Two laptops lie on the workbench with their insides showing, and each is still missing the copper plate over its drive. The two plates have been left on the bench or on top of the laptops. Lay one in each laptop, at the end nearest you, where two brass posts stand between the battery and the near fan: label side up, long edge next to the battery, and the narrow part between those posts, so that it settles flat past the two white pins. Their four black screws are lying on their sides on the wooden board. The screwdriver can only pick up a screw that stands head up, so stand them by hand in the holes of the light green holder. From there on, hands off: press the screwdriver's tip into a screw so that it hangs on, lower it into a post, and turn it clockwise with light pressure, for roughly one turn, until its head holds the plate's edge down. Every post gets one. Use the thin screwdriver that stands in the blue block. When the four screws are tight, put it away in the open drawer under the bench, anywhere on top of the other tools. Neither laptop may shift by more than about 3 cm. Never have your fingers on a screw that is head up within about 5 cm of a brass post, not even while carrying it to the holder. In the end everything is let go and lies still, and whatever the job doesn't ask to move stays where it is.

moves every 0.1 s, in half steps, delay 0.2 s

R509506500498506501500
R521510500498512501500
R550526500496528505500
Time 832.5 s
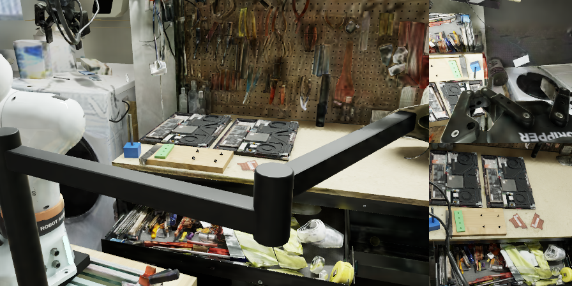C520 R395537539490597520405485528088e393485405

R575540500492544507500
R613558502490566510500
R638572502488580511500
R657584504486592512495
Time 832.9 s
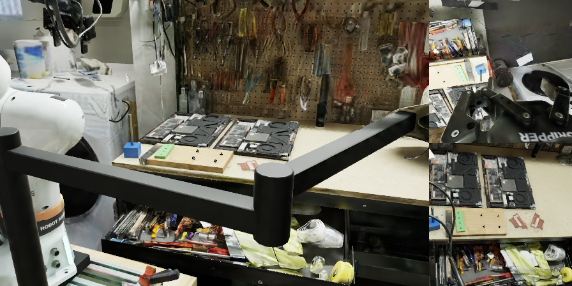C520 R403542539491598518412483544088e391484408

R666590503484596513495
R667592502483600511494
R667590502484602509500
R668590504484602509500
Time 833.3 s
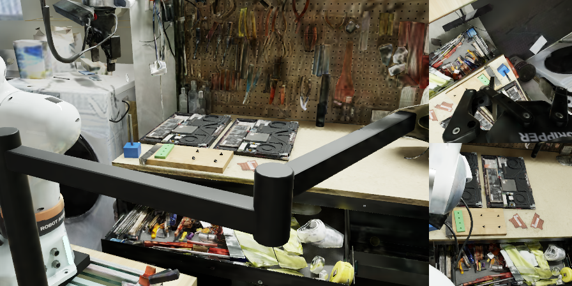C520 R427554539491598516443482580083e388481416

R668590504483602507500
R668590504483602507500
R670586508485602506500
R672584511485602506495
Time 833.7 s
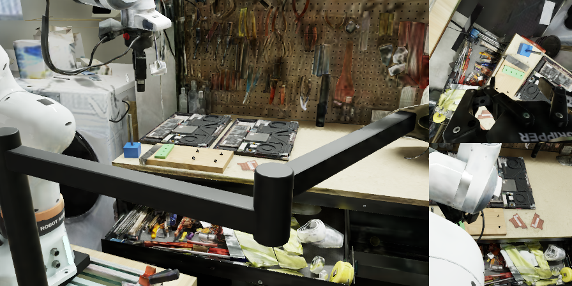C520 R454570537494599512497488599081e393477432

R674582515485602506495
R675584516487602505494
R676586518487602505500
R678588517488602502500
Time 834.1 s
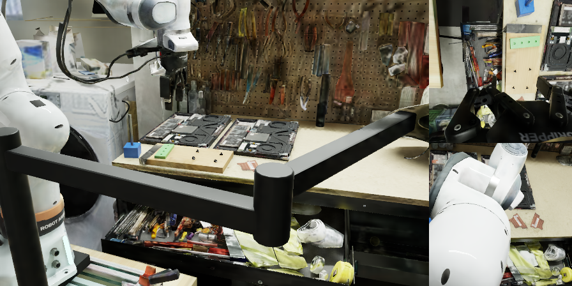C520 R475581536496600508541494591076e403476445

R680588516488602502500
R681588518489604501500
R682590517488604500500
R661600520490586499500
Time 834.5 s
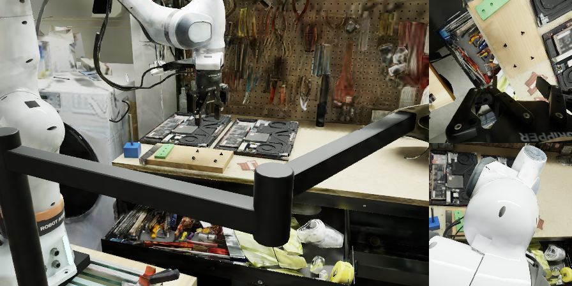C520 R502596536498600504584500554074e423480460

R642612523492570498500
R603616526495544498500
R573614526497526499500
R549590523497514499500
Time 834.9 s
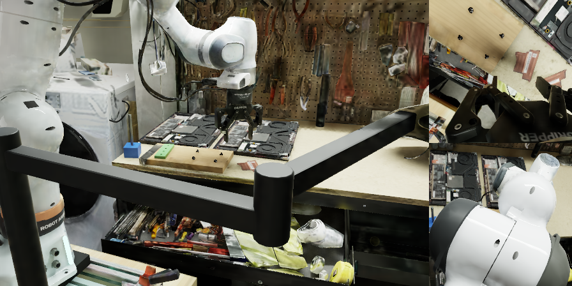C520 R519610537499600501597501525074e436488469

R536566519499508498500
R526534515498506496500
R519510510
R515498508
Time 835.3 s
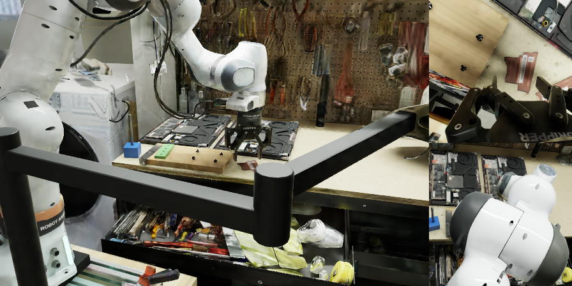C520 R523624539498600501598502520074e445495475

R514492504
R513494502
R510496501
R508498502
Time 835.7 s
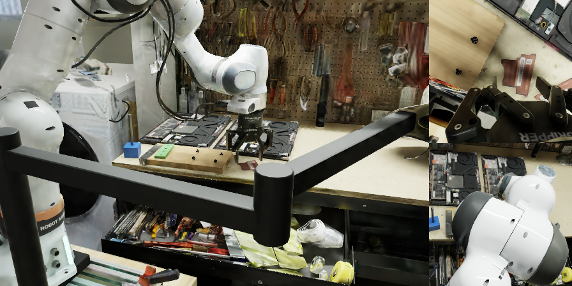C520 R524624540499600501598501520074e445496476

R505500502
hold
hold
hold
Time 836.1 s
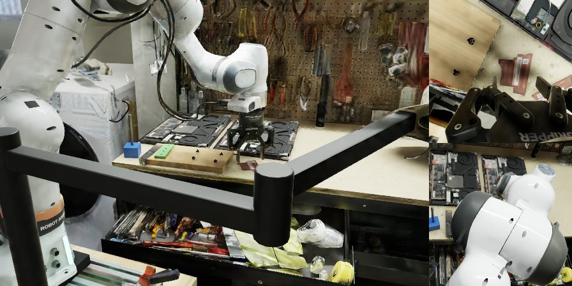C520 R525623540500600500598500519074e445496477

hold
hold
hold
hold
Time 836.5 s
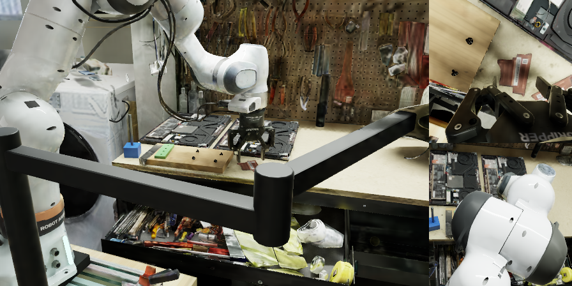C520 R526623540500600500598500519074e446497477

R497506499501502502500
R496516502501506502500
R496522502501508502500
R497528504501508502500
R498524505
R502520508
R503512510
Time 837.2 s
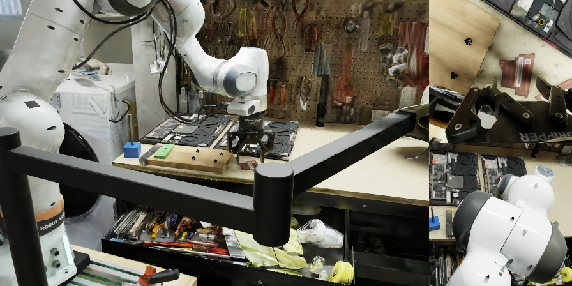C520 R525627540499600499599501516074e446497478

R505506509
R504502507
R504500507
R501500506
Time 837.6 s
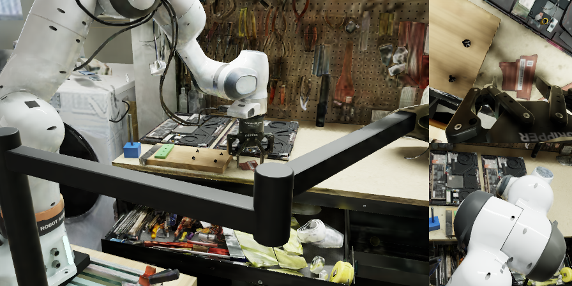C520 R525628540499600499599501515074e447498478

R500502504
R496502502
R496502502
hold
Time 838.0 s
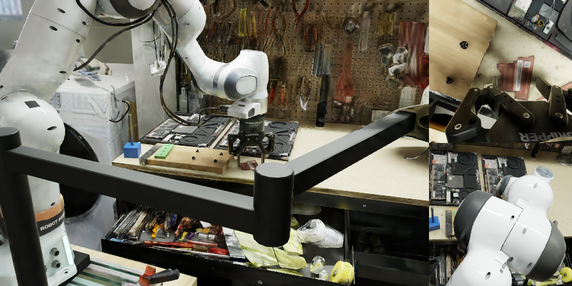C520 R525628541500600500599500514074e447498478

hold
hold
hold
hold
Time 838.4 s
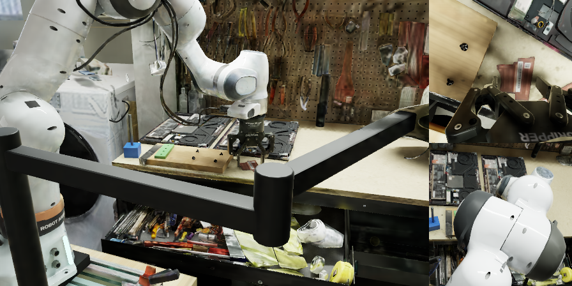C520 R525628541499600500599501514074e447499479

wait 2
R498500496500498500471
R498500496500498500471
R498500496500498500474
R498500496500498500484
R496500497500498500488
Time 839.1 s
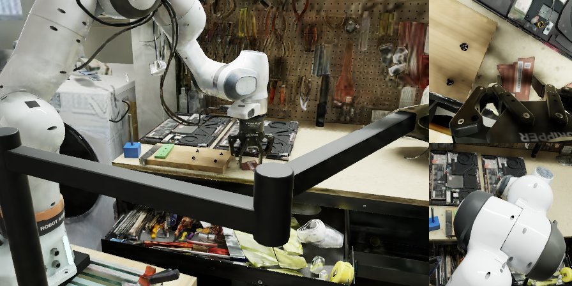C520 R525628541500600500599500514057e447499479

R496500497500498500488
R496500497500498500488
R496500497
R496500497
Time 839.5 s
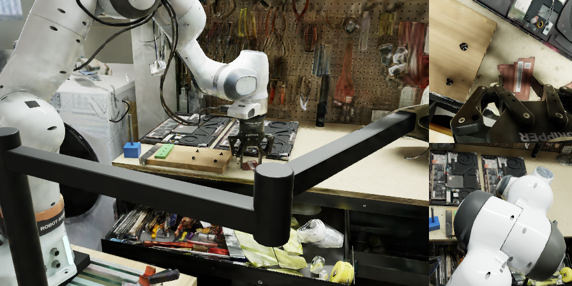C520 R525628541500600500599500515057e447499479

R496500497
R496500497
R496486500
R492472502
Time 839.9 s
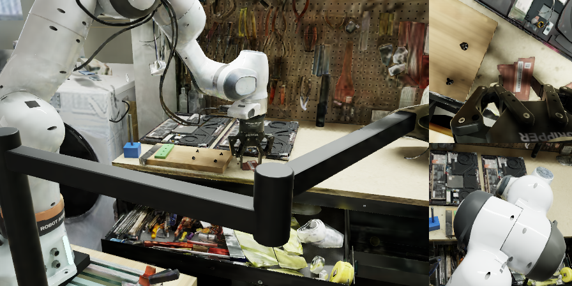C520 R525628541500600500599500515057e447498478

R479440516498490501490
R467410527500480500490
R442418548498444501490
R418438563498412501490
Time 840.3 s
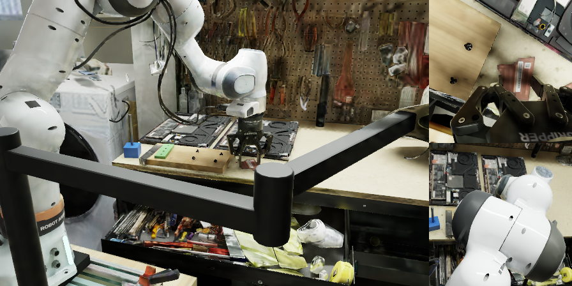C520 R523623544500600501598500522057e444496478

R402464571497386499490
R397484574496374500490
R400490572495370498490
R406490574496368497490
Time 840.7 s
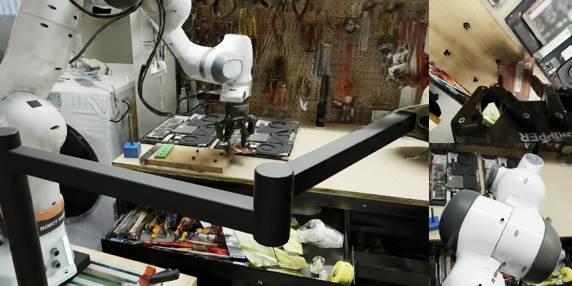C520 R510618554499600502577500564057e440493478

R411488576498366496490
R412486577498366496490
R415486578500366496490
R416488580500366496490
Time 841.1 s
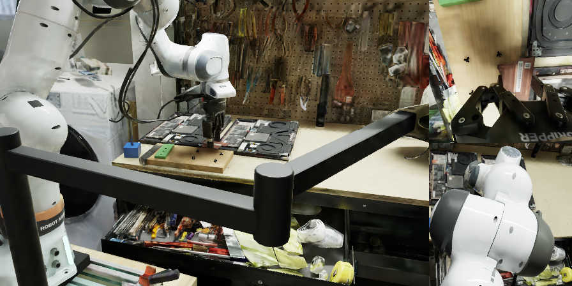C520 R493618566498600501519500598057e437493480

R417492582498366496490
R419494585498366496490
R421496589498368496490
R426494595498370496490
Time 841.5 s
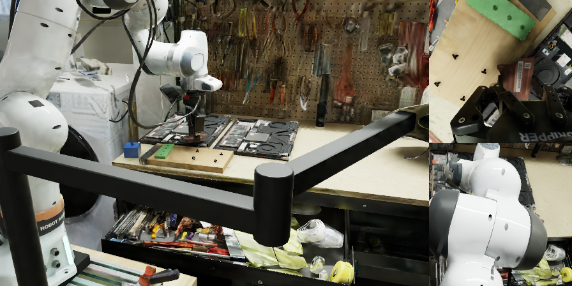C520 R477617578499600501451499587057e435493482

R439496588498386496490
R452498583498402496490
R475510566498436496490
R492520552498464496490
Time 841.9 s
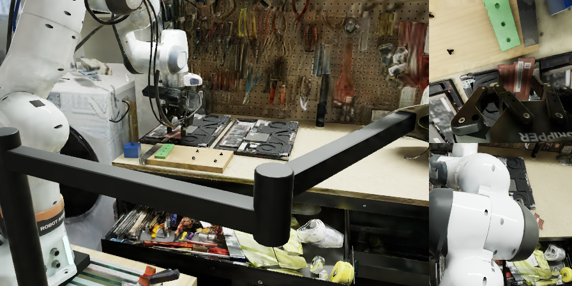C520 R462618588499600501409499543057e435495486

R509516538496484497490
R518508529499492498490
R523496526
R524490523
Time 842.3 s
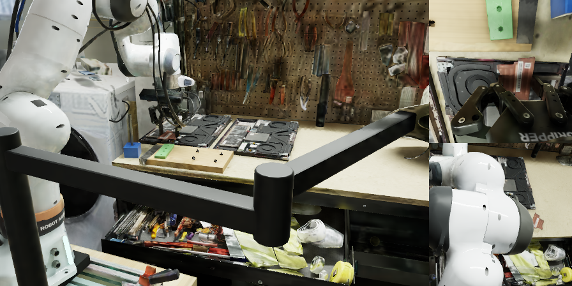C520 R458621592499600500404499528057e435498489

R526486522
R525488521
R521490518
R514494513
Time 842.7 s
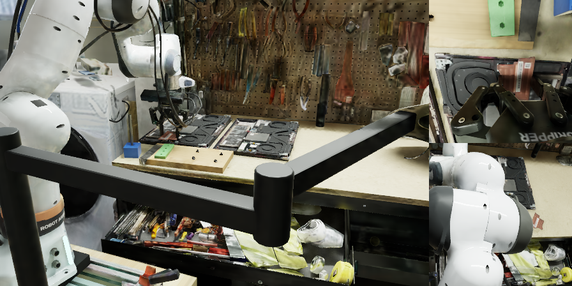C520 R460621594500600500404500527057e436499490

R507496508
R500498504
hold
hold
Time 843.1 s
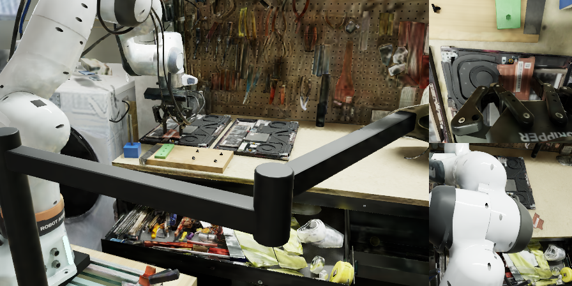C520 R461620595500600500404500527057e437500490

hold
hold
hold
hold
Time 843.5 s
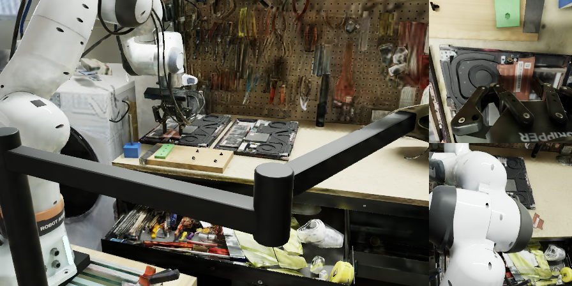C520 R461620595500600500404500526057e437501491

hold
hold
hold
R499504498
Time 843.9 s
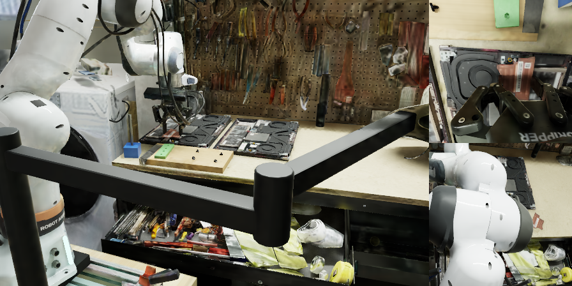C520 R461620595500600500404500527057e437501491

R499510498499502498490
R497512499
R497514499
R497514499
R497514499
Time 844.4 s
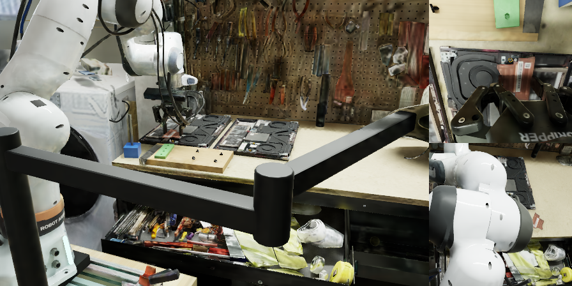C520 R461621595500600500404500528057e437501491

R498512501
R498510501
R497508504
R497506504
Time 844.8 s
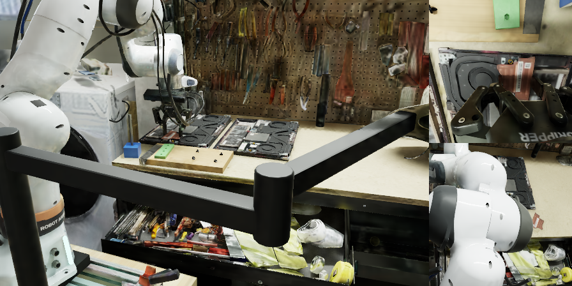C520 R461622595500600499404500528057e438501491

R499506503
R499506503
R499506503
R501504502
R502504504
hold
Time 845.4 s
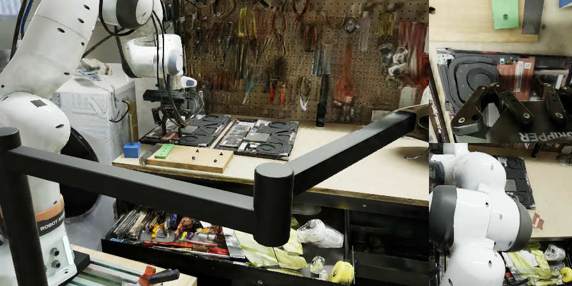C520 R460622595500600499404500528057e437501491

hold
hold
hold
R500500500501500502514
R499500498501500502509
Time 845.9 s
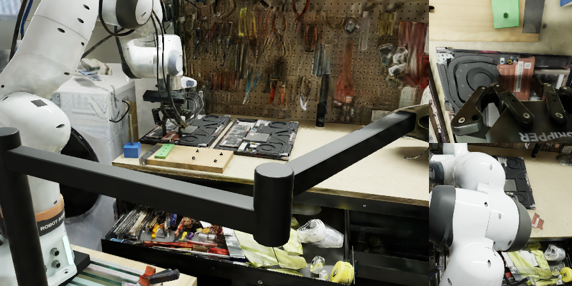C520 R461623595501600500404501528057e437501492

R499500498500500500509
hold
hold
hold
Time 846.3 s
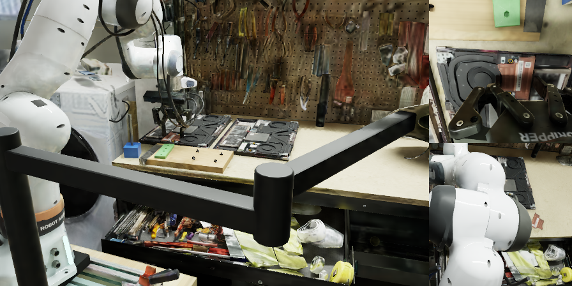C520 R461623595501600500404501528065e437501492

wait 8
R499488498
R499478498
R511456492
R522438481499502503500
R558446452497508504500
R594460426497512504500
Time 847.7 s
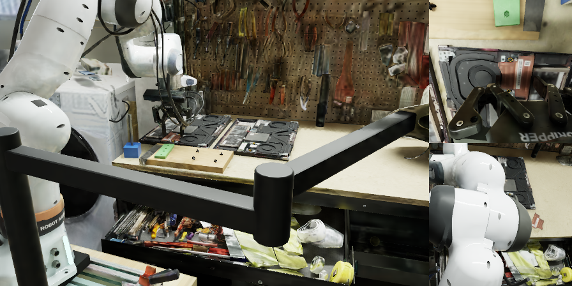C520 R463618595502600501405501530065e437499489

R621480405497516504500
R633494393497516504500
R632498392497518504500
R628498396500516504500
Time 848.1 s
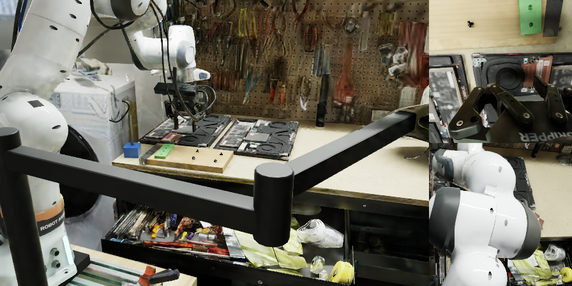C520 R479615585502600499408502538065e439497485

R625496403502516504500
R624496405504516503500
R625496407504516503500
R626496409504516503500
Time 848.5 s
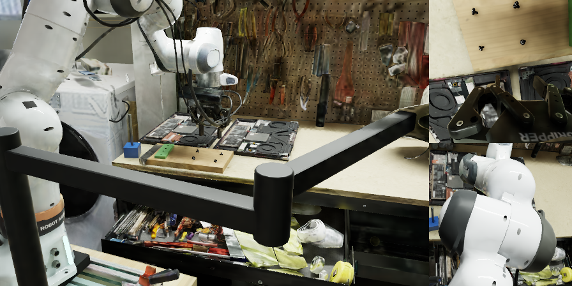C520 R500615569501600498413502549065e443496479

R627496411504516503500
R631496415504516503500
R634496420504516503500
R638500423504516503500
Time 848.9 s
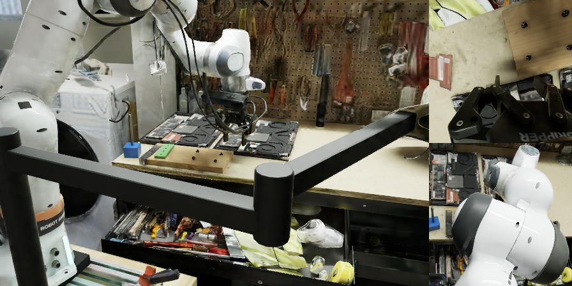C520 R519615553501600498419502558065e447496474

R635510426503516505500
R633518430503516505500
R610540447502510508500
R587558464502504508500
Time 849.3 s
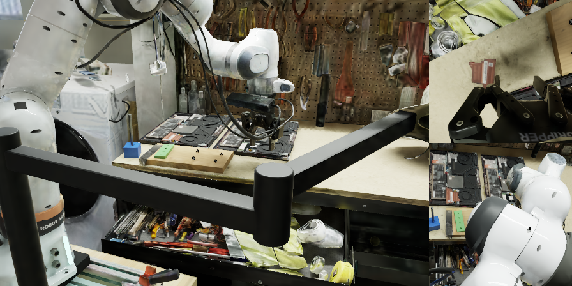C520 R541614537503600499427503568065e453499471

R559562484502498508500
R541560496503496505500
R526540506503494505500
R522524511504494503500
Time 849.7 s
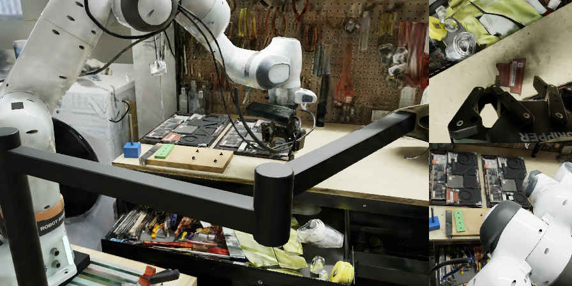C520 R549620532501600498429502570065e458503471

R518512513504494503500
R516506509504494503500
R514506508504494503500
R511508508504496503500
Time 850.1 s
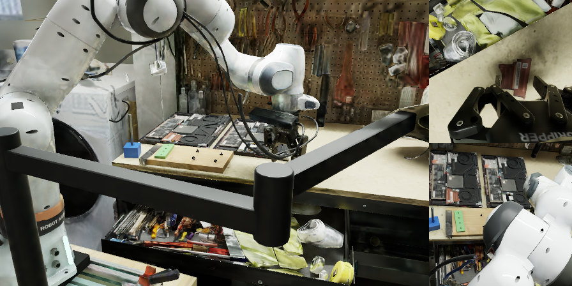C520 R550622532501600498428502570065e460506472

R510510506
R506508503
R504506500
R500500500
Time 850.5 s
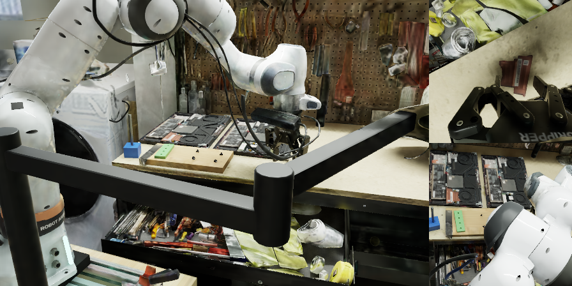C520 R552623533500600500427501569065e461507472

hold
R496496500
R496496500
R496498500
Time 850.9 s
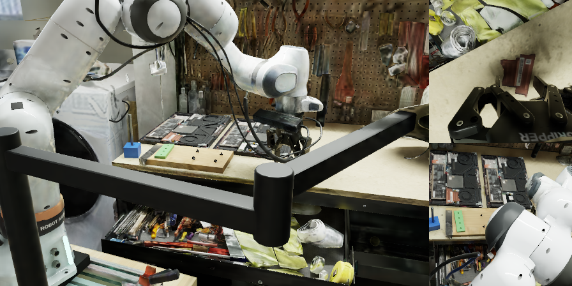C520 R552624533500600500427500569065e461508472

R496498500
R496498500
R496498500
R496498500
R497498499
R497498499
R496498497
R495506498500504500500
R496514500500506500500
R494522501500508500500
R494530501500508500500
R496530500499508498500
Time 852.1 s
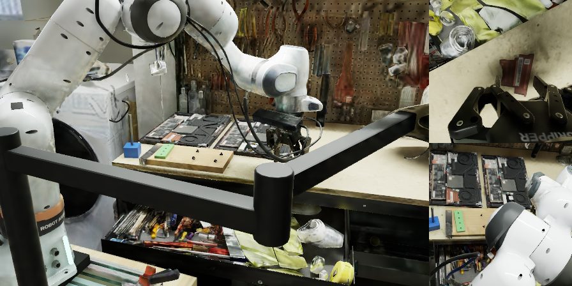C520 R551624534499600500427500569065e461508472

R499528503499508498500
R504522503501506497500
R506518503500506496500
R506514503500506496500
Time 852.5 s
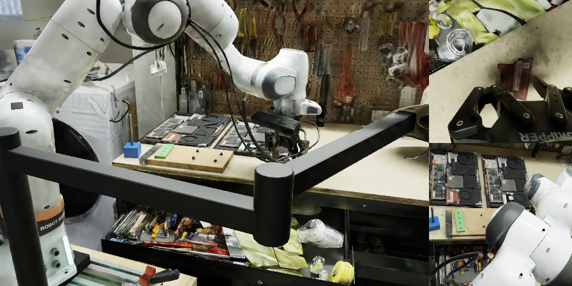C520 R550626533498600499428499570065e462509472

R507512505500506496500
R507512505500504496500
R508512502500504496500
R508512502
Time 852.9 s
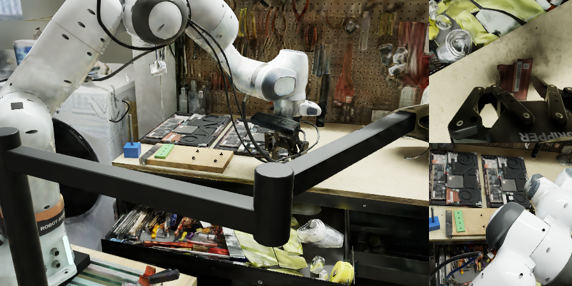C520 R550627534498600499429499570065e462509473

R506510499
R505506497
hold
hold
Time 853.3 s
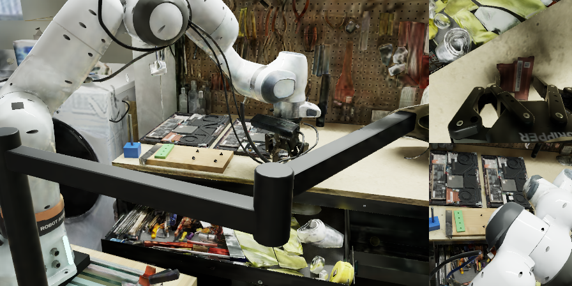C520 R551628534499600500430500571065e462510473

hold
hold
hold
hold
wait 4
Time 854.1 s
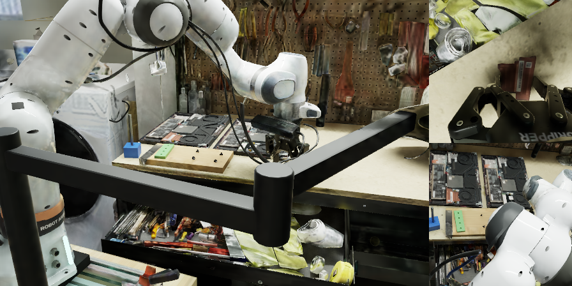C520 R551628534500600499430500571065e462510473

R498496501500500500479
R498496501500500500479
R498498501500500500482
R497502499500500500488
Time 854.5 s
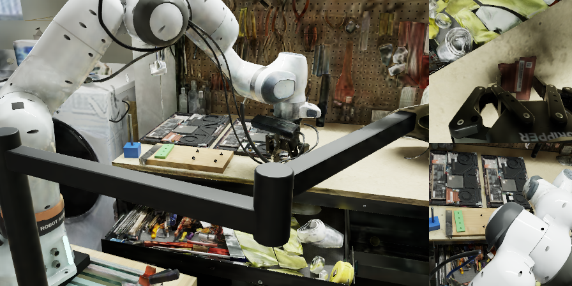C520 R551628534500600499430500571057e462510473

R497502499500500500488
R497502499500500500488
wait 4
R496486502
R494470506
R482440526500494500490
R468414547500488500490
R438426586499470503490
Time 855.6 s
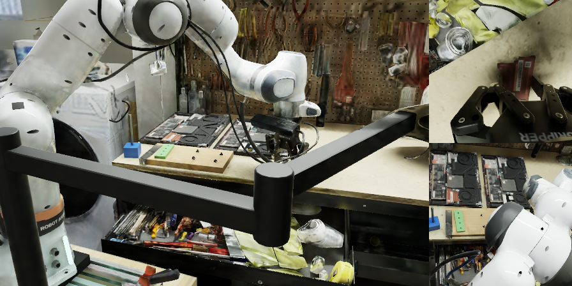C520 R551625536501600500429501570057e460508474

R416448618499454503490
R405474638497440504490
R402494647497434504490
R416502634497436504490
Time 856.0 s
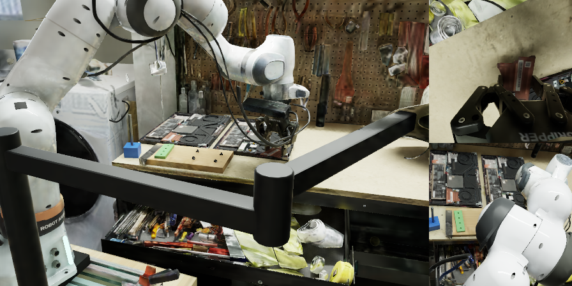C520 R541617551502600500419501558057e456505477

R434506625498442505490
R463518591500460504490
R486530562500474504490
R507528533500484504490
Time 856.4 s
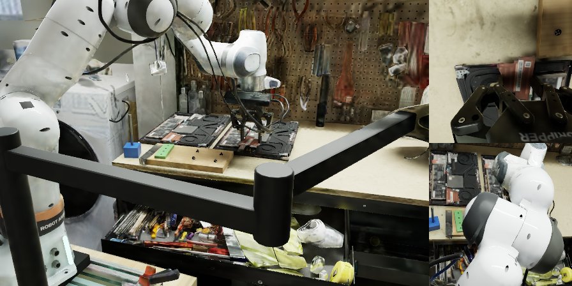C520 R525617571502600500406502533057e453507483

R516520516500490504490
R520510512500492504490
R517502511502494504490
R516500509500494504490
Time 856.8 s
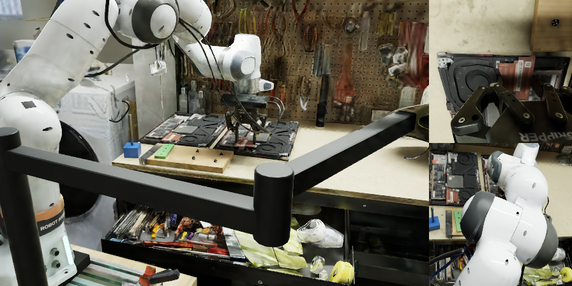C520 R524620573502600499405502531057e454509485

R514500508500494504490
R514500508500494504490
R509500509
R505500509
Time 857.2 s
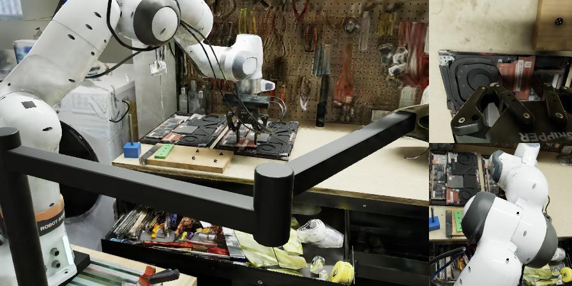C520 R526620573501600499404501528057e455511486

R499498507
R496498505
R494498501
R495498498
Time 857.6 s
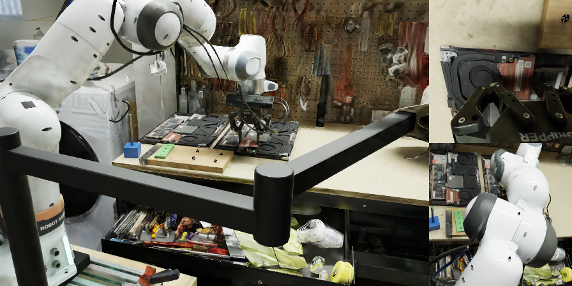C520 R527621574500600499404500527057e456513486

R496498497
R496498497
R496498497
R496498497
R496498497
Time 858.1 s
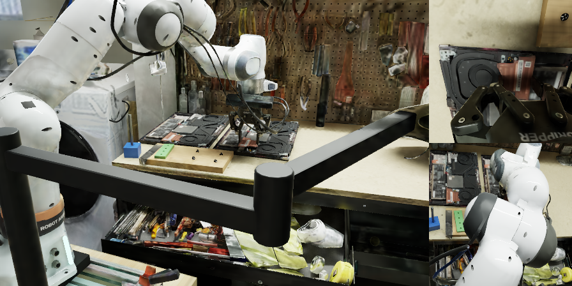C520 R527620574500600499404500527057e456513486

R498498496
R498504496
R499508498
R499510498
R499512498
R499514498
R499516498
R500514500
R500512500
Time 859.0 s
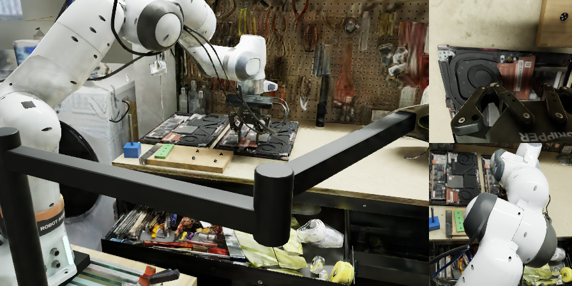C520 R527621574499600499404499528057e456513486

R502510499
R502508499
R503508501
R503508501
R503506501
R503504501
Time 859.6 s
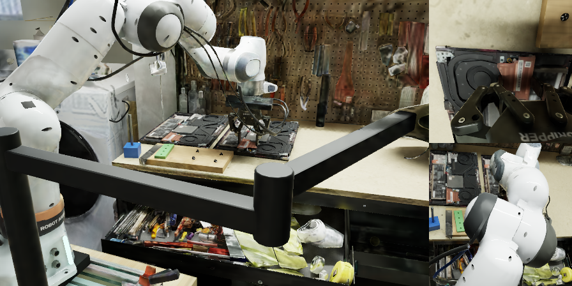C520 R526622574499600499404499528057e456513487

R504502503
hold
hold
hold
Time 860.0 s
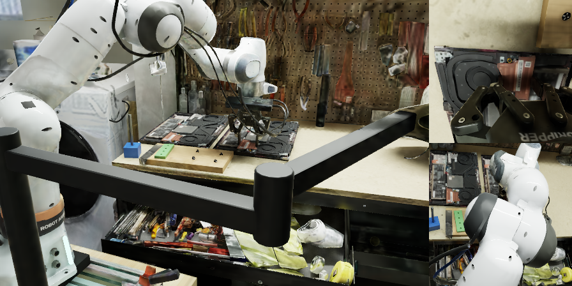C520 R527623574499600500404499528057e456514487

hold
hold
R500500500499498498514
R500500500499498498509
R500500500499500498509
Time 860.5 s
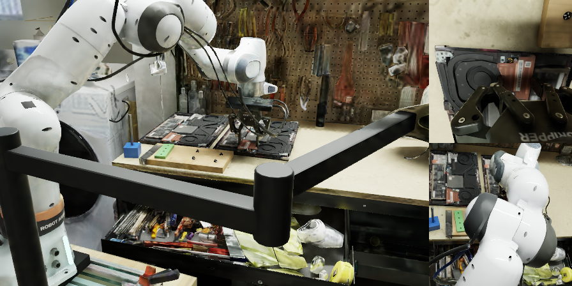C520 R527623574499600500404500527061e456514487

hold
hold
R501498497
R501498497
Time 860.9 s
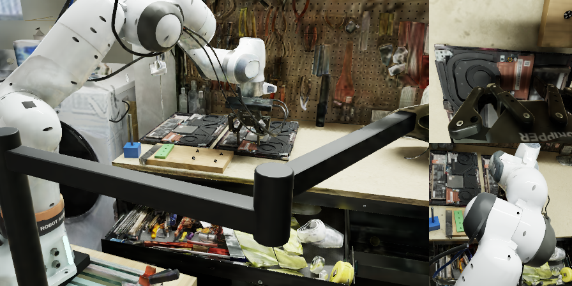C520 R527623574500600499404500527065e456514487

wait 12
R499488498
R499480498
R491458496
R482440492
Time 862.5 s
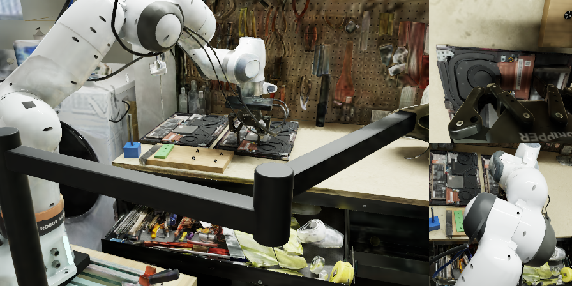C520 R527622574501600499404501527065e455513487

R457438484499522503495
R435444476500542504495
R414466472500564504490
R403482468500578504494
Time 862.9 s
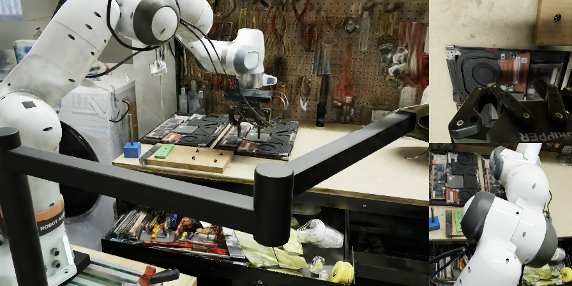C520 R524613573502600499408502539060e452507485

R403494468502586504490
R406500469504588503494
R409500467504590500489
R411498466504592500494
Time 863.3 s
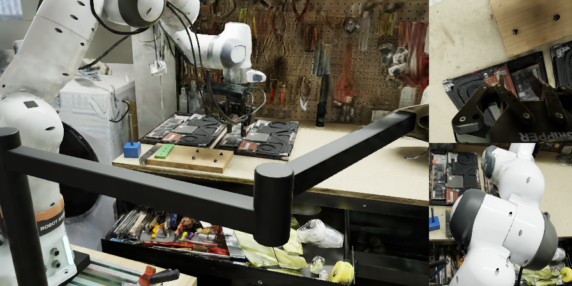C520 R513612570500600498428502569048e445500482

R411496466504592500489
R410494469503592501494
R411494471504588503490
R415496473505586502495
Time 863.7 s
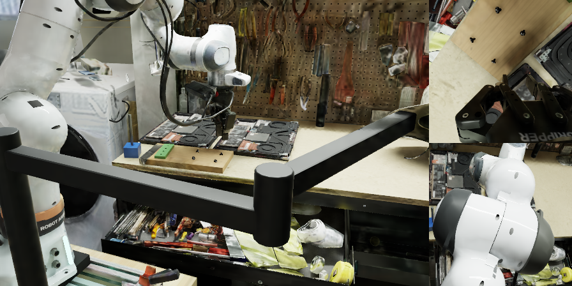C520 R500612564501600497472503596035e437492479

R427510478505564502495
R438524482504542500500
R453532489505522502500
R465532494504512503500
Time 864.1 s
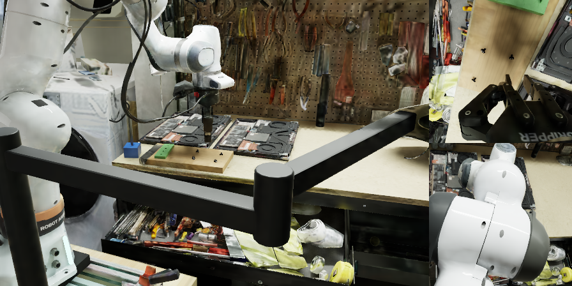C520 R490614560501600498503502600030e431488477

R479520500504506503500
R489508506
R495500512
R496498514
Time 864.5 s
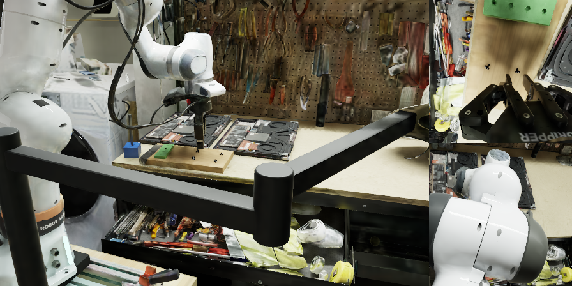C520 R487618558500600498506502600030e430488476

R494498515
R495498512
R498498508
R500498504
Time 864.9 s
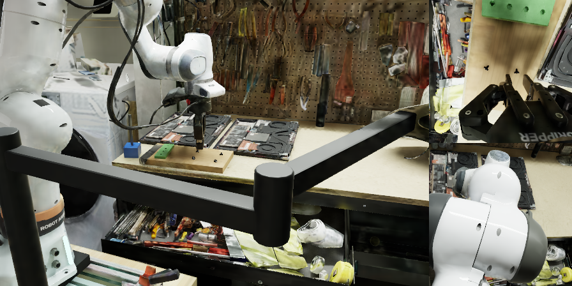C520 R486618559500600499507501600030e430488477

hold
hold
hold
hold
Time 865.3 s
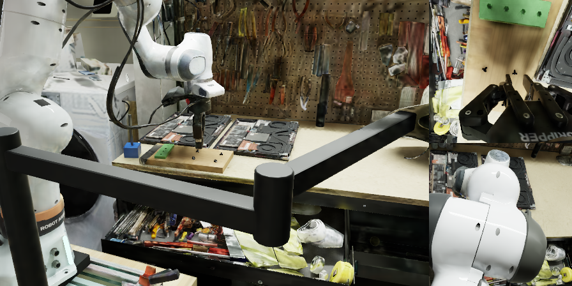C520 R486618560500600500507500600030e430488477

hold
R501506502
R500512500
R502518499
R502522499
R502524499
R500526500
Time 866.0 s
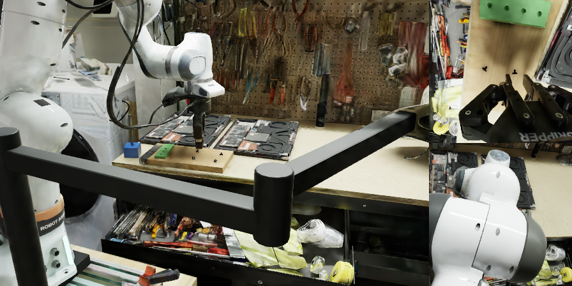C520 R486618560500600500507500600030e430488477

R500524500
R499522498
R499518498
R499516498
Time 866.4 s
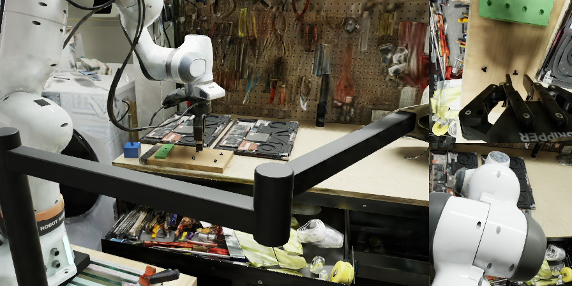C520 R486619560500600500507500600030e430488477

R499514498
R499512498
R499512498
R500508500
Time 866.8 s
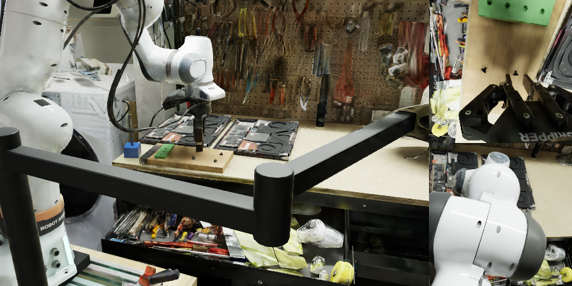C520 R486620560500600500507500600030e431489478

R500504500
hold
hold
hold
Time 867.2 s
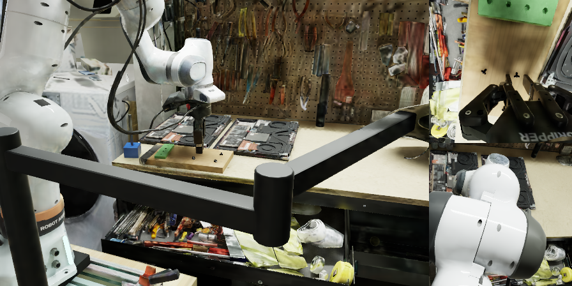C520 R486622559499600500507500600030e431489478

hold
R500498500500500500470
R500498500500500500470
R500498500500500500473
R500498500500500500483
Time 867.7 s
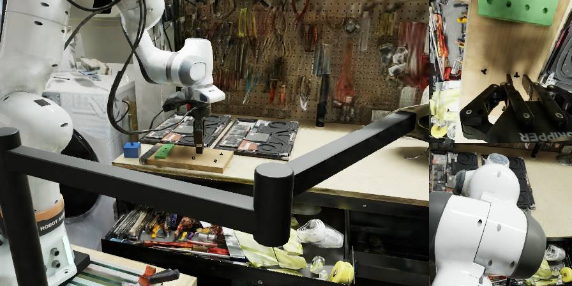C520 R486622559499600500507500600013e431489478

R500498500500500500491
R500498500500500500491
R500498500500500500491
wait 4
R496484502
R495472503
R483444507497504495491
R472418506493506492491
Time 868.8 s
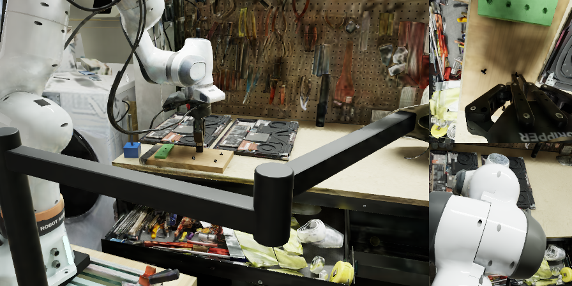C520 R486620560500600500506500600009e430488477

R454428507483520473491
R445444507473534455491
R439472508470544441491
R436490512471548434491
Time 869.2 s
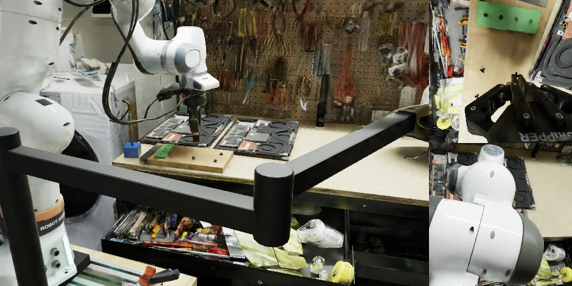C520 R482611562509599495512504599009e425486476

R445498512474548428491
R457500517479548423491
R465504524484544424491
R469512531488540424491
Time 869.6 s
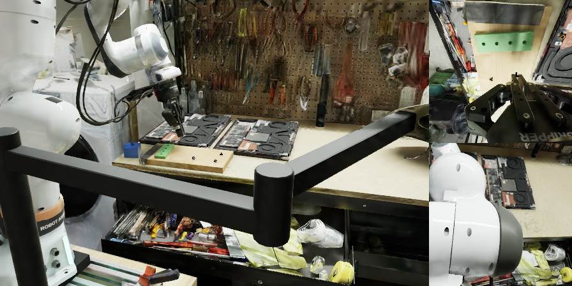C520 R469609563538589476534511593009e417486481

R476526531493528445491
R483538532497520461491
R496540527499512478491
R505534522501508486491
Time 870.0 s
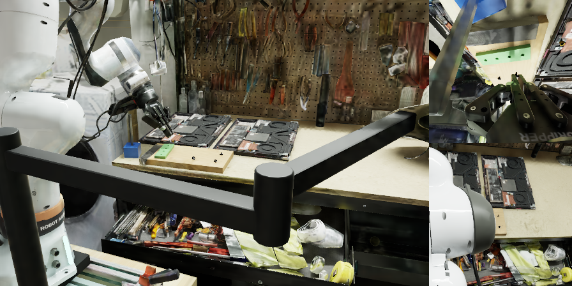C520 R460612565557574464550503587009e412492491

R511520517500506488491
R512508514501504490491
R511502512501504490491
R510500510500502491491
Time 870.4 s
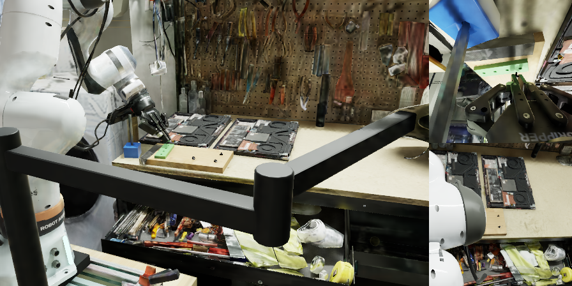C520 R460615566558573463551503586009e412495495

R509500509500502491491
R509500509500502491491
R507502508501502493491
R503504505
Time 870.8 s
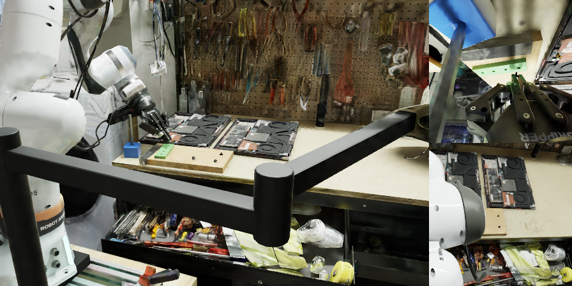C520 R461615567559571463552501585009e412496496

R502502504
hold
hold
hold
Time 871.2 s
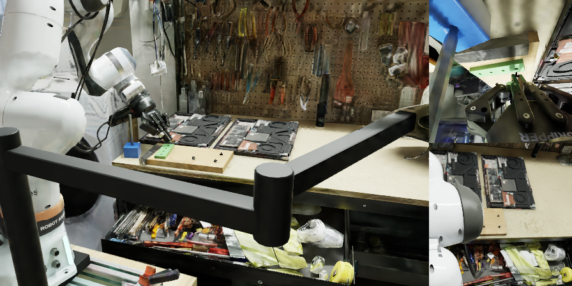C520 R461615568560570463552500585009e412497497

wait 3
R498502496
R500506496
R500510496
R500514496
R500516496
R501516497
R501516497
R500514500
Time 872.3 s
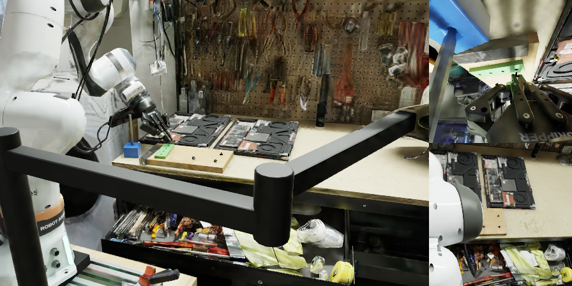C520 R461616568560570462553501585009e412497497

R500512500
R501510502
R501508502
R501508502
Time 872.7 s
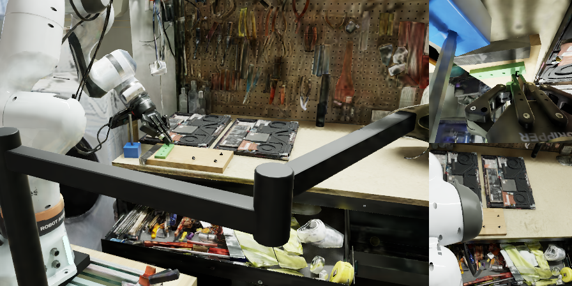C520 R461617567561570462553500585009e412497498

R501508502
R501508502
R501508502
R500508500
R500506500
R501502497
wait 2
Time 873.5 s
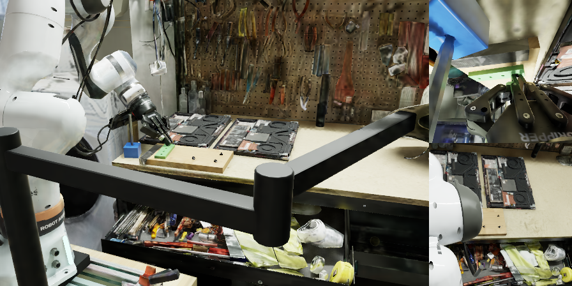C520 R461618568560570463552500585009e412498498

hold
R501500497501500502514
R501500497501500502510
R499500498501500502510
R498500496
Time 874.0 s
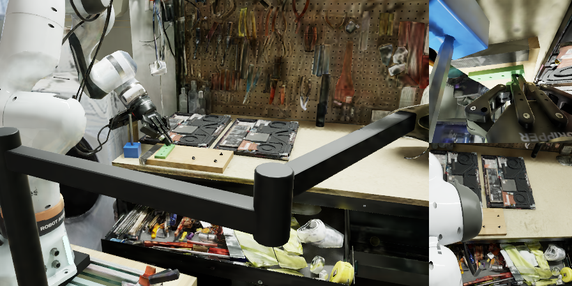C520 R462618568560571463552500585018e412498498

R498498496
R498498496
R498498496
R496498497
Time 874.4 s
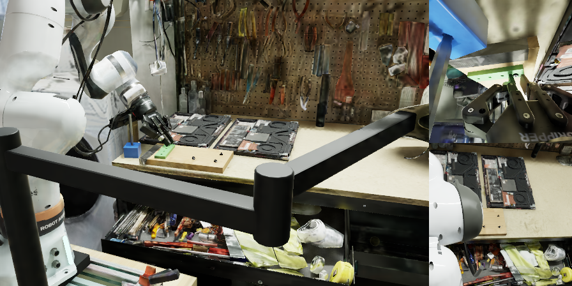C520 R462618568560571463552500585019e412498498

R496498497
hold
hold
R497490499
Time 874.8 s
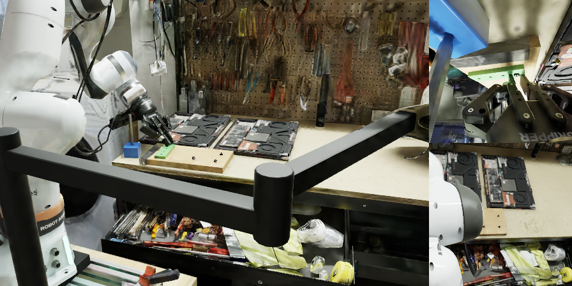C520 R462618567560571463552500585019e412497497

R498480501
R501456502
R505432502
R519428494513502516500
R531432486526504531500
R540452478544506551500
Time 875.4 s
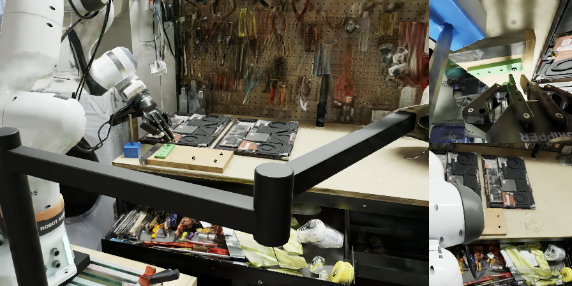C520 R462613569560572465553498585019e413494493

R547468470555508563500
R546480459561510570505
R539486451563510570505
R528496444563510570506
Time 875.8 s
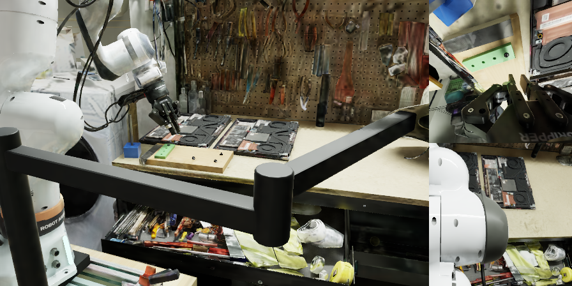C520 R469608567533593484559493581020e417486480

R519500442556508565500
R511500453542504548500
R513502457543504550500
R511502458549506557500
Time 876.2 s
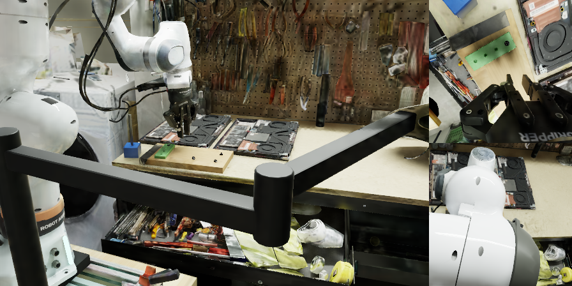C520 R475609558499599512568492573026e420481468

R516504455555506568500
R526504447556506574500
R532514458545502558500
R532528476533500539500
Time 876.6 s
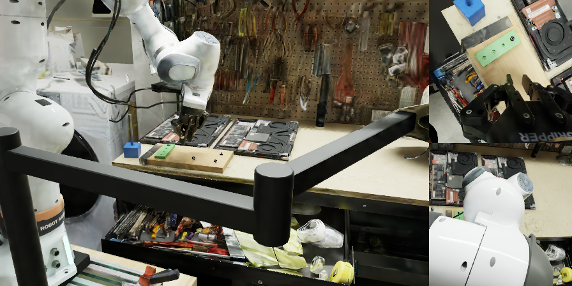C520 R476611549470588536574497567026e423481464

R523536501519496522500
R514536517511494512500
R508522527507492508500
R507508530507494505500
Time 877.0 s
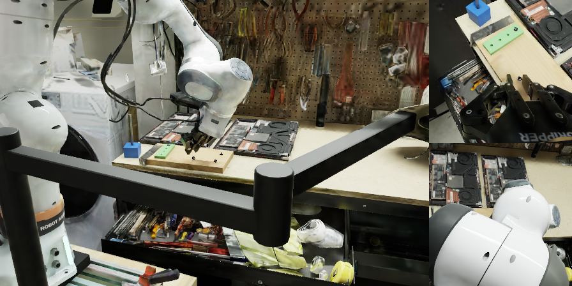C520 R480616541459579547576501565026e430483464

R509498529506494503500
R506492528506494503500
R505492527506494503500
R505494527506494503500
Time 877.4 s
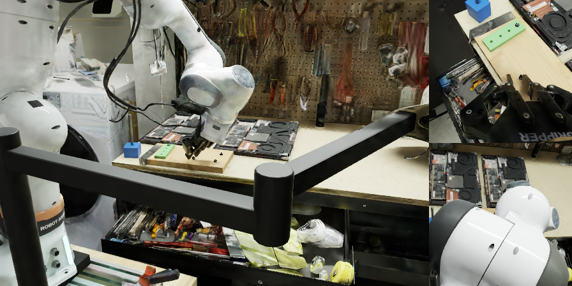C520 R480617541459578547575501566026e432484466

R505496522505496504500
R504502516
R503504510
R502504504
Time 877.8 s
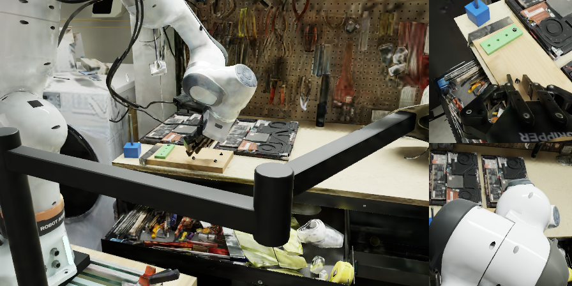C520 R481617544456576547574500567026e433485467

hold
R500498496
R500496496
R500496496
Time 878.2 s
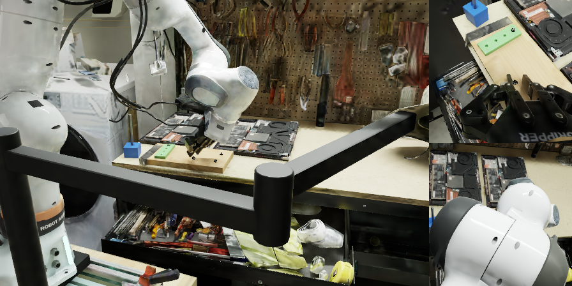C520 R481617545456576547574501568026e434486468

R498496496
R496496497
R497496499
R497496499
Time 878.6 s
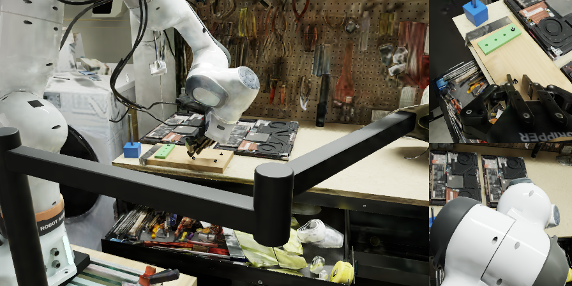C520 R481617545456576547574501568026e434486468

R496496497
R498496496
R497500499505500504500
R497506499509500509500
R498514501514500513500
R503526501517500514500
R507530501511500512500
R510532501507500508500
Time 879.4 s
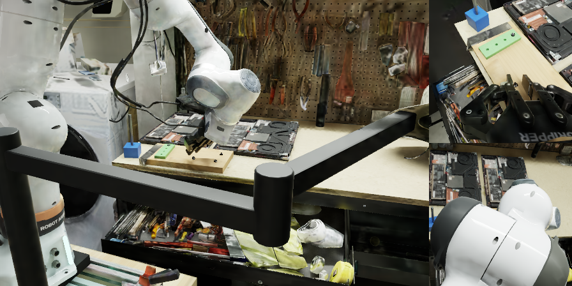C520 R479617545452570553574500567026e435487468

R512526505
R510520506
R510516506
R510514506
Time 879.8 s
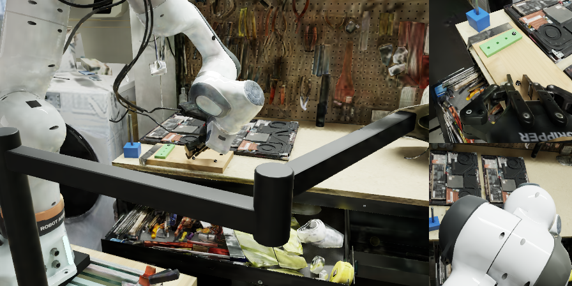C520 R480619545451568554574500567026e438488469

R509512504
R507512505
R507514505
R506512503
R506510503
R504506503
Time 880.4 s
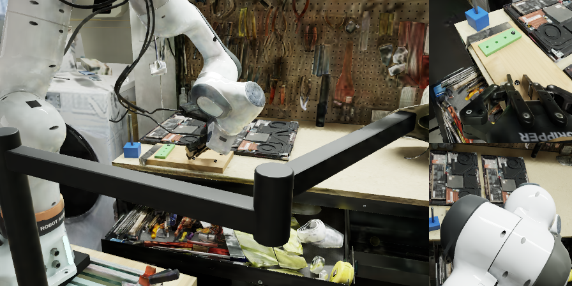C520 R480620545451568554574500567026e439489470

hold
hold
R496498502
hold
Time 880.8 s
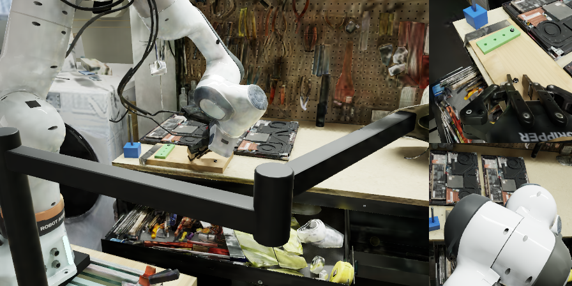C520 R481621545450568554574501568026e440490471

hold
hold
hold
hold
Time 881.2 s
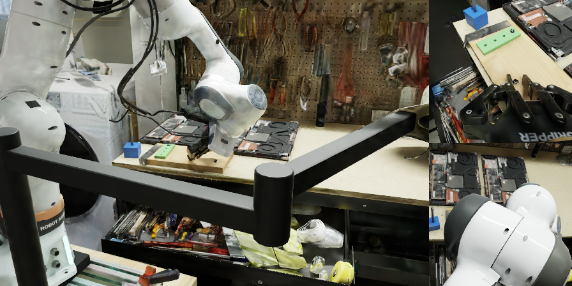C520 R481621546450568554573500568026e440490471

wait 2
R501498497499502498474
R501498497499502498474
R501498497499502498476
R499498498499502498486
R498498496499500498491
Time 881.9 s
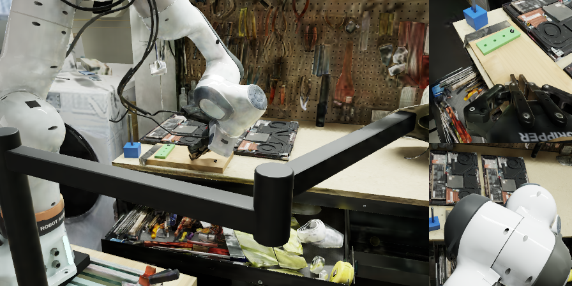C520 R481621546450568554574500568009e440490471

R498498496500500500491
R496500497498500501491
R496500497
R496500497
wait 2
R497488499
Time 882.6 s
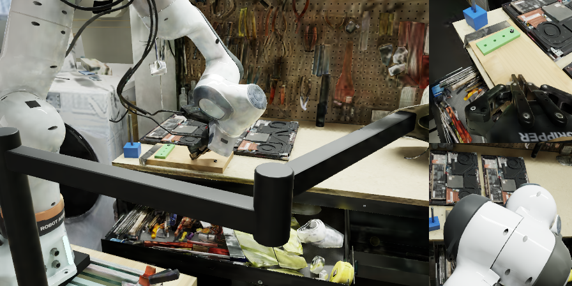C520 R481620545450568554574500567009e439489470

R495478503
R482458512491500491491
R469444522482500484491
R447454533465498469491
R433468543452498458491
R422482549443498449491
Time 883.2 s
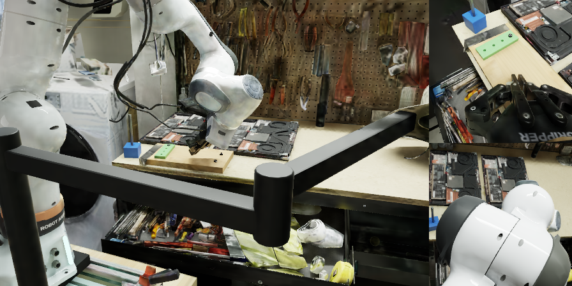C520 R479615548455574550574500567009e433486469

R418492549441500446491
R426498547441500446491
R433502543444502446491
R449514537454502457491
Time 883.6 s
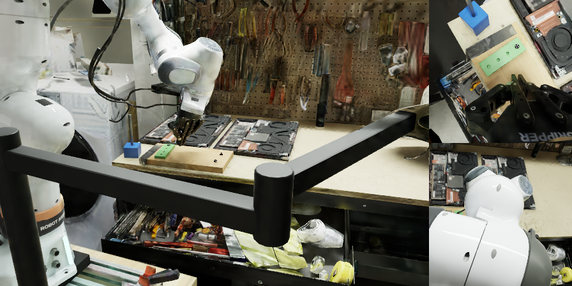C520 R467613556478595523573501568009e421481467

R463522536465502465491
R482528530477502478491
R498534526485502490491
R510530518489502497491
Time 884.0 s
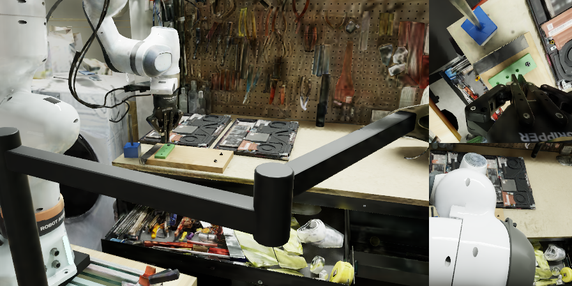C520 R457613560498600504574499568009e417481469

R515524515493500499491
R516516512495500498491
R516512512
R515510510
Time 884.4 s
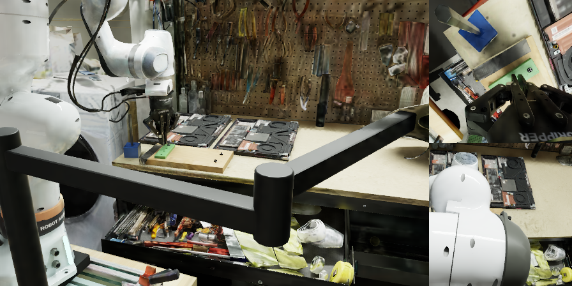C520 R456616561499600502574499567009e417482472

R515510510
R512512509
R509510504
R505506502
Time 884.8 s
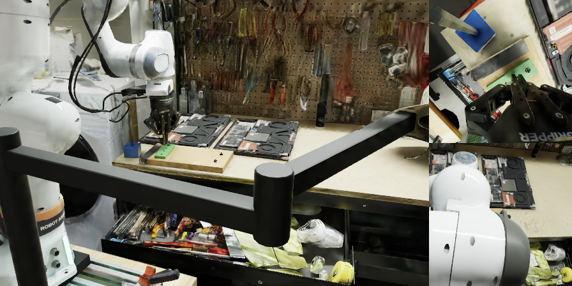C520 R458616562500600502574499567009e418483473

hold
hold
R498496496
R496496497
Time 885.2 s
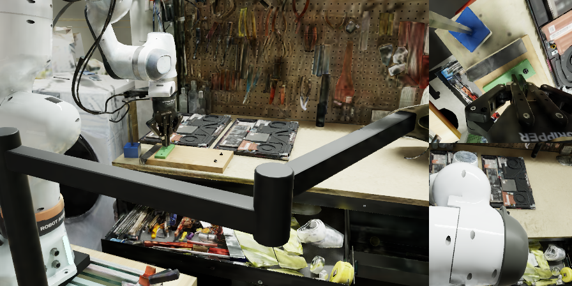C520 R459617563500600500574500567009e419484475

R495496496
R496496497
R496496497
R496496497
R496496497
R496496497
R496500497
R496506497
R496510497
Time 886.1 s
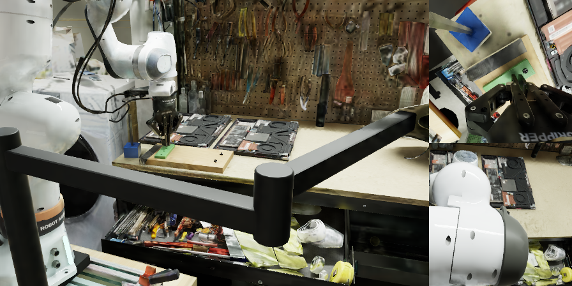C520 R459617563500600500574500567009e419483475

R496512497
R496514497
R496516497
R497516499
R497518499
R498516501
R498516501
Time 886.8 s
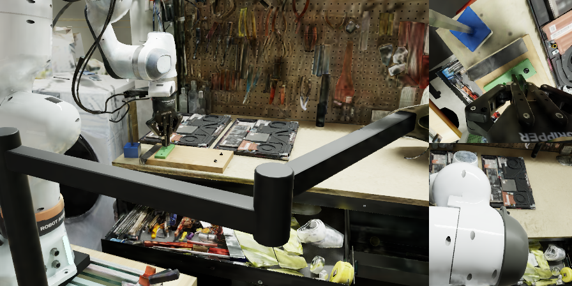C520 R458618562499600500574501567009e419484475

R499514503
R499514503
R500514504
R500510504
R500506504
R501504502
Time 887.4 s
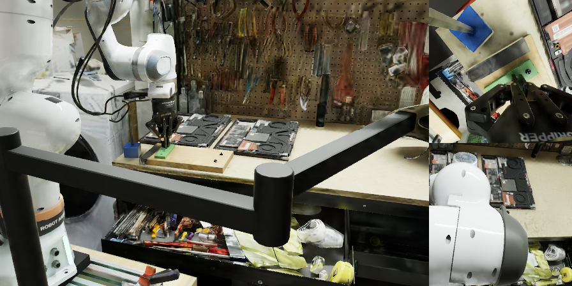C520 R458619563500600500574501567009e419484475

hold
hold
hold
hold
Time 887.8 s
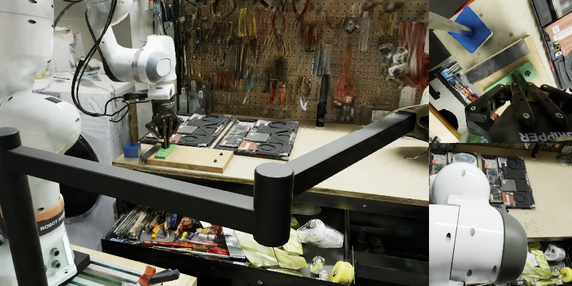C520 R458620563500600500574500567009e419484476

R502498499500500500514
R502498499500500500510
R502498499500500500510
hold
hold
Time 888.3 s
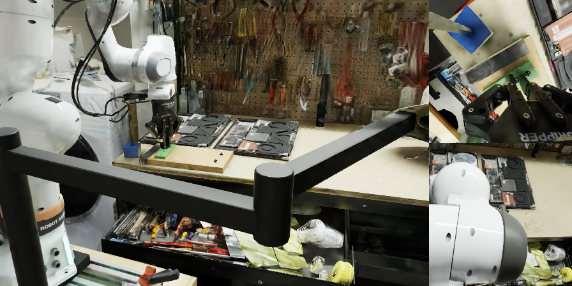C520 R458620563500600500574500567019e419484476

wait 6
R500490500
R500482500
R504462498
R508442493
R536440474508498511500
R562446455517494523500
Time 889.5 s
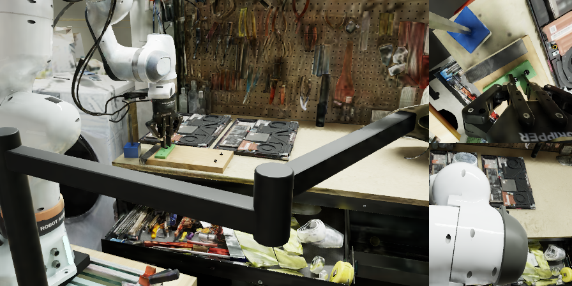C520 R459617563500600501574499567019e419483474

R590464435530492538505
R576480438527492533505
R585490434535490540500
R585492435544486544500
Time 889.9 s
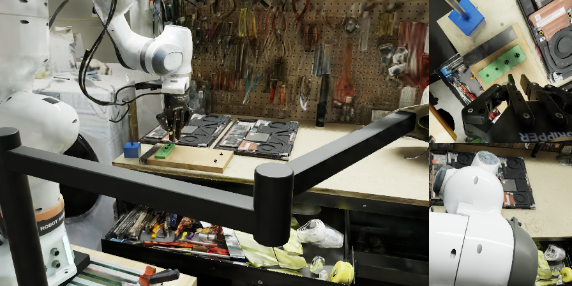C520 R473611555486598514574501567024e421482468

R598492433554486553500
R611496437555486550505
R616502450552488545505
R592520477540490531500
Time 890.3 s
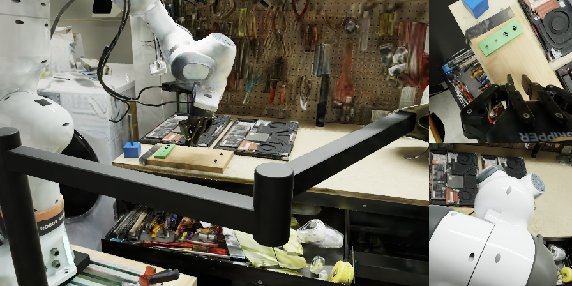C520 R484610543465588531571503570025e428483466

R567538498527492520500
R541544516515492510500
R524538523510492506500
R514520526509494504500
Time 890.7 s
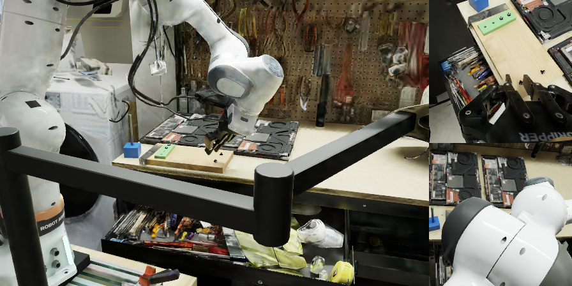C520 R496615536455579542569502572029e439488468

R511506524509496504500
R507496521509496504500
R506492519508498502500
R505494518508498502500
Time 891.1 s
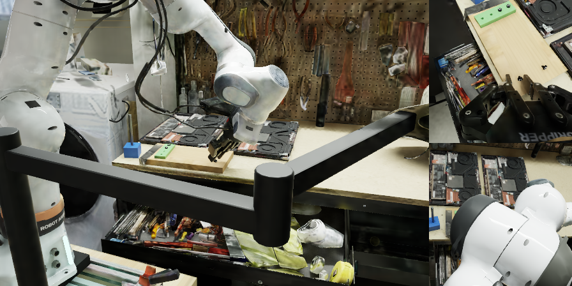C520 R497618536454578541569502573029e442491470

R502494517508498502500
R503496514506498503500
R503500510
R503502505
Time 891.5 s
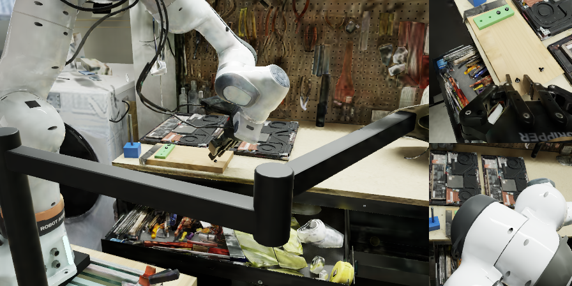C520 R498617538453577543568501573029e442491470

R503502501
R500502500
hold
hold
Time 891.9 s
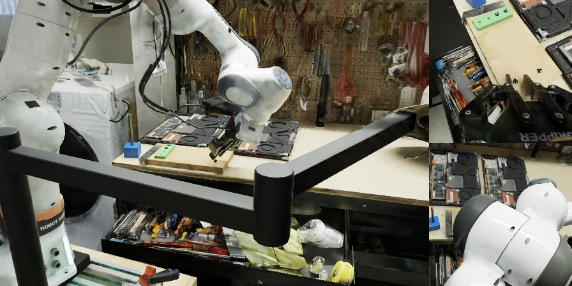C520 R498617539452576544568501573029e443492471

hold
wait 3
R498502501505500504500
R499506503509500509500
R499514503512500514500
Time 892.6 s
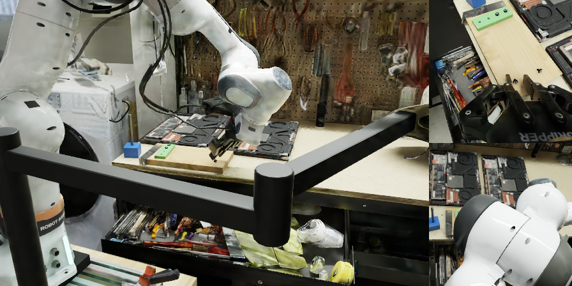C520 R498617539452576544568500573029e444492471

R502522504514500517500
R505526504511500512500
R505524504507500508500
R505518504
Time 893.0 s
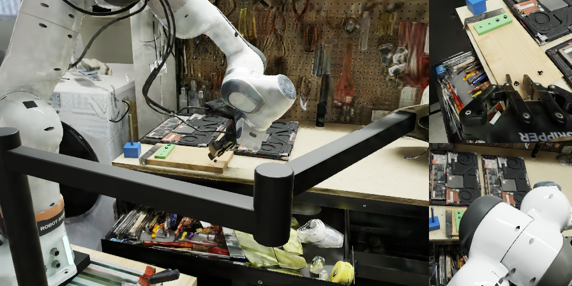C520 R497619539447569549568500573029e447494471

R501512506
R501506506
R502504504
R501504502
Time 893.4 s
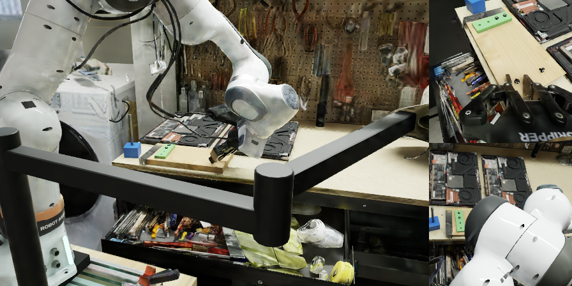C520 R498620539446568550568501573029e449496472

R501504502
R501504502
hold
hold
hold
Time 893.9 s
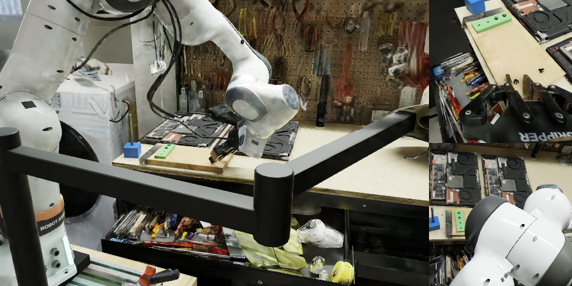C520 R498621539446568550568501573029e449496472

hold
hold
hold
R499500498500500500470
R499500498500500500470
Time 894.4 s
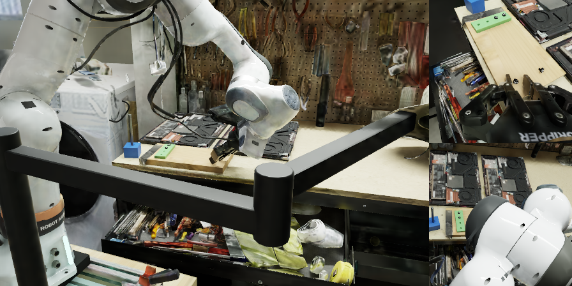C520 R498621540446568550568501573028e449497472

R499500498499500498474
R499500498499500498484
R499500498499500498491
R499500498500500500491
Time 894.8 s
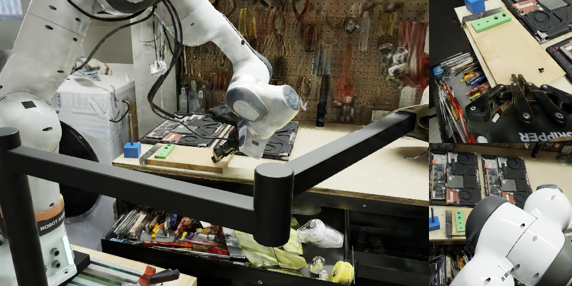C520 R498621540446568550568501573009e449496472

R499500498500500500491
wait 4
R496486500
R494474501
R473454510493500492491
R450436518485500485491
R412446530467500468491
R380464535451502452491
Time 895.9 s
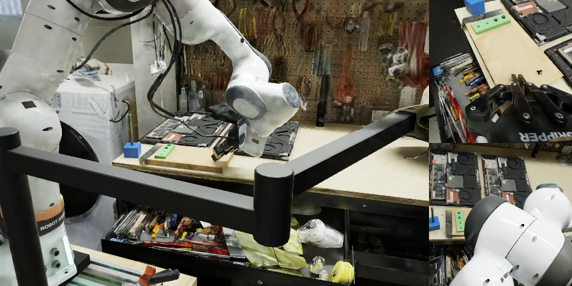C520 R496617542448570548567499574009e443493471

R355478540441502438491
R343484542440502435491
R348486535444504435491
R364486531449504435491
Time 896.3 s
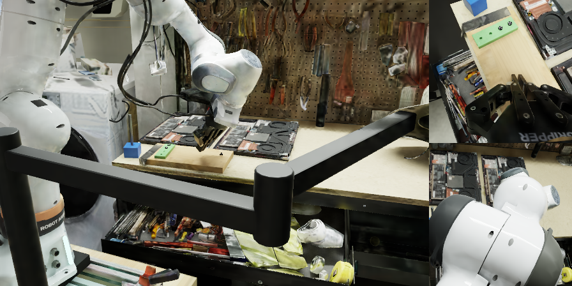C520 R480615550466590527566503575009e430485470

R396496522461506446491
R421504518472506456491
R454514511486506474491
R479520507494506485491
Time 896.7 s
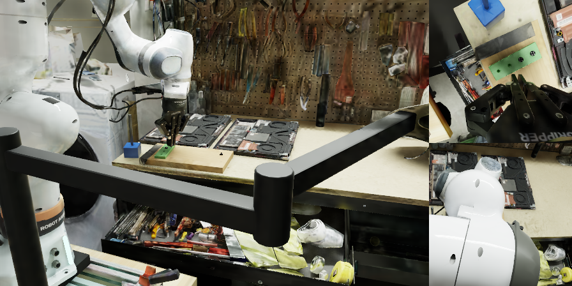C520 R460614555493600502566503575009e418481469

R497516504500506491491
R505510502501504493491
R506506503502502495491
R505502504502502495491
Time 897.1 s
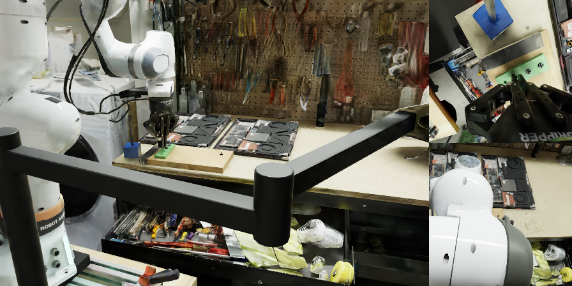C520 R456616556497600499567503574009e417481470

R505500504502502495491
R505500504502502495491
R504500503
hold
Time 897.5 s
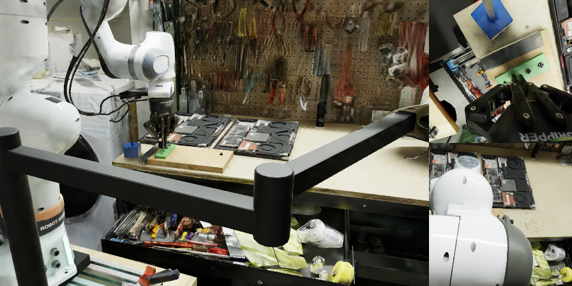C520 R457616556499600499568501574009e417481470

hold
hold
hold
hold
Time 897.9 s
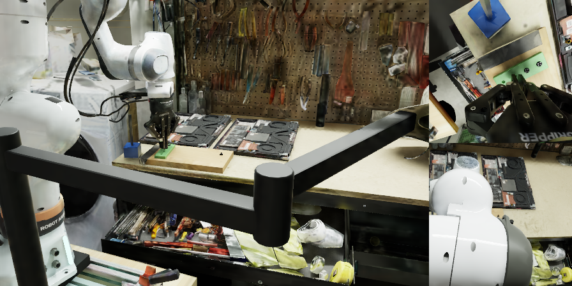C520 R457617556500600500568500573009e417481470

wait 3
R500504500
R500508500
R499510503
R499514503
R499514503
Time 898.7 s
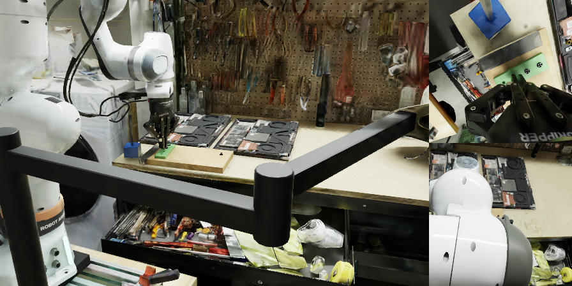C520 R457617556500600500568500573009e417481470

R501514502
R501512502
R501510502
R501508502
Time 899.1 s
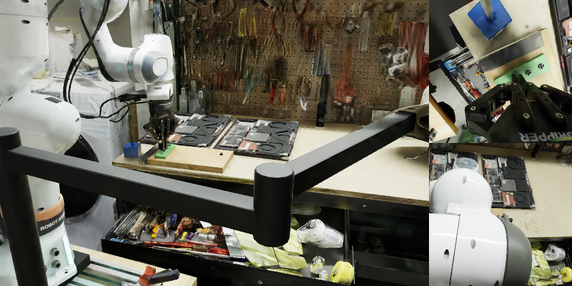C520 R457618556500600500568500573009e417482471

R501506502
R501506502
R501506502
R501504502
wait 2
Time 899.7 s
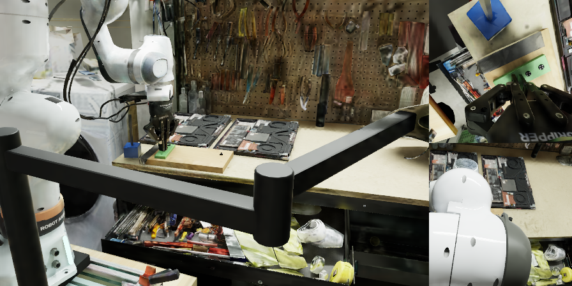C520 R457619556500600500568500573009e417482471

hold
hold
hold
hold
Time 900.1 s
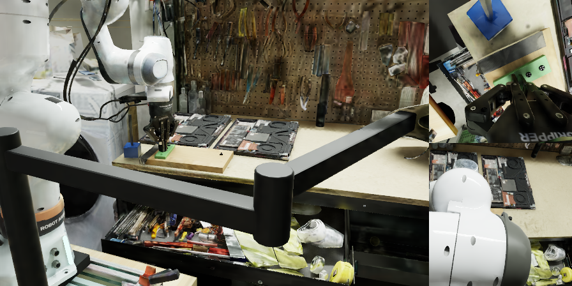C520 R457620556500600500568501573009e417482472

R501498502500500500514
R501498502500500500510
R501498502500500500510
hold
hold
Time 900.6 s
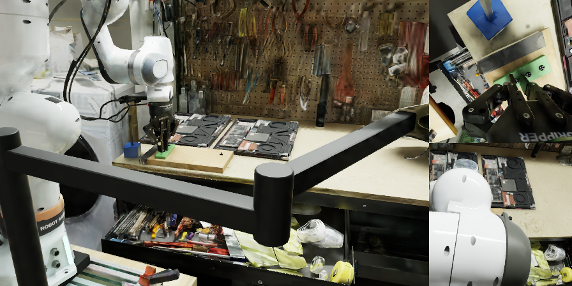C520 R457619556500600500568500573019e417482472

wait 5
R500490500
R500482500
R508458498
R515436494
R546438489501484518500
R544450485502482520500
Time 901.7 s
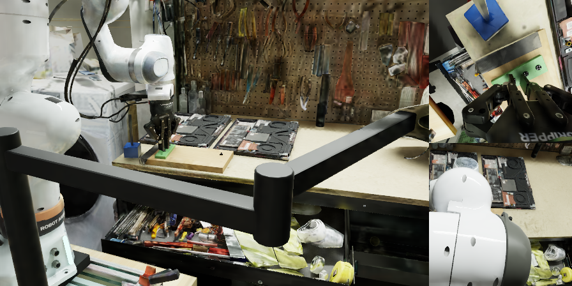C520 R458617558500600500568500573019e418482471

R571468484506466536500
R593484483511452549505
R614494488516438562505
R635502497526432568507
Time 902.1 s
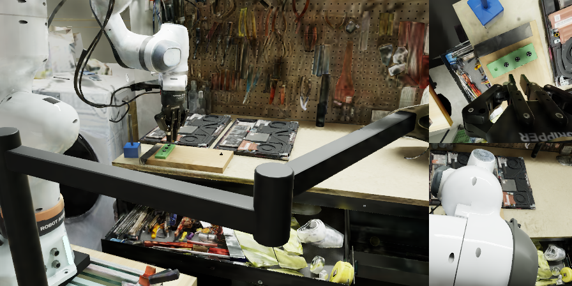C520 R469610554483599500555509583022e423484471

R644508506533430573500
R637514514538434570505
R632518521541440567500
R606534527533456548500
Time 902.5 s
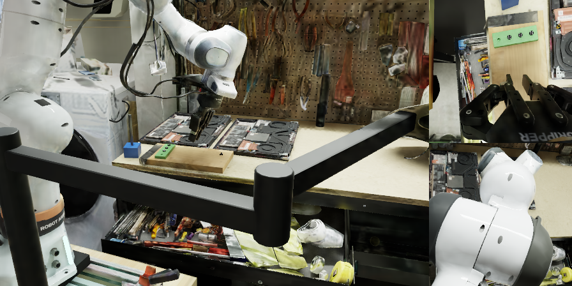C520 R489608549451587502523511597029e439494478

R582546533527470533500
R553546535518480520500
R533538535513486511500
R516518530510492506500
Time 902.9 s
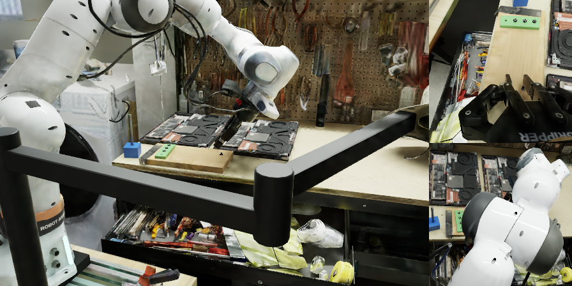C520 R502616549437578502509504600030e455509484

R506502524509494504500
R501490518509496504500
R499486514507496505500
R497488511507496505500
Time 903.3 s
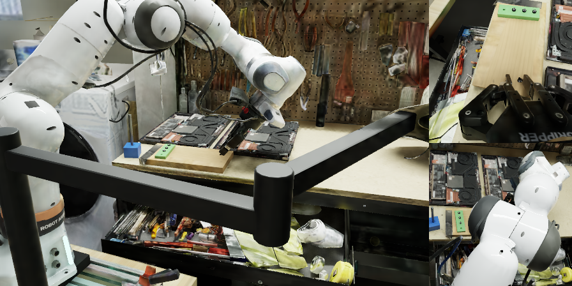C520 R504618551437577502507503600030e458515486

R497492511506496503500
R498496508506498503500
R498500505
hold
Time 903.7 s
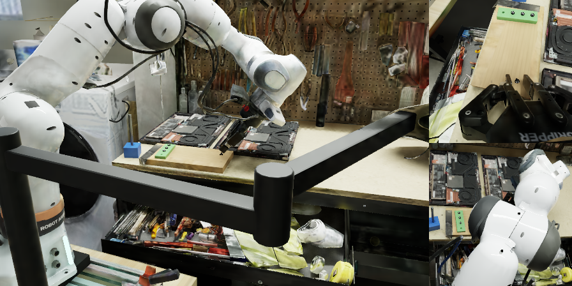C520 R503617552436577503506501600030e458516486

hold
hold
hold
hold
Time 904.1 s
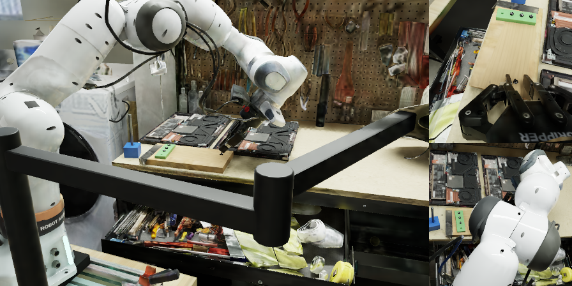C520 R503617553435576504506500600030e459516486

hold
R498504501498500505500
R496508502500500512500
R497516504501500518500
R501524506501500522500
R504524507502502517500
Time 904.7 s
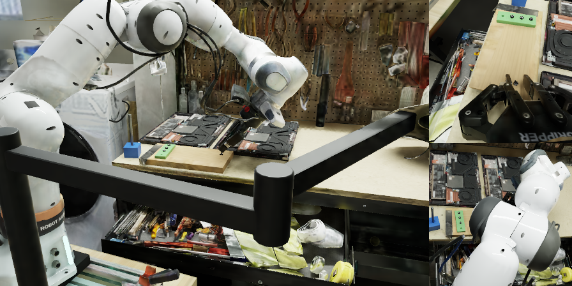C520 R502617552431572503505501600030e461520486

R507522508501502511500
R507516508
R502506508
R502500508
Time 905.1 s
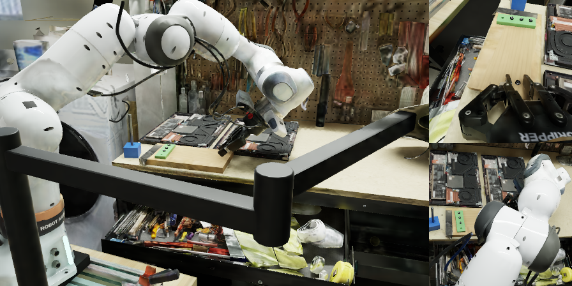C520 R503621552427568504506500600030e464525486

R499498507
R500500504
hold
hold
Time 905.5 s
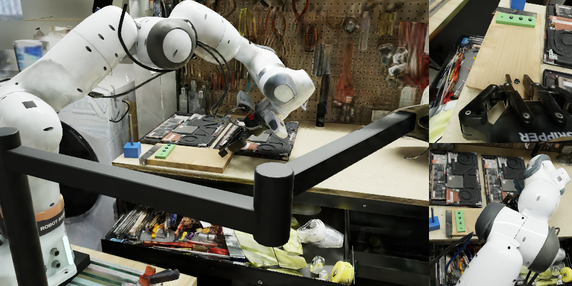C520 R503621553427568504506500600030e464526487

hold
hold
hold
hold
hold
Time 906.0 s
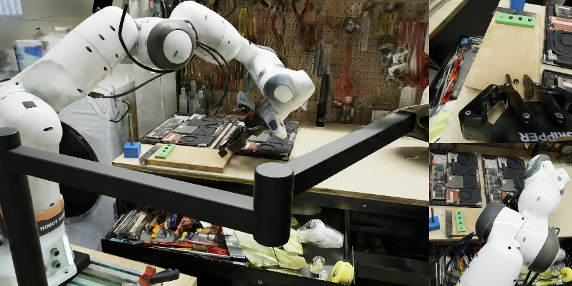C520 R503621553426567504506500600030e464526487

hold
R500500500499500498470
R500500500499500498470
R500500500499500498473
R502500499499500498483
R502500499499500498491
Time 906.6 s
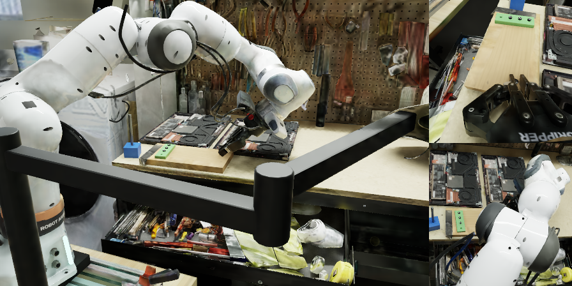C520 R502621553426567504506500600009e464526487

R502500499499500498491
R502500499499498498491
hold
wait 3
R495488498
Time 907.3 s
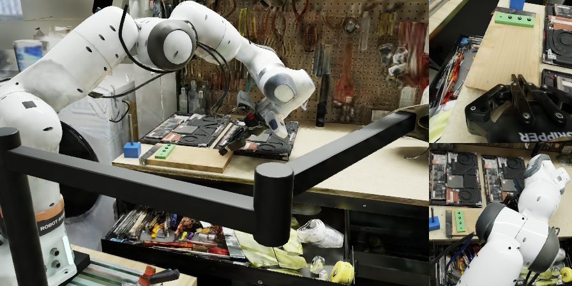C520 R503621553427568504506500600009e464526487

R493476499
R469456497499500489491
R444438494498500480491
R410446490498500462491
R404458479497500461491
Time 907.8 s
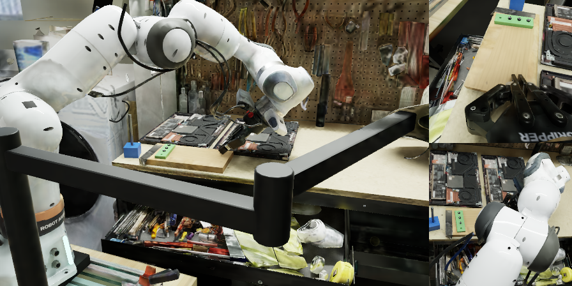C520 R501617556431572504505500600009e459519486

R376474465496502450491
R393486454494502460491
R373494442495504448491
R356498437495504437491
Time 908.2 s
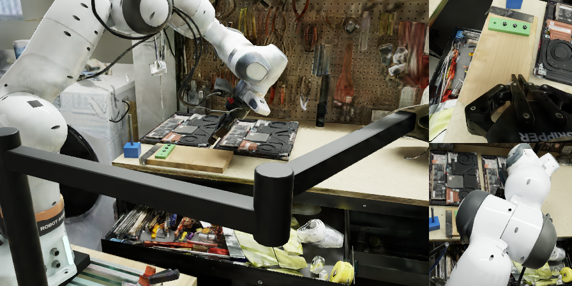C520 R489613558449586502504500600009e444501483

R343498437497504427491
R327492437496502422491
R343494437500502436491
R370502441501502452491
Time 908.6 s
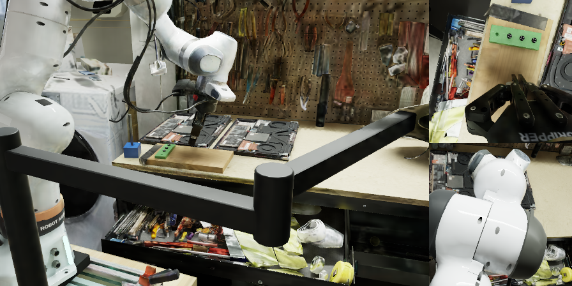C520 R473614557479598499505502600009e428488476

R418512445504502473491
R457522450504502486491
R485518460502504495491
R497512470
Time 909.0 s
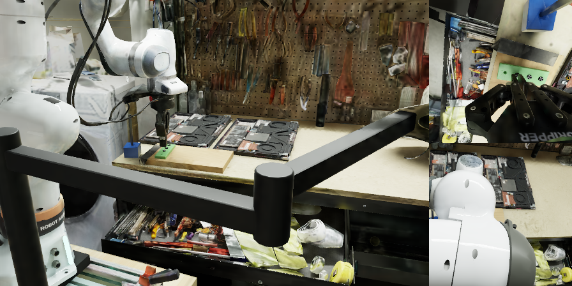C520 R456615553499600499505501600009e416480467

R499504478
R500500479
R500500479
R500500479
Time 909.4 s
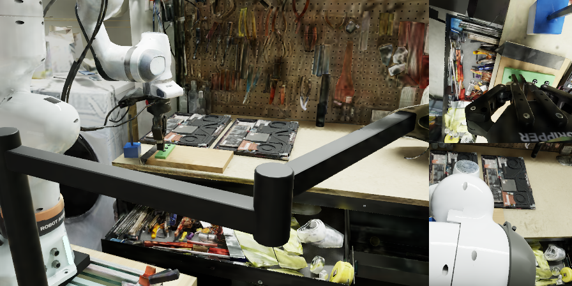C520 R456616552500600499506501600009e416480466

R501500481
R501498486
R501498490
R500498496
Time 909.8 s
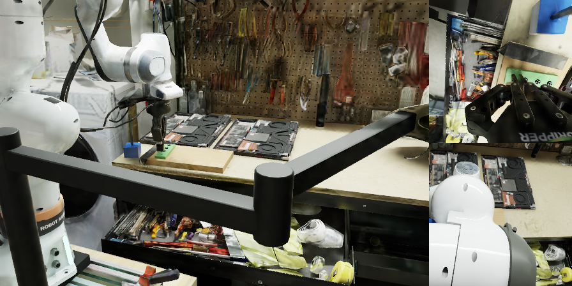C520 R456617550500600499506501600009e415479465

hold
hold
hold
hold
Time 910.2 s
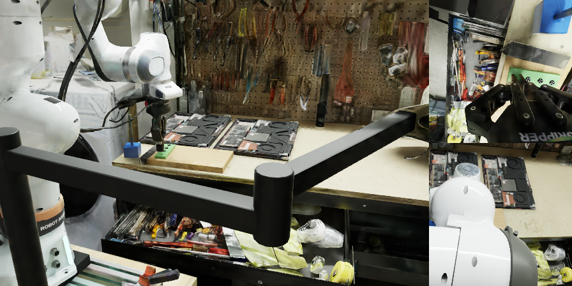C520 R456616549500600499506501600009e415479465

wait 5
R502506504
R502510504
R502514504
R504516503
R504516503
R503516501
R503514501
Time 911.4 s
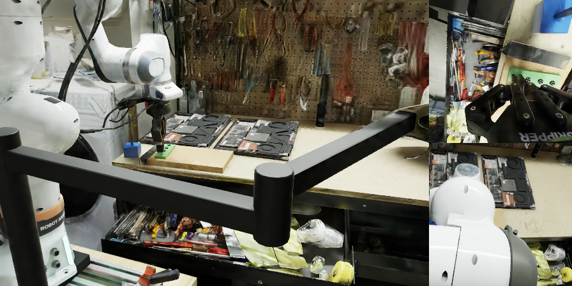C520 R456617549500600499506501600009e415479465

R503512501
R503510501
R503508501
R503506501
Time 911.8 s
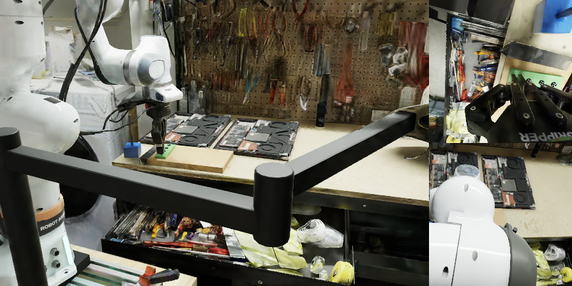C520 R456619549500600499506501600009e416480466

R503506501
R503504501
R503504501
hold
hold
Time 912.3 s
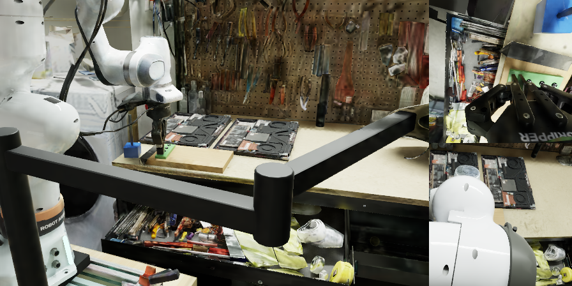C520 R456619549500600499506501600009e416480467

hold
hold
hold
hold
hold
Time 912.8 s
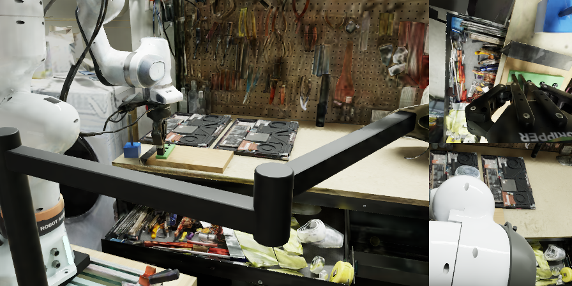C520 R456620549500600499507501600009e416480467

R501498502501498502514
R501498502501498502510
R501498502501498502510
hold
hold
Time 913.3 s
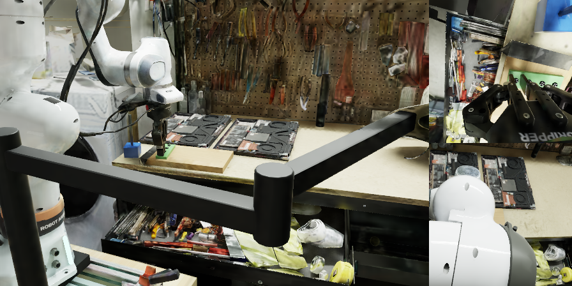C520 R456619549500600499506501600019e416480467

R496500502
R496500502
R496500500
R496500500
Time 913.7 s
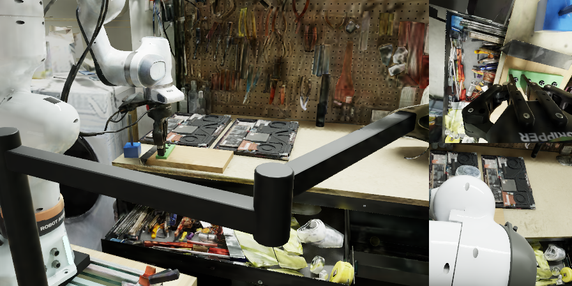C520 R457619549500600499505501600019e416480467

hold
hold
R497490499
R497482499
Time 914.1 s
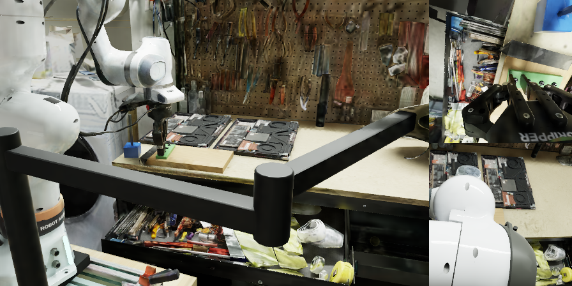C520 R456619550499600500506500600019e416480467

R497456499
R496432497
R494394497
R490364494
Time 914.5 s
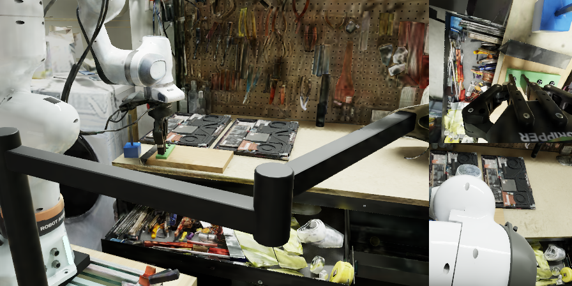C520 R457616551499600500506500600019e415479464

R462352509500500500505
R433352523500500500505
R398382542499500498509
R377412553499504498505
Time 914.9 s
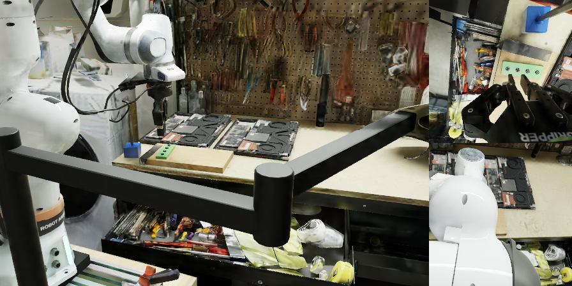C520 R455598553499600500505500600024e411477458

R382454551497506499500
R399482544497506499500
R430500531497508499500
R452508524496508500500
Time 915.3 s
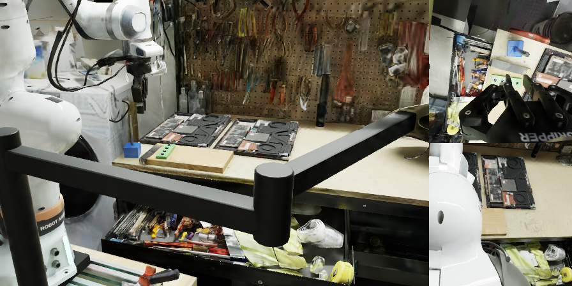C520 R437587561499600501502499600030e407476454

R474508514496508500500
R487506509497508499500
R494502506497508499500
R495498503497508499500
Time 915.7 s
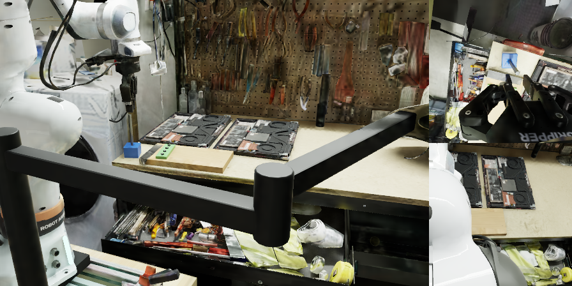C520 R432589564499600501503499600030e406476456

R494496501499508498500
R496498500497508499500
R495498498496506497500
R497498499
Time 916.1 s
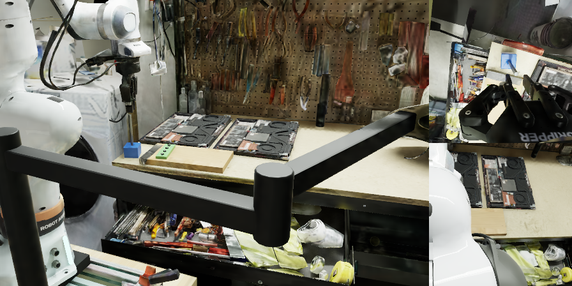C520 R431589565499600500505500600030e407476456

hold
hold
R506502499
R505502497
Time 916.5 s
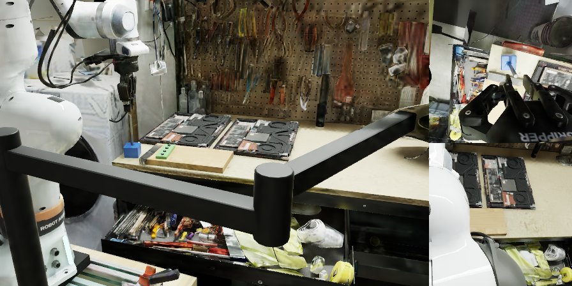C520 R430588565499600499507501600030e406476456

R504502498
hold
hold
hold
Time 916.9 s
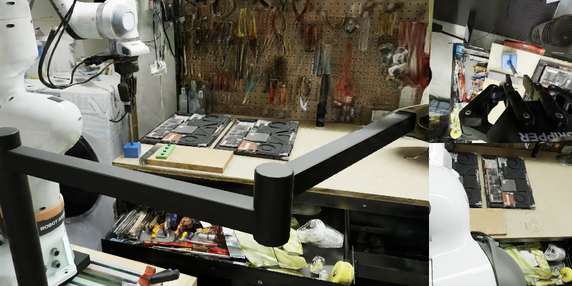C520 R431589565500600499506501600030e407476457

hold
R500502500501490502500
R500504500501482502500
R498510501501458502500
R497518504501438502500
R497530504503422501500
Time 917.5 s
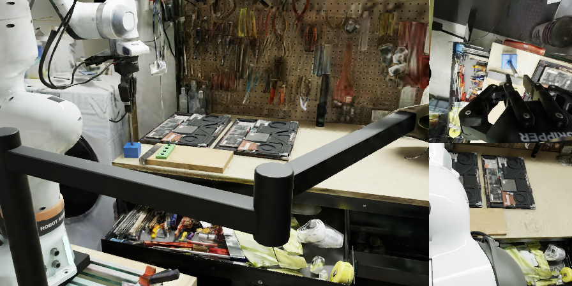C520 R431589565500600499496501600030e407477457

R498538505503412501500
R503560505503434501500
R504578503504458500500
R504580500504478500500
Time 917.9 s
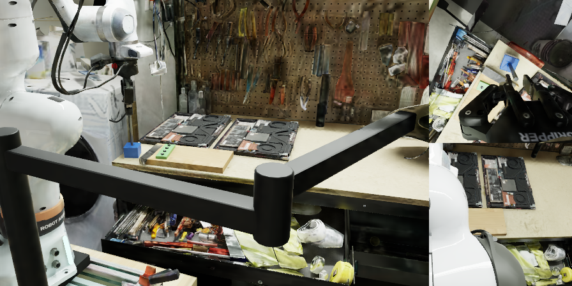C520 R430593565500600498465502593030e407477460

R505572497504486500500
R505556497504490500500
R506542499504492500500
R506528499504494500500
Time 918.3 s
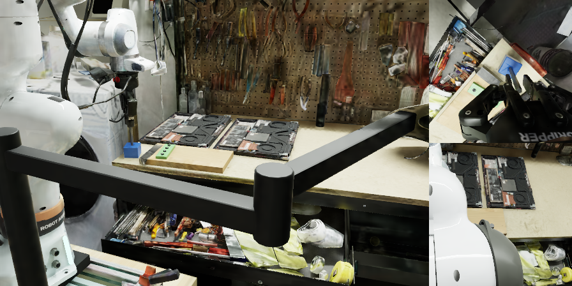C520 R430603566500600497458502591030e409478464

R505520497504494500500
R505514497504494500500
R505508497506494499500
R505506497506494499500
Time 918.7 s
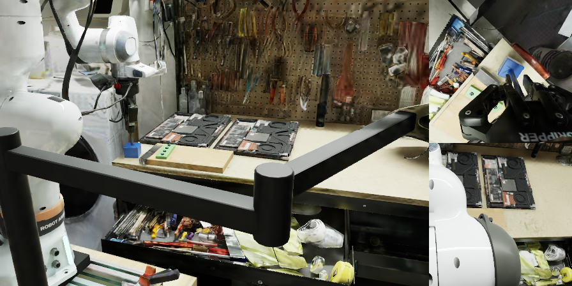C520 R430607566500600497458503591030e410479467

R505506497506494499500
R506506494504494500500
R506506494504494500500
R503504494504496500500
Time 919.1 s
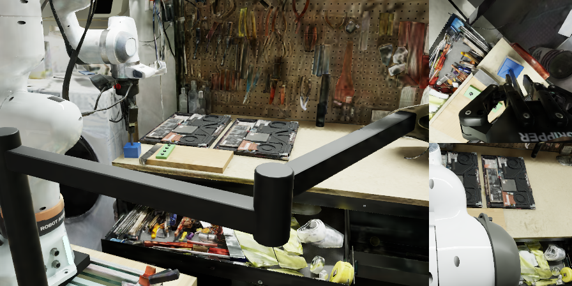C520 R430607566500600498457502590030e410479467

R502500495
R500498496
R498494496
R499492498
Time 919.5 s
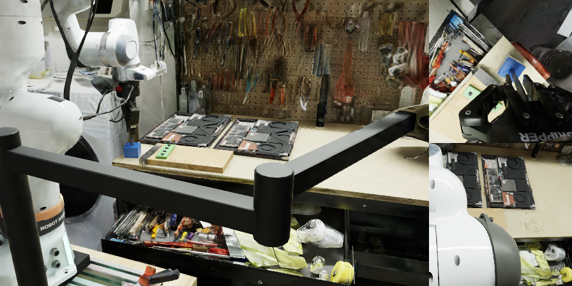C520 R431608566501600499456501590030e410479467

R499492498
R499496498
hold
hold
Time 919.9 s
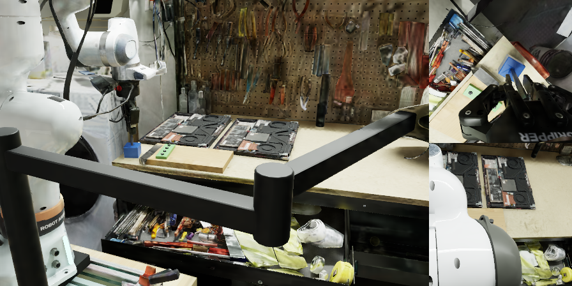C520 R431607566501600500455500589030e410479466

hold
hold
hold
R498500501499500503470
R498500501499500503470
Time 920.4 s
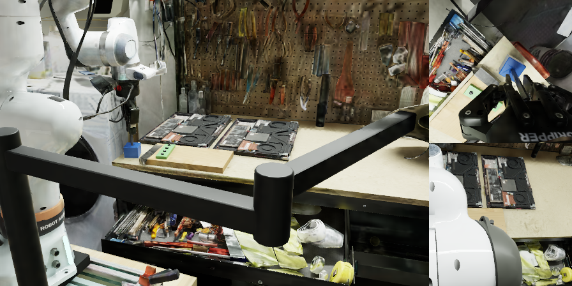C520 R431607565501600500455500590030e410479466

R498500501498500501474
R500500500498500501484
R500500500498500501490
R500500500498500501490
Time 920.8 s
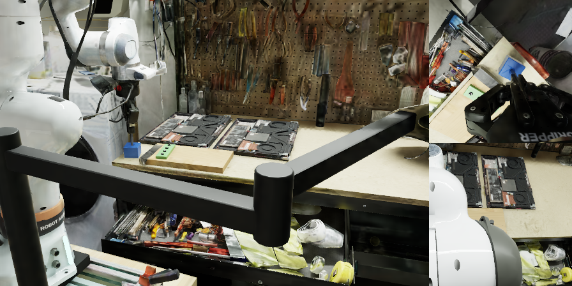C520 R430607565500600500456500590010e410479466

R500500500498500501490
hold
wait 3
R502494504
R502488504
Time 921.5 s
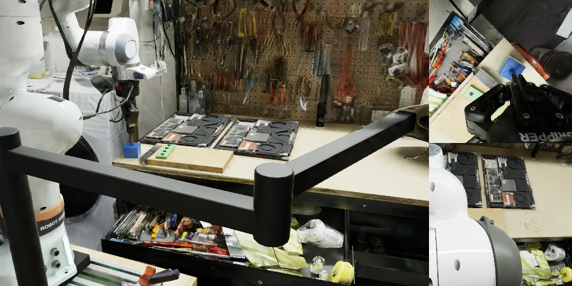C520 R430607565500600499456500590010e410479466

R501472502
R500458500
R499436498
R501420497
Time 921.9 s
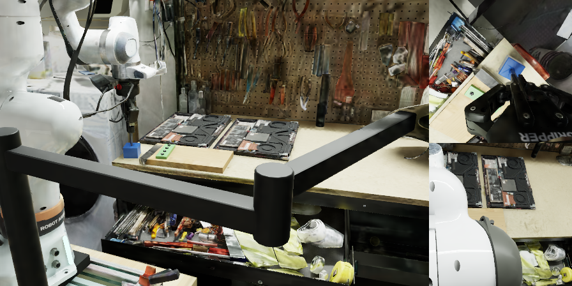C520 R430606565499600498456501590010e409479465

R517412502504504498490
R536412508504508498490
R585446513504522498490
R625478516502536499490
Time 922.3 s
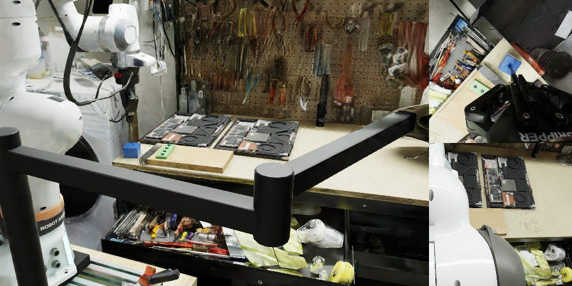C520 R432594565499600499456501590010e409478461

R647508518502546499490
R651524523499550498490
R612538526499540498490
R576548527499528498490
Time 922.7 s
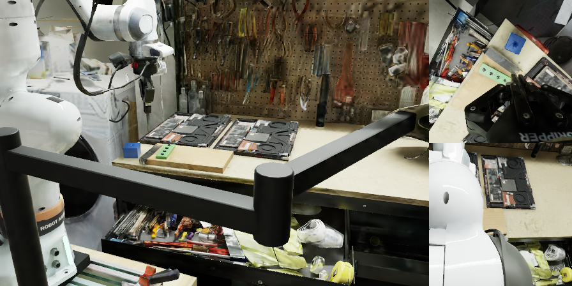C520 R451591565499600500472500596010e411478462

R538544527499518498490
R519538526501512497490
R511524524503508496490
R509512520505508497490
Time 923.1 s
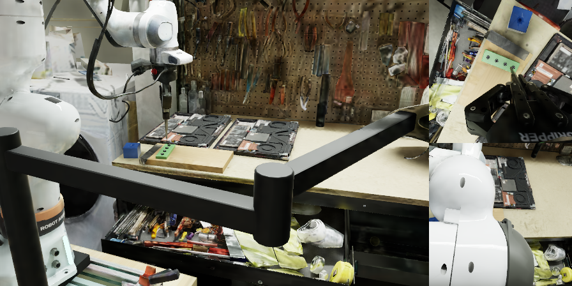C520 R460597566498600497481502598010e415480468

R508506519505508497490
R507502517504508495490
R507502517504506495490
R506502515504506495490
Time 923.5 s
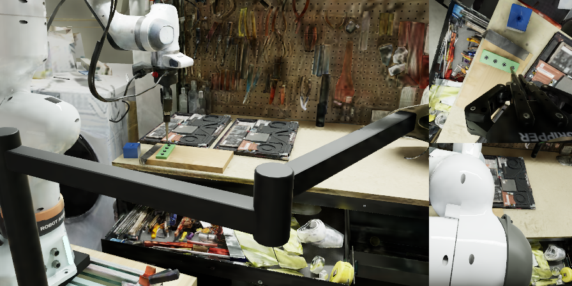C520 R460598567498600498482502598010e416481469

R507504512504506495490
R504504507
R502504504
hold
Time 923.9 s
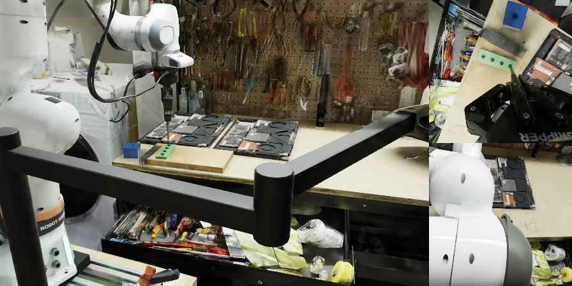C520 R461598569499600500485500599010e416481469

hold
hold
hold
hold
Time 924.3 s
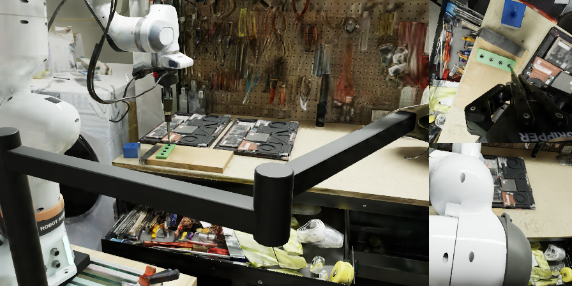C520 R460599569500600500485500599010e416481470

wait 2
R501502497500492500490
R499504498500486500490
R498508496500484500490
R498510496499486503490
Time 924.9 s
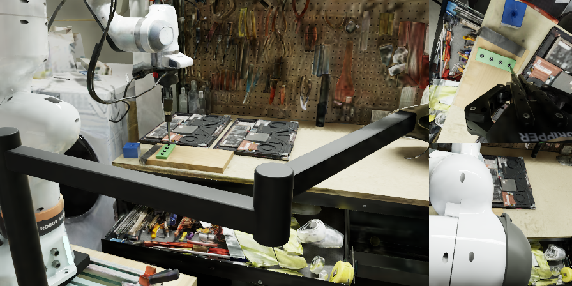C520 R461599569501600500484500599010e416481470

R500510496499488503490
R501508497501490502490
R501506497501492502490
R501504497501494502490
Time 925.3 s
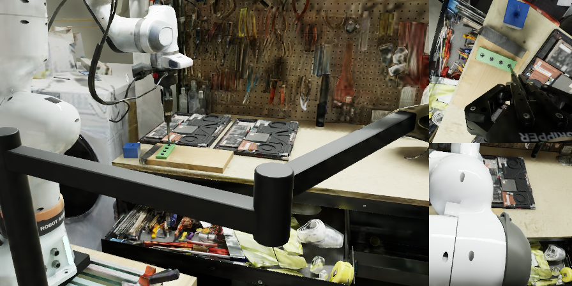C520 R460599569501600499480501598010e416481470

R500504496501494502490
R500504496
hold
hold
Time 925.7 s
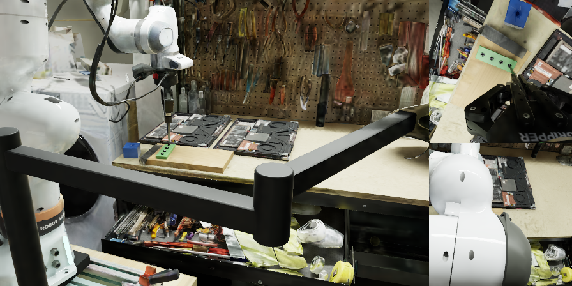C520 R461600569501600499478501598010e417481470

hold
R496498502
R496498502
R496498502
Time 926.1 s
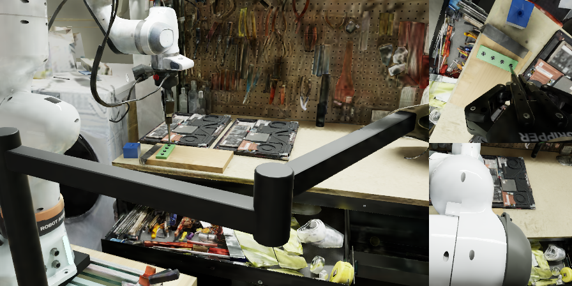C520 R461600569500600500477501597010e417481470

hold
hold
hold
hold
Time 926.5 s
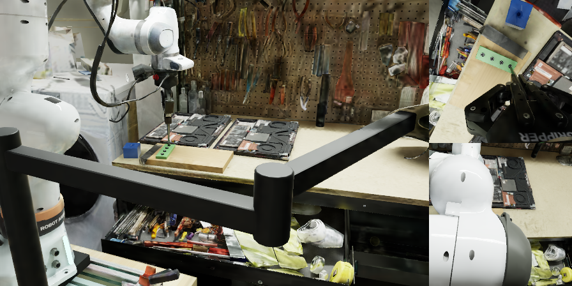C520 R460600569500600500477500597010e417481470

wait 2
R499500498
R499502498
R499506498498500501490
R501508497
R501512497
R501514497
R502516499
R501514502
R501512502
R501512502
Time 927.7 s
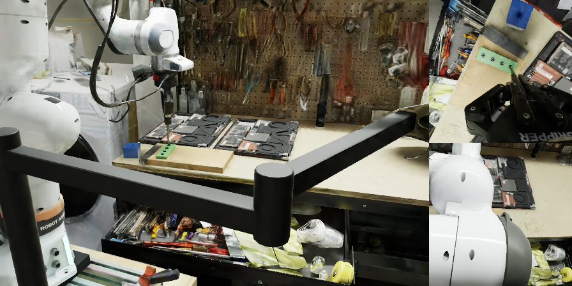C520 R460601568500600500478500597010e417481470

R501510502
R501510502
R501510502
R501506502
R501504502
hold
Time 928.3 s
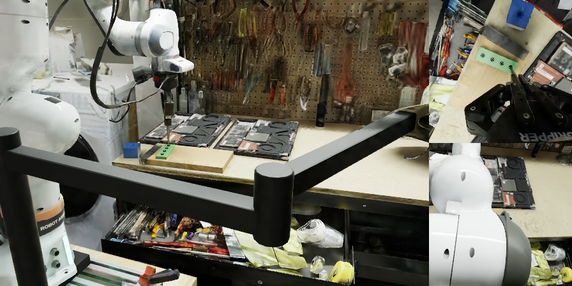C520 R460602569499600499477500597010e417482471

hold
R501506497
R500510496
R500512496
R499514494
R500510496
R500506496
R501498497
R499492498
R501484497
R501476497
R500464496
R500452496
R504428495500498500490
R510408497
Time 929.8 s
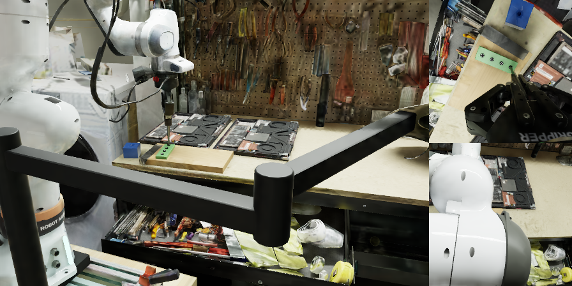C520 R460601569500600500477500597010e417481470

R531422499500466500490
R550442500498436501490
R572470502497404499490
R563486502496420500490
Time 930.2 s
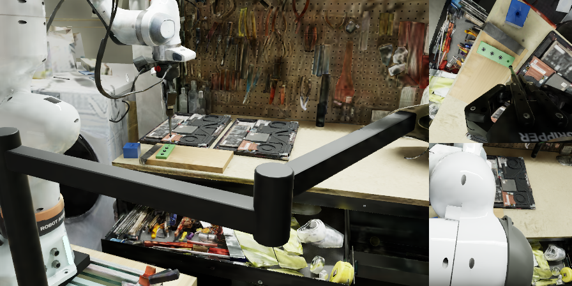C520 R465591570500600501458499591010e417481469

R570496507496410500490
R553498510496430502490
R564498513496414502490
R552496513496430502490
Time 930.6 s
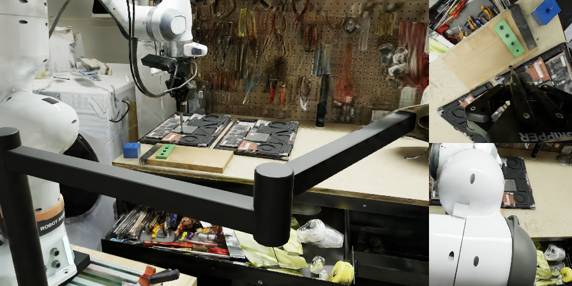C520 R474591570501600501424500565010e420482471

R567494514496412500490
R554494512496430500490
R568494516497412499490
R553494514498430501490
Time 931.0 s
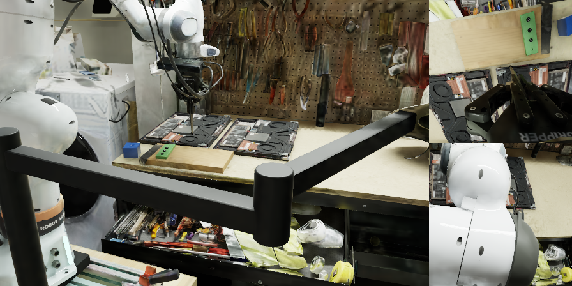C520 R482592572501600501406500534010e423484474

R568494516498410501490
R553492514496428502490
R565494519496410502490
R552492517496428502490
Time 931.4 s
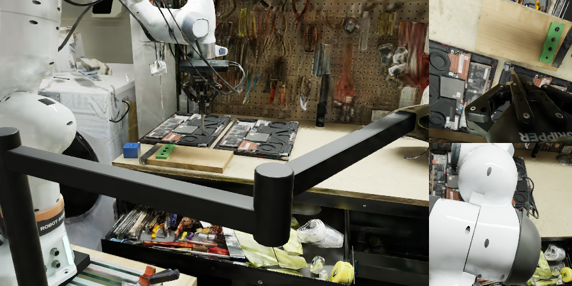C520 R490593573501600501400501493010e427487477

R566494521498410501490
R552494517497430499490
R569494517497410499490
R555494513497430499490
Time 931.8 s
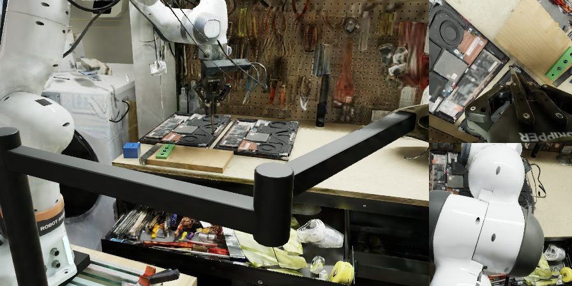C520 R498594574500600501411500454010e432491480

R572494515496410497490
R560492513496428497490
R575494516496408497490
R560492513496428497490
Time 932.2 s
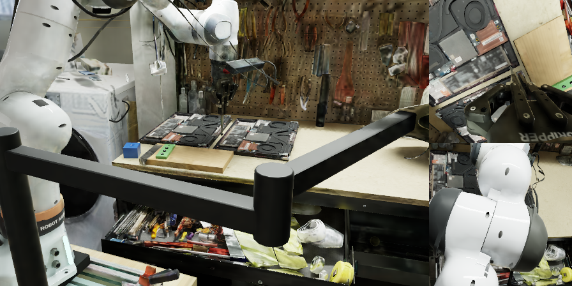C520 R506595576499600502437501422010e437495482

R579494516495406496490
R591496517495390496490
R603496522497374495490
R600498521498384496490
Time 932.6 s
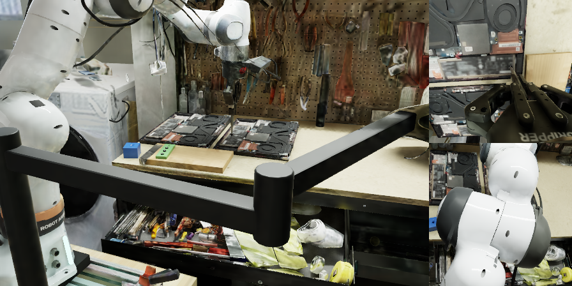C520 R517595577499600502487501401010e445501485

R590500519496398497490
R569510517496430497490
R551520518496456497490
R533522514496478497490
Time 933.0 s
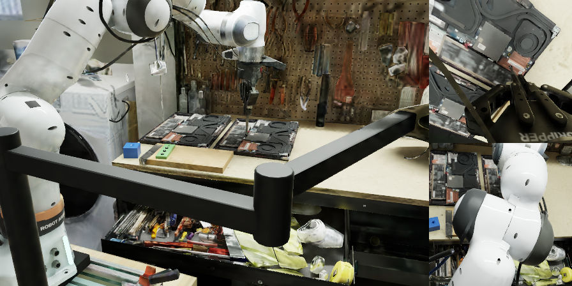C520 R528597578499600502535502406010e452509488

R519518510496490497490
R512504505496496497490
R511492503495498496490e512512498
R510486501497498495490e510508497
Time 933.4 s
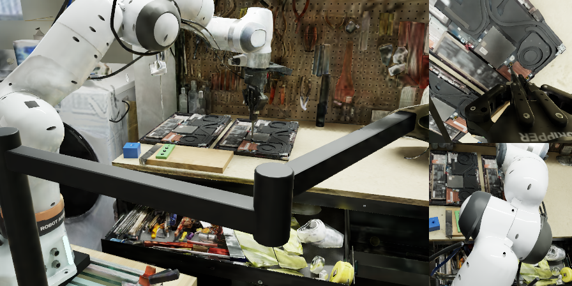C520 R530602580498600502541502409010e455514489

R509484500
R510486497
R508488498495502496490
R504490498
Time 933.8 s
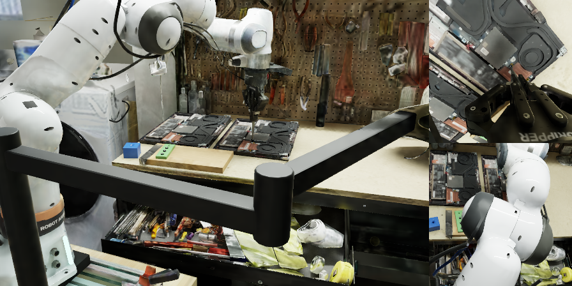C520 R531602580499600502543502410010e456515489

R500494500
hold
hold
hold
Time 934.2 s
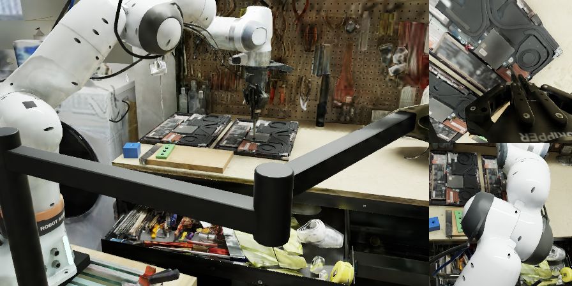C520 R531600580500600500543500409010e456515489

hold
hold
hold
hold
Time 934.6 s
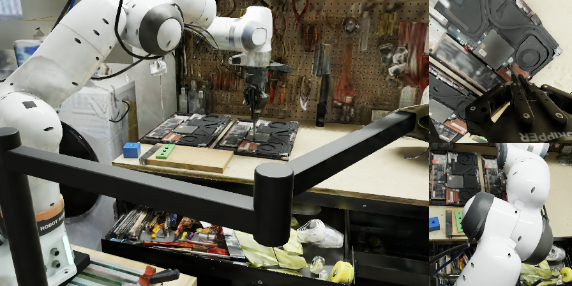C520 R531601580500600500542500409010e456515489

hold
R500502500
R501508502
R500510500
R500512500
R500510500
R503506501e506504494
R503504501e506502494
hold
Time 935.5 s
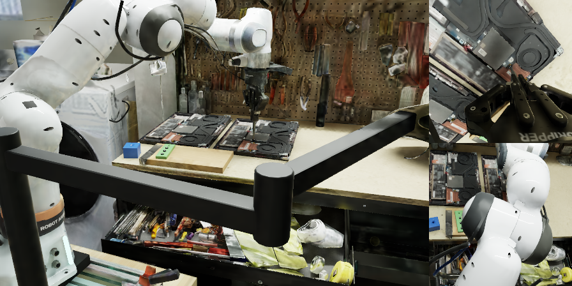C520 R531602580500600499542499409010e456516489

hold
hold
hold
hold
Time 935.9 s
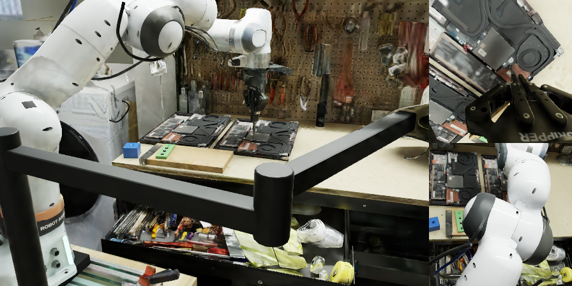C520 R531602580500600499542499409010e456516489

hold
hold
hold
hold
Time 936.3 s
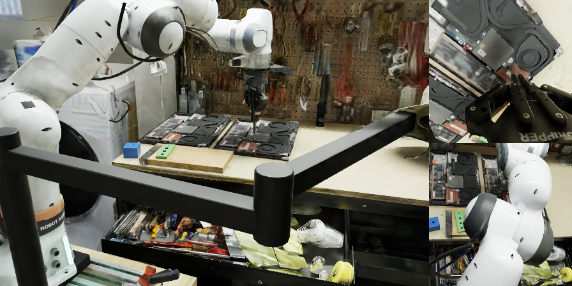C520 R531602580500600500542500409010e457516488

hold
hold
hold
hold
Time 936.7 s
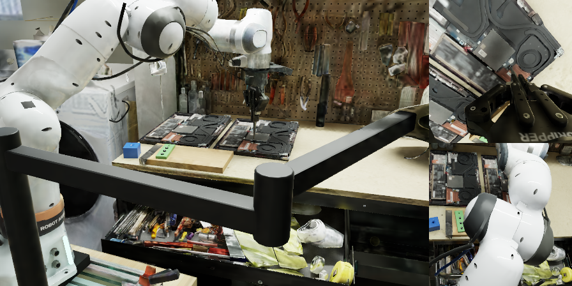C520 R532602580500600500542500409010e457516488

R499502498
R498504496
R499506498
R499508498
R499506498
R499504498
R499504498
R499504498
R499504498
R499504498
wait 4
R499504498500510500490
R499506498500518500490
R499508498500526500490
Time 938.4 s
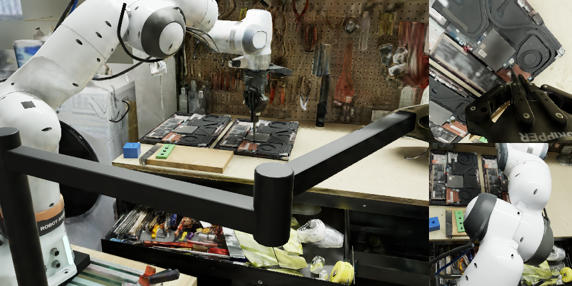C520 R531603580500600500540500408010e457516488

R499504498500528500490
R499504498500508500490
R499506498500488500490
R499506498501462502490
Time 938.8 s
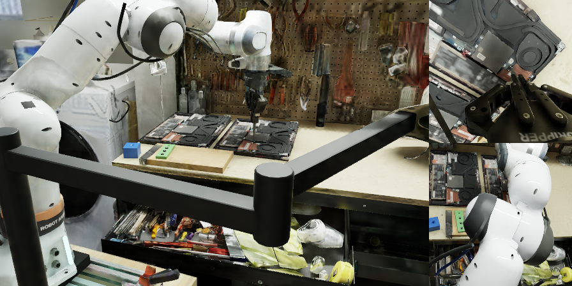C520 R531603580500600500531500405010e457516488

R499504498501442502490
R499506498501450502490
R499506498501468502490e519508485
R499506498501506502490e516508487
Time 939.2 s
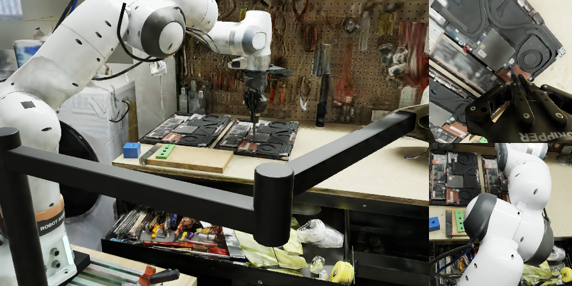C520 R531603580500600500547500412010e457516488

R501506497501538502490
R501506497500582504490
R499506498499614503490
R499506498499636503490
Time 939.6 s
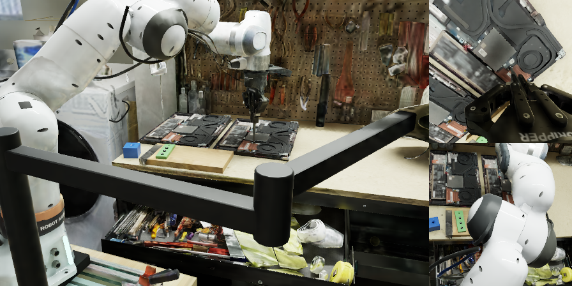C520 R531603580501600501528500404010e458516487

R499506498499646503490
R499506498499650503490
R499506498501650502490
R497506499501652502490
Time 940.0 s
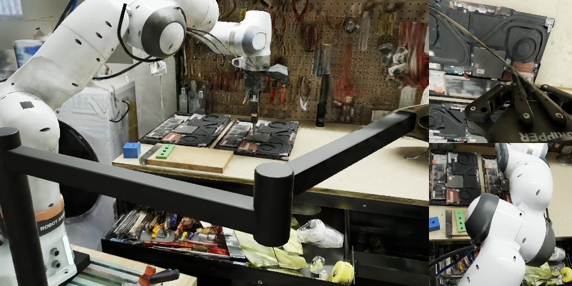C520 R531604580501600500456501410010e456515488

R497506499501652502490
R497506499501652502490
R498506501501652502490
R498506501501652502490
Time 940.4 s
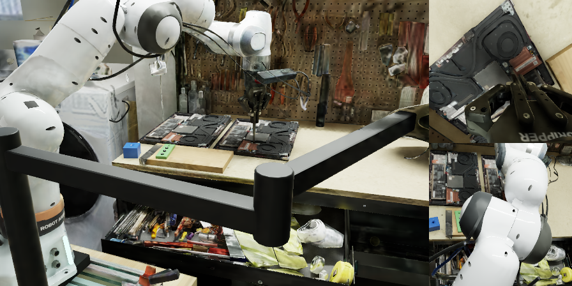C520 R532604580501600500409501458010e454515490

R498506501501652502490
R498506501500650500490
R498506501500650500490
R498506501500650500490
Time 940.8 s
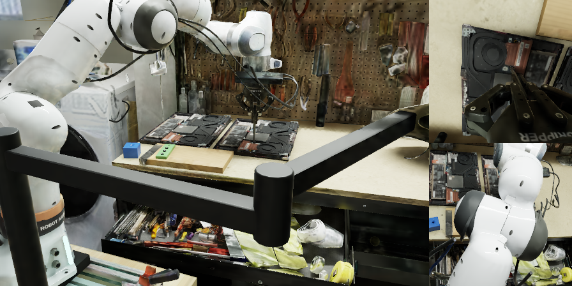C520 R532604580500600500406500535010e452515492

R498506501500650500490
R498506501500652500490
R500506500500652500490
R500506500500650500490
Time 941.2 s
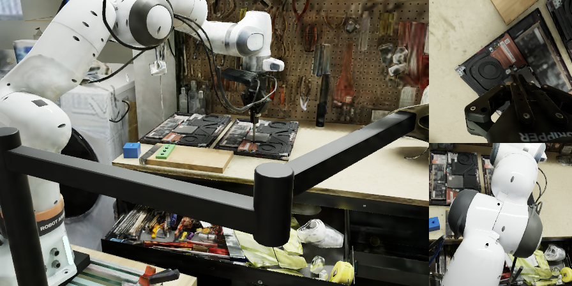C520 R532604580500600500458500591010e449514494

R500506500500650500490
R500506500500650500490
R500506500498650501490
R501506502498634501490
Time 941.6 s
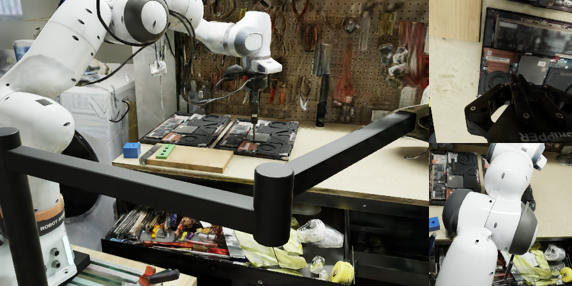C520 R532604580500600501544500590010e447514497

R500506500498618501490
R499504503498576501490
R499500503496542502490
R499500503496518502490
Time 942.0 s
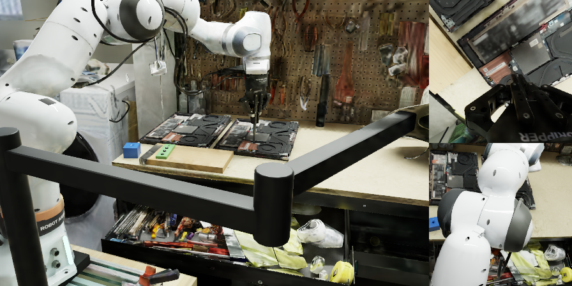C520 R532604579501600501585499553010e445514498

R499500503497508504490
hold
R500500504
R500500504
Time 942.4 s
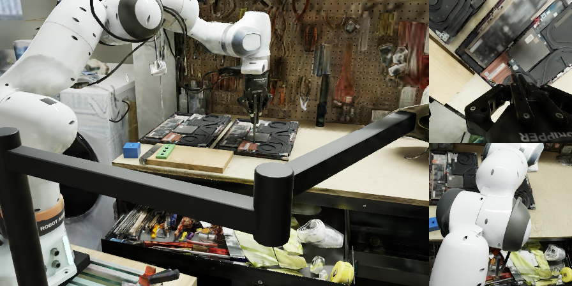C520 R532604579501600501588499548010e445514498

R498500505
R498500505
R497500504
R497500504
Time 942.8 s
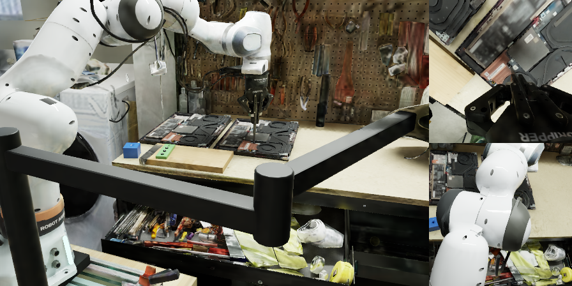C520 R532604579500600500588500547010e445515499

hold
hold
hold
hold
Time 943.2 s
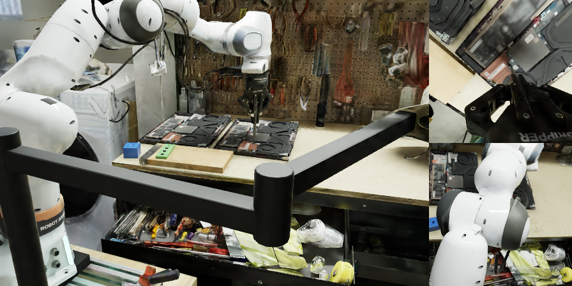C520 R532604580500600499588501547010e445517500

hold
R497504499
R498508496
R498508496502520499490
R498508496502542499490
R496508497502582499490
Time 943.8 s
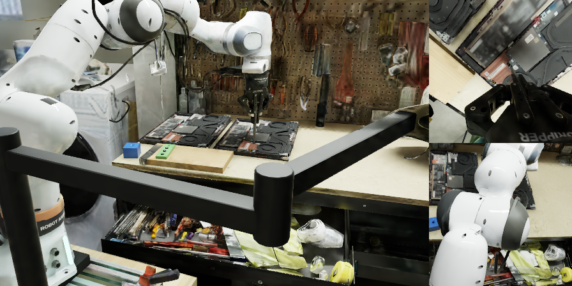C520 R532604579499600499588501547010e445517500

R496508497499610498490
R496508497499628498490
R495508498499636498490
R495508498499626498490
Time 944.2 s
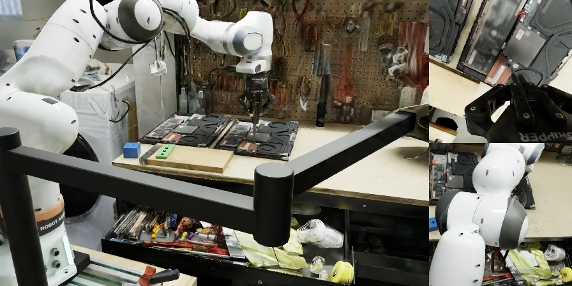C520 R532604579499600500600501503010e444517501

R496508497500614500490
R497504499500578500490
R497502499500546500490e484506513
R498502501500524500490e486506512
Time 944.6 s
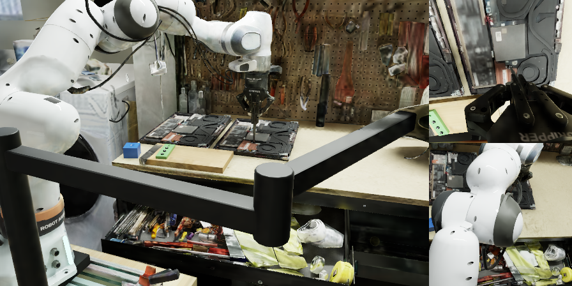C520 R532604579500600500587500450010e442518503

R498502501500514500490
R498502501499510498490
R498502501500510500490
R498502501500508500490
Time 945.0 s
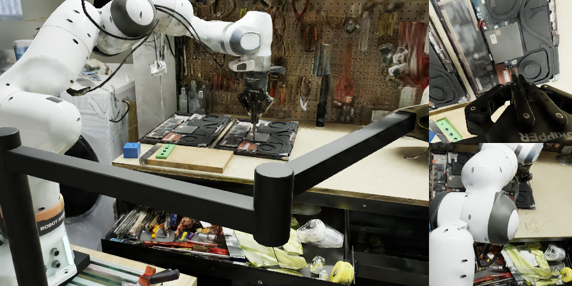C520 R531604579500600500583500444010e441518504

R500502500500506500490
hold
hold
hold
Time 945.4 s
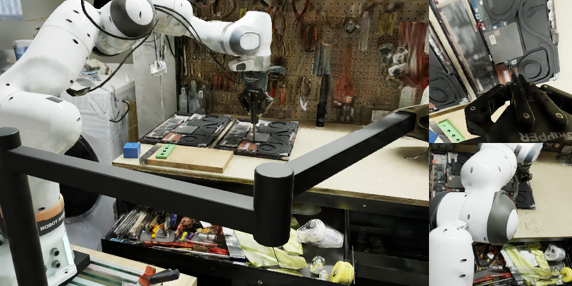C520 R531604579500600500581500441010e440519504

hold
R500496500
R499492498
R499482498
R499474498
R497458499e487494505
R496442497e484492504
R485422497500490500490
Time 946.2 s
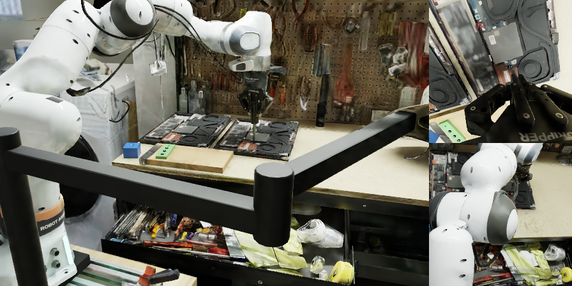C520 R531604579500600500580500441010e440518504

R473412496500478500490
R437430489503444501490
R403448476504414503490
R361466457502380504490
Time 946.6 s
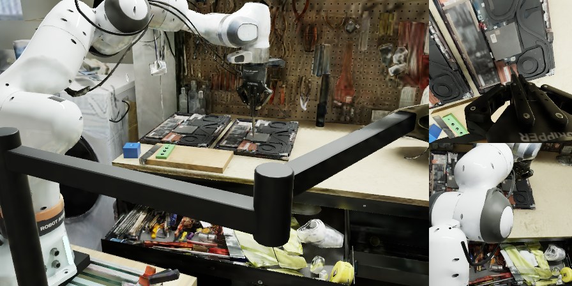C520 R529596580501600499584499446010e436515504

R331478444502358504490e391348409
R306486437503344505490
R292488431503338505490
R288490424504334507490
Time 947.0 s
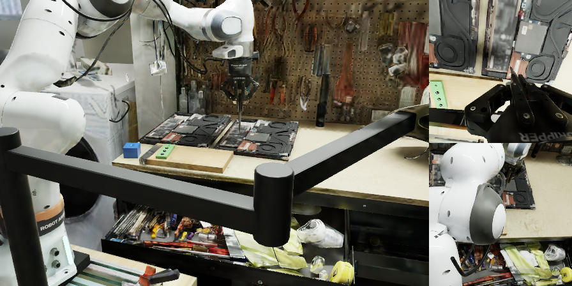C520 R510593577502600497599498514010e424501497

R286490425505330509490
R293490428505334509490
R302488433507340508490
R329486441508360507490
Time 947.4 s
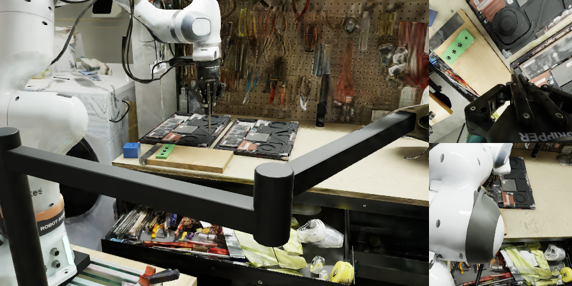C520 R487594571501600496567502574010e416489485

R352484446509378504490
R392496456508412502490
R422510465507438501490
R452516474507460501490
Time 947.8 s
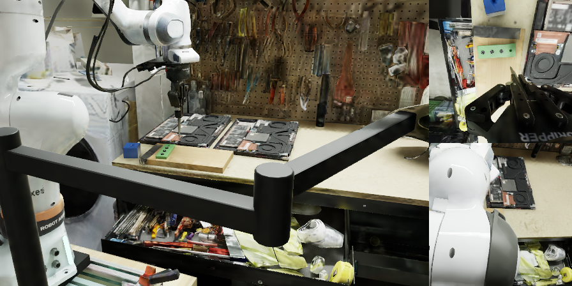C520 R466595565499600496515504599010e413482472

R470516482506472499490
R480506488506480499490
R483496493506484499490
R484490495506486499490
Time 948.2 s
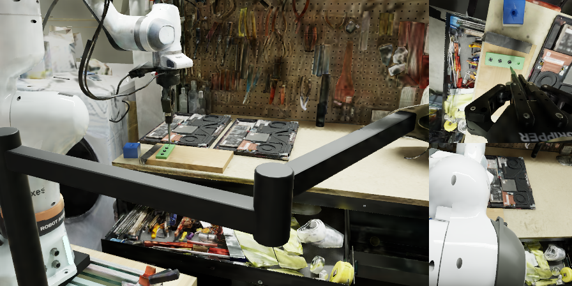C520 R462599563499600497504503600010e413480469

R485488497506486499490
R485486497506486499490
R485486497506486499490
R485488494505488497490
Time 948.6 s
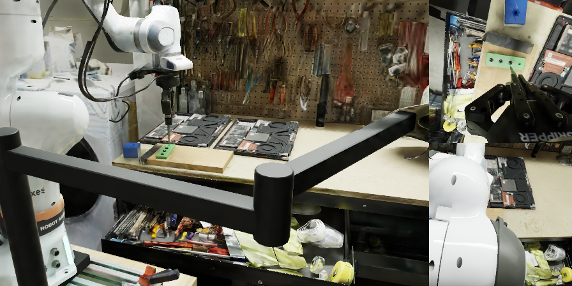C520 R461599563499600498502502600010e413480468

R489488492504492498490
R493492492
R498496496
hold
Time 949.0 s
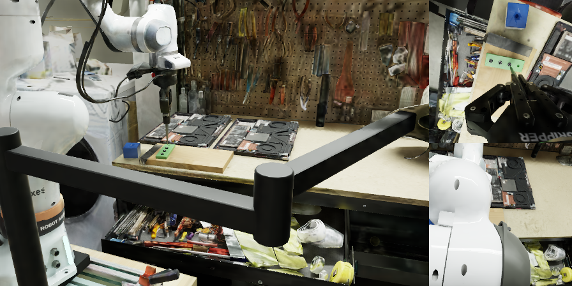C520 R459597562500600500498500600010e413479465

R504504503
R504504503
R504504503
R504504503
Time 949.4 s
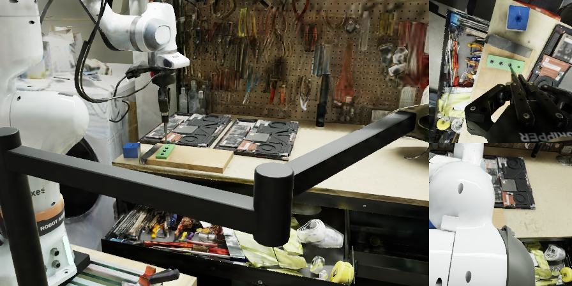C520 R459597562500600500498500600010e413479464

R504504503
R504504503
R504504503
R505502504
R505500504
R505498504
R505498504
R504496503
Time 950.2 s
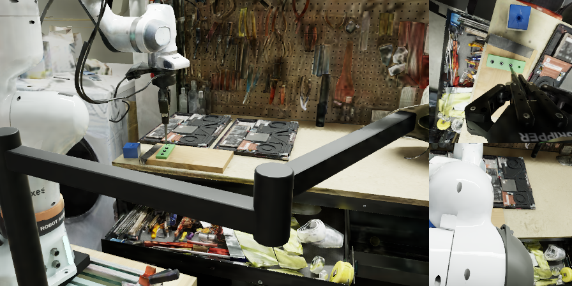C520 R460598562500600500497500600010e413479465

R502498504
hold
hold
hold
hold
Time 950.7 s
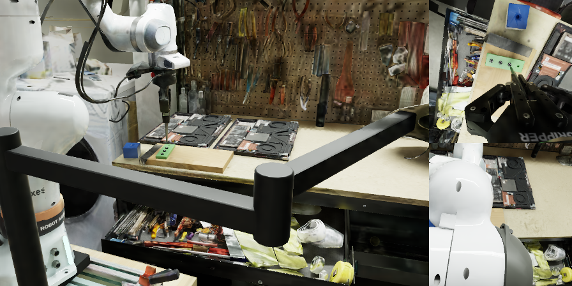C520 R460598563500600500498500600010e413479465

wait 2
R499502498
R497504499
R497508499
R496512500
R496512500
R496510500
R496508502
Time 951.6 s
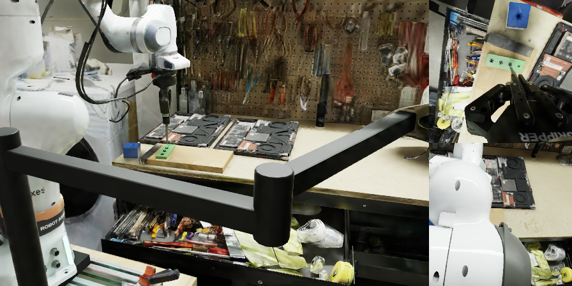C520 R460599562500600499498501600010e413479466

R495504503
R495502503
R496502505
R496502505
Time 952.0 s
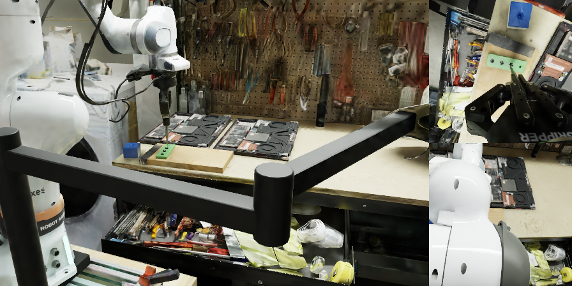C520 R460599562500600499498501600010e413479466

R496502505
R495502503
R496502500
R496504500
R496504497
R496502497
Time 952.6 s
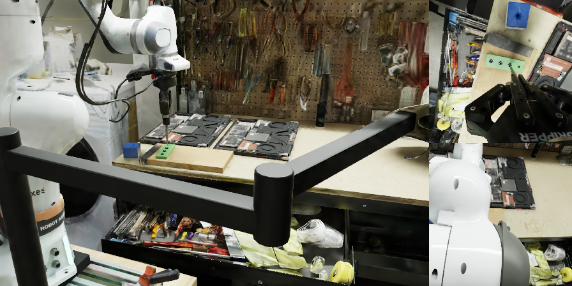C520 R460599563500600499498501600010e413479466

R496502497
hold
hold
hold
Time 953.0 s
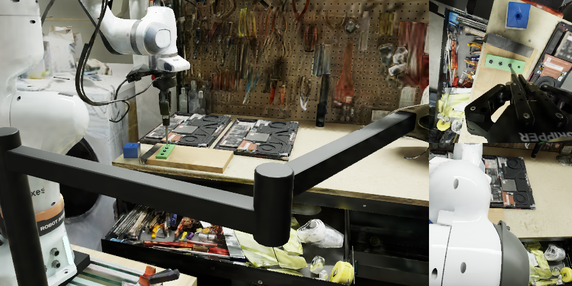C520 R460600562500600499498501600010e413479467

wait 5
R499500498
hold
R499504498
R498506496
R499508498
R499510498
R500510500
R501510502
R501508502
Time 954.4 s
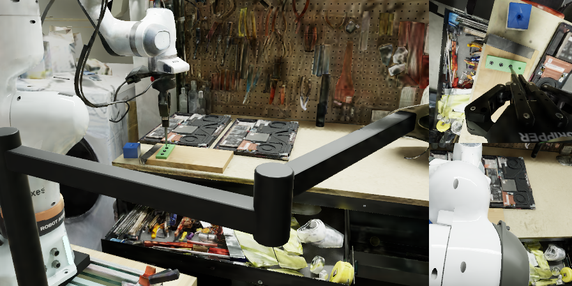C520 R459601562500600500499500600010e413479467

R501506502
R503506501
R503506501
R503506501
R503506501
R504504503
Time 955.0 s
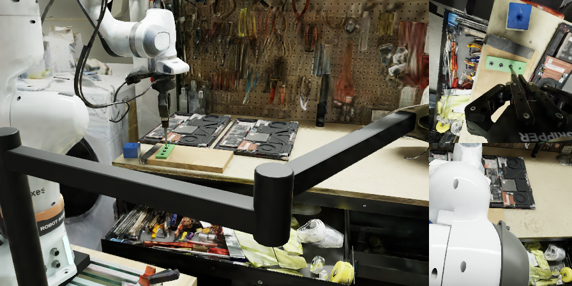C520 R459601562500600500498500600010e413479467

R503502501
hold
hold
hold
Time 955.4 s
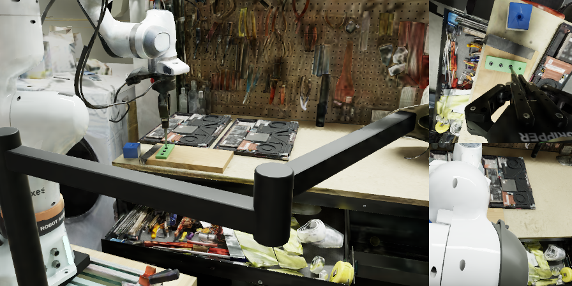C520 R459602562500600500498500600010e413480467

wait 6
R502504499
R501508497
R500512496
R499512494
R500508496
R501504497
R501496497
R499490498
R501482497
R501474497
R500460496
R499448494
R506426494500496500490
R512408493500490500490
R534424491500456500490
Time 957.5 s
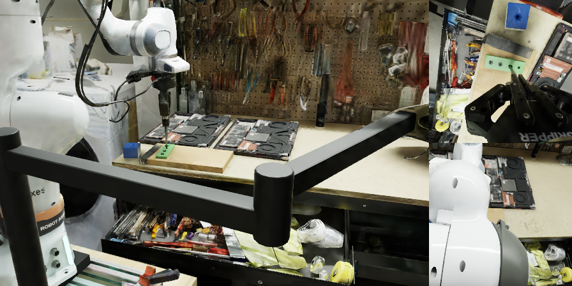C520 R460599563500600500498500600010e413479466

R555448488499424498490
R572474486497398499490
R563490486497414499490
R565498494497406499490
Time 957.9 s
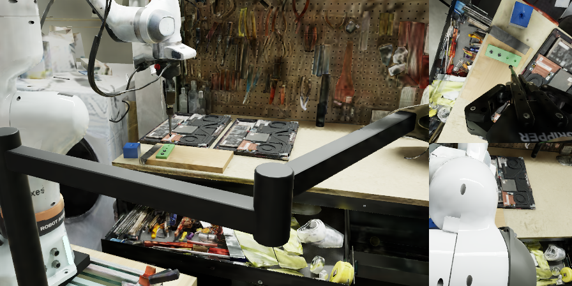C520 R466590563500600501468499595010e414479464

R550498500497424499490
R557498503497410499490
R548496504498426501490
R559496504496412502490
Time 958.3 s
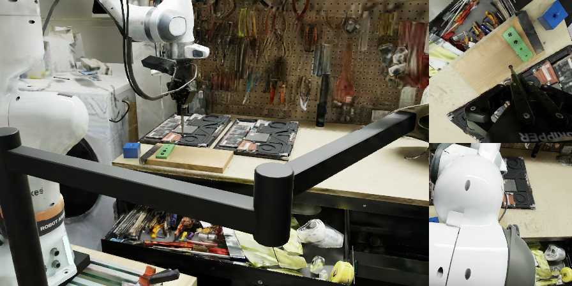C520 R474591562501600501430500572010e415480467

R551496502496426502490
R561496503498412501490
R550496505498426501490
R559496504498410501490
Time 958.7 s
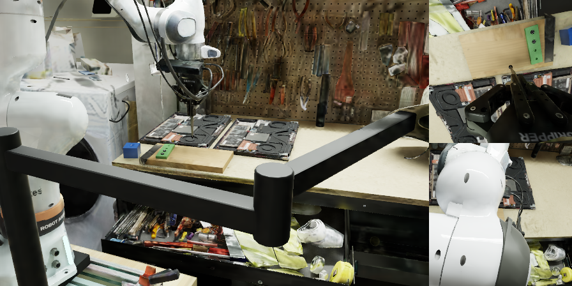C520 R483592563500600500405500532010e417482472

R549494505498426501490
R557494508498410501490
R545494507498426501490
R557494508498410501490
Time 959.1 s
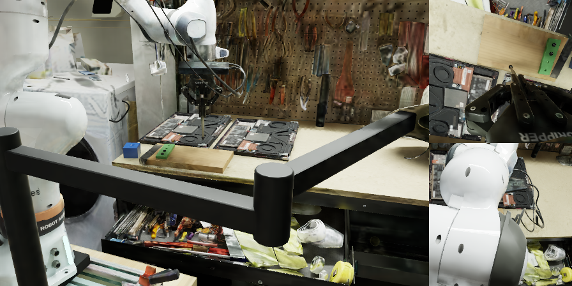C520 R490593562501600500400501495010e419484476

R546494509498426501490
R558494510501410502490
R548494508501428502490
R559494509501410502490
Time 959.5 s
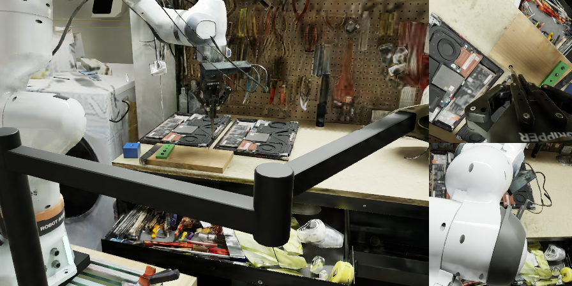C520 R499594563501600500414501450010e422487480

R548492508499426503490
R559492511499408503490
R547490511501428502490
R561492512501410502490
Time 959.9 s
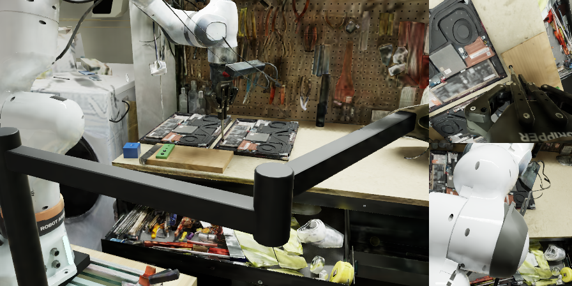C520 R506595562501600500438500422010e425489482

R547492511501428502490
R560492510501408502490
R572494511501390502490
R575492512500388500490
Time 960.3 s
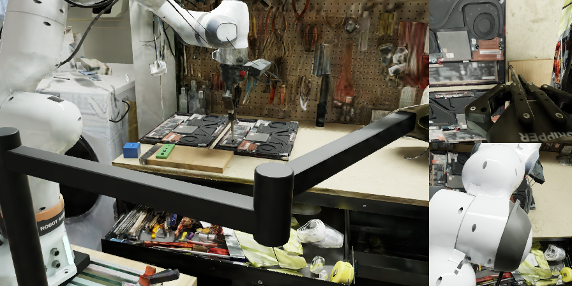C520 R514596563501600500476500403010e430493485

R574494510500396500490
R558506510498428501490e556532502
R541516509498454501490e551530497
R527518508497476499490
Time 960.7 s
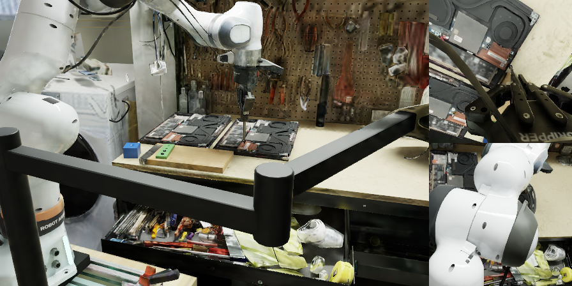C520 R523597563500600501528501404010e437497487

R518512504497486499490
R512500505498494496490
R508490507
R507484505
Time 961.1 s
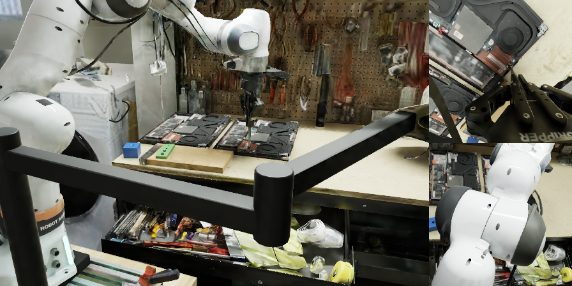C520 R526602563498600501537501407010e441500487

R507482505
R508482502
R508484502
R507486501
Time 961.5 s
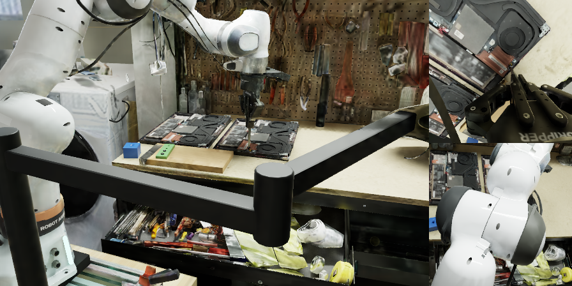C520 R526602564498600500538501407010e442501487

R503488501
R501492497
R498496496
R496498497
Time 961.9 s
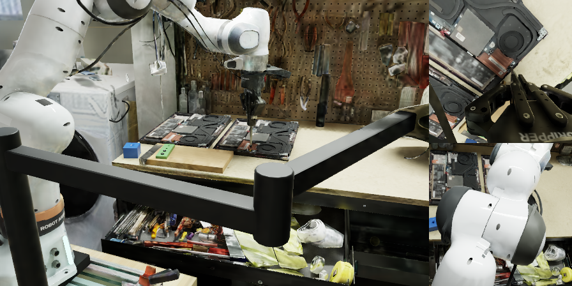C520 R527601564500600500539500408010e442501487

R495498498
R495498498
R495498498
R495498496
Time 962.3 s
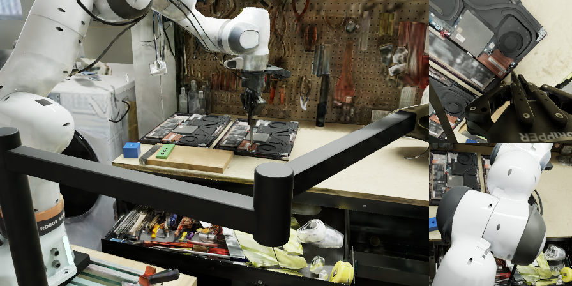C520 R527600564500600500538500407010e442501487

R495500496
R495500496
R495502496
R495502496
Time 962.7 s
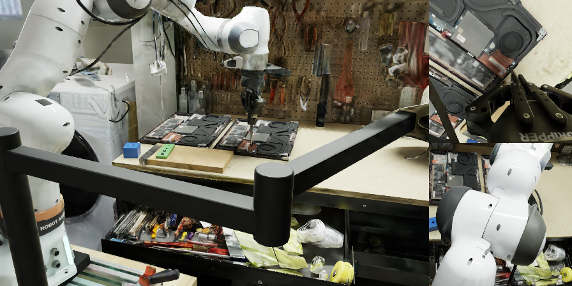C520 R527600564500600500537500407010e442501487

R495506496
R496510497
R497510499
R498510501
R501508502e513502491
R502506504e513502491
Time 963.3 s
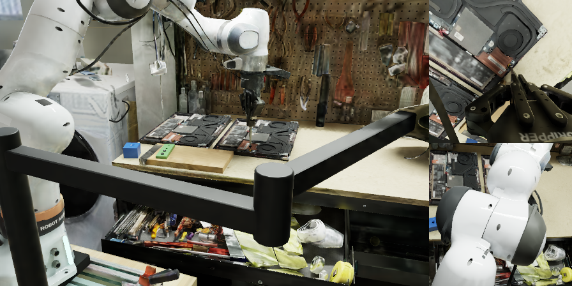C520 R526601564499600500537500407010e442501487

R505504504
R506502503
R505500504
R505500504
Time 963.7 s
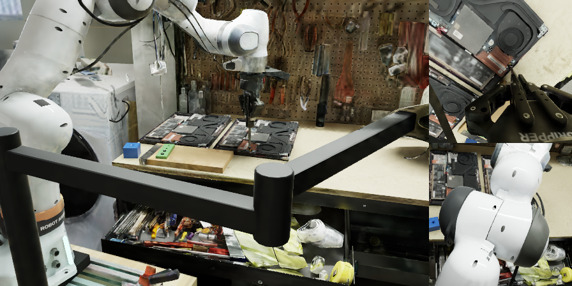C520 R526602563499600499538500407010e443501486

R502500504
hold
hold
hold
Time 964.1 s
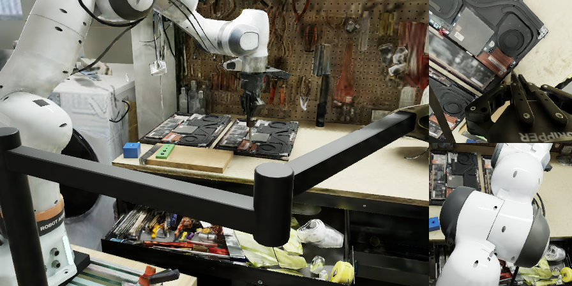C520 R527602564500600500538500407010e443501486

hold
R500502500
R500504500
R500506500
R500508500
R500508500e517504489
R501508502e519504485
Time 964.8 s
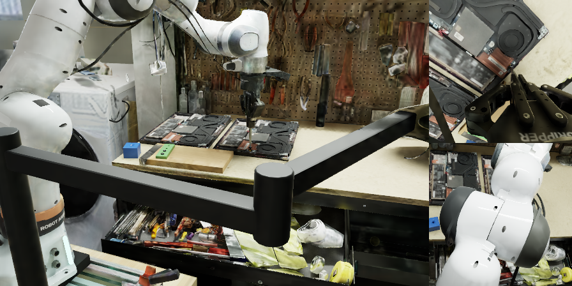C520 R527603564500600500537500407010e444501485

R503506501
R502504499
hold
hold
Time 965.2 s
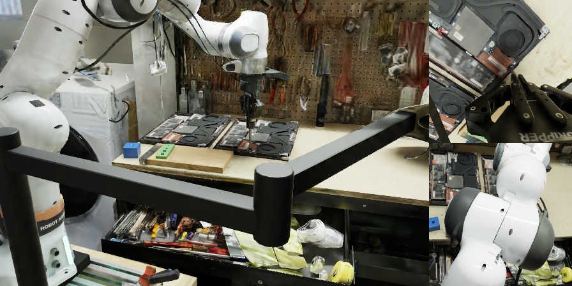C520 R527603564500600500538500407010e445501484

hold
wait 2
R502504499500508500490
R500504500500518500490
R500506500500524500490
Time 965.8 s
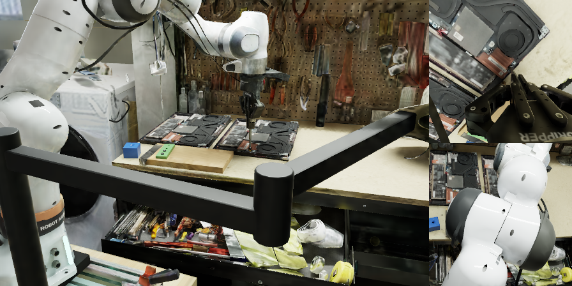C520 R526603564500600500537500407010e445501484

R500506500500528500490
R500504500500508500490
R500504500500488500490e511502492
R500504500500474500490e514504488
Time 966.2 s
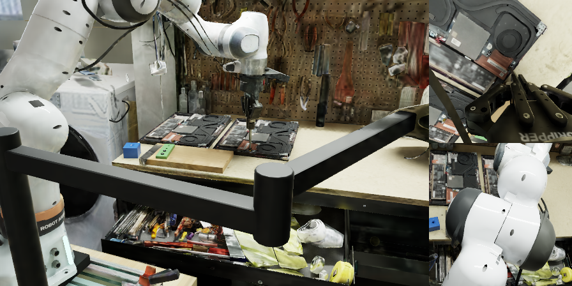C520 R526604564500600500526500404010e446501483

R501504497501466502490
R501506497501472502490
R501506497501480502490
R502506499501512502490
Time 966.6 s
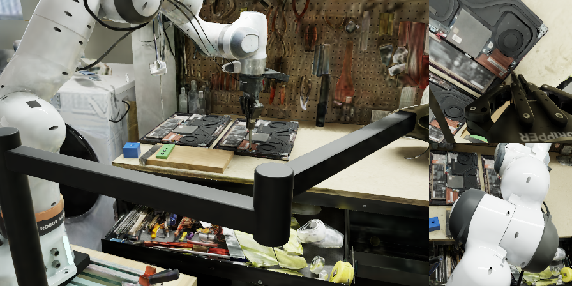C520 R526604564501600500536500407010e447501482

R500506500501540502490e508504498
R500506500501582502490e504504503
R500506500501614502490
R500506500501634502490
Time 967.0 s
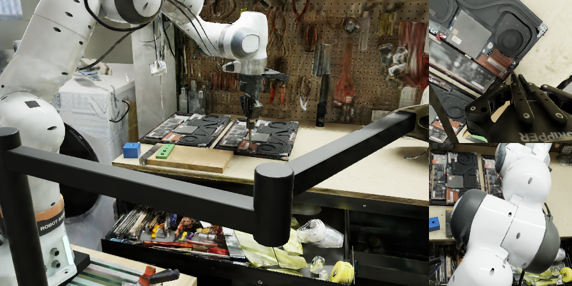C520 R526604564501600500514500401010e447501482

R500506500501644502490
R500506500501648502490
R500506500501650502490
R500506500501650502490
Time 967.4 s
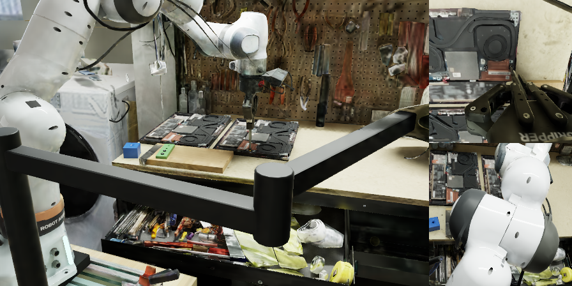C520 R527604565501600500445501417010e446501483

R500506500501650502490
R503506501501650502490
R503506501501652502490
R503506501501652502490
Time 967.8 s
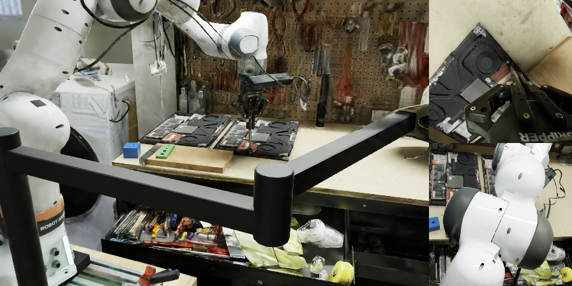C520 R527604565501600500405501470010e444501485

R503506501499650503490
R503506501499650503490
R502508499499650503490
R502508499498650501490
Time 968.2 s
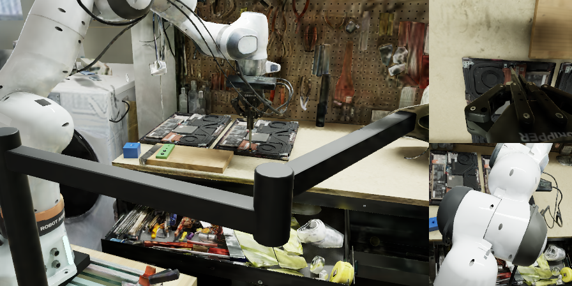C520 R527604565500600500411500546010e442501487

R502508499498650501490
R500508500498650501490
R502508499499650503490
R502508499499650503490
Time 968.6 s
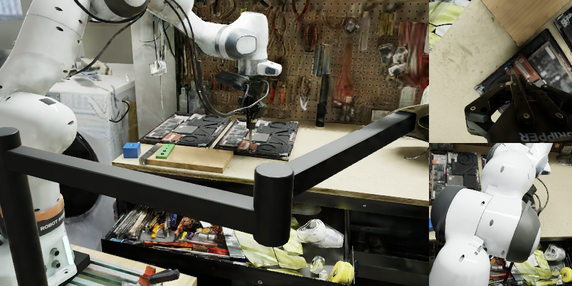C520 R528604564500600500478500598010e439501490

R500508500499650503490
R500508500497648504490
R500508500496648502490
R498508501496634502490
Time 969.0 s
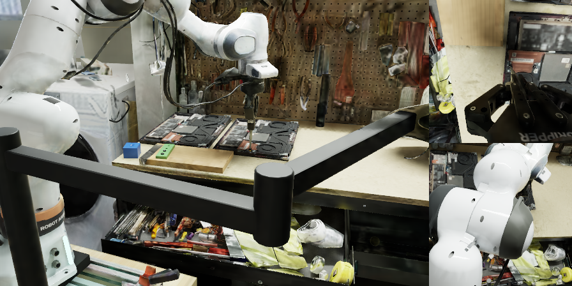C520 R528604564500600501545499589010e437502492

R498506501496618502490
R499504503496578502490
R501500502496542502490
R501500502497518504490e503512510
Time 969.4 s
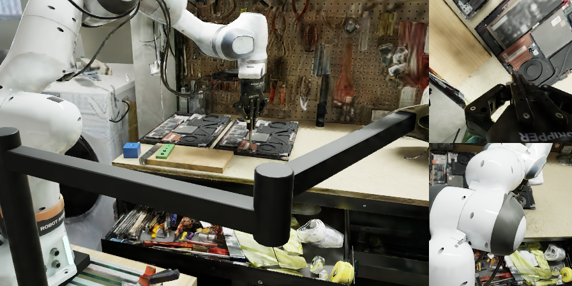C520 R527604563501600501589499546010e434502494

R501500502497508504490
hold
hold
hold
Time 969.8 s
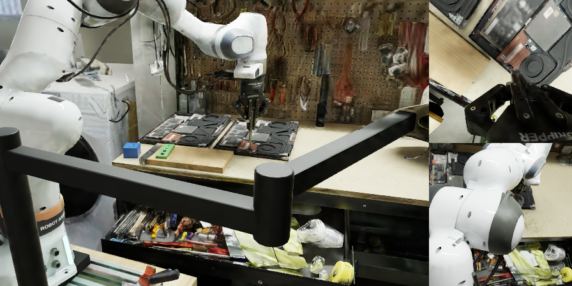C520 R527604563501600501592499539010e434502495

hold
hold
hold
hold
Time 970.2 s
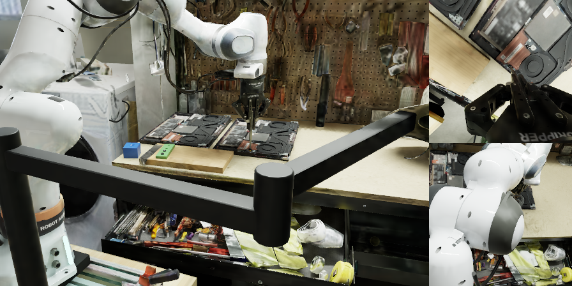C520 R527604563500600501592499539010e434503495

hold
hold
hold
hold
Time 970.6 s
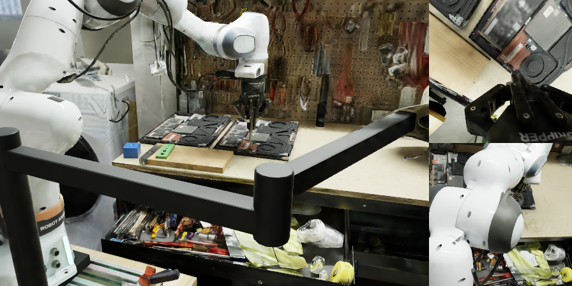C520 R528604564499600500592501538010e434504496

hold
R498496501
R498490501
R497482499
R497472499
R497456499
R497442499
R497446499502474499490
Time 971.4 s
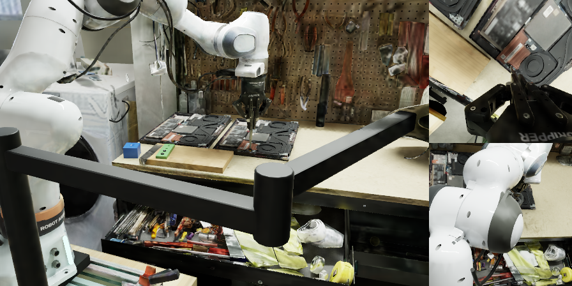C520 R528603563499600499592501538010e434504496

R496454500502448499490
R493466499502410499490
R495474498501382497490
R494478501502376499490
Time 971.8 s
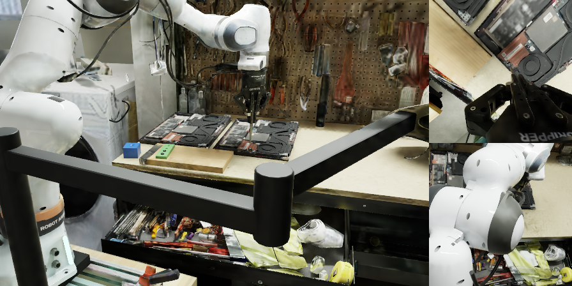C520 R528598563498600499583502556010e434503495

R494478501504378498490
R500490504504408498490
R506502506505436497490
R507510508504464495490
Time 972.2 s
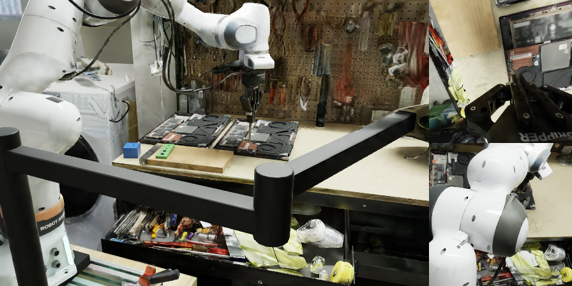C520 R527598563498600498538503592010e436502493

R507514510503478494490
R507510510503488494490
R507506508503492494490
R507500508503494494490
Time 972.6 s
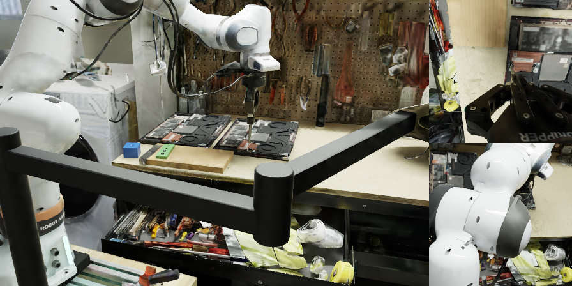C520 R527600563497600498525503597010e437502493

R508496507503494494490
R508494507503496494490
R508494507503496494490
R505494504503496494490
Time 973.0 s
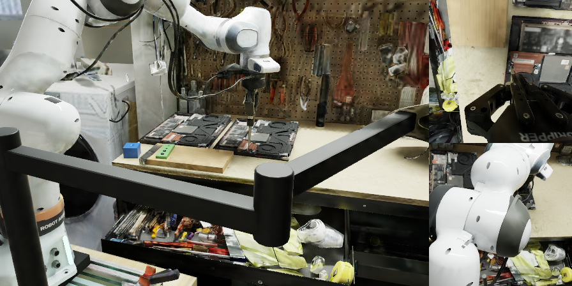C520 R528601564498600498524502597010e437503493

R501494502
R495494498
R493494495
R493494495
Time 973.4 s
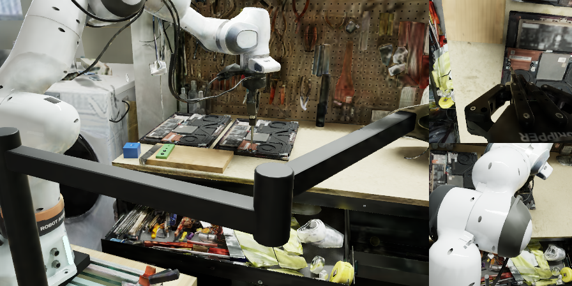C520 R529600565500600499523501597010e437502492

R495496496
R496500497
hold
hold
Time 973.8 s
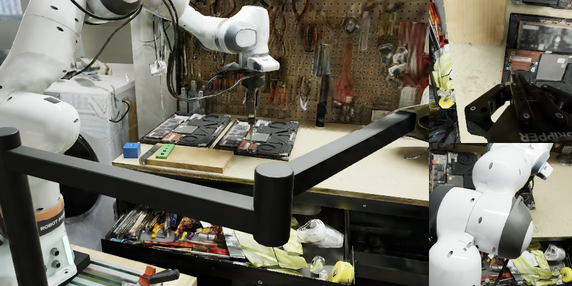C520 R528599564500600500523500597010e437501492

hold
hold
hold
hold
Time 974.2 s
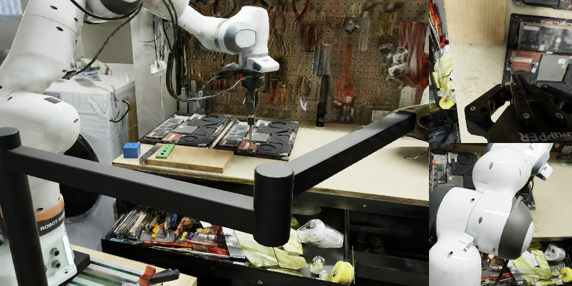C520 R528600564500600500523500597010e437501491

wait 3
R504504503
R504510503
R504512503
R504516503
R503514501
R501512502
R501510502
R501508502
R501508502
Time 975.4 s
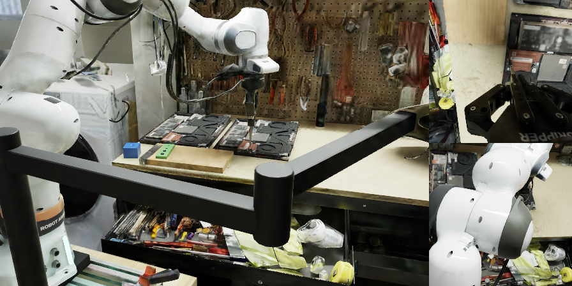C520 R528601564500600500523500597010e437501492

R501506502
R501506502
R501504502
hold
hold
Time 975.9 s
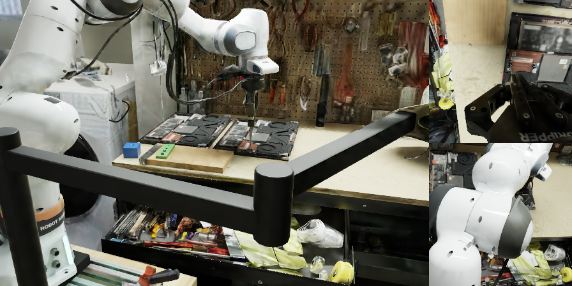C520 R528602564500600500523500597010e437502492

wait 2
R501500502
R501502502
R500504500
R500506500498500501490
R500510500
R500512500
R501510502
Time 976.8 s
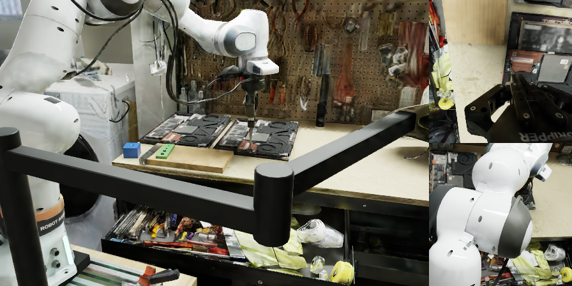C520 R528603564500600499523501597010e437502492

R501510502501500502490
R501508502
R501506502
R500504500
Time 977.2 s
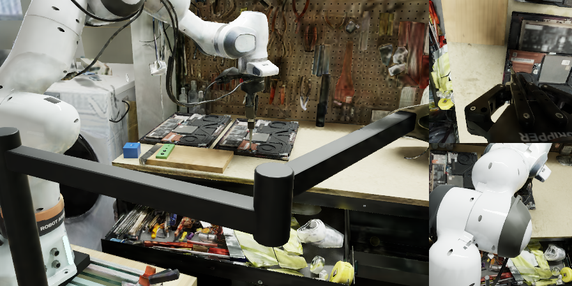C520 R528603564500600499522501597010e437502493

R500504500
R500504500
R500504500
R500504500
R500504500
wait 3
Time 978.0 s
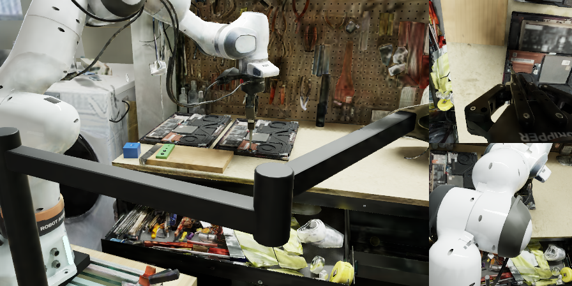C520 R528604564499600500523500597010e437502493

hold
R500504500
R499506498
R499506498500524500490
R499506498500546500490
R499506498500586500490
R497506499499616498490
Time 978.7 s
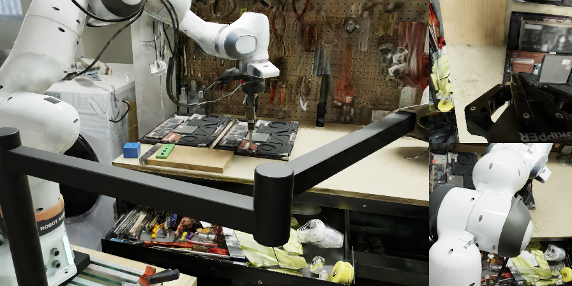C520 R528604564499600500529500596010e437503493

R496506497497634499490
R495506498496642497490
R496506500496646497490
R495506498496648497490
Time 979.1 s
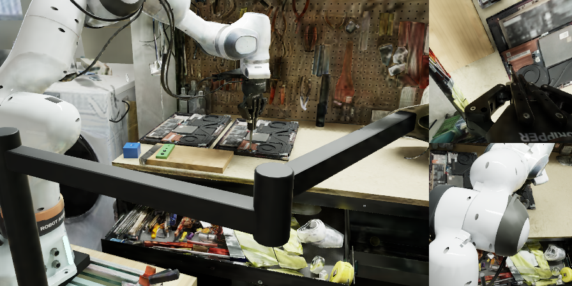C520 R528604563499600501583501556010e435503495

R496506500497648499490
R496506500497650499490
R496506500497634499490
R496506500497620499490
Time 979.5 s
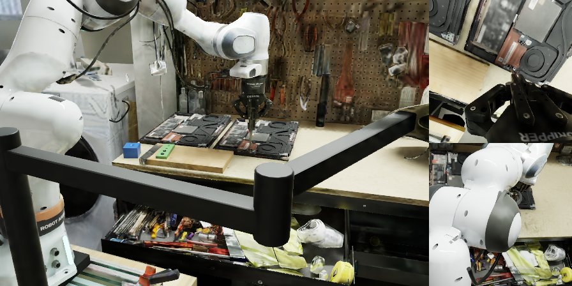C520 R527604563499600501599501487010e433504497

R496502502497582499490
R498500501497550499490
R498500501497526499490
R498500501497516499490
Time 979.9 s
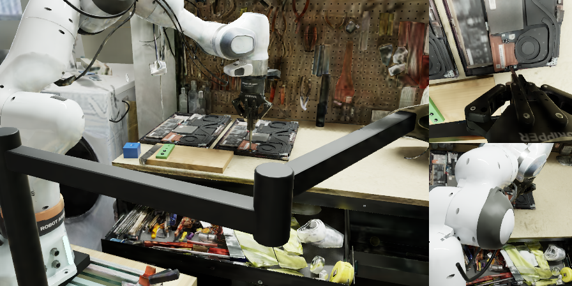C520 R527604563500600501587501451010e431505499

R498500501497512499490
R498500501497510499490
R498500501497508499490
R498500501497506499490
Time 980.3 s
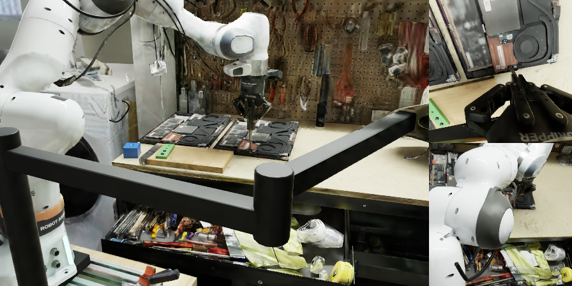C520 R527604563500600501585501448010e431505499

hold
hold
hold
hold
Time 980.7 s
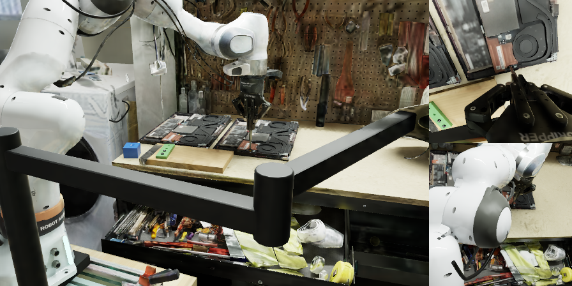C520 R527604564500600500584500446010e430506500

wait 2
R499504498
R499508498
R499508498500514500490
R499508498500528500490
R499508498500542500490
R497508499500548500490e479522528
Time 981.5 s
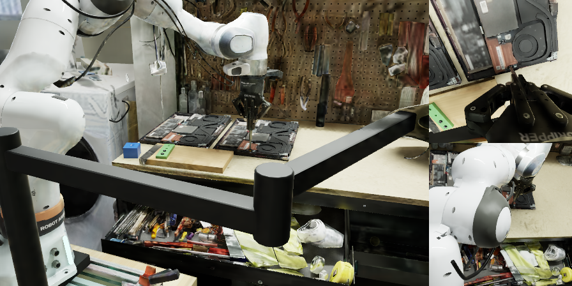C520 R527604564500600500581500441010e430506500

R498504501498536501490e476524531
R499500503497522499490
R499500503497510499490
hold
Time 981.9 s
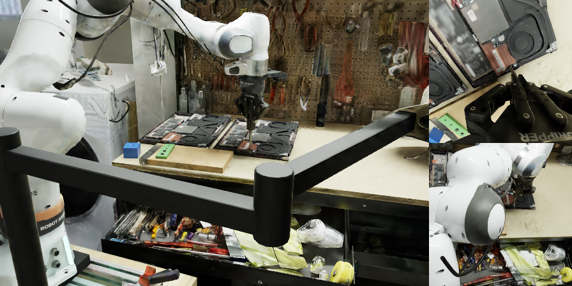C520 R527604564500600501568501427010e428508503

hold
hold
hold
hold
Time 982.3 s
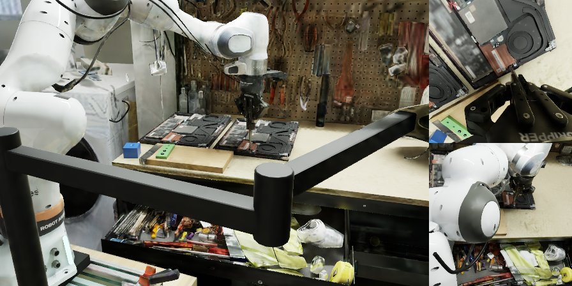C520 R527604564500600500567500425010e427509504

hold
R500496500
R499490498
R499482498
R499472498e482504510
R499456498e479504511
R497442499
R487428500499482498490
R478422498499470498490
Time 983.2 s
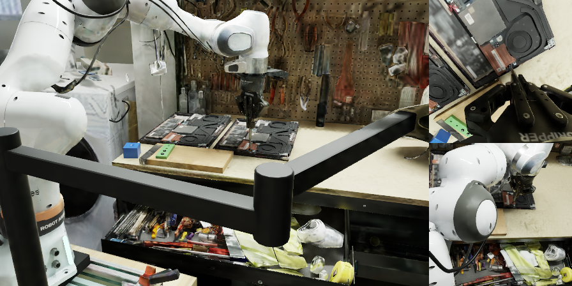C520 R526601564499600500564501423010e425509505

R450438491500434500490e453452476
R422454483501402502490e440432457
R390472473501368502490
R365484466501348502490
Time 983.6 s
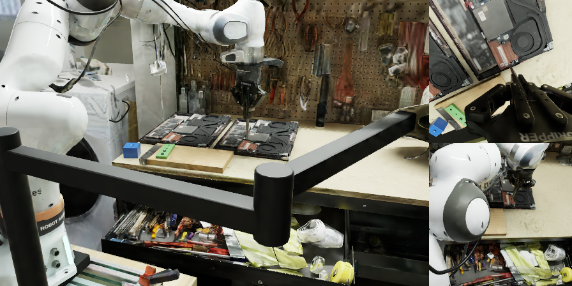C520 R522593566501600499580499441010e420506504

R352490462504334503490
R342494461506326506490
R339496460505322509490
R338496461506322511490
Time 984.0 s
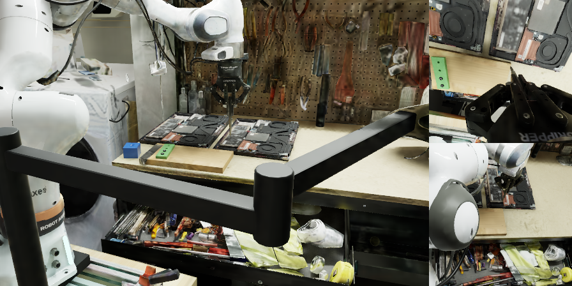C520 R506592564503600496599498512010e411497496

R335496465507320512490e532400316
R333498470509318513490e549414314
R338496474509324513490
R343490476511328512490
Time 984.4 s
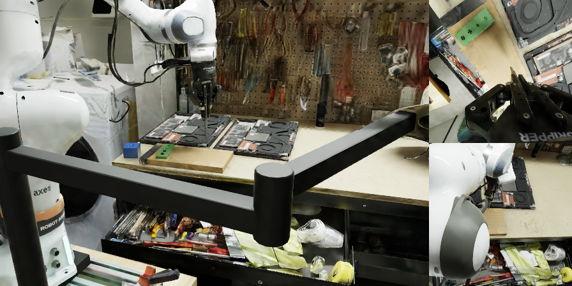C520 R486593560503600493556504583010e409485480

R363488479512350509490
R381488483512368509490
R410504485511404508490
R434518488511434503490
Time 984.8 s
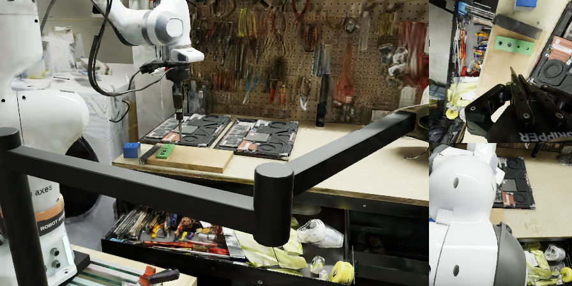C520 R465593557501600495480505598010e413479465

R459524491510458501490
R474524494507472501490
R482514496506480499490
R487504500506484499490
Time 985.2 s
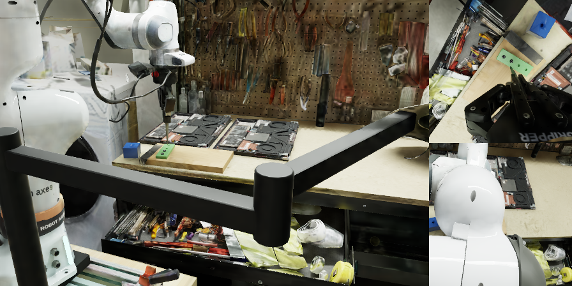C520 R460597556499600497464503593010e415478460

R489500504506486499490
R490498503506486499490
R490498503506486499490
R490498503506486499490
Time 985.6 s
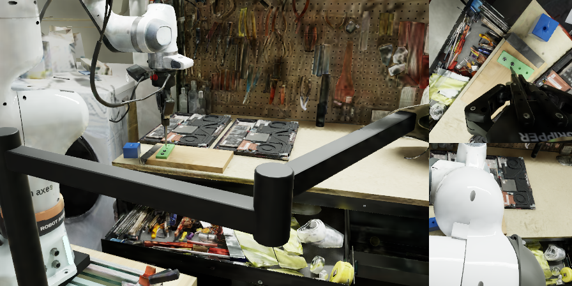C520 R460598556499600497463503593010e415478460

R489496501506488499490
R492494498504492500490
R494494497
R496494497
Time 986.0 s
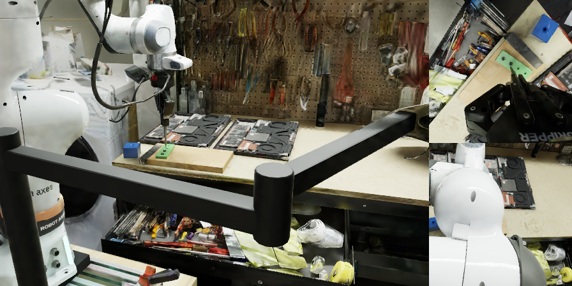C520 R459598556501600499458501591010e416478459

hold
hold
hold
R504504500
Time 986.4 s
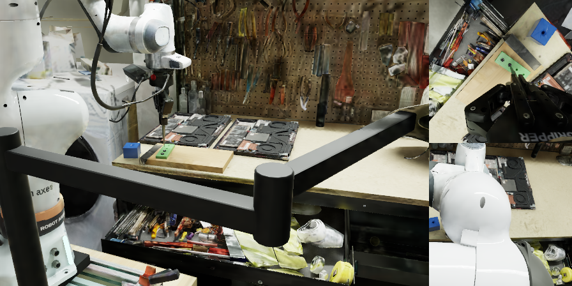C520 R458597556499600500457500590010e416478457

R504504500
R504504500
R505502502
R505502502
R505502502
R504506503
R504508503
R502510504
R500510504
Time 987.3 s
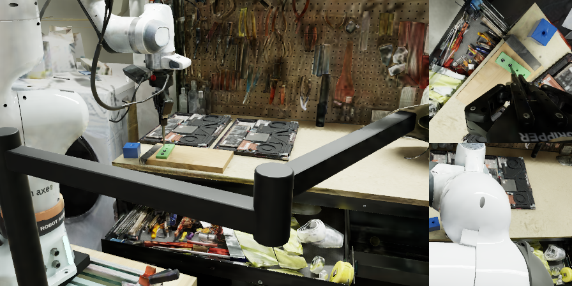C520 R458598556500600500457500590010e416478458

R500510504
R497508504
R497506504
R495504503
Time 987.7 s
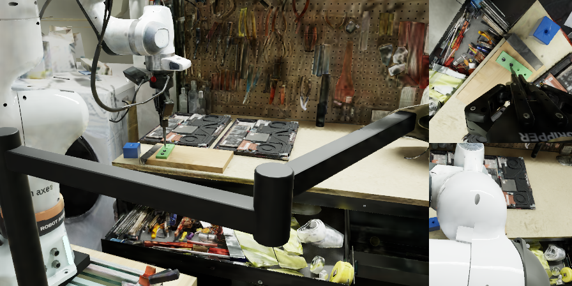C520 R459599556501600499457502590010e416478459

R495502503
R495502503
R495502503
R495502503
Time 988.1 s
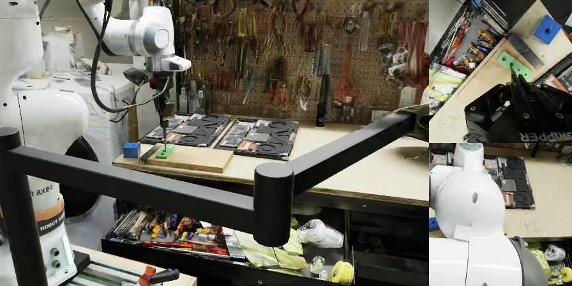C520 R459599556501600499457502590010e415478459

R496502502
hold
hold
hold
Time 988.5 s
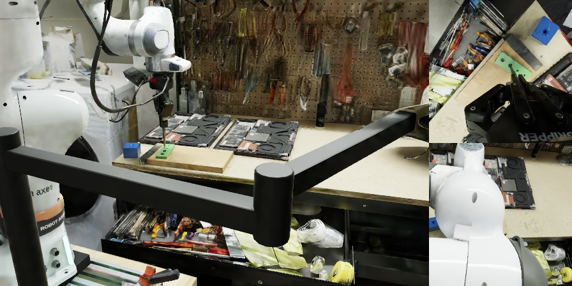C520 R458599557500600500458500591010e415478459

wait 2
R502502499
R501504497
R501504497497500499490
R501506497
R501506497
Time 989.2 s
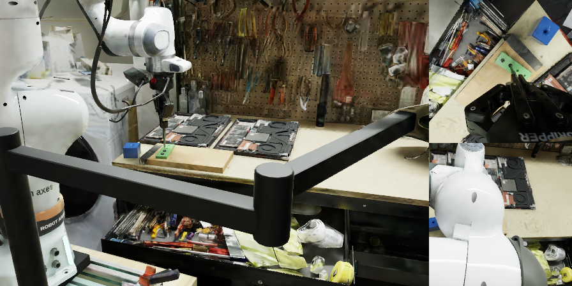C520 R459600556500600499457501590010e415478460

R500506500
R498508501
R498508501500500500490
R498508501
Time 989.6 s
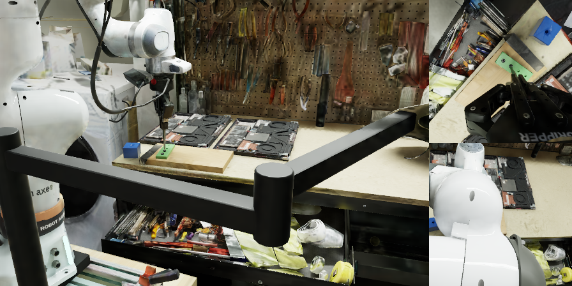C520 R459601556500600499457501590010e415478460

R498506501
R498504501
hold
hold
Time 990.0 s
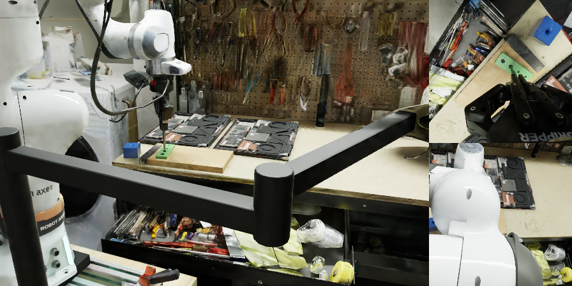C520 R458602556500600499457501591010e414478461

hold
R496506497
R497510495
R497512495
R496512493
R497506495
R498502496
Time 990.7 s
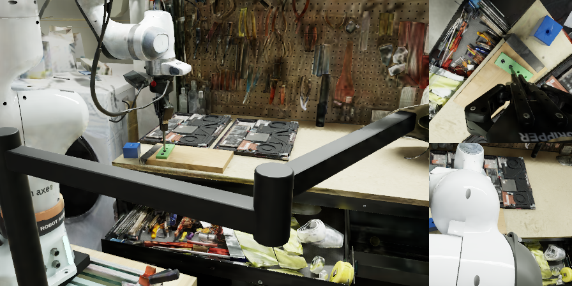C520 R458602556500600500457500590010e415478461

R498496496
R498490496
R498480496
R498472496
R498458496
R497446495
R498426501500496500490
R500410509500494500490
R502424524498460501490
R503446535497426499490
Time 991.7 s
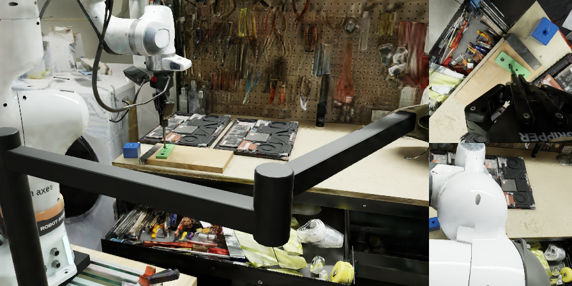C520 R459595558499600501453499588010e416478458

R508472544496396497490
R508488536495412498490
R513498541494406497490
R514498534493424495490
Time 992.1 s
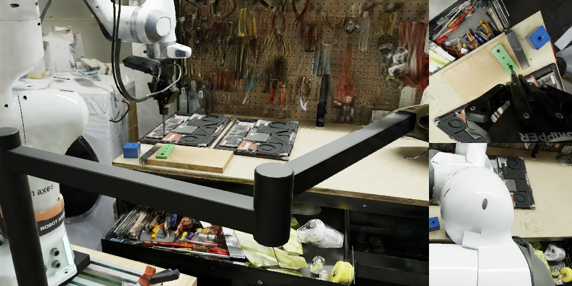C520 R458590563498600503420497559010e415478459

R514498542494410494490
R513496536494426494490
R512496543495410496490
R512494534494428497490
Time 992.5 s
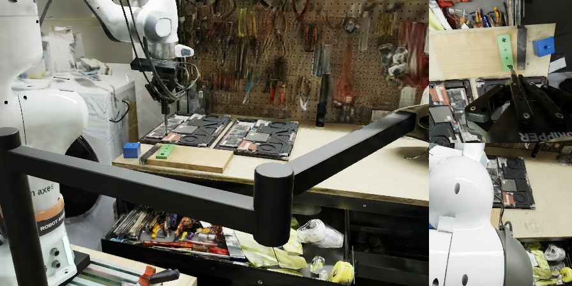C520 R459592568499600503403498526010e412479466

R512496543494410497490
R512496534494428497490
R512498543495408498490
R509498534495428498490
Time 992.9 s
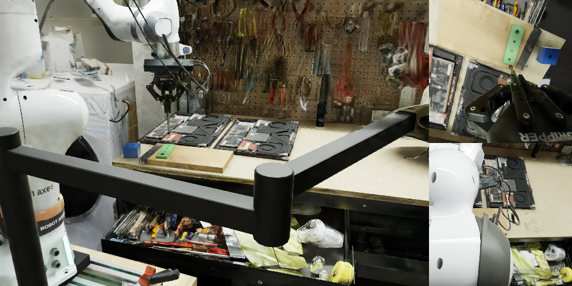C520 R460592573500600502402501479010e408481473

R510498547495404498490
R511500553495388498490
R508498548496406500490e510526547
R512502555495392498490e514530551
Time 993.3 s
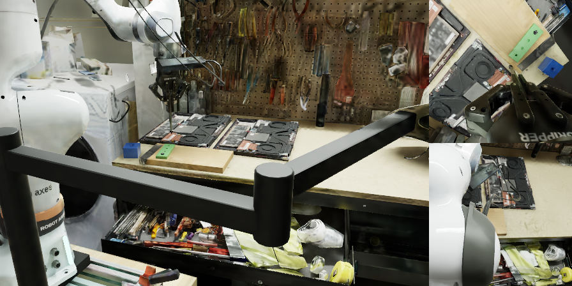C520 R461593578501600502419502441010e407484478

R512504560495376498490
R513502566495360498490
R511500553496392500490
R511502558494388501490
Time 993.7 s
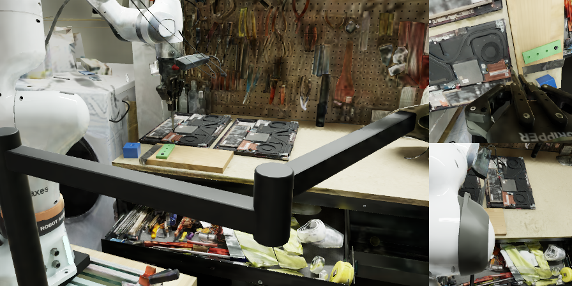C520 R463594586501600502474503404010e409487485

R510502561494378501490
R509502568496364500490
R510504565496376500490
R511504558496390500490
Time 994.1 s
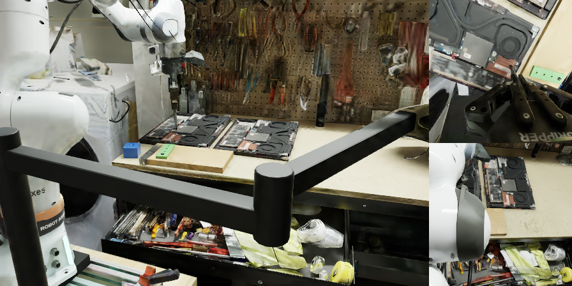C520 R464595593501600502528502404010e411491490

R509516545494426501490e541536534
R507526535494454501490e543532529
R510526522496476500490
R511522512496488500490
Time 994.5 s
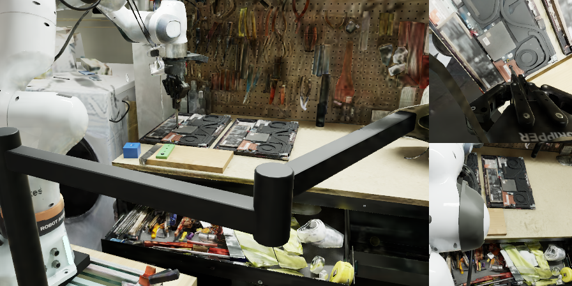C520 R464598600500600502568502427010e414496496

R509508509497494499490
R507500508
R505494509
R505492509
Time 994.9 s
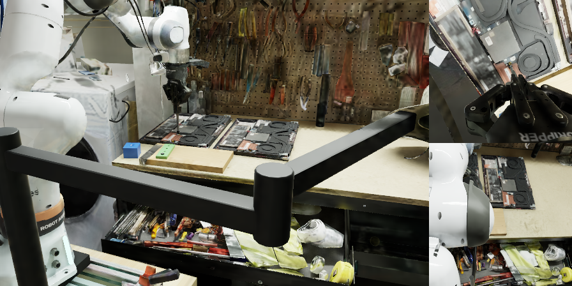C520 R465601600499600501570502429010e417498497

R507492508
R506494506
R505496504
R503498501
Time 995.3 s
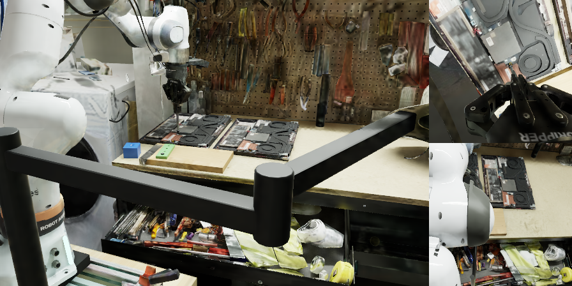C520 R465601601499600501571502430010e417498497

hold
hold
hold
hold
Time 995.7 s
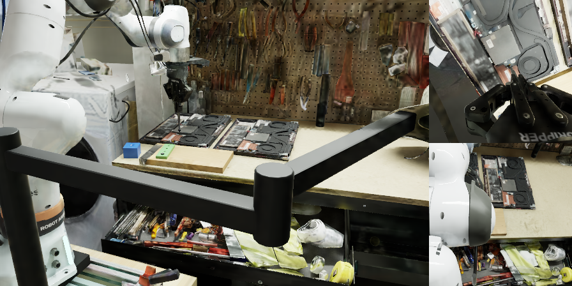C520 R466600601500600501572501430010e418498497

hold
hold
hold
hold
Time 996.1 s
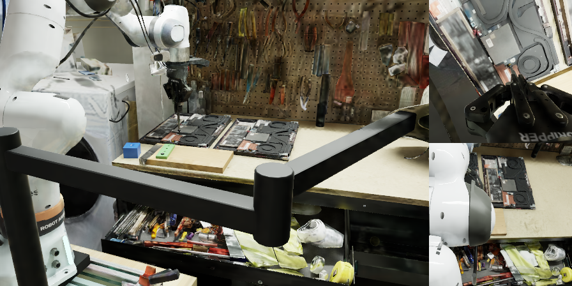C520 R466600601500600500571501430010e418498497

R500504500
R500508500
R500512500
R500514500
R500510500e516500496
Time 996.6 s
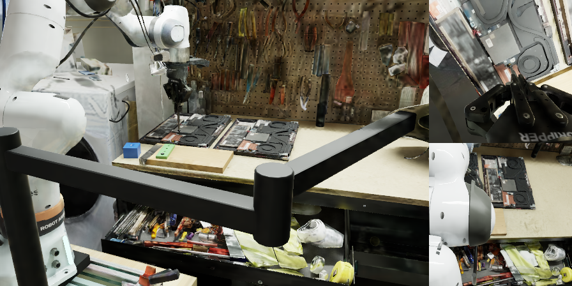C520 R466601601499600500571500429010e418499498

R501506502e515500494
hold
R504498503
hold
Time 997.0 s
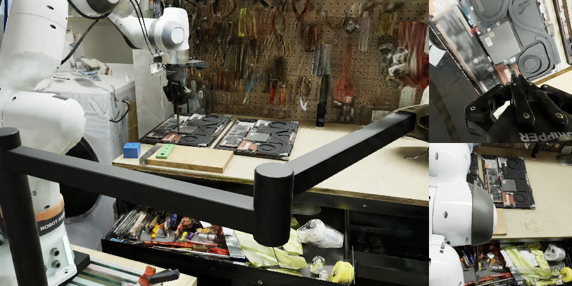C520 R465602601499600499571500429010e419499498

hold
hold
hold
hold
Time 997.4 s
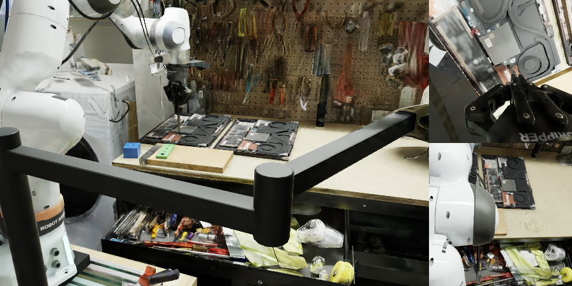C520 R466602601499600500571500429010e420499498

R498500496
R498500496
R497500495
R497500495
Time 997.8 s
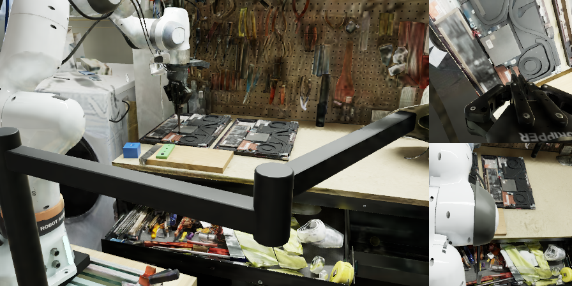C520 R466602602500600500571501429010e420499497

R497500495
R499500494
R498500496
hold
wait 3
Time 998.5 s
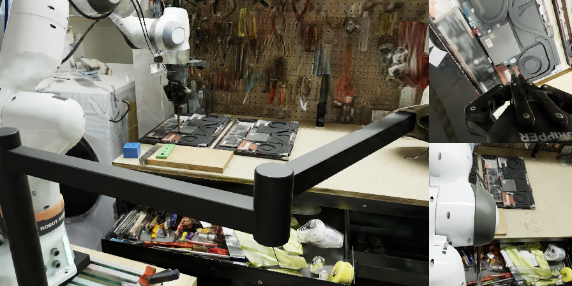C520 R465602601500600500571501429010e419498497

R500502500
R500504500
R500506500
R500508500
R500508500e519502497
R501508502e522502495
R501506502
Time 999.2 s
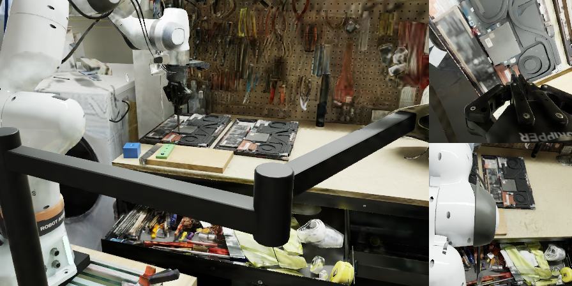C520 R465603601500600500571500429010e420498497

hold
hold
hold
hold
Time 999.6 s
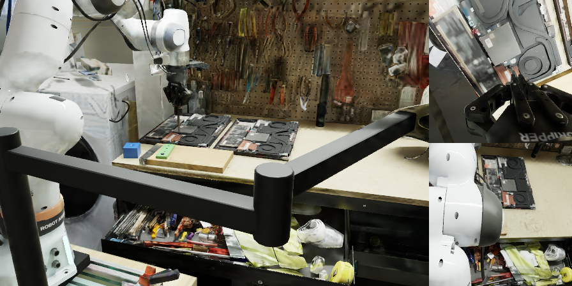C520 R465603601500600501571501430010e422498496

hold
R499504498
R499508498
R499508498500526500490
R499508498498552501490
R497508499498594501490
R497508499498626501490e494502506
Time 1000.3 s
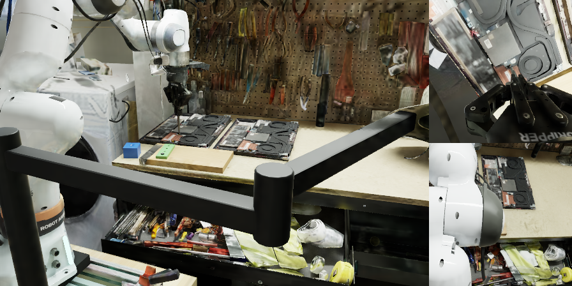C520 R465604601500600501563501423010e422498496

R497508499498646501490e489504508
R500508500498656501490
R500508500499664503490
R500508500499666503490
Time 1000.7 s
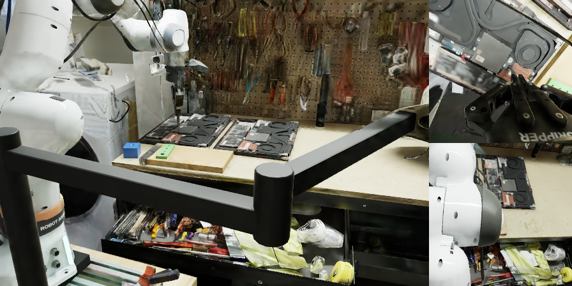C520 R465603602501600500493500400010e421499497

R500508500498664501490
R500508500498620501490
R500510500498622501490
R500510500498632501490
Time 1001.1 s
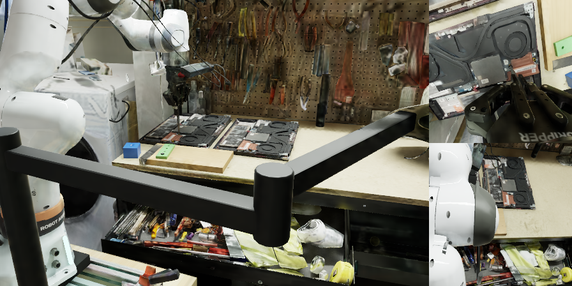C520 R465603602501600500427501431010e418499498

R501510502498648501490
R501510502498656501490
R500510500498660501490
R502510499498662501490e478510514
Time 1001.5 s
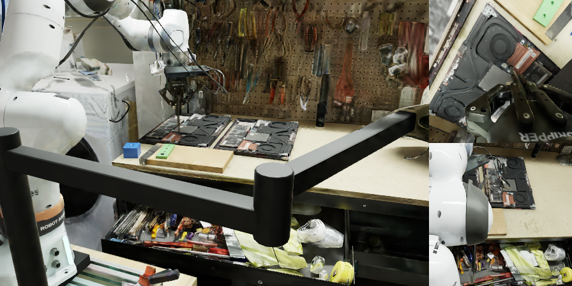C520 R466603602500600500401500488010e416499499

R502510499498662501490e478510514
R502510499498658501490
R502510499498618501490
R499510498498618501490
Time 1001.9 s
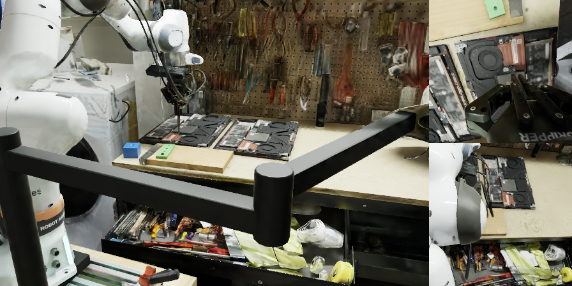C520 R466603602500600501428500570010e413500500

R499510498498630501490
R499510498496646502490
R499510498496654500490
R499510498496658500490
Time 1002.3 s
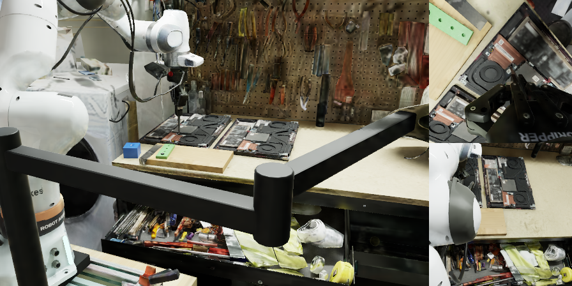C520 R467604602500600501478499598010e411500501

R497510499496642500490
R497510499496626500490
R498506501496584500490e485516515
R499502503496546500490e493514513
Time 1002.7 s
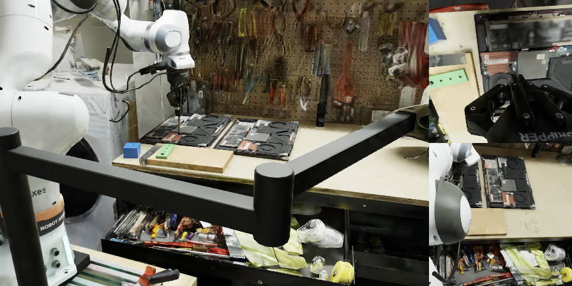C520 R467604601500600502556499583010e407501502

R499502503496520500490
R499502503496508500490
hold
hold
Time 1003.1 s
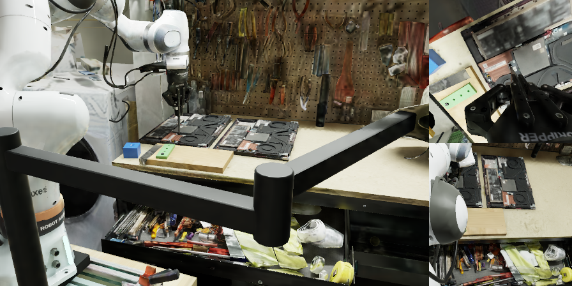C520 R466604601500600502567499574010e406501502

hold
hold
hold
hold
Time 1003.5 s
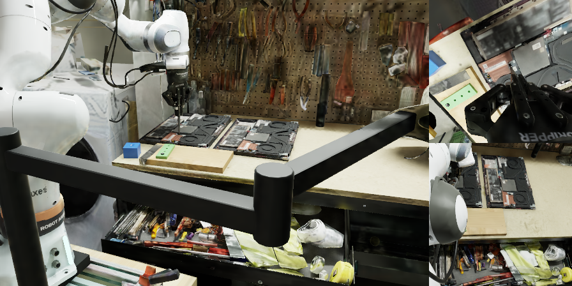C520 R466604601500600501568499574010e406502503

hold
hold
hold
hold
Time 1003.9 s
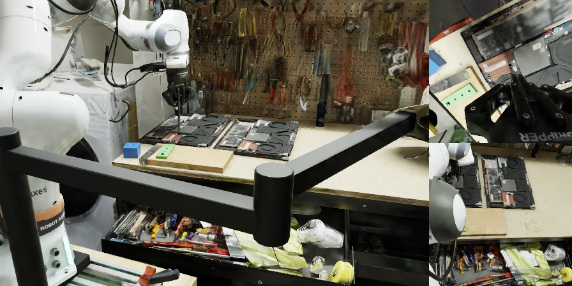C520 R466604601500600499568500574010e406503503

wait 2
R499498498
R499492498
R499486498
R499478498
R498466496
R498452496
R499446498501486502490
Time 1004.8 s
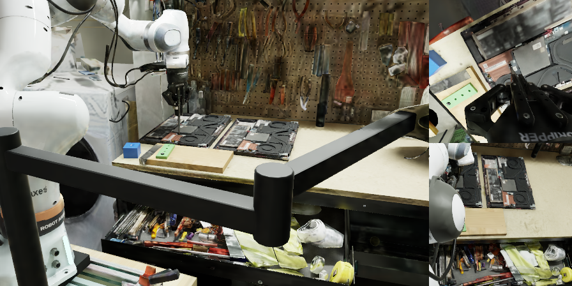C520 R467604601500600499568500573010e406503504

R496442497501472502490
R499450498503436501490
R501456497503406501490
R501464497503374501490
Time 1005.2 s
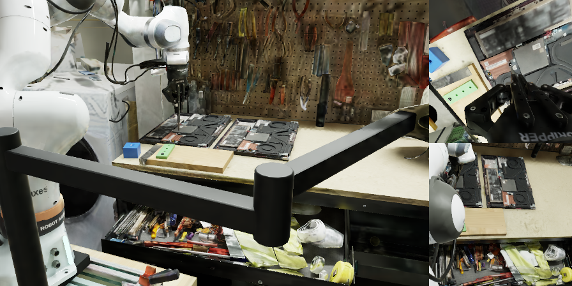C520 R466600601500600498560501580010e406502503

R500468500504354503490
R501468502504340503490
R502466504505334502490
R501464506505330502490
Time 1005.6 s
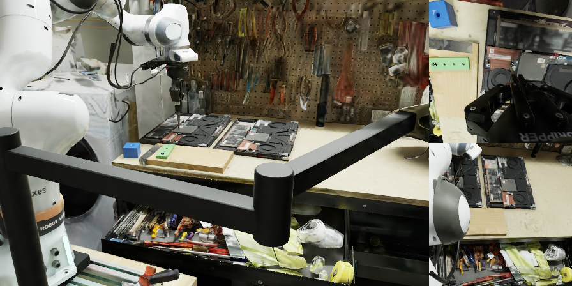C520 R467599600499600497499503600010e408501502

R502464508507328501490
R501464511507330501490
R504464511509332500490
R504464511509350500490e536478469
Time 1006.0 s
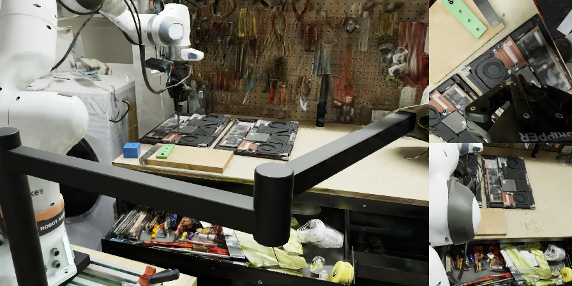C520 R466599600499600496426502568010e413500500

R507464512509368500490e534480470
R503476514511406499490
R501490518510438497490
R499496519509464495490
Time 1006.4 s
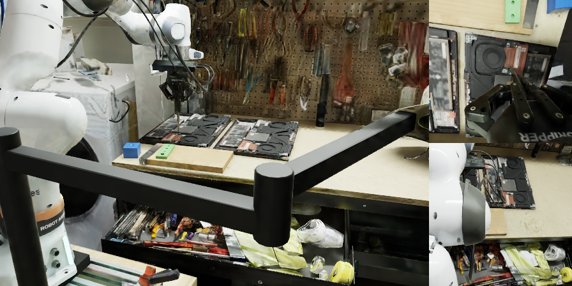C520 R466599600498600496400498508010e416499499

R499500519508478493490
R501496515508486493490
R505490513508488493490
R507482512509490495490
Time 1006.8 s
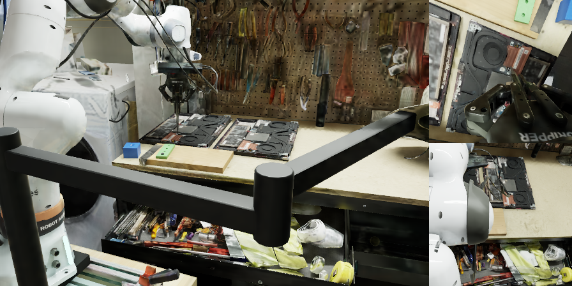C520 R465602601497600496400497496010e417500499

R508478511509492495490
R507478512509492495490
R507478512509492495490
R504478507507492496490
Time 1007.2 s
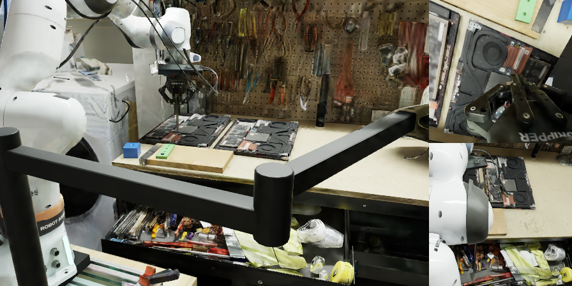C520 R465602601498600496400498495010e418500499

R502480504505496497490
R501484502
R497494495
R496500493
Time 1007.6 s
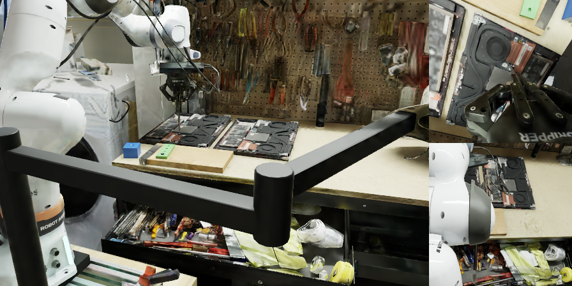C520 R466600603500600500400500492010e418499498

R497504495
R498506496
R500504500
hold
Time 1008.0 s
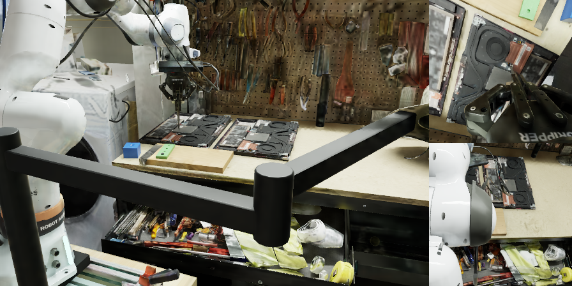C520 R466599602500600500400500492010e418498497

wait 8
R501500502500492500490
R501500502500482500490
R501500502500456500490
R501502502500434500490
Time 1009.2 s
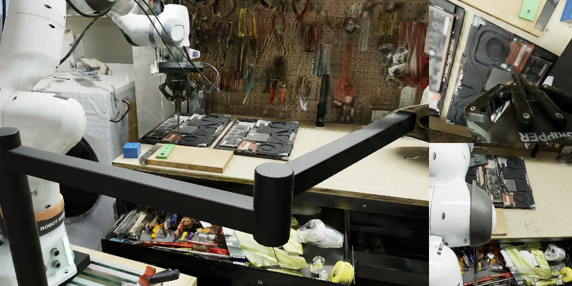C520 R466600602500600499401500487010e418498497

R501502502500412500490
R503502501500400500490
R505502502501392502490
R505500502501388502490
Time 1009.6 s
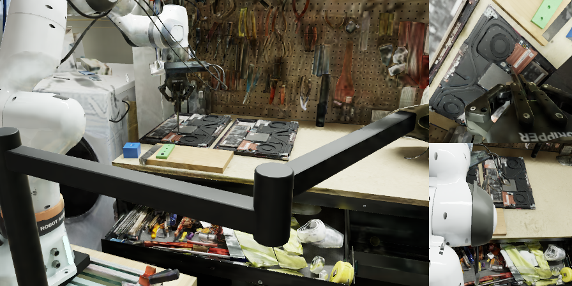C520 R465600602501600499411500454010e419498497

R505498502501388502490
R504498500501388502490
R503498501501402502490
R502498499501416502490
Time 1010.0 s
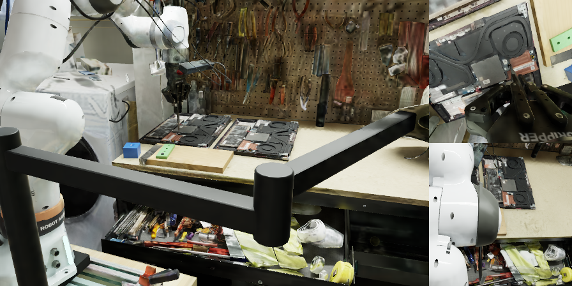C520 R465601602501600499456500410010e421498496

R502500499501444502490
R502500499501466502490
R502500499501482502490
R502500499501490502490
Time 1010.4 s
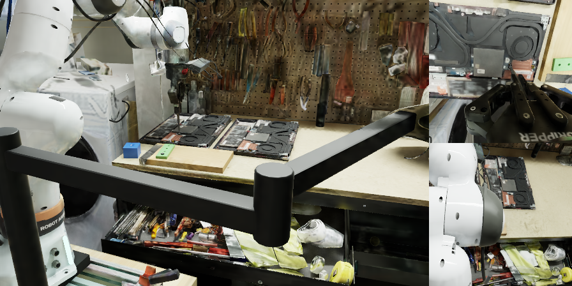C520 R465601602500600499482499402010e422498496

R502500499501494502490
hold
hold
hold
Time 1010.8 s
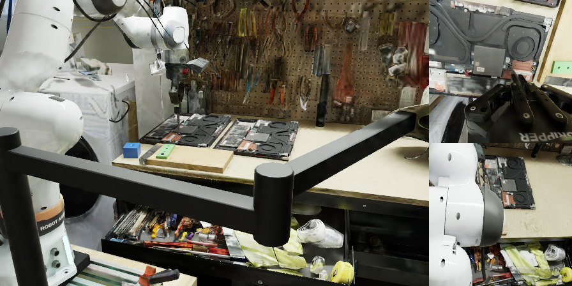C520 R465602602500600499484499401010e423498496

hold
hold
hold
hold
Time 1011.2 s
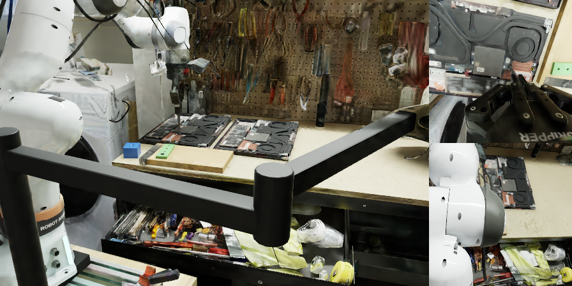C520 R466602602500600500486500401010e423499496

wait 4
R499502498
R499504498
R499506498
R499510498
R499512498
R499514498
R499516498
R499514498
R500512500
R498512501
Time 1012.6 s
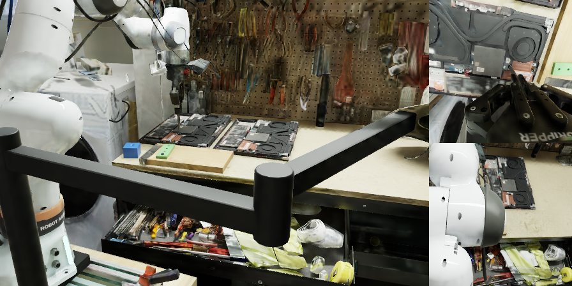C520 R465602602500600500486500401010e423499496

R498510501
R498510501
R498510501
R500508500
R500506500
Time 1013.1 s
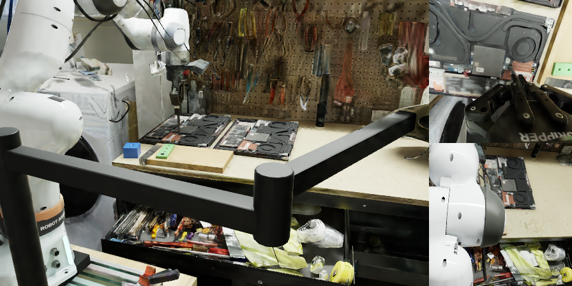C520 R465603602500600500486500401010e423499496

R500504500
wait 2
R500504500
R499508498
R499506498500524500490
R499506498500550500490
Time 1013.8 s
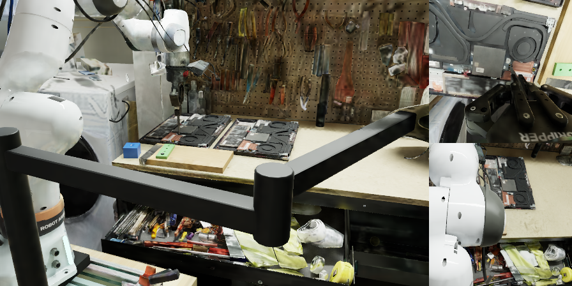C520 R465604602500600500486500401010e423499496

R500506500500592500490
R500504500499622498490
R500504500499642498490
R500506500499650498490
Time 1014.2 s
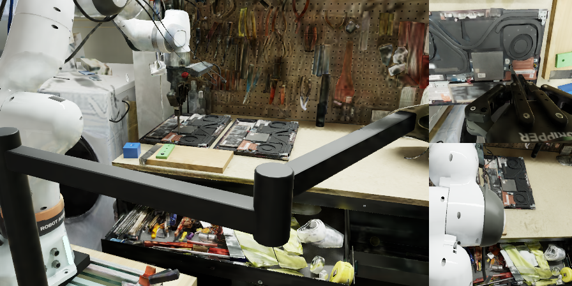C520 R465604602499600500452500412010e422499497

R500504500499654498490
R500504500497654499490
R500504500497656499490
R500504500497656499490
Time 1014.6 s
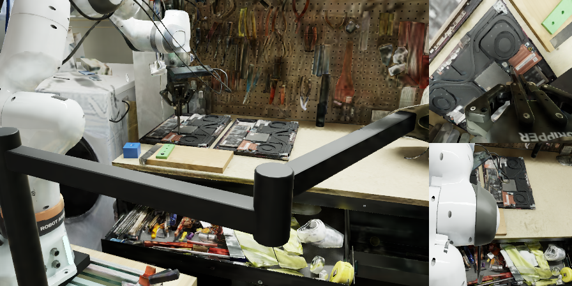C520 R466604602499600500402499478010e419499498

R500504500496656497490
R499504498496656497490
R499504498496656497490
R499504498497656499490
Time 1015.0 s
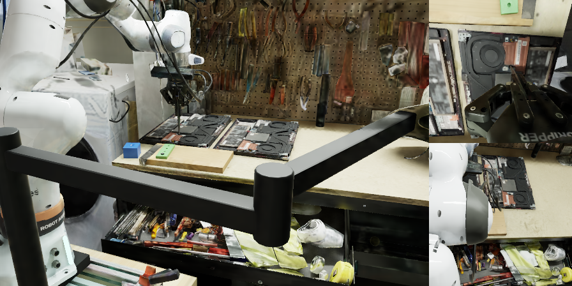C520 R466604602499600500411499545010e416500499

R499504498497656499490e480506509
R498504496497658499490
R498506496497658499490
R498506496497658499490
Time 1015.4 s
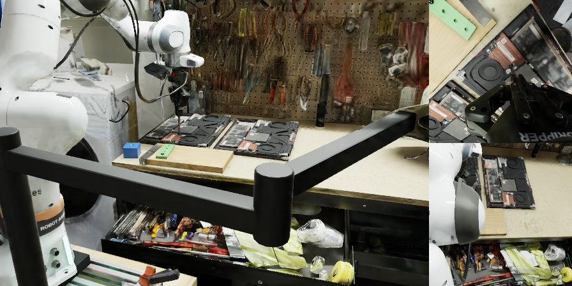C520 R467604602499600501479499598010e413500500

R498506496496642500490
R496506497496626500490
R497502499496584500490
R498498501496548500490
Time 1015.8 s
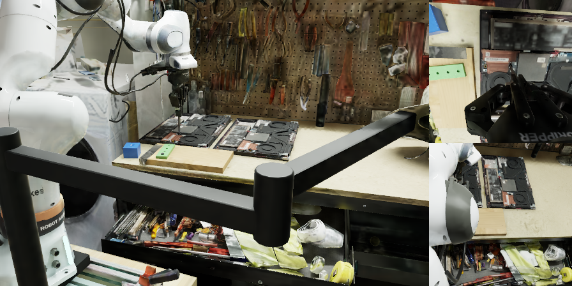C520 R467604601499600501541499591010e410500501

R498498501497524499490
R498498501497514499490
R498498501496508497490
R498498501496506497490
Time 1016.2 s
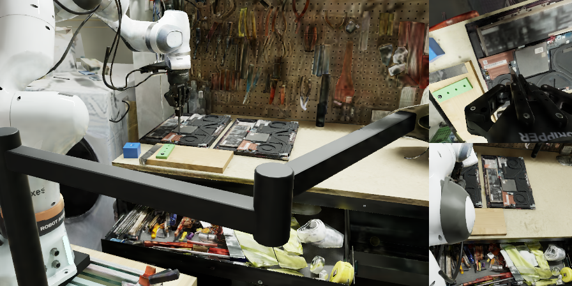C520 R467604601499600501557499582010e409501501

R498498501496506497490
R498498501497506499490
hold
hold
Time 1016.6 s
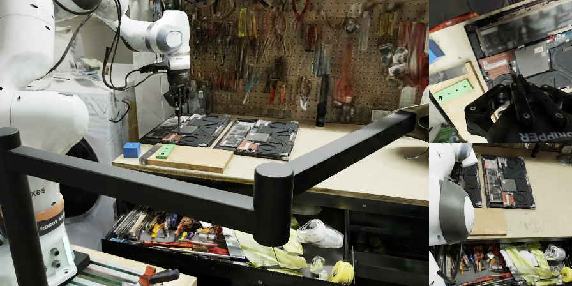C520 R467604601500600501558499581010e409501502

hold
hold
hold
hold
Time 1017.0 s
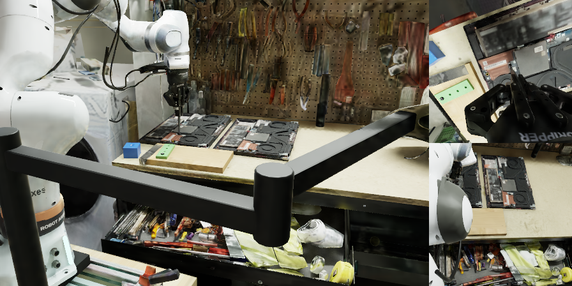C520 R467604601500600500559500581010e408501502

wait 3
R499504498
R499508498
R498508496500516500490
R498508496500534500490
R498508496500560500490
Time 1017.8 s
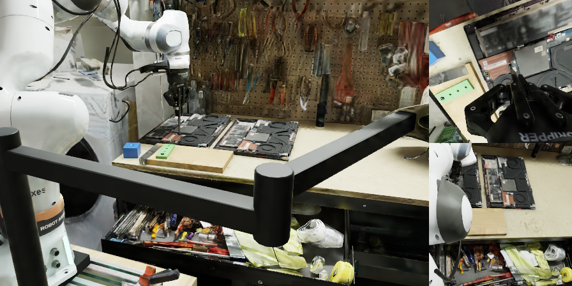C520 R467604601500600500562500578010e408502502

R498508496498580501490
R498508496498582501490
R498508496497578499490
R497504499499552498490
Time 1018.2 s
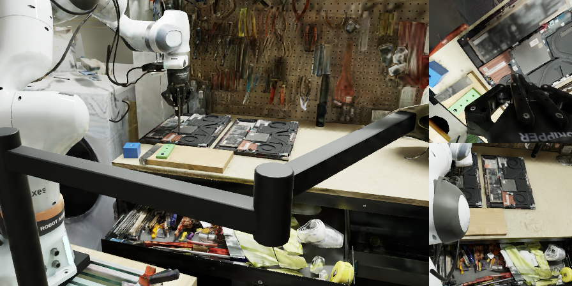C520 R467604601499600500584501555010e407502503

R497500499499530498490
R499500498500514500490
R500500500500506500490
hold
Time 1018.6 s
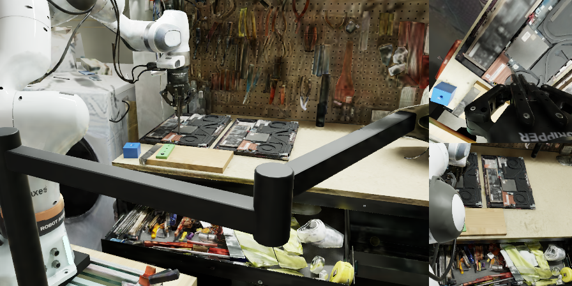C520 R466604601500600500594500535010e406503504

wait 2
R499496498
R499492498
R499482498
R499474498
R498460496
R498450496
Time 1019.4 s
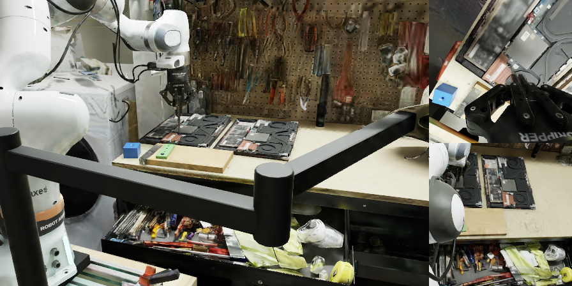C520 R466603601500600500594500534010e405503503

R496434489500494500490
R493420479500486500490
R489434451500450500490
R483454427501414502490
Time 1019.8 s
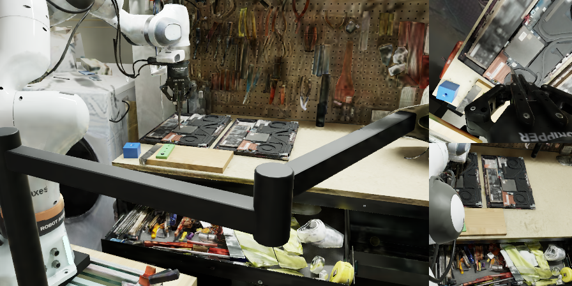C520 R467597601500600499594500535010e405501502

R478476396501378502490
R470494373502354504490
R459500363505338504490
R449500359506330506490
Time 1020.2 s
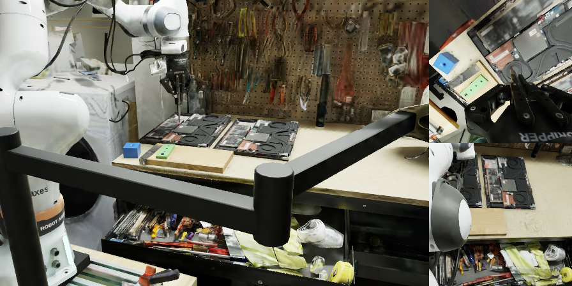C520 R468592589502600496560502580010e407492492

R441498359507326508490
R440496360507324508490
R442494368508328507490
R446494375509334509490
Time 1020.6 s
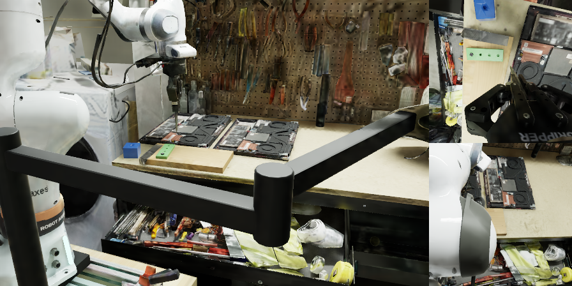C520 R465593573501600495492505600010e410484478

R451494393510356506490
R455492408512374505490
R462506434513410502490
R468518454513438502490
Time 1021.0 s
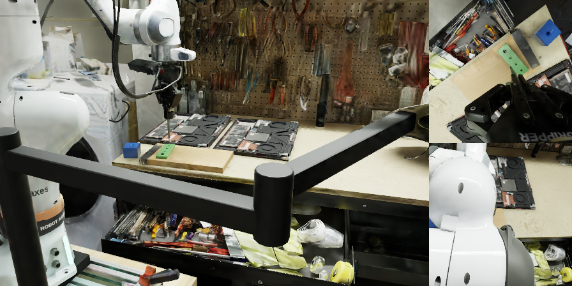C520 R461593556500600494429504570010e414478462

R476524472511460499490
R483526486510474497490
R488516495509480495490
R491506500509484495490
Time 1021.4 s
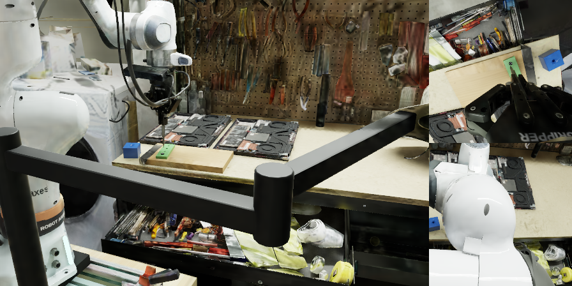C520 R458597550498600496416501554010e416477454

R494500501507486496490
R495496503507486496490
R495496503507488496490
R495496503507488496490
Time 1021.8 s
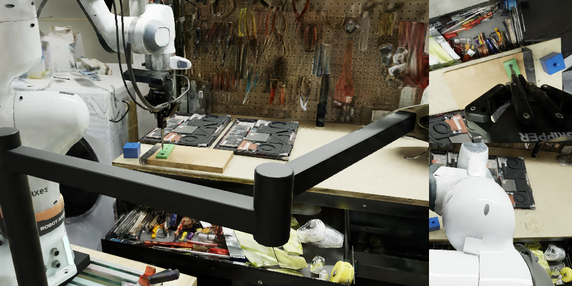C520 R458598550499600496415501553010e416477454

R494496501508490498490
R493496499506492499490
R495496496
R498496496
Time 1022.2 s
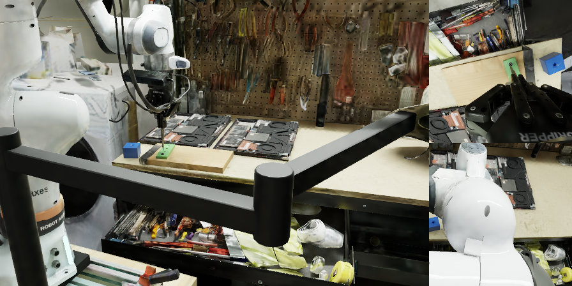C520 R457598551500600499413501549010e416477453

hold
hold
hold
R501504502
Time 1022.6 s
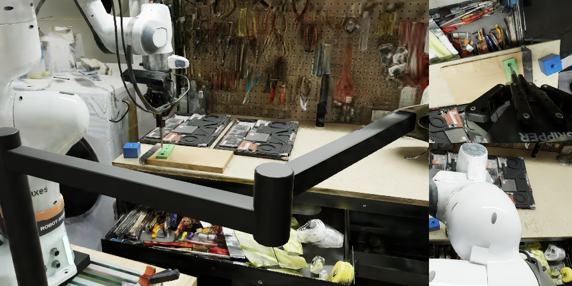C520 R457597550500600500412500548010e417477451

R501504502
R501504502
R502504504
R502504504
R502502504
R502502504
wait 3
R502498504
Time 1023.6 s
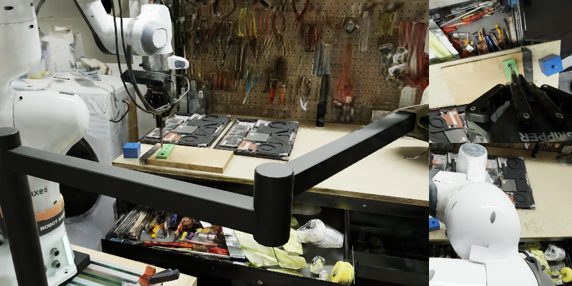C520 R457598550500600500412500548010e416477451

R502496504
R502500504
R501504502
R500508500
R500512500
R500512500
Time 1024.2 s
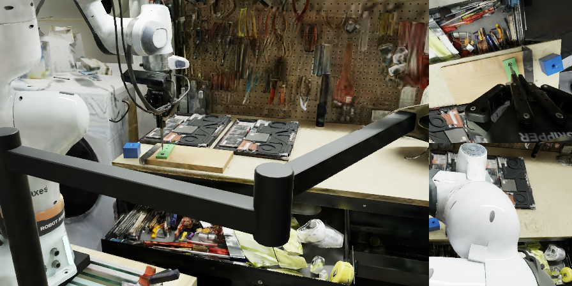C520 R457598550501600500412501548010e416477452

R498510501
R497508499
R497506499
R497504499
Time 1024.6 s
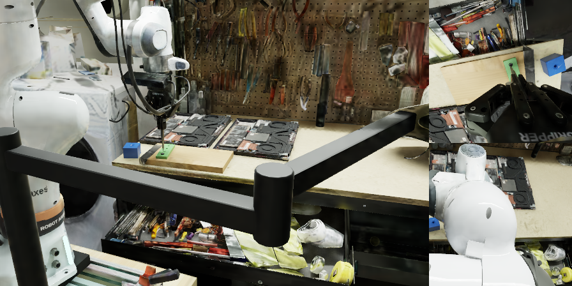C520 R458599551501600499412502547010e416477453

R496502500
R496502497
hold
hold
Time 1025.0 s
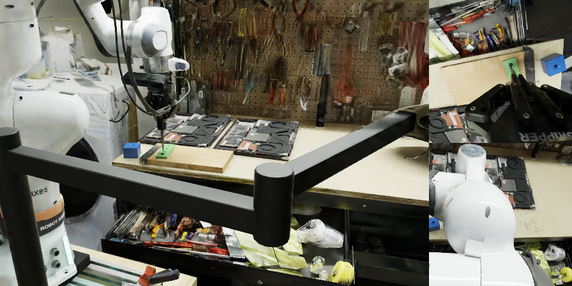C520 R457599551501600500412501548010e416477453

hold
hold
hold
hold
hold
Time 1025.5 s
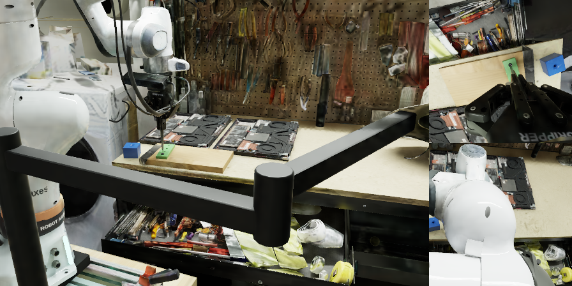C520 R457599551501600500412501548010e416477453

hold
hold
hold
hold
R498498501
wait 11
R499502498
R499504498
R501506497497500499490
R501506497
R501508497
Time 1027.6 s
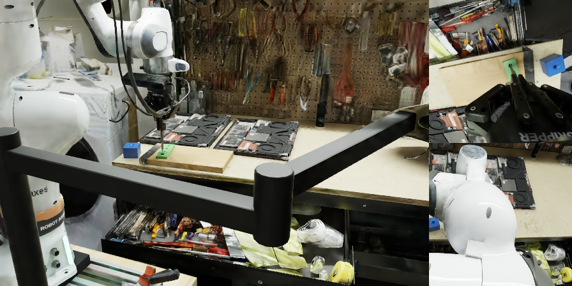C520 R457600550500600500412500548010e416477453

R502510499
R503512501
R502512504
R503514505500502500490
R504514503
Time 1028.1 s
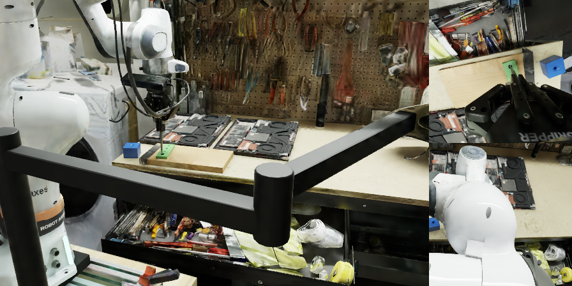C520 R457600550500600499412500548010e416477453

R505512502
R505512502
R505510504
R505510504
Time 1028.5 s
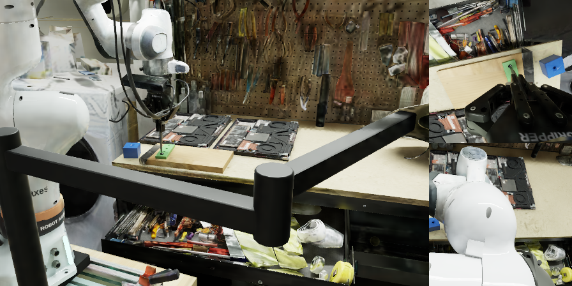C520 R457601550499600500413499549010e416477453

R504510503
R504506503
R504502503
R504500503
R504498503
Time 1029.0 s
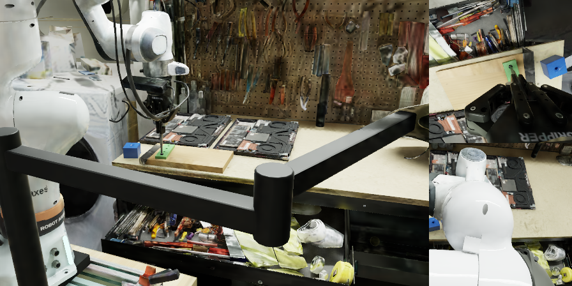C520 R457602550500600500413500548010e416477454

R504498503
R504498503
R504498503
R504498503
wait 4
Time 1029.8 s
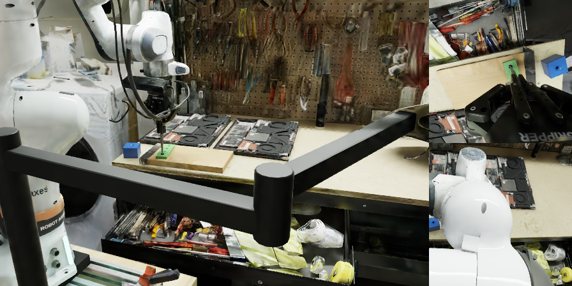C520 R457602550500600499413500548010e416477455

hold
R498504496
R497508495
R496510493
R496512493
R497506495
R498500496
R498494496
R498488496
R498478496
R497470495
R496456493
R494444489
R496430497500488500490
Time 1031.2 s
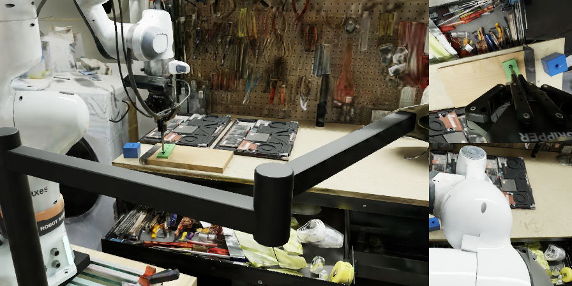C520 R458600551500600500413500549010e416477454

R498422505499478498490
R502442520499438498490
R503466530499404498490
R505488538496380497490
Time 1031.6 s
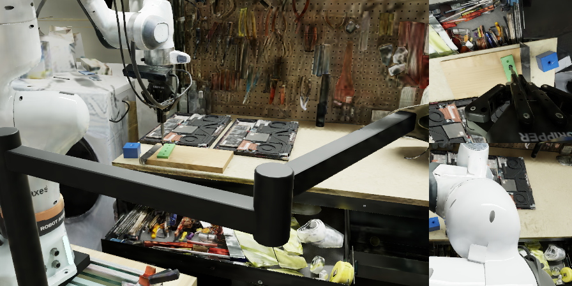C520 R458592554499600501408499539010e416477452

R503502530495402498490
R506510536495398498490
R505508529495422498490
R506508536495408498490
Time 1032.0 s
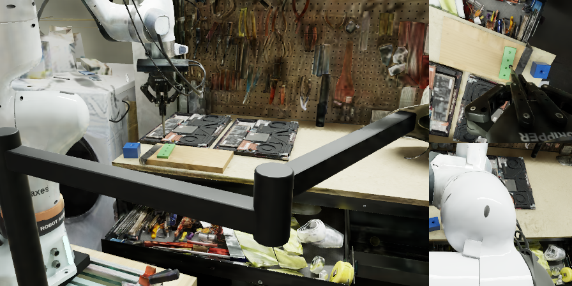C520 R458590560500600502402500479010e415477457

R506504528496426497490
R507504535497408499490
R505502527496426500490
R507504535496408500490
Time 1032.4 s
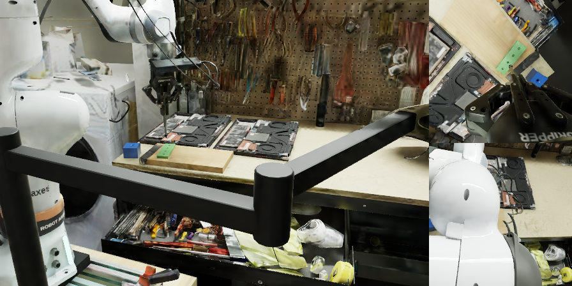C520 R458592564501600502417501445010e413478462

R506502528496426500490
R507504537497408499490
R506504528497426499490
R506506536497408499490
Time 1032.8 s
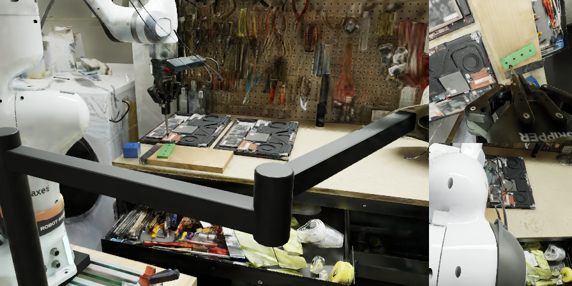C520 R459592569500600502448501415010e412480468

R504504528496428500490
R506504536496408500490
R506504528496428500490
R507506537496406502490
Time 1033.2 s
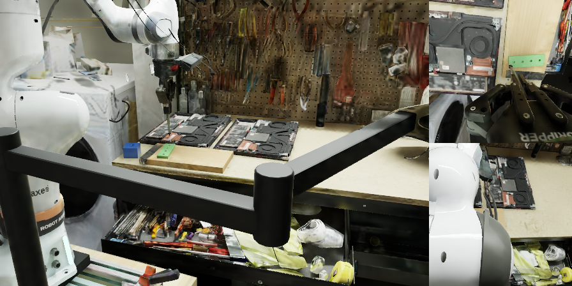C520 R460593575501600501494501400010e410482475

R507508546496386502490
R508506548498382501490
R507506546498388501490
R507518537496420500490
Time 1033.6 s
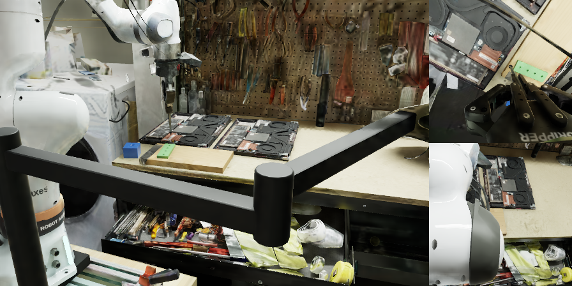C520 R460595581501600502546501411010e410485480

R504530528496450502490e522522531
R501532518496474502490e524516523
R503528510496488502490
R509514504
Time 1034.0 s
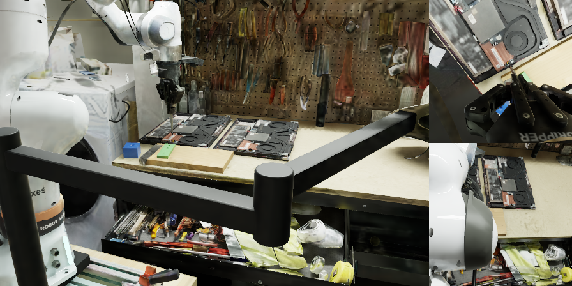C520 R460598585499600501568501427010e411487485

R508502502
R505496502
R505492502
R504494500
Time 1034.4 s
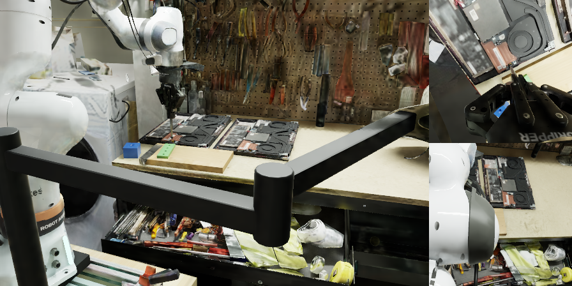C520 R461601585498600500570501428010e413489487

R506494499
R505496497
R503496496
R501496497
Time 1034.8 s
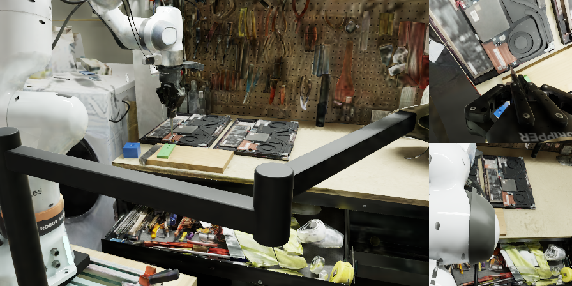C520 R461601586499600500571500429010e413489487

R499496498
R497496499
R496496497
R496498497
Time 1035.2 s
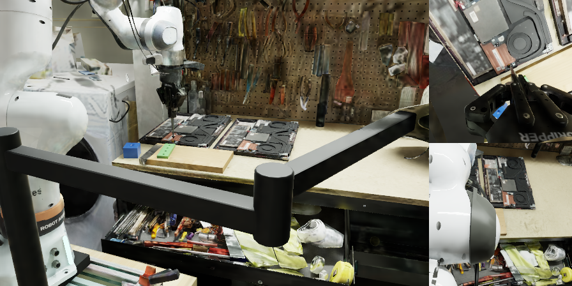C520 R462601586500600500571500429010e413489487

R498498496
R498498496
R498498496
R498500496
R498500496
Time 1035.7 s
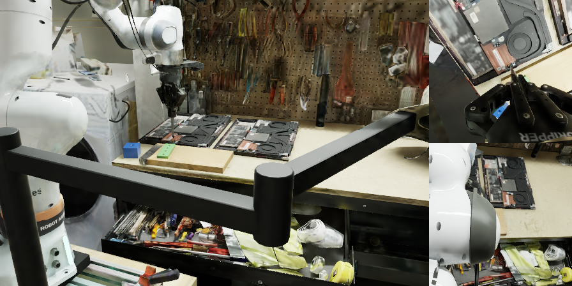C520 R461600586500600500570500429010e413489487

R498502496
R498502496
R498506496
R496512497
R496514497
R496514497
R498512501e511500496
R501510502e511500496
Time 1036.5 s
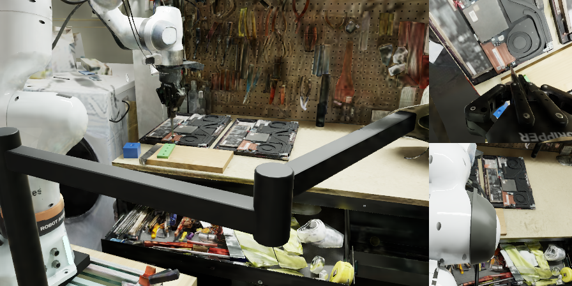C520 R461601585500600499570500429010e414489486

R502506504
R505502504
R505500504
R503500505
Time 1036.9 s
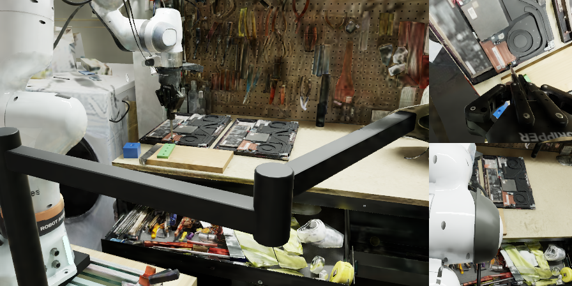C520 R461602585499600498570499429010e414489486

hold
hold
hold
hold
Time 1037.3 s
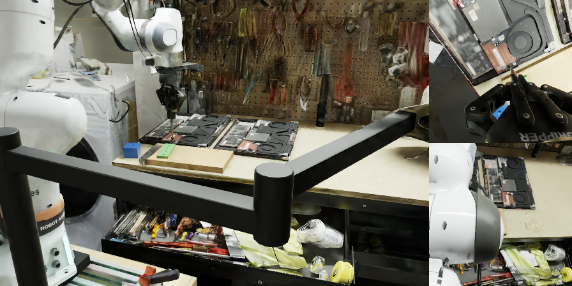C520 R461602586500600500570500429010e415489486

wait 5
R499502498
R499504498
R499506498
R499506498
R500506500
R499506503e516500496
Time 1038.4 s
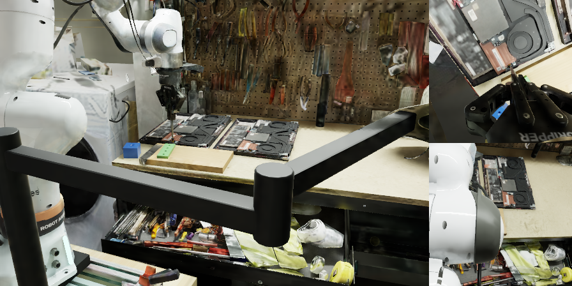C520 R461603585500600500570500429010e415489486

R501506502e516500496
R500504500
hold
hold
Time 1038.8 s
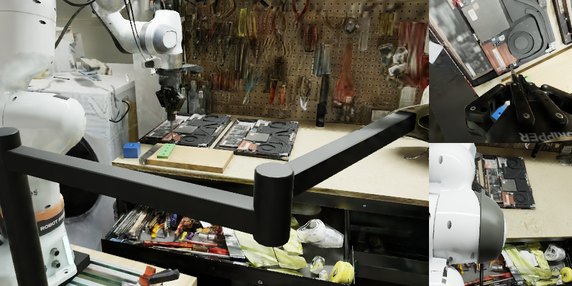C520 R461604585500600500570500429010e416489486

hold
hold
R501504497
R500506496
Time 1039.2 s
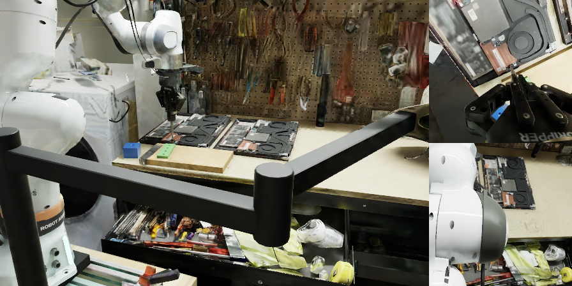C520 R461604585500600500570500429010e417489486

R498506496500526500490
R498506496500552500490
R499506498500592500490
R497506499500622500490
R497506499500642500490
R500506500501652502490e494502506
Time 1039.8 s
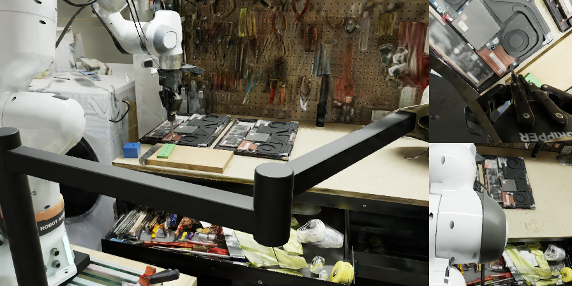C520 R461604586501600500539500408010e416489486

R500508500501656502490e494502506
R500508500501658502490
R501508502501662502490
R503508501501664502490
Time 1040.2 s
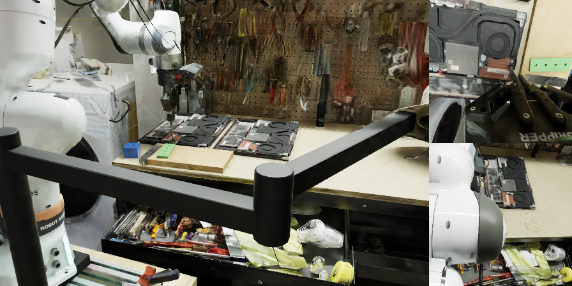C520 R461603586501600500455501411010e415489486

R503510501501664502490
R503512501501664502490
R503514501499660503490
R503514501499618503490
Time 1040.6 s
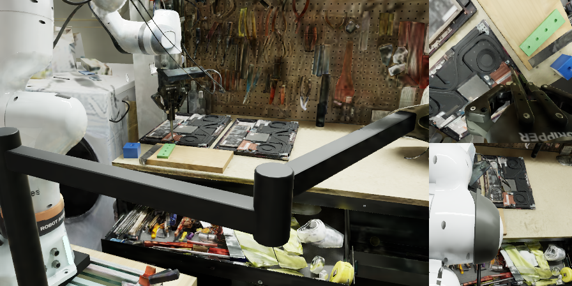C520 R461603586501600500408501462010e414489486

R504514503499618503490
R503516501498626501490
R503516501498644501490
R503516501498652501490
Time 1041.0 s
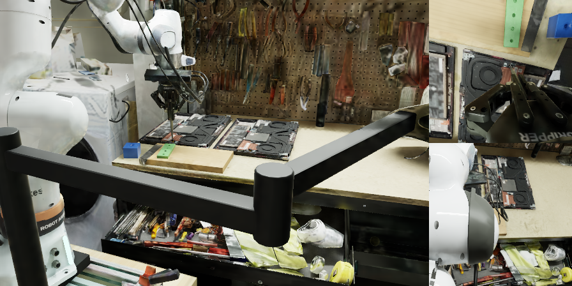C520 R461603586500600501404500527010e412489487

R503516501498656501490e484510518
R503514501498656501490e484510518
R502514499498658501490
R502514499498660501490
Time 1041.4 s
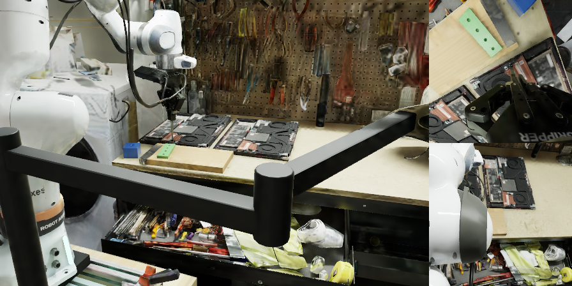C520 R462603586500600501459499591010e410489488

R500514500496662502490
R500514500496646502490
R500512500496628502490
R498508501496584502490
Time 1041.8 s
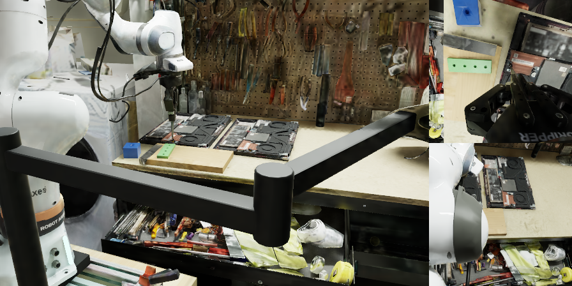C520 R462603586500600501528499596010e408490489

R499504503496548502490
R499504503496522502490
R499504503496510502490
R499504503496504500490
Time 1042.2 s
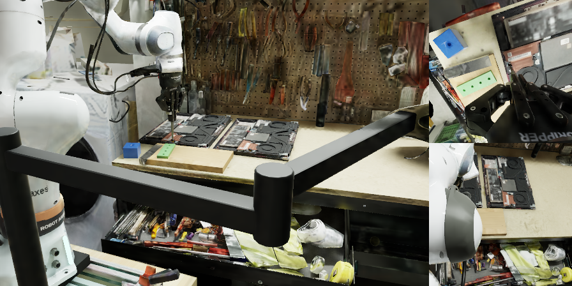C520 R462604585500600501559499581010e406490489

R499504503
R499504503
R500504504
R500504504
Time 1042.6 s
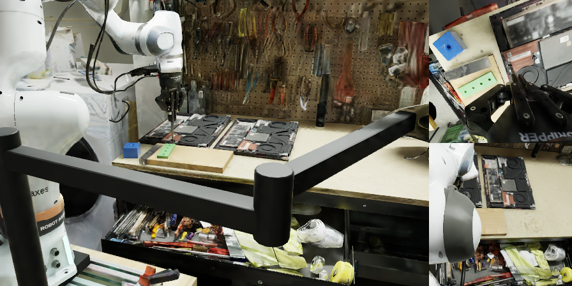C520 R462604585500600501561499580010e406490490

R499504503
hold
hold
hold
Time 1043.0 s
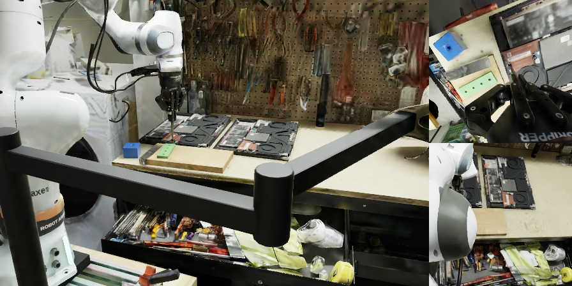C520 R462604586500600499561500579010e405491491

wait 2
R500498500
R500492500
R499484498
R499476498
R499462498
R498450496
R499444498501482502490
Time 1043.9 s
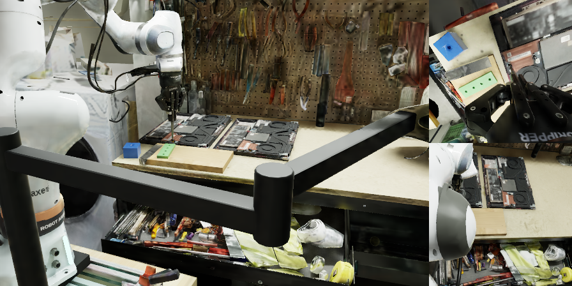C520 R462603586500600499561501579010e405491491

R499442498503466501490
R501450497503428501490
R504458495504398500490
R504464495503366501490
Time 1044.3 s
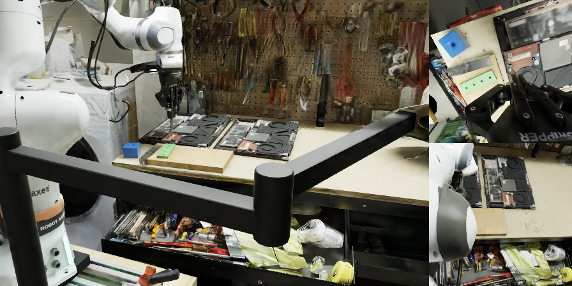C520 R462600586499600498543502590010e405491490

R505468497503354501490
R504468498504386500490
R504466500504378500490
R504464503506370499490
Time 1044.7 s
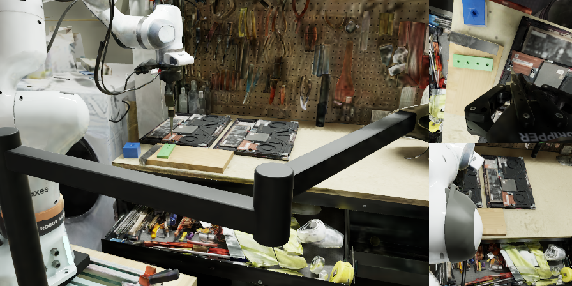C520 R462600585499600497482502598010e407490489

R504464503506392499490
R506464503506380499490
R508464502505372497490
R508466502505392497490
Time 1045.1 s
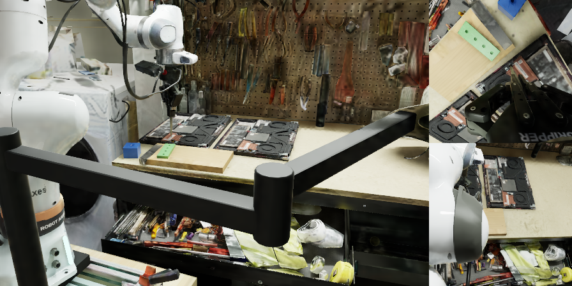C520 R461599586498600497437501577010e409490488

R508464502507382496490
R509464504508372498490
R507464505507394496490
R509464504507384496490
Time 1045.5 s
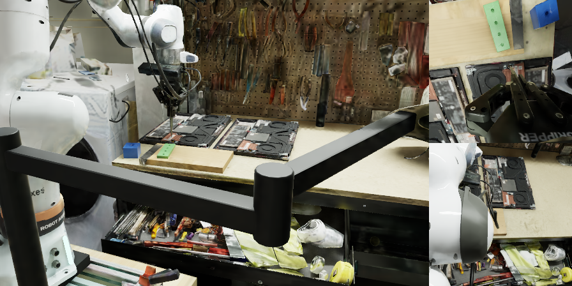C520 R461599586498600497402499521010e411489487

R509462504507368496490
R507462505507366496490
R510462506507372496490
R507476505507406496490
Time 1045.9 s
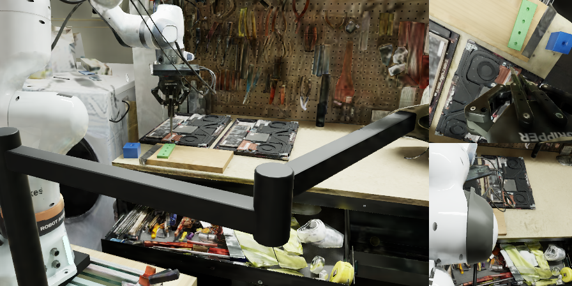C520 R461599586498600498408497461010e413489487

R503488505505436497490
R500494504504464495490
R503500505504478495490
R505496504505488493490e513492486
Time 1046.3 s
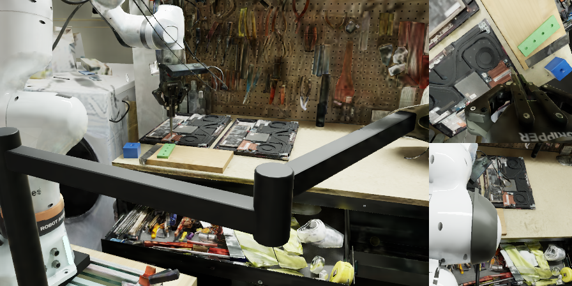C520 R460600586497600498424497435010e414489487

R507490505506492494490e512492484
R513482507508494493490
R514478508508496493490
R514476508509496491490
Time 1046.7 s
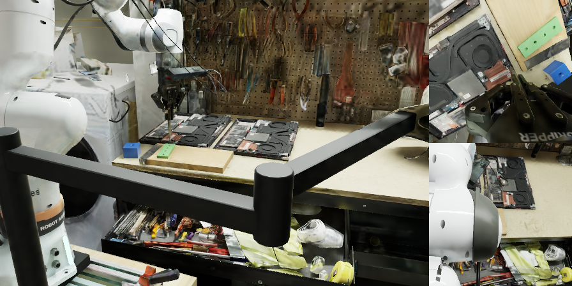C520 R459603585497600496426495433010e415490487

R512476509509496491490
R506476506506496494490
R504478503505498497490
R504484500
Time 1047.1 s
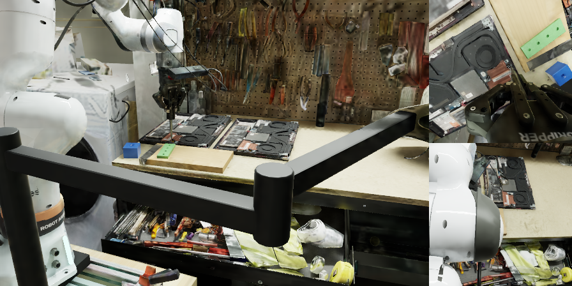C520 R460602586499600498428498431010e415489487

R502492495
R498502492
R495506496
R495506498
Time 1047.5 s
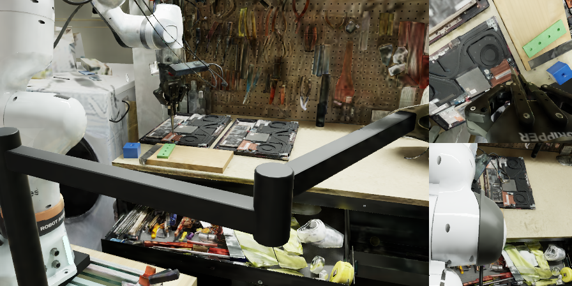C520 R461599586500600500428500431010e415488485

R498504501
hold
hold
hold
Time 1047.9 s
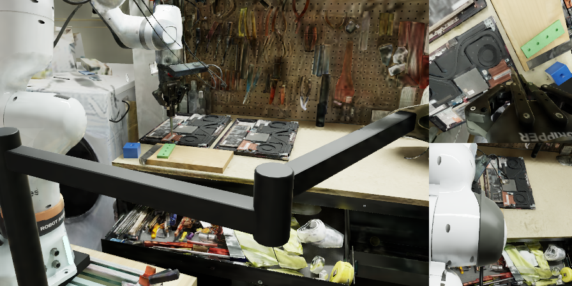C520 R461600586500600500428500431010e415488485

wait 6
R502506504
R502510504
R502512504
R502514504
R503512505
R500508504
R500506504
R500504504
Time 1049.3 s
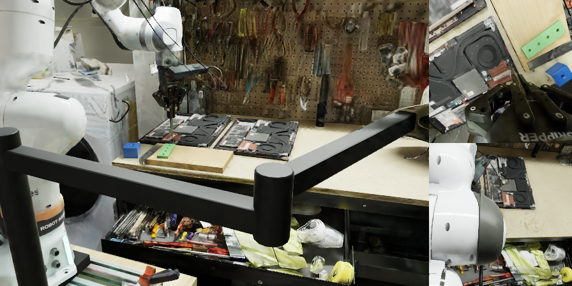C520 R461601586500600499428500431010e415488485

R500504504
R500504504
R500504504
R500502504
hold
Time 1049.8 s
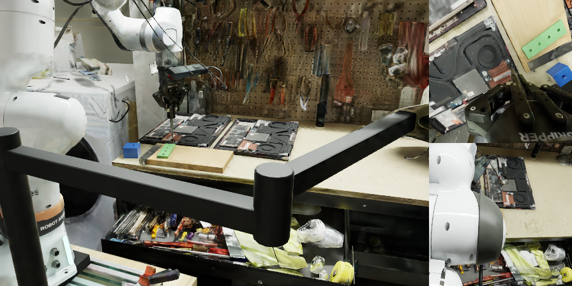C520 R461601586500600499428500431010e415489486

hold
hold
hold
hold
hold
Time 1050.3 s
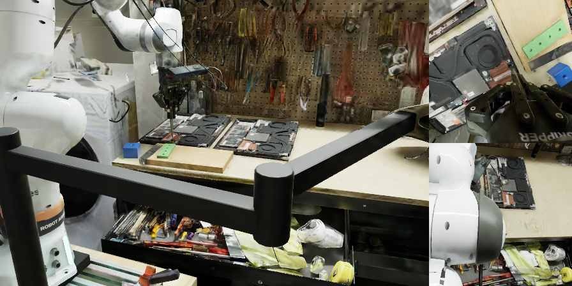C520 R461602587500600500428500431010e415489486

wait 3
R501502497
R500502496
R498504496
R498506496
R498508496
R498510496
R499512498
R499512498
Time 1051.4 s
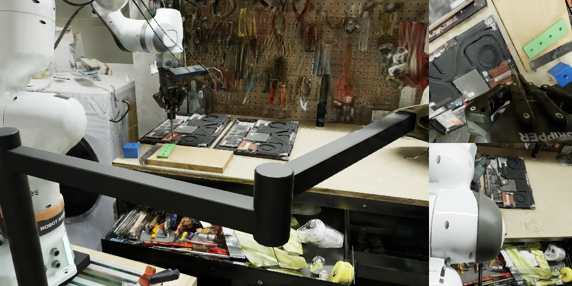C520 R461603587500600499428499431010e415489487

R500508500
R499506498
hold
hold
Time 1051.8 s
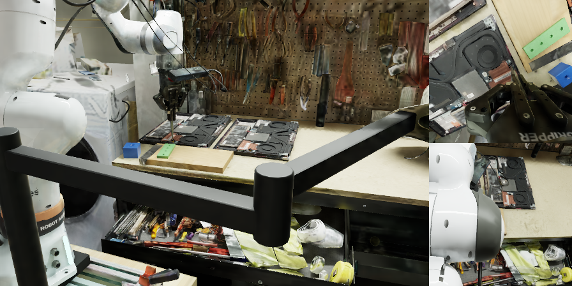C520 R461603587500600499427499431010e415490487

hold
hold
hold
hold
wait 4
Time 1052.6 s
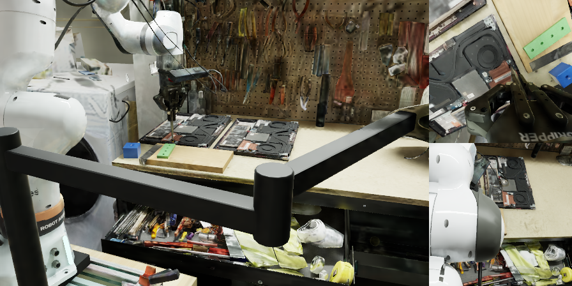C520 R461604587500600500427500431010e415490487

R498504496
R498506496
R498506496500524500490
R498506496500548500490
R499506498500588500490
R499506498499618498490
R499506498499638498490
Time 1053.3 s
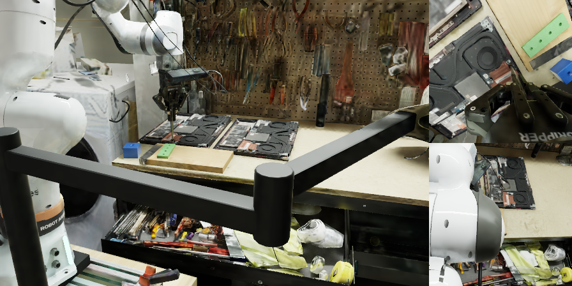C520 R461604587500600500416500446010e415489487

R499506498497646499490
R499506498498650501490
R500506500498652501490
R500506500496652502490
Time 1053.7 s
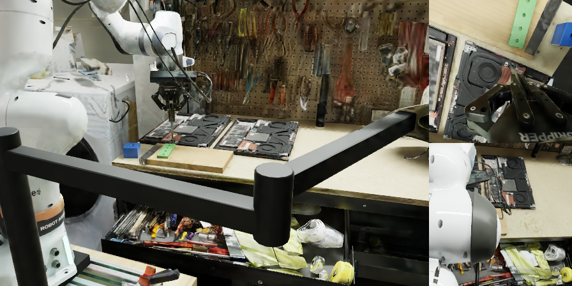C520 R462604587500600501402500522010e413489487

R500506500496652502490
R500506500496652500490
R499506498496652500490
R497506499496652500490e486508512
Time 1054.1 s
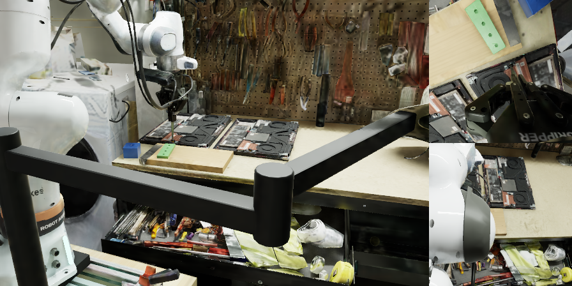C520 R462604586500600501445499584010e411489488

R499506498496652500490e487508514
R499506498496652502490
R499506498496652502490
R498506501496638502490
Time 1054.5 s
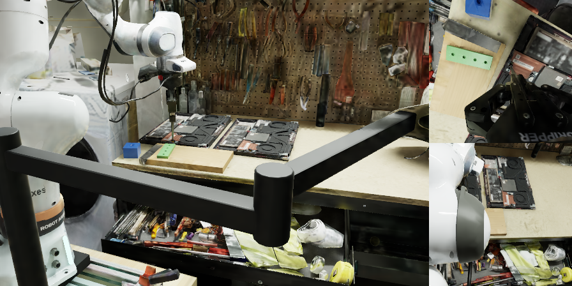C520 R462604586500600502508498600010e409490488

R498506501494622501490
R499502503494582501490
R498500505494548501490
R500500504494524501490
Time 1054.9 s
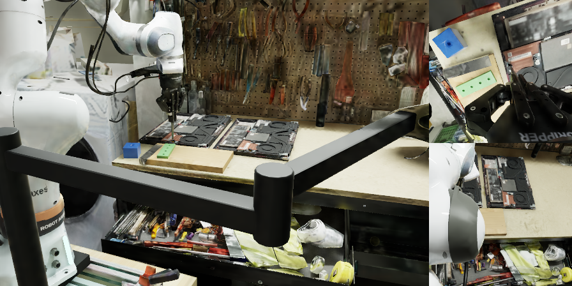C520 R462604585500600502565498576010e407490489

R500500504494514501490
R498500505493510499490
R498500505493508499490
R498500505493506499490
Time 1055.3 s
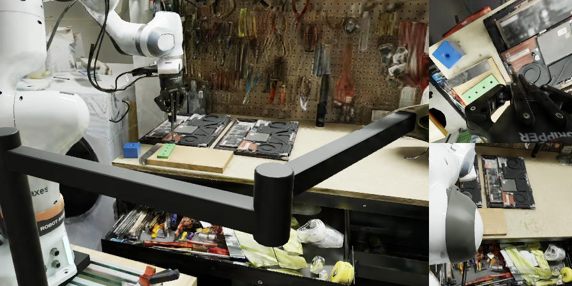C520 R462604585499600503571499571010e406490489

R500500504496504500490
hold
hold
hold
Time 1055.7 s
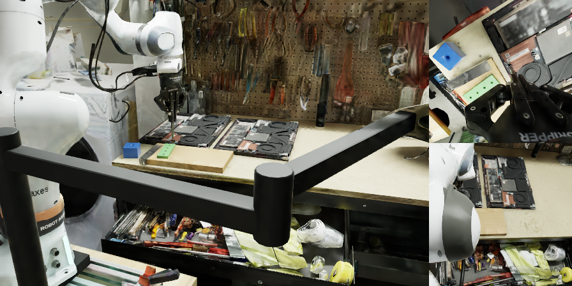C520 R462604585500600500572500569010e406491490

hold
hold
hold
R499502498
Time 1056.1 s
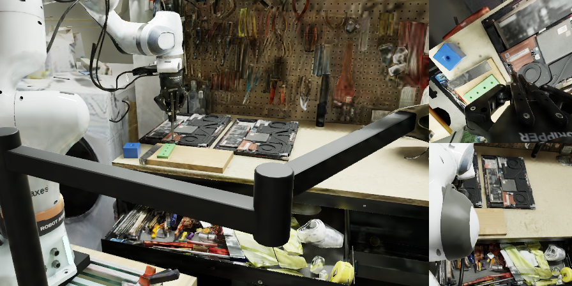C520 R462604586499600500573501568010e406491491

R498506496
R498506496500520500490
R498506496500542500490
R498506496500576500490
R497506495500602500490
R495506496499618498490
R496506497499624498490
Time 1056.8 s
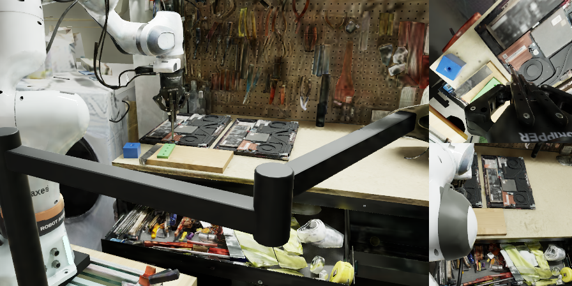C520 R462604585499600500590501543010e404492491

R496506497499614498490
R496506497500602500490
R499502498500568500490
R499500498500538500490
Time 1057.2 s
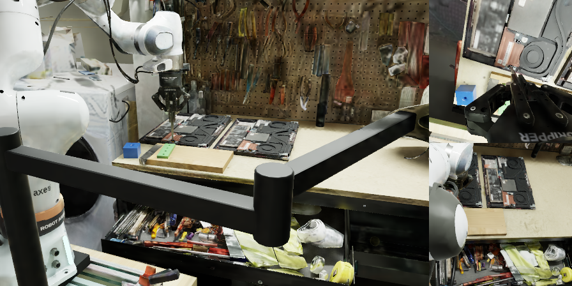C520 R462604585500600500599500485010e401492493

R500500500500518500490e481510511
R500500500500508500490e482508510
hold
hold
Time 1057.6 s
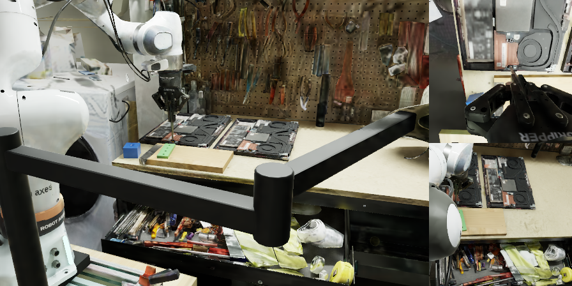C520 R461604585500600501595500469010e399493493

hold
hold
hold
hold
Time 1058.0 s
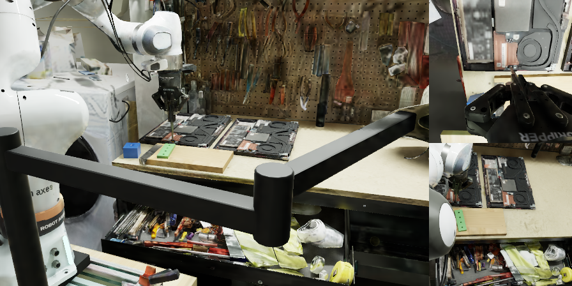C520 R461604585500600500595500468010e398494494

hold
R499494498
R499490498
R499480498
R498472496e481500499
R498456496e477498495
R499444498
R497434481503492505490
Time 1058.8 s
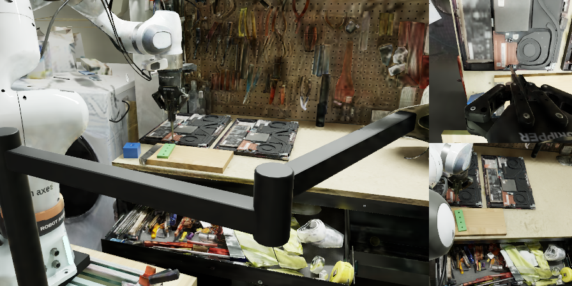C520 R462602585501600500594500467010e396494494

R496430463506486511490
R493450415519466522490e544426392
R485472372529448532490e594402333
R477492344537442539490
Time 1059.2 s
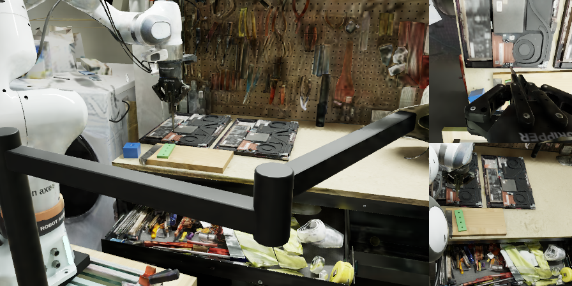C520 R464594584501600502596499472010e396490489

R459512363535450540490
R437524368540446544490
R421518413540452544490
R420508403554444546490
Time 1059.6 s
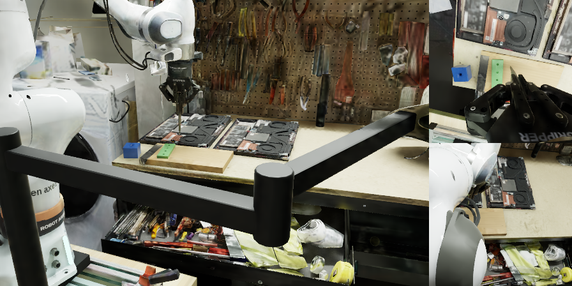C520 R469594560491599509599510496010e411481466

R425496388569436547490e690548205
R436498369580430543490e666582189
R439498367590430540490
R435520394594436535490
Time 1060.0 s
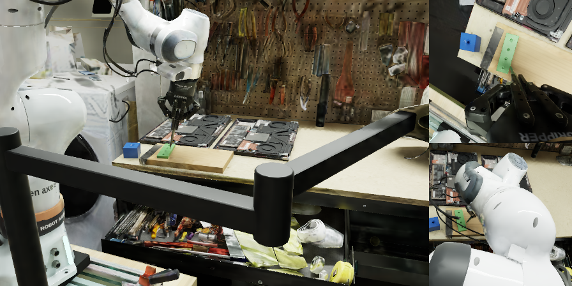C520 R467600542472594520595524521010e429482441

R433548423597444532490
R433580464589454529490
R434602495580464525490
R441614525570470524490
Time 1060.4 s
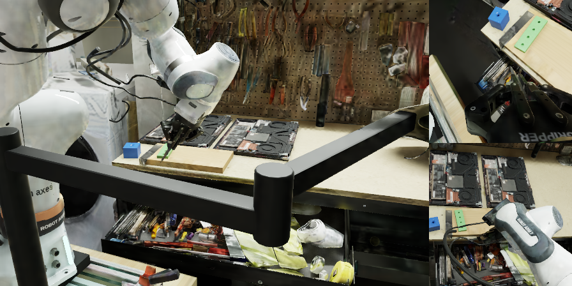C520 R464611522448573544579523556010e447498410

R448620542563476520490e626694454
R458624548558480519490e615702474
R469628548555482518490
R477628546552484517490
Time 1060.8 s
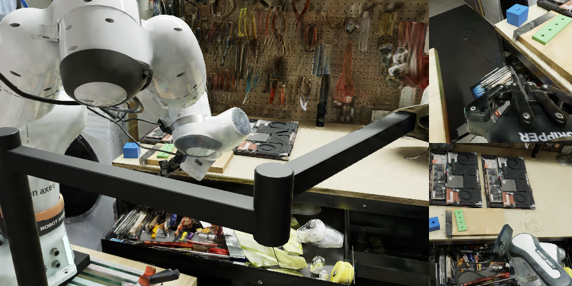C520 R459631521437555555571513569010e462520401

R479626545552486517490
R479604545542490514490
R479586545531492511490
R481566545522494506490
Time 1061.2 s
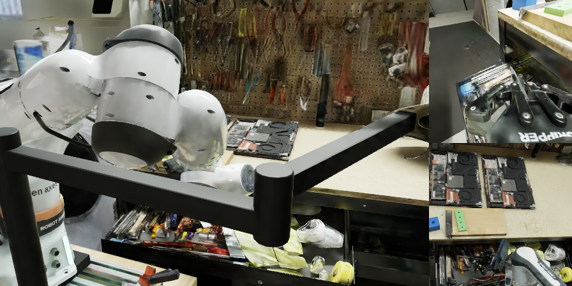C520 R459648523432541560568506573010e470539400

R483556539515492503490
R481542533512492500490
R480534527509492500490
R477526521508492498490e511536521
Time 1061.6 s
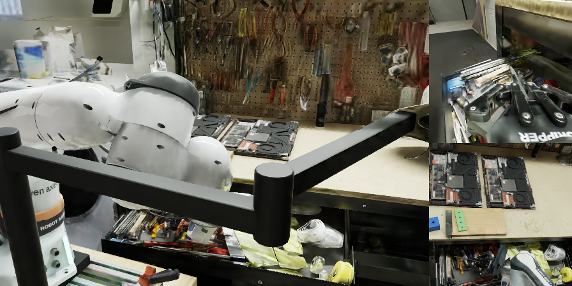C520 R459658526431536563568503573010e473553401

R477522520508492498490e511530519
R476514518507492501490
R477506520507494501490
R476500522508494502490
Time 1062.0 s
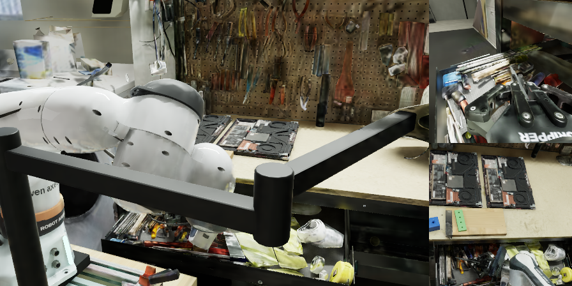C520 R460662526431537562567503574010e475555403

R476498522508494502490
R475496521508494502490
R475496521508494502490
R477496520508496502490
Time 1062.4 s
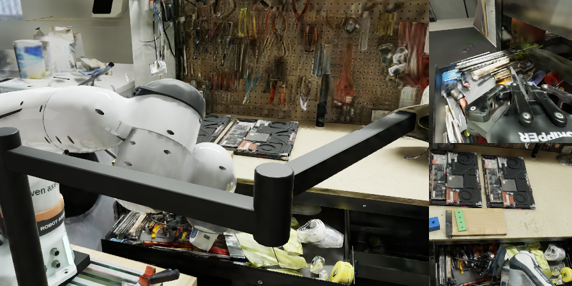C520 R459662526430537562567502574010e475556404

R485498515505498502490
R493498508
hold
R504498498
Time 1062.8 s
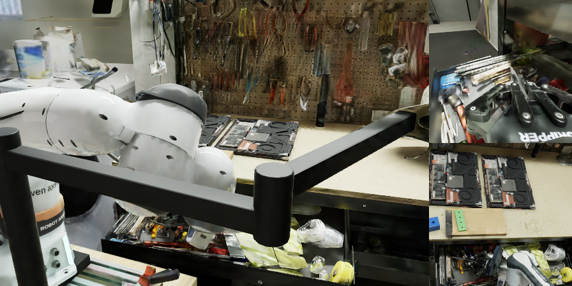C520 R456662529429533562566501575010e475558405

R504498495
R503498496
R501498497
R500496496
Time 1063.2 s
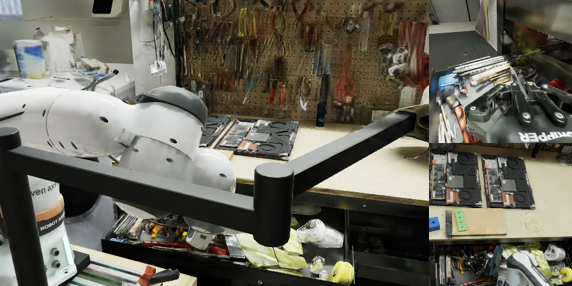C520 R457662529429533562566501575010e475559405

R500496496
R501496497
R498496496
R498498496
R496498497
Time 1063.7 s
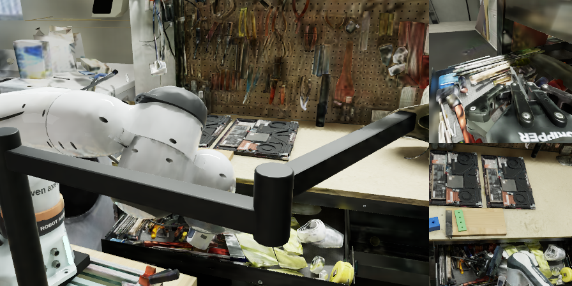C520 R457662529429534562566500575010e475559405

hold
R497498499500500500514
R497498499500500500514
R497498499500500500514
R499500498500500500505
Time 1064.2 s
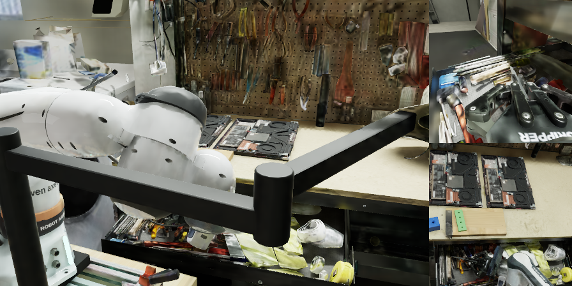C520 R457662529429534562566500575021e475559404

hold
hold
hold
hold
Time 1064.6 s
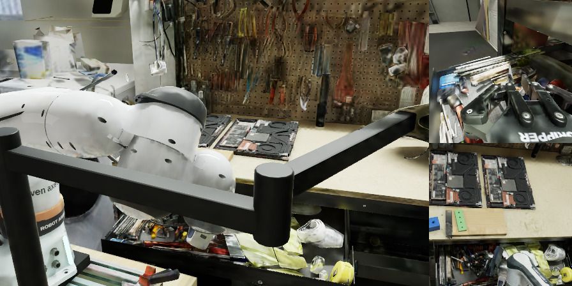C520 R457661529429533562566500575024e475558404

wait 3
R502488499
R503476496
R505448493
R508426489
R509402484489500492500
R511386478480500484500
R510376472463500465500
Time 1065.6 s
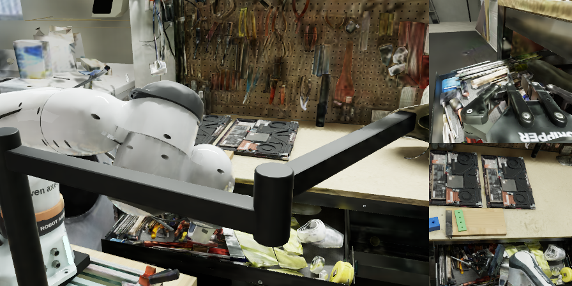C520 R458653528429534562566498576024e473551402

R509376466449500448500
R505382459436500437500
R499390448430500429500
R499412444429500432500
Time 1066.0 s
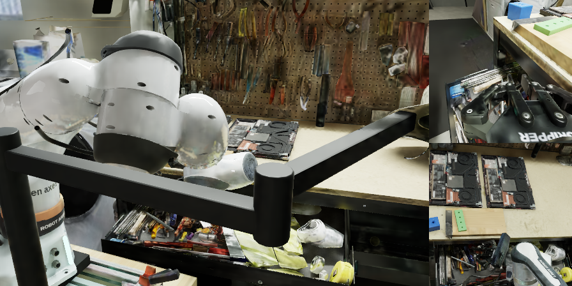C520 R462629528440557555566497575024e463523403

R503432439433502436500
R508464443446502452500
R515482456462504464500e389394572
R516494471478504480500e435444544
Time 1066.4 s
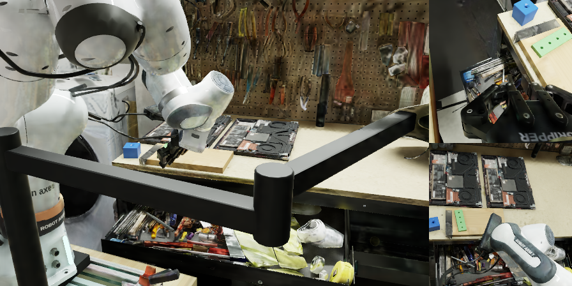C520 R461616523458583536564499577024e448497411

R514496488490506490500
R510494501498506496500
R506490511503506501500
R503486514505504502500
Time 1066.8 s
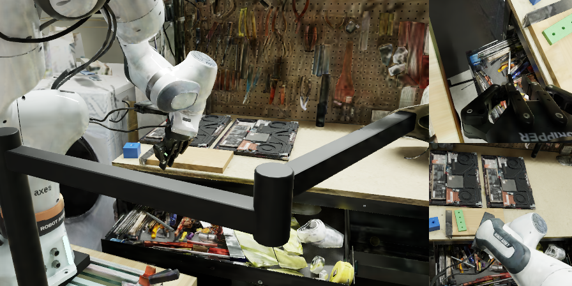C520 R463617518467591525564502577024e437487418

R502486517505504502500
R502486517505504502500
R502488517505504502500
R503490514505502502500
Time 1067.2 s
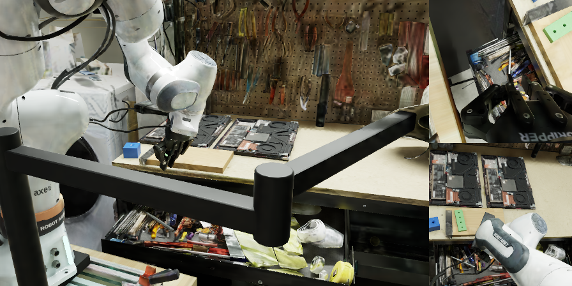C520 R463616518467591526565502576024e437486418

R505492509
R503494505
hold
hold
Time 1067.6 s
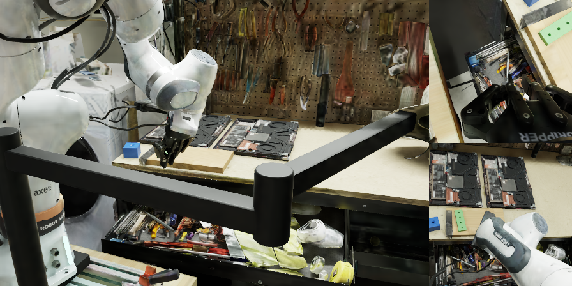C520 R463615520467590528566501575024e437487418

hold
R501504497
R501504497
R501504497
R501504497
R501504497
R501504497
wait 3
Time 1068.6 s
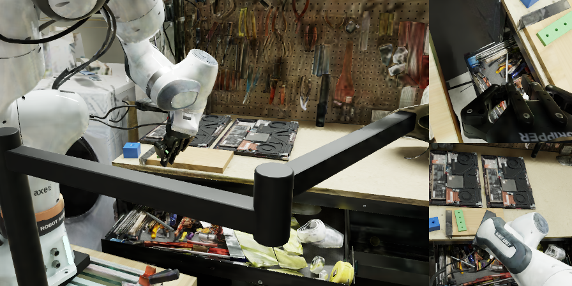C520 R463615520467590529566500575024e437487417

hold
hold
hold
hold
hold
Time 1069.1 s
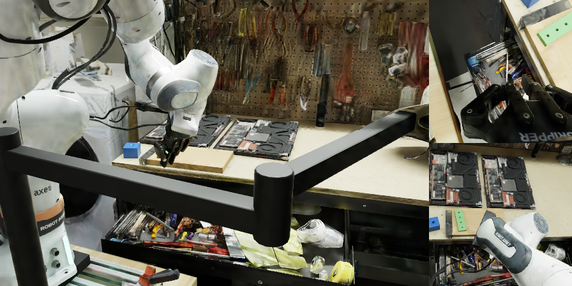C520 R463615520467590528566501575024e437487418

hold
hold
hold
hold
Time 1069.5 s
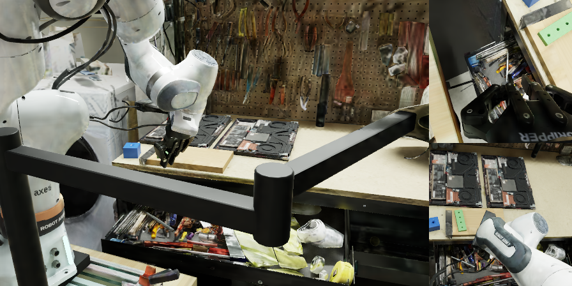C520 R463615519467590528565501576024e437487418

hold
hold
hold
hold
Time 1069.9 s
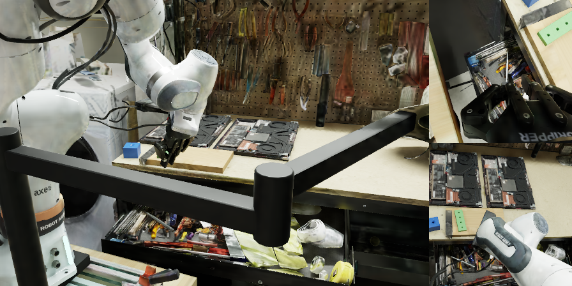C520 R463615520467590528566501576024e437487418

done
